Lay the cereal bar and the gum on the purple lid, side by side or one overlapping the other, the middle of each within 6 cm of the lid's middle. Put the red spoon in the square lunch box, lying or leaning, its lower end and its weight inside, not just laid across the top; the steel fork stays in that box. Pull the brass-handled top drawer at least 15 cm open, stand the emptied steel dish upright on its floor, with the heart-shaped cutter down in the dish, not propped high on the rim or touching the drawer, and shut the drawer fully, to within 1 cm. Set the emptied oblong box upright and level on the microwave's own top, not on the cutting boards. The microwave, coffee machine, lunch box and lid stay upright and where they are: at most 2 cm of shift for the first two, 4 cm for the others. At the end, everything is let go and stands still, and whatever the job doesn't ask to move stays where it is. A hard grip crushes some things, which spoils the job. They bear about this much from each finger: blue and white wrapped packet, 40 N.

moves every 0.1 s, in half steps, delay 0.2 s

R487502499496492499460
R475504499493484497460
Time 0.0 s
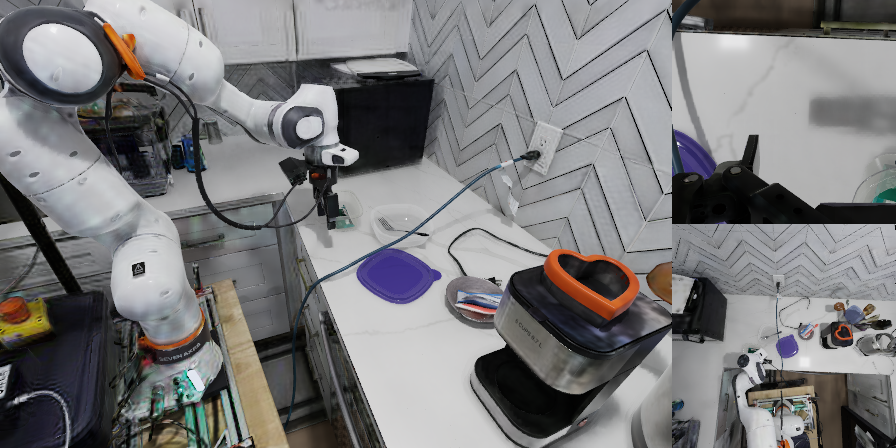C535 R495629435503599484467516593088e410516371

R454506497487470495460
R438504493482460491460
R430502488479454488461
R425498484477450487471
R428498481477448487480
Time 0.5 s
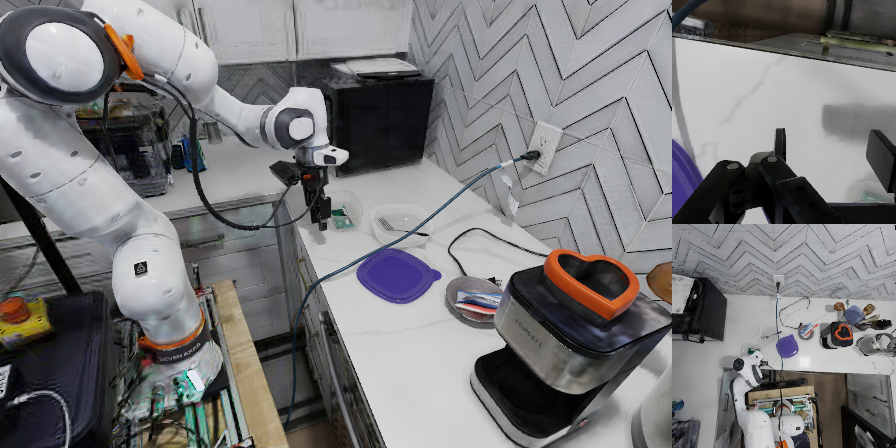C535 R487632436508597478454523586047e407517370

R431500478477448487490
R440508479477448487500
R447514482477448487500
R456524485477448487500
R465530491477448487500
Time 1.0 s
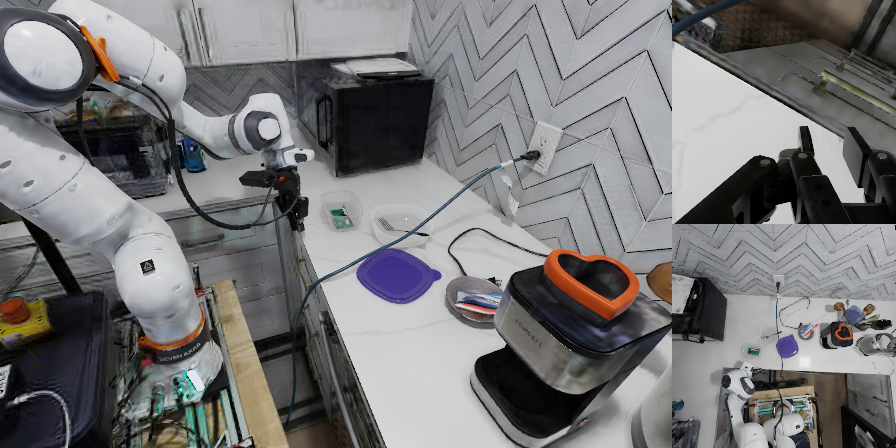C535 R473635436522593470432537563027e400518367

R475542499479446488500
R481550505479446488500
R487562510478446489500
R492574516478448491500
R497582520479450492500
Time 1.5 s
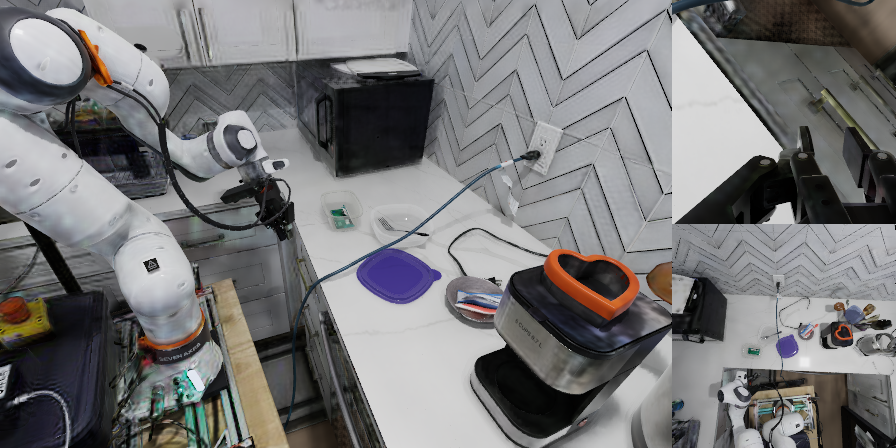C535 R466643435540585467420550533027e399518368

R498588523479452492500
R500588523481456495500
R497582525484460496500
R495570524487468499500
R496558526491474501500
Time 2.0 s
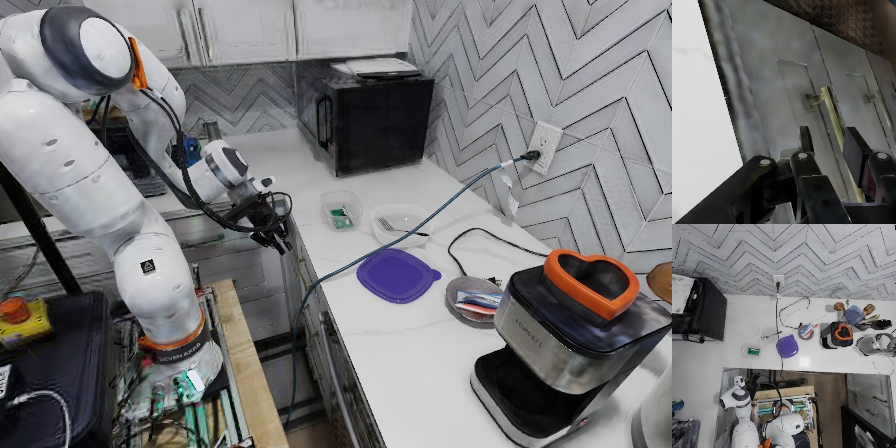C535 R466656437556577470419558498027e408518378

R498546527494480500500
R501536526494482498500
R502528522494486498500
R503524520495488496500
R505514519497494497500
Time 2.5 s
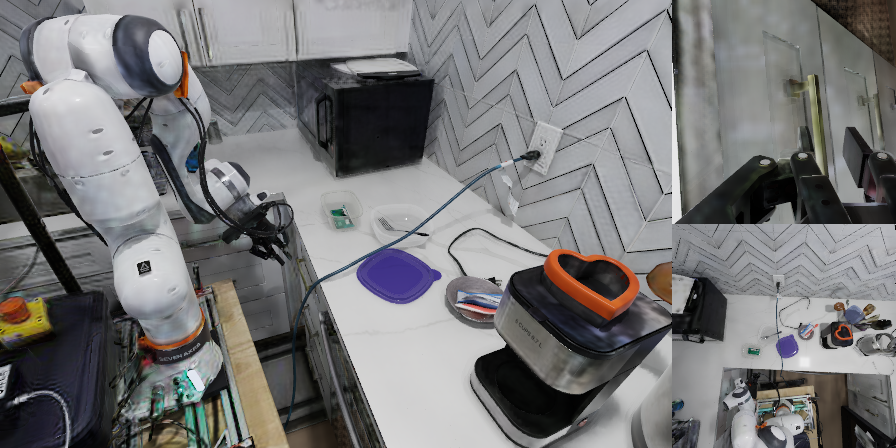C535 R464666438561575474421558481027e419519386

R506514517497494497500
R506514517497492497500
R506514517498492495500
R505512515500494496500
R505506515
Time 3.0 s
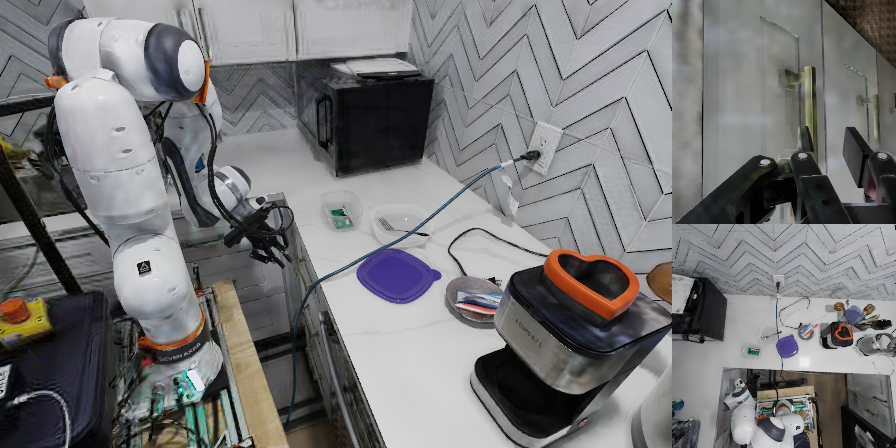C535 R464669439563574476422558475027e425520390

R505502515
R508498514
R508496514
R508496512
R505496510
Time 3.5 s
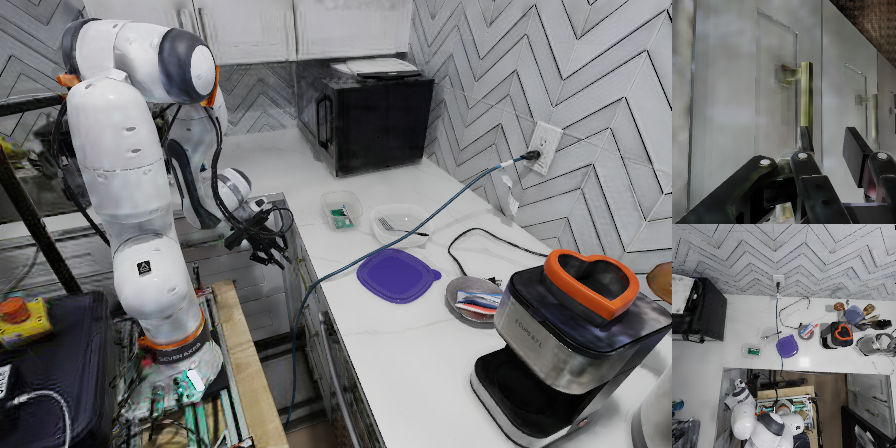C535 R464670440563574476423558474027e428521392

R502498505
hold
hold
hold
hold
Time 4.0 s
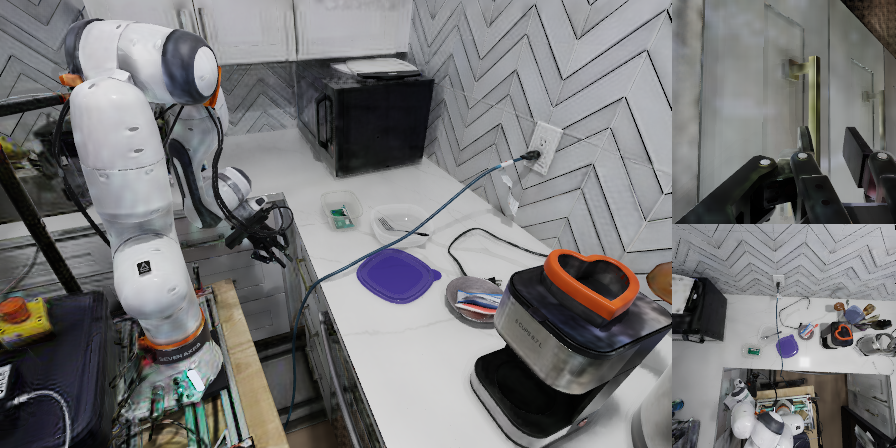C535 R465670441564573477424559474027e429522392

R517518494
R532538489
R543554484
R541562482498502506500
R536560484498504506500
R523546490498504506500
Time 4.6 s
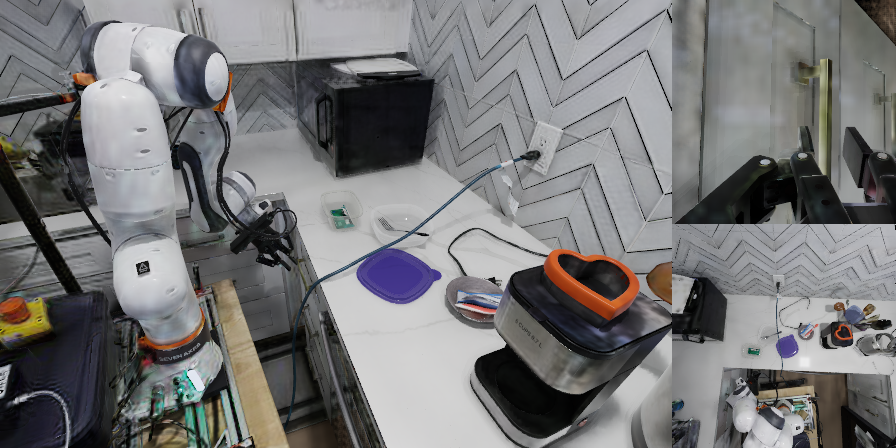C535 R470674440566572478425561473027e435523394

R518538492
R515530495
R516526493
R514520492
R514518492
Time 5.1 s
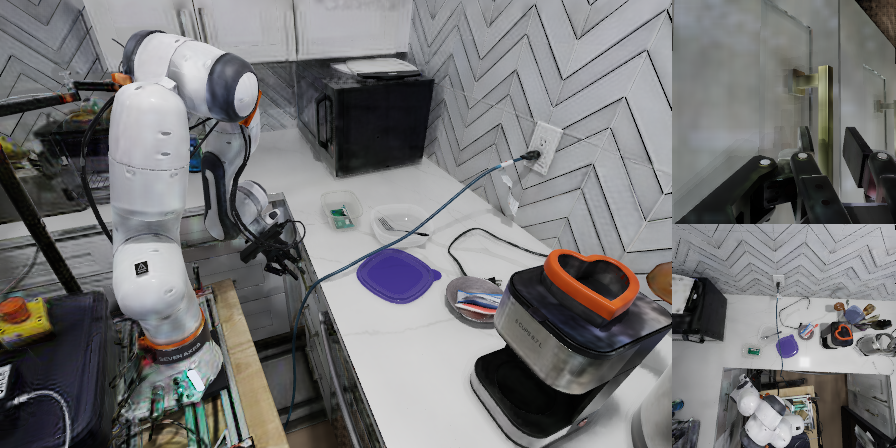C535 R474681438565573477424559474027e444528398

R514518492
R514518492
R514520491
R510516491
R507512494
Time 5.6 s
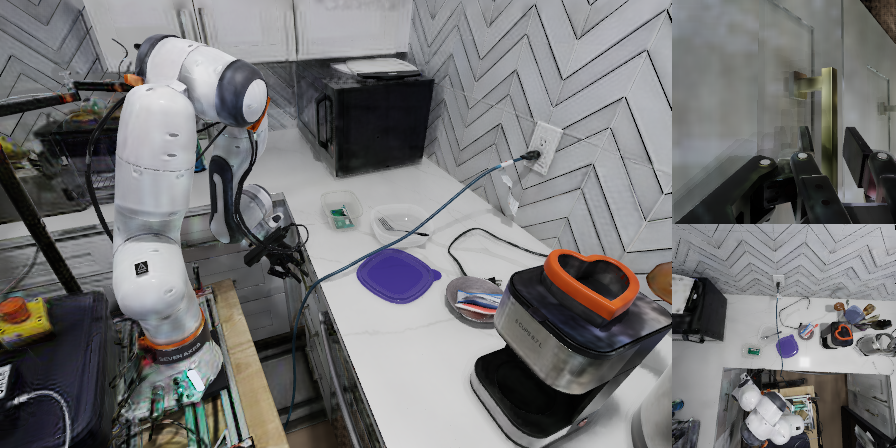C535 R476683438565573477424559474027e447530399

R504508495499500502473
R504504495499500502473
R502502494498500499476
R502502494498500499485
R504500495498500499488
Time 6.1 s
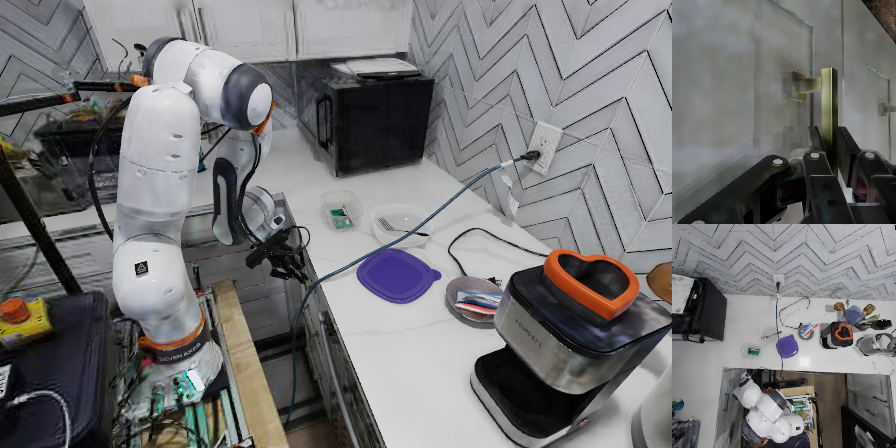C535 R477684438564573477424559474012e449531399

R504500495498500499488
R504500495498500499488
R504500495
R504500495
R504500495
R504500495
R504500495
R504500495
R504500495
R504500495
R504500495
R504500495
R504500495
R504500495
R482500486
R459500480
R431500469
R404500461
R398500458
R387500454
R385500453
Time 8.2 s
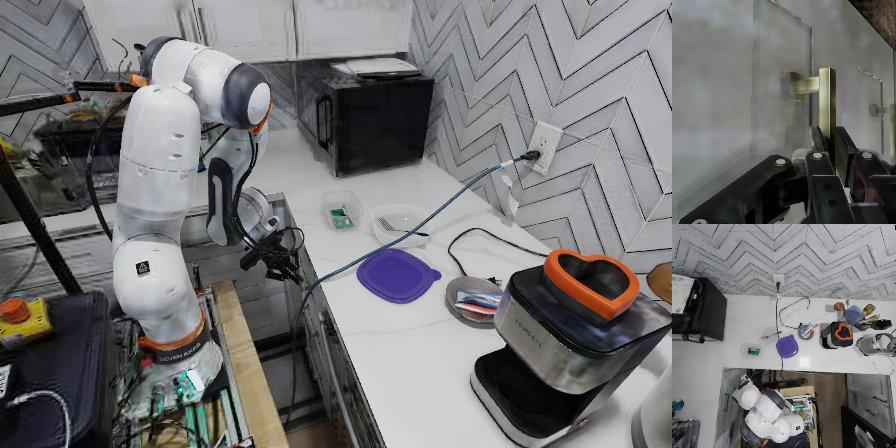C535 R470684436566572477425560474012e447530401

R398500458
R396500458
R394500457
R404500461
R404500461
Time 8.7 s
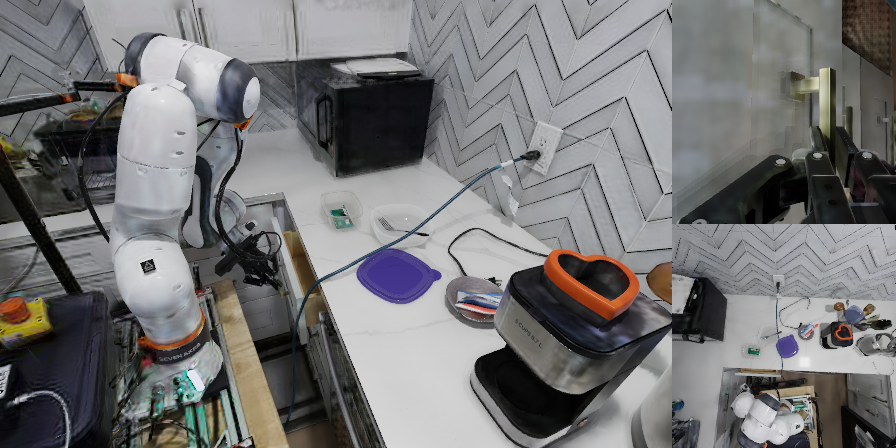C535 R455684430566572477425560474012e441529403

R409500463
R417500466
R434500470
R442500473
R449500476
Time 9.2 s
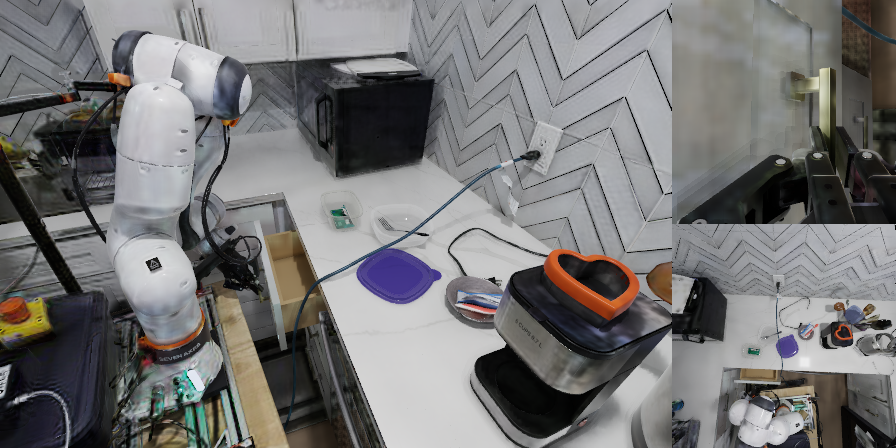C535 R442685426565572478424560474012e437529405

R453500478
R457500479
R459500480
R460500480
R460500480
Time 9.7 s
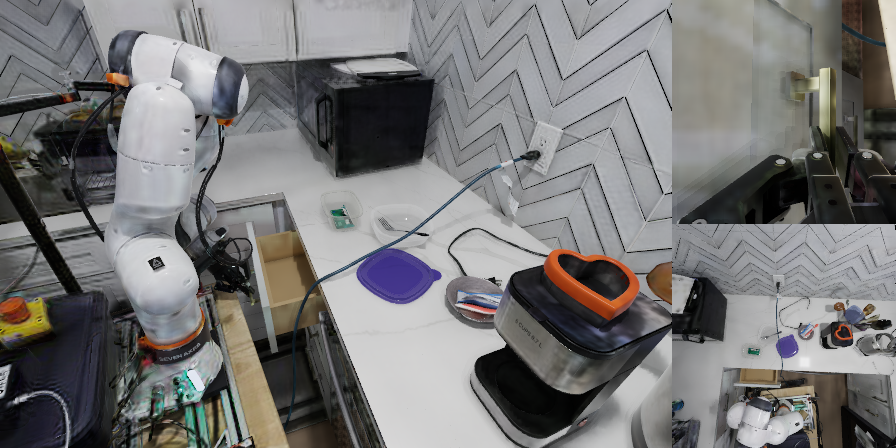C535 R437685424565572478424560474012e436529406

R459500480
R464500482
R469500481
R474500484
R478500485499502502514
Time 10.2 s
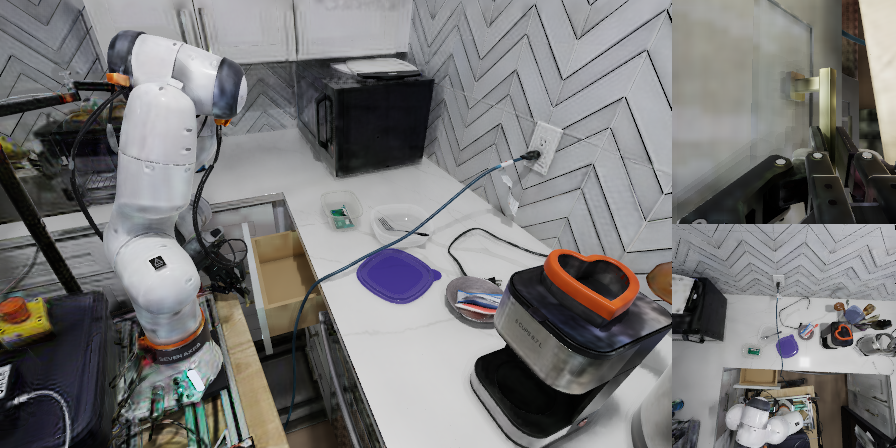C535 R434685423565572478424560474012e435529407

R480500486499502502509
R480500486499502502509
R485500488
R491500490
R495500492
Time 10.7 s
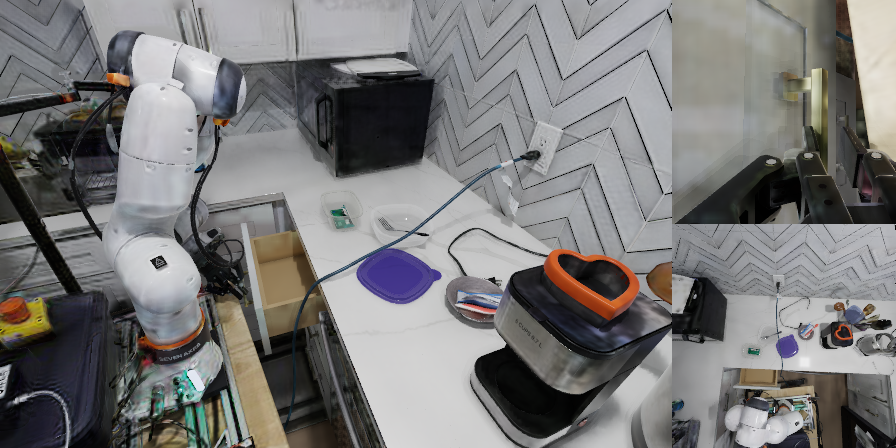C535 R432685423565573478424560474021e434530407

R497500492
R497500492
R498500493
R500500494
R502500494
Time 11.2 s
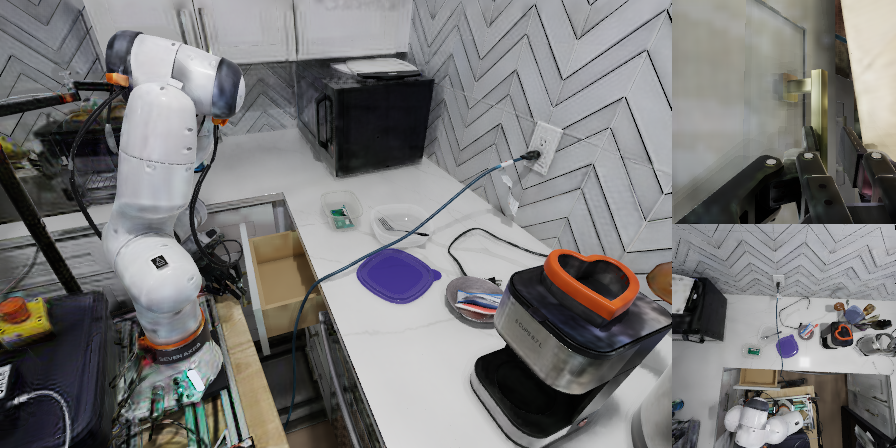C535 R431684422565573477424560474021e434529407

R502500494
R502500494
R502500494
hold
hold
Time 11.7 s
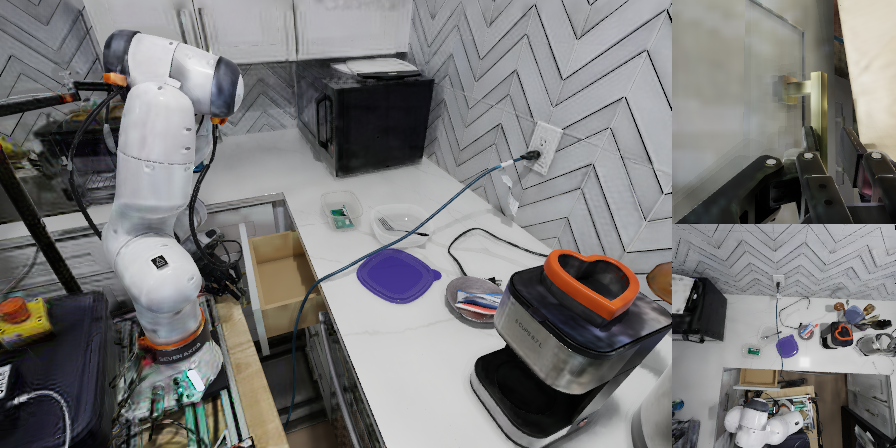C535 R431684422564573477424559474021e433529407

hold
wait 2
R498486495
R494470487
R492454486
R496442494
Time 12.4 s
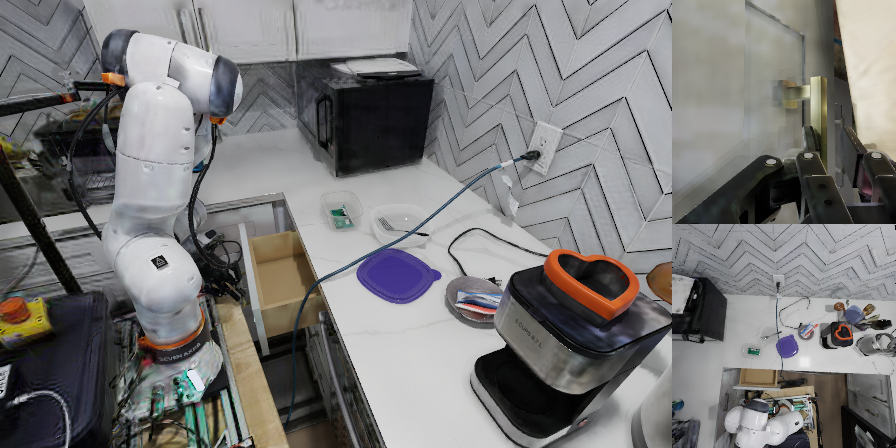C535 R430684420564573476423559475021e430527404

R504434506501494496500
R516426519503492493500
R523418535504492491500
R527414547506490490500
R522402564509488488500
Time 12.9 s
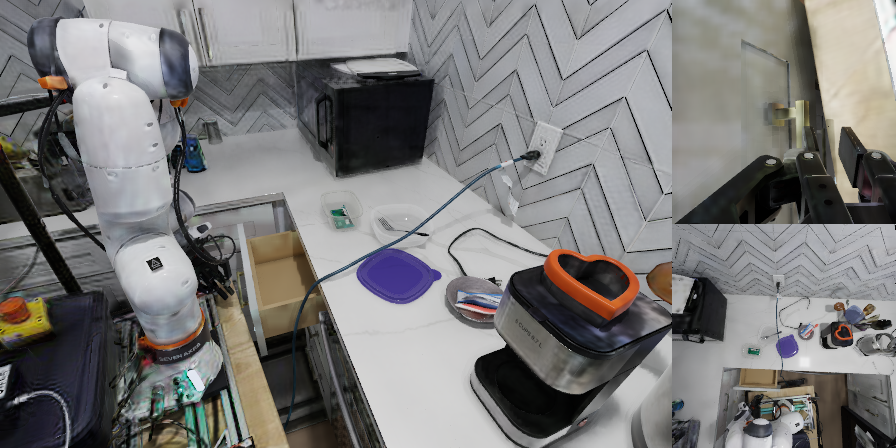C535 R424676416559575471419554476021e414520388

R512394573509488488500
R507380582505490491500
R503370587502492494500
R514366587500496500511
R526368583499496504511
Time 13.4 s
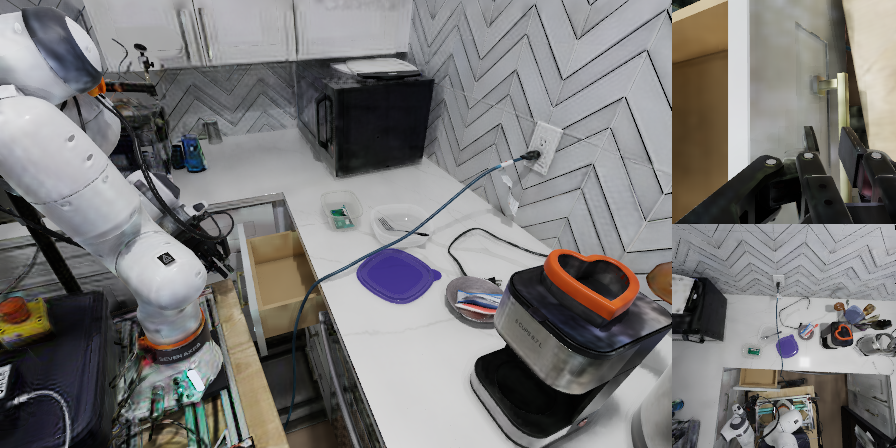C535 R425660427563575477422558476021e395519365

R555378568499498508509
R577386556499498513500
R587404540501498515500
R587418529501498515500
R582430525501498515500
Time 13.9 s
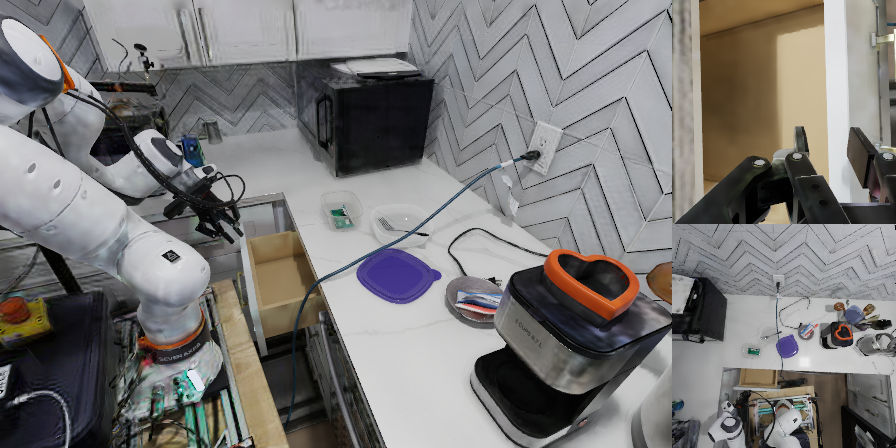C535 R434641441557580481418553477032e392521354

R582438525502496516500
R585440529502496516500
R590442528502496516500
R594446530502498516500
R596450529500498517500
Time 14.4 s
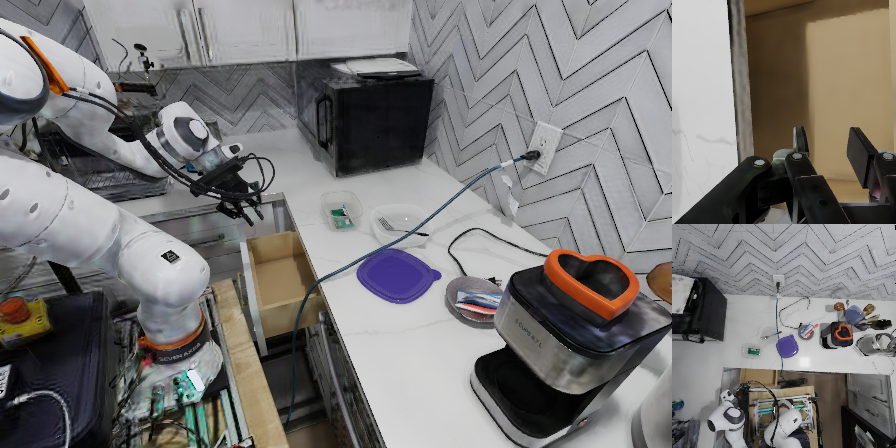C535 R449631445548586486413545478032e393521349

R598454529500498517500
R599460532500498517500
R600468535501498520500
R600474535500496522500
R602480535500496522500
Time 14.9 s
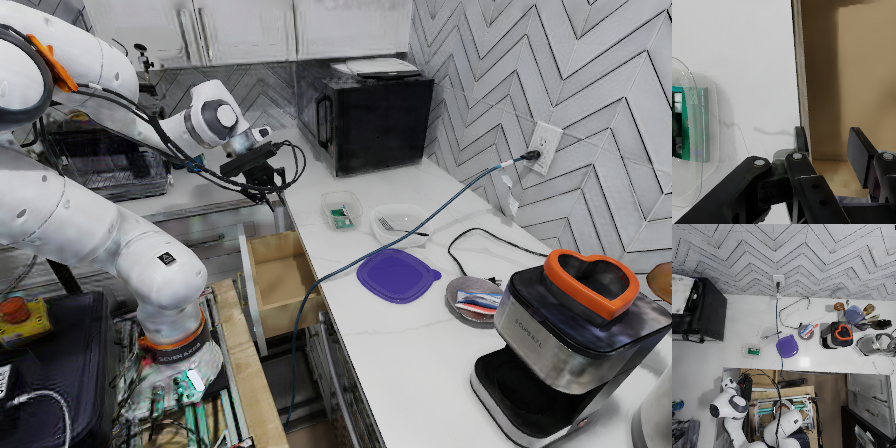C535 R465622450540591492410538480032e396520352

R606484537500498522500
R608486537500498522500
R610490538500498522500
R611494539500496522500
R610498538500496522500
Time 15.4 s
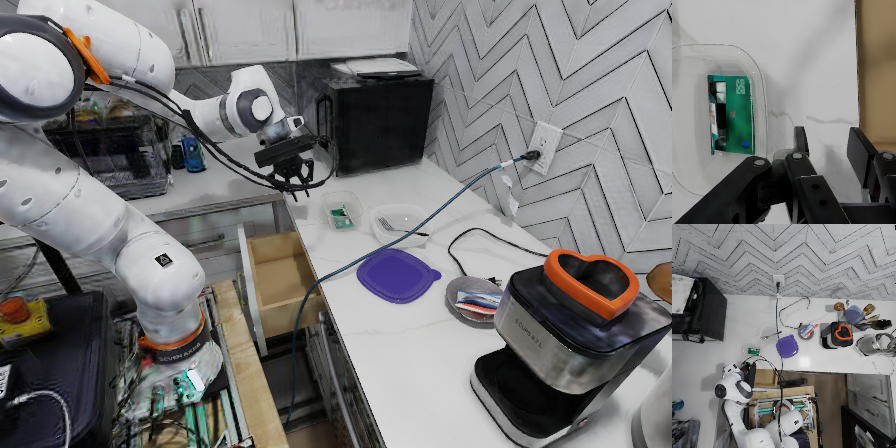C535 R481618455529596497406528481032e405517359

R612502537500496522500
R607506535500496522500
R599508532499496519500
R582518525496496516500
R567526520496496511500
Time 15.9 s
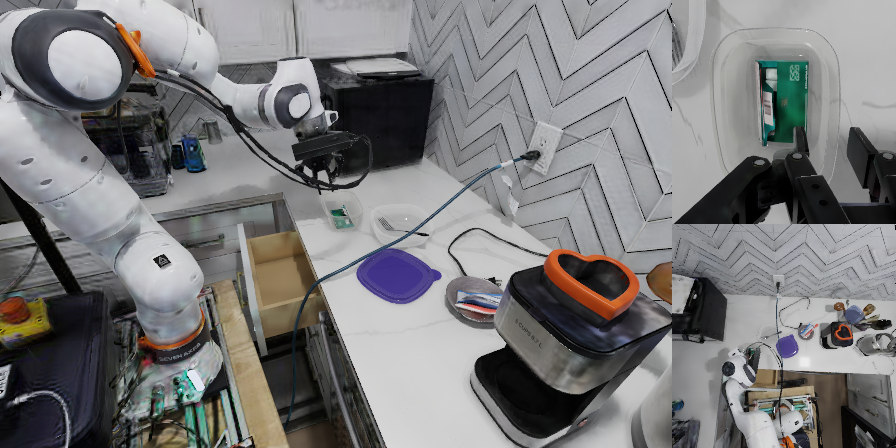C535 R498617461517598503403517481032e416516368

R553530514494496510500
R546528509495498509500
R536520506495498507500
R532520501494498504500
R528520500495496502500
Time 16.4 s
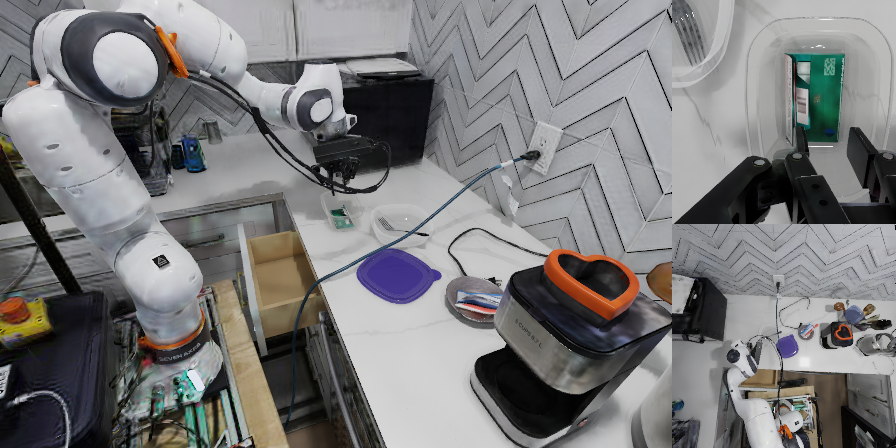C535 R505621464512599504403513481032e423517374

R526524499495496502500
R524526499495496502500
R525528497495498502500
R523524496495498502500
R522518493495498502500
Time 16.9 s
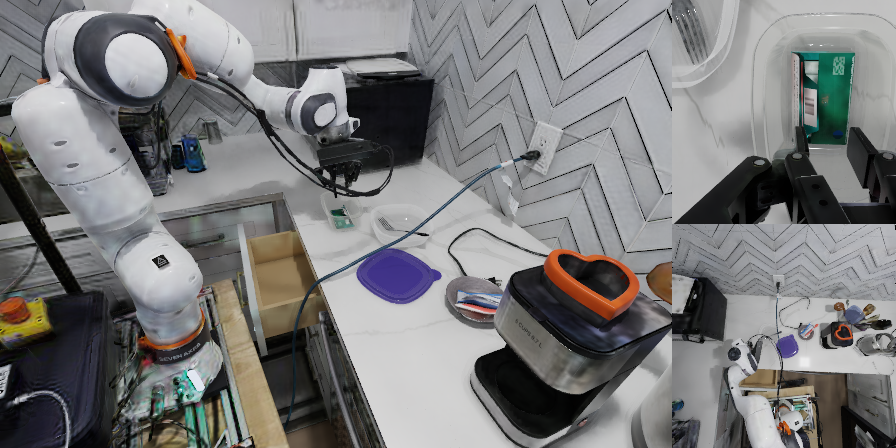C535 R506623465512599504403513480032e425517376

R520514493495498502500
R518510492495498502500
R518510492495498502500
R518510492495498502500
R517508494495498502500
R511506498
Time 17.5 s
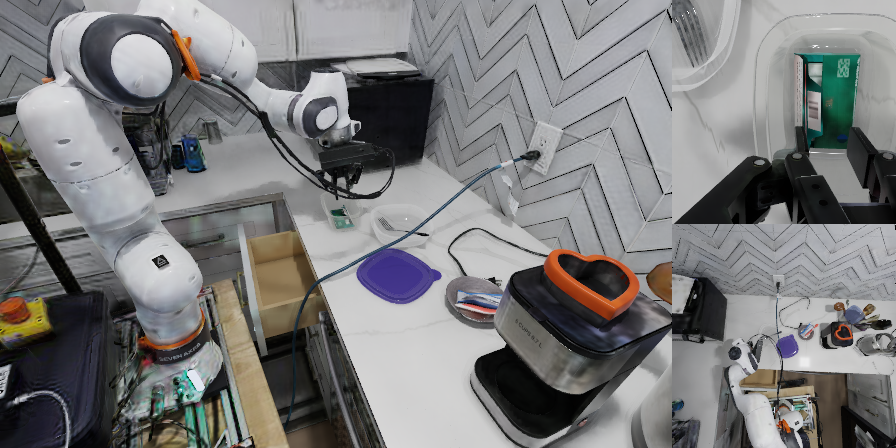C535 R507625464512599504403512480032e426517377

R506502500
hold
R499496497
R497496497
R497496497
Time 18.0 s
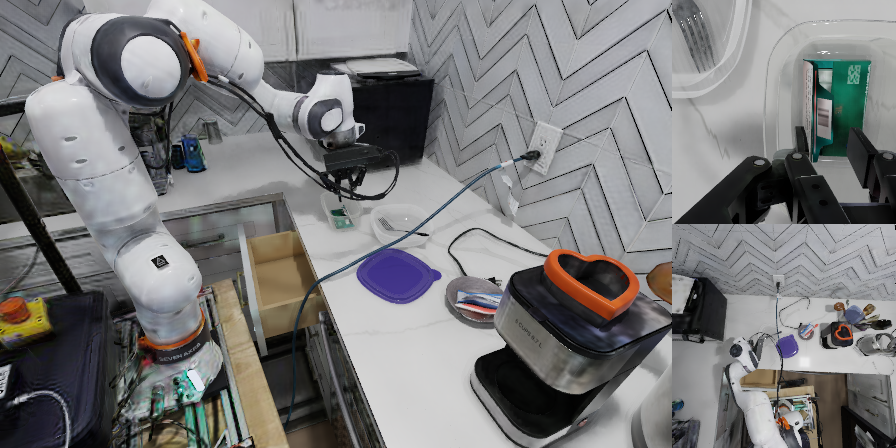C535 R509626464511599503403511480032e428518379

R497498497
R497498497
hold
hold
hold
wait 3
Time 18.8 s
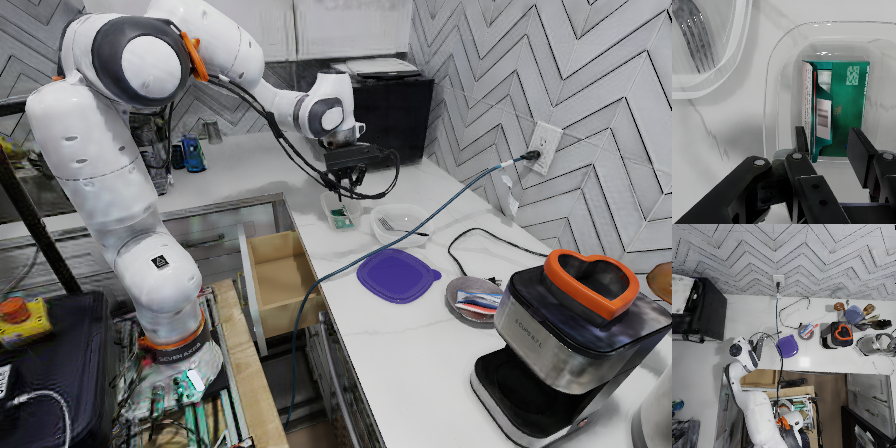C535 R509626464510599502403511479032e428518379

hold
hold
hold
R496502499
R498504499
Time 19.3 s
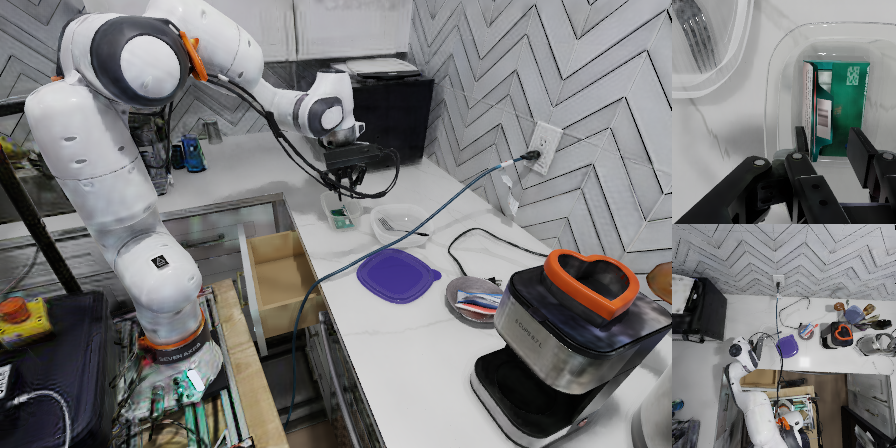C535 R509625464511599502403511479032e428518379

R498504499
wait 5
R503520503500510500500
R504536506500516500500
R506538507500516500500
R511544511501514498500
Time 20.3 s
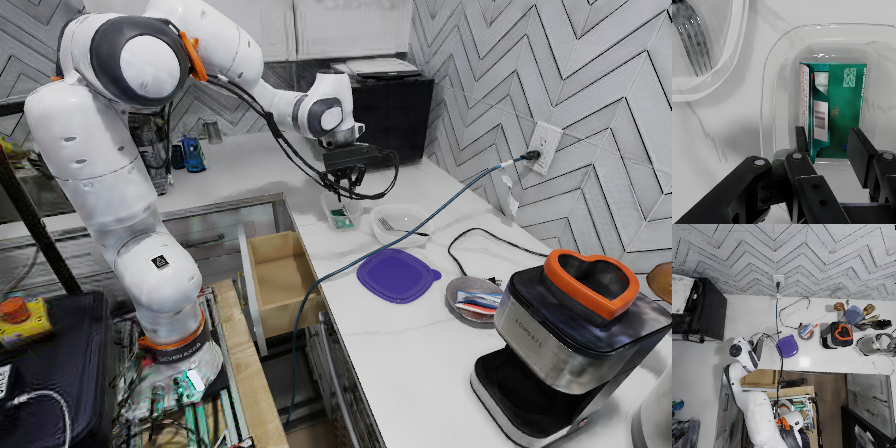C535 R508627463510599501402510482032e428518379

R514544514503512499500
R514544514503510499500
R513538511502508501500
R513534511500506500500
R513530510
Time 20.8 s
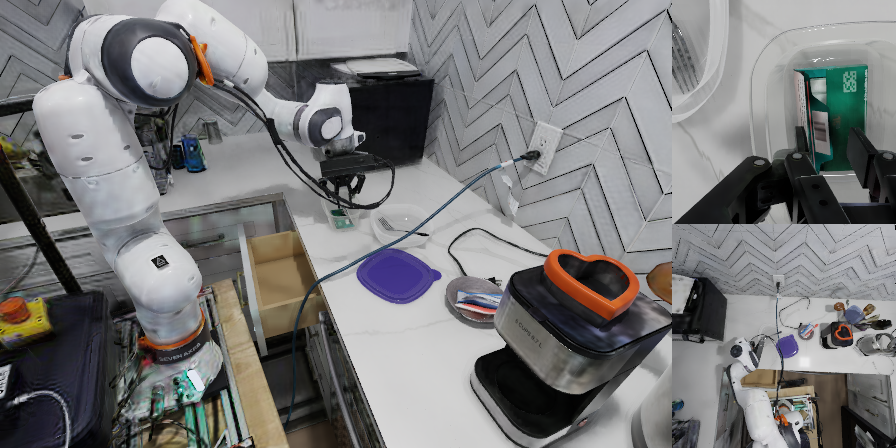C535 R508633464510599500401510489032e430519381

R513530510
R513530510
R513528510
R513522510
R512516509
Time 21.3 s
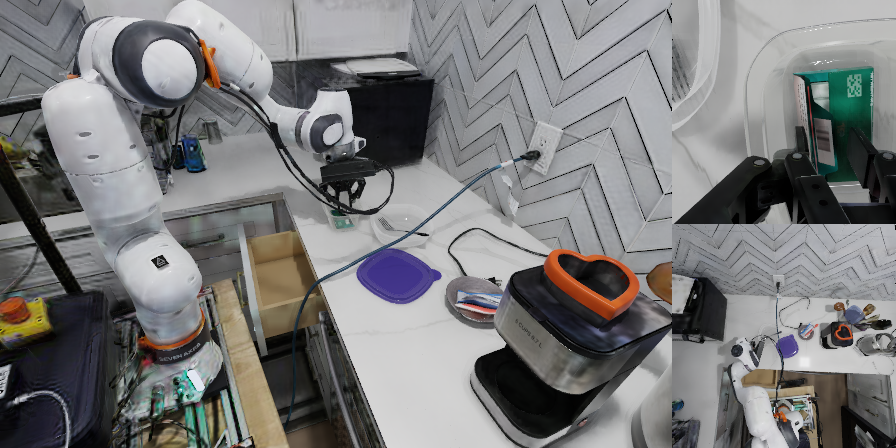C535 R508637464510599500401510490032e431519383

R512512507503502499468
R512510507503502499468
R512510507503502499470
R509510504500502500480
R507508503500502500490
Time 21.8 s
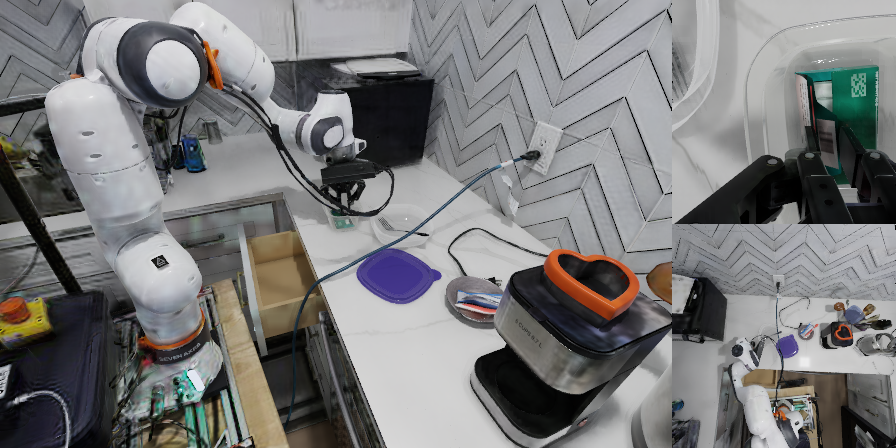C535 R509638464511599501401511490010e432519383

R506506502
R503504503
R503504503
R503502503
R503502503
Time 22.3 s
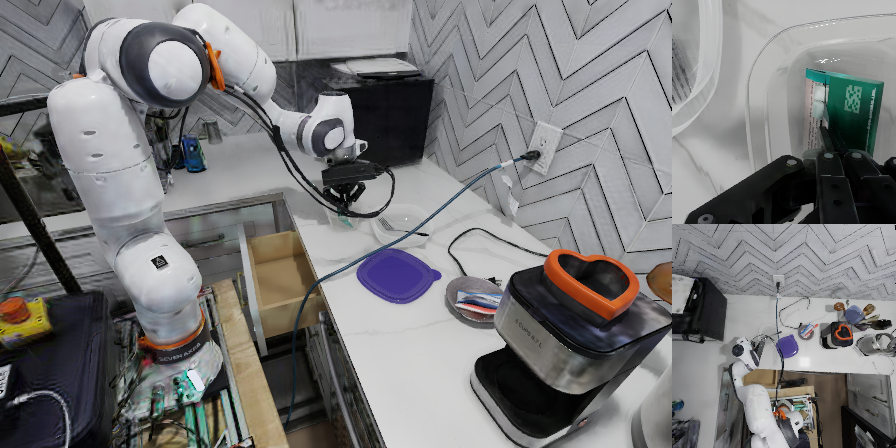C535 R510638465511599501401511491001e433520384

R501502503
hold
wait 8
R496476499
R493450497
R488406498
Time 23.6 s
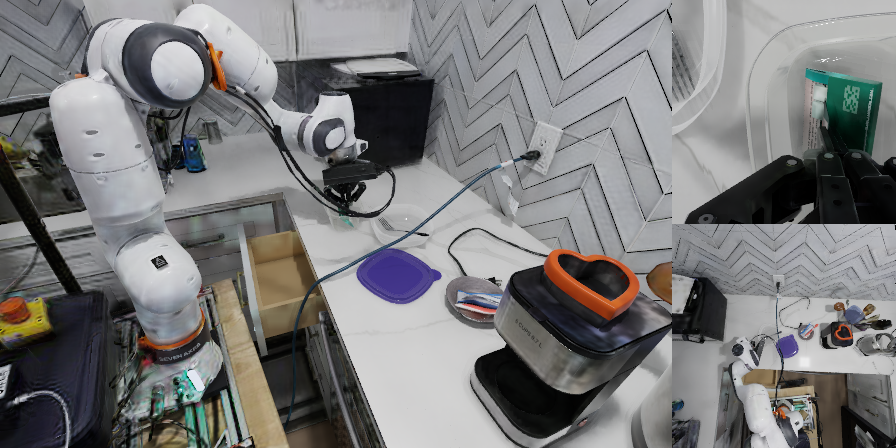C535 R510638465511599501401511491001e432520384

R482366495
R478338491
R473326487
R475350471504506501499
R476378456504510501499
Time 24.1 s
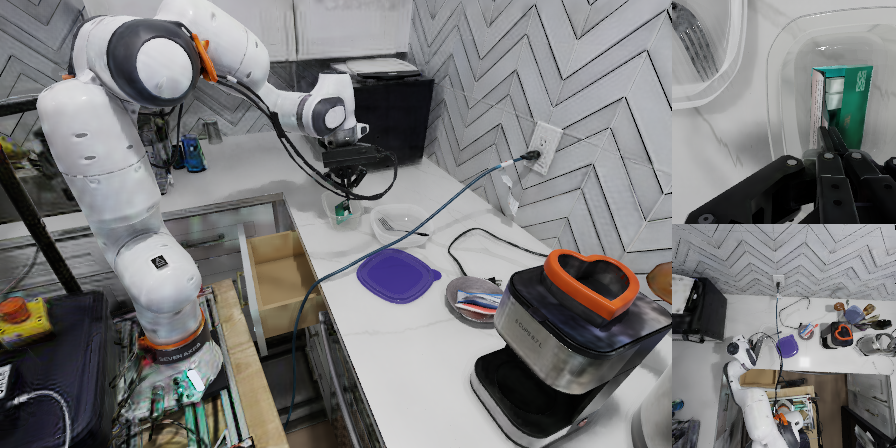C535 R510621466512599499401512491001e429518380

R483422433503518503499
R488452414502524505499
R489472417504524506499
R489486408505526504499
R486490402505528504499
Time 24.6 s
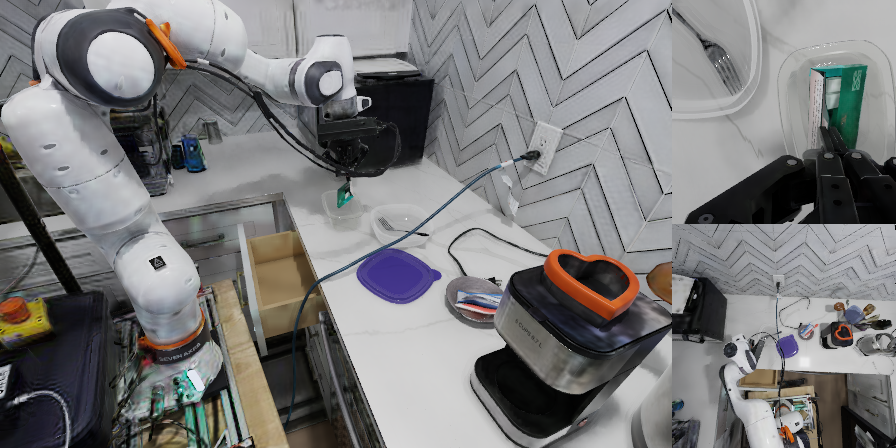C535 R511607456513599497401513501001e422517373

R485492395505530504499
R480488417506522502499
R485490417506524502499
R491492413506526502499
R499494403506530500499
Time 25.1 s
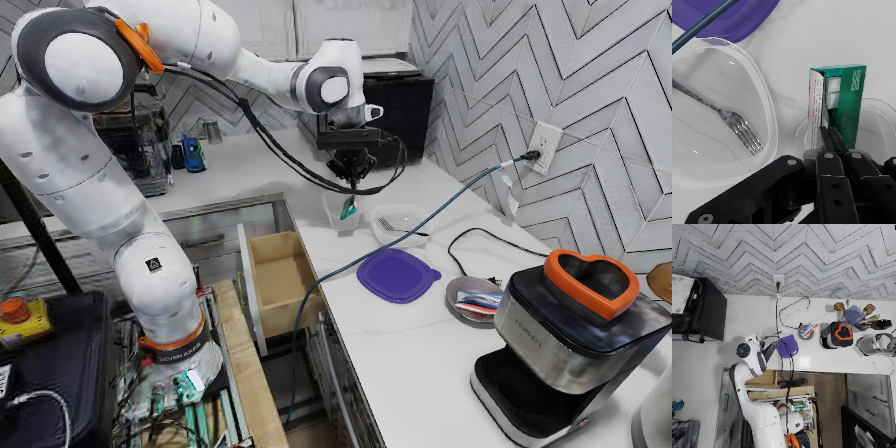C535 R514608441511599495402512518001e418516368

R496494421504522500499
R505496425504522500499
R514500426504524500499
R525504418504526500499
R519502434505520498499
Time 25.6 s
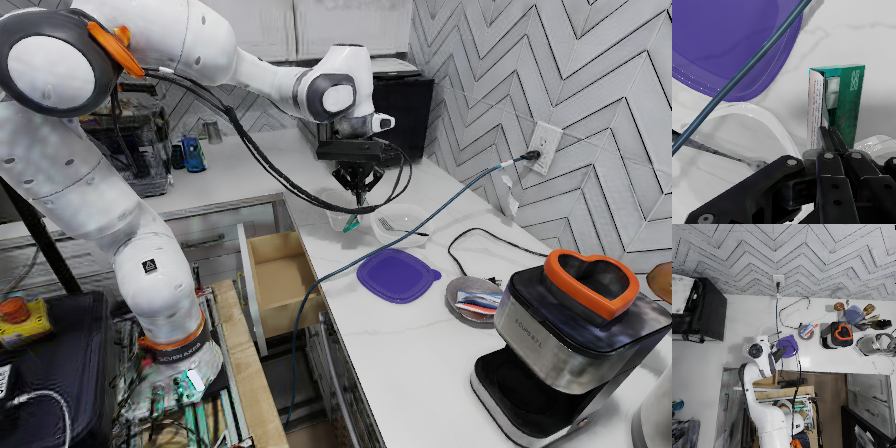C535 R518609428509599494407511534001e415516365

R528504438503520497499
R536508441503522497499
R548514437503524497499
R538512452503520497499
R544512453503520499499
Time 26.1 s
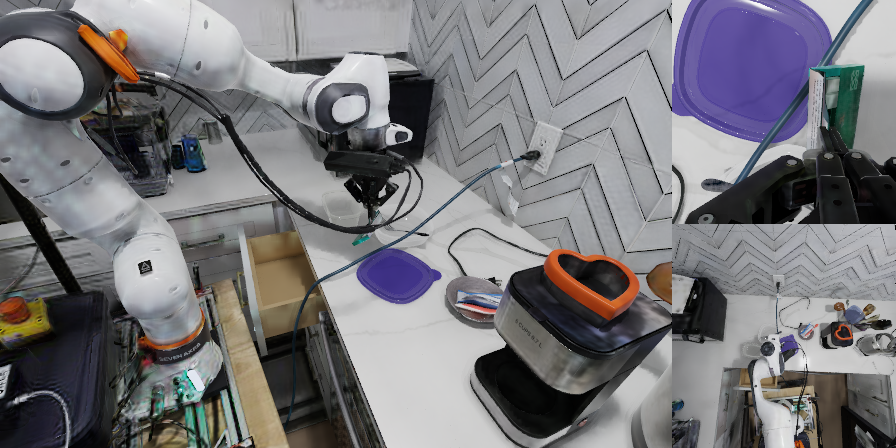C535 R525612415509599493413511548001e417516365

R552510454503520499499
R563510447503524497499
R554504459503518497499
R551504462503516499499
R545502468503516499499
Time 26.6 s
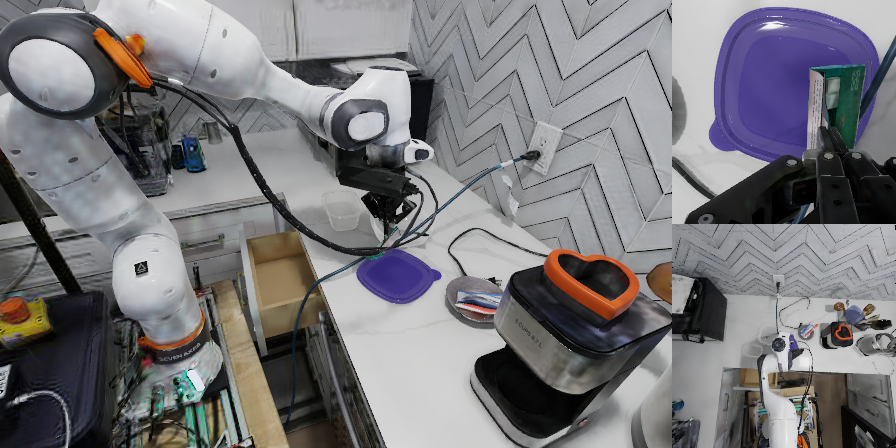C535 R534616405508599492421511560001e422516367

R544498470503514499499
R541498473503514499499
R534496479503512499499
R525492486503508497499
R521490491503506497499
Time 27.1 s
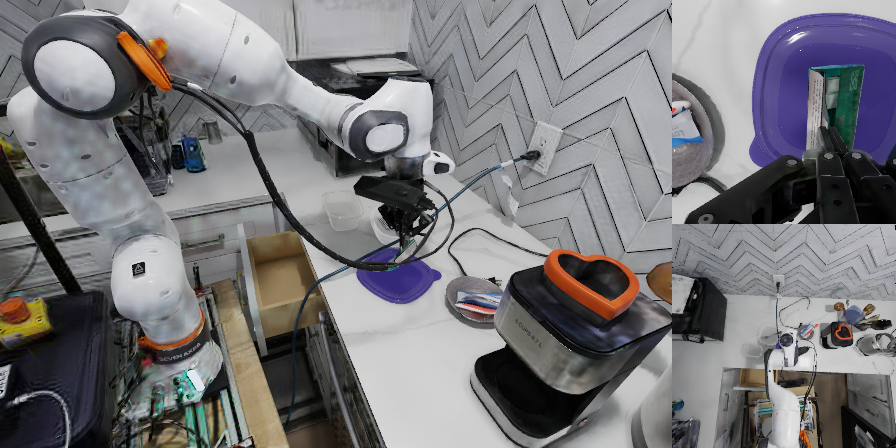C535 R541619398507599491427511567001e428517369

R516488491503506497499
R517488489503506497499
R517488489503506497499
R518490488503506499499
R514490491
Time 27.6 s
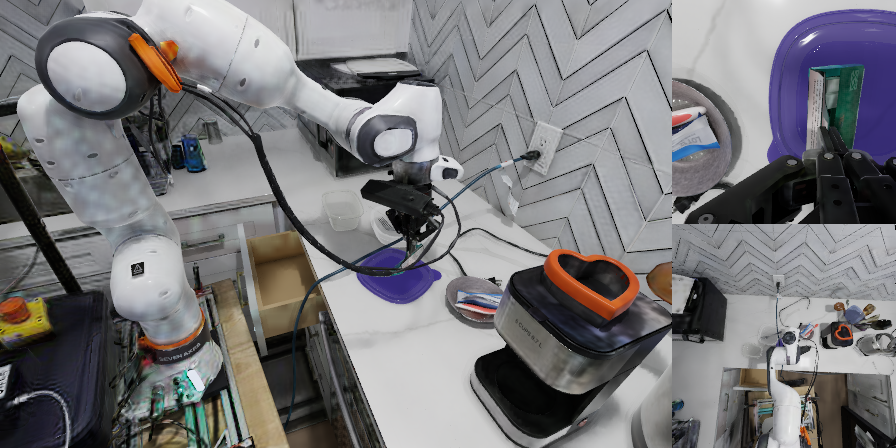C535 R545620396507599491429512570001e430517370

R511488494
R507486498
R504484501
R502484501
R500482500
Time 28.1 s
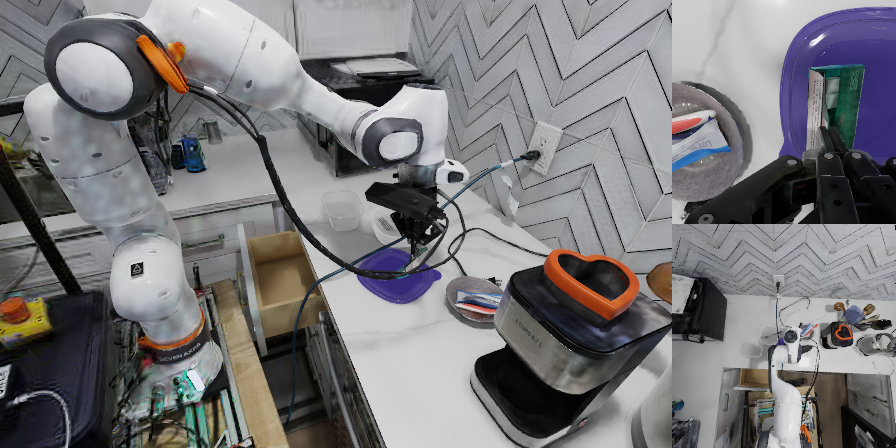C535 R546621395506599490431512571001e432518370

R499484502
R495488502
R492492505
R490494505
R490496505
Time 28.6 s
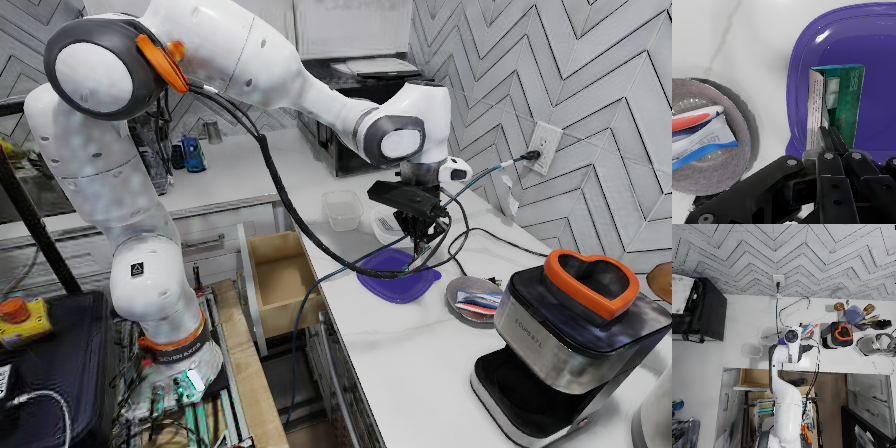C535 R548619395508599490431512571001e432518370

R489500502
R491502501
R494504500
R494504498
R496504499
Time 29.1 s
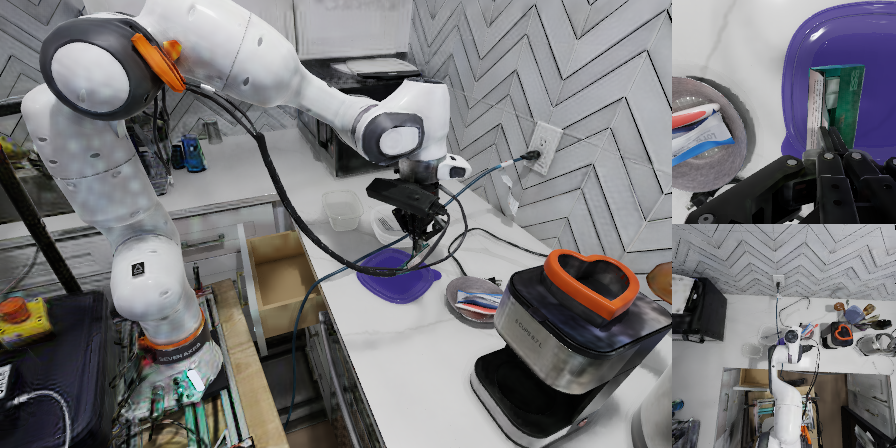C535 R547618395507599491431511572001e431518370

R496502499
hold
hold
hold
hold
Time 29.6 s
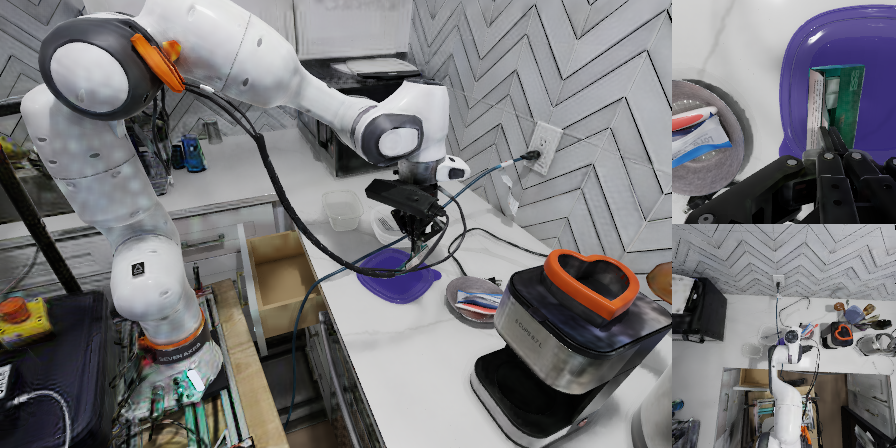C535 R546619395507599491431511571001e431517370

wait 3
R504522500
R504542500501502498499
R507558498
R511568498
R517566496
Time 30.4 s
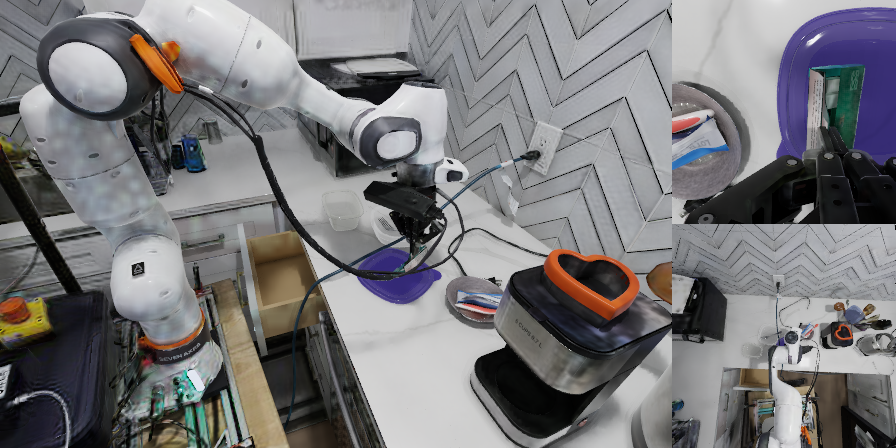C535 R545622395507599492431511571001e432518370

R521560495
R520542497
R521534495
R521530495
R519530495
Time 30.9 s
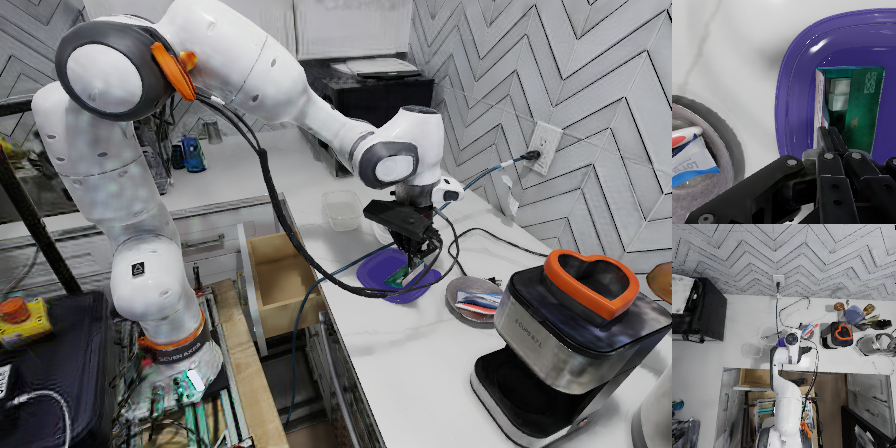C535 R546631394507599492431511572001e435518371

R517526494
R517526494
R517526494
R519528495
R519528495
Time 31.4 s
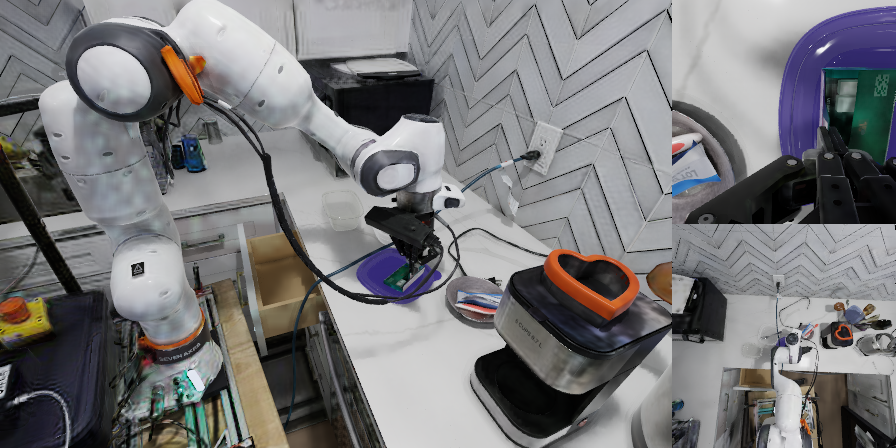C535 R547634393507599492431511572001e437519372

R517522496
R516518498
R513512499500502500529
R513512499500502500529
R513512499500502500527
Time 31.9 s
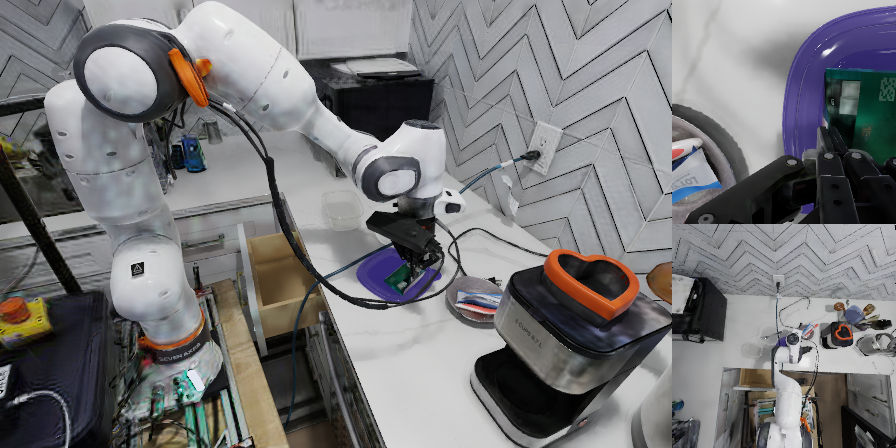C535 R547636393507599492431511572004e438519372

R513512499500500500517
R513508499501500498508
R513506501
R509500504
R507498505
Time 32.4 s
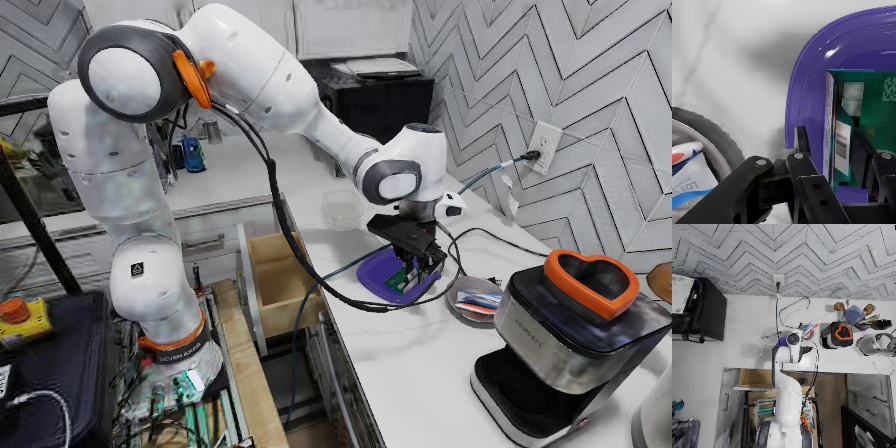C535 R548638392507599492432511572031e439520373

R505496504
R501496503
hold
hold
hold
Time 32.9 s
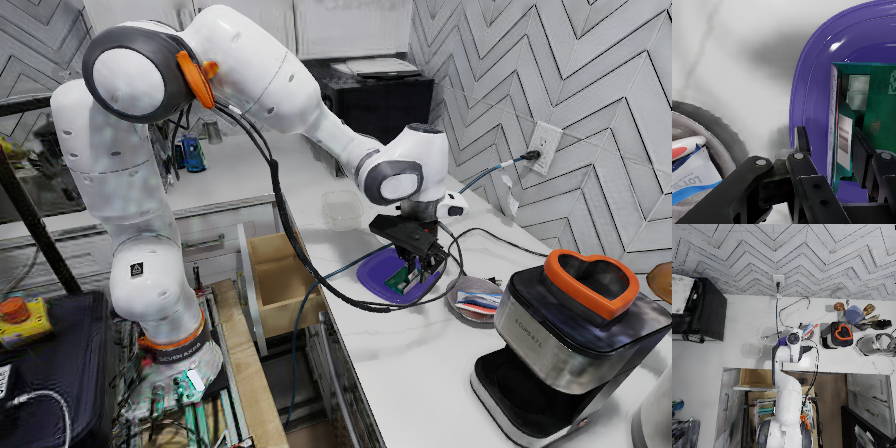C535 R549638393508599492432511572031e440520373

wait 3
R498474499
R498450499
R504426495501506498500
R507410492503512497500
R515416482505524493513
R524428477508534490513
R532452472510544487512
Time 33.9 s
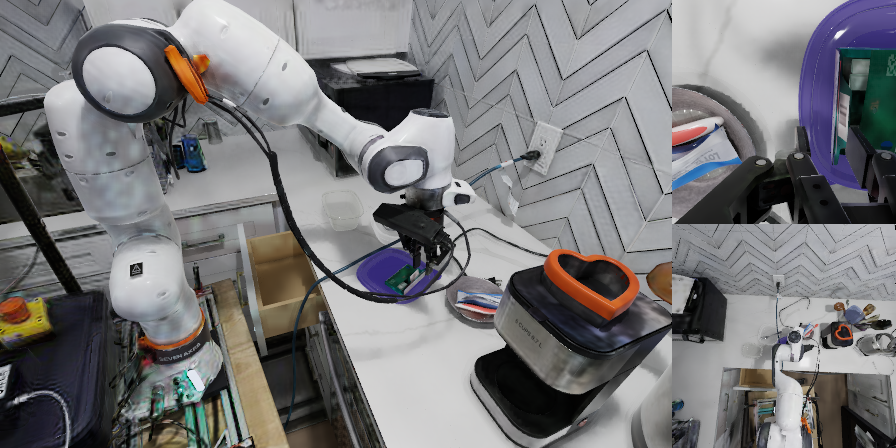C535 R552627392510599493434511574032e438519372

R540470468512548485500
R547482467513552484500
R552490466514552482500
R556494466512552481500
R560498467510552480500
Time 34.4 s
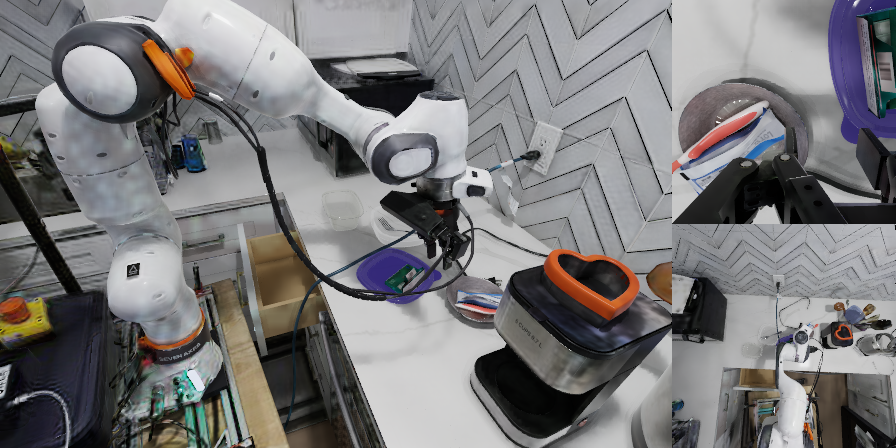C535 R560620386517598497457510590044e436519370

R562500468511554478500
R564500469509554478500
R564500467506554479500
R566498463502552477500
R566498461500552477500
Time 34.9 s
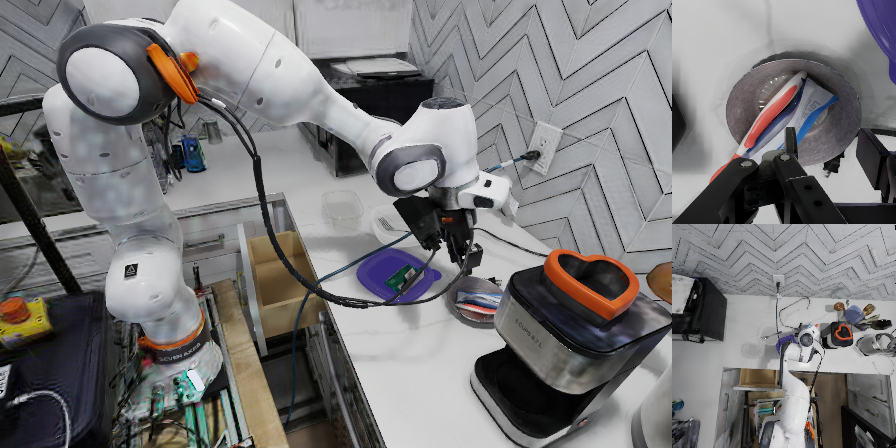C535 R570619381529596497488506599044e439519370

R566498461500552477500
R565498461499552476500
R566496461499552476500
R568500462497550475500
R568504464499548476500
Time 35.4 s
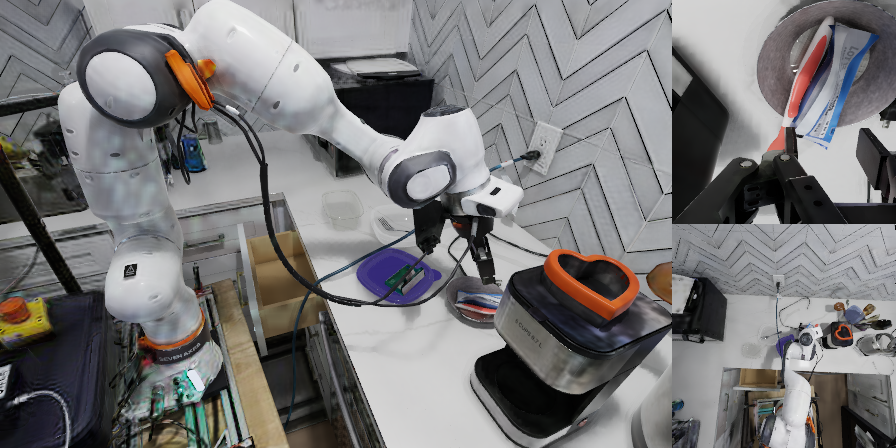C535 R580619374539591488521504598044e444521371

R552506477498534482500
R548512482497526486500
R544516487496520488500
R542516486496518488500
R537516488497516490500
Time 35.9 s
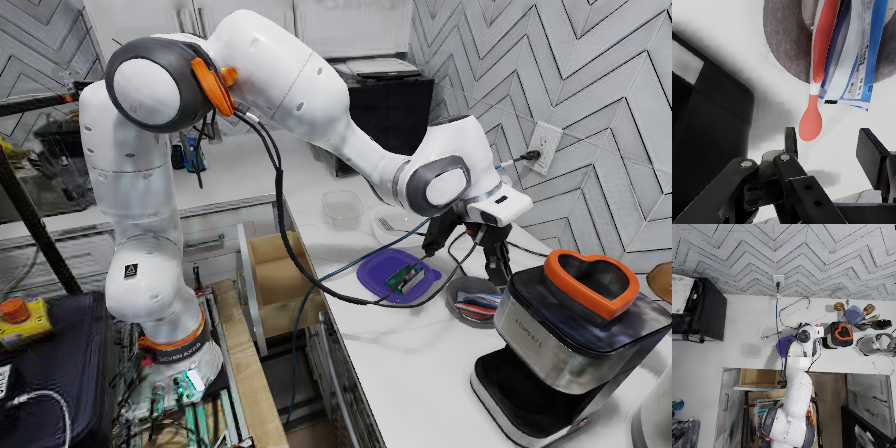C535 R588620368543587479541502591044e450524372

R531516491497512490500
R526512493497508492500
R524512494496504494500
R521512495498504495500
R521512495498504495500
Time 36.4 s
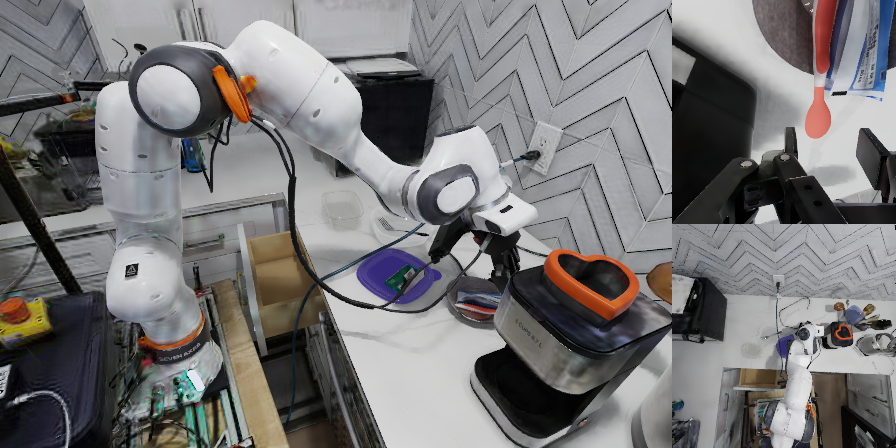C535 R592624366544586476547501588044e455526374

R519510496498504495500
R515506499498502495500
R511502500498502495500
R509498499498502495500
R509496499498502495500
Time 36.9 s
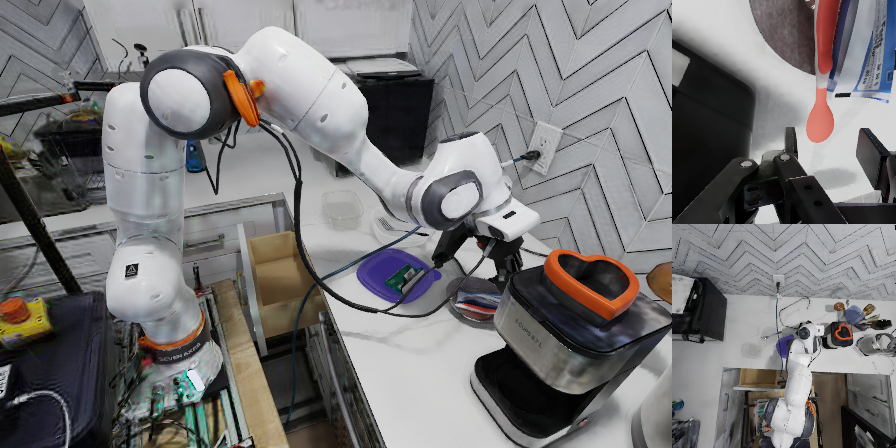C535 R594626366544586475547501588044e457527374

R509496499498502495500
R506498500
R504500501
hold
hold
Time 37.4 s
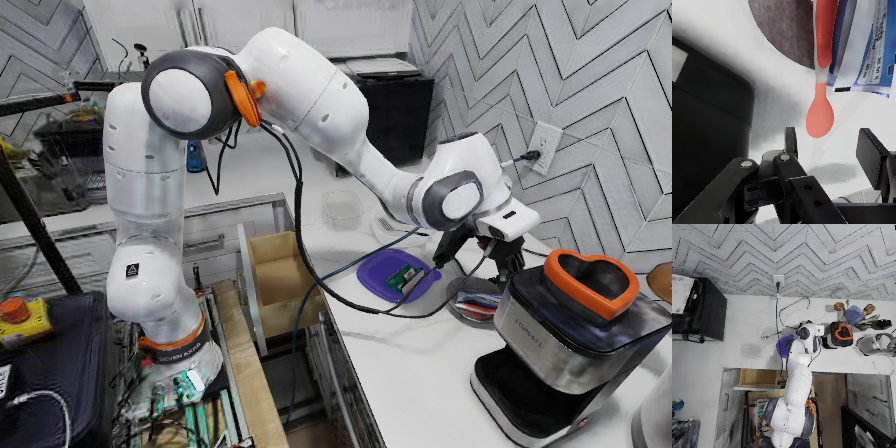C535 R595625366546585474548501588044e457527375

hold
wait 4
R510516495
R521530491500498500500
R524534488
R527538485
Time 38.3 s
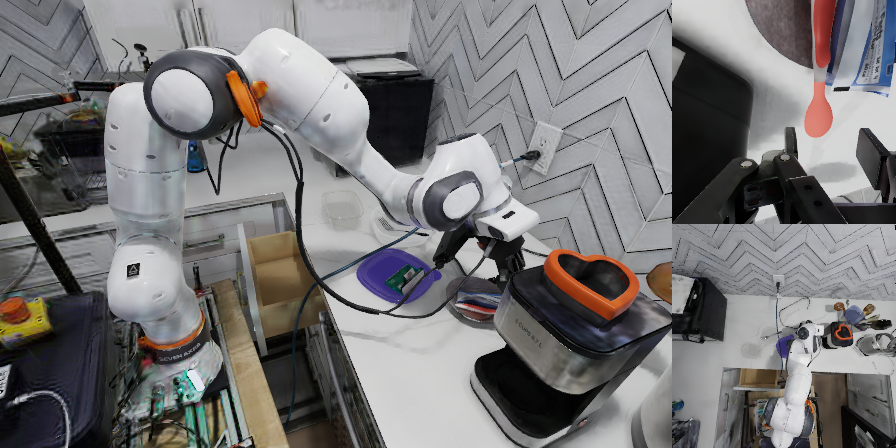C535 R595626366546585474548501588044e458528375

R525534486
R524528488502496501500
R521522491
R516520493
R514518497
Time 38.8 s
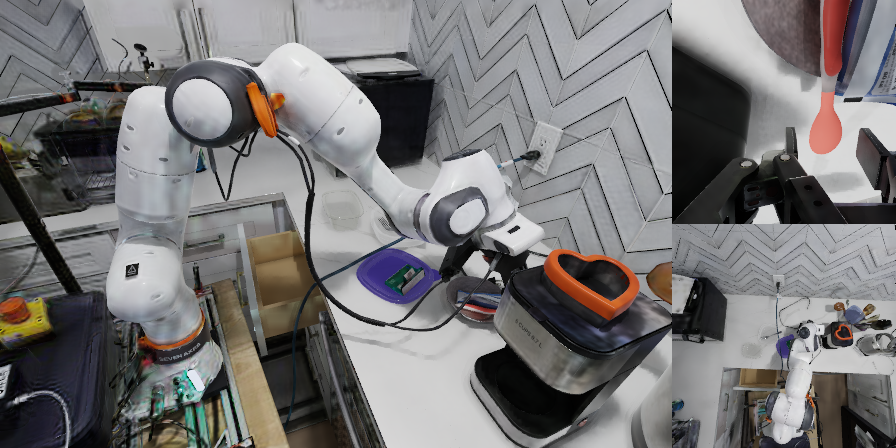C535 R599632363547584473548502588044e463531376

R513518499
R513518499
R511514500
R506510500
R503506503
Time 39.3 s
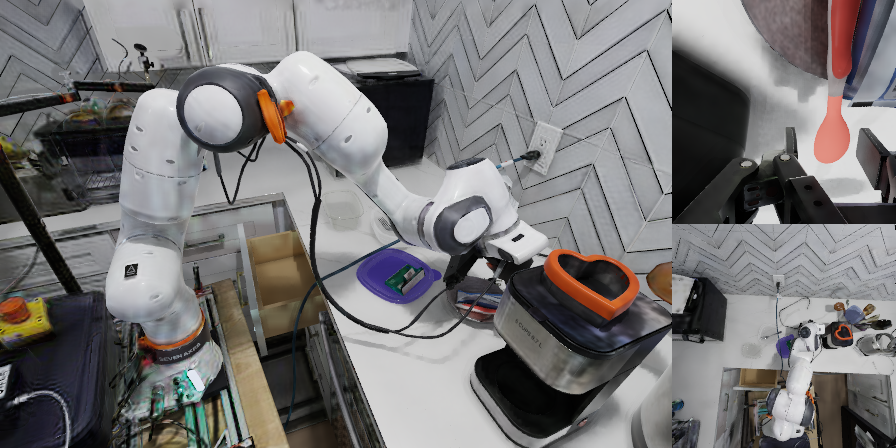C535 R601635362547584473547502588044e465533376

R502504505504496501460
R502502505504498501460
R500502504503498503460
R501502503503498503468
R500502500501498503477
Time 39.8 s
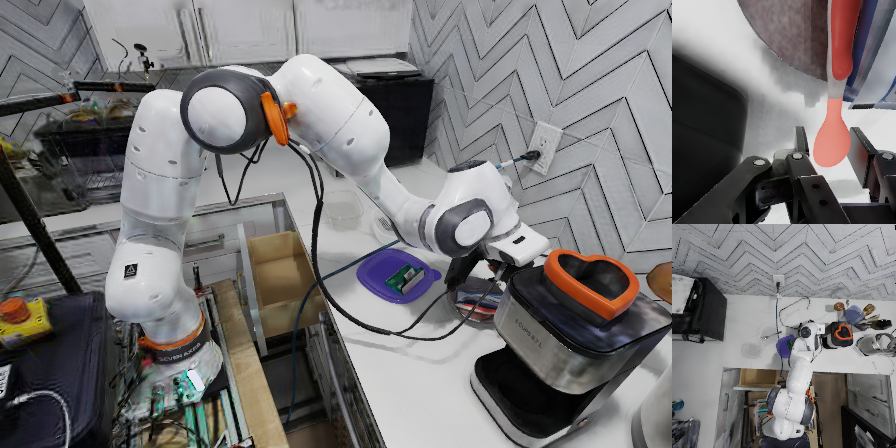C535 R602636362547584474547501588023e466534376

R499502497501498503477
R498502499499500502477
hold
hold
hold
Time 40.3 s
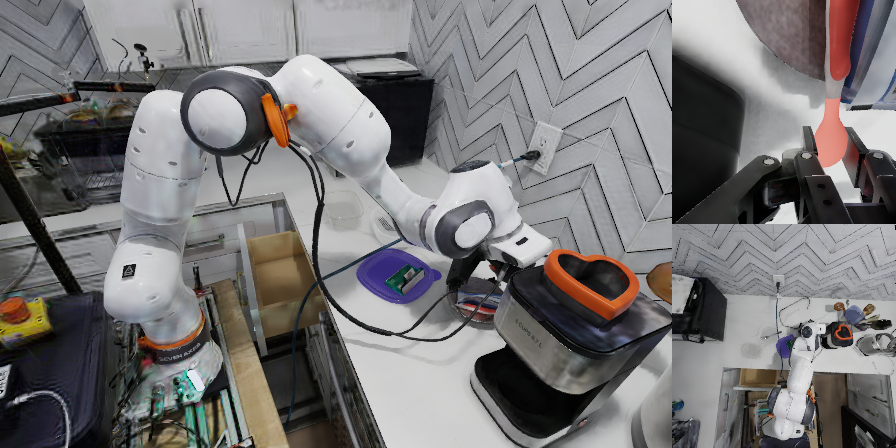C535 R602636362547585475546500589023e466534376

hold
hold
hold
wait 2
R500474500
R500448500
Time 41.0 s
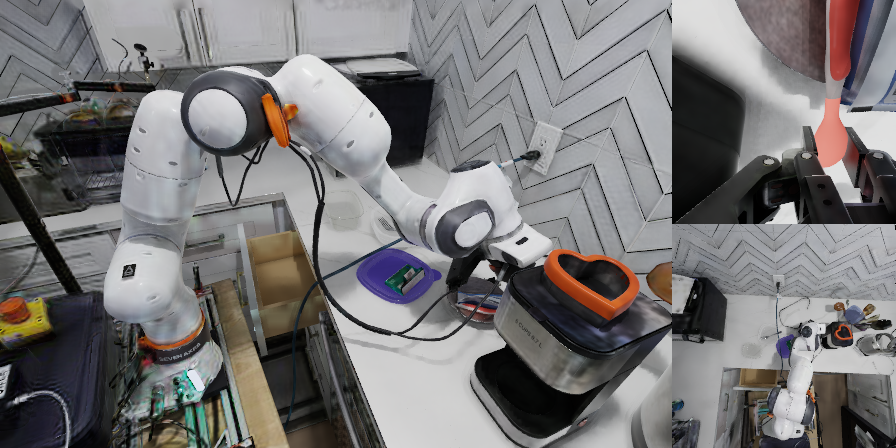C535 R602636362546585475546501589023e466533376

R499412504
R492382510
R480382531503494499490
R470394550503490499490
R459428572503486499490
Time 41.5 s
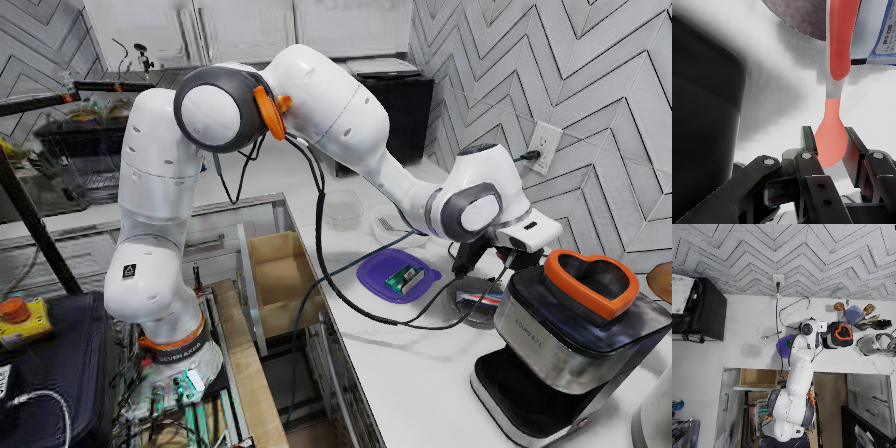C535 R604624363547584474547502588023e463531376

R452460586502484501490
R447482587502484501490
R443494585500482500490
R443494581500484500490
R442490583501484498490
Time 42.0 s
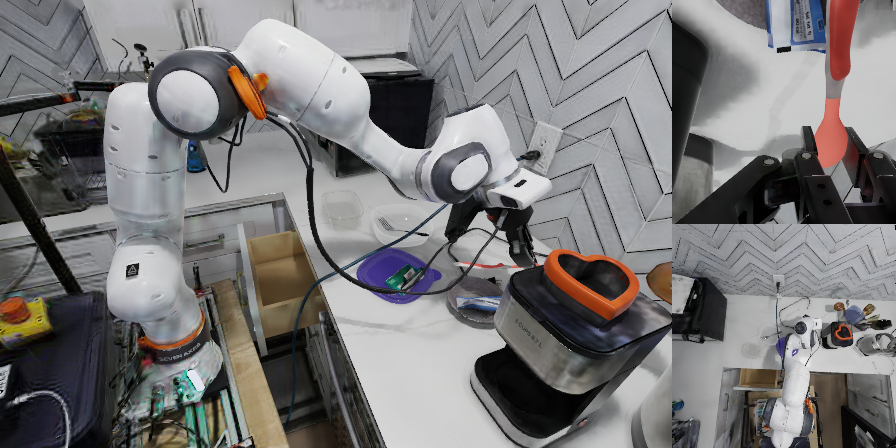C535 R599615379549584479539501592023e456527376

R452488558501490496490
R453488561501490496490
R451488565501488496490
R449490577501486496490
R455490560501490496490
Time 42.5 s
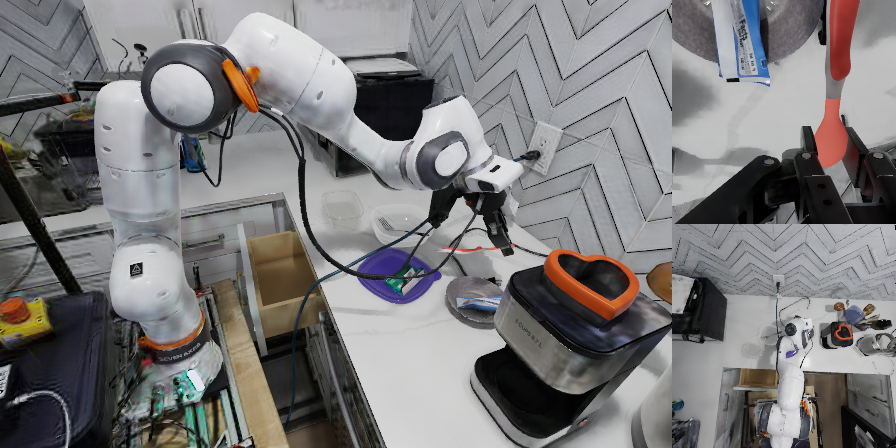C535 R594615393550585482530502595023e452525378

R455490562502490494490
R454490564502490494490
R451488576502488494490
R458490559502490494490
R457488563502488494490
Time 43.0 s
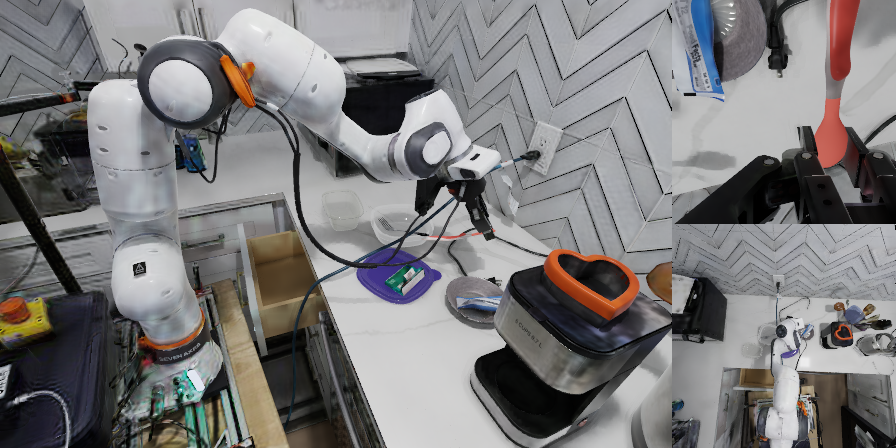C535 R589615407552584486523502597023e450524379

R456490564502488494490
R451490576504486495490
R458490559504490495490
R457490561504490495490
R458488565502488494490
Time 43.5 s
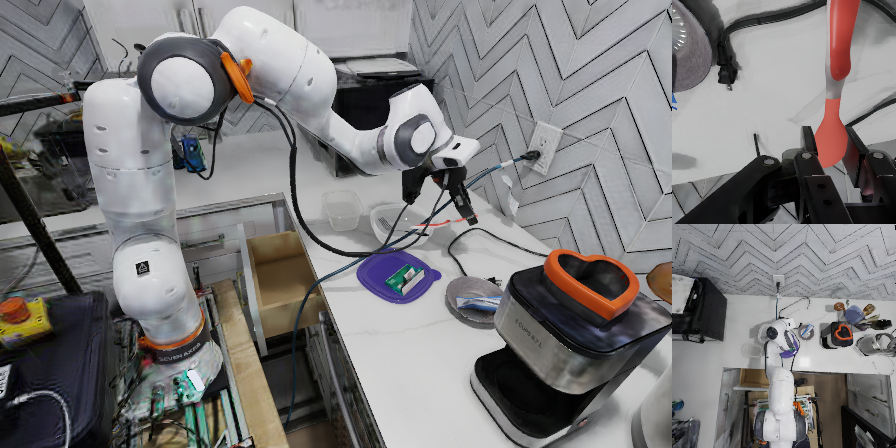C535 R584614421554584490515502599023e448524381

R454488574502486494490
R461490558504490495490
R459490561503490497490
R458490563501488496490
R461490562502488494490
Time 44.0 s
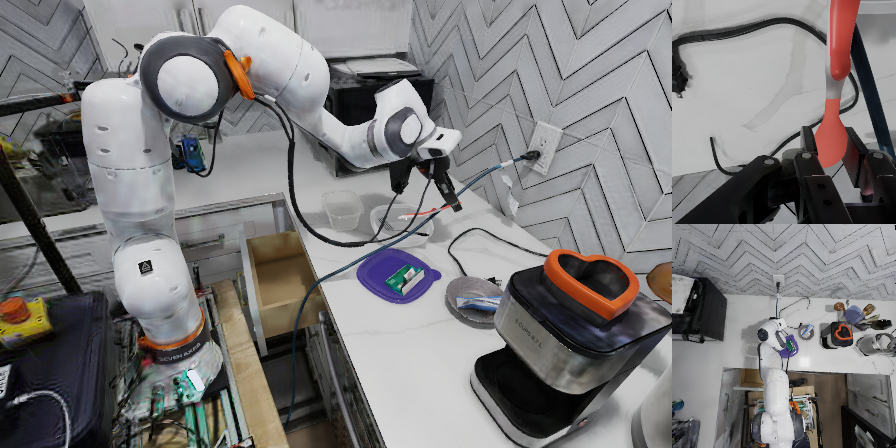C535 R579614435555583494507502600023e446524383

R464504559502490494490
R467520552502492494490
R476544534503494497490
R484560519503496497490
R492564510503496497490
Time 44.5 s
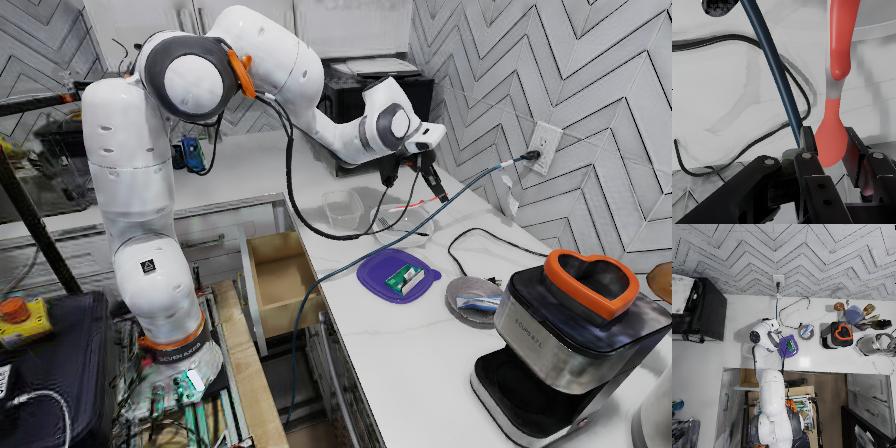C535 R573616446556583497501503600023e446524385

R496546505504498495490
R497538503506498496490
R496530500506498496490
R494526498506498496490
R494524498505500498490
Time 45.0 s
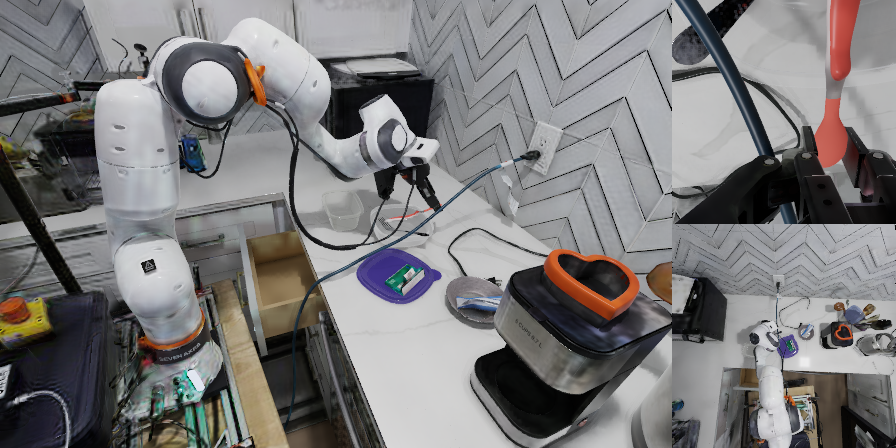C535 R573626447556583497500503600023e449526387

R494520500505500498490
R493518502506498496490
R495518502506498496490
R494520500506498496490
R494516500
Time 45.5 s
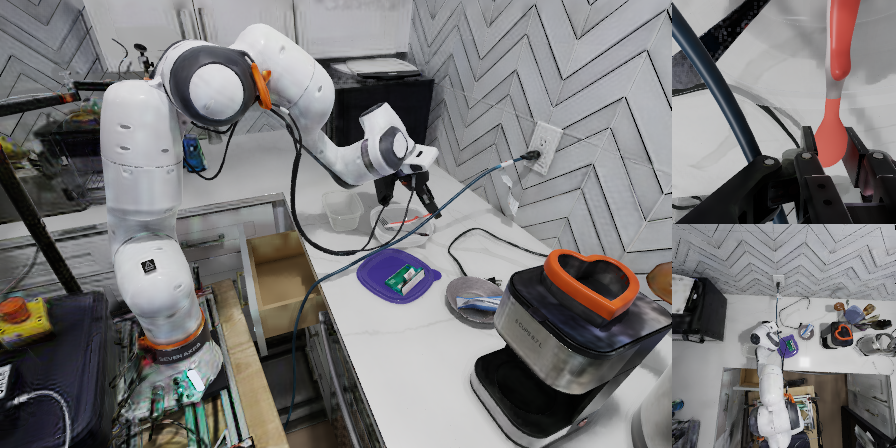C535 R573630447556583497500503600023e451527388

R491510501
R491504501
R490500503505498498517
R490498503505498498517
R490498503505498498517
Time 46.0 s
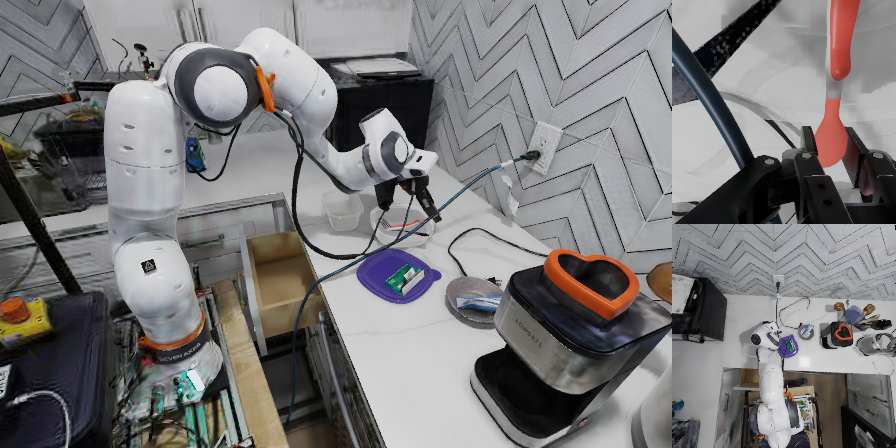C535 R573632447556583498500503600023e452528389

R491498501503500497510
R491498496
R493496497
R493494497
R497494497
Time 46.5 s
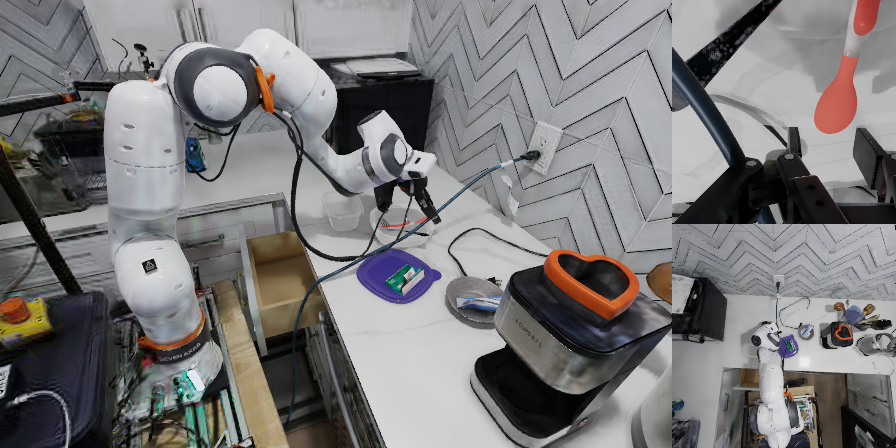C535 R573633447557582499500501600040e452528389

R497494497
hold
hold
hold
hold
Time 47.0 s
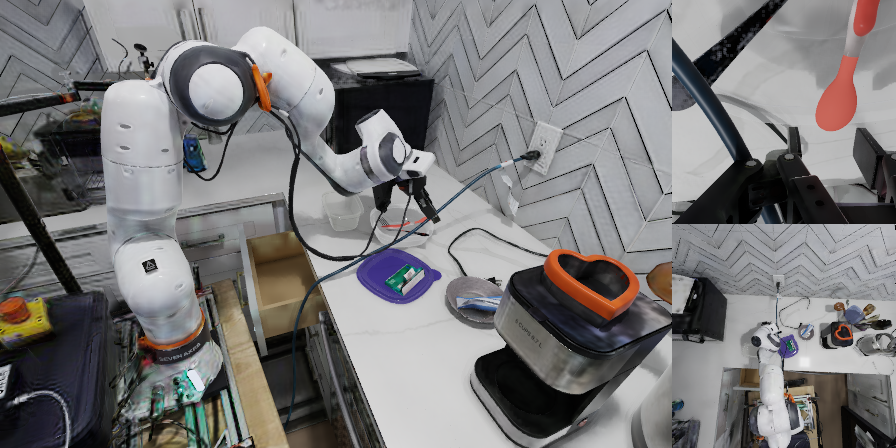C535 R572631447557582500500500600040e450527388

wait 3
R503474499
R503448499
R499424480499500504520
R493410463498500506520
R487424439498500510518
R479446421499502513508
R471472414499502515500
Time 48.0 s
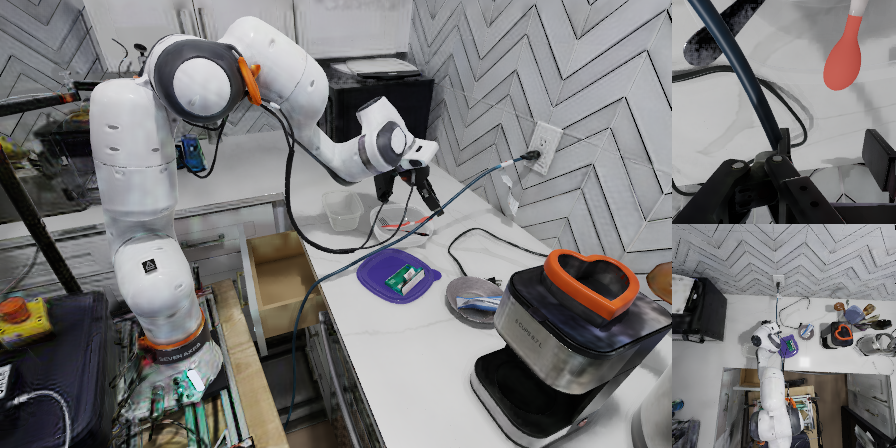C535 R573620443558582499502500600060e446524384

R469486409499502515500
R467492408499500515500
R468494406501500515500
R472494427499500513500
R479494426501500515500
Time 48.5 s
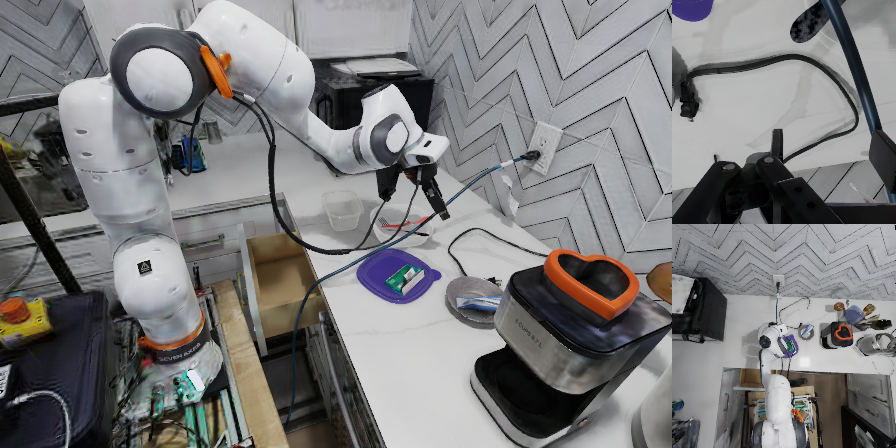C535 R570616426552585497505500600060e440520377

R485496421501502520500
R492496411502504522500
R496496428502502518500
R504498429503502520500
R512500430504504523500
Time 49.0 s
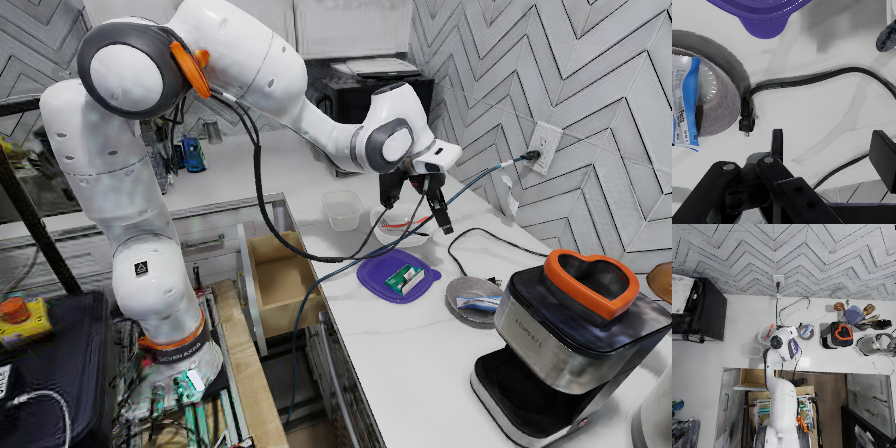C535 R568615410544590495510500600060e436519373

R523502423504506527500
R528498440505504521500
R543502444506506524500
R553512446506508528500
R564516439507508533500
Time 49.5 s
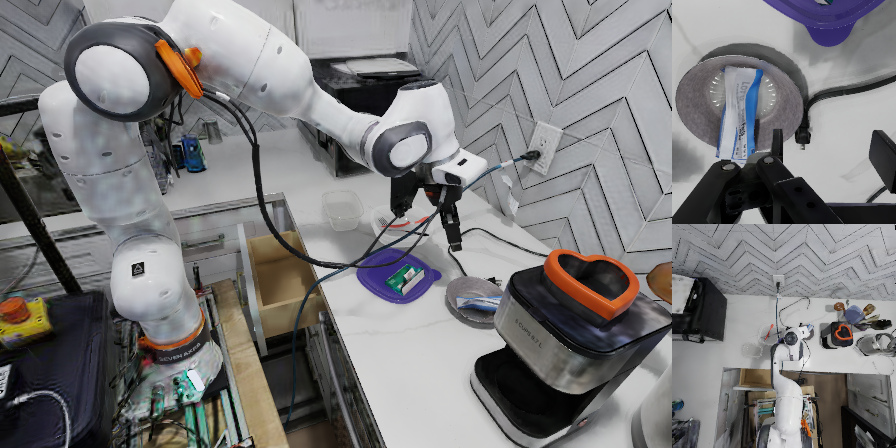C535 R569615395532595495516500599060e439519372

R575520435508510535500
R580522437508508535500
R579522447509508533500
R572530464509504527500
R563536477507502520500
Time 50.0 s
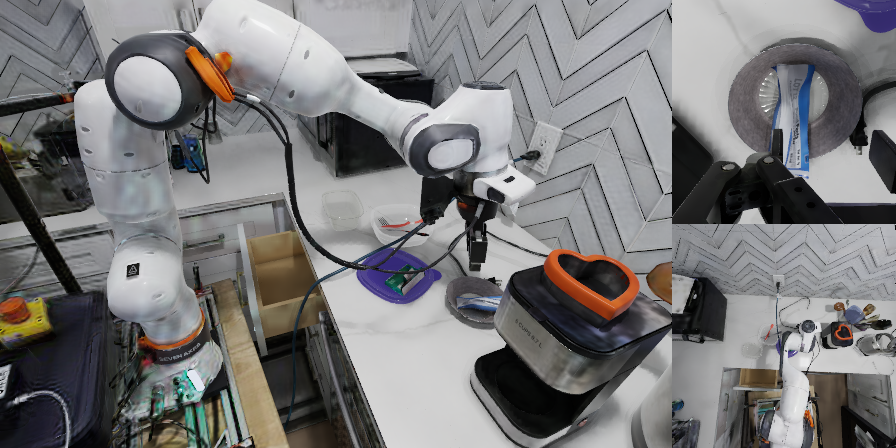C535 R576617380512599496526501597060e450524374

R552538488507500516500
R543534495508498514500
R533524502509496510500
R528520506508496507500
R522518509507496505500
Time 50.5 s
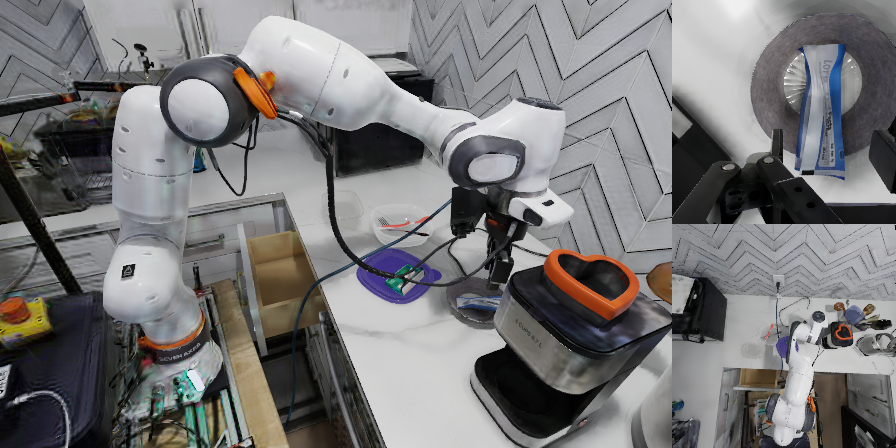C535 R582623375502600496530503595060e462530375

R519520512507496505500
R517522511507496503500
R517522511507496503500
R517522511507496503500
R519516512508496501500
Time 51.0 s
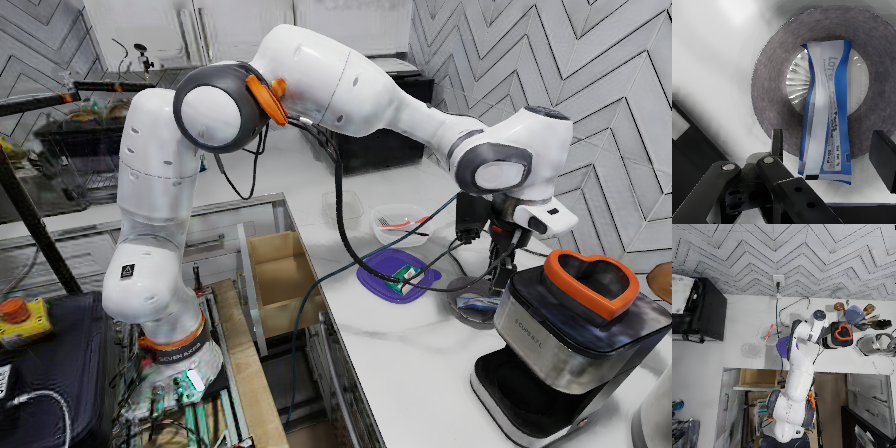C535 R582626374500600496530504595060e464532375

R519512512508496501500
R519508512508494501500
R521506512509494499500
R521506512509494499500
R521506512509496499500
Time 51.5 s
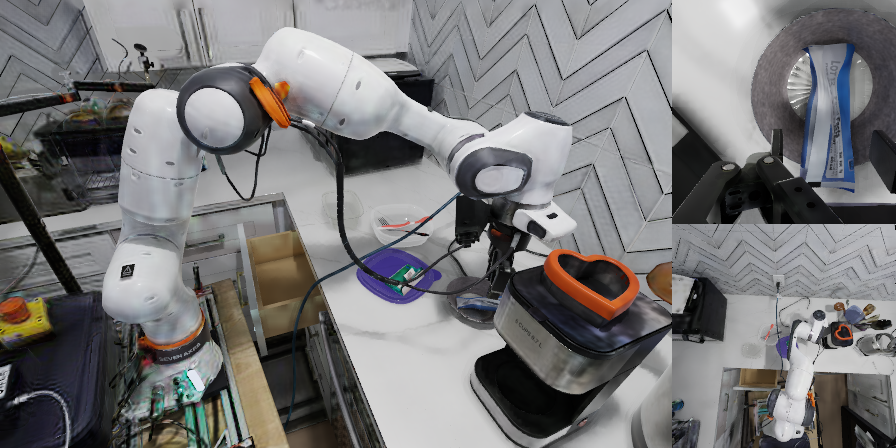C535 R582627374499600496530504595060e465533375

R518506509506496500500
R512506507
R507504505
R500500504
R497496503
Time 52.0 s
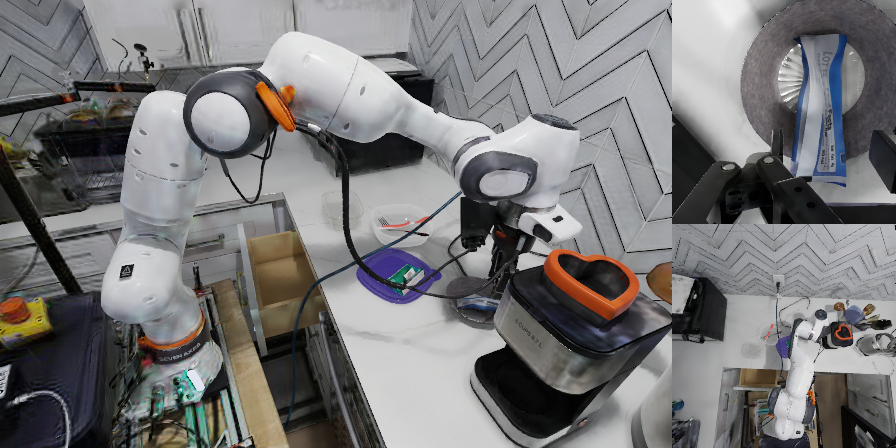C535 R585628375500600500528500596060e467534375

R495496502
R494496500
R494498498
R494498498
R496498499
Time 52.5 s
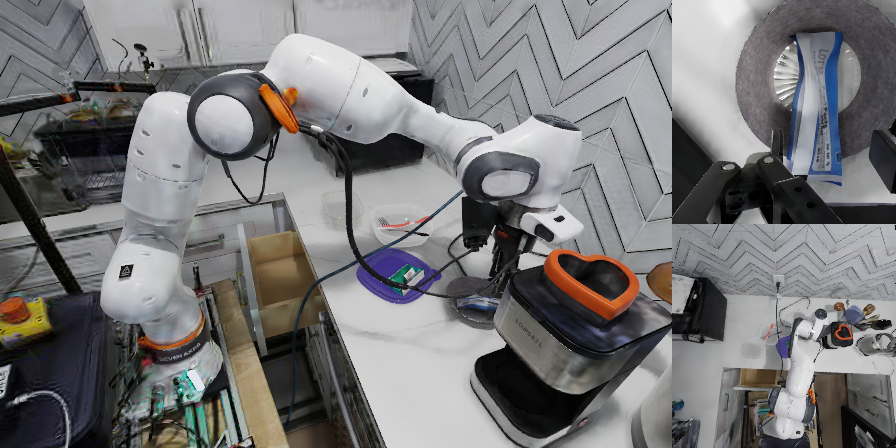C535 R585628376500600500528500596060e468535375

R496498500
R496498500
R496498500
R496498500
R496498500
R496498500
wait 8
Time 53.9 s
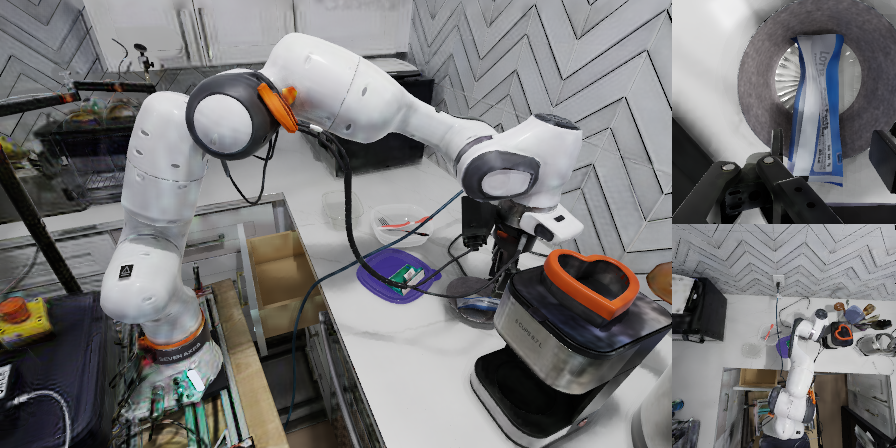C535 R585628376499600500528500596060e467534375

hold
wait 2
R502522501
R502540501498502499500
R502546501
R506548502
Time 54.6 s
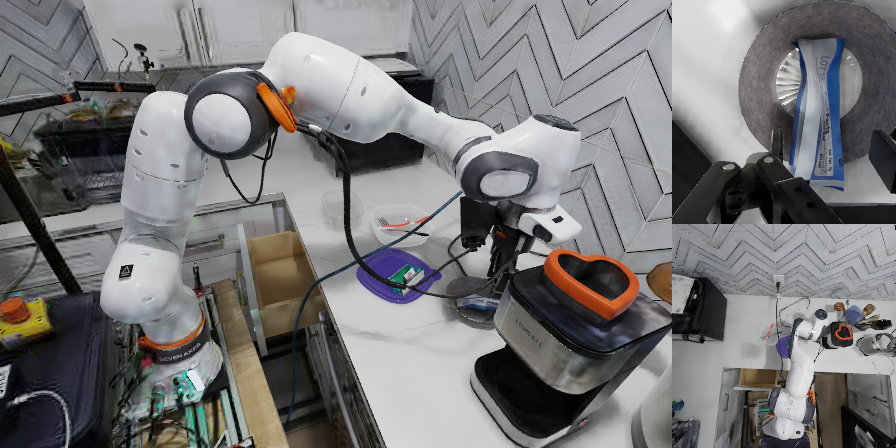C535 R584629376499600500528500596060e467534375

R508546501
R513542501499504497500
R513538499
R515534499
R516530502
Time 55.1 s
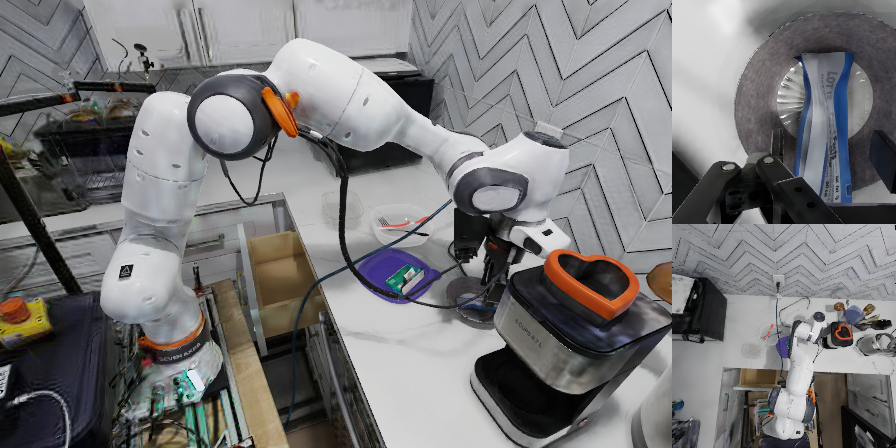C535 R582636376498600500528501596060e468535375

R516530502
R516530502
R516528502
R516522502
R516516502
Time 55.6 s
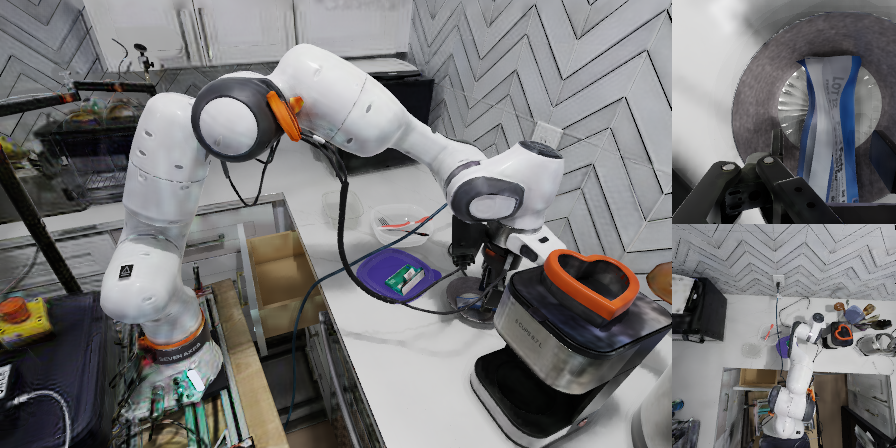C535 R582640376498600499528501596060e469535376

R516512502501504496485
R516510502501504496485
R515510501501504498488
R511508500
R509504499
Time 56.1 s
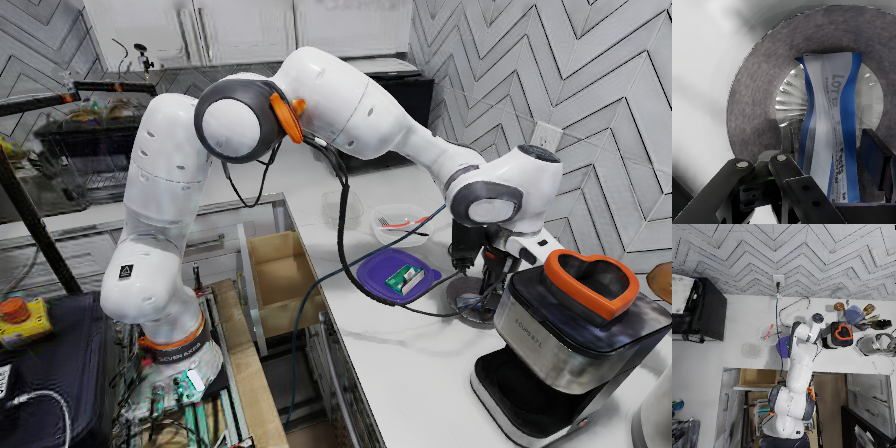C535 R583641376499600500529500596045e469536376

R509500499
R507496498
R505496498
R503496499
hold
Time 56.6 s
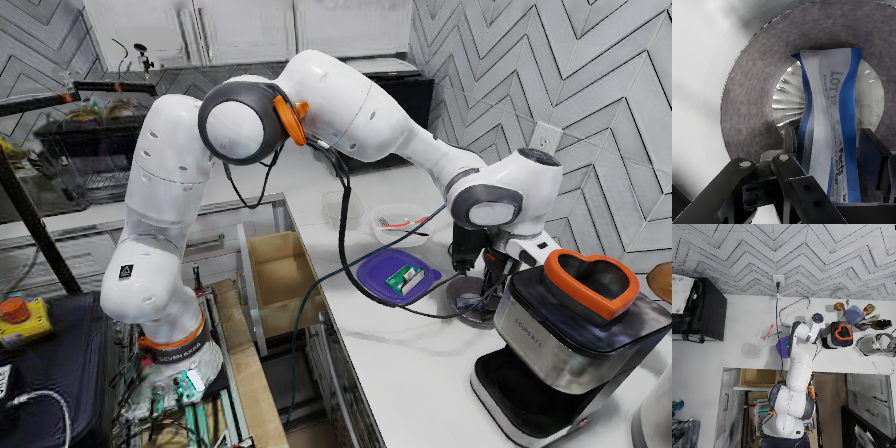C535 R584642376500600500530500595045e470537376

hold
R497500497499500502470
R496500499499500502470
R496500499499500502472
R496500499499500502475
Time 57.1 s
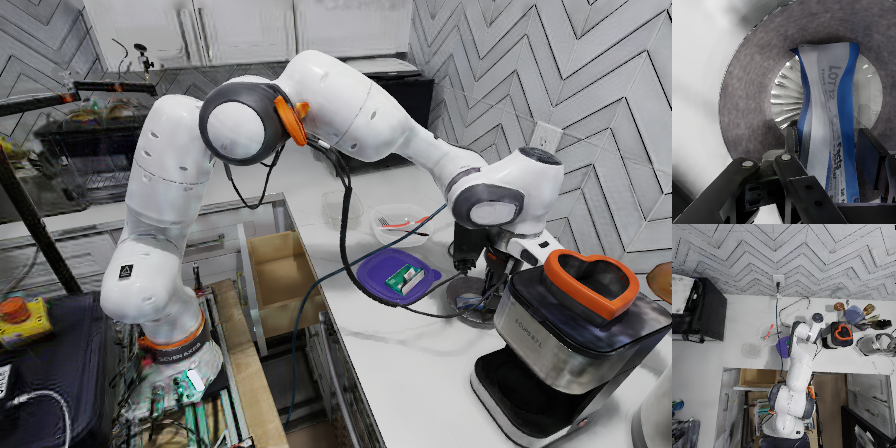C535 R585642376500600500530500595040e470537376

R496500499499500502475
R498500499500500500475
hold
hold
hold
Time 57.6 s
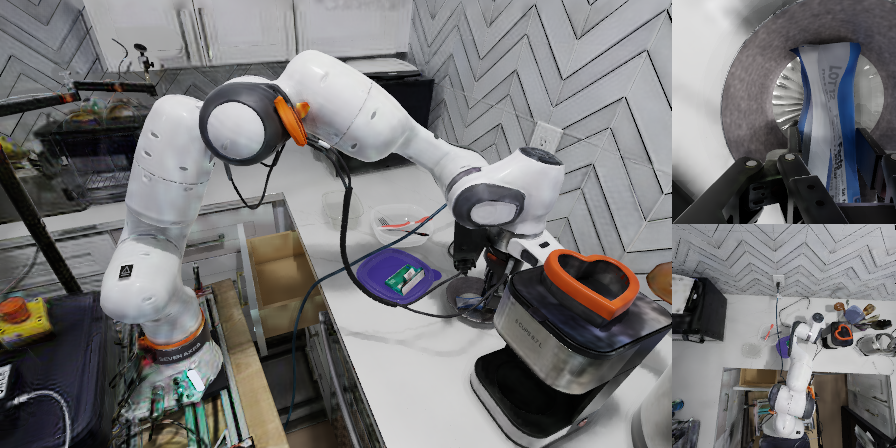C535 R584642376500600500530500595040e470536376

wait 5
R498472499
R498444499
R487414506499494502490
R473390513500488504490
R450400524500474506490
R432418532498462506490
R416450540497454507490
R401476545496450509490
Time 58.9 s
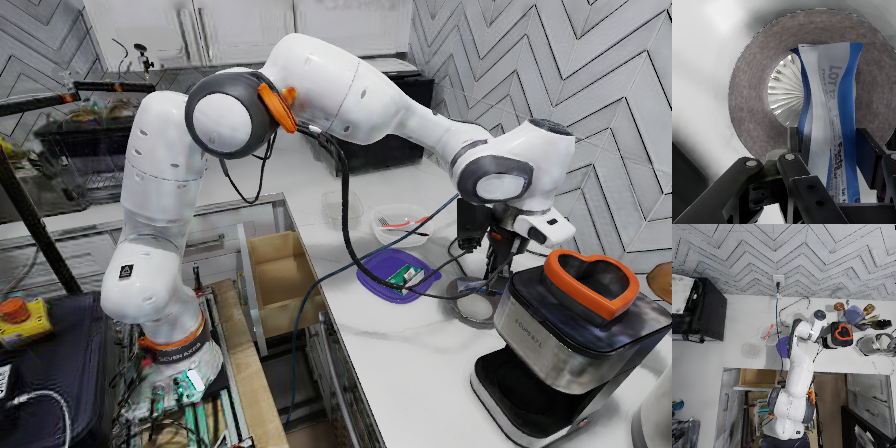C535 R582627379498600501523499597040e465533375

R412492534497458507490
R408496533497456507490
R402494531497452507490
R413492524497458507490
R410490527497456507490
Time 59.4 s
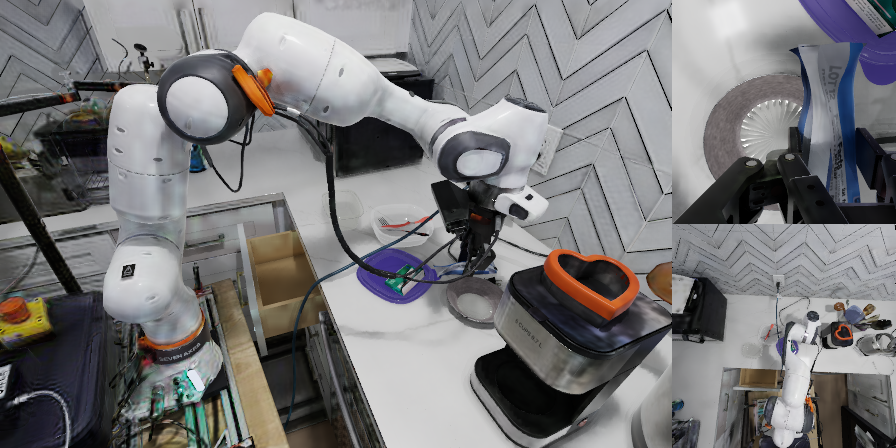C535 R569624387493600500498500600040e458528376

R404488532495452507490
R417490526496458505490
R412490528496456505490
R405488530495452507490
R417490521494458504490
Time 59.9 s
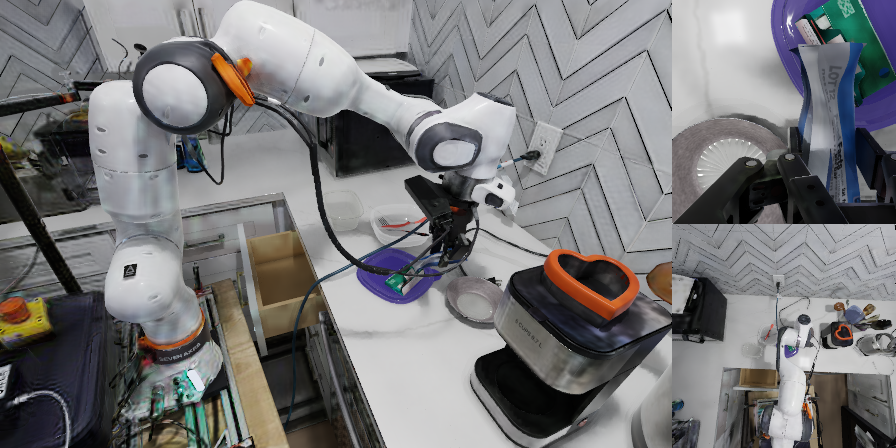C535 R557624395488599498475499597040e450524376

R413490526494456504490
R407490529493452506490
R419490520494458504490
R416494523494456504490
R414496523494454504490
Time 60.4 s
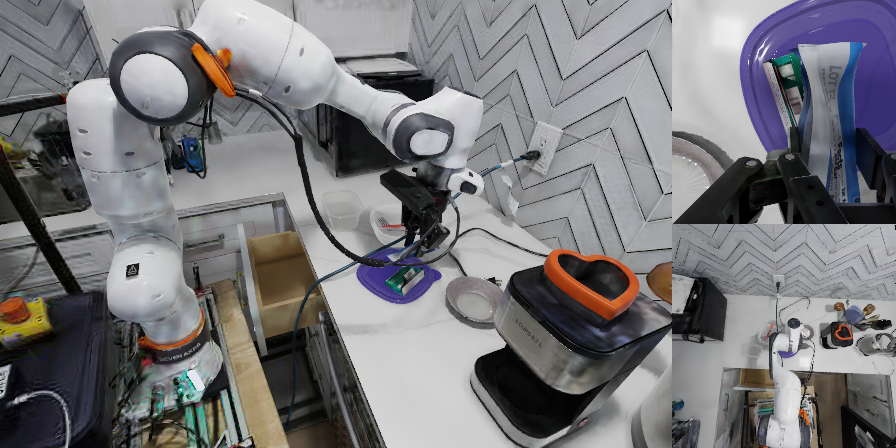C535 R544623402485599493453499588040e443521375

R419518520494456504490
R428536515493462502490
R449556504494472500490
R472564495497482497490
R487562490497486497490
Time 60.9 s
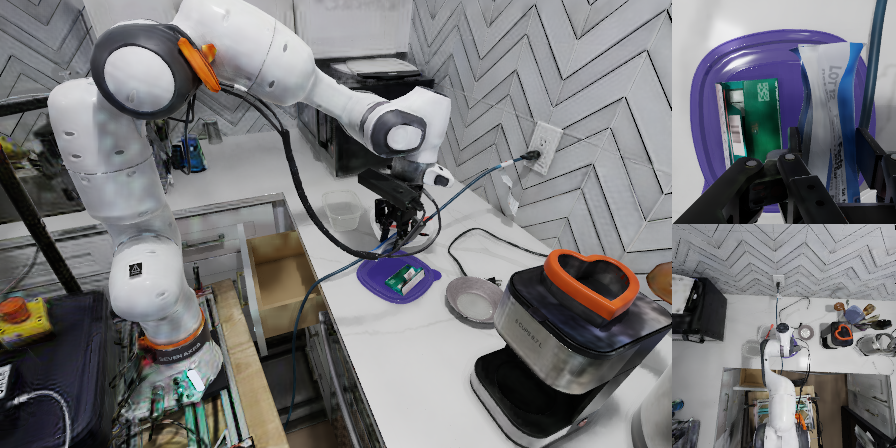C535 R531628408482598487436498577040e439520375

R495548490498490495490
R501540492498490495490
R502536494500490496490
R502532494500492496490
R502528494500492496490
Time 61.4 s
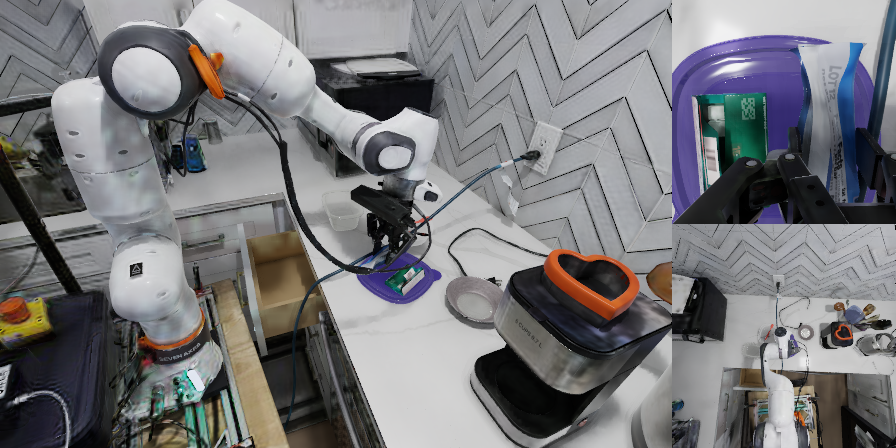C535 R529637407483598487434499575040e440520376

R502524494500492496490
R502522494500492496490
R502522494500492496490
R502524494499492497490
R502518494499492497490
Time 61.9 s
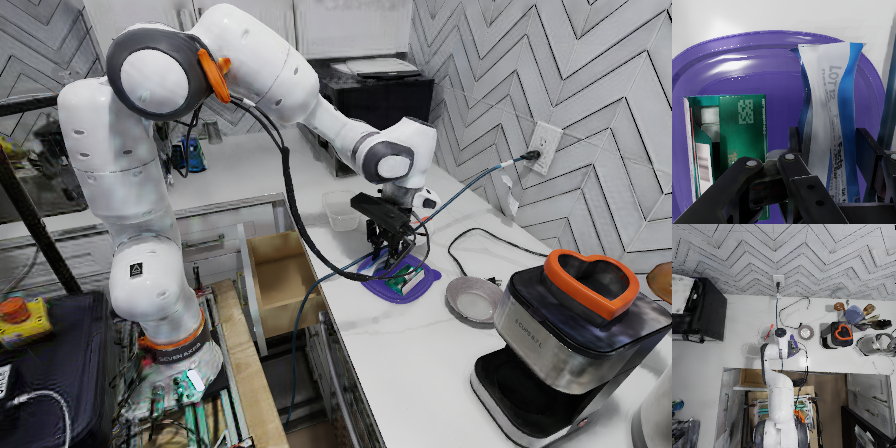C535 R530641408483598487434499575040e441521377

R502514494500492496490
R502508494500492496490
R502504494500492496514
R502504494500492496513
R500504494500492496513
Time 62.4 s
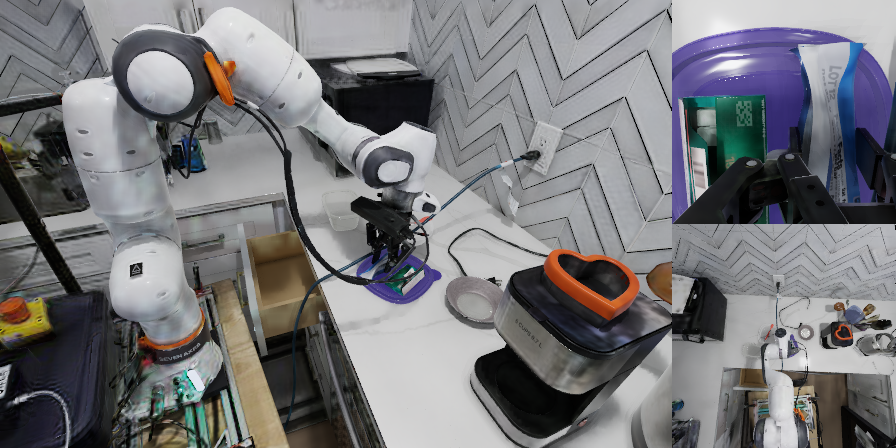C535 R530643408482598487434499575040e442521377

R500504494499494497507
R498500495
R497498497
R498496499
R498496499
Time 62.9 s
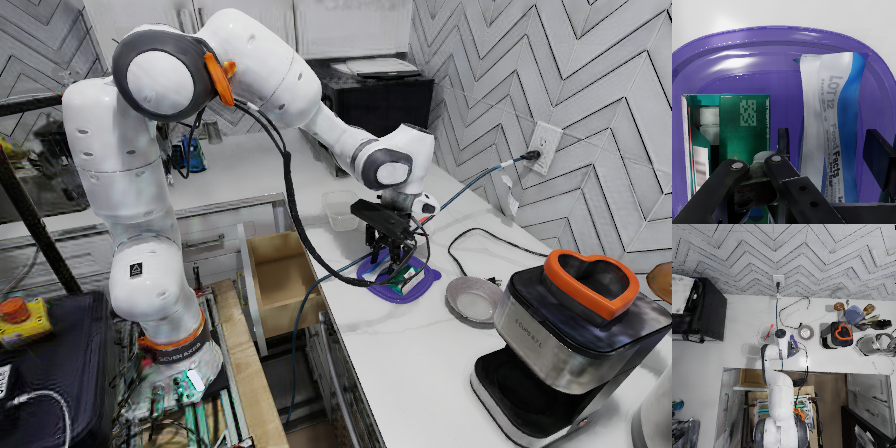C535 R530644407484598486432500573053e442521377

R498496499
R498496499
hold
hold
hold
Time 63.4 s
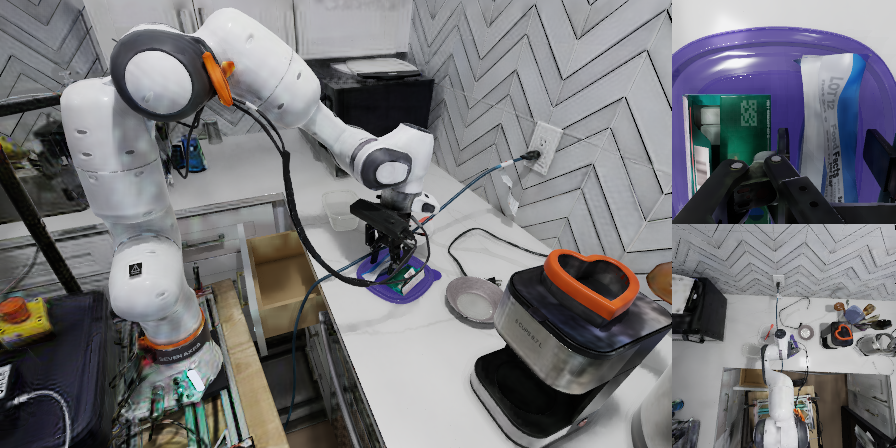C535 R530643407485598486432500573053e441521377

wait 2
R500472500
R500446500
R509410499497500497473
R519384496496502494473
R549388491491504484476
R574404486488508476485
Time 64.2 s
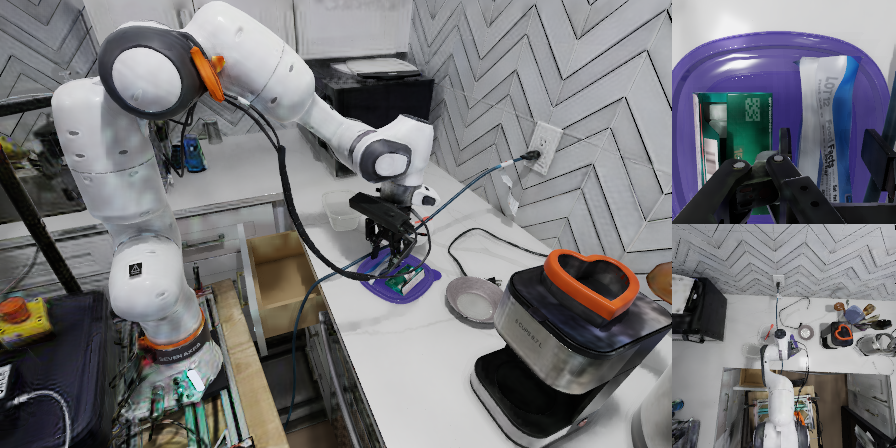C535 R531635407487598485431502573041e438520376

R590436483485512473495
R598464486483516472500
R601482490483516472500
R608498492484516470500
R614508495484514470500
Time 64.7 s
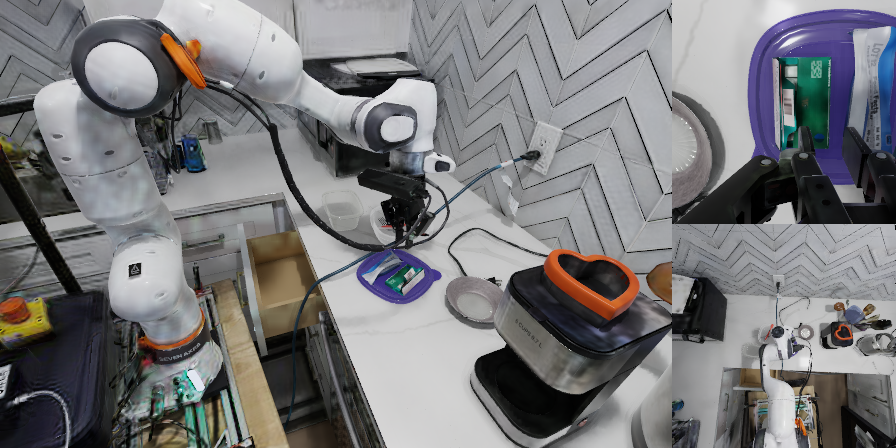C535 R544620402504597477436520574026e435519374

R607514496485514473500
R595524494487512478500
R580530492490512481500
R569532493492510486500
R560530493494510489500
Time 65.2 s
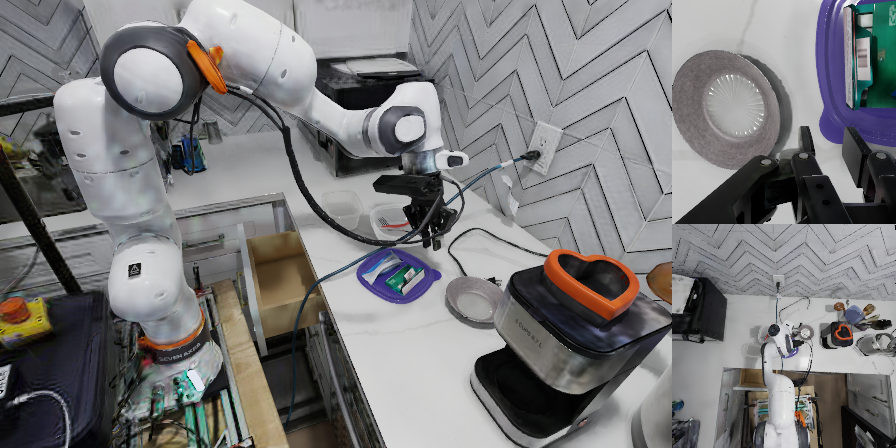C535 R559621399519593468444537574026e441521376

R551524496497508490500
R542524497498508493500
R536522497500506496500
R532522495500506496500
R532522495499506497500
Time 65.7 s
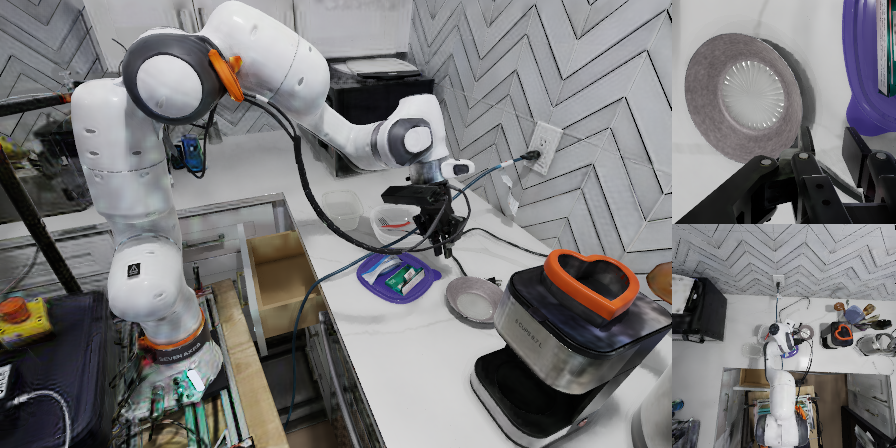C535 R564625398523591466447541574026e446522378

R529524496499506497500
R529524496499506497500
R526518499499506497500
R525514501499506497500
R523510500499506497500
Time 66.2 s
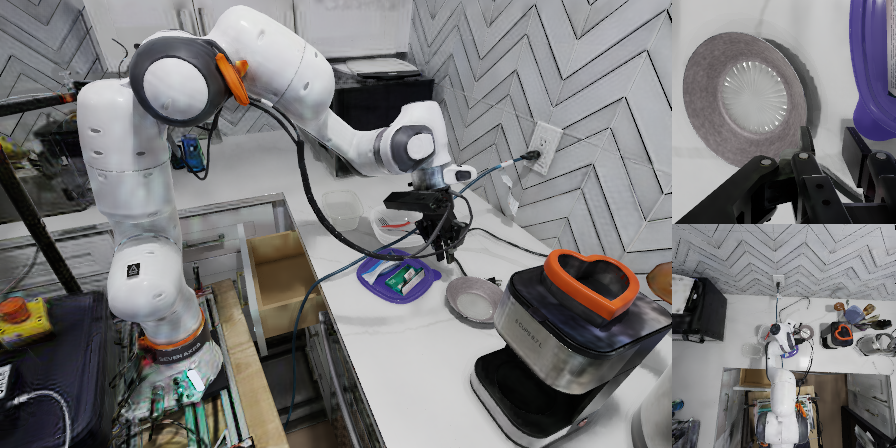C535 R565628397523591465447541574026e447523378

R523506502500506496500
R523506502500506496500
R523506502499506497500
R519508501
R514506503
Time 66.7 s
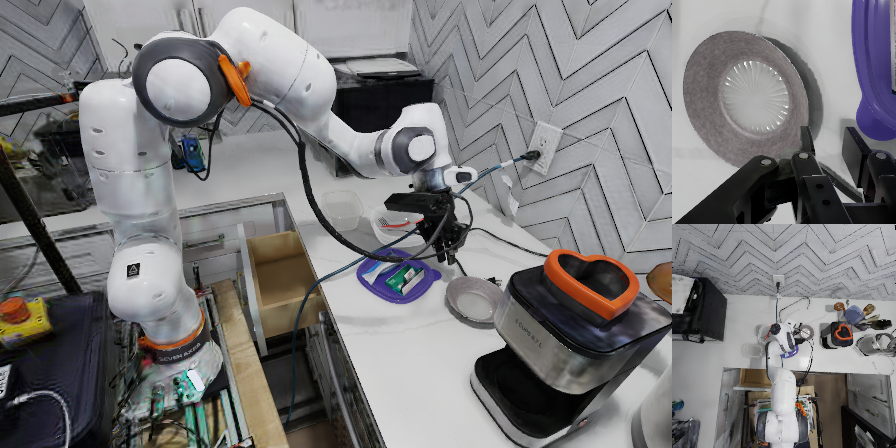C535 R567629396523591465449542575026e448524379

R507504503
hold
R497498501
R494496498
R493496497
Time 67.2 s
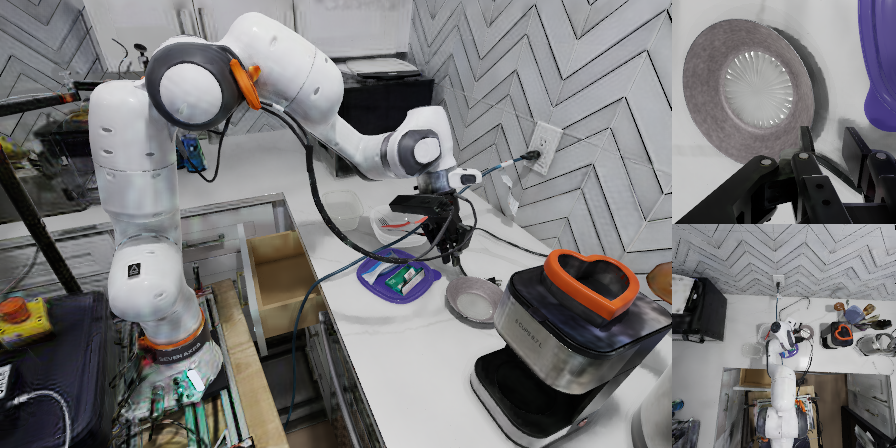C535 R569630397523591464450543575026e451525380

R493496495
R493496497
R494496498
R494496498
R496496499
R496496500
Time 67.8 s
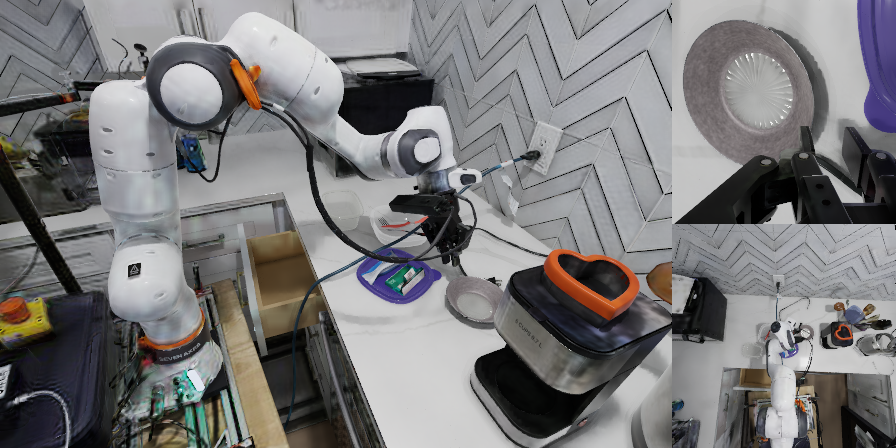C535 R569630397523590464450543575026e451525380

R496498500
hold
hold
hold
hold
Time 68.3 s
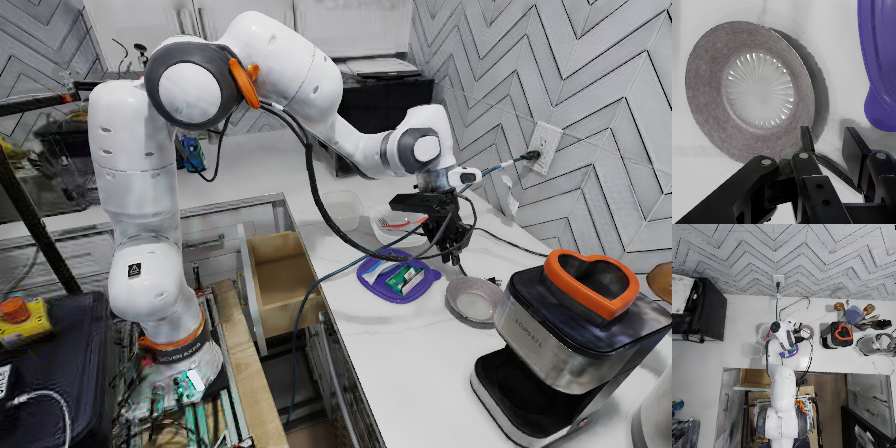C535 R569629397523590464450543575026e450525379

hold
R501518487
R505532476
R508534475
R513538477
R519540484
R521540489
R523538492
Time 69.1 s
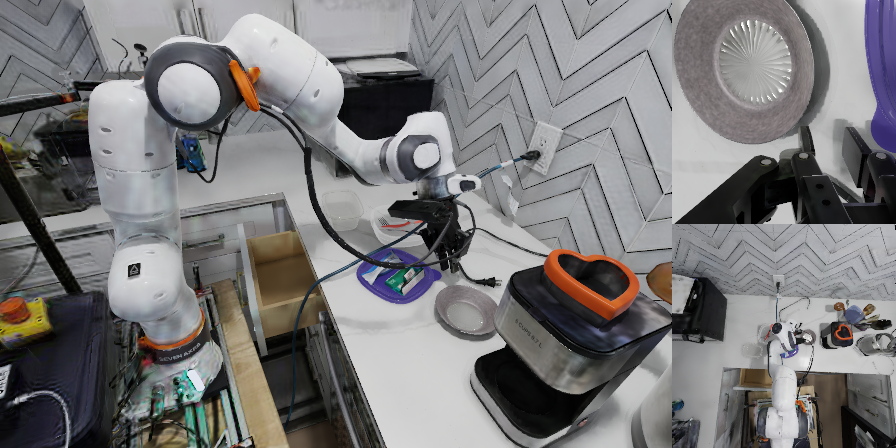C535 R568633393522590463450543575026e451525379

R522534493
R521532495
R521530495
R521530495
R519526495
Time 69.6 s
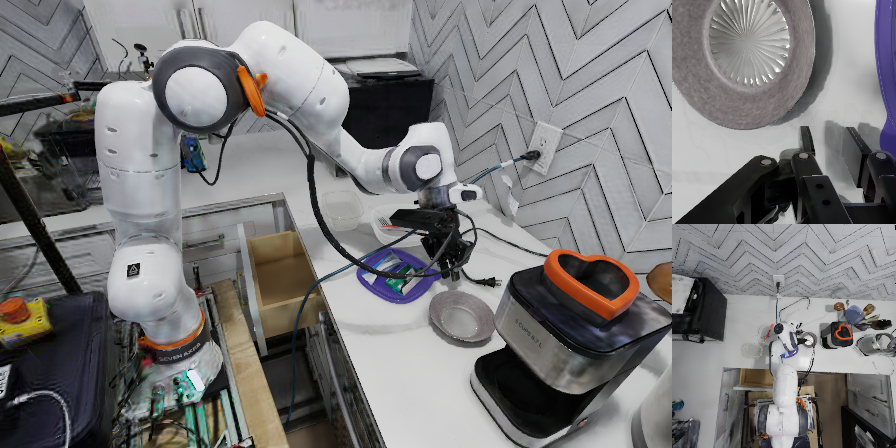C535 R569637391521590463449543575026e453526380

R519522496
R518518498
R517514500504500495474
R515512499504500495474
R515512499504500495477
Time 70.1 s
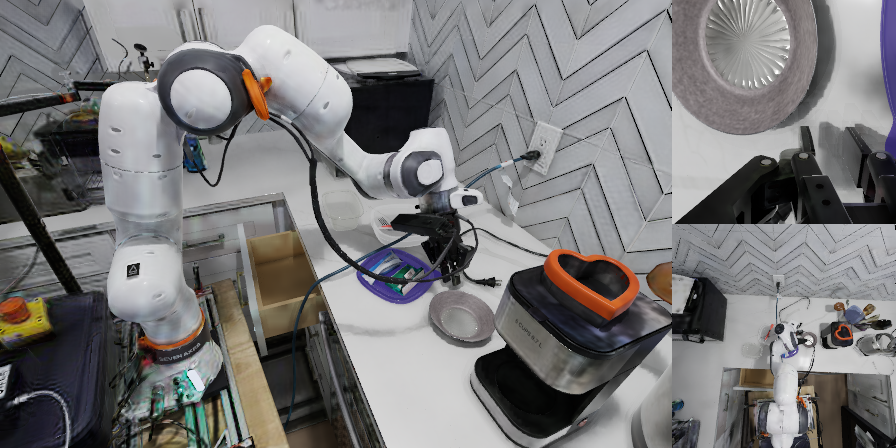C535 R569639391522590463449543575024e454527380

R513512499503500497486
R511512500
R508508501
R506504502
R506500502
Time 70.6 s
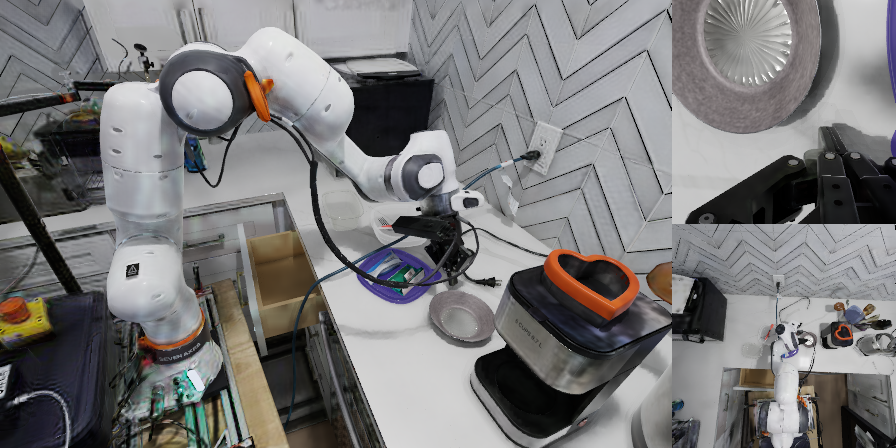C535 R571641390523591464450542575000e455527380

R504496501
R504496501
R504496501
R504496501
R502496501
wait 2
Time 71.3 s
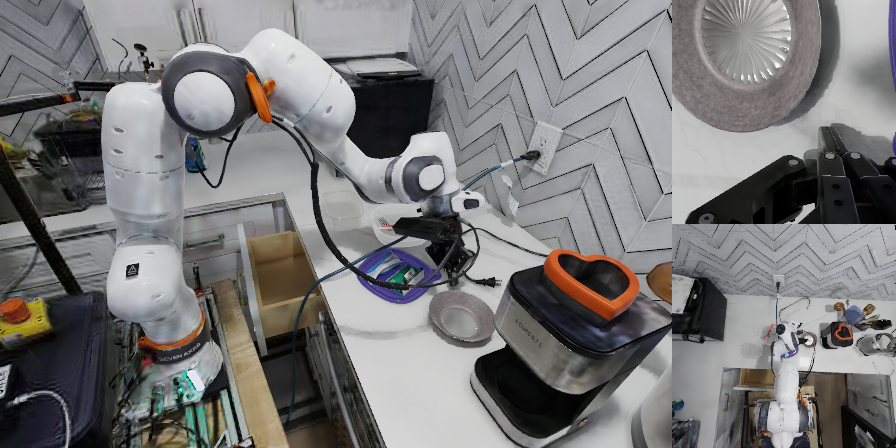C535 R571641391523591464450542575000e455527380

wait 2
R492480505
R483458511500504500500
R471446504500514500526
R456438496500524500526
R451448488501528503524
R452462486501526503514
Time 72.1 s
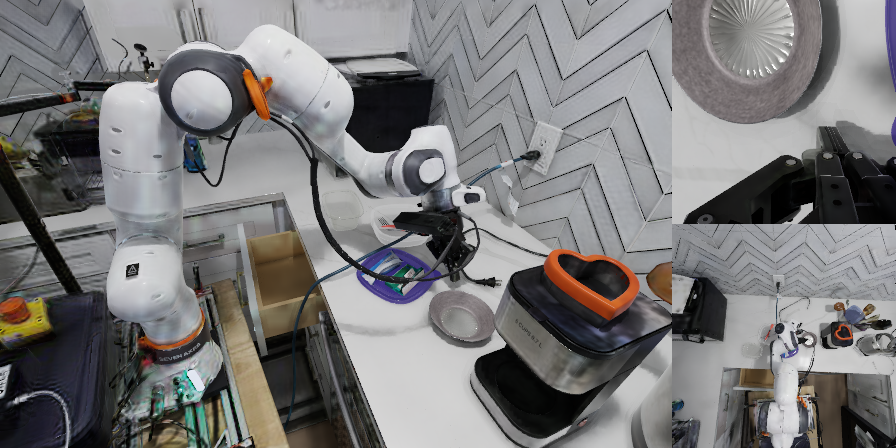C535 R570636391522590463454544577012e454526379

R457476490503522503505
R460486493503520503500
R463492496505518504500
R463492496506516502500
R464492494506516502500
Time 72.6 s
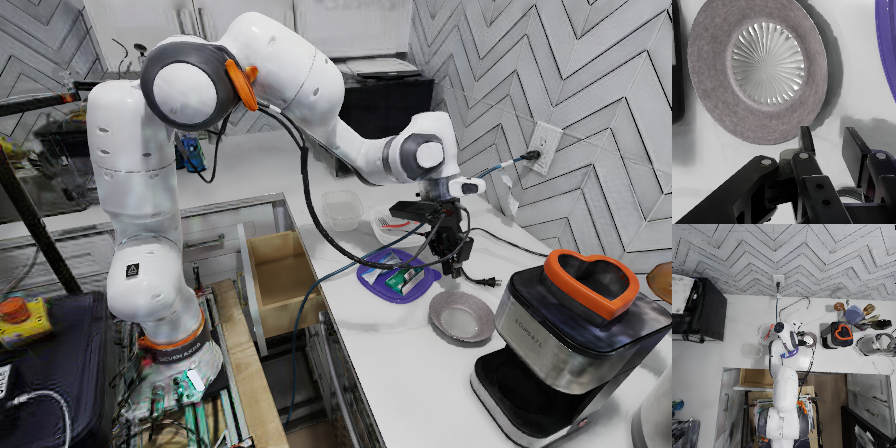C535 R566631387518589459464545582026e450524378

R464492494505516504500
R465494495505512504500
R470494499505508504500
R474496501506504502500
R476498501505504504500
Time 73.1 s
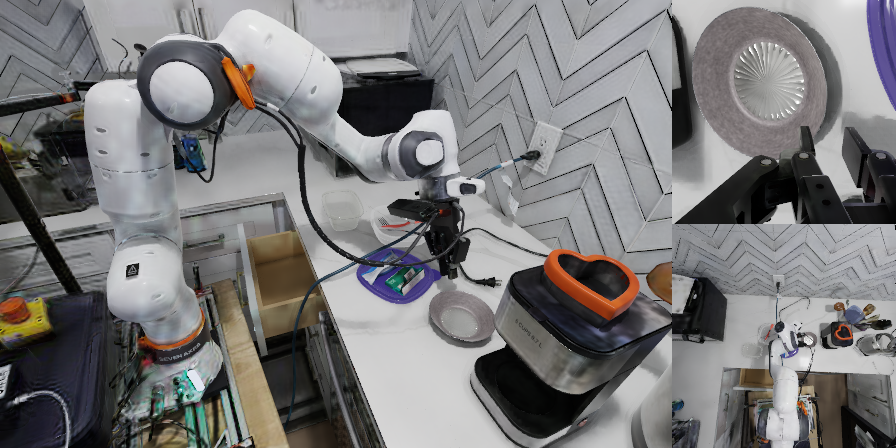C535 R564630386515589458470545584026e450524378

R476498501505504504500
R476498501505504504500
R478498500
R483498500
R487498501
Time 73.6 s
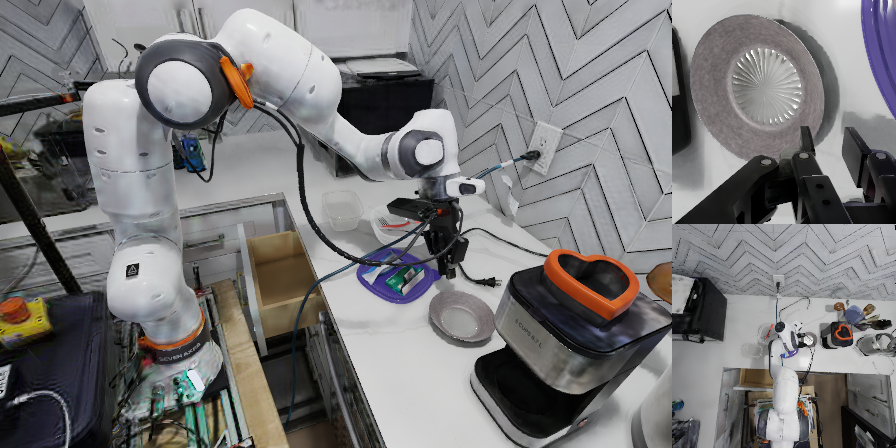C535 R563630386513590459471543586026e449524378

R493500502
hold
hold
hold
R504500500
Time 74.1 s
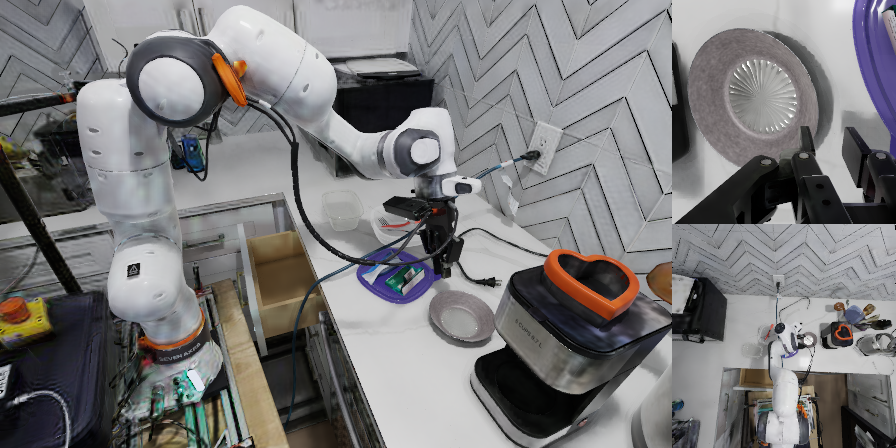C535 R561629387513591460471542586026e447523377

R504500500
R504500500
R504500500
R504500501
R504500501
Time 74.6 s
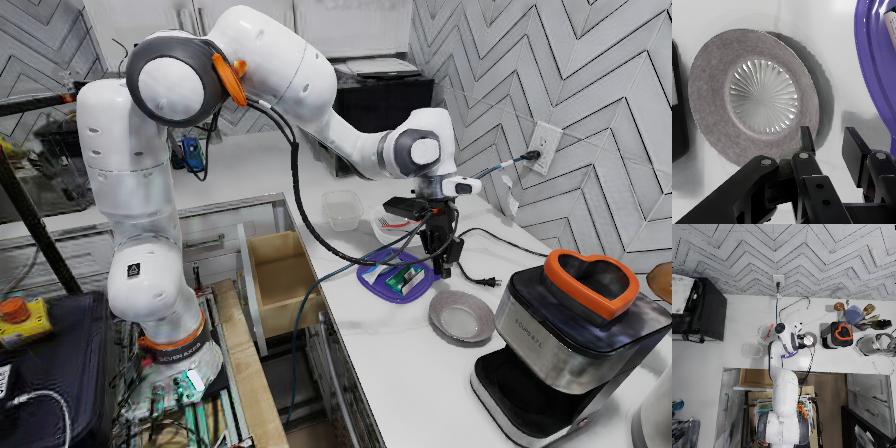C535 R561629386513591460471542586026e448523377

R504500501
R504500501
R504500501
R504500501
R504500501
R504500501
R507518494
R507534488
R508540484
R509544482
R509542482
R508538484
R505530487
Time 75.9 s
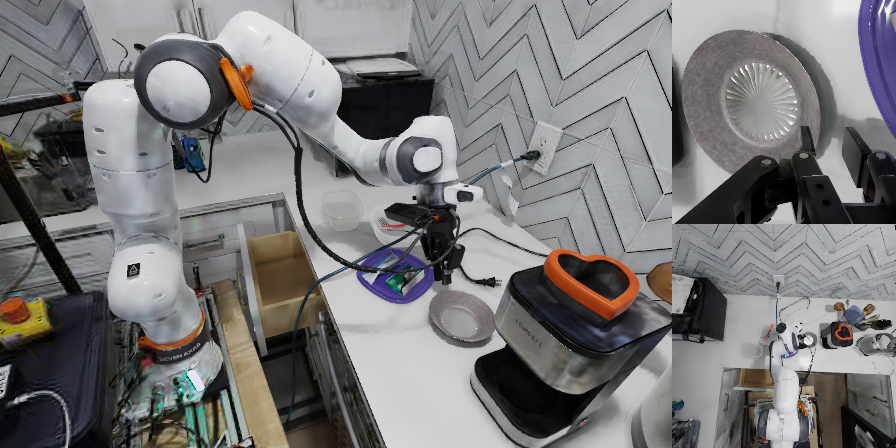C535 R562634385511591460471542586026e450524378

R503526486
R503524486
R503524486
R503526486
R502522488
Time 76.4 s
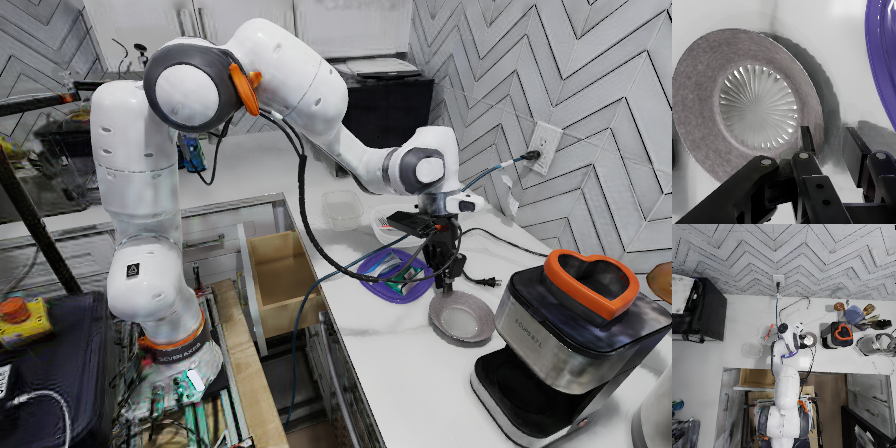C535 R562638383511591460471541586026e452525378

R502516488
R502512490498498495474
R501508492498498495474
R501506492498498495477
R499506491498498495486
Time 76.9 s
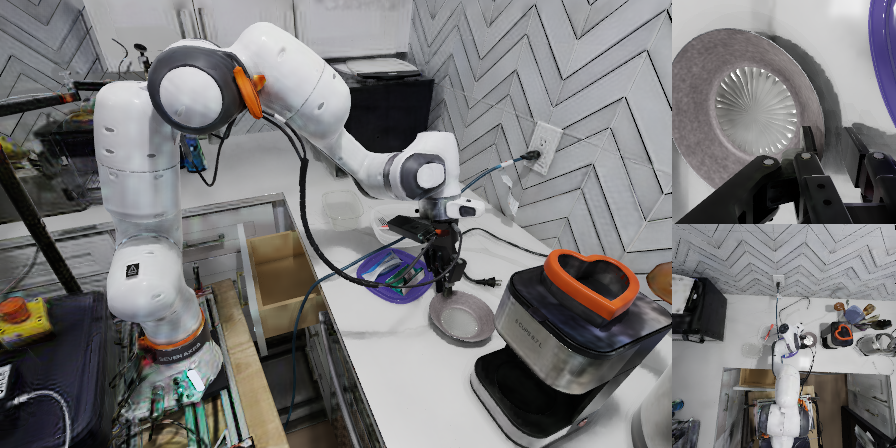C535 R563640383511591460471541586014e453526378

R498508493500500496495
R493508495499500497495
R491508496501502498495
R491508496
R491508496
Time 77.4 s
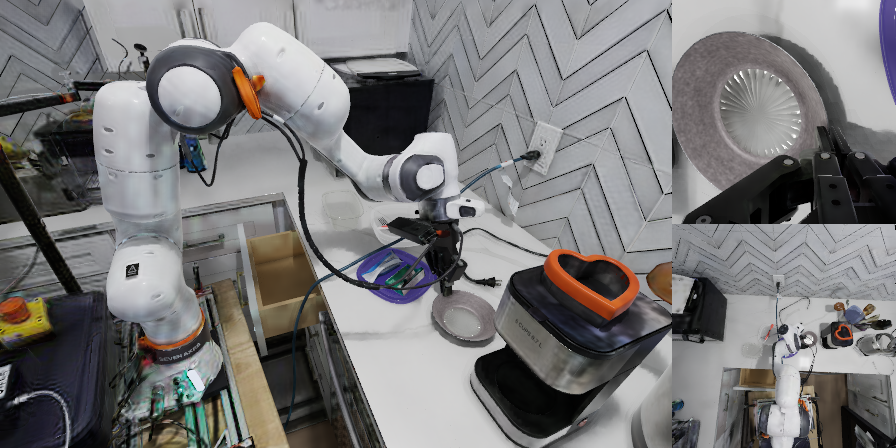C535 R564640382514590460470543585005e453525378

R491508496
R493508497
R493508497
R493508497
R493508497
R492508499
R493508497
R493508497
R492508499
R492508499
R492482499
R492456499
R485418505
R476384512
R456376537
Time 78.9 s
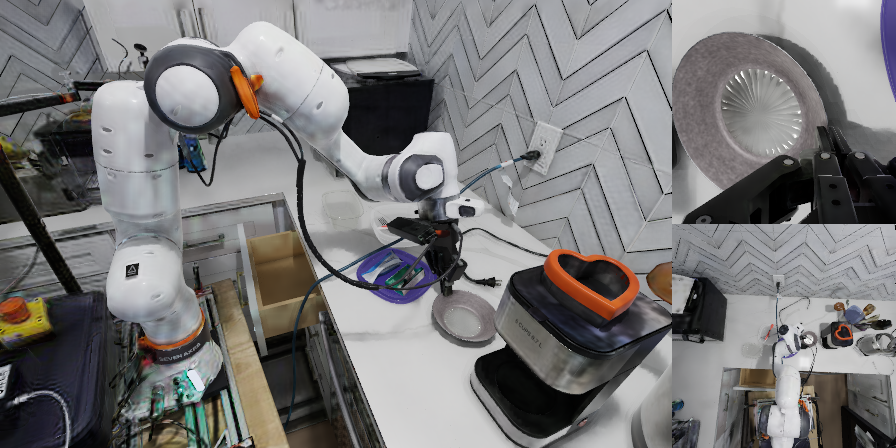C535 R564638382515590460471543586005e450524377

R439382562
R427414579503500508497
R420442585503502508497
R417464582503504508497
R435480558502504505497
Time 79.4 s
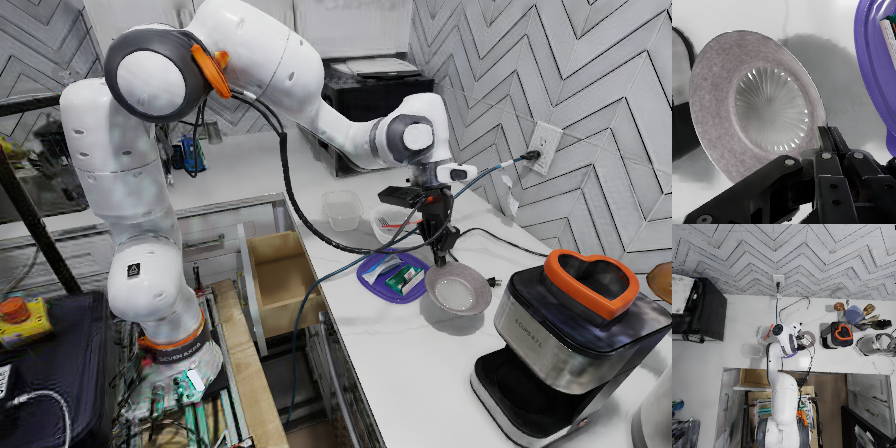C535 R556620390515590460471543585004e441521376

R433482556502506505497
R429480556504506506497
R419476565504506506497
R432476555502506505497
R427476555502506505497
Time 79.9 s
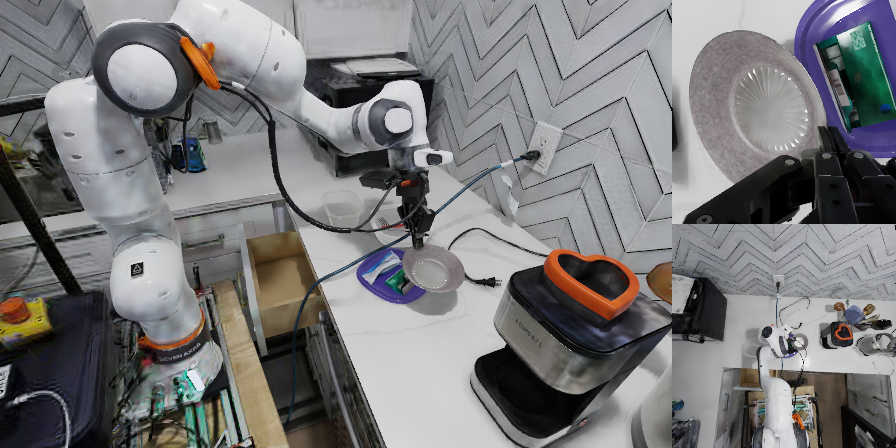C535 R546619401513591460471542586004e436519376

R421478555502506505497
R412478560504506506497
R426480548503504503497
R422480547503504503497
R415484547503506503497
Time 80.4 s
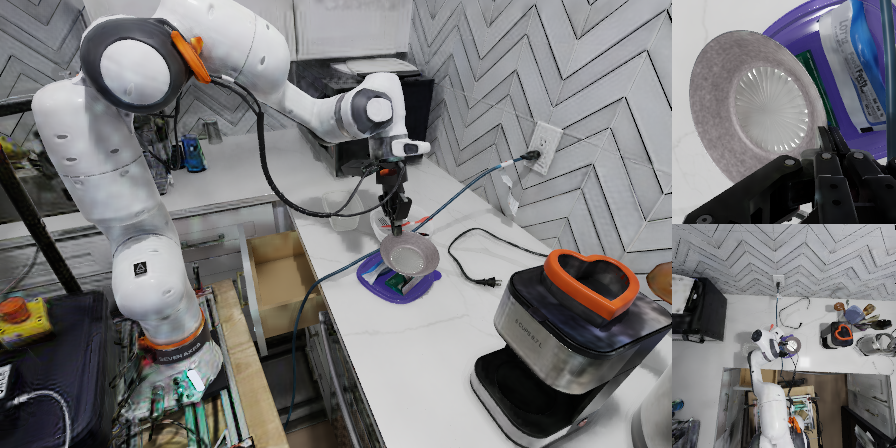C535 R536618412512591461471541587004e431518376

R405486551504506506497
R420486540502506505497
R416486538502504505497
R411488536502504505497
R401490541502506505497
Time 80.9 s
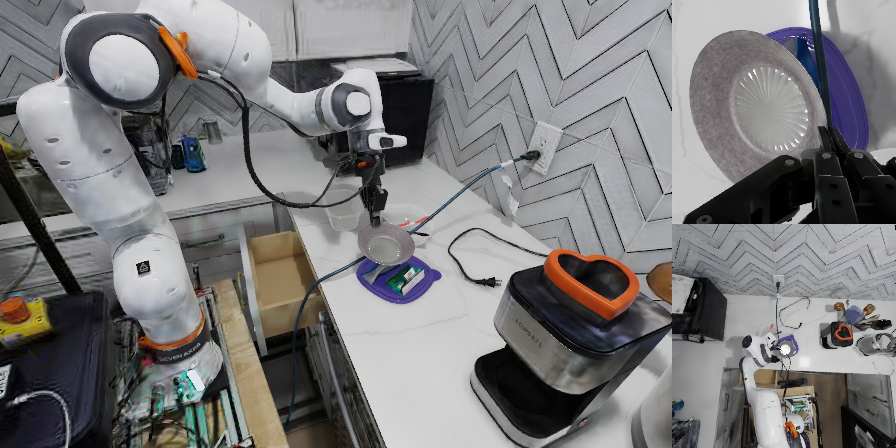C535 R524618420512592461472540587004e426517375

R415488531502506505497
R411490530503504503497
R407492529503504503497
R396496531502504505497
R413494524500504504497
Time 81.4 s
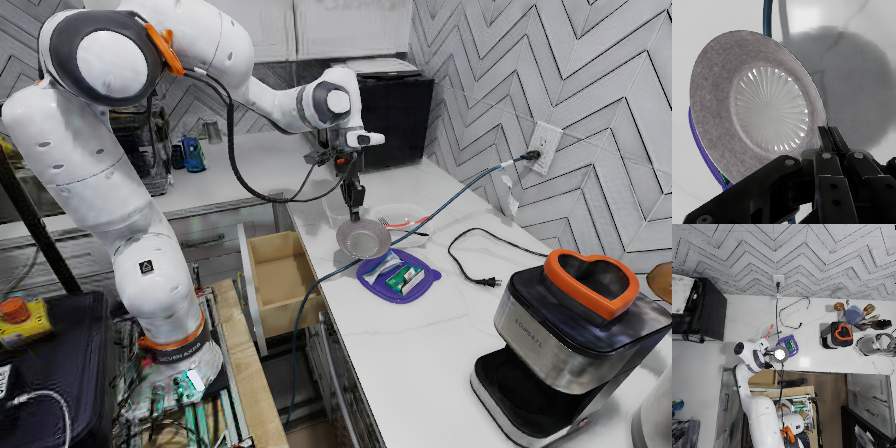C535 R511619426510592462472539588004e421517374

R412494524500504504497
R407496524500506504497
R397498529502506505497
R414494523501504503497
R412492522
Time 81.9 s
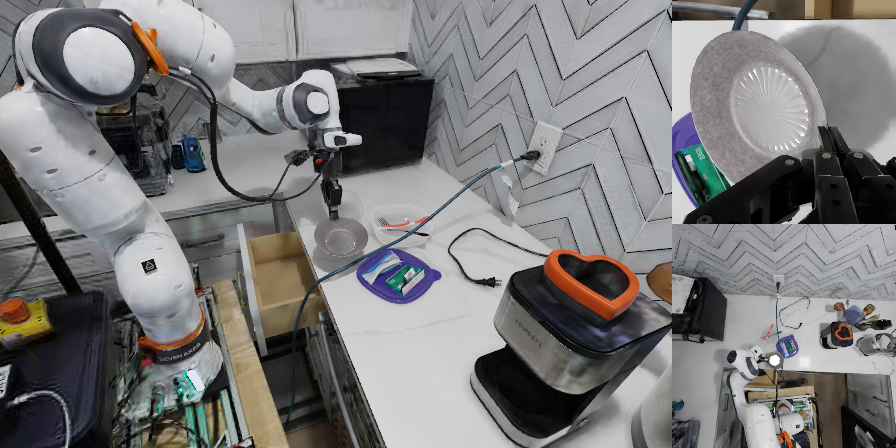C535 R497622432509592463473538588004e416516372

R408494522501504503497
R396496526502506505497
R413494520502504505497
R413494520500504504497
R408494522500504504497
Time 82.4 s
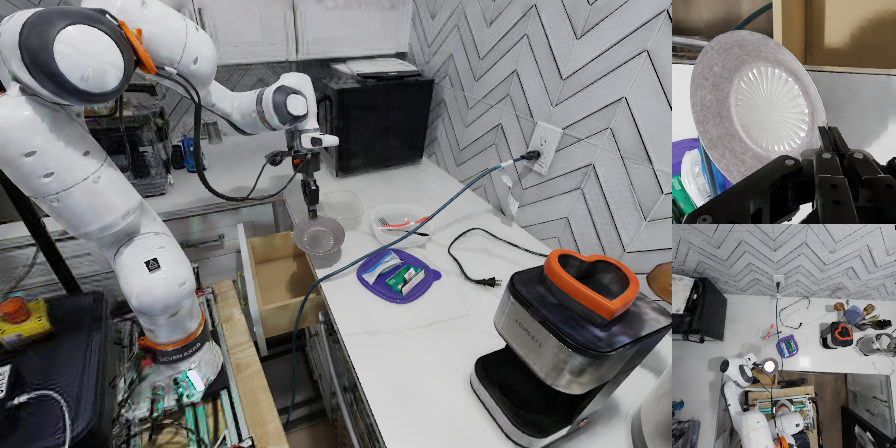C535 R483624437509593463473538589004e412516370

R398496525500506504497
R415494521500504504497
R420492518
R428492515500504504497
R430492516500504504497
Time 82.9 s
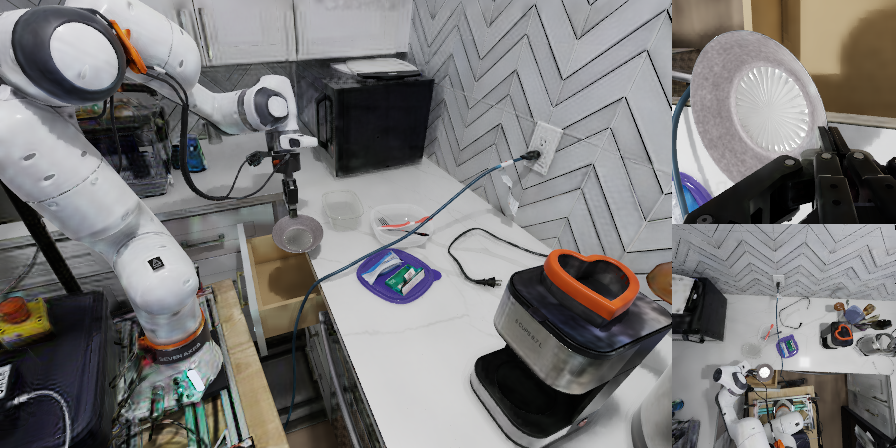C535 R470626441509593464474537589004e409516369

R435490513500504504497
R440488511500504504497
R452486507500504504497
R457486505
R460486504
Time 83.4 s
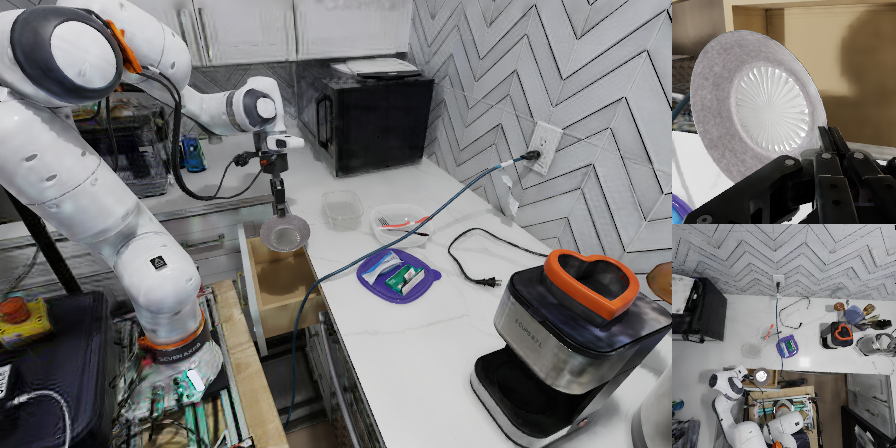C535 R462628444508593465474536590004e407517368

R459486506
R457486507
R457486507
R459486506
R467486502
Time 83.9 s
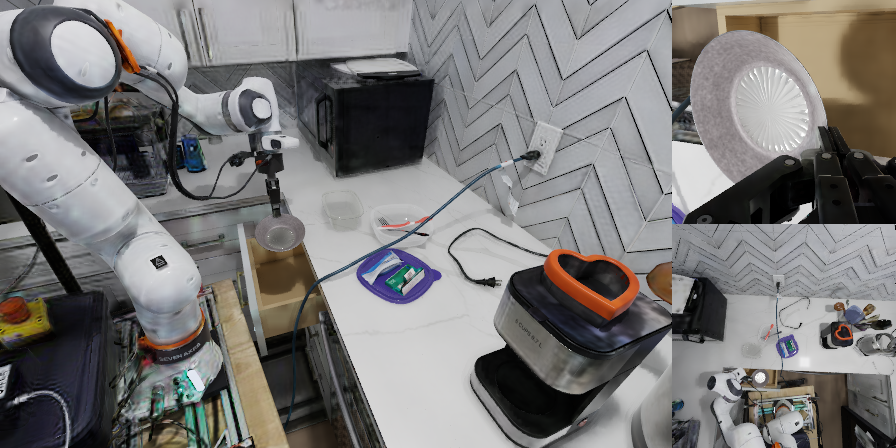C535 R459628445508593465474536590004e407517368

R472484500498504506497
R475484499498504506497
R475484499498504506497
R476484501
R480484503
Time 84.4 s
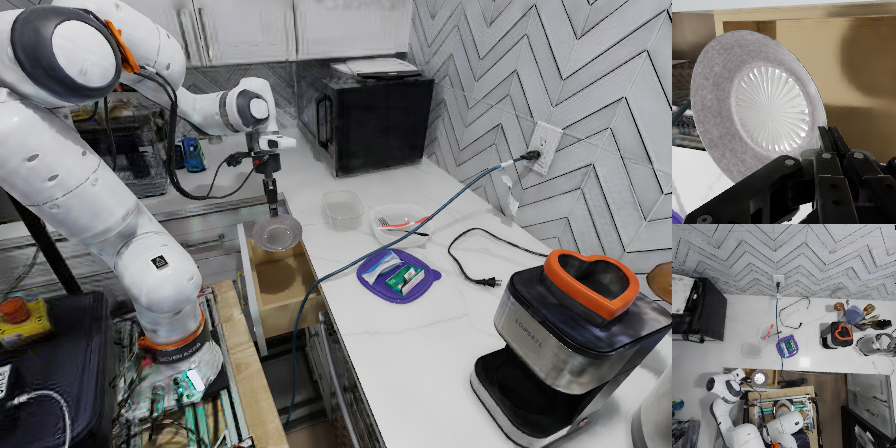C535 R457628445507593464475536590004e406517368

R487484506
R493488506
R499494504
R501500503
R502502501
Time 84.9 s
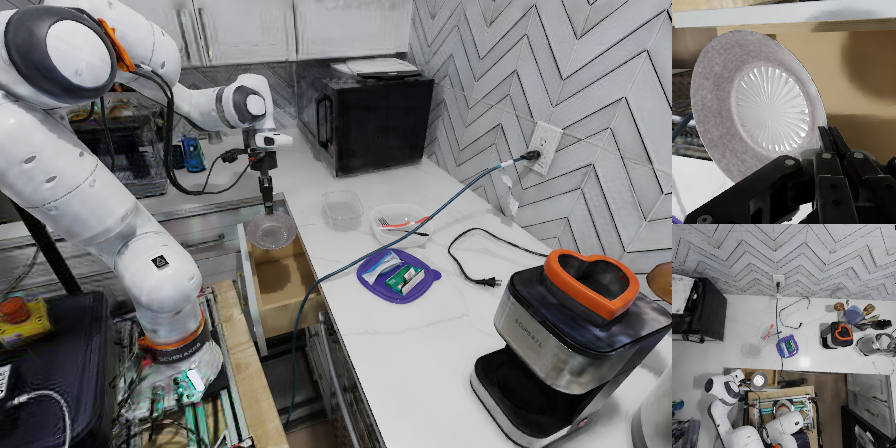C535 R454626445506593464475536590004e406517367

R502504501
R502504501
R502504501
R502504501
R502504501
R502504501
R503502503
hold
R503500503
hold
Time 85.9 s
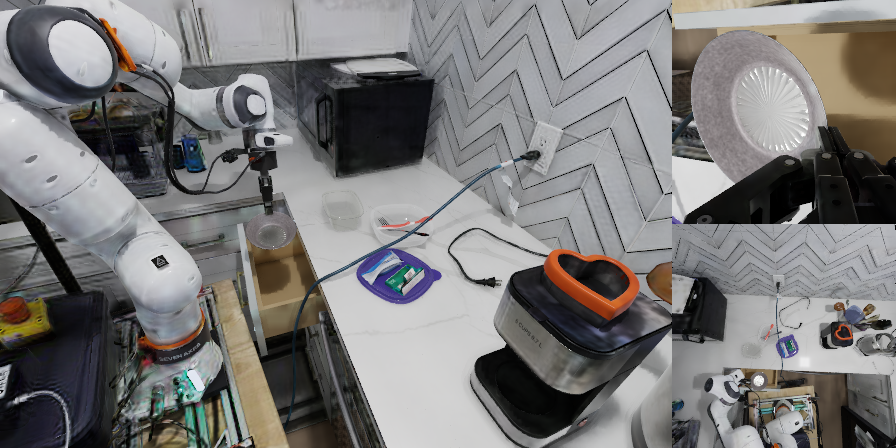C535 R454626445505593463475537590004e406517368

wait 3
R503526499
R501552498
R501582498
R500602496
R500594494
R503594493
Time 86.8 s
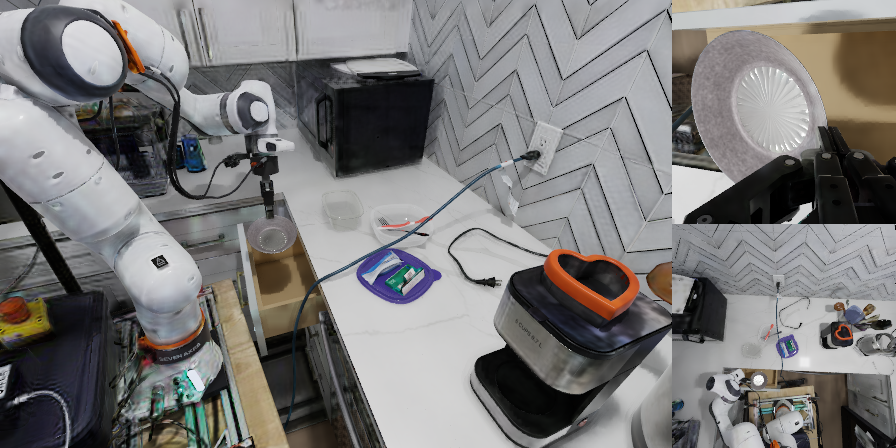C535 R454634446504593464476536590004e409517371

R505594493500496496497
R505582493500496494497
R510586495500496496497
R516590498
R518582498
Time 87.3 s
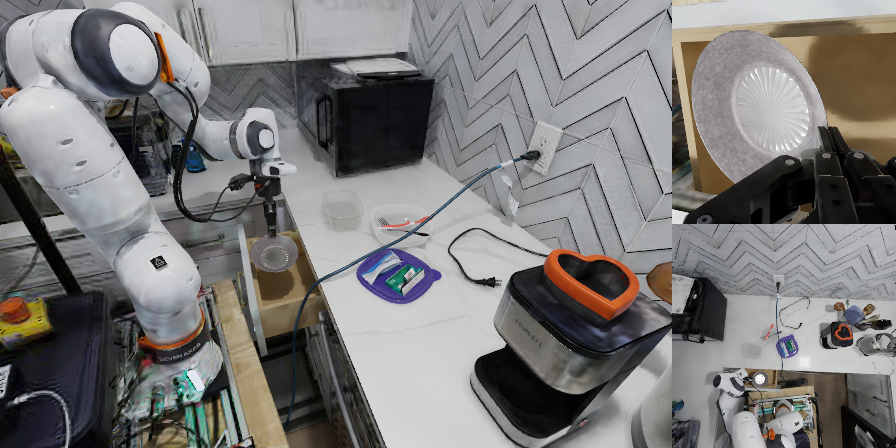C535 R454650446504593464476536590004e417517379

R519588501
R519592501
R516582502
R512580502
R507574503
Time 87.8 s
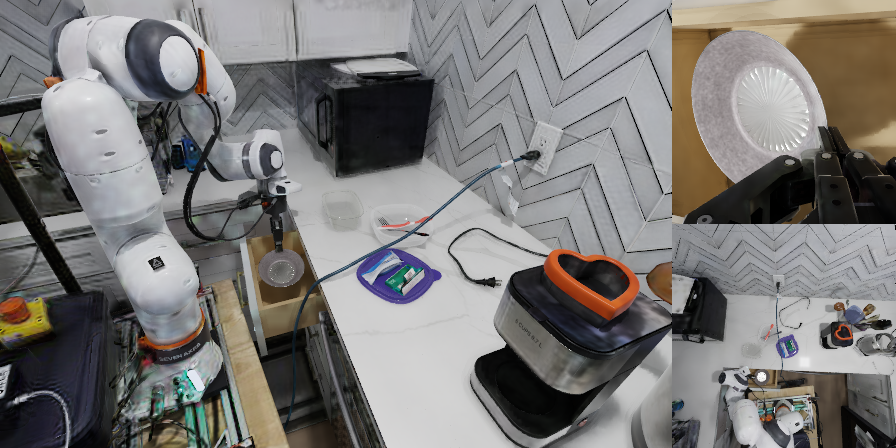C535 R458665446505593463476537590004e427520388

R507566505
R505552504
R505544504
R505536504
R505532504
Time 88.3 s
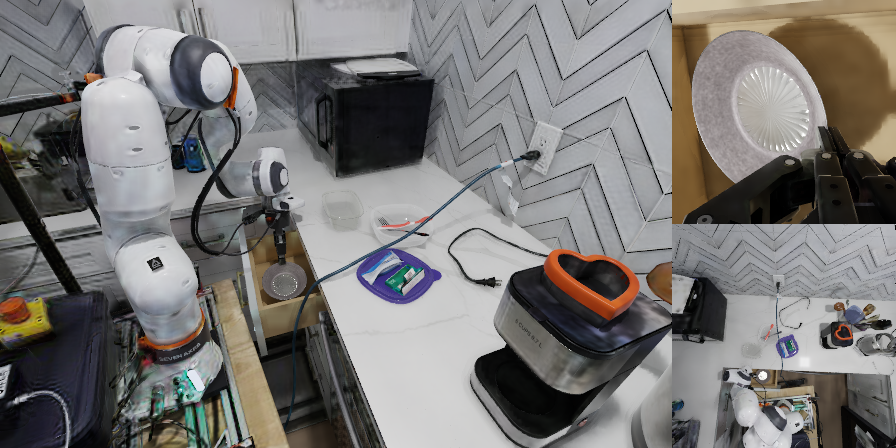C535 R458676446504593463476537590004e436524395

R503526503
R503524503
R502524501
R502524501
R502524501
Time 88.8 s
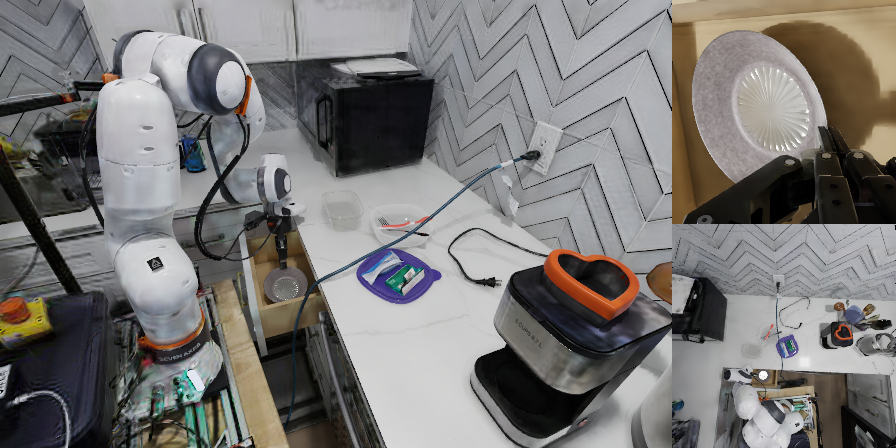C535 R459680447504593463476537590004e439526398

R499518502
R499512502503496497497
R499508502503496497497
R499504502501494496514
R500504500501494496509
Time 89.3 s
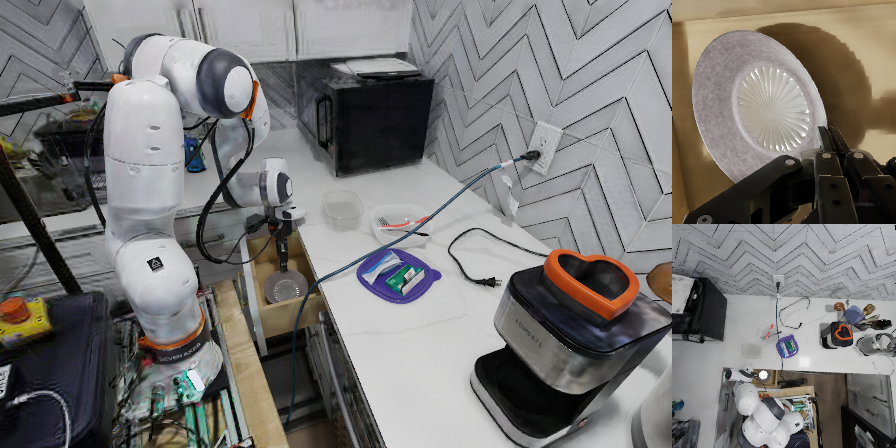C535 R459683447504593463477537590004e441527399

R500504500501494496508
hold
R497502497
R498502495
R498502495
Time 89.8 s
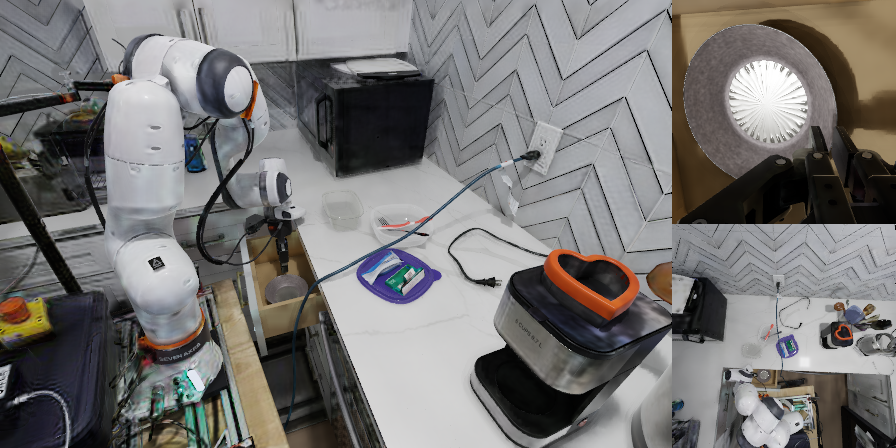C535 R459683447506593464475537590012e441528400

R498500495
R500500496
hold
hold
R500496500500500500516
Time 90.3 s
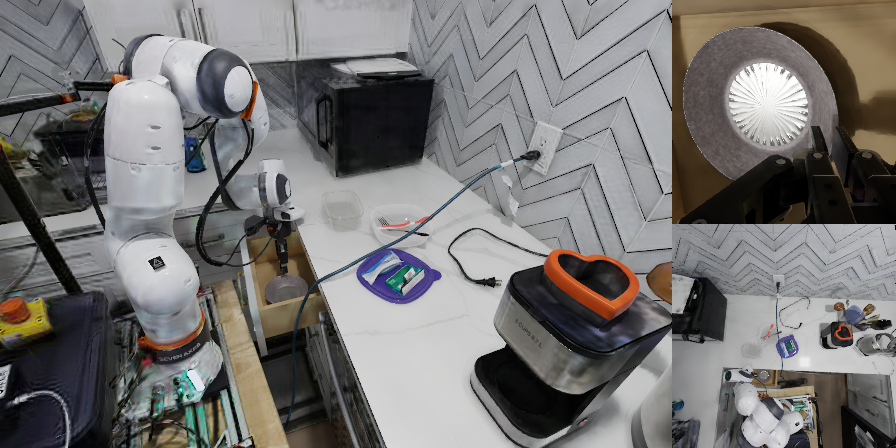C535 R459684447506593464475536590012e441528400

R500496500500500500516
R500496500500500500514
R500496500500500500505
hold
hold
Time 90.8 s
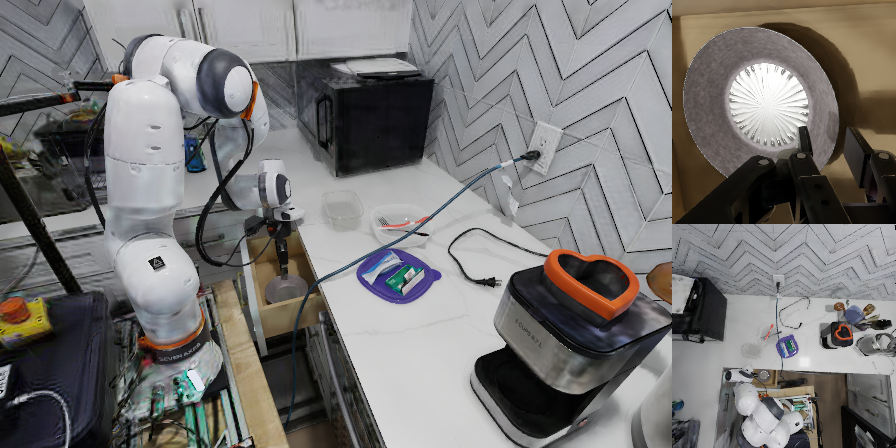C535 R459684447506593464475536590028e441527400

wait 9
R498472506
R496446511
R494402515
R496366516
R498342510
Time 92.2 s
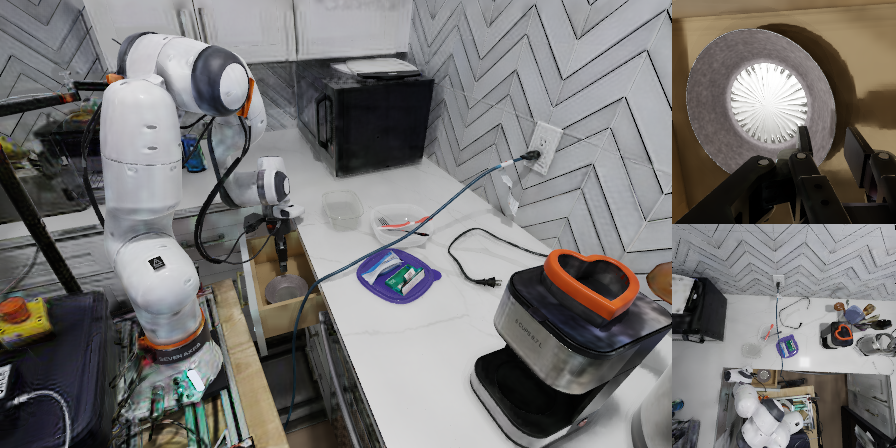C535 R458677448505593464476536590028e435524395

R500328504
R509328493
R516330487502494501500
R538346469503490503506
R559358454503486503506
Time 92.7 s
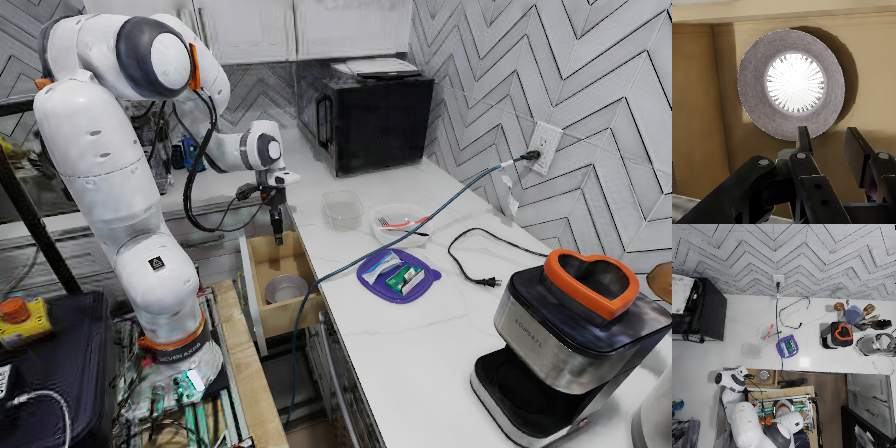C535 R458650448507593464476537590028e420518382

R584378438502482505505
R597394426504480506500
R603406422504478506500
R606412419504476506500
R608412415503474503500
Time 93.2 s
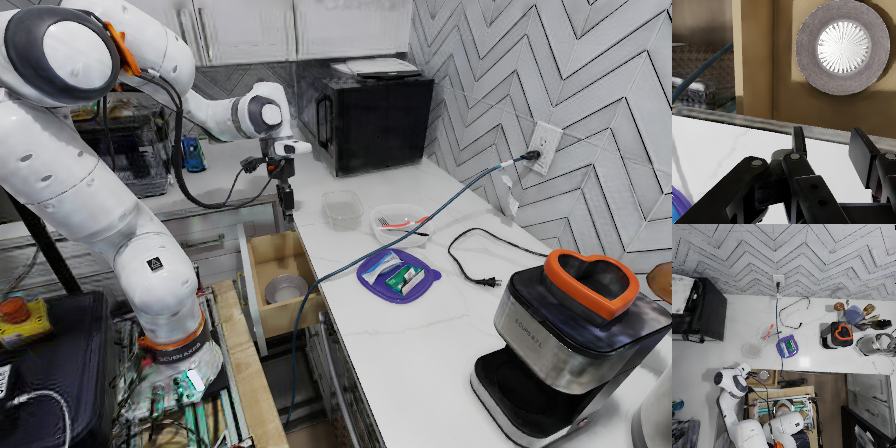C535 R472626438509594467467534588035e406517367

R609412413501474503500
R610410414501474503500
R612408417499474502500
R615404418499474502500
R617404419499474502500
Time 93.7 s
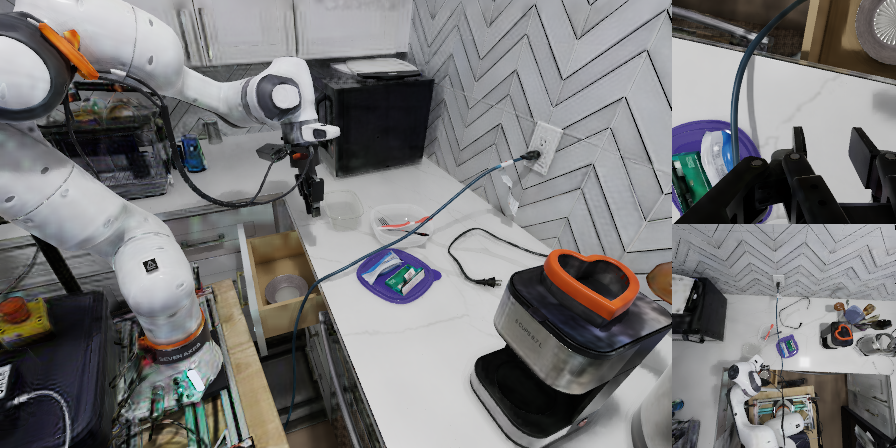C535 R491611422512595472454530584035e400518359

R620406418499474502500
R619406415499474504500
R608418422499476504500
R596430428497480503500
R587442435497482503500
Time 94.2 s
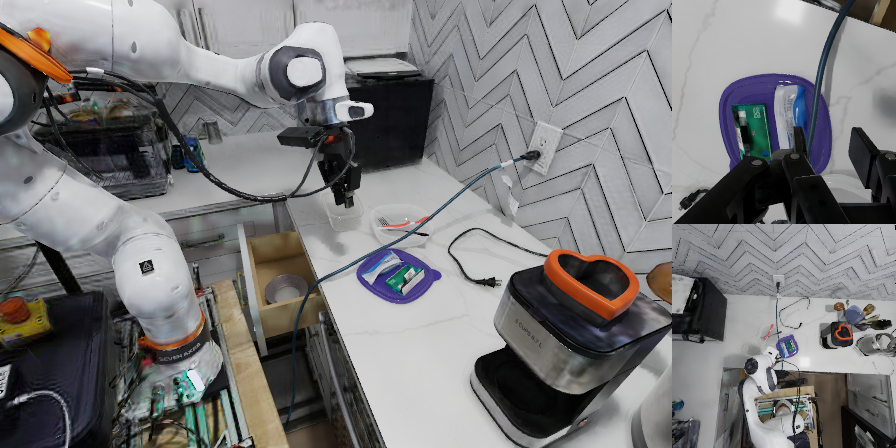C535 R510595407516596478442527577035e399519356

R569458454494486504500
R570462452494486504500
R574460447494484504500
R582456437494482504500
R573462445494486504500
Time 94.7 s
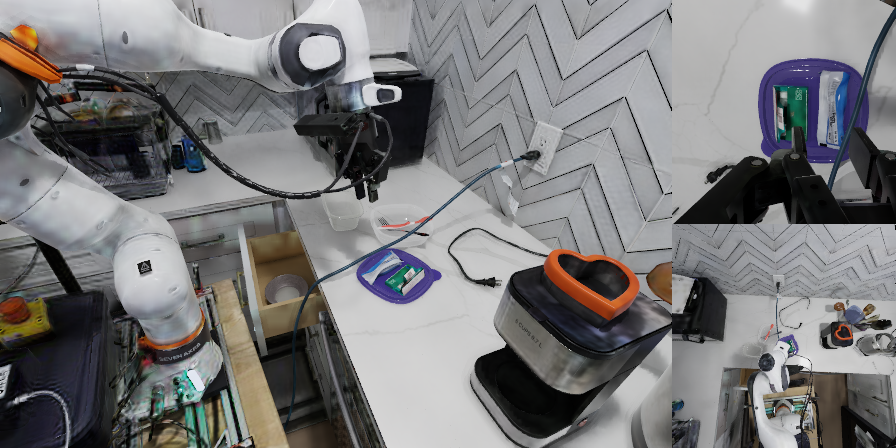C535 R520586398518597481435526571035e401518355

R574462441494486504500
R576462437494486504500
R582460431494484504500
R572468442494486504500
R571468438494486504500
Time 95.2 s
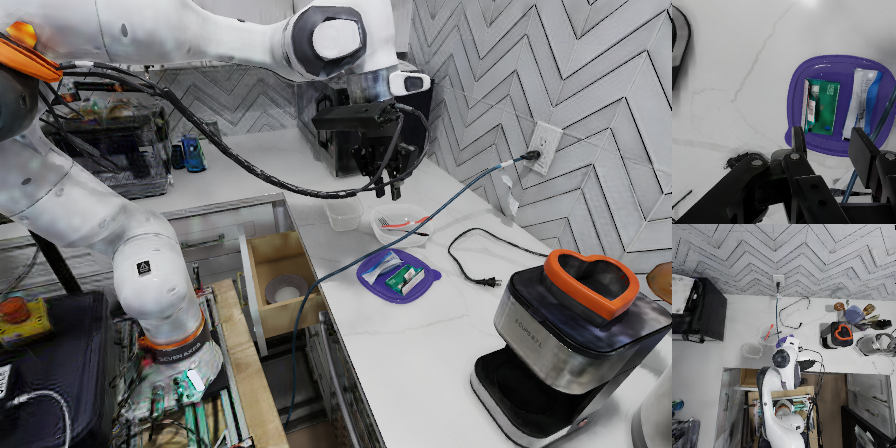C535 R529579387519597484428525565035e404518355

R572466436495484507500
R577464429495482507500
R568470441496486505500
R570472441498486506500
R571472439500484506500
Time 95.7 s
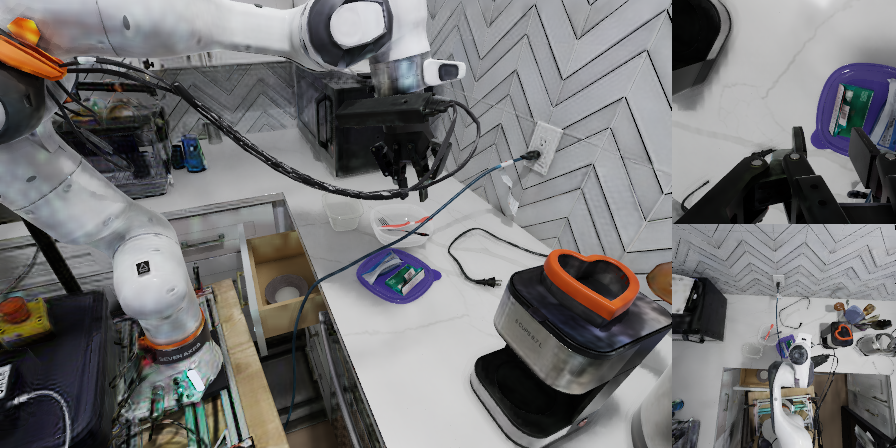C535 R538573376520597485422525558035e409517355

R576468431499482508500
R566474440498486506500
R569474439498486506500
R569474437498484506500
R575470428497482507500
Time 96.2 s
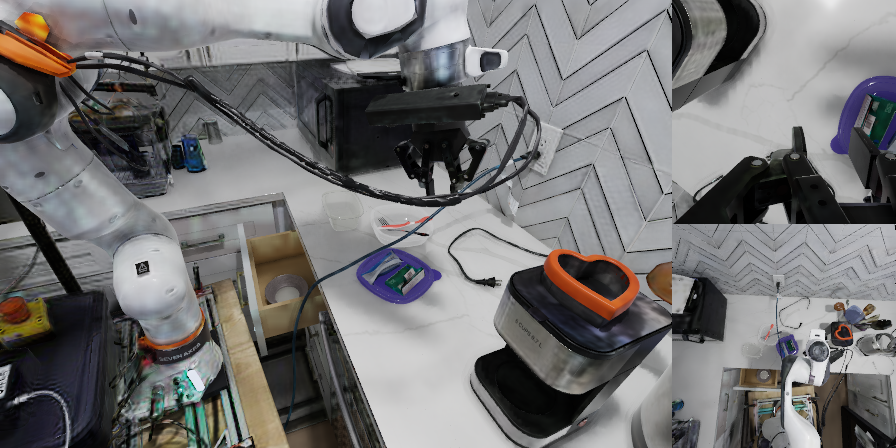C535 R547568365520597488417523551035e415517357

R567474438497486507500
R568474436497486507500
R573474434498484506500
R578470425498482506500
R568476436496486505500
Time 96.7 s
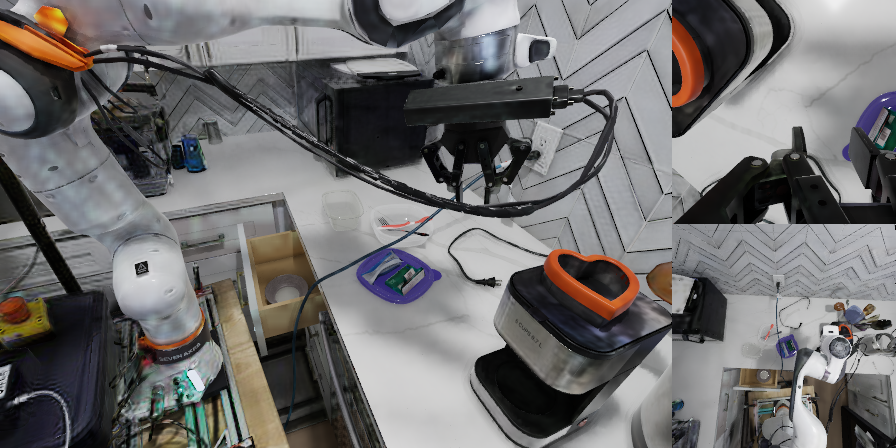C535 R554564354519598492412521543035e423517359

R571476433495486507500
R572476436495484507500
R573476434496484505500
R564482445494488504500
R559498454492490503500
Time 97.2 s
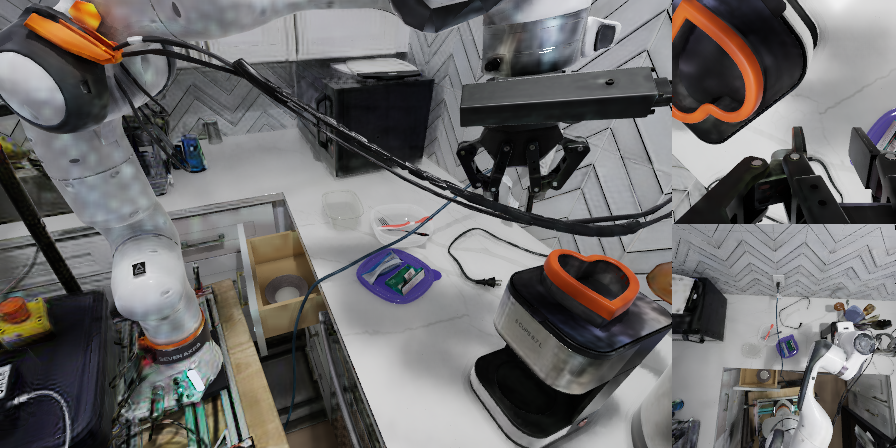C535 R562559342519598497408519535035e433518362

R555508463492490503500
R549514467494492504500
R544514470494492504500
R537516476494494504500
R532518483494496504500
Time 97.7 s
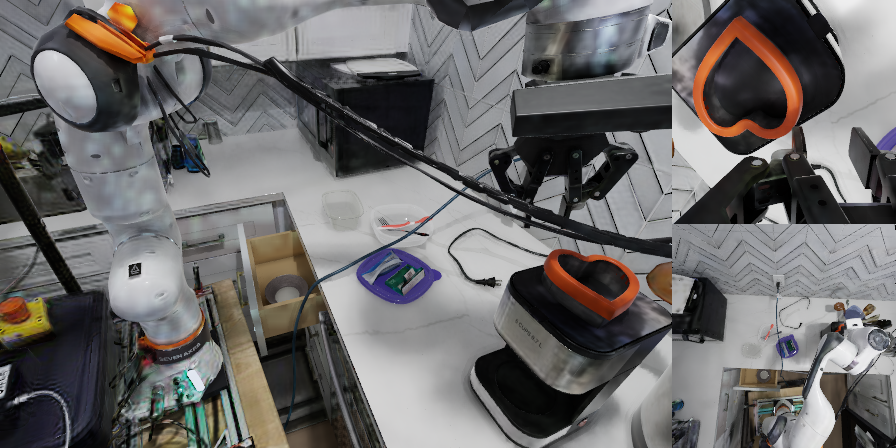C535 R568560336518598497406518530035e441520364

R528518487495498502500
R528520489
R527520487
R527520487
R527518487
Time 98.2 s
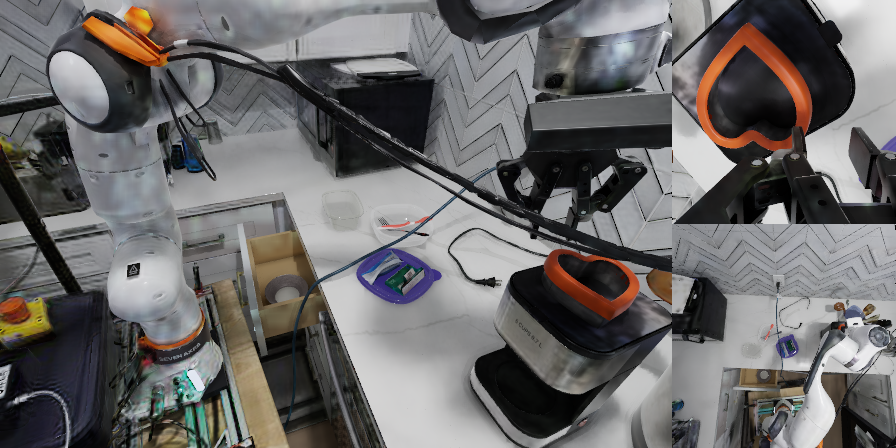C535 R569562335517599496406517529035e444521365

R526514489
R526512489
R525510490
R525510490
R525510490
R523510492
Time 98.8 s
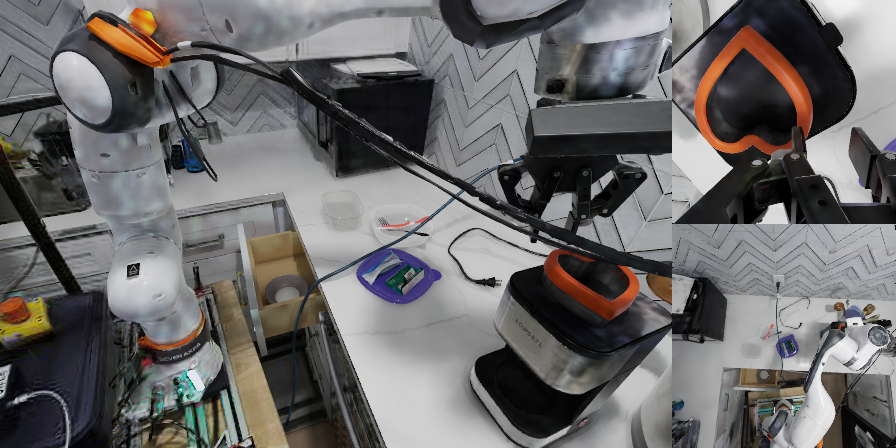C535 R570563334516599496406517529035e445521365

R516506491
R510500495
R505494498
R502492501
R500492500
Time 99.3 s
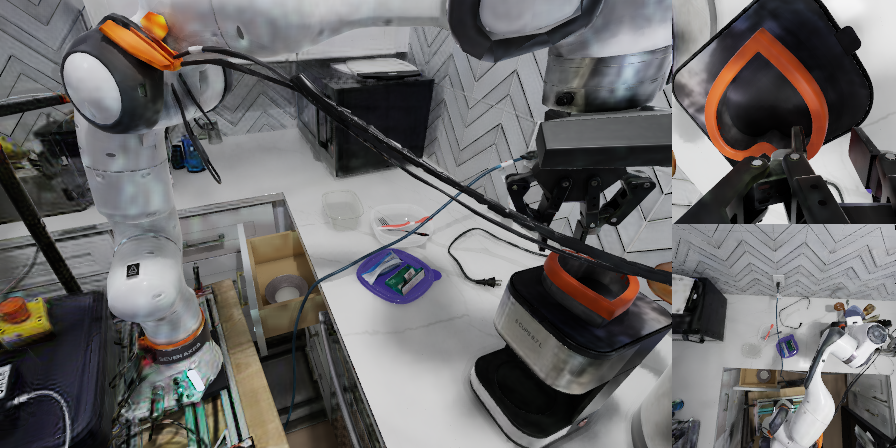C535 R572565333517598495406518528035e447522365

R497496501
hold
R496502500
R496504500
R496502500
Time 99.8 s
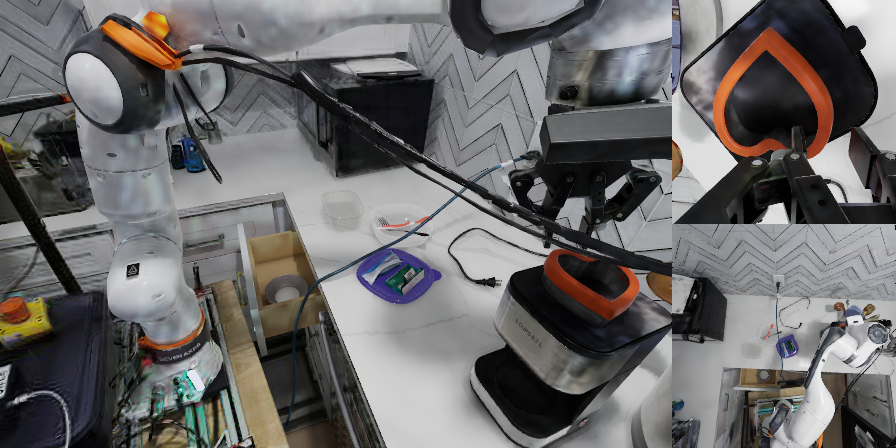C535 R573564333518598495406518528035e447522365

R495502502
R497500501
R497500501
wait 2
R502518501502500507500
R504532501505500515500
R506532500503500514500
R513536494502500511500
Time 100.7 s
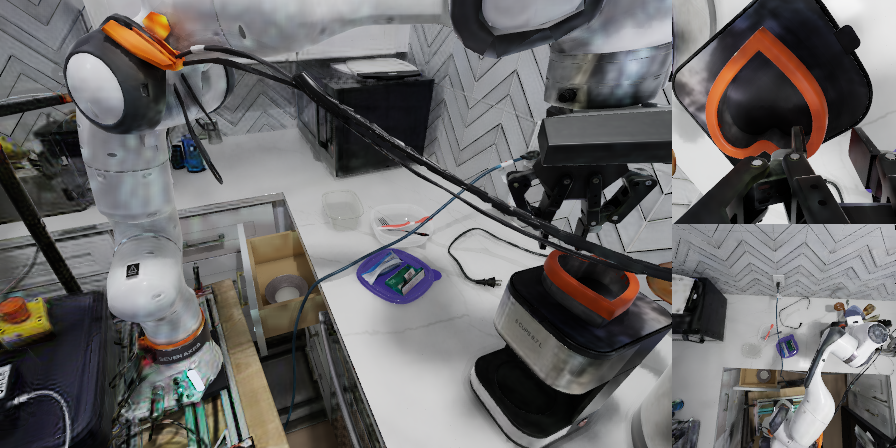C535 R572566334514599497405515529035e449523366

R515534495499500508500
R510528495499500508500
R507522498500500506500
R505516498
R505516498
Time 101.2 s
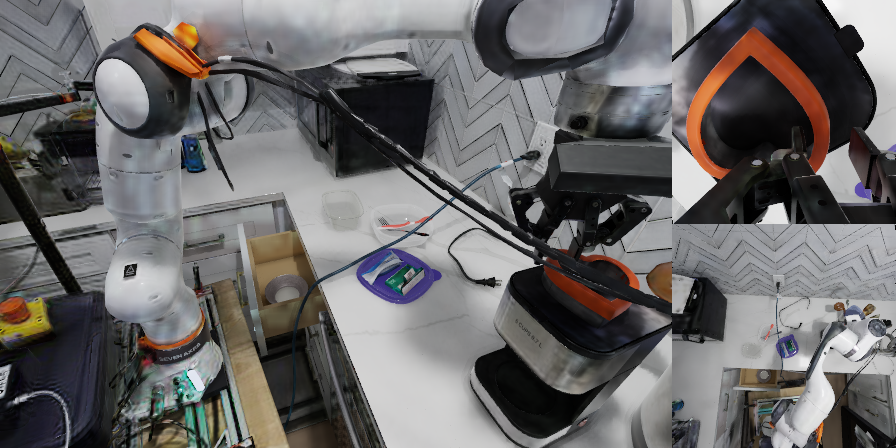C535 R573573334508600498405508529035e454525367

R503516497
R503516499
R503514499
R502512501
R502510501
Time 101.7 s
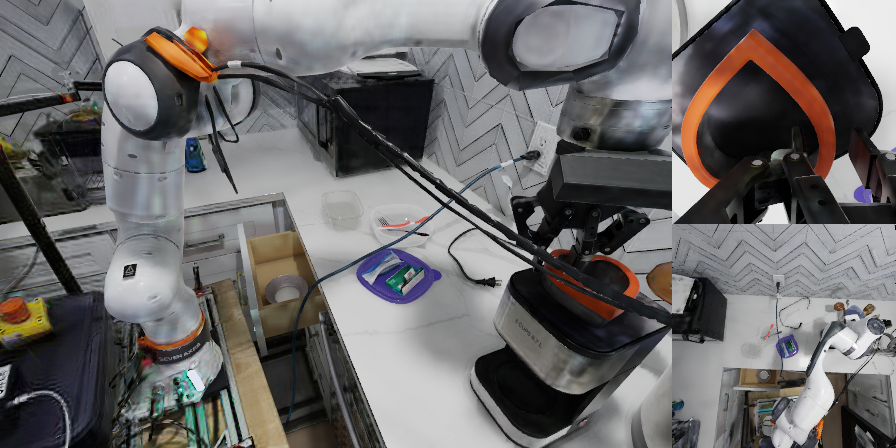C535 R573575333506600497404506529035e456526367

R502508501501500498465
R502508501501500498465
R502506501501500498468
R502506501501500498478
R502506501501500498487
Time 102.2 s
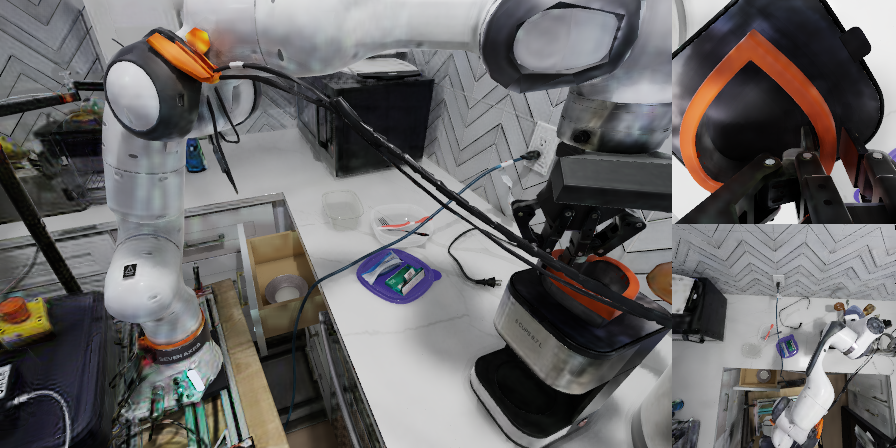C535 R573576333506600497404506529013e456526367

R502506501501500498488
R499506502501500498488
R499506502
R497506503
R497506503
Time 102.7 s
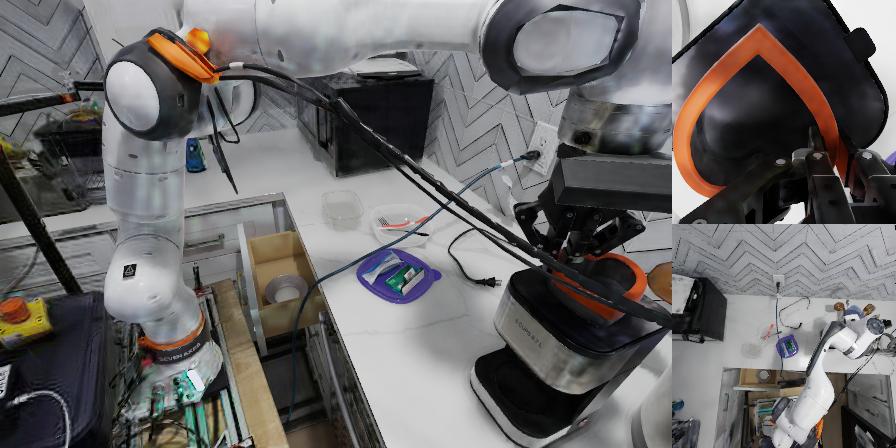C535 R574576333507600497405507529012e456526367

R497506503
R497506503
R497506503
R497506503
R497506503
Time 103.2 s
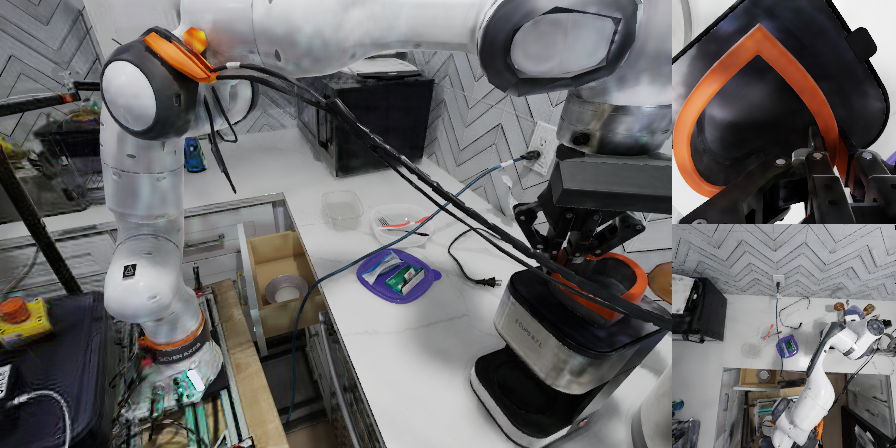C535 R574576333508600498405508529012e454525366

R497506503
R497506503
R497506503
R497506503
R488482504
R478458507
R455446511
R435438513
R412446517
R394462525
R389478532499506504490
R394492547501512503490
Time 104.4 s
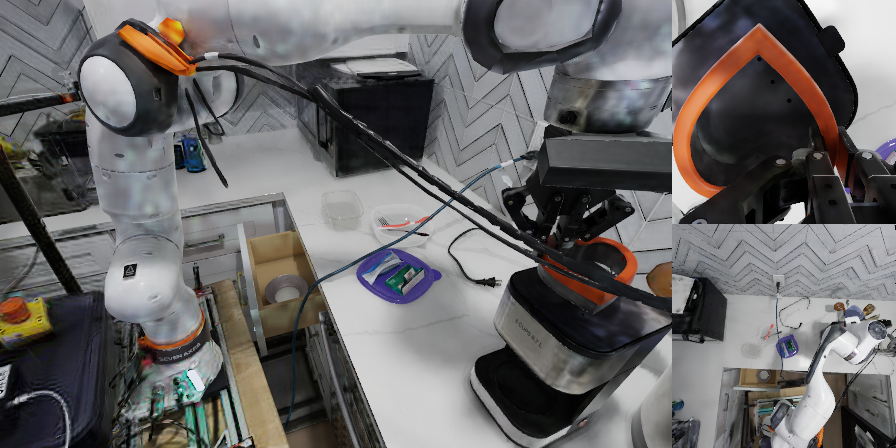C535 R566570335508600498404508527012e447522365

R403504557501516503490
R412510562499518502490
R436508544497516501490
R443508547497518501490
R446510550497522501490
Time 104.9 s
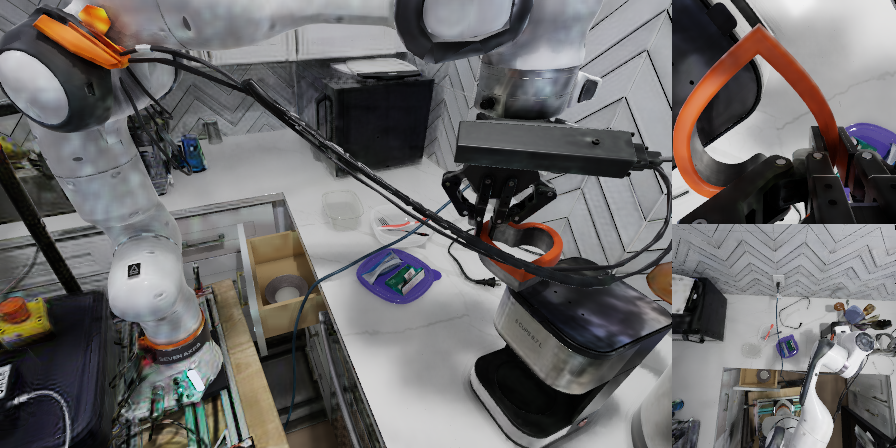C535 R550571346504600500405504532012e431517362

R443514557497524501490
R453508544497520501490
R452506546498520499490
R450508545498522499490
R445510554497526501490
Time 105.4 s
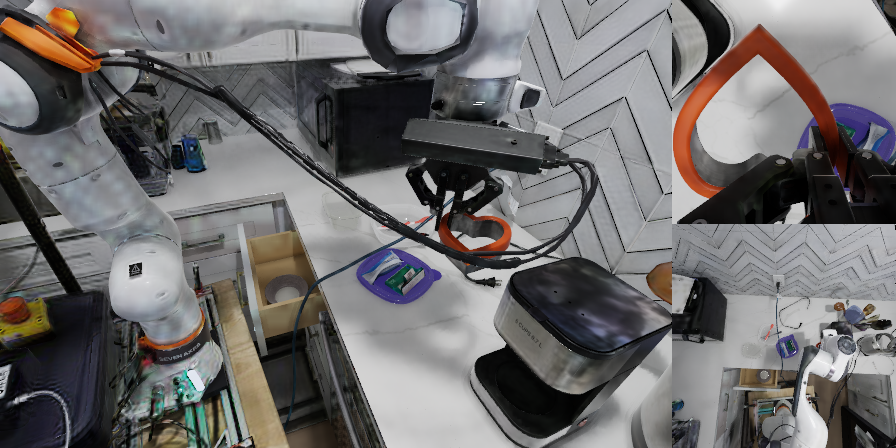C535 R542575358501600501409501541012e421516360

R456506541497522501490
R456506543497522501490
R454508542497522501490
R448512551497524501490
R459508540498520499490
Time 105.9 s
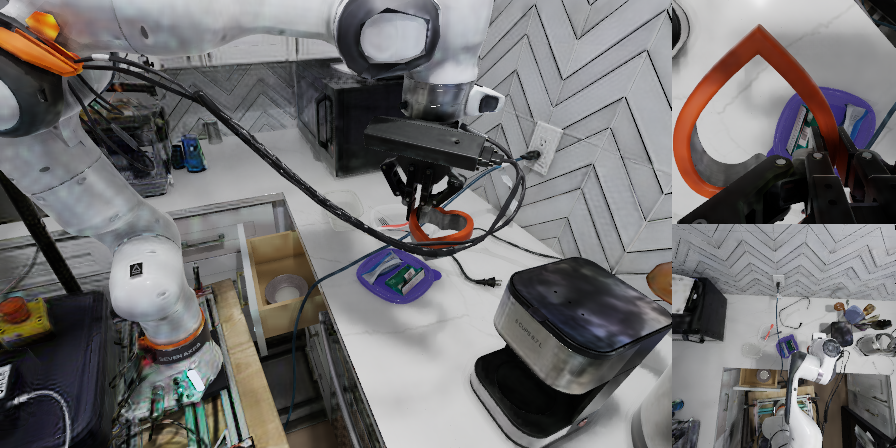C535 R533579370499600502414498550012e415516358

R456508543498520499490
R453510544498520499490
R446514552500522500490
R456508541500518500490
R453510544503518499490
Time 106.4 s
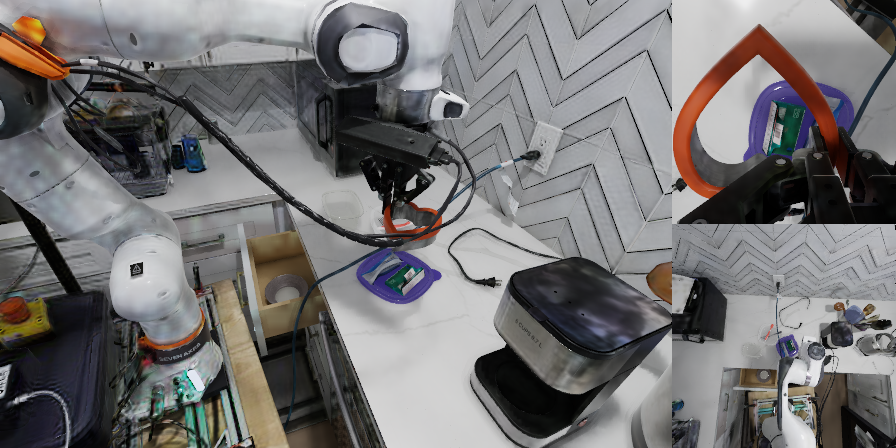C535 R524583381497600502419496558012e408517357

R451512550503520499490
R443516557504522500490
R455510545504518500490
R450510545504516500490
R448512546504516500490
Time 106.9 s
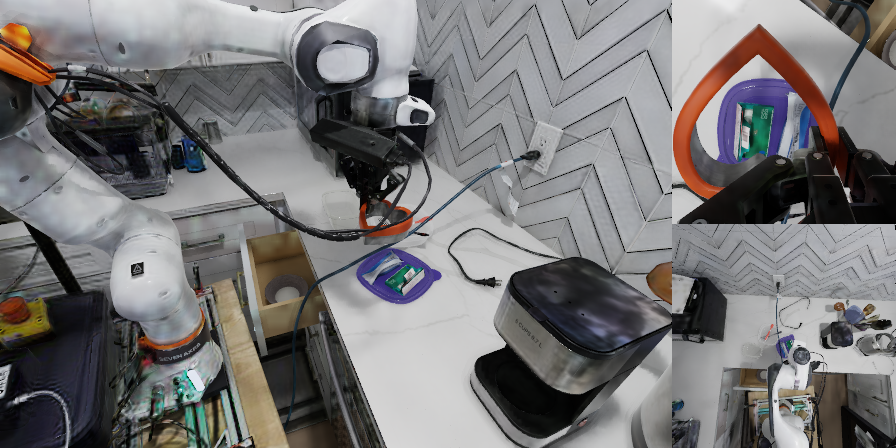C535 R515588391496600502423495564012e402518356

R440516554504518501490
R453510544502516501490
R451512543503514499490
R449512544503514499490
R439518552504514500490
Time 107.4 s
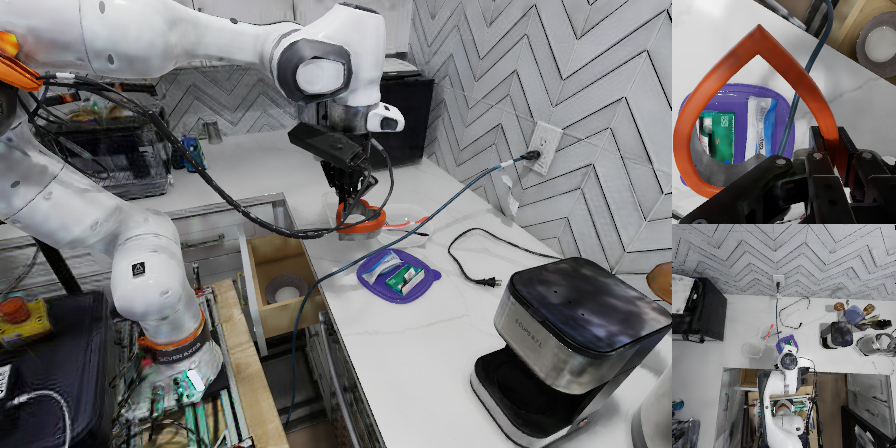C535 R505593400495600503427494569012e396519355

R450510541504512500490
R447512542504512500490
R445512543504512500490
R438518549504512500490
R451510539503512499490
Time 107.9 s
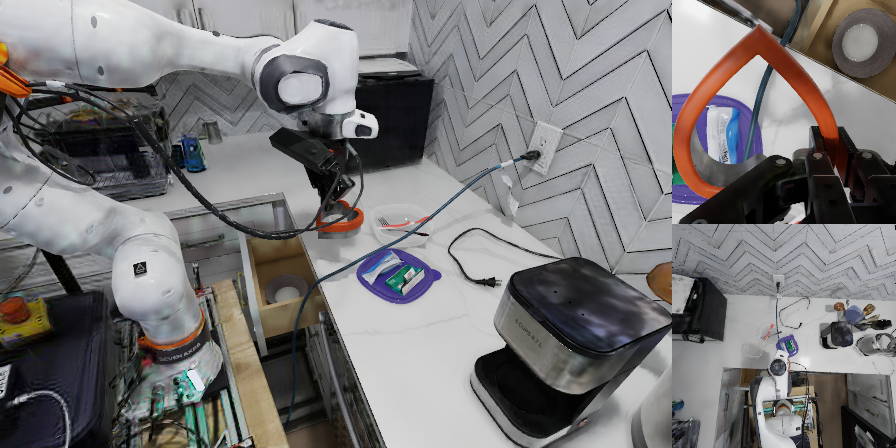C535 R495599409494600504430493571012e391521353

R447512542503512499490
R444512545503512497490
R436516550504510500490
R448510540504510500490
R447510542504510500490
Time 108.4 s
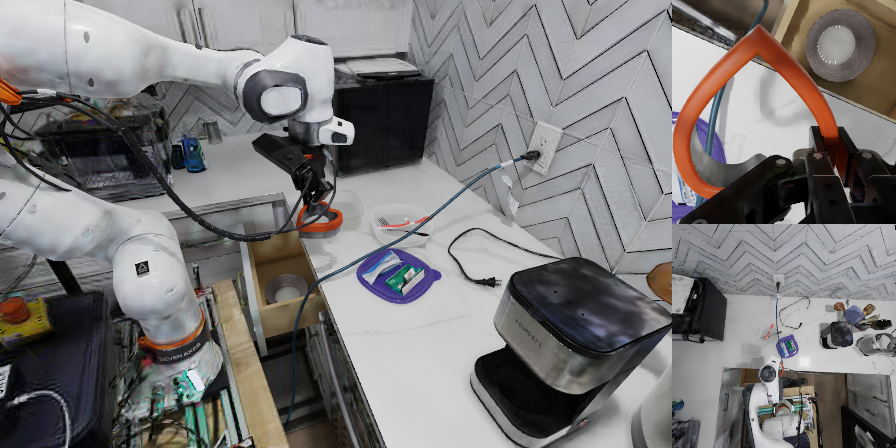C535 R483605418494600505433492574012e386523351

R444512545504510500490
R436516555504510500490
R449510544503508499490
R449514544503510499490
R447518548504510500490
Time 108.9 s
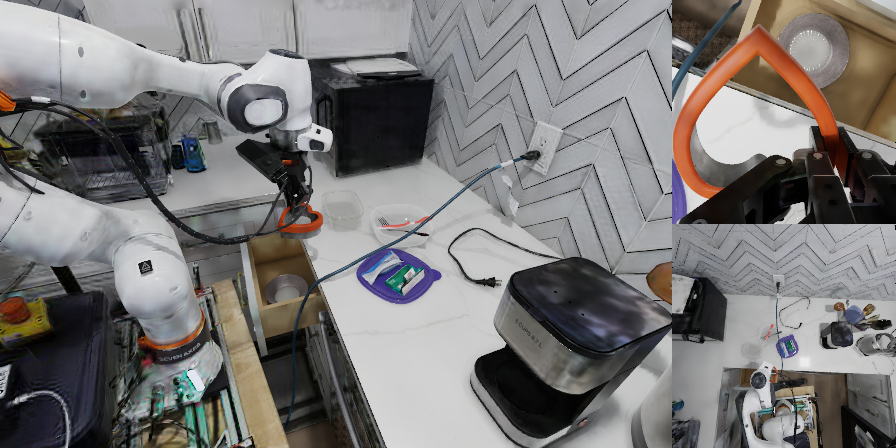C535 R472611426494600505435492576012e383525349

R440524554504510500490
R451516543504508500490
R456526541504508500490
R461538541504508501490
R460548542504508501490
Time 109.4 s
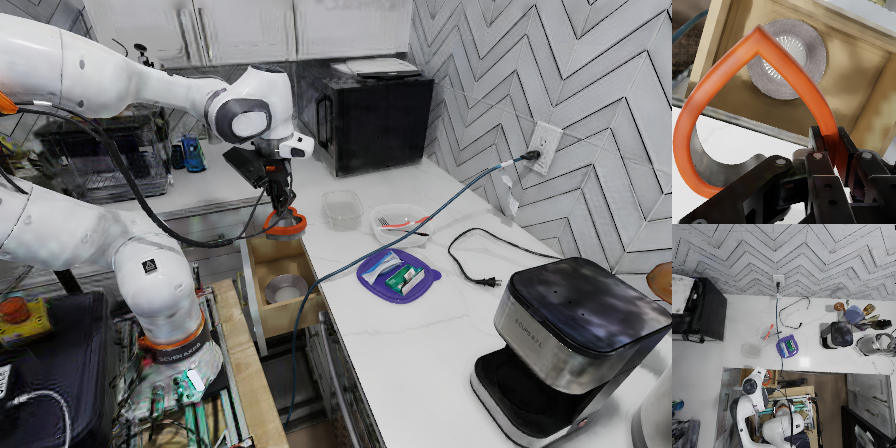C535 R463619433494600506437492578012e382526347

R465562540504506501490
R474570539503506503490
R480570535503504503490
R488574532500504504490
R491578533500504504490
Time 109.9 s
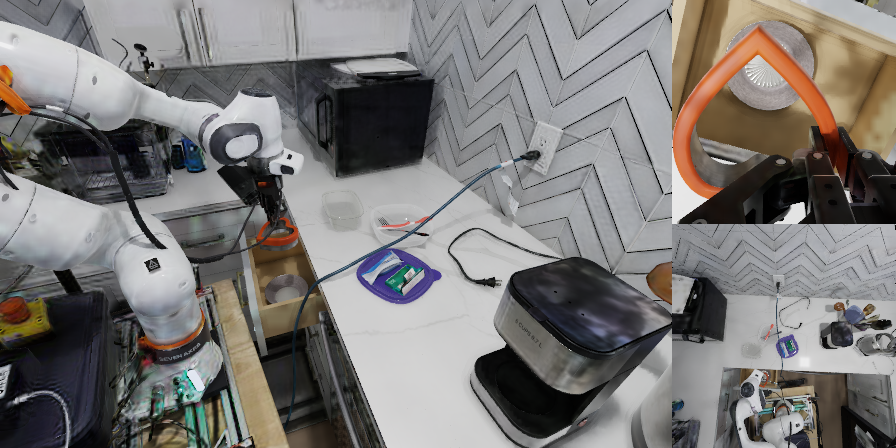C535 R458632437496600508439492579012e385525349

R494574532500504504490
R493578534502504507490
R493582534502502507490
R493578534502502507490
R495582535502502507490
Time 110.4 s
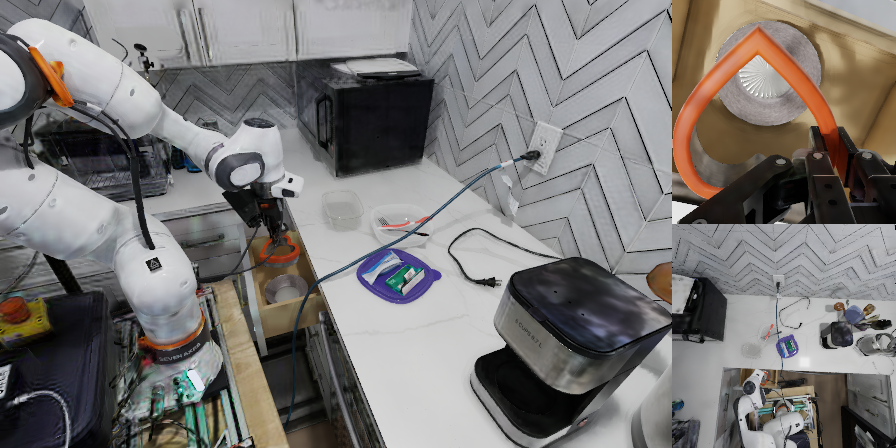C535 R458648438497600508440492579012e394520358

R498586533502500507490
R499576532502500507490
R501582530502498507490
R503582531502498507490
R503574531502498505490
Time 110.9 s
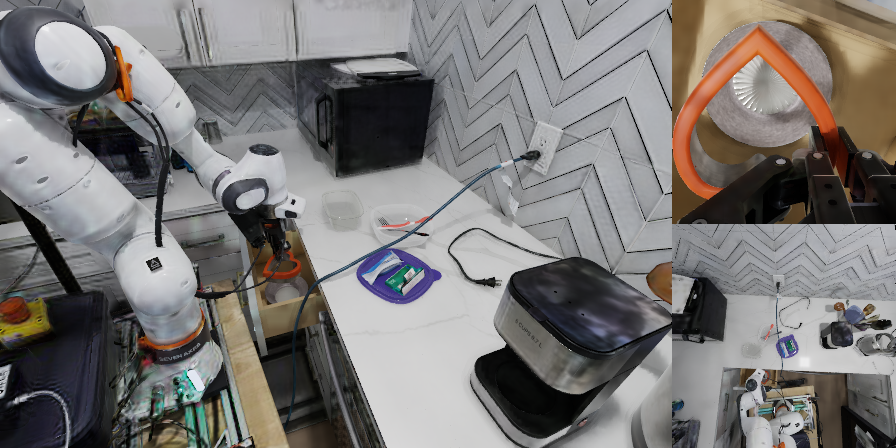C535 R458664439497600507441492580012e409517370

R503568531502500507490
R505558532502500507490
R506542534502500505490
R508536535
R509530533
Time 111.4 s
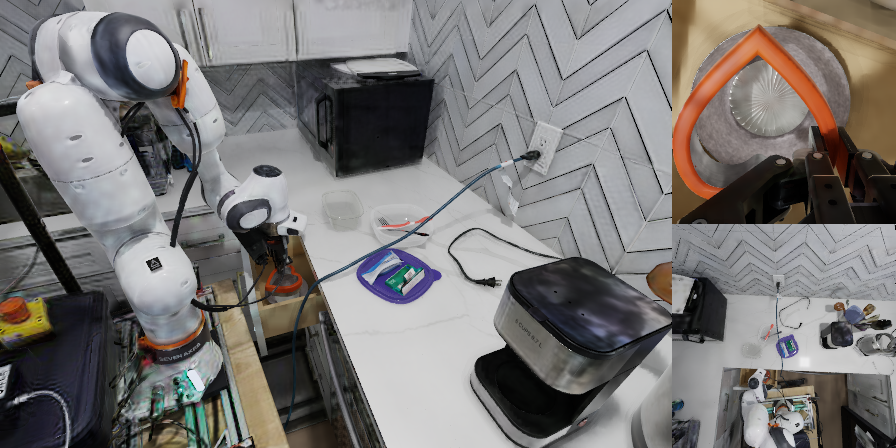C535 R458676438496600507440492580012e422518382

R509528533
R509520531
R509520531
R510518530
R511520528
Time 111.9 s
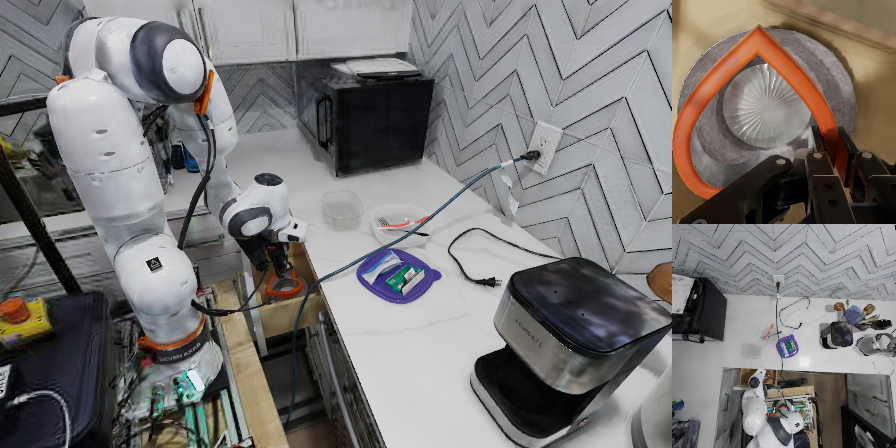C535 R457681439496600507441492580012e429520387

R511522528
R511518528
R511512528
R511508526
R513504527500498504518
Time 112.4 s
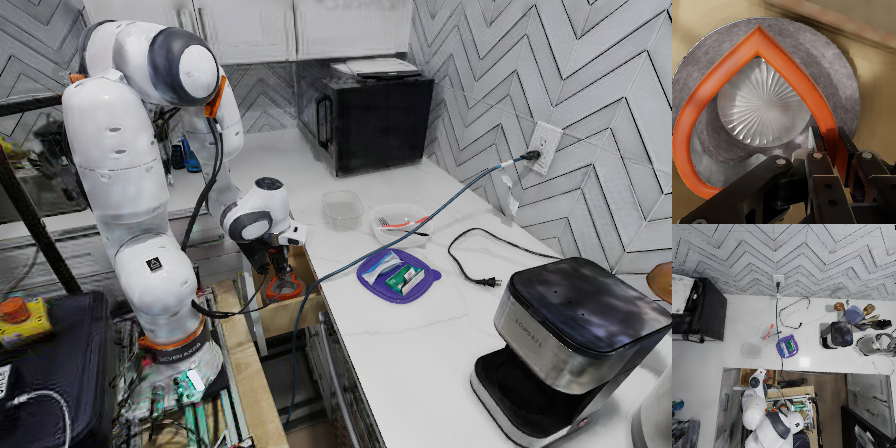C535 R457683439496600508441491580012e432521390

R514502525500498504518
R514502525501498503518
R512504520500498504510
R506504511
R501504503
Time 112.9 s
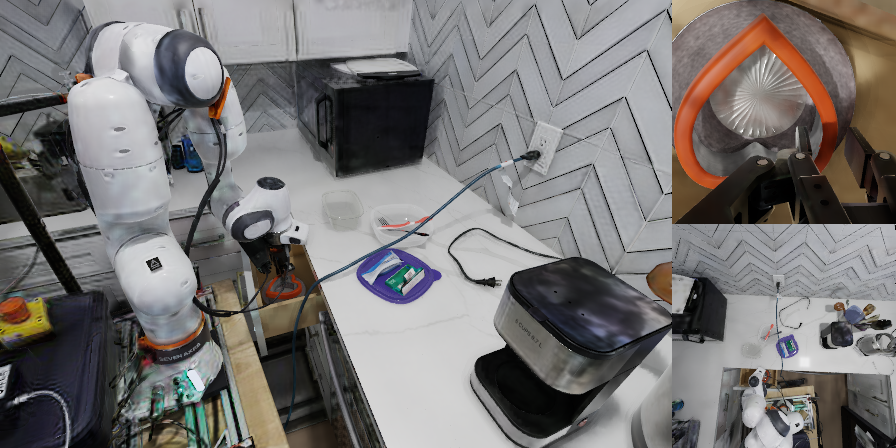C535 R459683442496600509441490580030e433522391

hold
hold
R496498499
R498496499
hold
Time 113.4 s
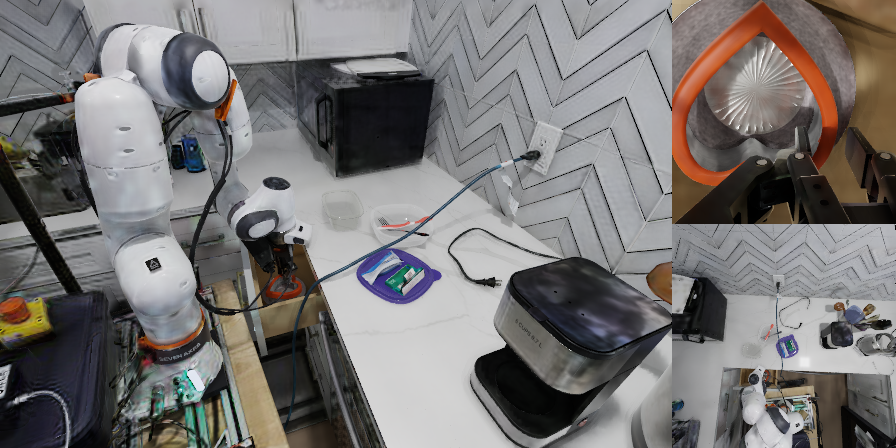C535 R459684443493599508440489580030e435522392

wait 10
R497500497
R497502497
R497502497
R497502497
hold
hold
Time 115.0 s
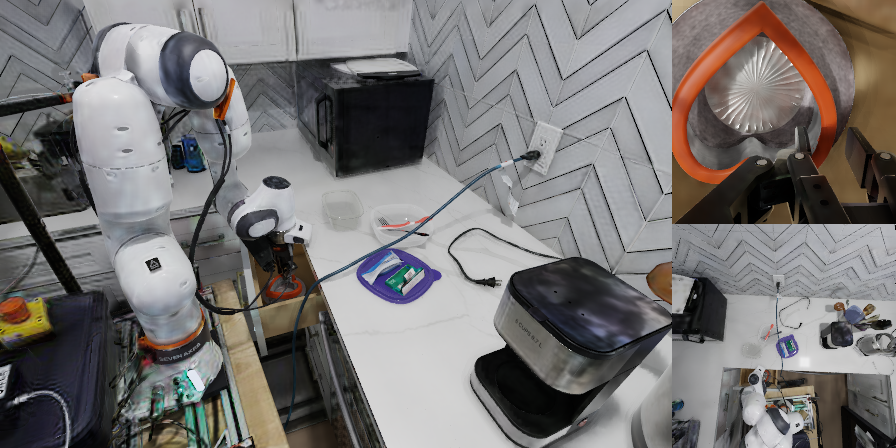C535 R459684443493599508440490579030e434522391

hold
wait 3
R499476502497504497500
R499452502493506495500
R494430500488512493500
R492416499482516491500
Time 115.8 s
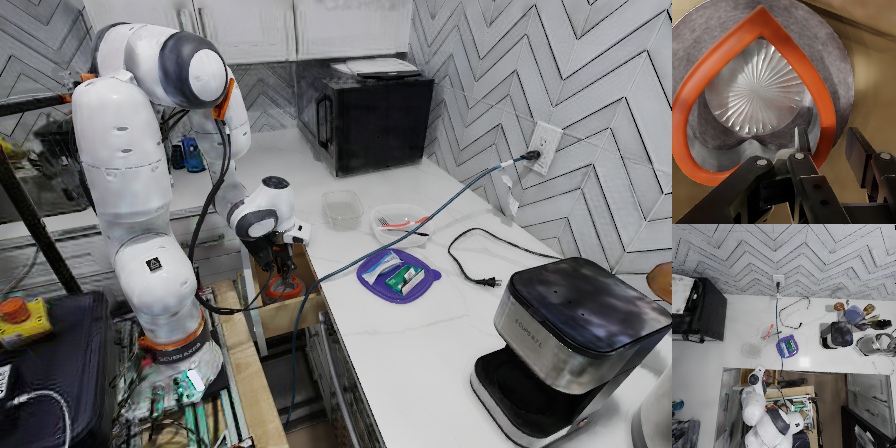C535 R458682444494600506441491580030e430521388

R491408496478520489500
R493406495475522488500
R491404501471524487500
R490402509469526486500
R483402511468528483500
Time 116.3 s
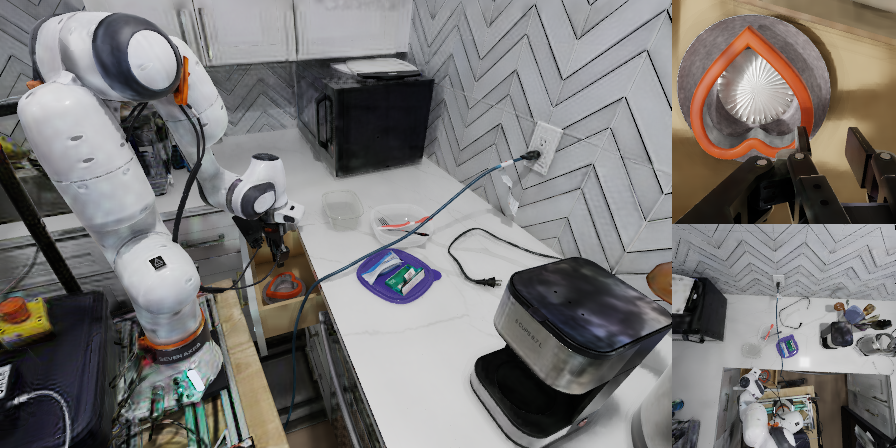C535 R456668443499600495449504586030e419517379

R479402511466528483500
R461412502466526483470
R444422495468524483470
R430444488473516485472
R424462481477510487483
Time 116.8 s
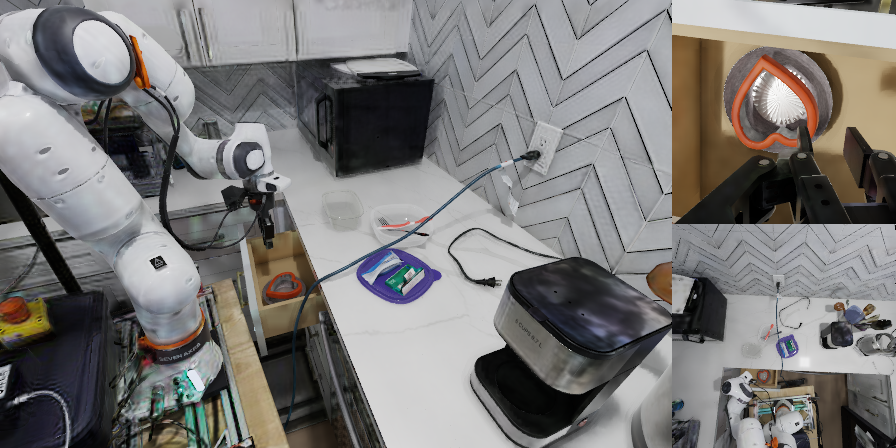C535 R448652443505597474464526590018e407517371

R423476477483508489492
R419486475484506492500
R414494473488506493500
R410498472490504494500
R435500479493504497500
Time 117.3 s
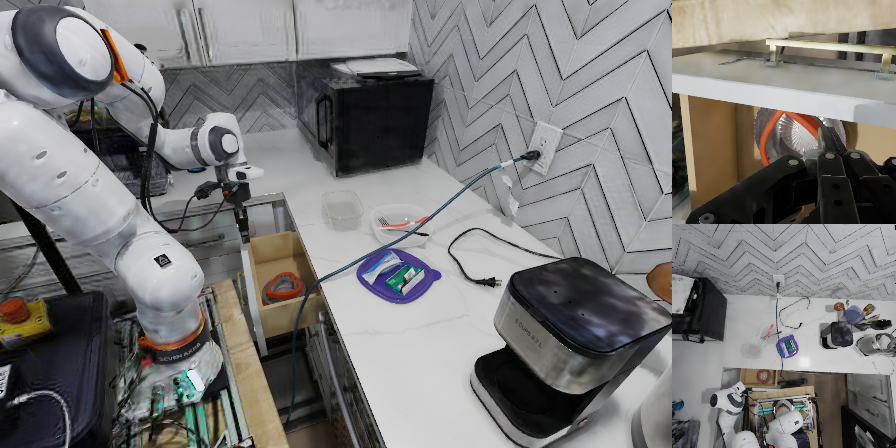C535 R433648439512592463469539587000e402517367

R440514479493504495500
R438528476493504495500
R444530478493504497500
R450552485494502498500
R460572493
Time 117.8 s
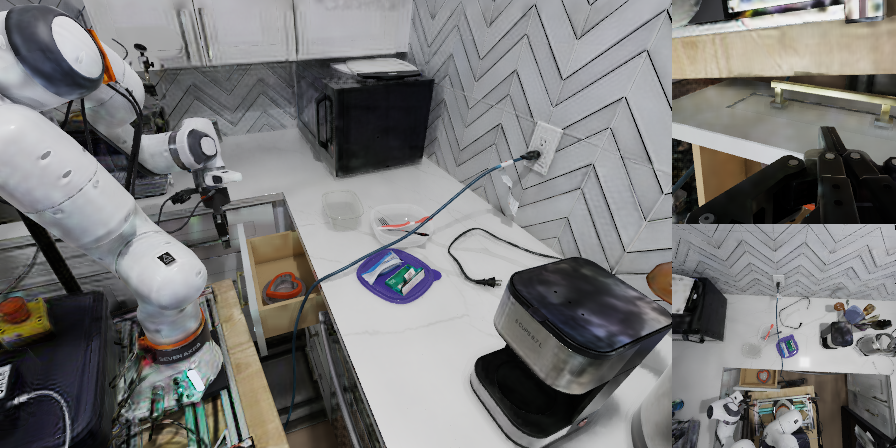C535 R421650434516590459470544585000e400518366

R468580499497504501500
R480592503
R488600508496502500500
R491594512
R489600513498502506500
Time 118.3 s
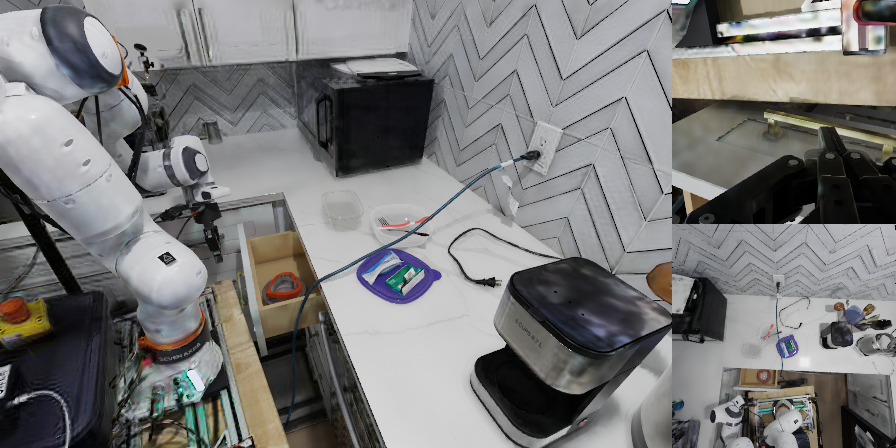C535 R417662432520589459471545584000e405518374

R486604514497504507500
R483582515499504508500
R483578515499506508500
R489576522499506508500
R504566527500504506500
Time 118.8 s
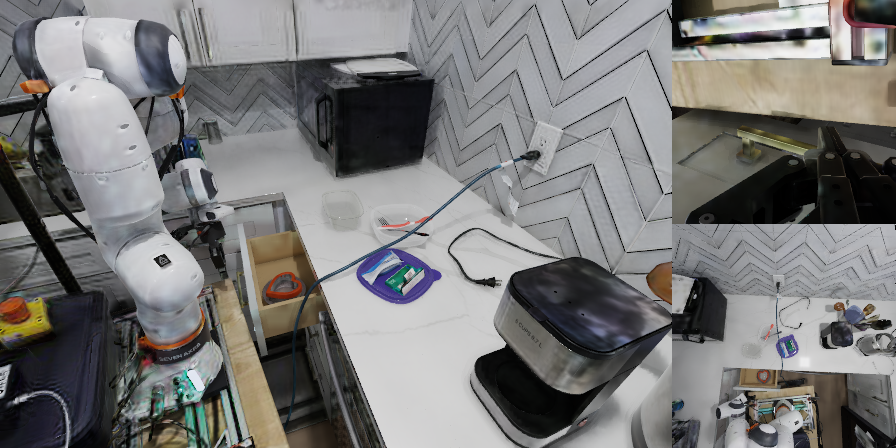C535 R417677430521588458471546584000e419520391

R514560529498506506500
R526544532499504504500
R538530536
R552520542503500499500
R567514543504498495500
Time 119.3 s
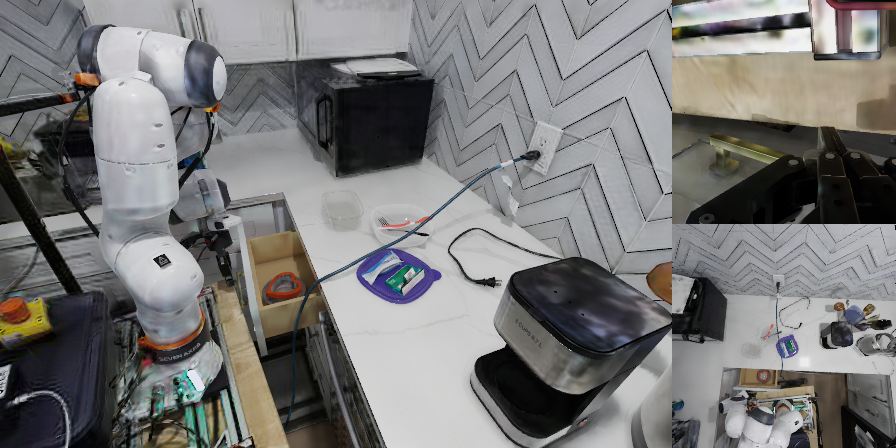C535 R421685432520588458471547584000e429525400

R584510548506494490500
R602508552506494485500
R598508551506494483500
R602508552506494483500
R605506551505492481500
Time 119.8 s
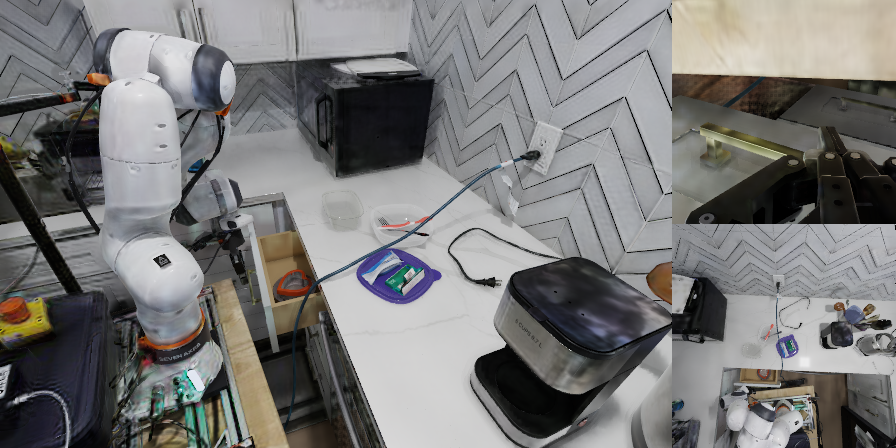C535 R433685437526588461470546584000e433526402

R595506548505494482500
R601506550505494481500
R603506550505492481500
R598506546505492481500
R592506544505494482500
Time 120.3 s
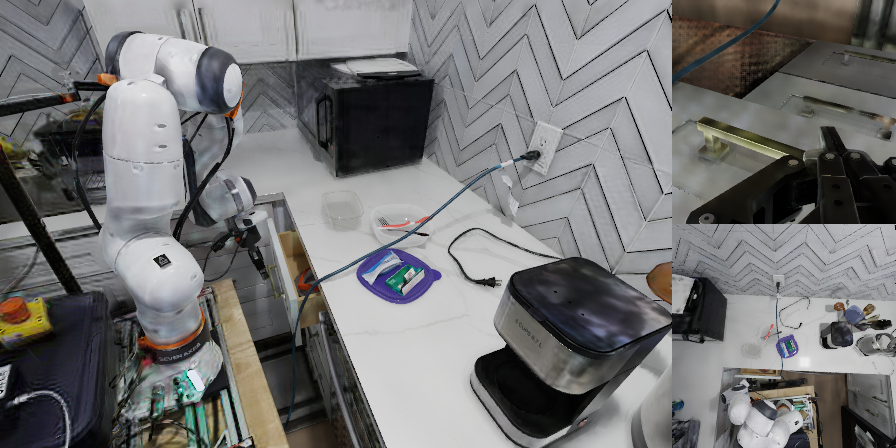C535 R448685442536587466470545584000e436527403

R581506540504496484500
R572506536501496485500
R557508531500498489500
R549508528501498492500
R546510526500500494500
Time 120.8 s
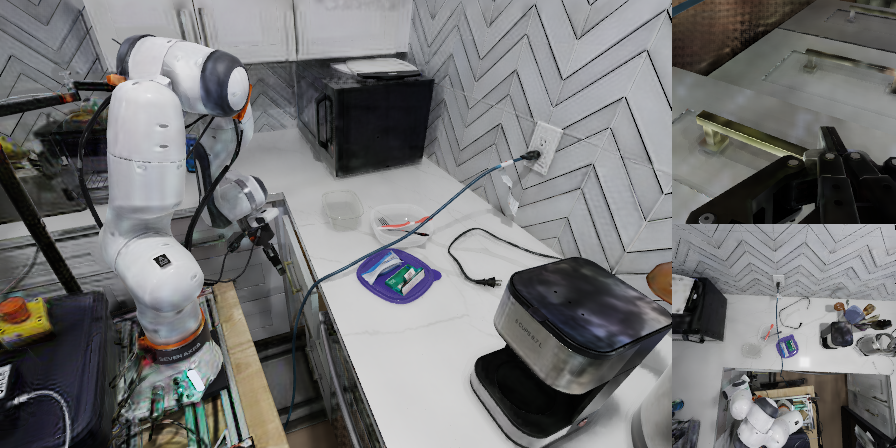C535 R460685446543585470470545584000e438529404

R544510525500500494500
R540510524
R540510524
R543510523
R544510524
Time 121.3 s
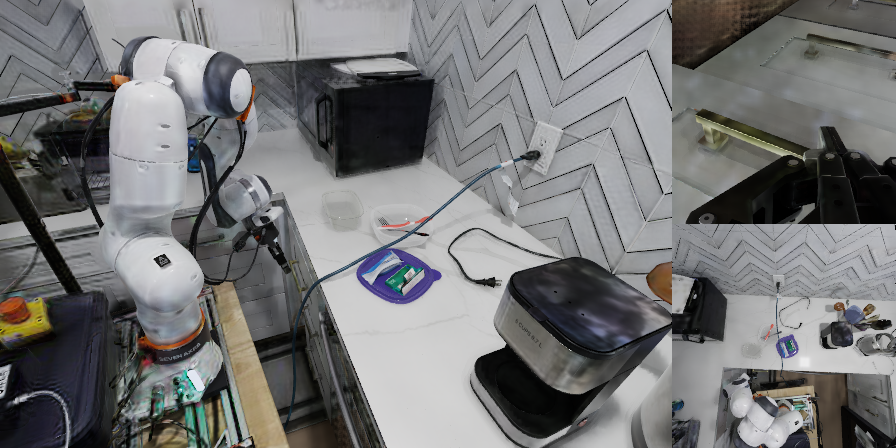C535 R463685448544584470471545584000e439529404

R543510521
R540510520
R536510518
R530510516
R528510515
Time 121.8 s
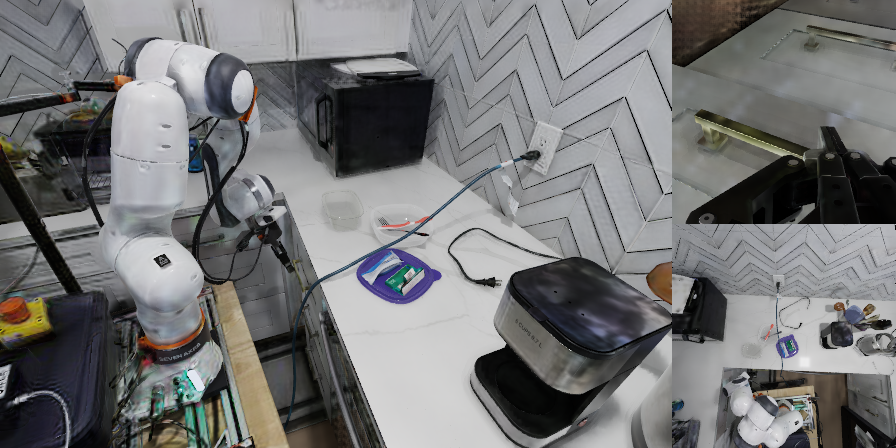C535 R465685449545584470472545585000e440530405

R525510514
R517508511
R509506505
R509500504
R507496503
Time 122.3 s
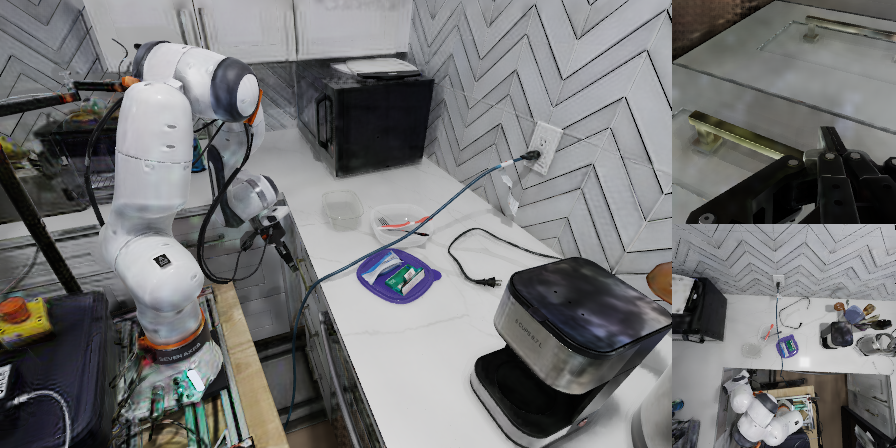C535 R468687451545584470472546584000e442531406

R506492500
R506492500
R504490500
R504490500
R486470497
R467450496
R456412498
R448376497
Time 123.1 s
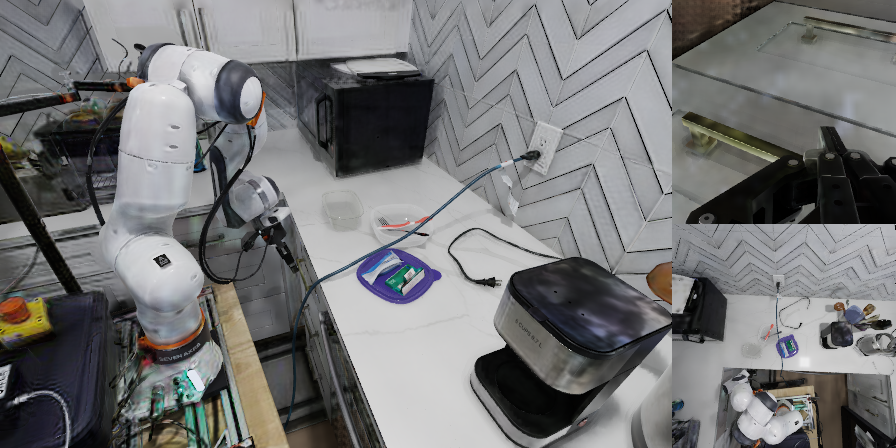C535 R468687451545584470472546584000e440531405

R448342495
R451326488
R460328476502504501500
R467338468504510506500
R480364462508522512540
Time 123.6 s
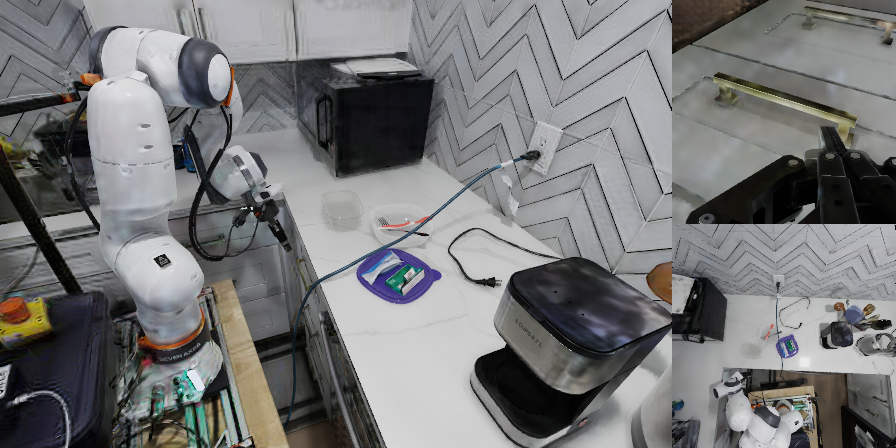C535 R463663458545584470472545585000e429523394

R490386460512530518540
R499410459515538523540
R506426462515542527532
R509440467516544530523
R508448475518546531514
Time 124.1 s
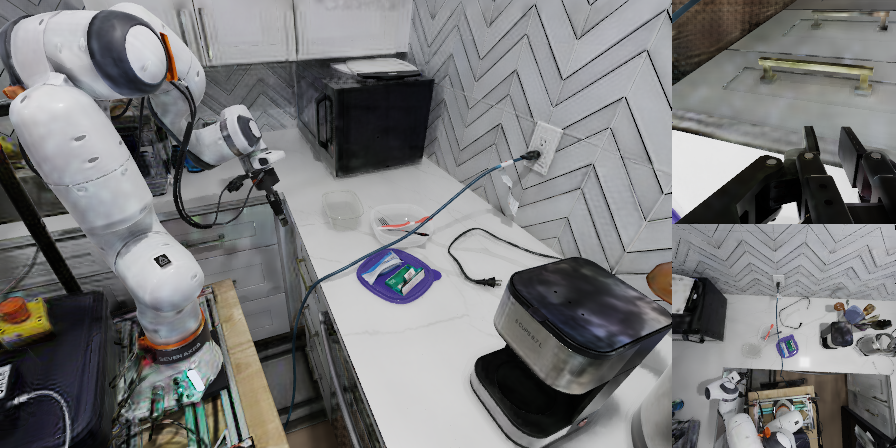C535 R464640455531590469485537592030e415517378

R504456478517546532505
R503458482517546532500
R502460484517546532500
R501460485520546531500
R502462488520546531500
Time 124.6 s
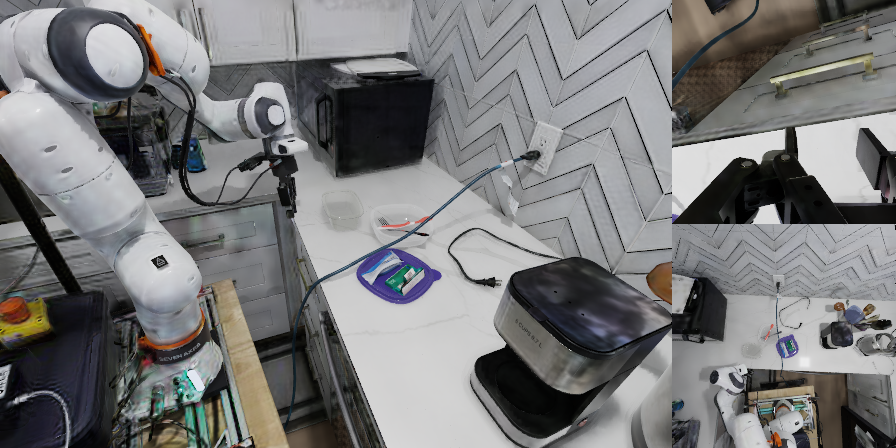C535 R470631452506596474507526596044e414516373

R502462490523546530500
R501464492525546529500
R501468492526546527500
R500470494527546523500
R500474494530546522500
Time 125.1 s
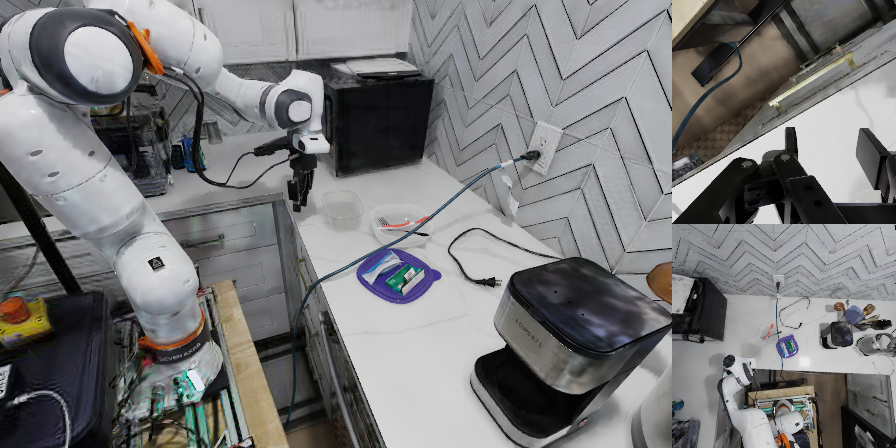C535 R477624450485598488532516594044e415516370

R500476496531548519500
R500482494532548517500
R500488494534548513500
R501494492536550512500
R501496492537550510500
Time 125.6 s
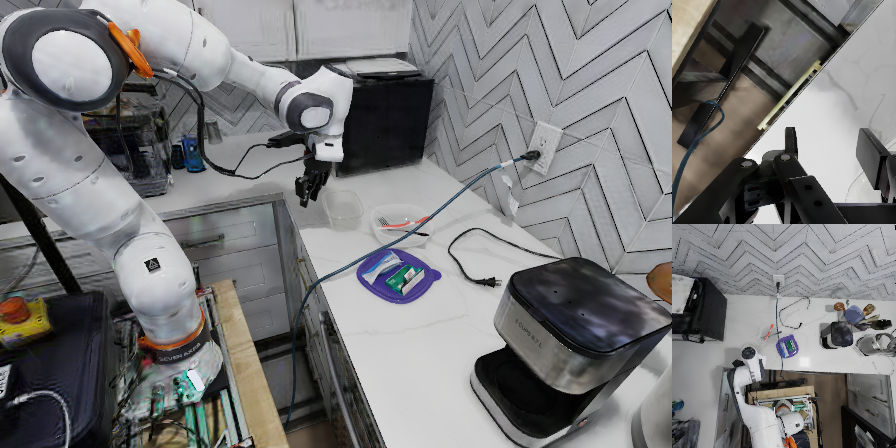C535 R483619449474596511555505583044e414516366

R503498493535552509500
R503498493536552507500
R505500493536552506500
R505502493536552506500
R505502491536552506500
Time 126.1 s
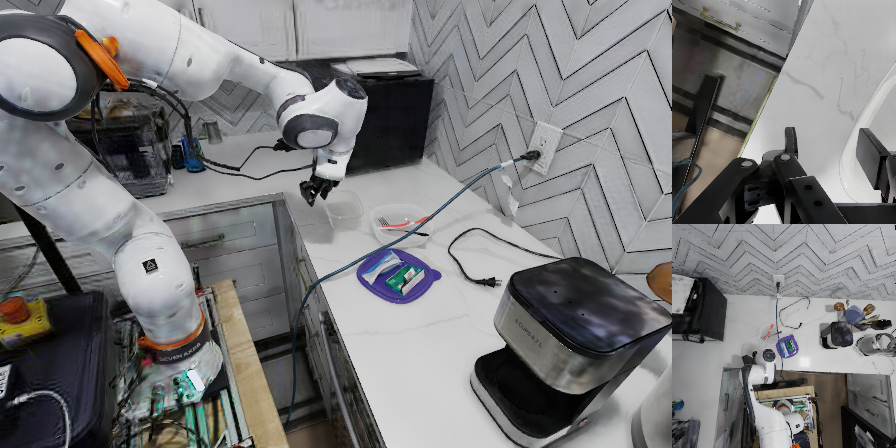C535 R489617448476589538577494563044e410516361

R505506493536550507500
R506510496536550507500
R503518503530544505500
R497524507524536505500
R488524508518528505500
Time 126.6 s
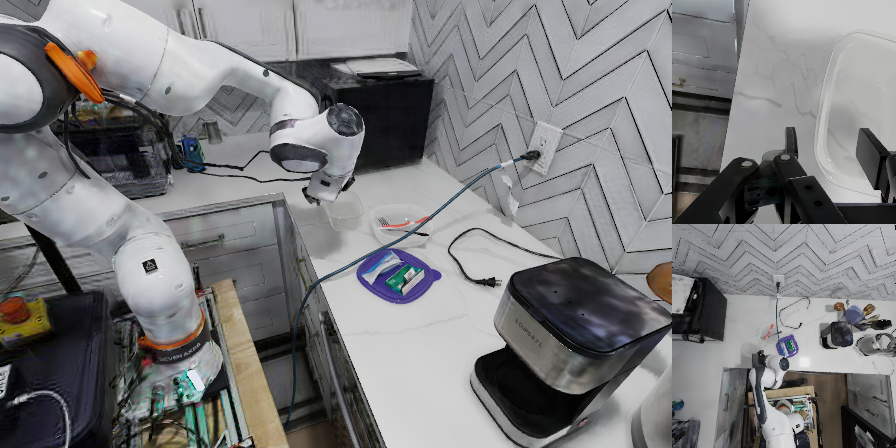C535 R495617449488578561592486536044e407517357

R484524509511520504500
R484522509507514503500
R484524509506512502500
R485526511506510502500
R486530509505510504500
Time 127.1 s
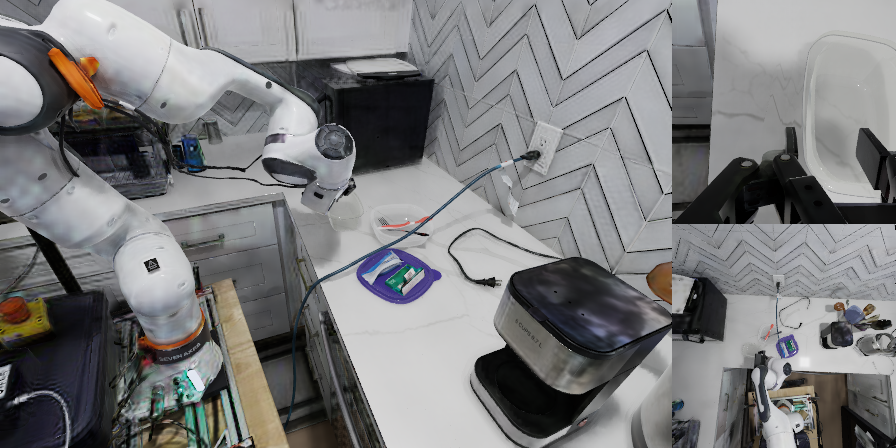C535 R495619451493574567595484527044e407517357

R485528505503508503500
R487524501503508503500
R485520499503508503500
R485516499503508503500
R486514497501508503500
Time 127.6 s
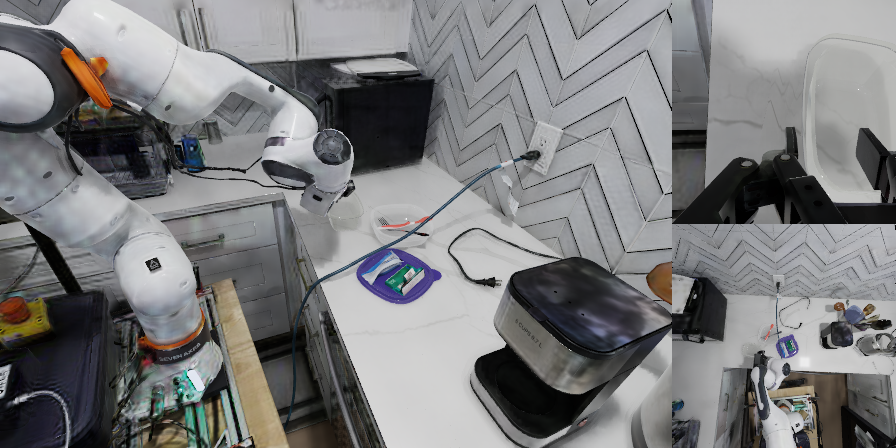C535 R495621453494573568595484526044e408517357

R486514497501508503500
R486514497501506503500
R488508498
R493502497
R496496499
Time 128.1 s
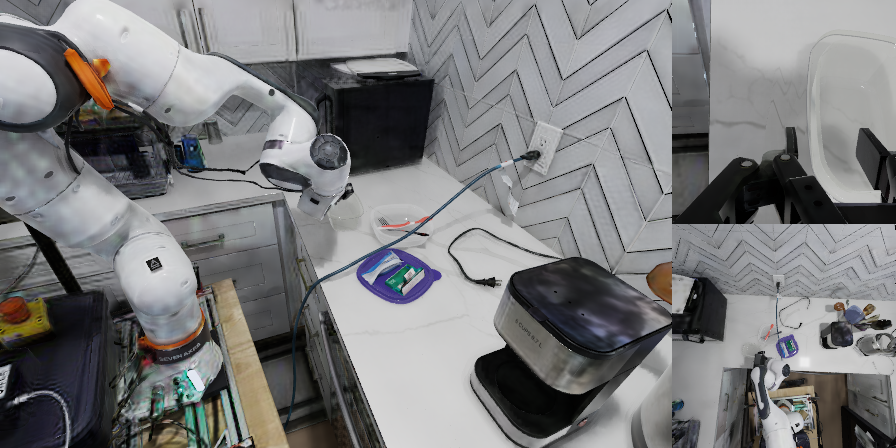C535 R494623452495573569596486523044e409517357

R498494499
R498494499
R498496499
hold
hold
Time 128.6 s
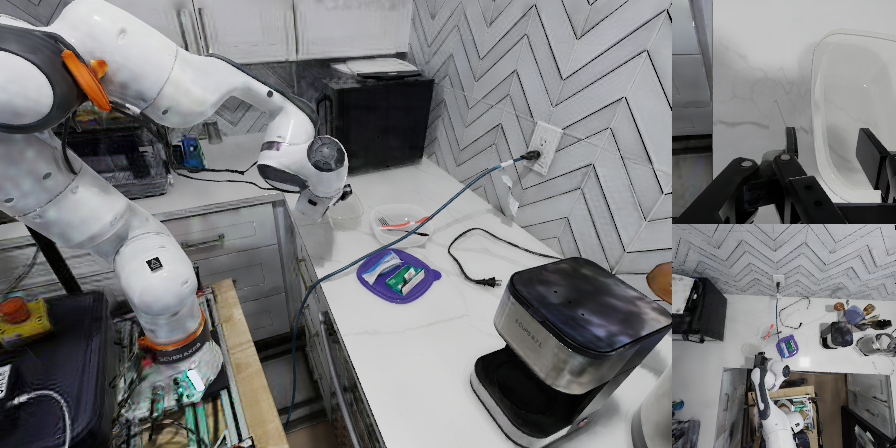C535 R494623452495572569596485522044e408517357

hold
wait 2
R501518515500502500500
R500532528
R501538530498504499500
R503544531
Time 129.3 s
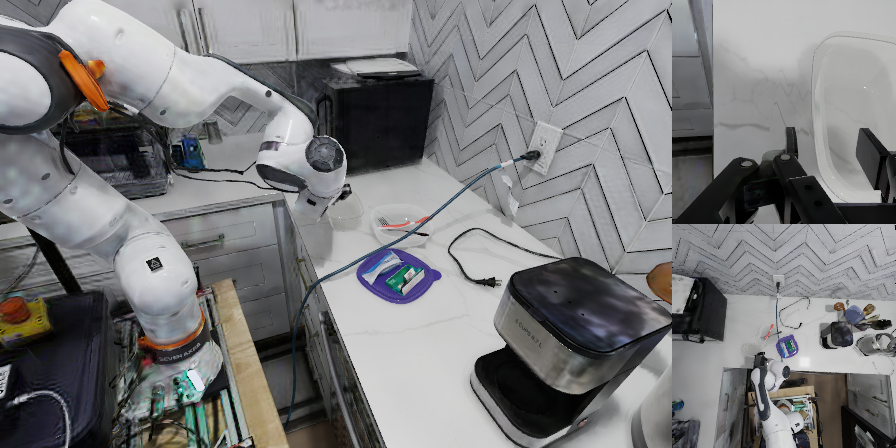C535 R493623453496571570597485521044e408517357

R506542530
R508536529497502501500
R513528528
R515522527
R517518528
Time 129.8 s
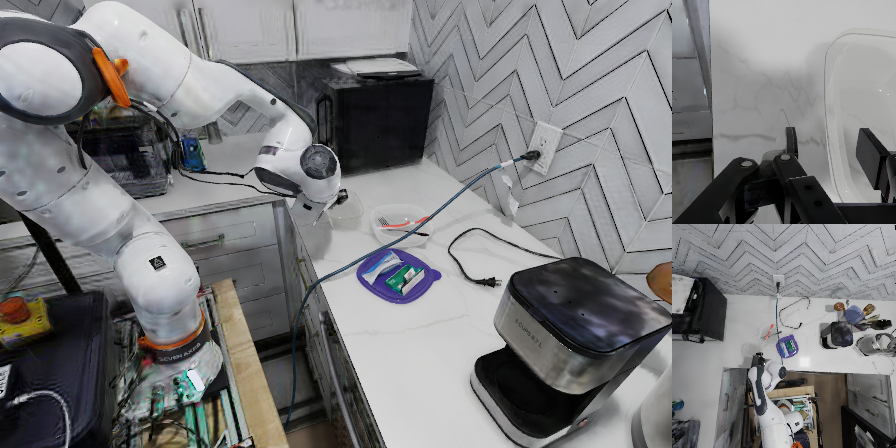C535 R491630457497572569597486519044e412516361

R517518528
R515518527
R516516525
R515512521
R515508517
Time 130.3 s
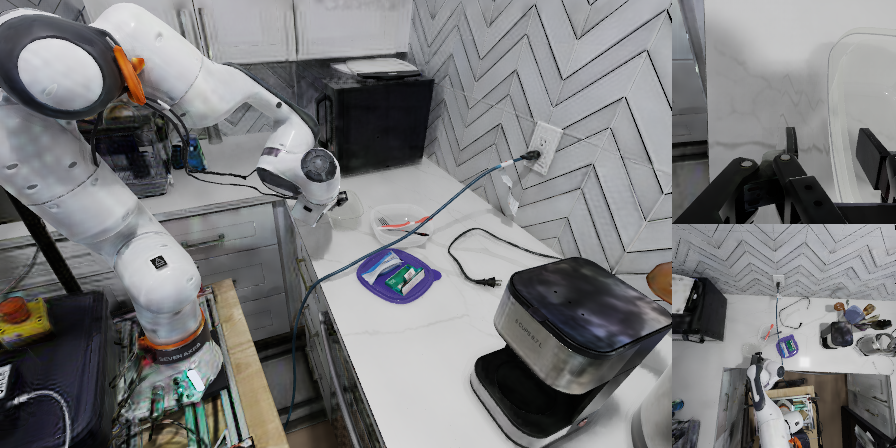C535 R491632460497572569597486519044e415516363

R516506515501500498460
R514504514501500498460
R513504511501500498460
R508504507500500500469
R505502504500500500478
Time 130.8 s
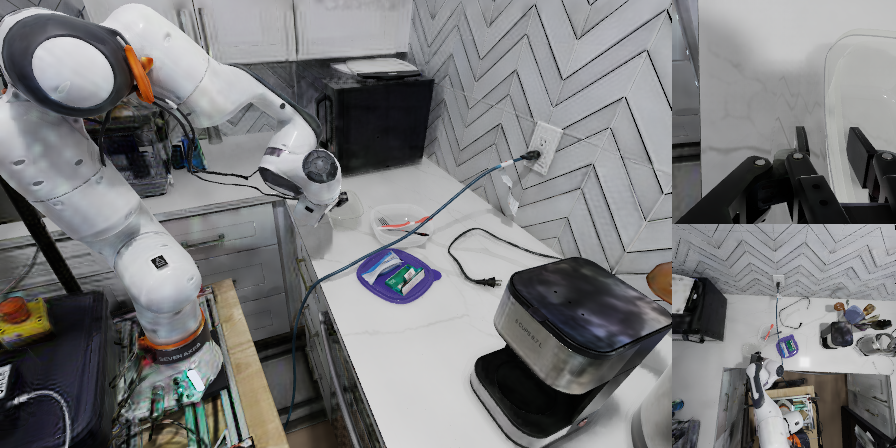C535 R493633461498572569597485519022e417516365

R502500501500500500488
R500500500500500500494
R499500497500500500494
R497500497500500500494
hold
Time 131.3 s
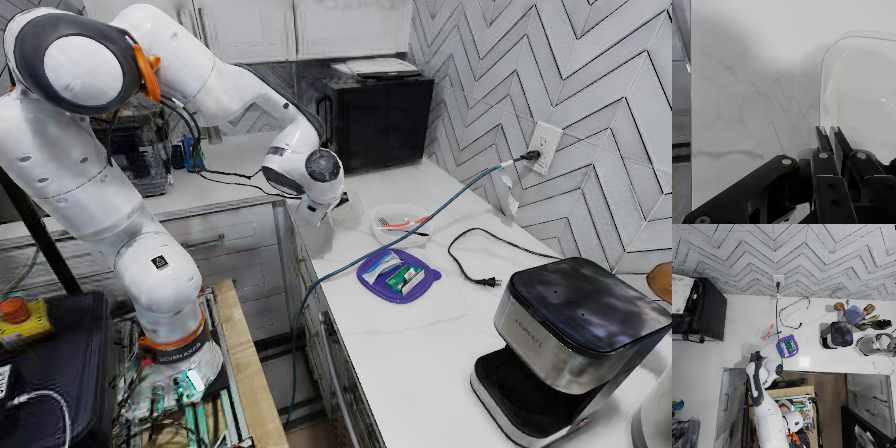C535 R494633462498572569597485519006e417516366

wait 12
R499472497
R498444499
R502398505
R505360510
R510334525501498503494
R517324534501496503494
R522328543
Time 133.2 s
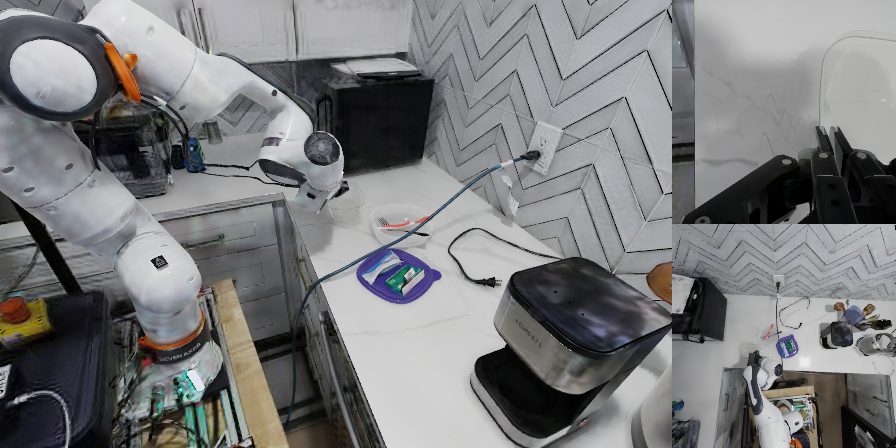C535 R494619463498572569597484520006e412516361

R527338547497496503494
R530346550494494504494
R533350553492494503494
R537350553492494503494
R540352556492496503494
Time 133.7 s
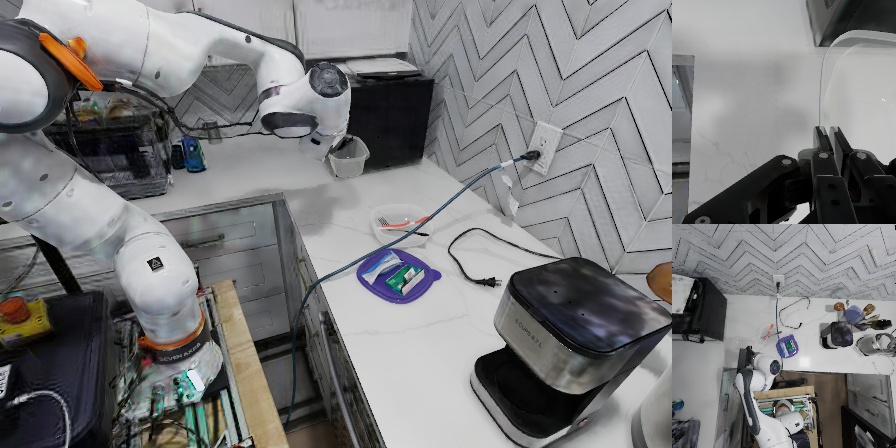C535 R497587471496570571596482523006e405517356

R542354557490496505494
R545358560490496505494
R545364573490494505494
R542370585490494505494
R536400595488496504494
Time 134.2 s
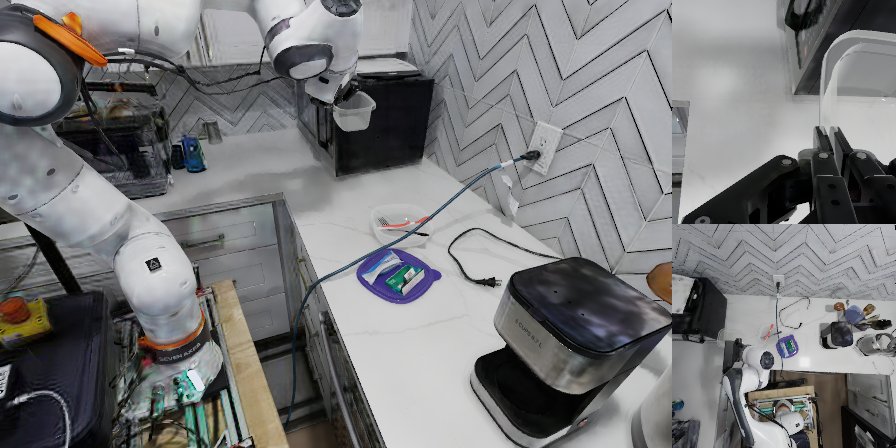C535 R500558480493569572594481527006e409517361

R530428600488498504494
R525450602488498504494
R523468580490500505494
R516480581490500505494
R510488585492500503494
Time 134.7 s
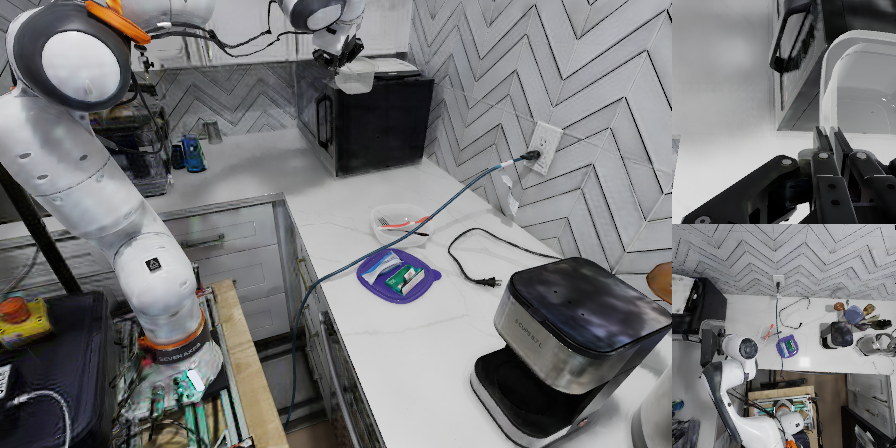C535 R502543496491570571593481531006e418516370

R504490596492500503494
R506494584492502503494
R509496587493504502494
R511500594493504502494
R507500604496504500494
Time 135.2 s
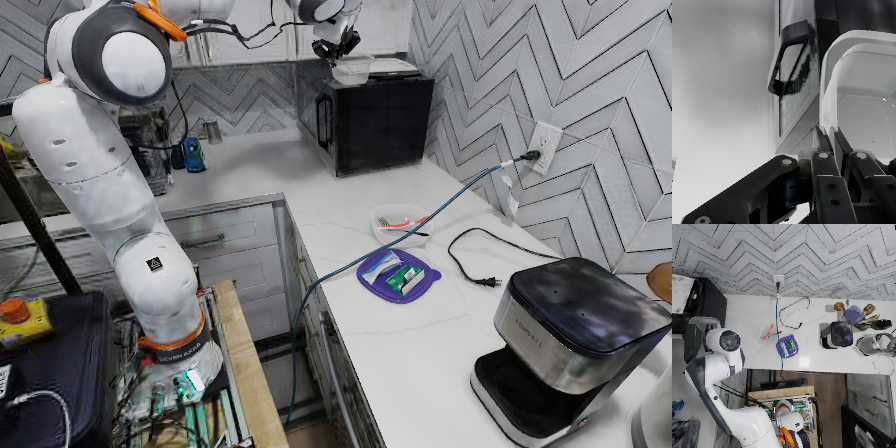C535 R499541510489571569593482533006e426518378

R510500590
R510502592
R511500594497504503494
R509500604497504501494
R512498590
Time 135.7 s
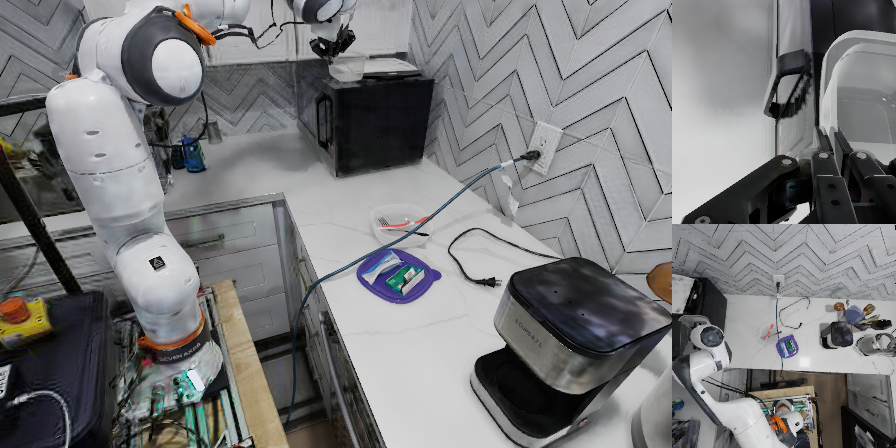C535 R497542524488572568592482534006e432520386

R511500594497506501494
R512502590497506501494
R513500589497506501494
R516498569499506502494
R521506557499506504494
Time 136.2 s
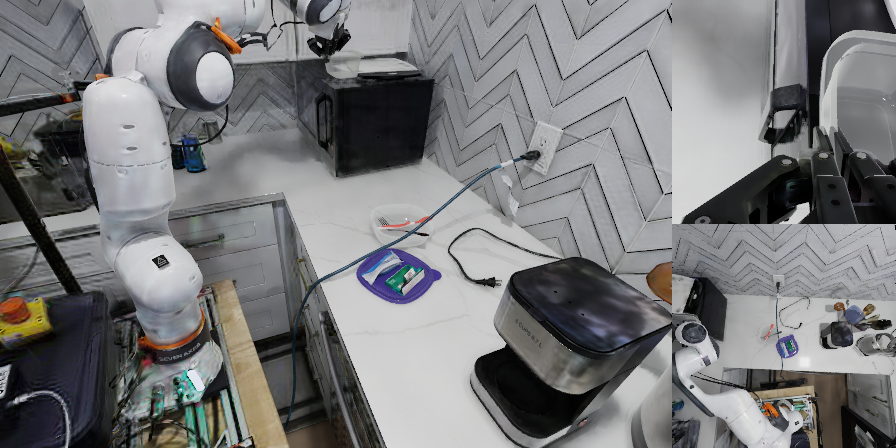C535 R494543539488573568592482535006e438525395

R522514547499506504494
R522512537499506502494
R519518529499506502494
R517518524499506502494
R517518517497506501494
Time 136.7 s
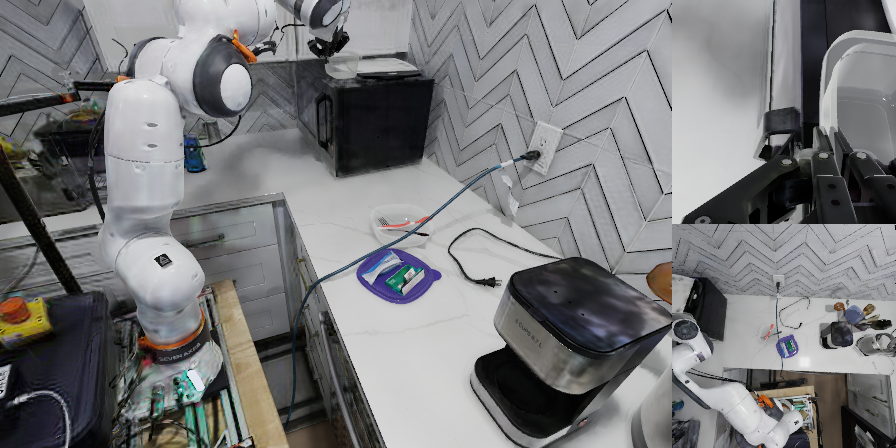C535 R494546546488572568592483535006e441528401

R516514515497506501494
R517514511498506499494
R518516509498506499494
R516520508498506499494
R515524506497506501494
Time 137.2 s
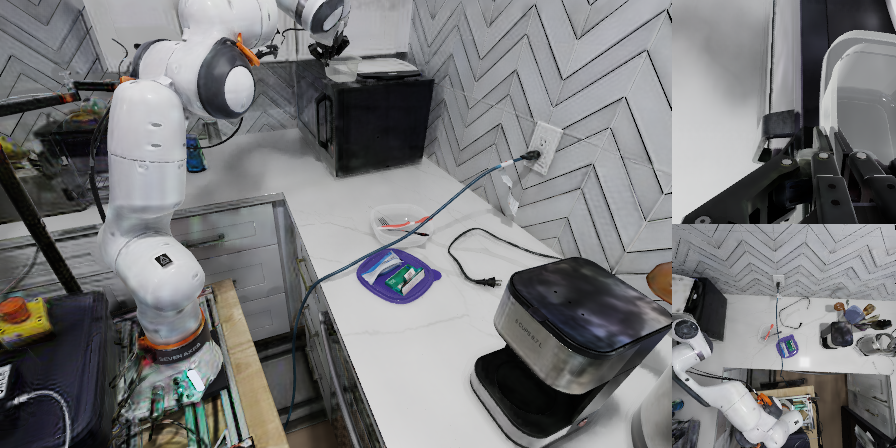C535 R494548547487572568592483535006e442529403

R515522506
R514516503
R514510503
R514508503
R514506503
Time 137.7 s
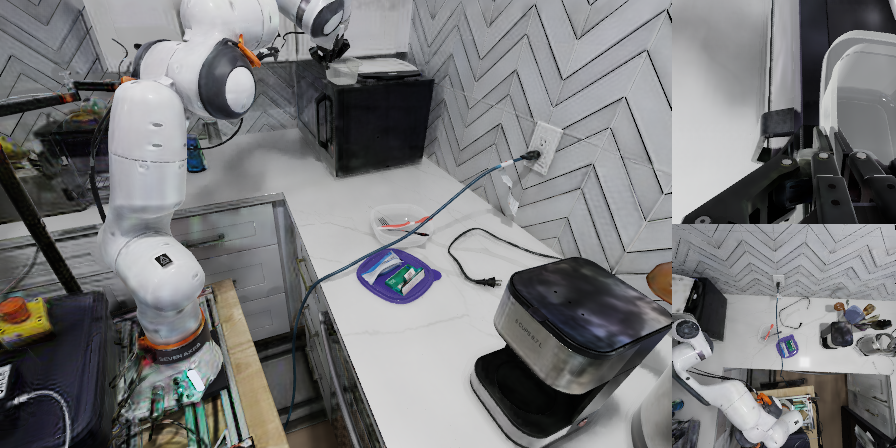C535 R494550548488573568592483535006e442530403

R514506503
R512506502
R510504502
R508502501
R506502500
hold
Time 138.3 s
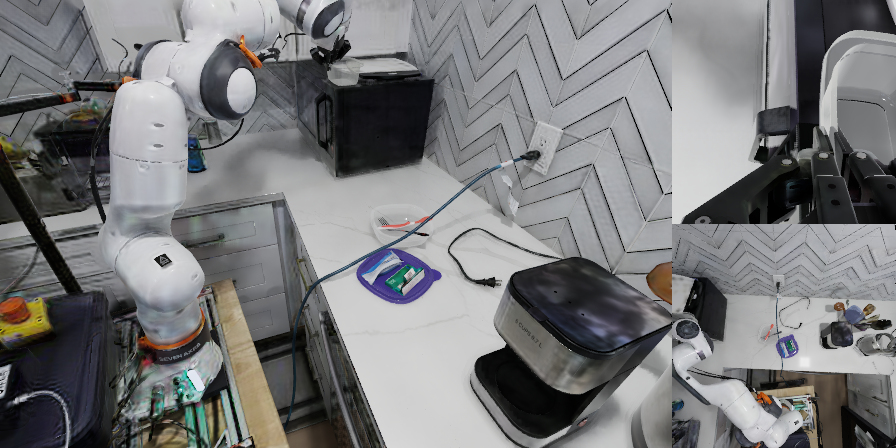C535 R495551548489573568593483533006e442530403

hold
hold
hold
hold
hold
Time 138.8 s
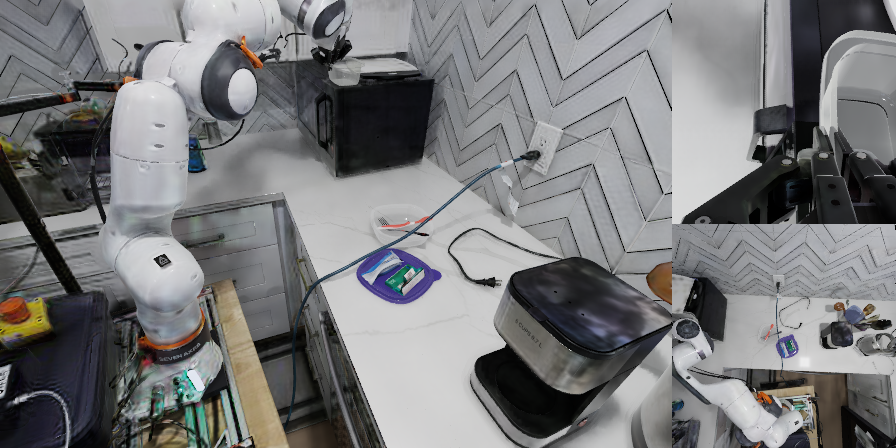C535 R496551548489573568593483533006e443530403

hold
R496500499500498500534
R496500499500498500534
R496500499500498500532
R496498499500500500523
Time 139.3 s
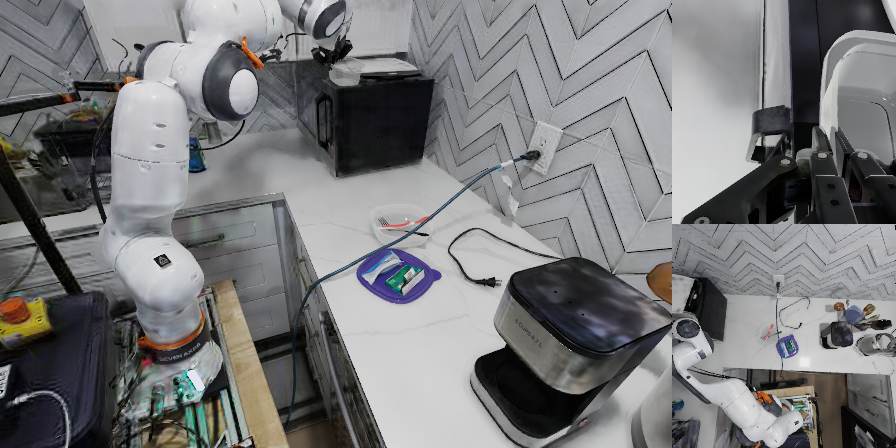C535 R496551548489573568593484533017e443530403

R497494497501500498514
R497494497501500498505
R497494497
R497494497
R497494497
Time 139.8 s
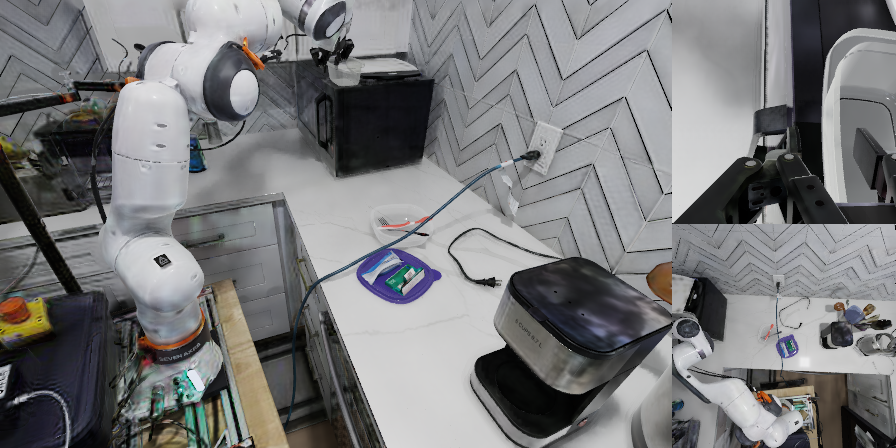C535 R496552549489573567593484533040e443530404

R499496497
hold
hold
R499504497
R502488484
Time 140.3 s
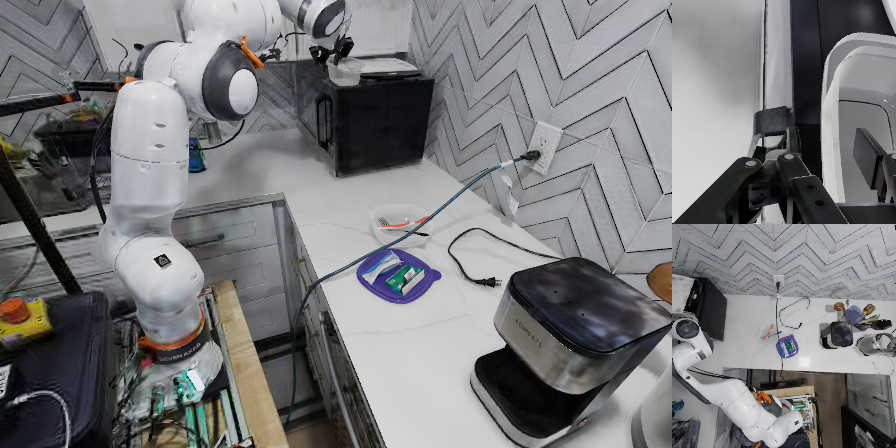C535 R496551548489573568593483533040e443530403

R504470467
R501452442500500500540
R497440424499500502540
R486446420499500502538
R476462429499498504528
R471478442499498504519
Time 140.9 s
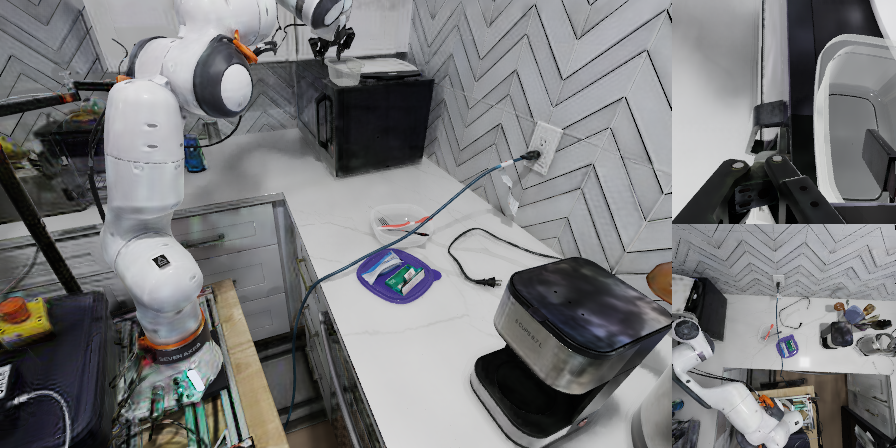C535 R497542541491573568593482532061e440527399

R473490453500498504510
R478496462
R486502471
R490502475
R490500477
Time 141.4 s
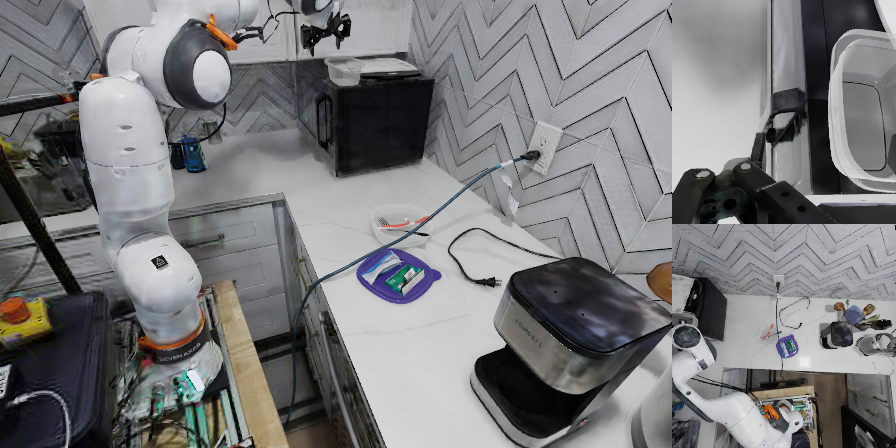C535 R492538534491574567593482532080e435523392

R490498477
R488496476
R488494476
R490496481
R494498487
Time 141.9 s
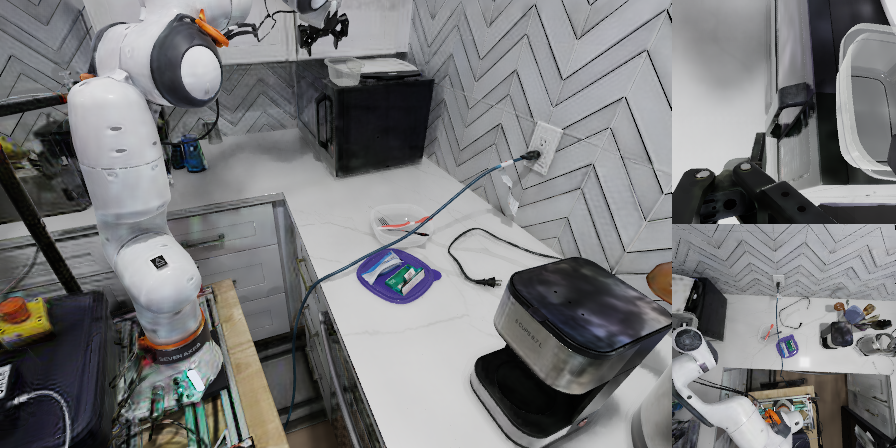C535 R491537531491574567593482531080e434522390

R497502490503496503500
R498504493503496503500
R498502493503496503500
R498502493503496503500
R500500494
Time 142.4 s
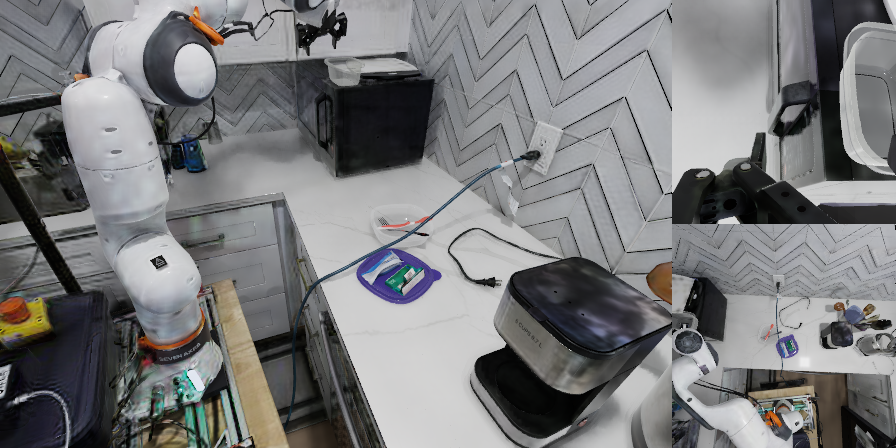C535 R490537530491574567593483532080e432521389

R500500496
hold
hold
hold
hold
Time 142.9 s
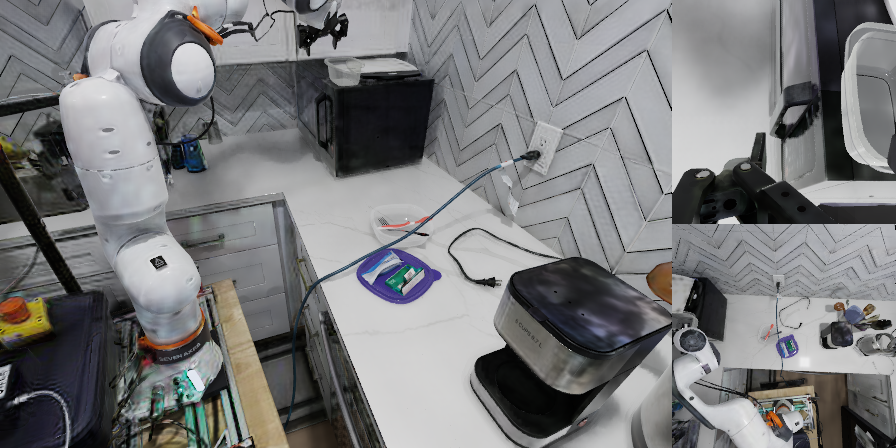C535 R490537529489573568593483533080e432521388

hold
hold
hold
hold
hold
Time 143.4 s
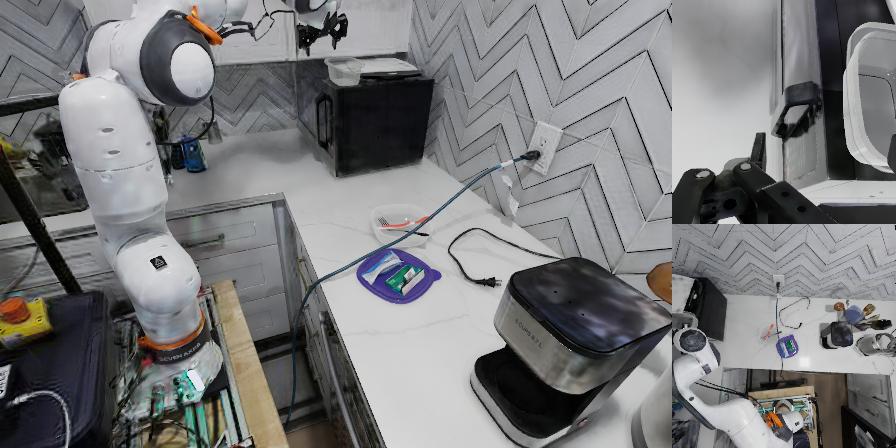C535 R490537529489573568593483533080e432521388

hold
hold
hold
hold
hold
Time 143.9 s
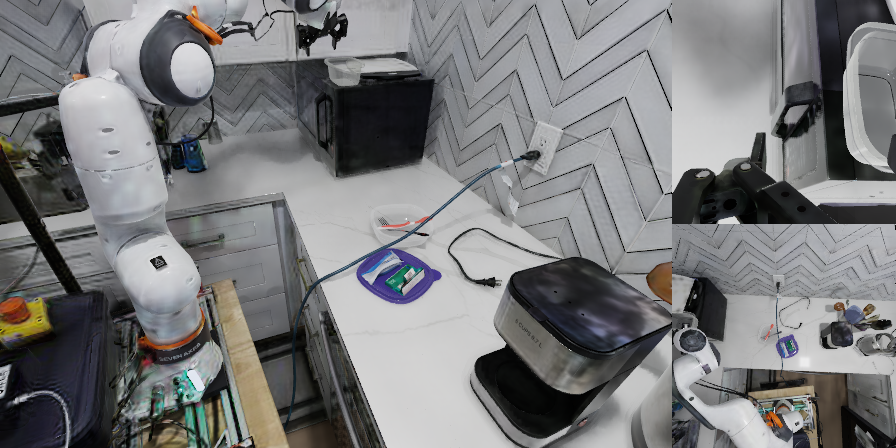C535 R490537529489573568593483533080e432521388

hold
hold
hold
hold
hold
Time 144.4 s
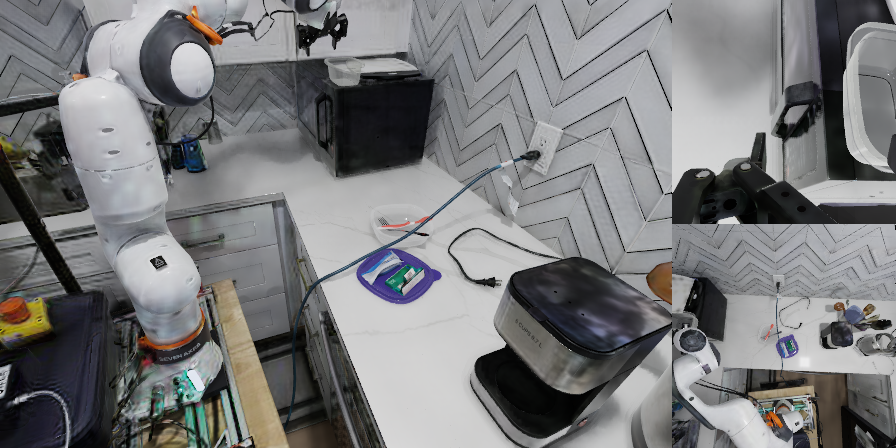C535 R490537529489573568593483533080e432521388

done
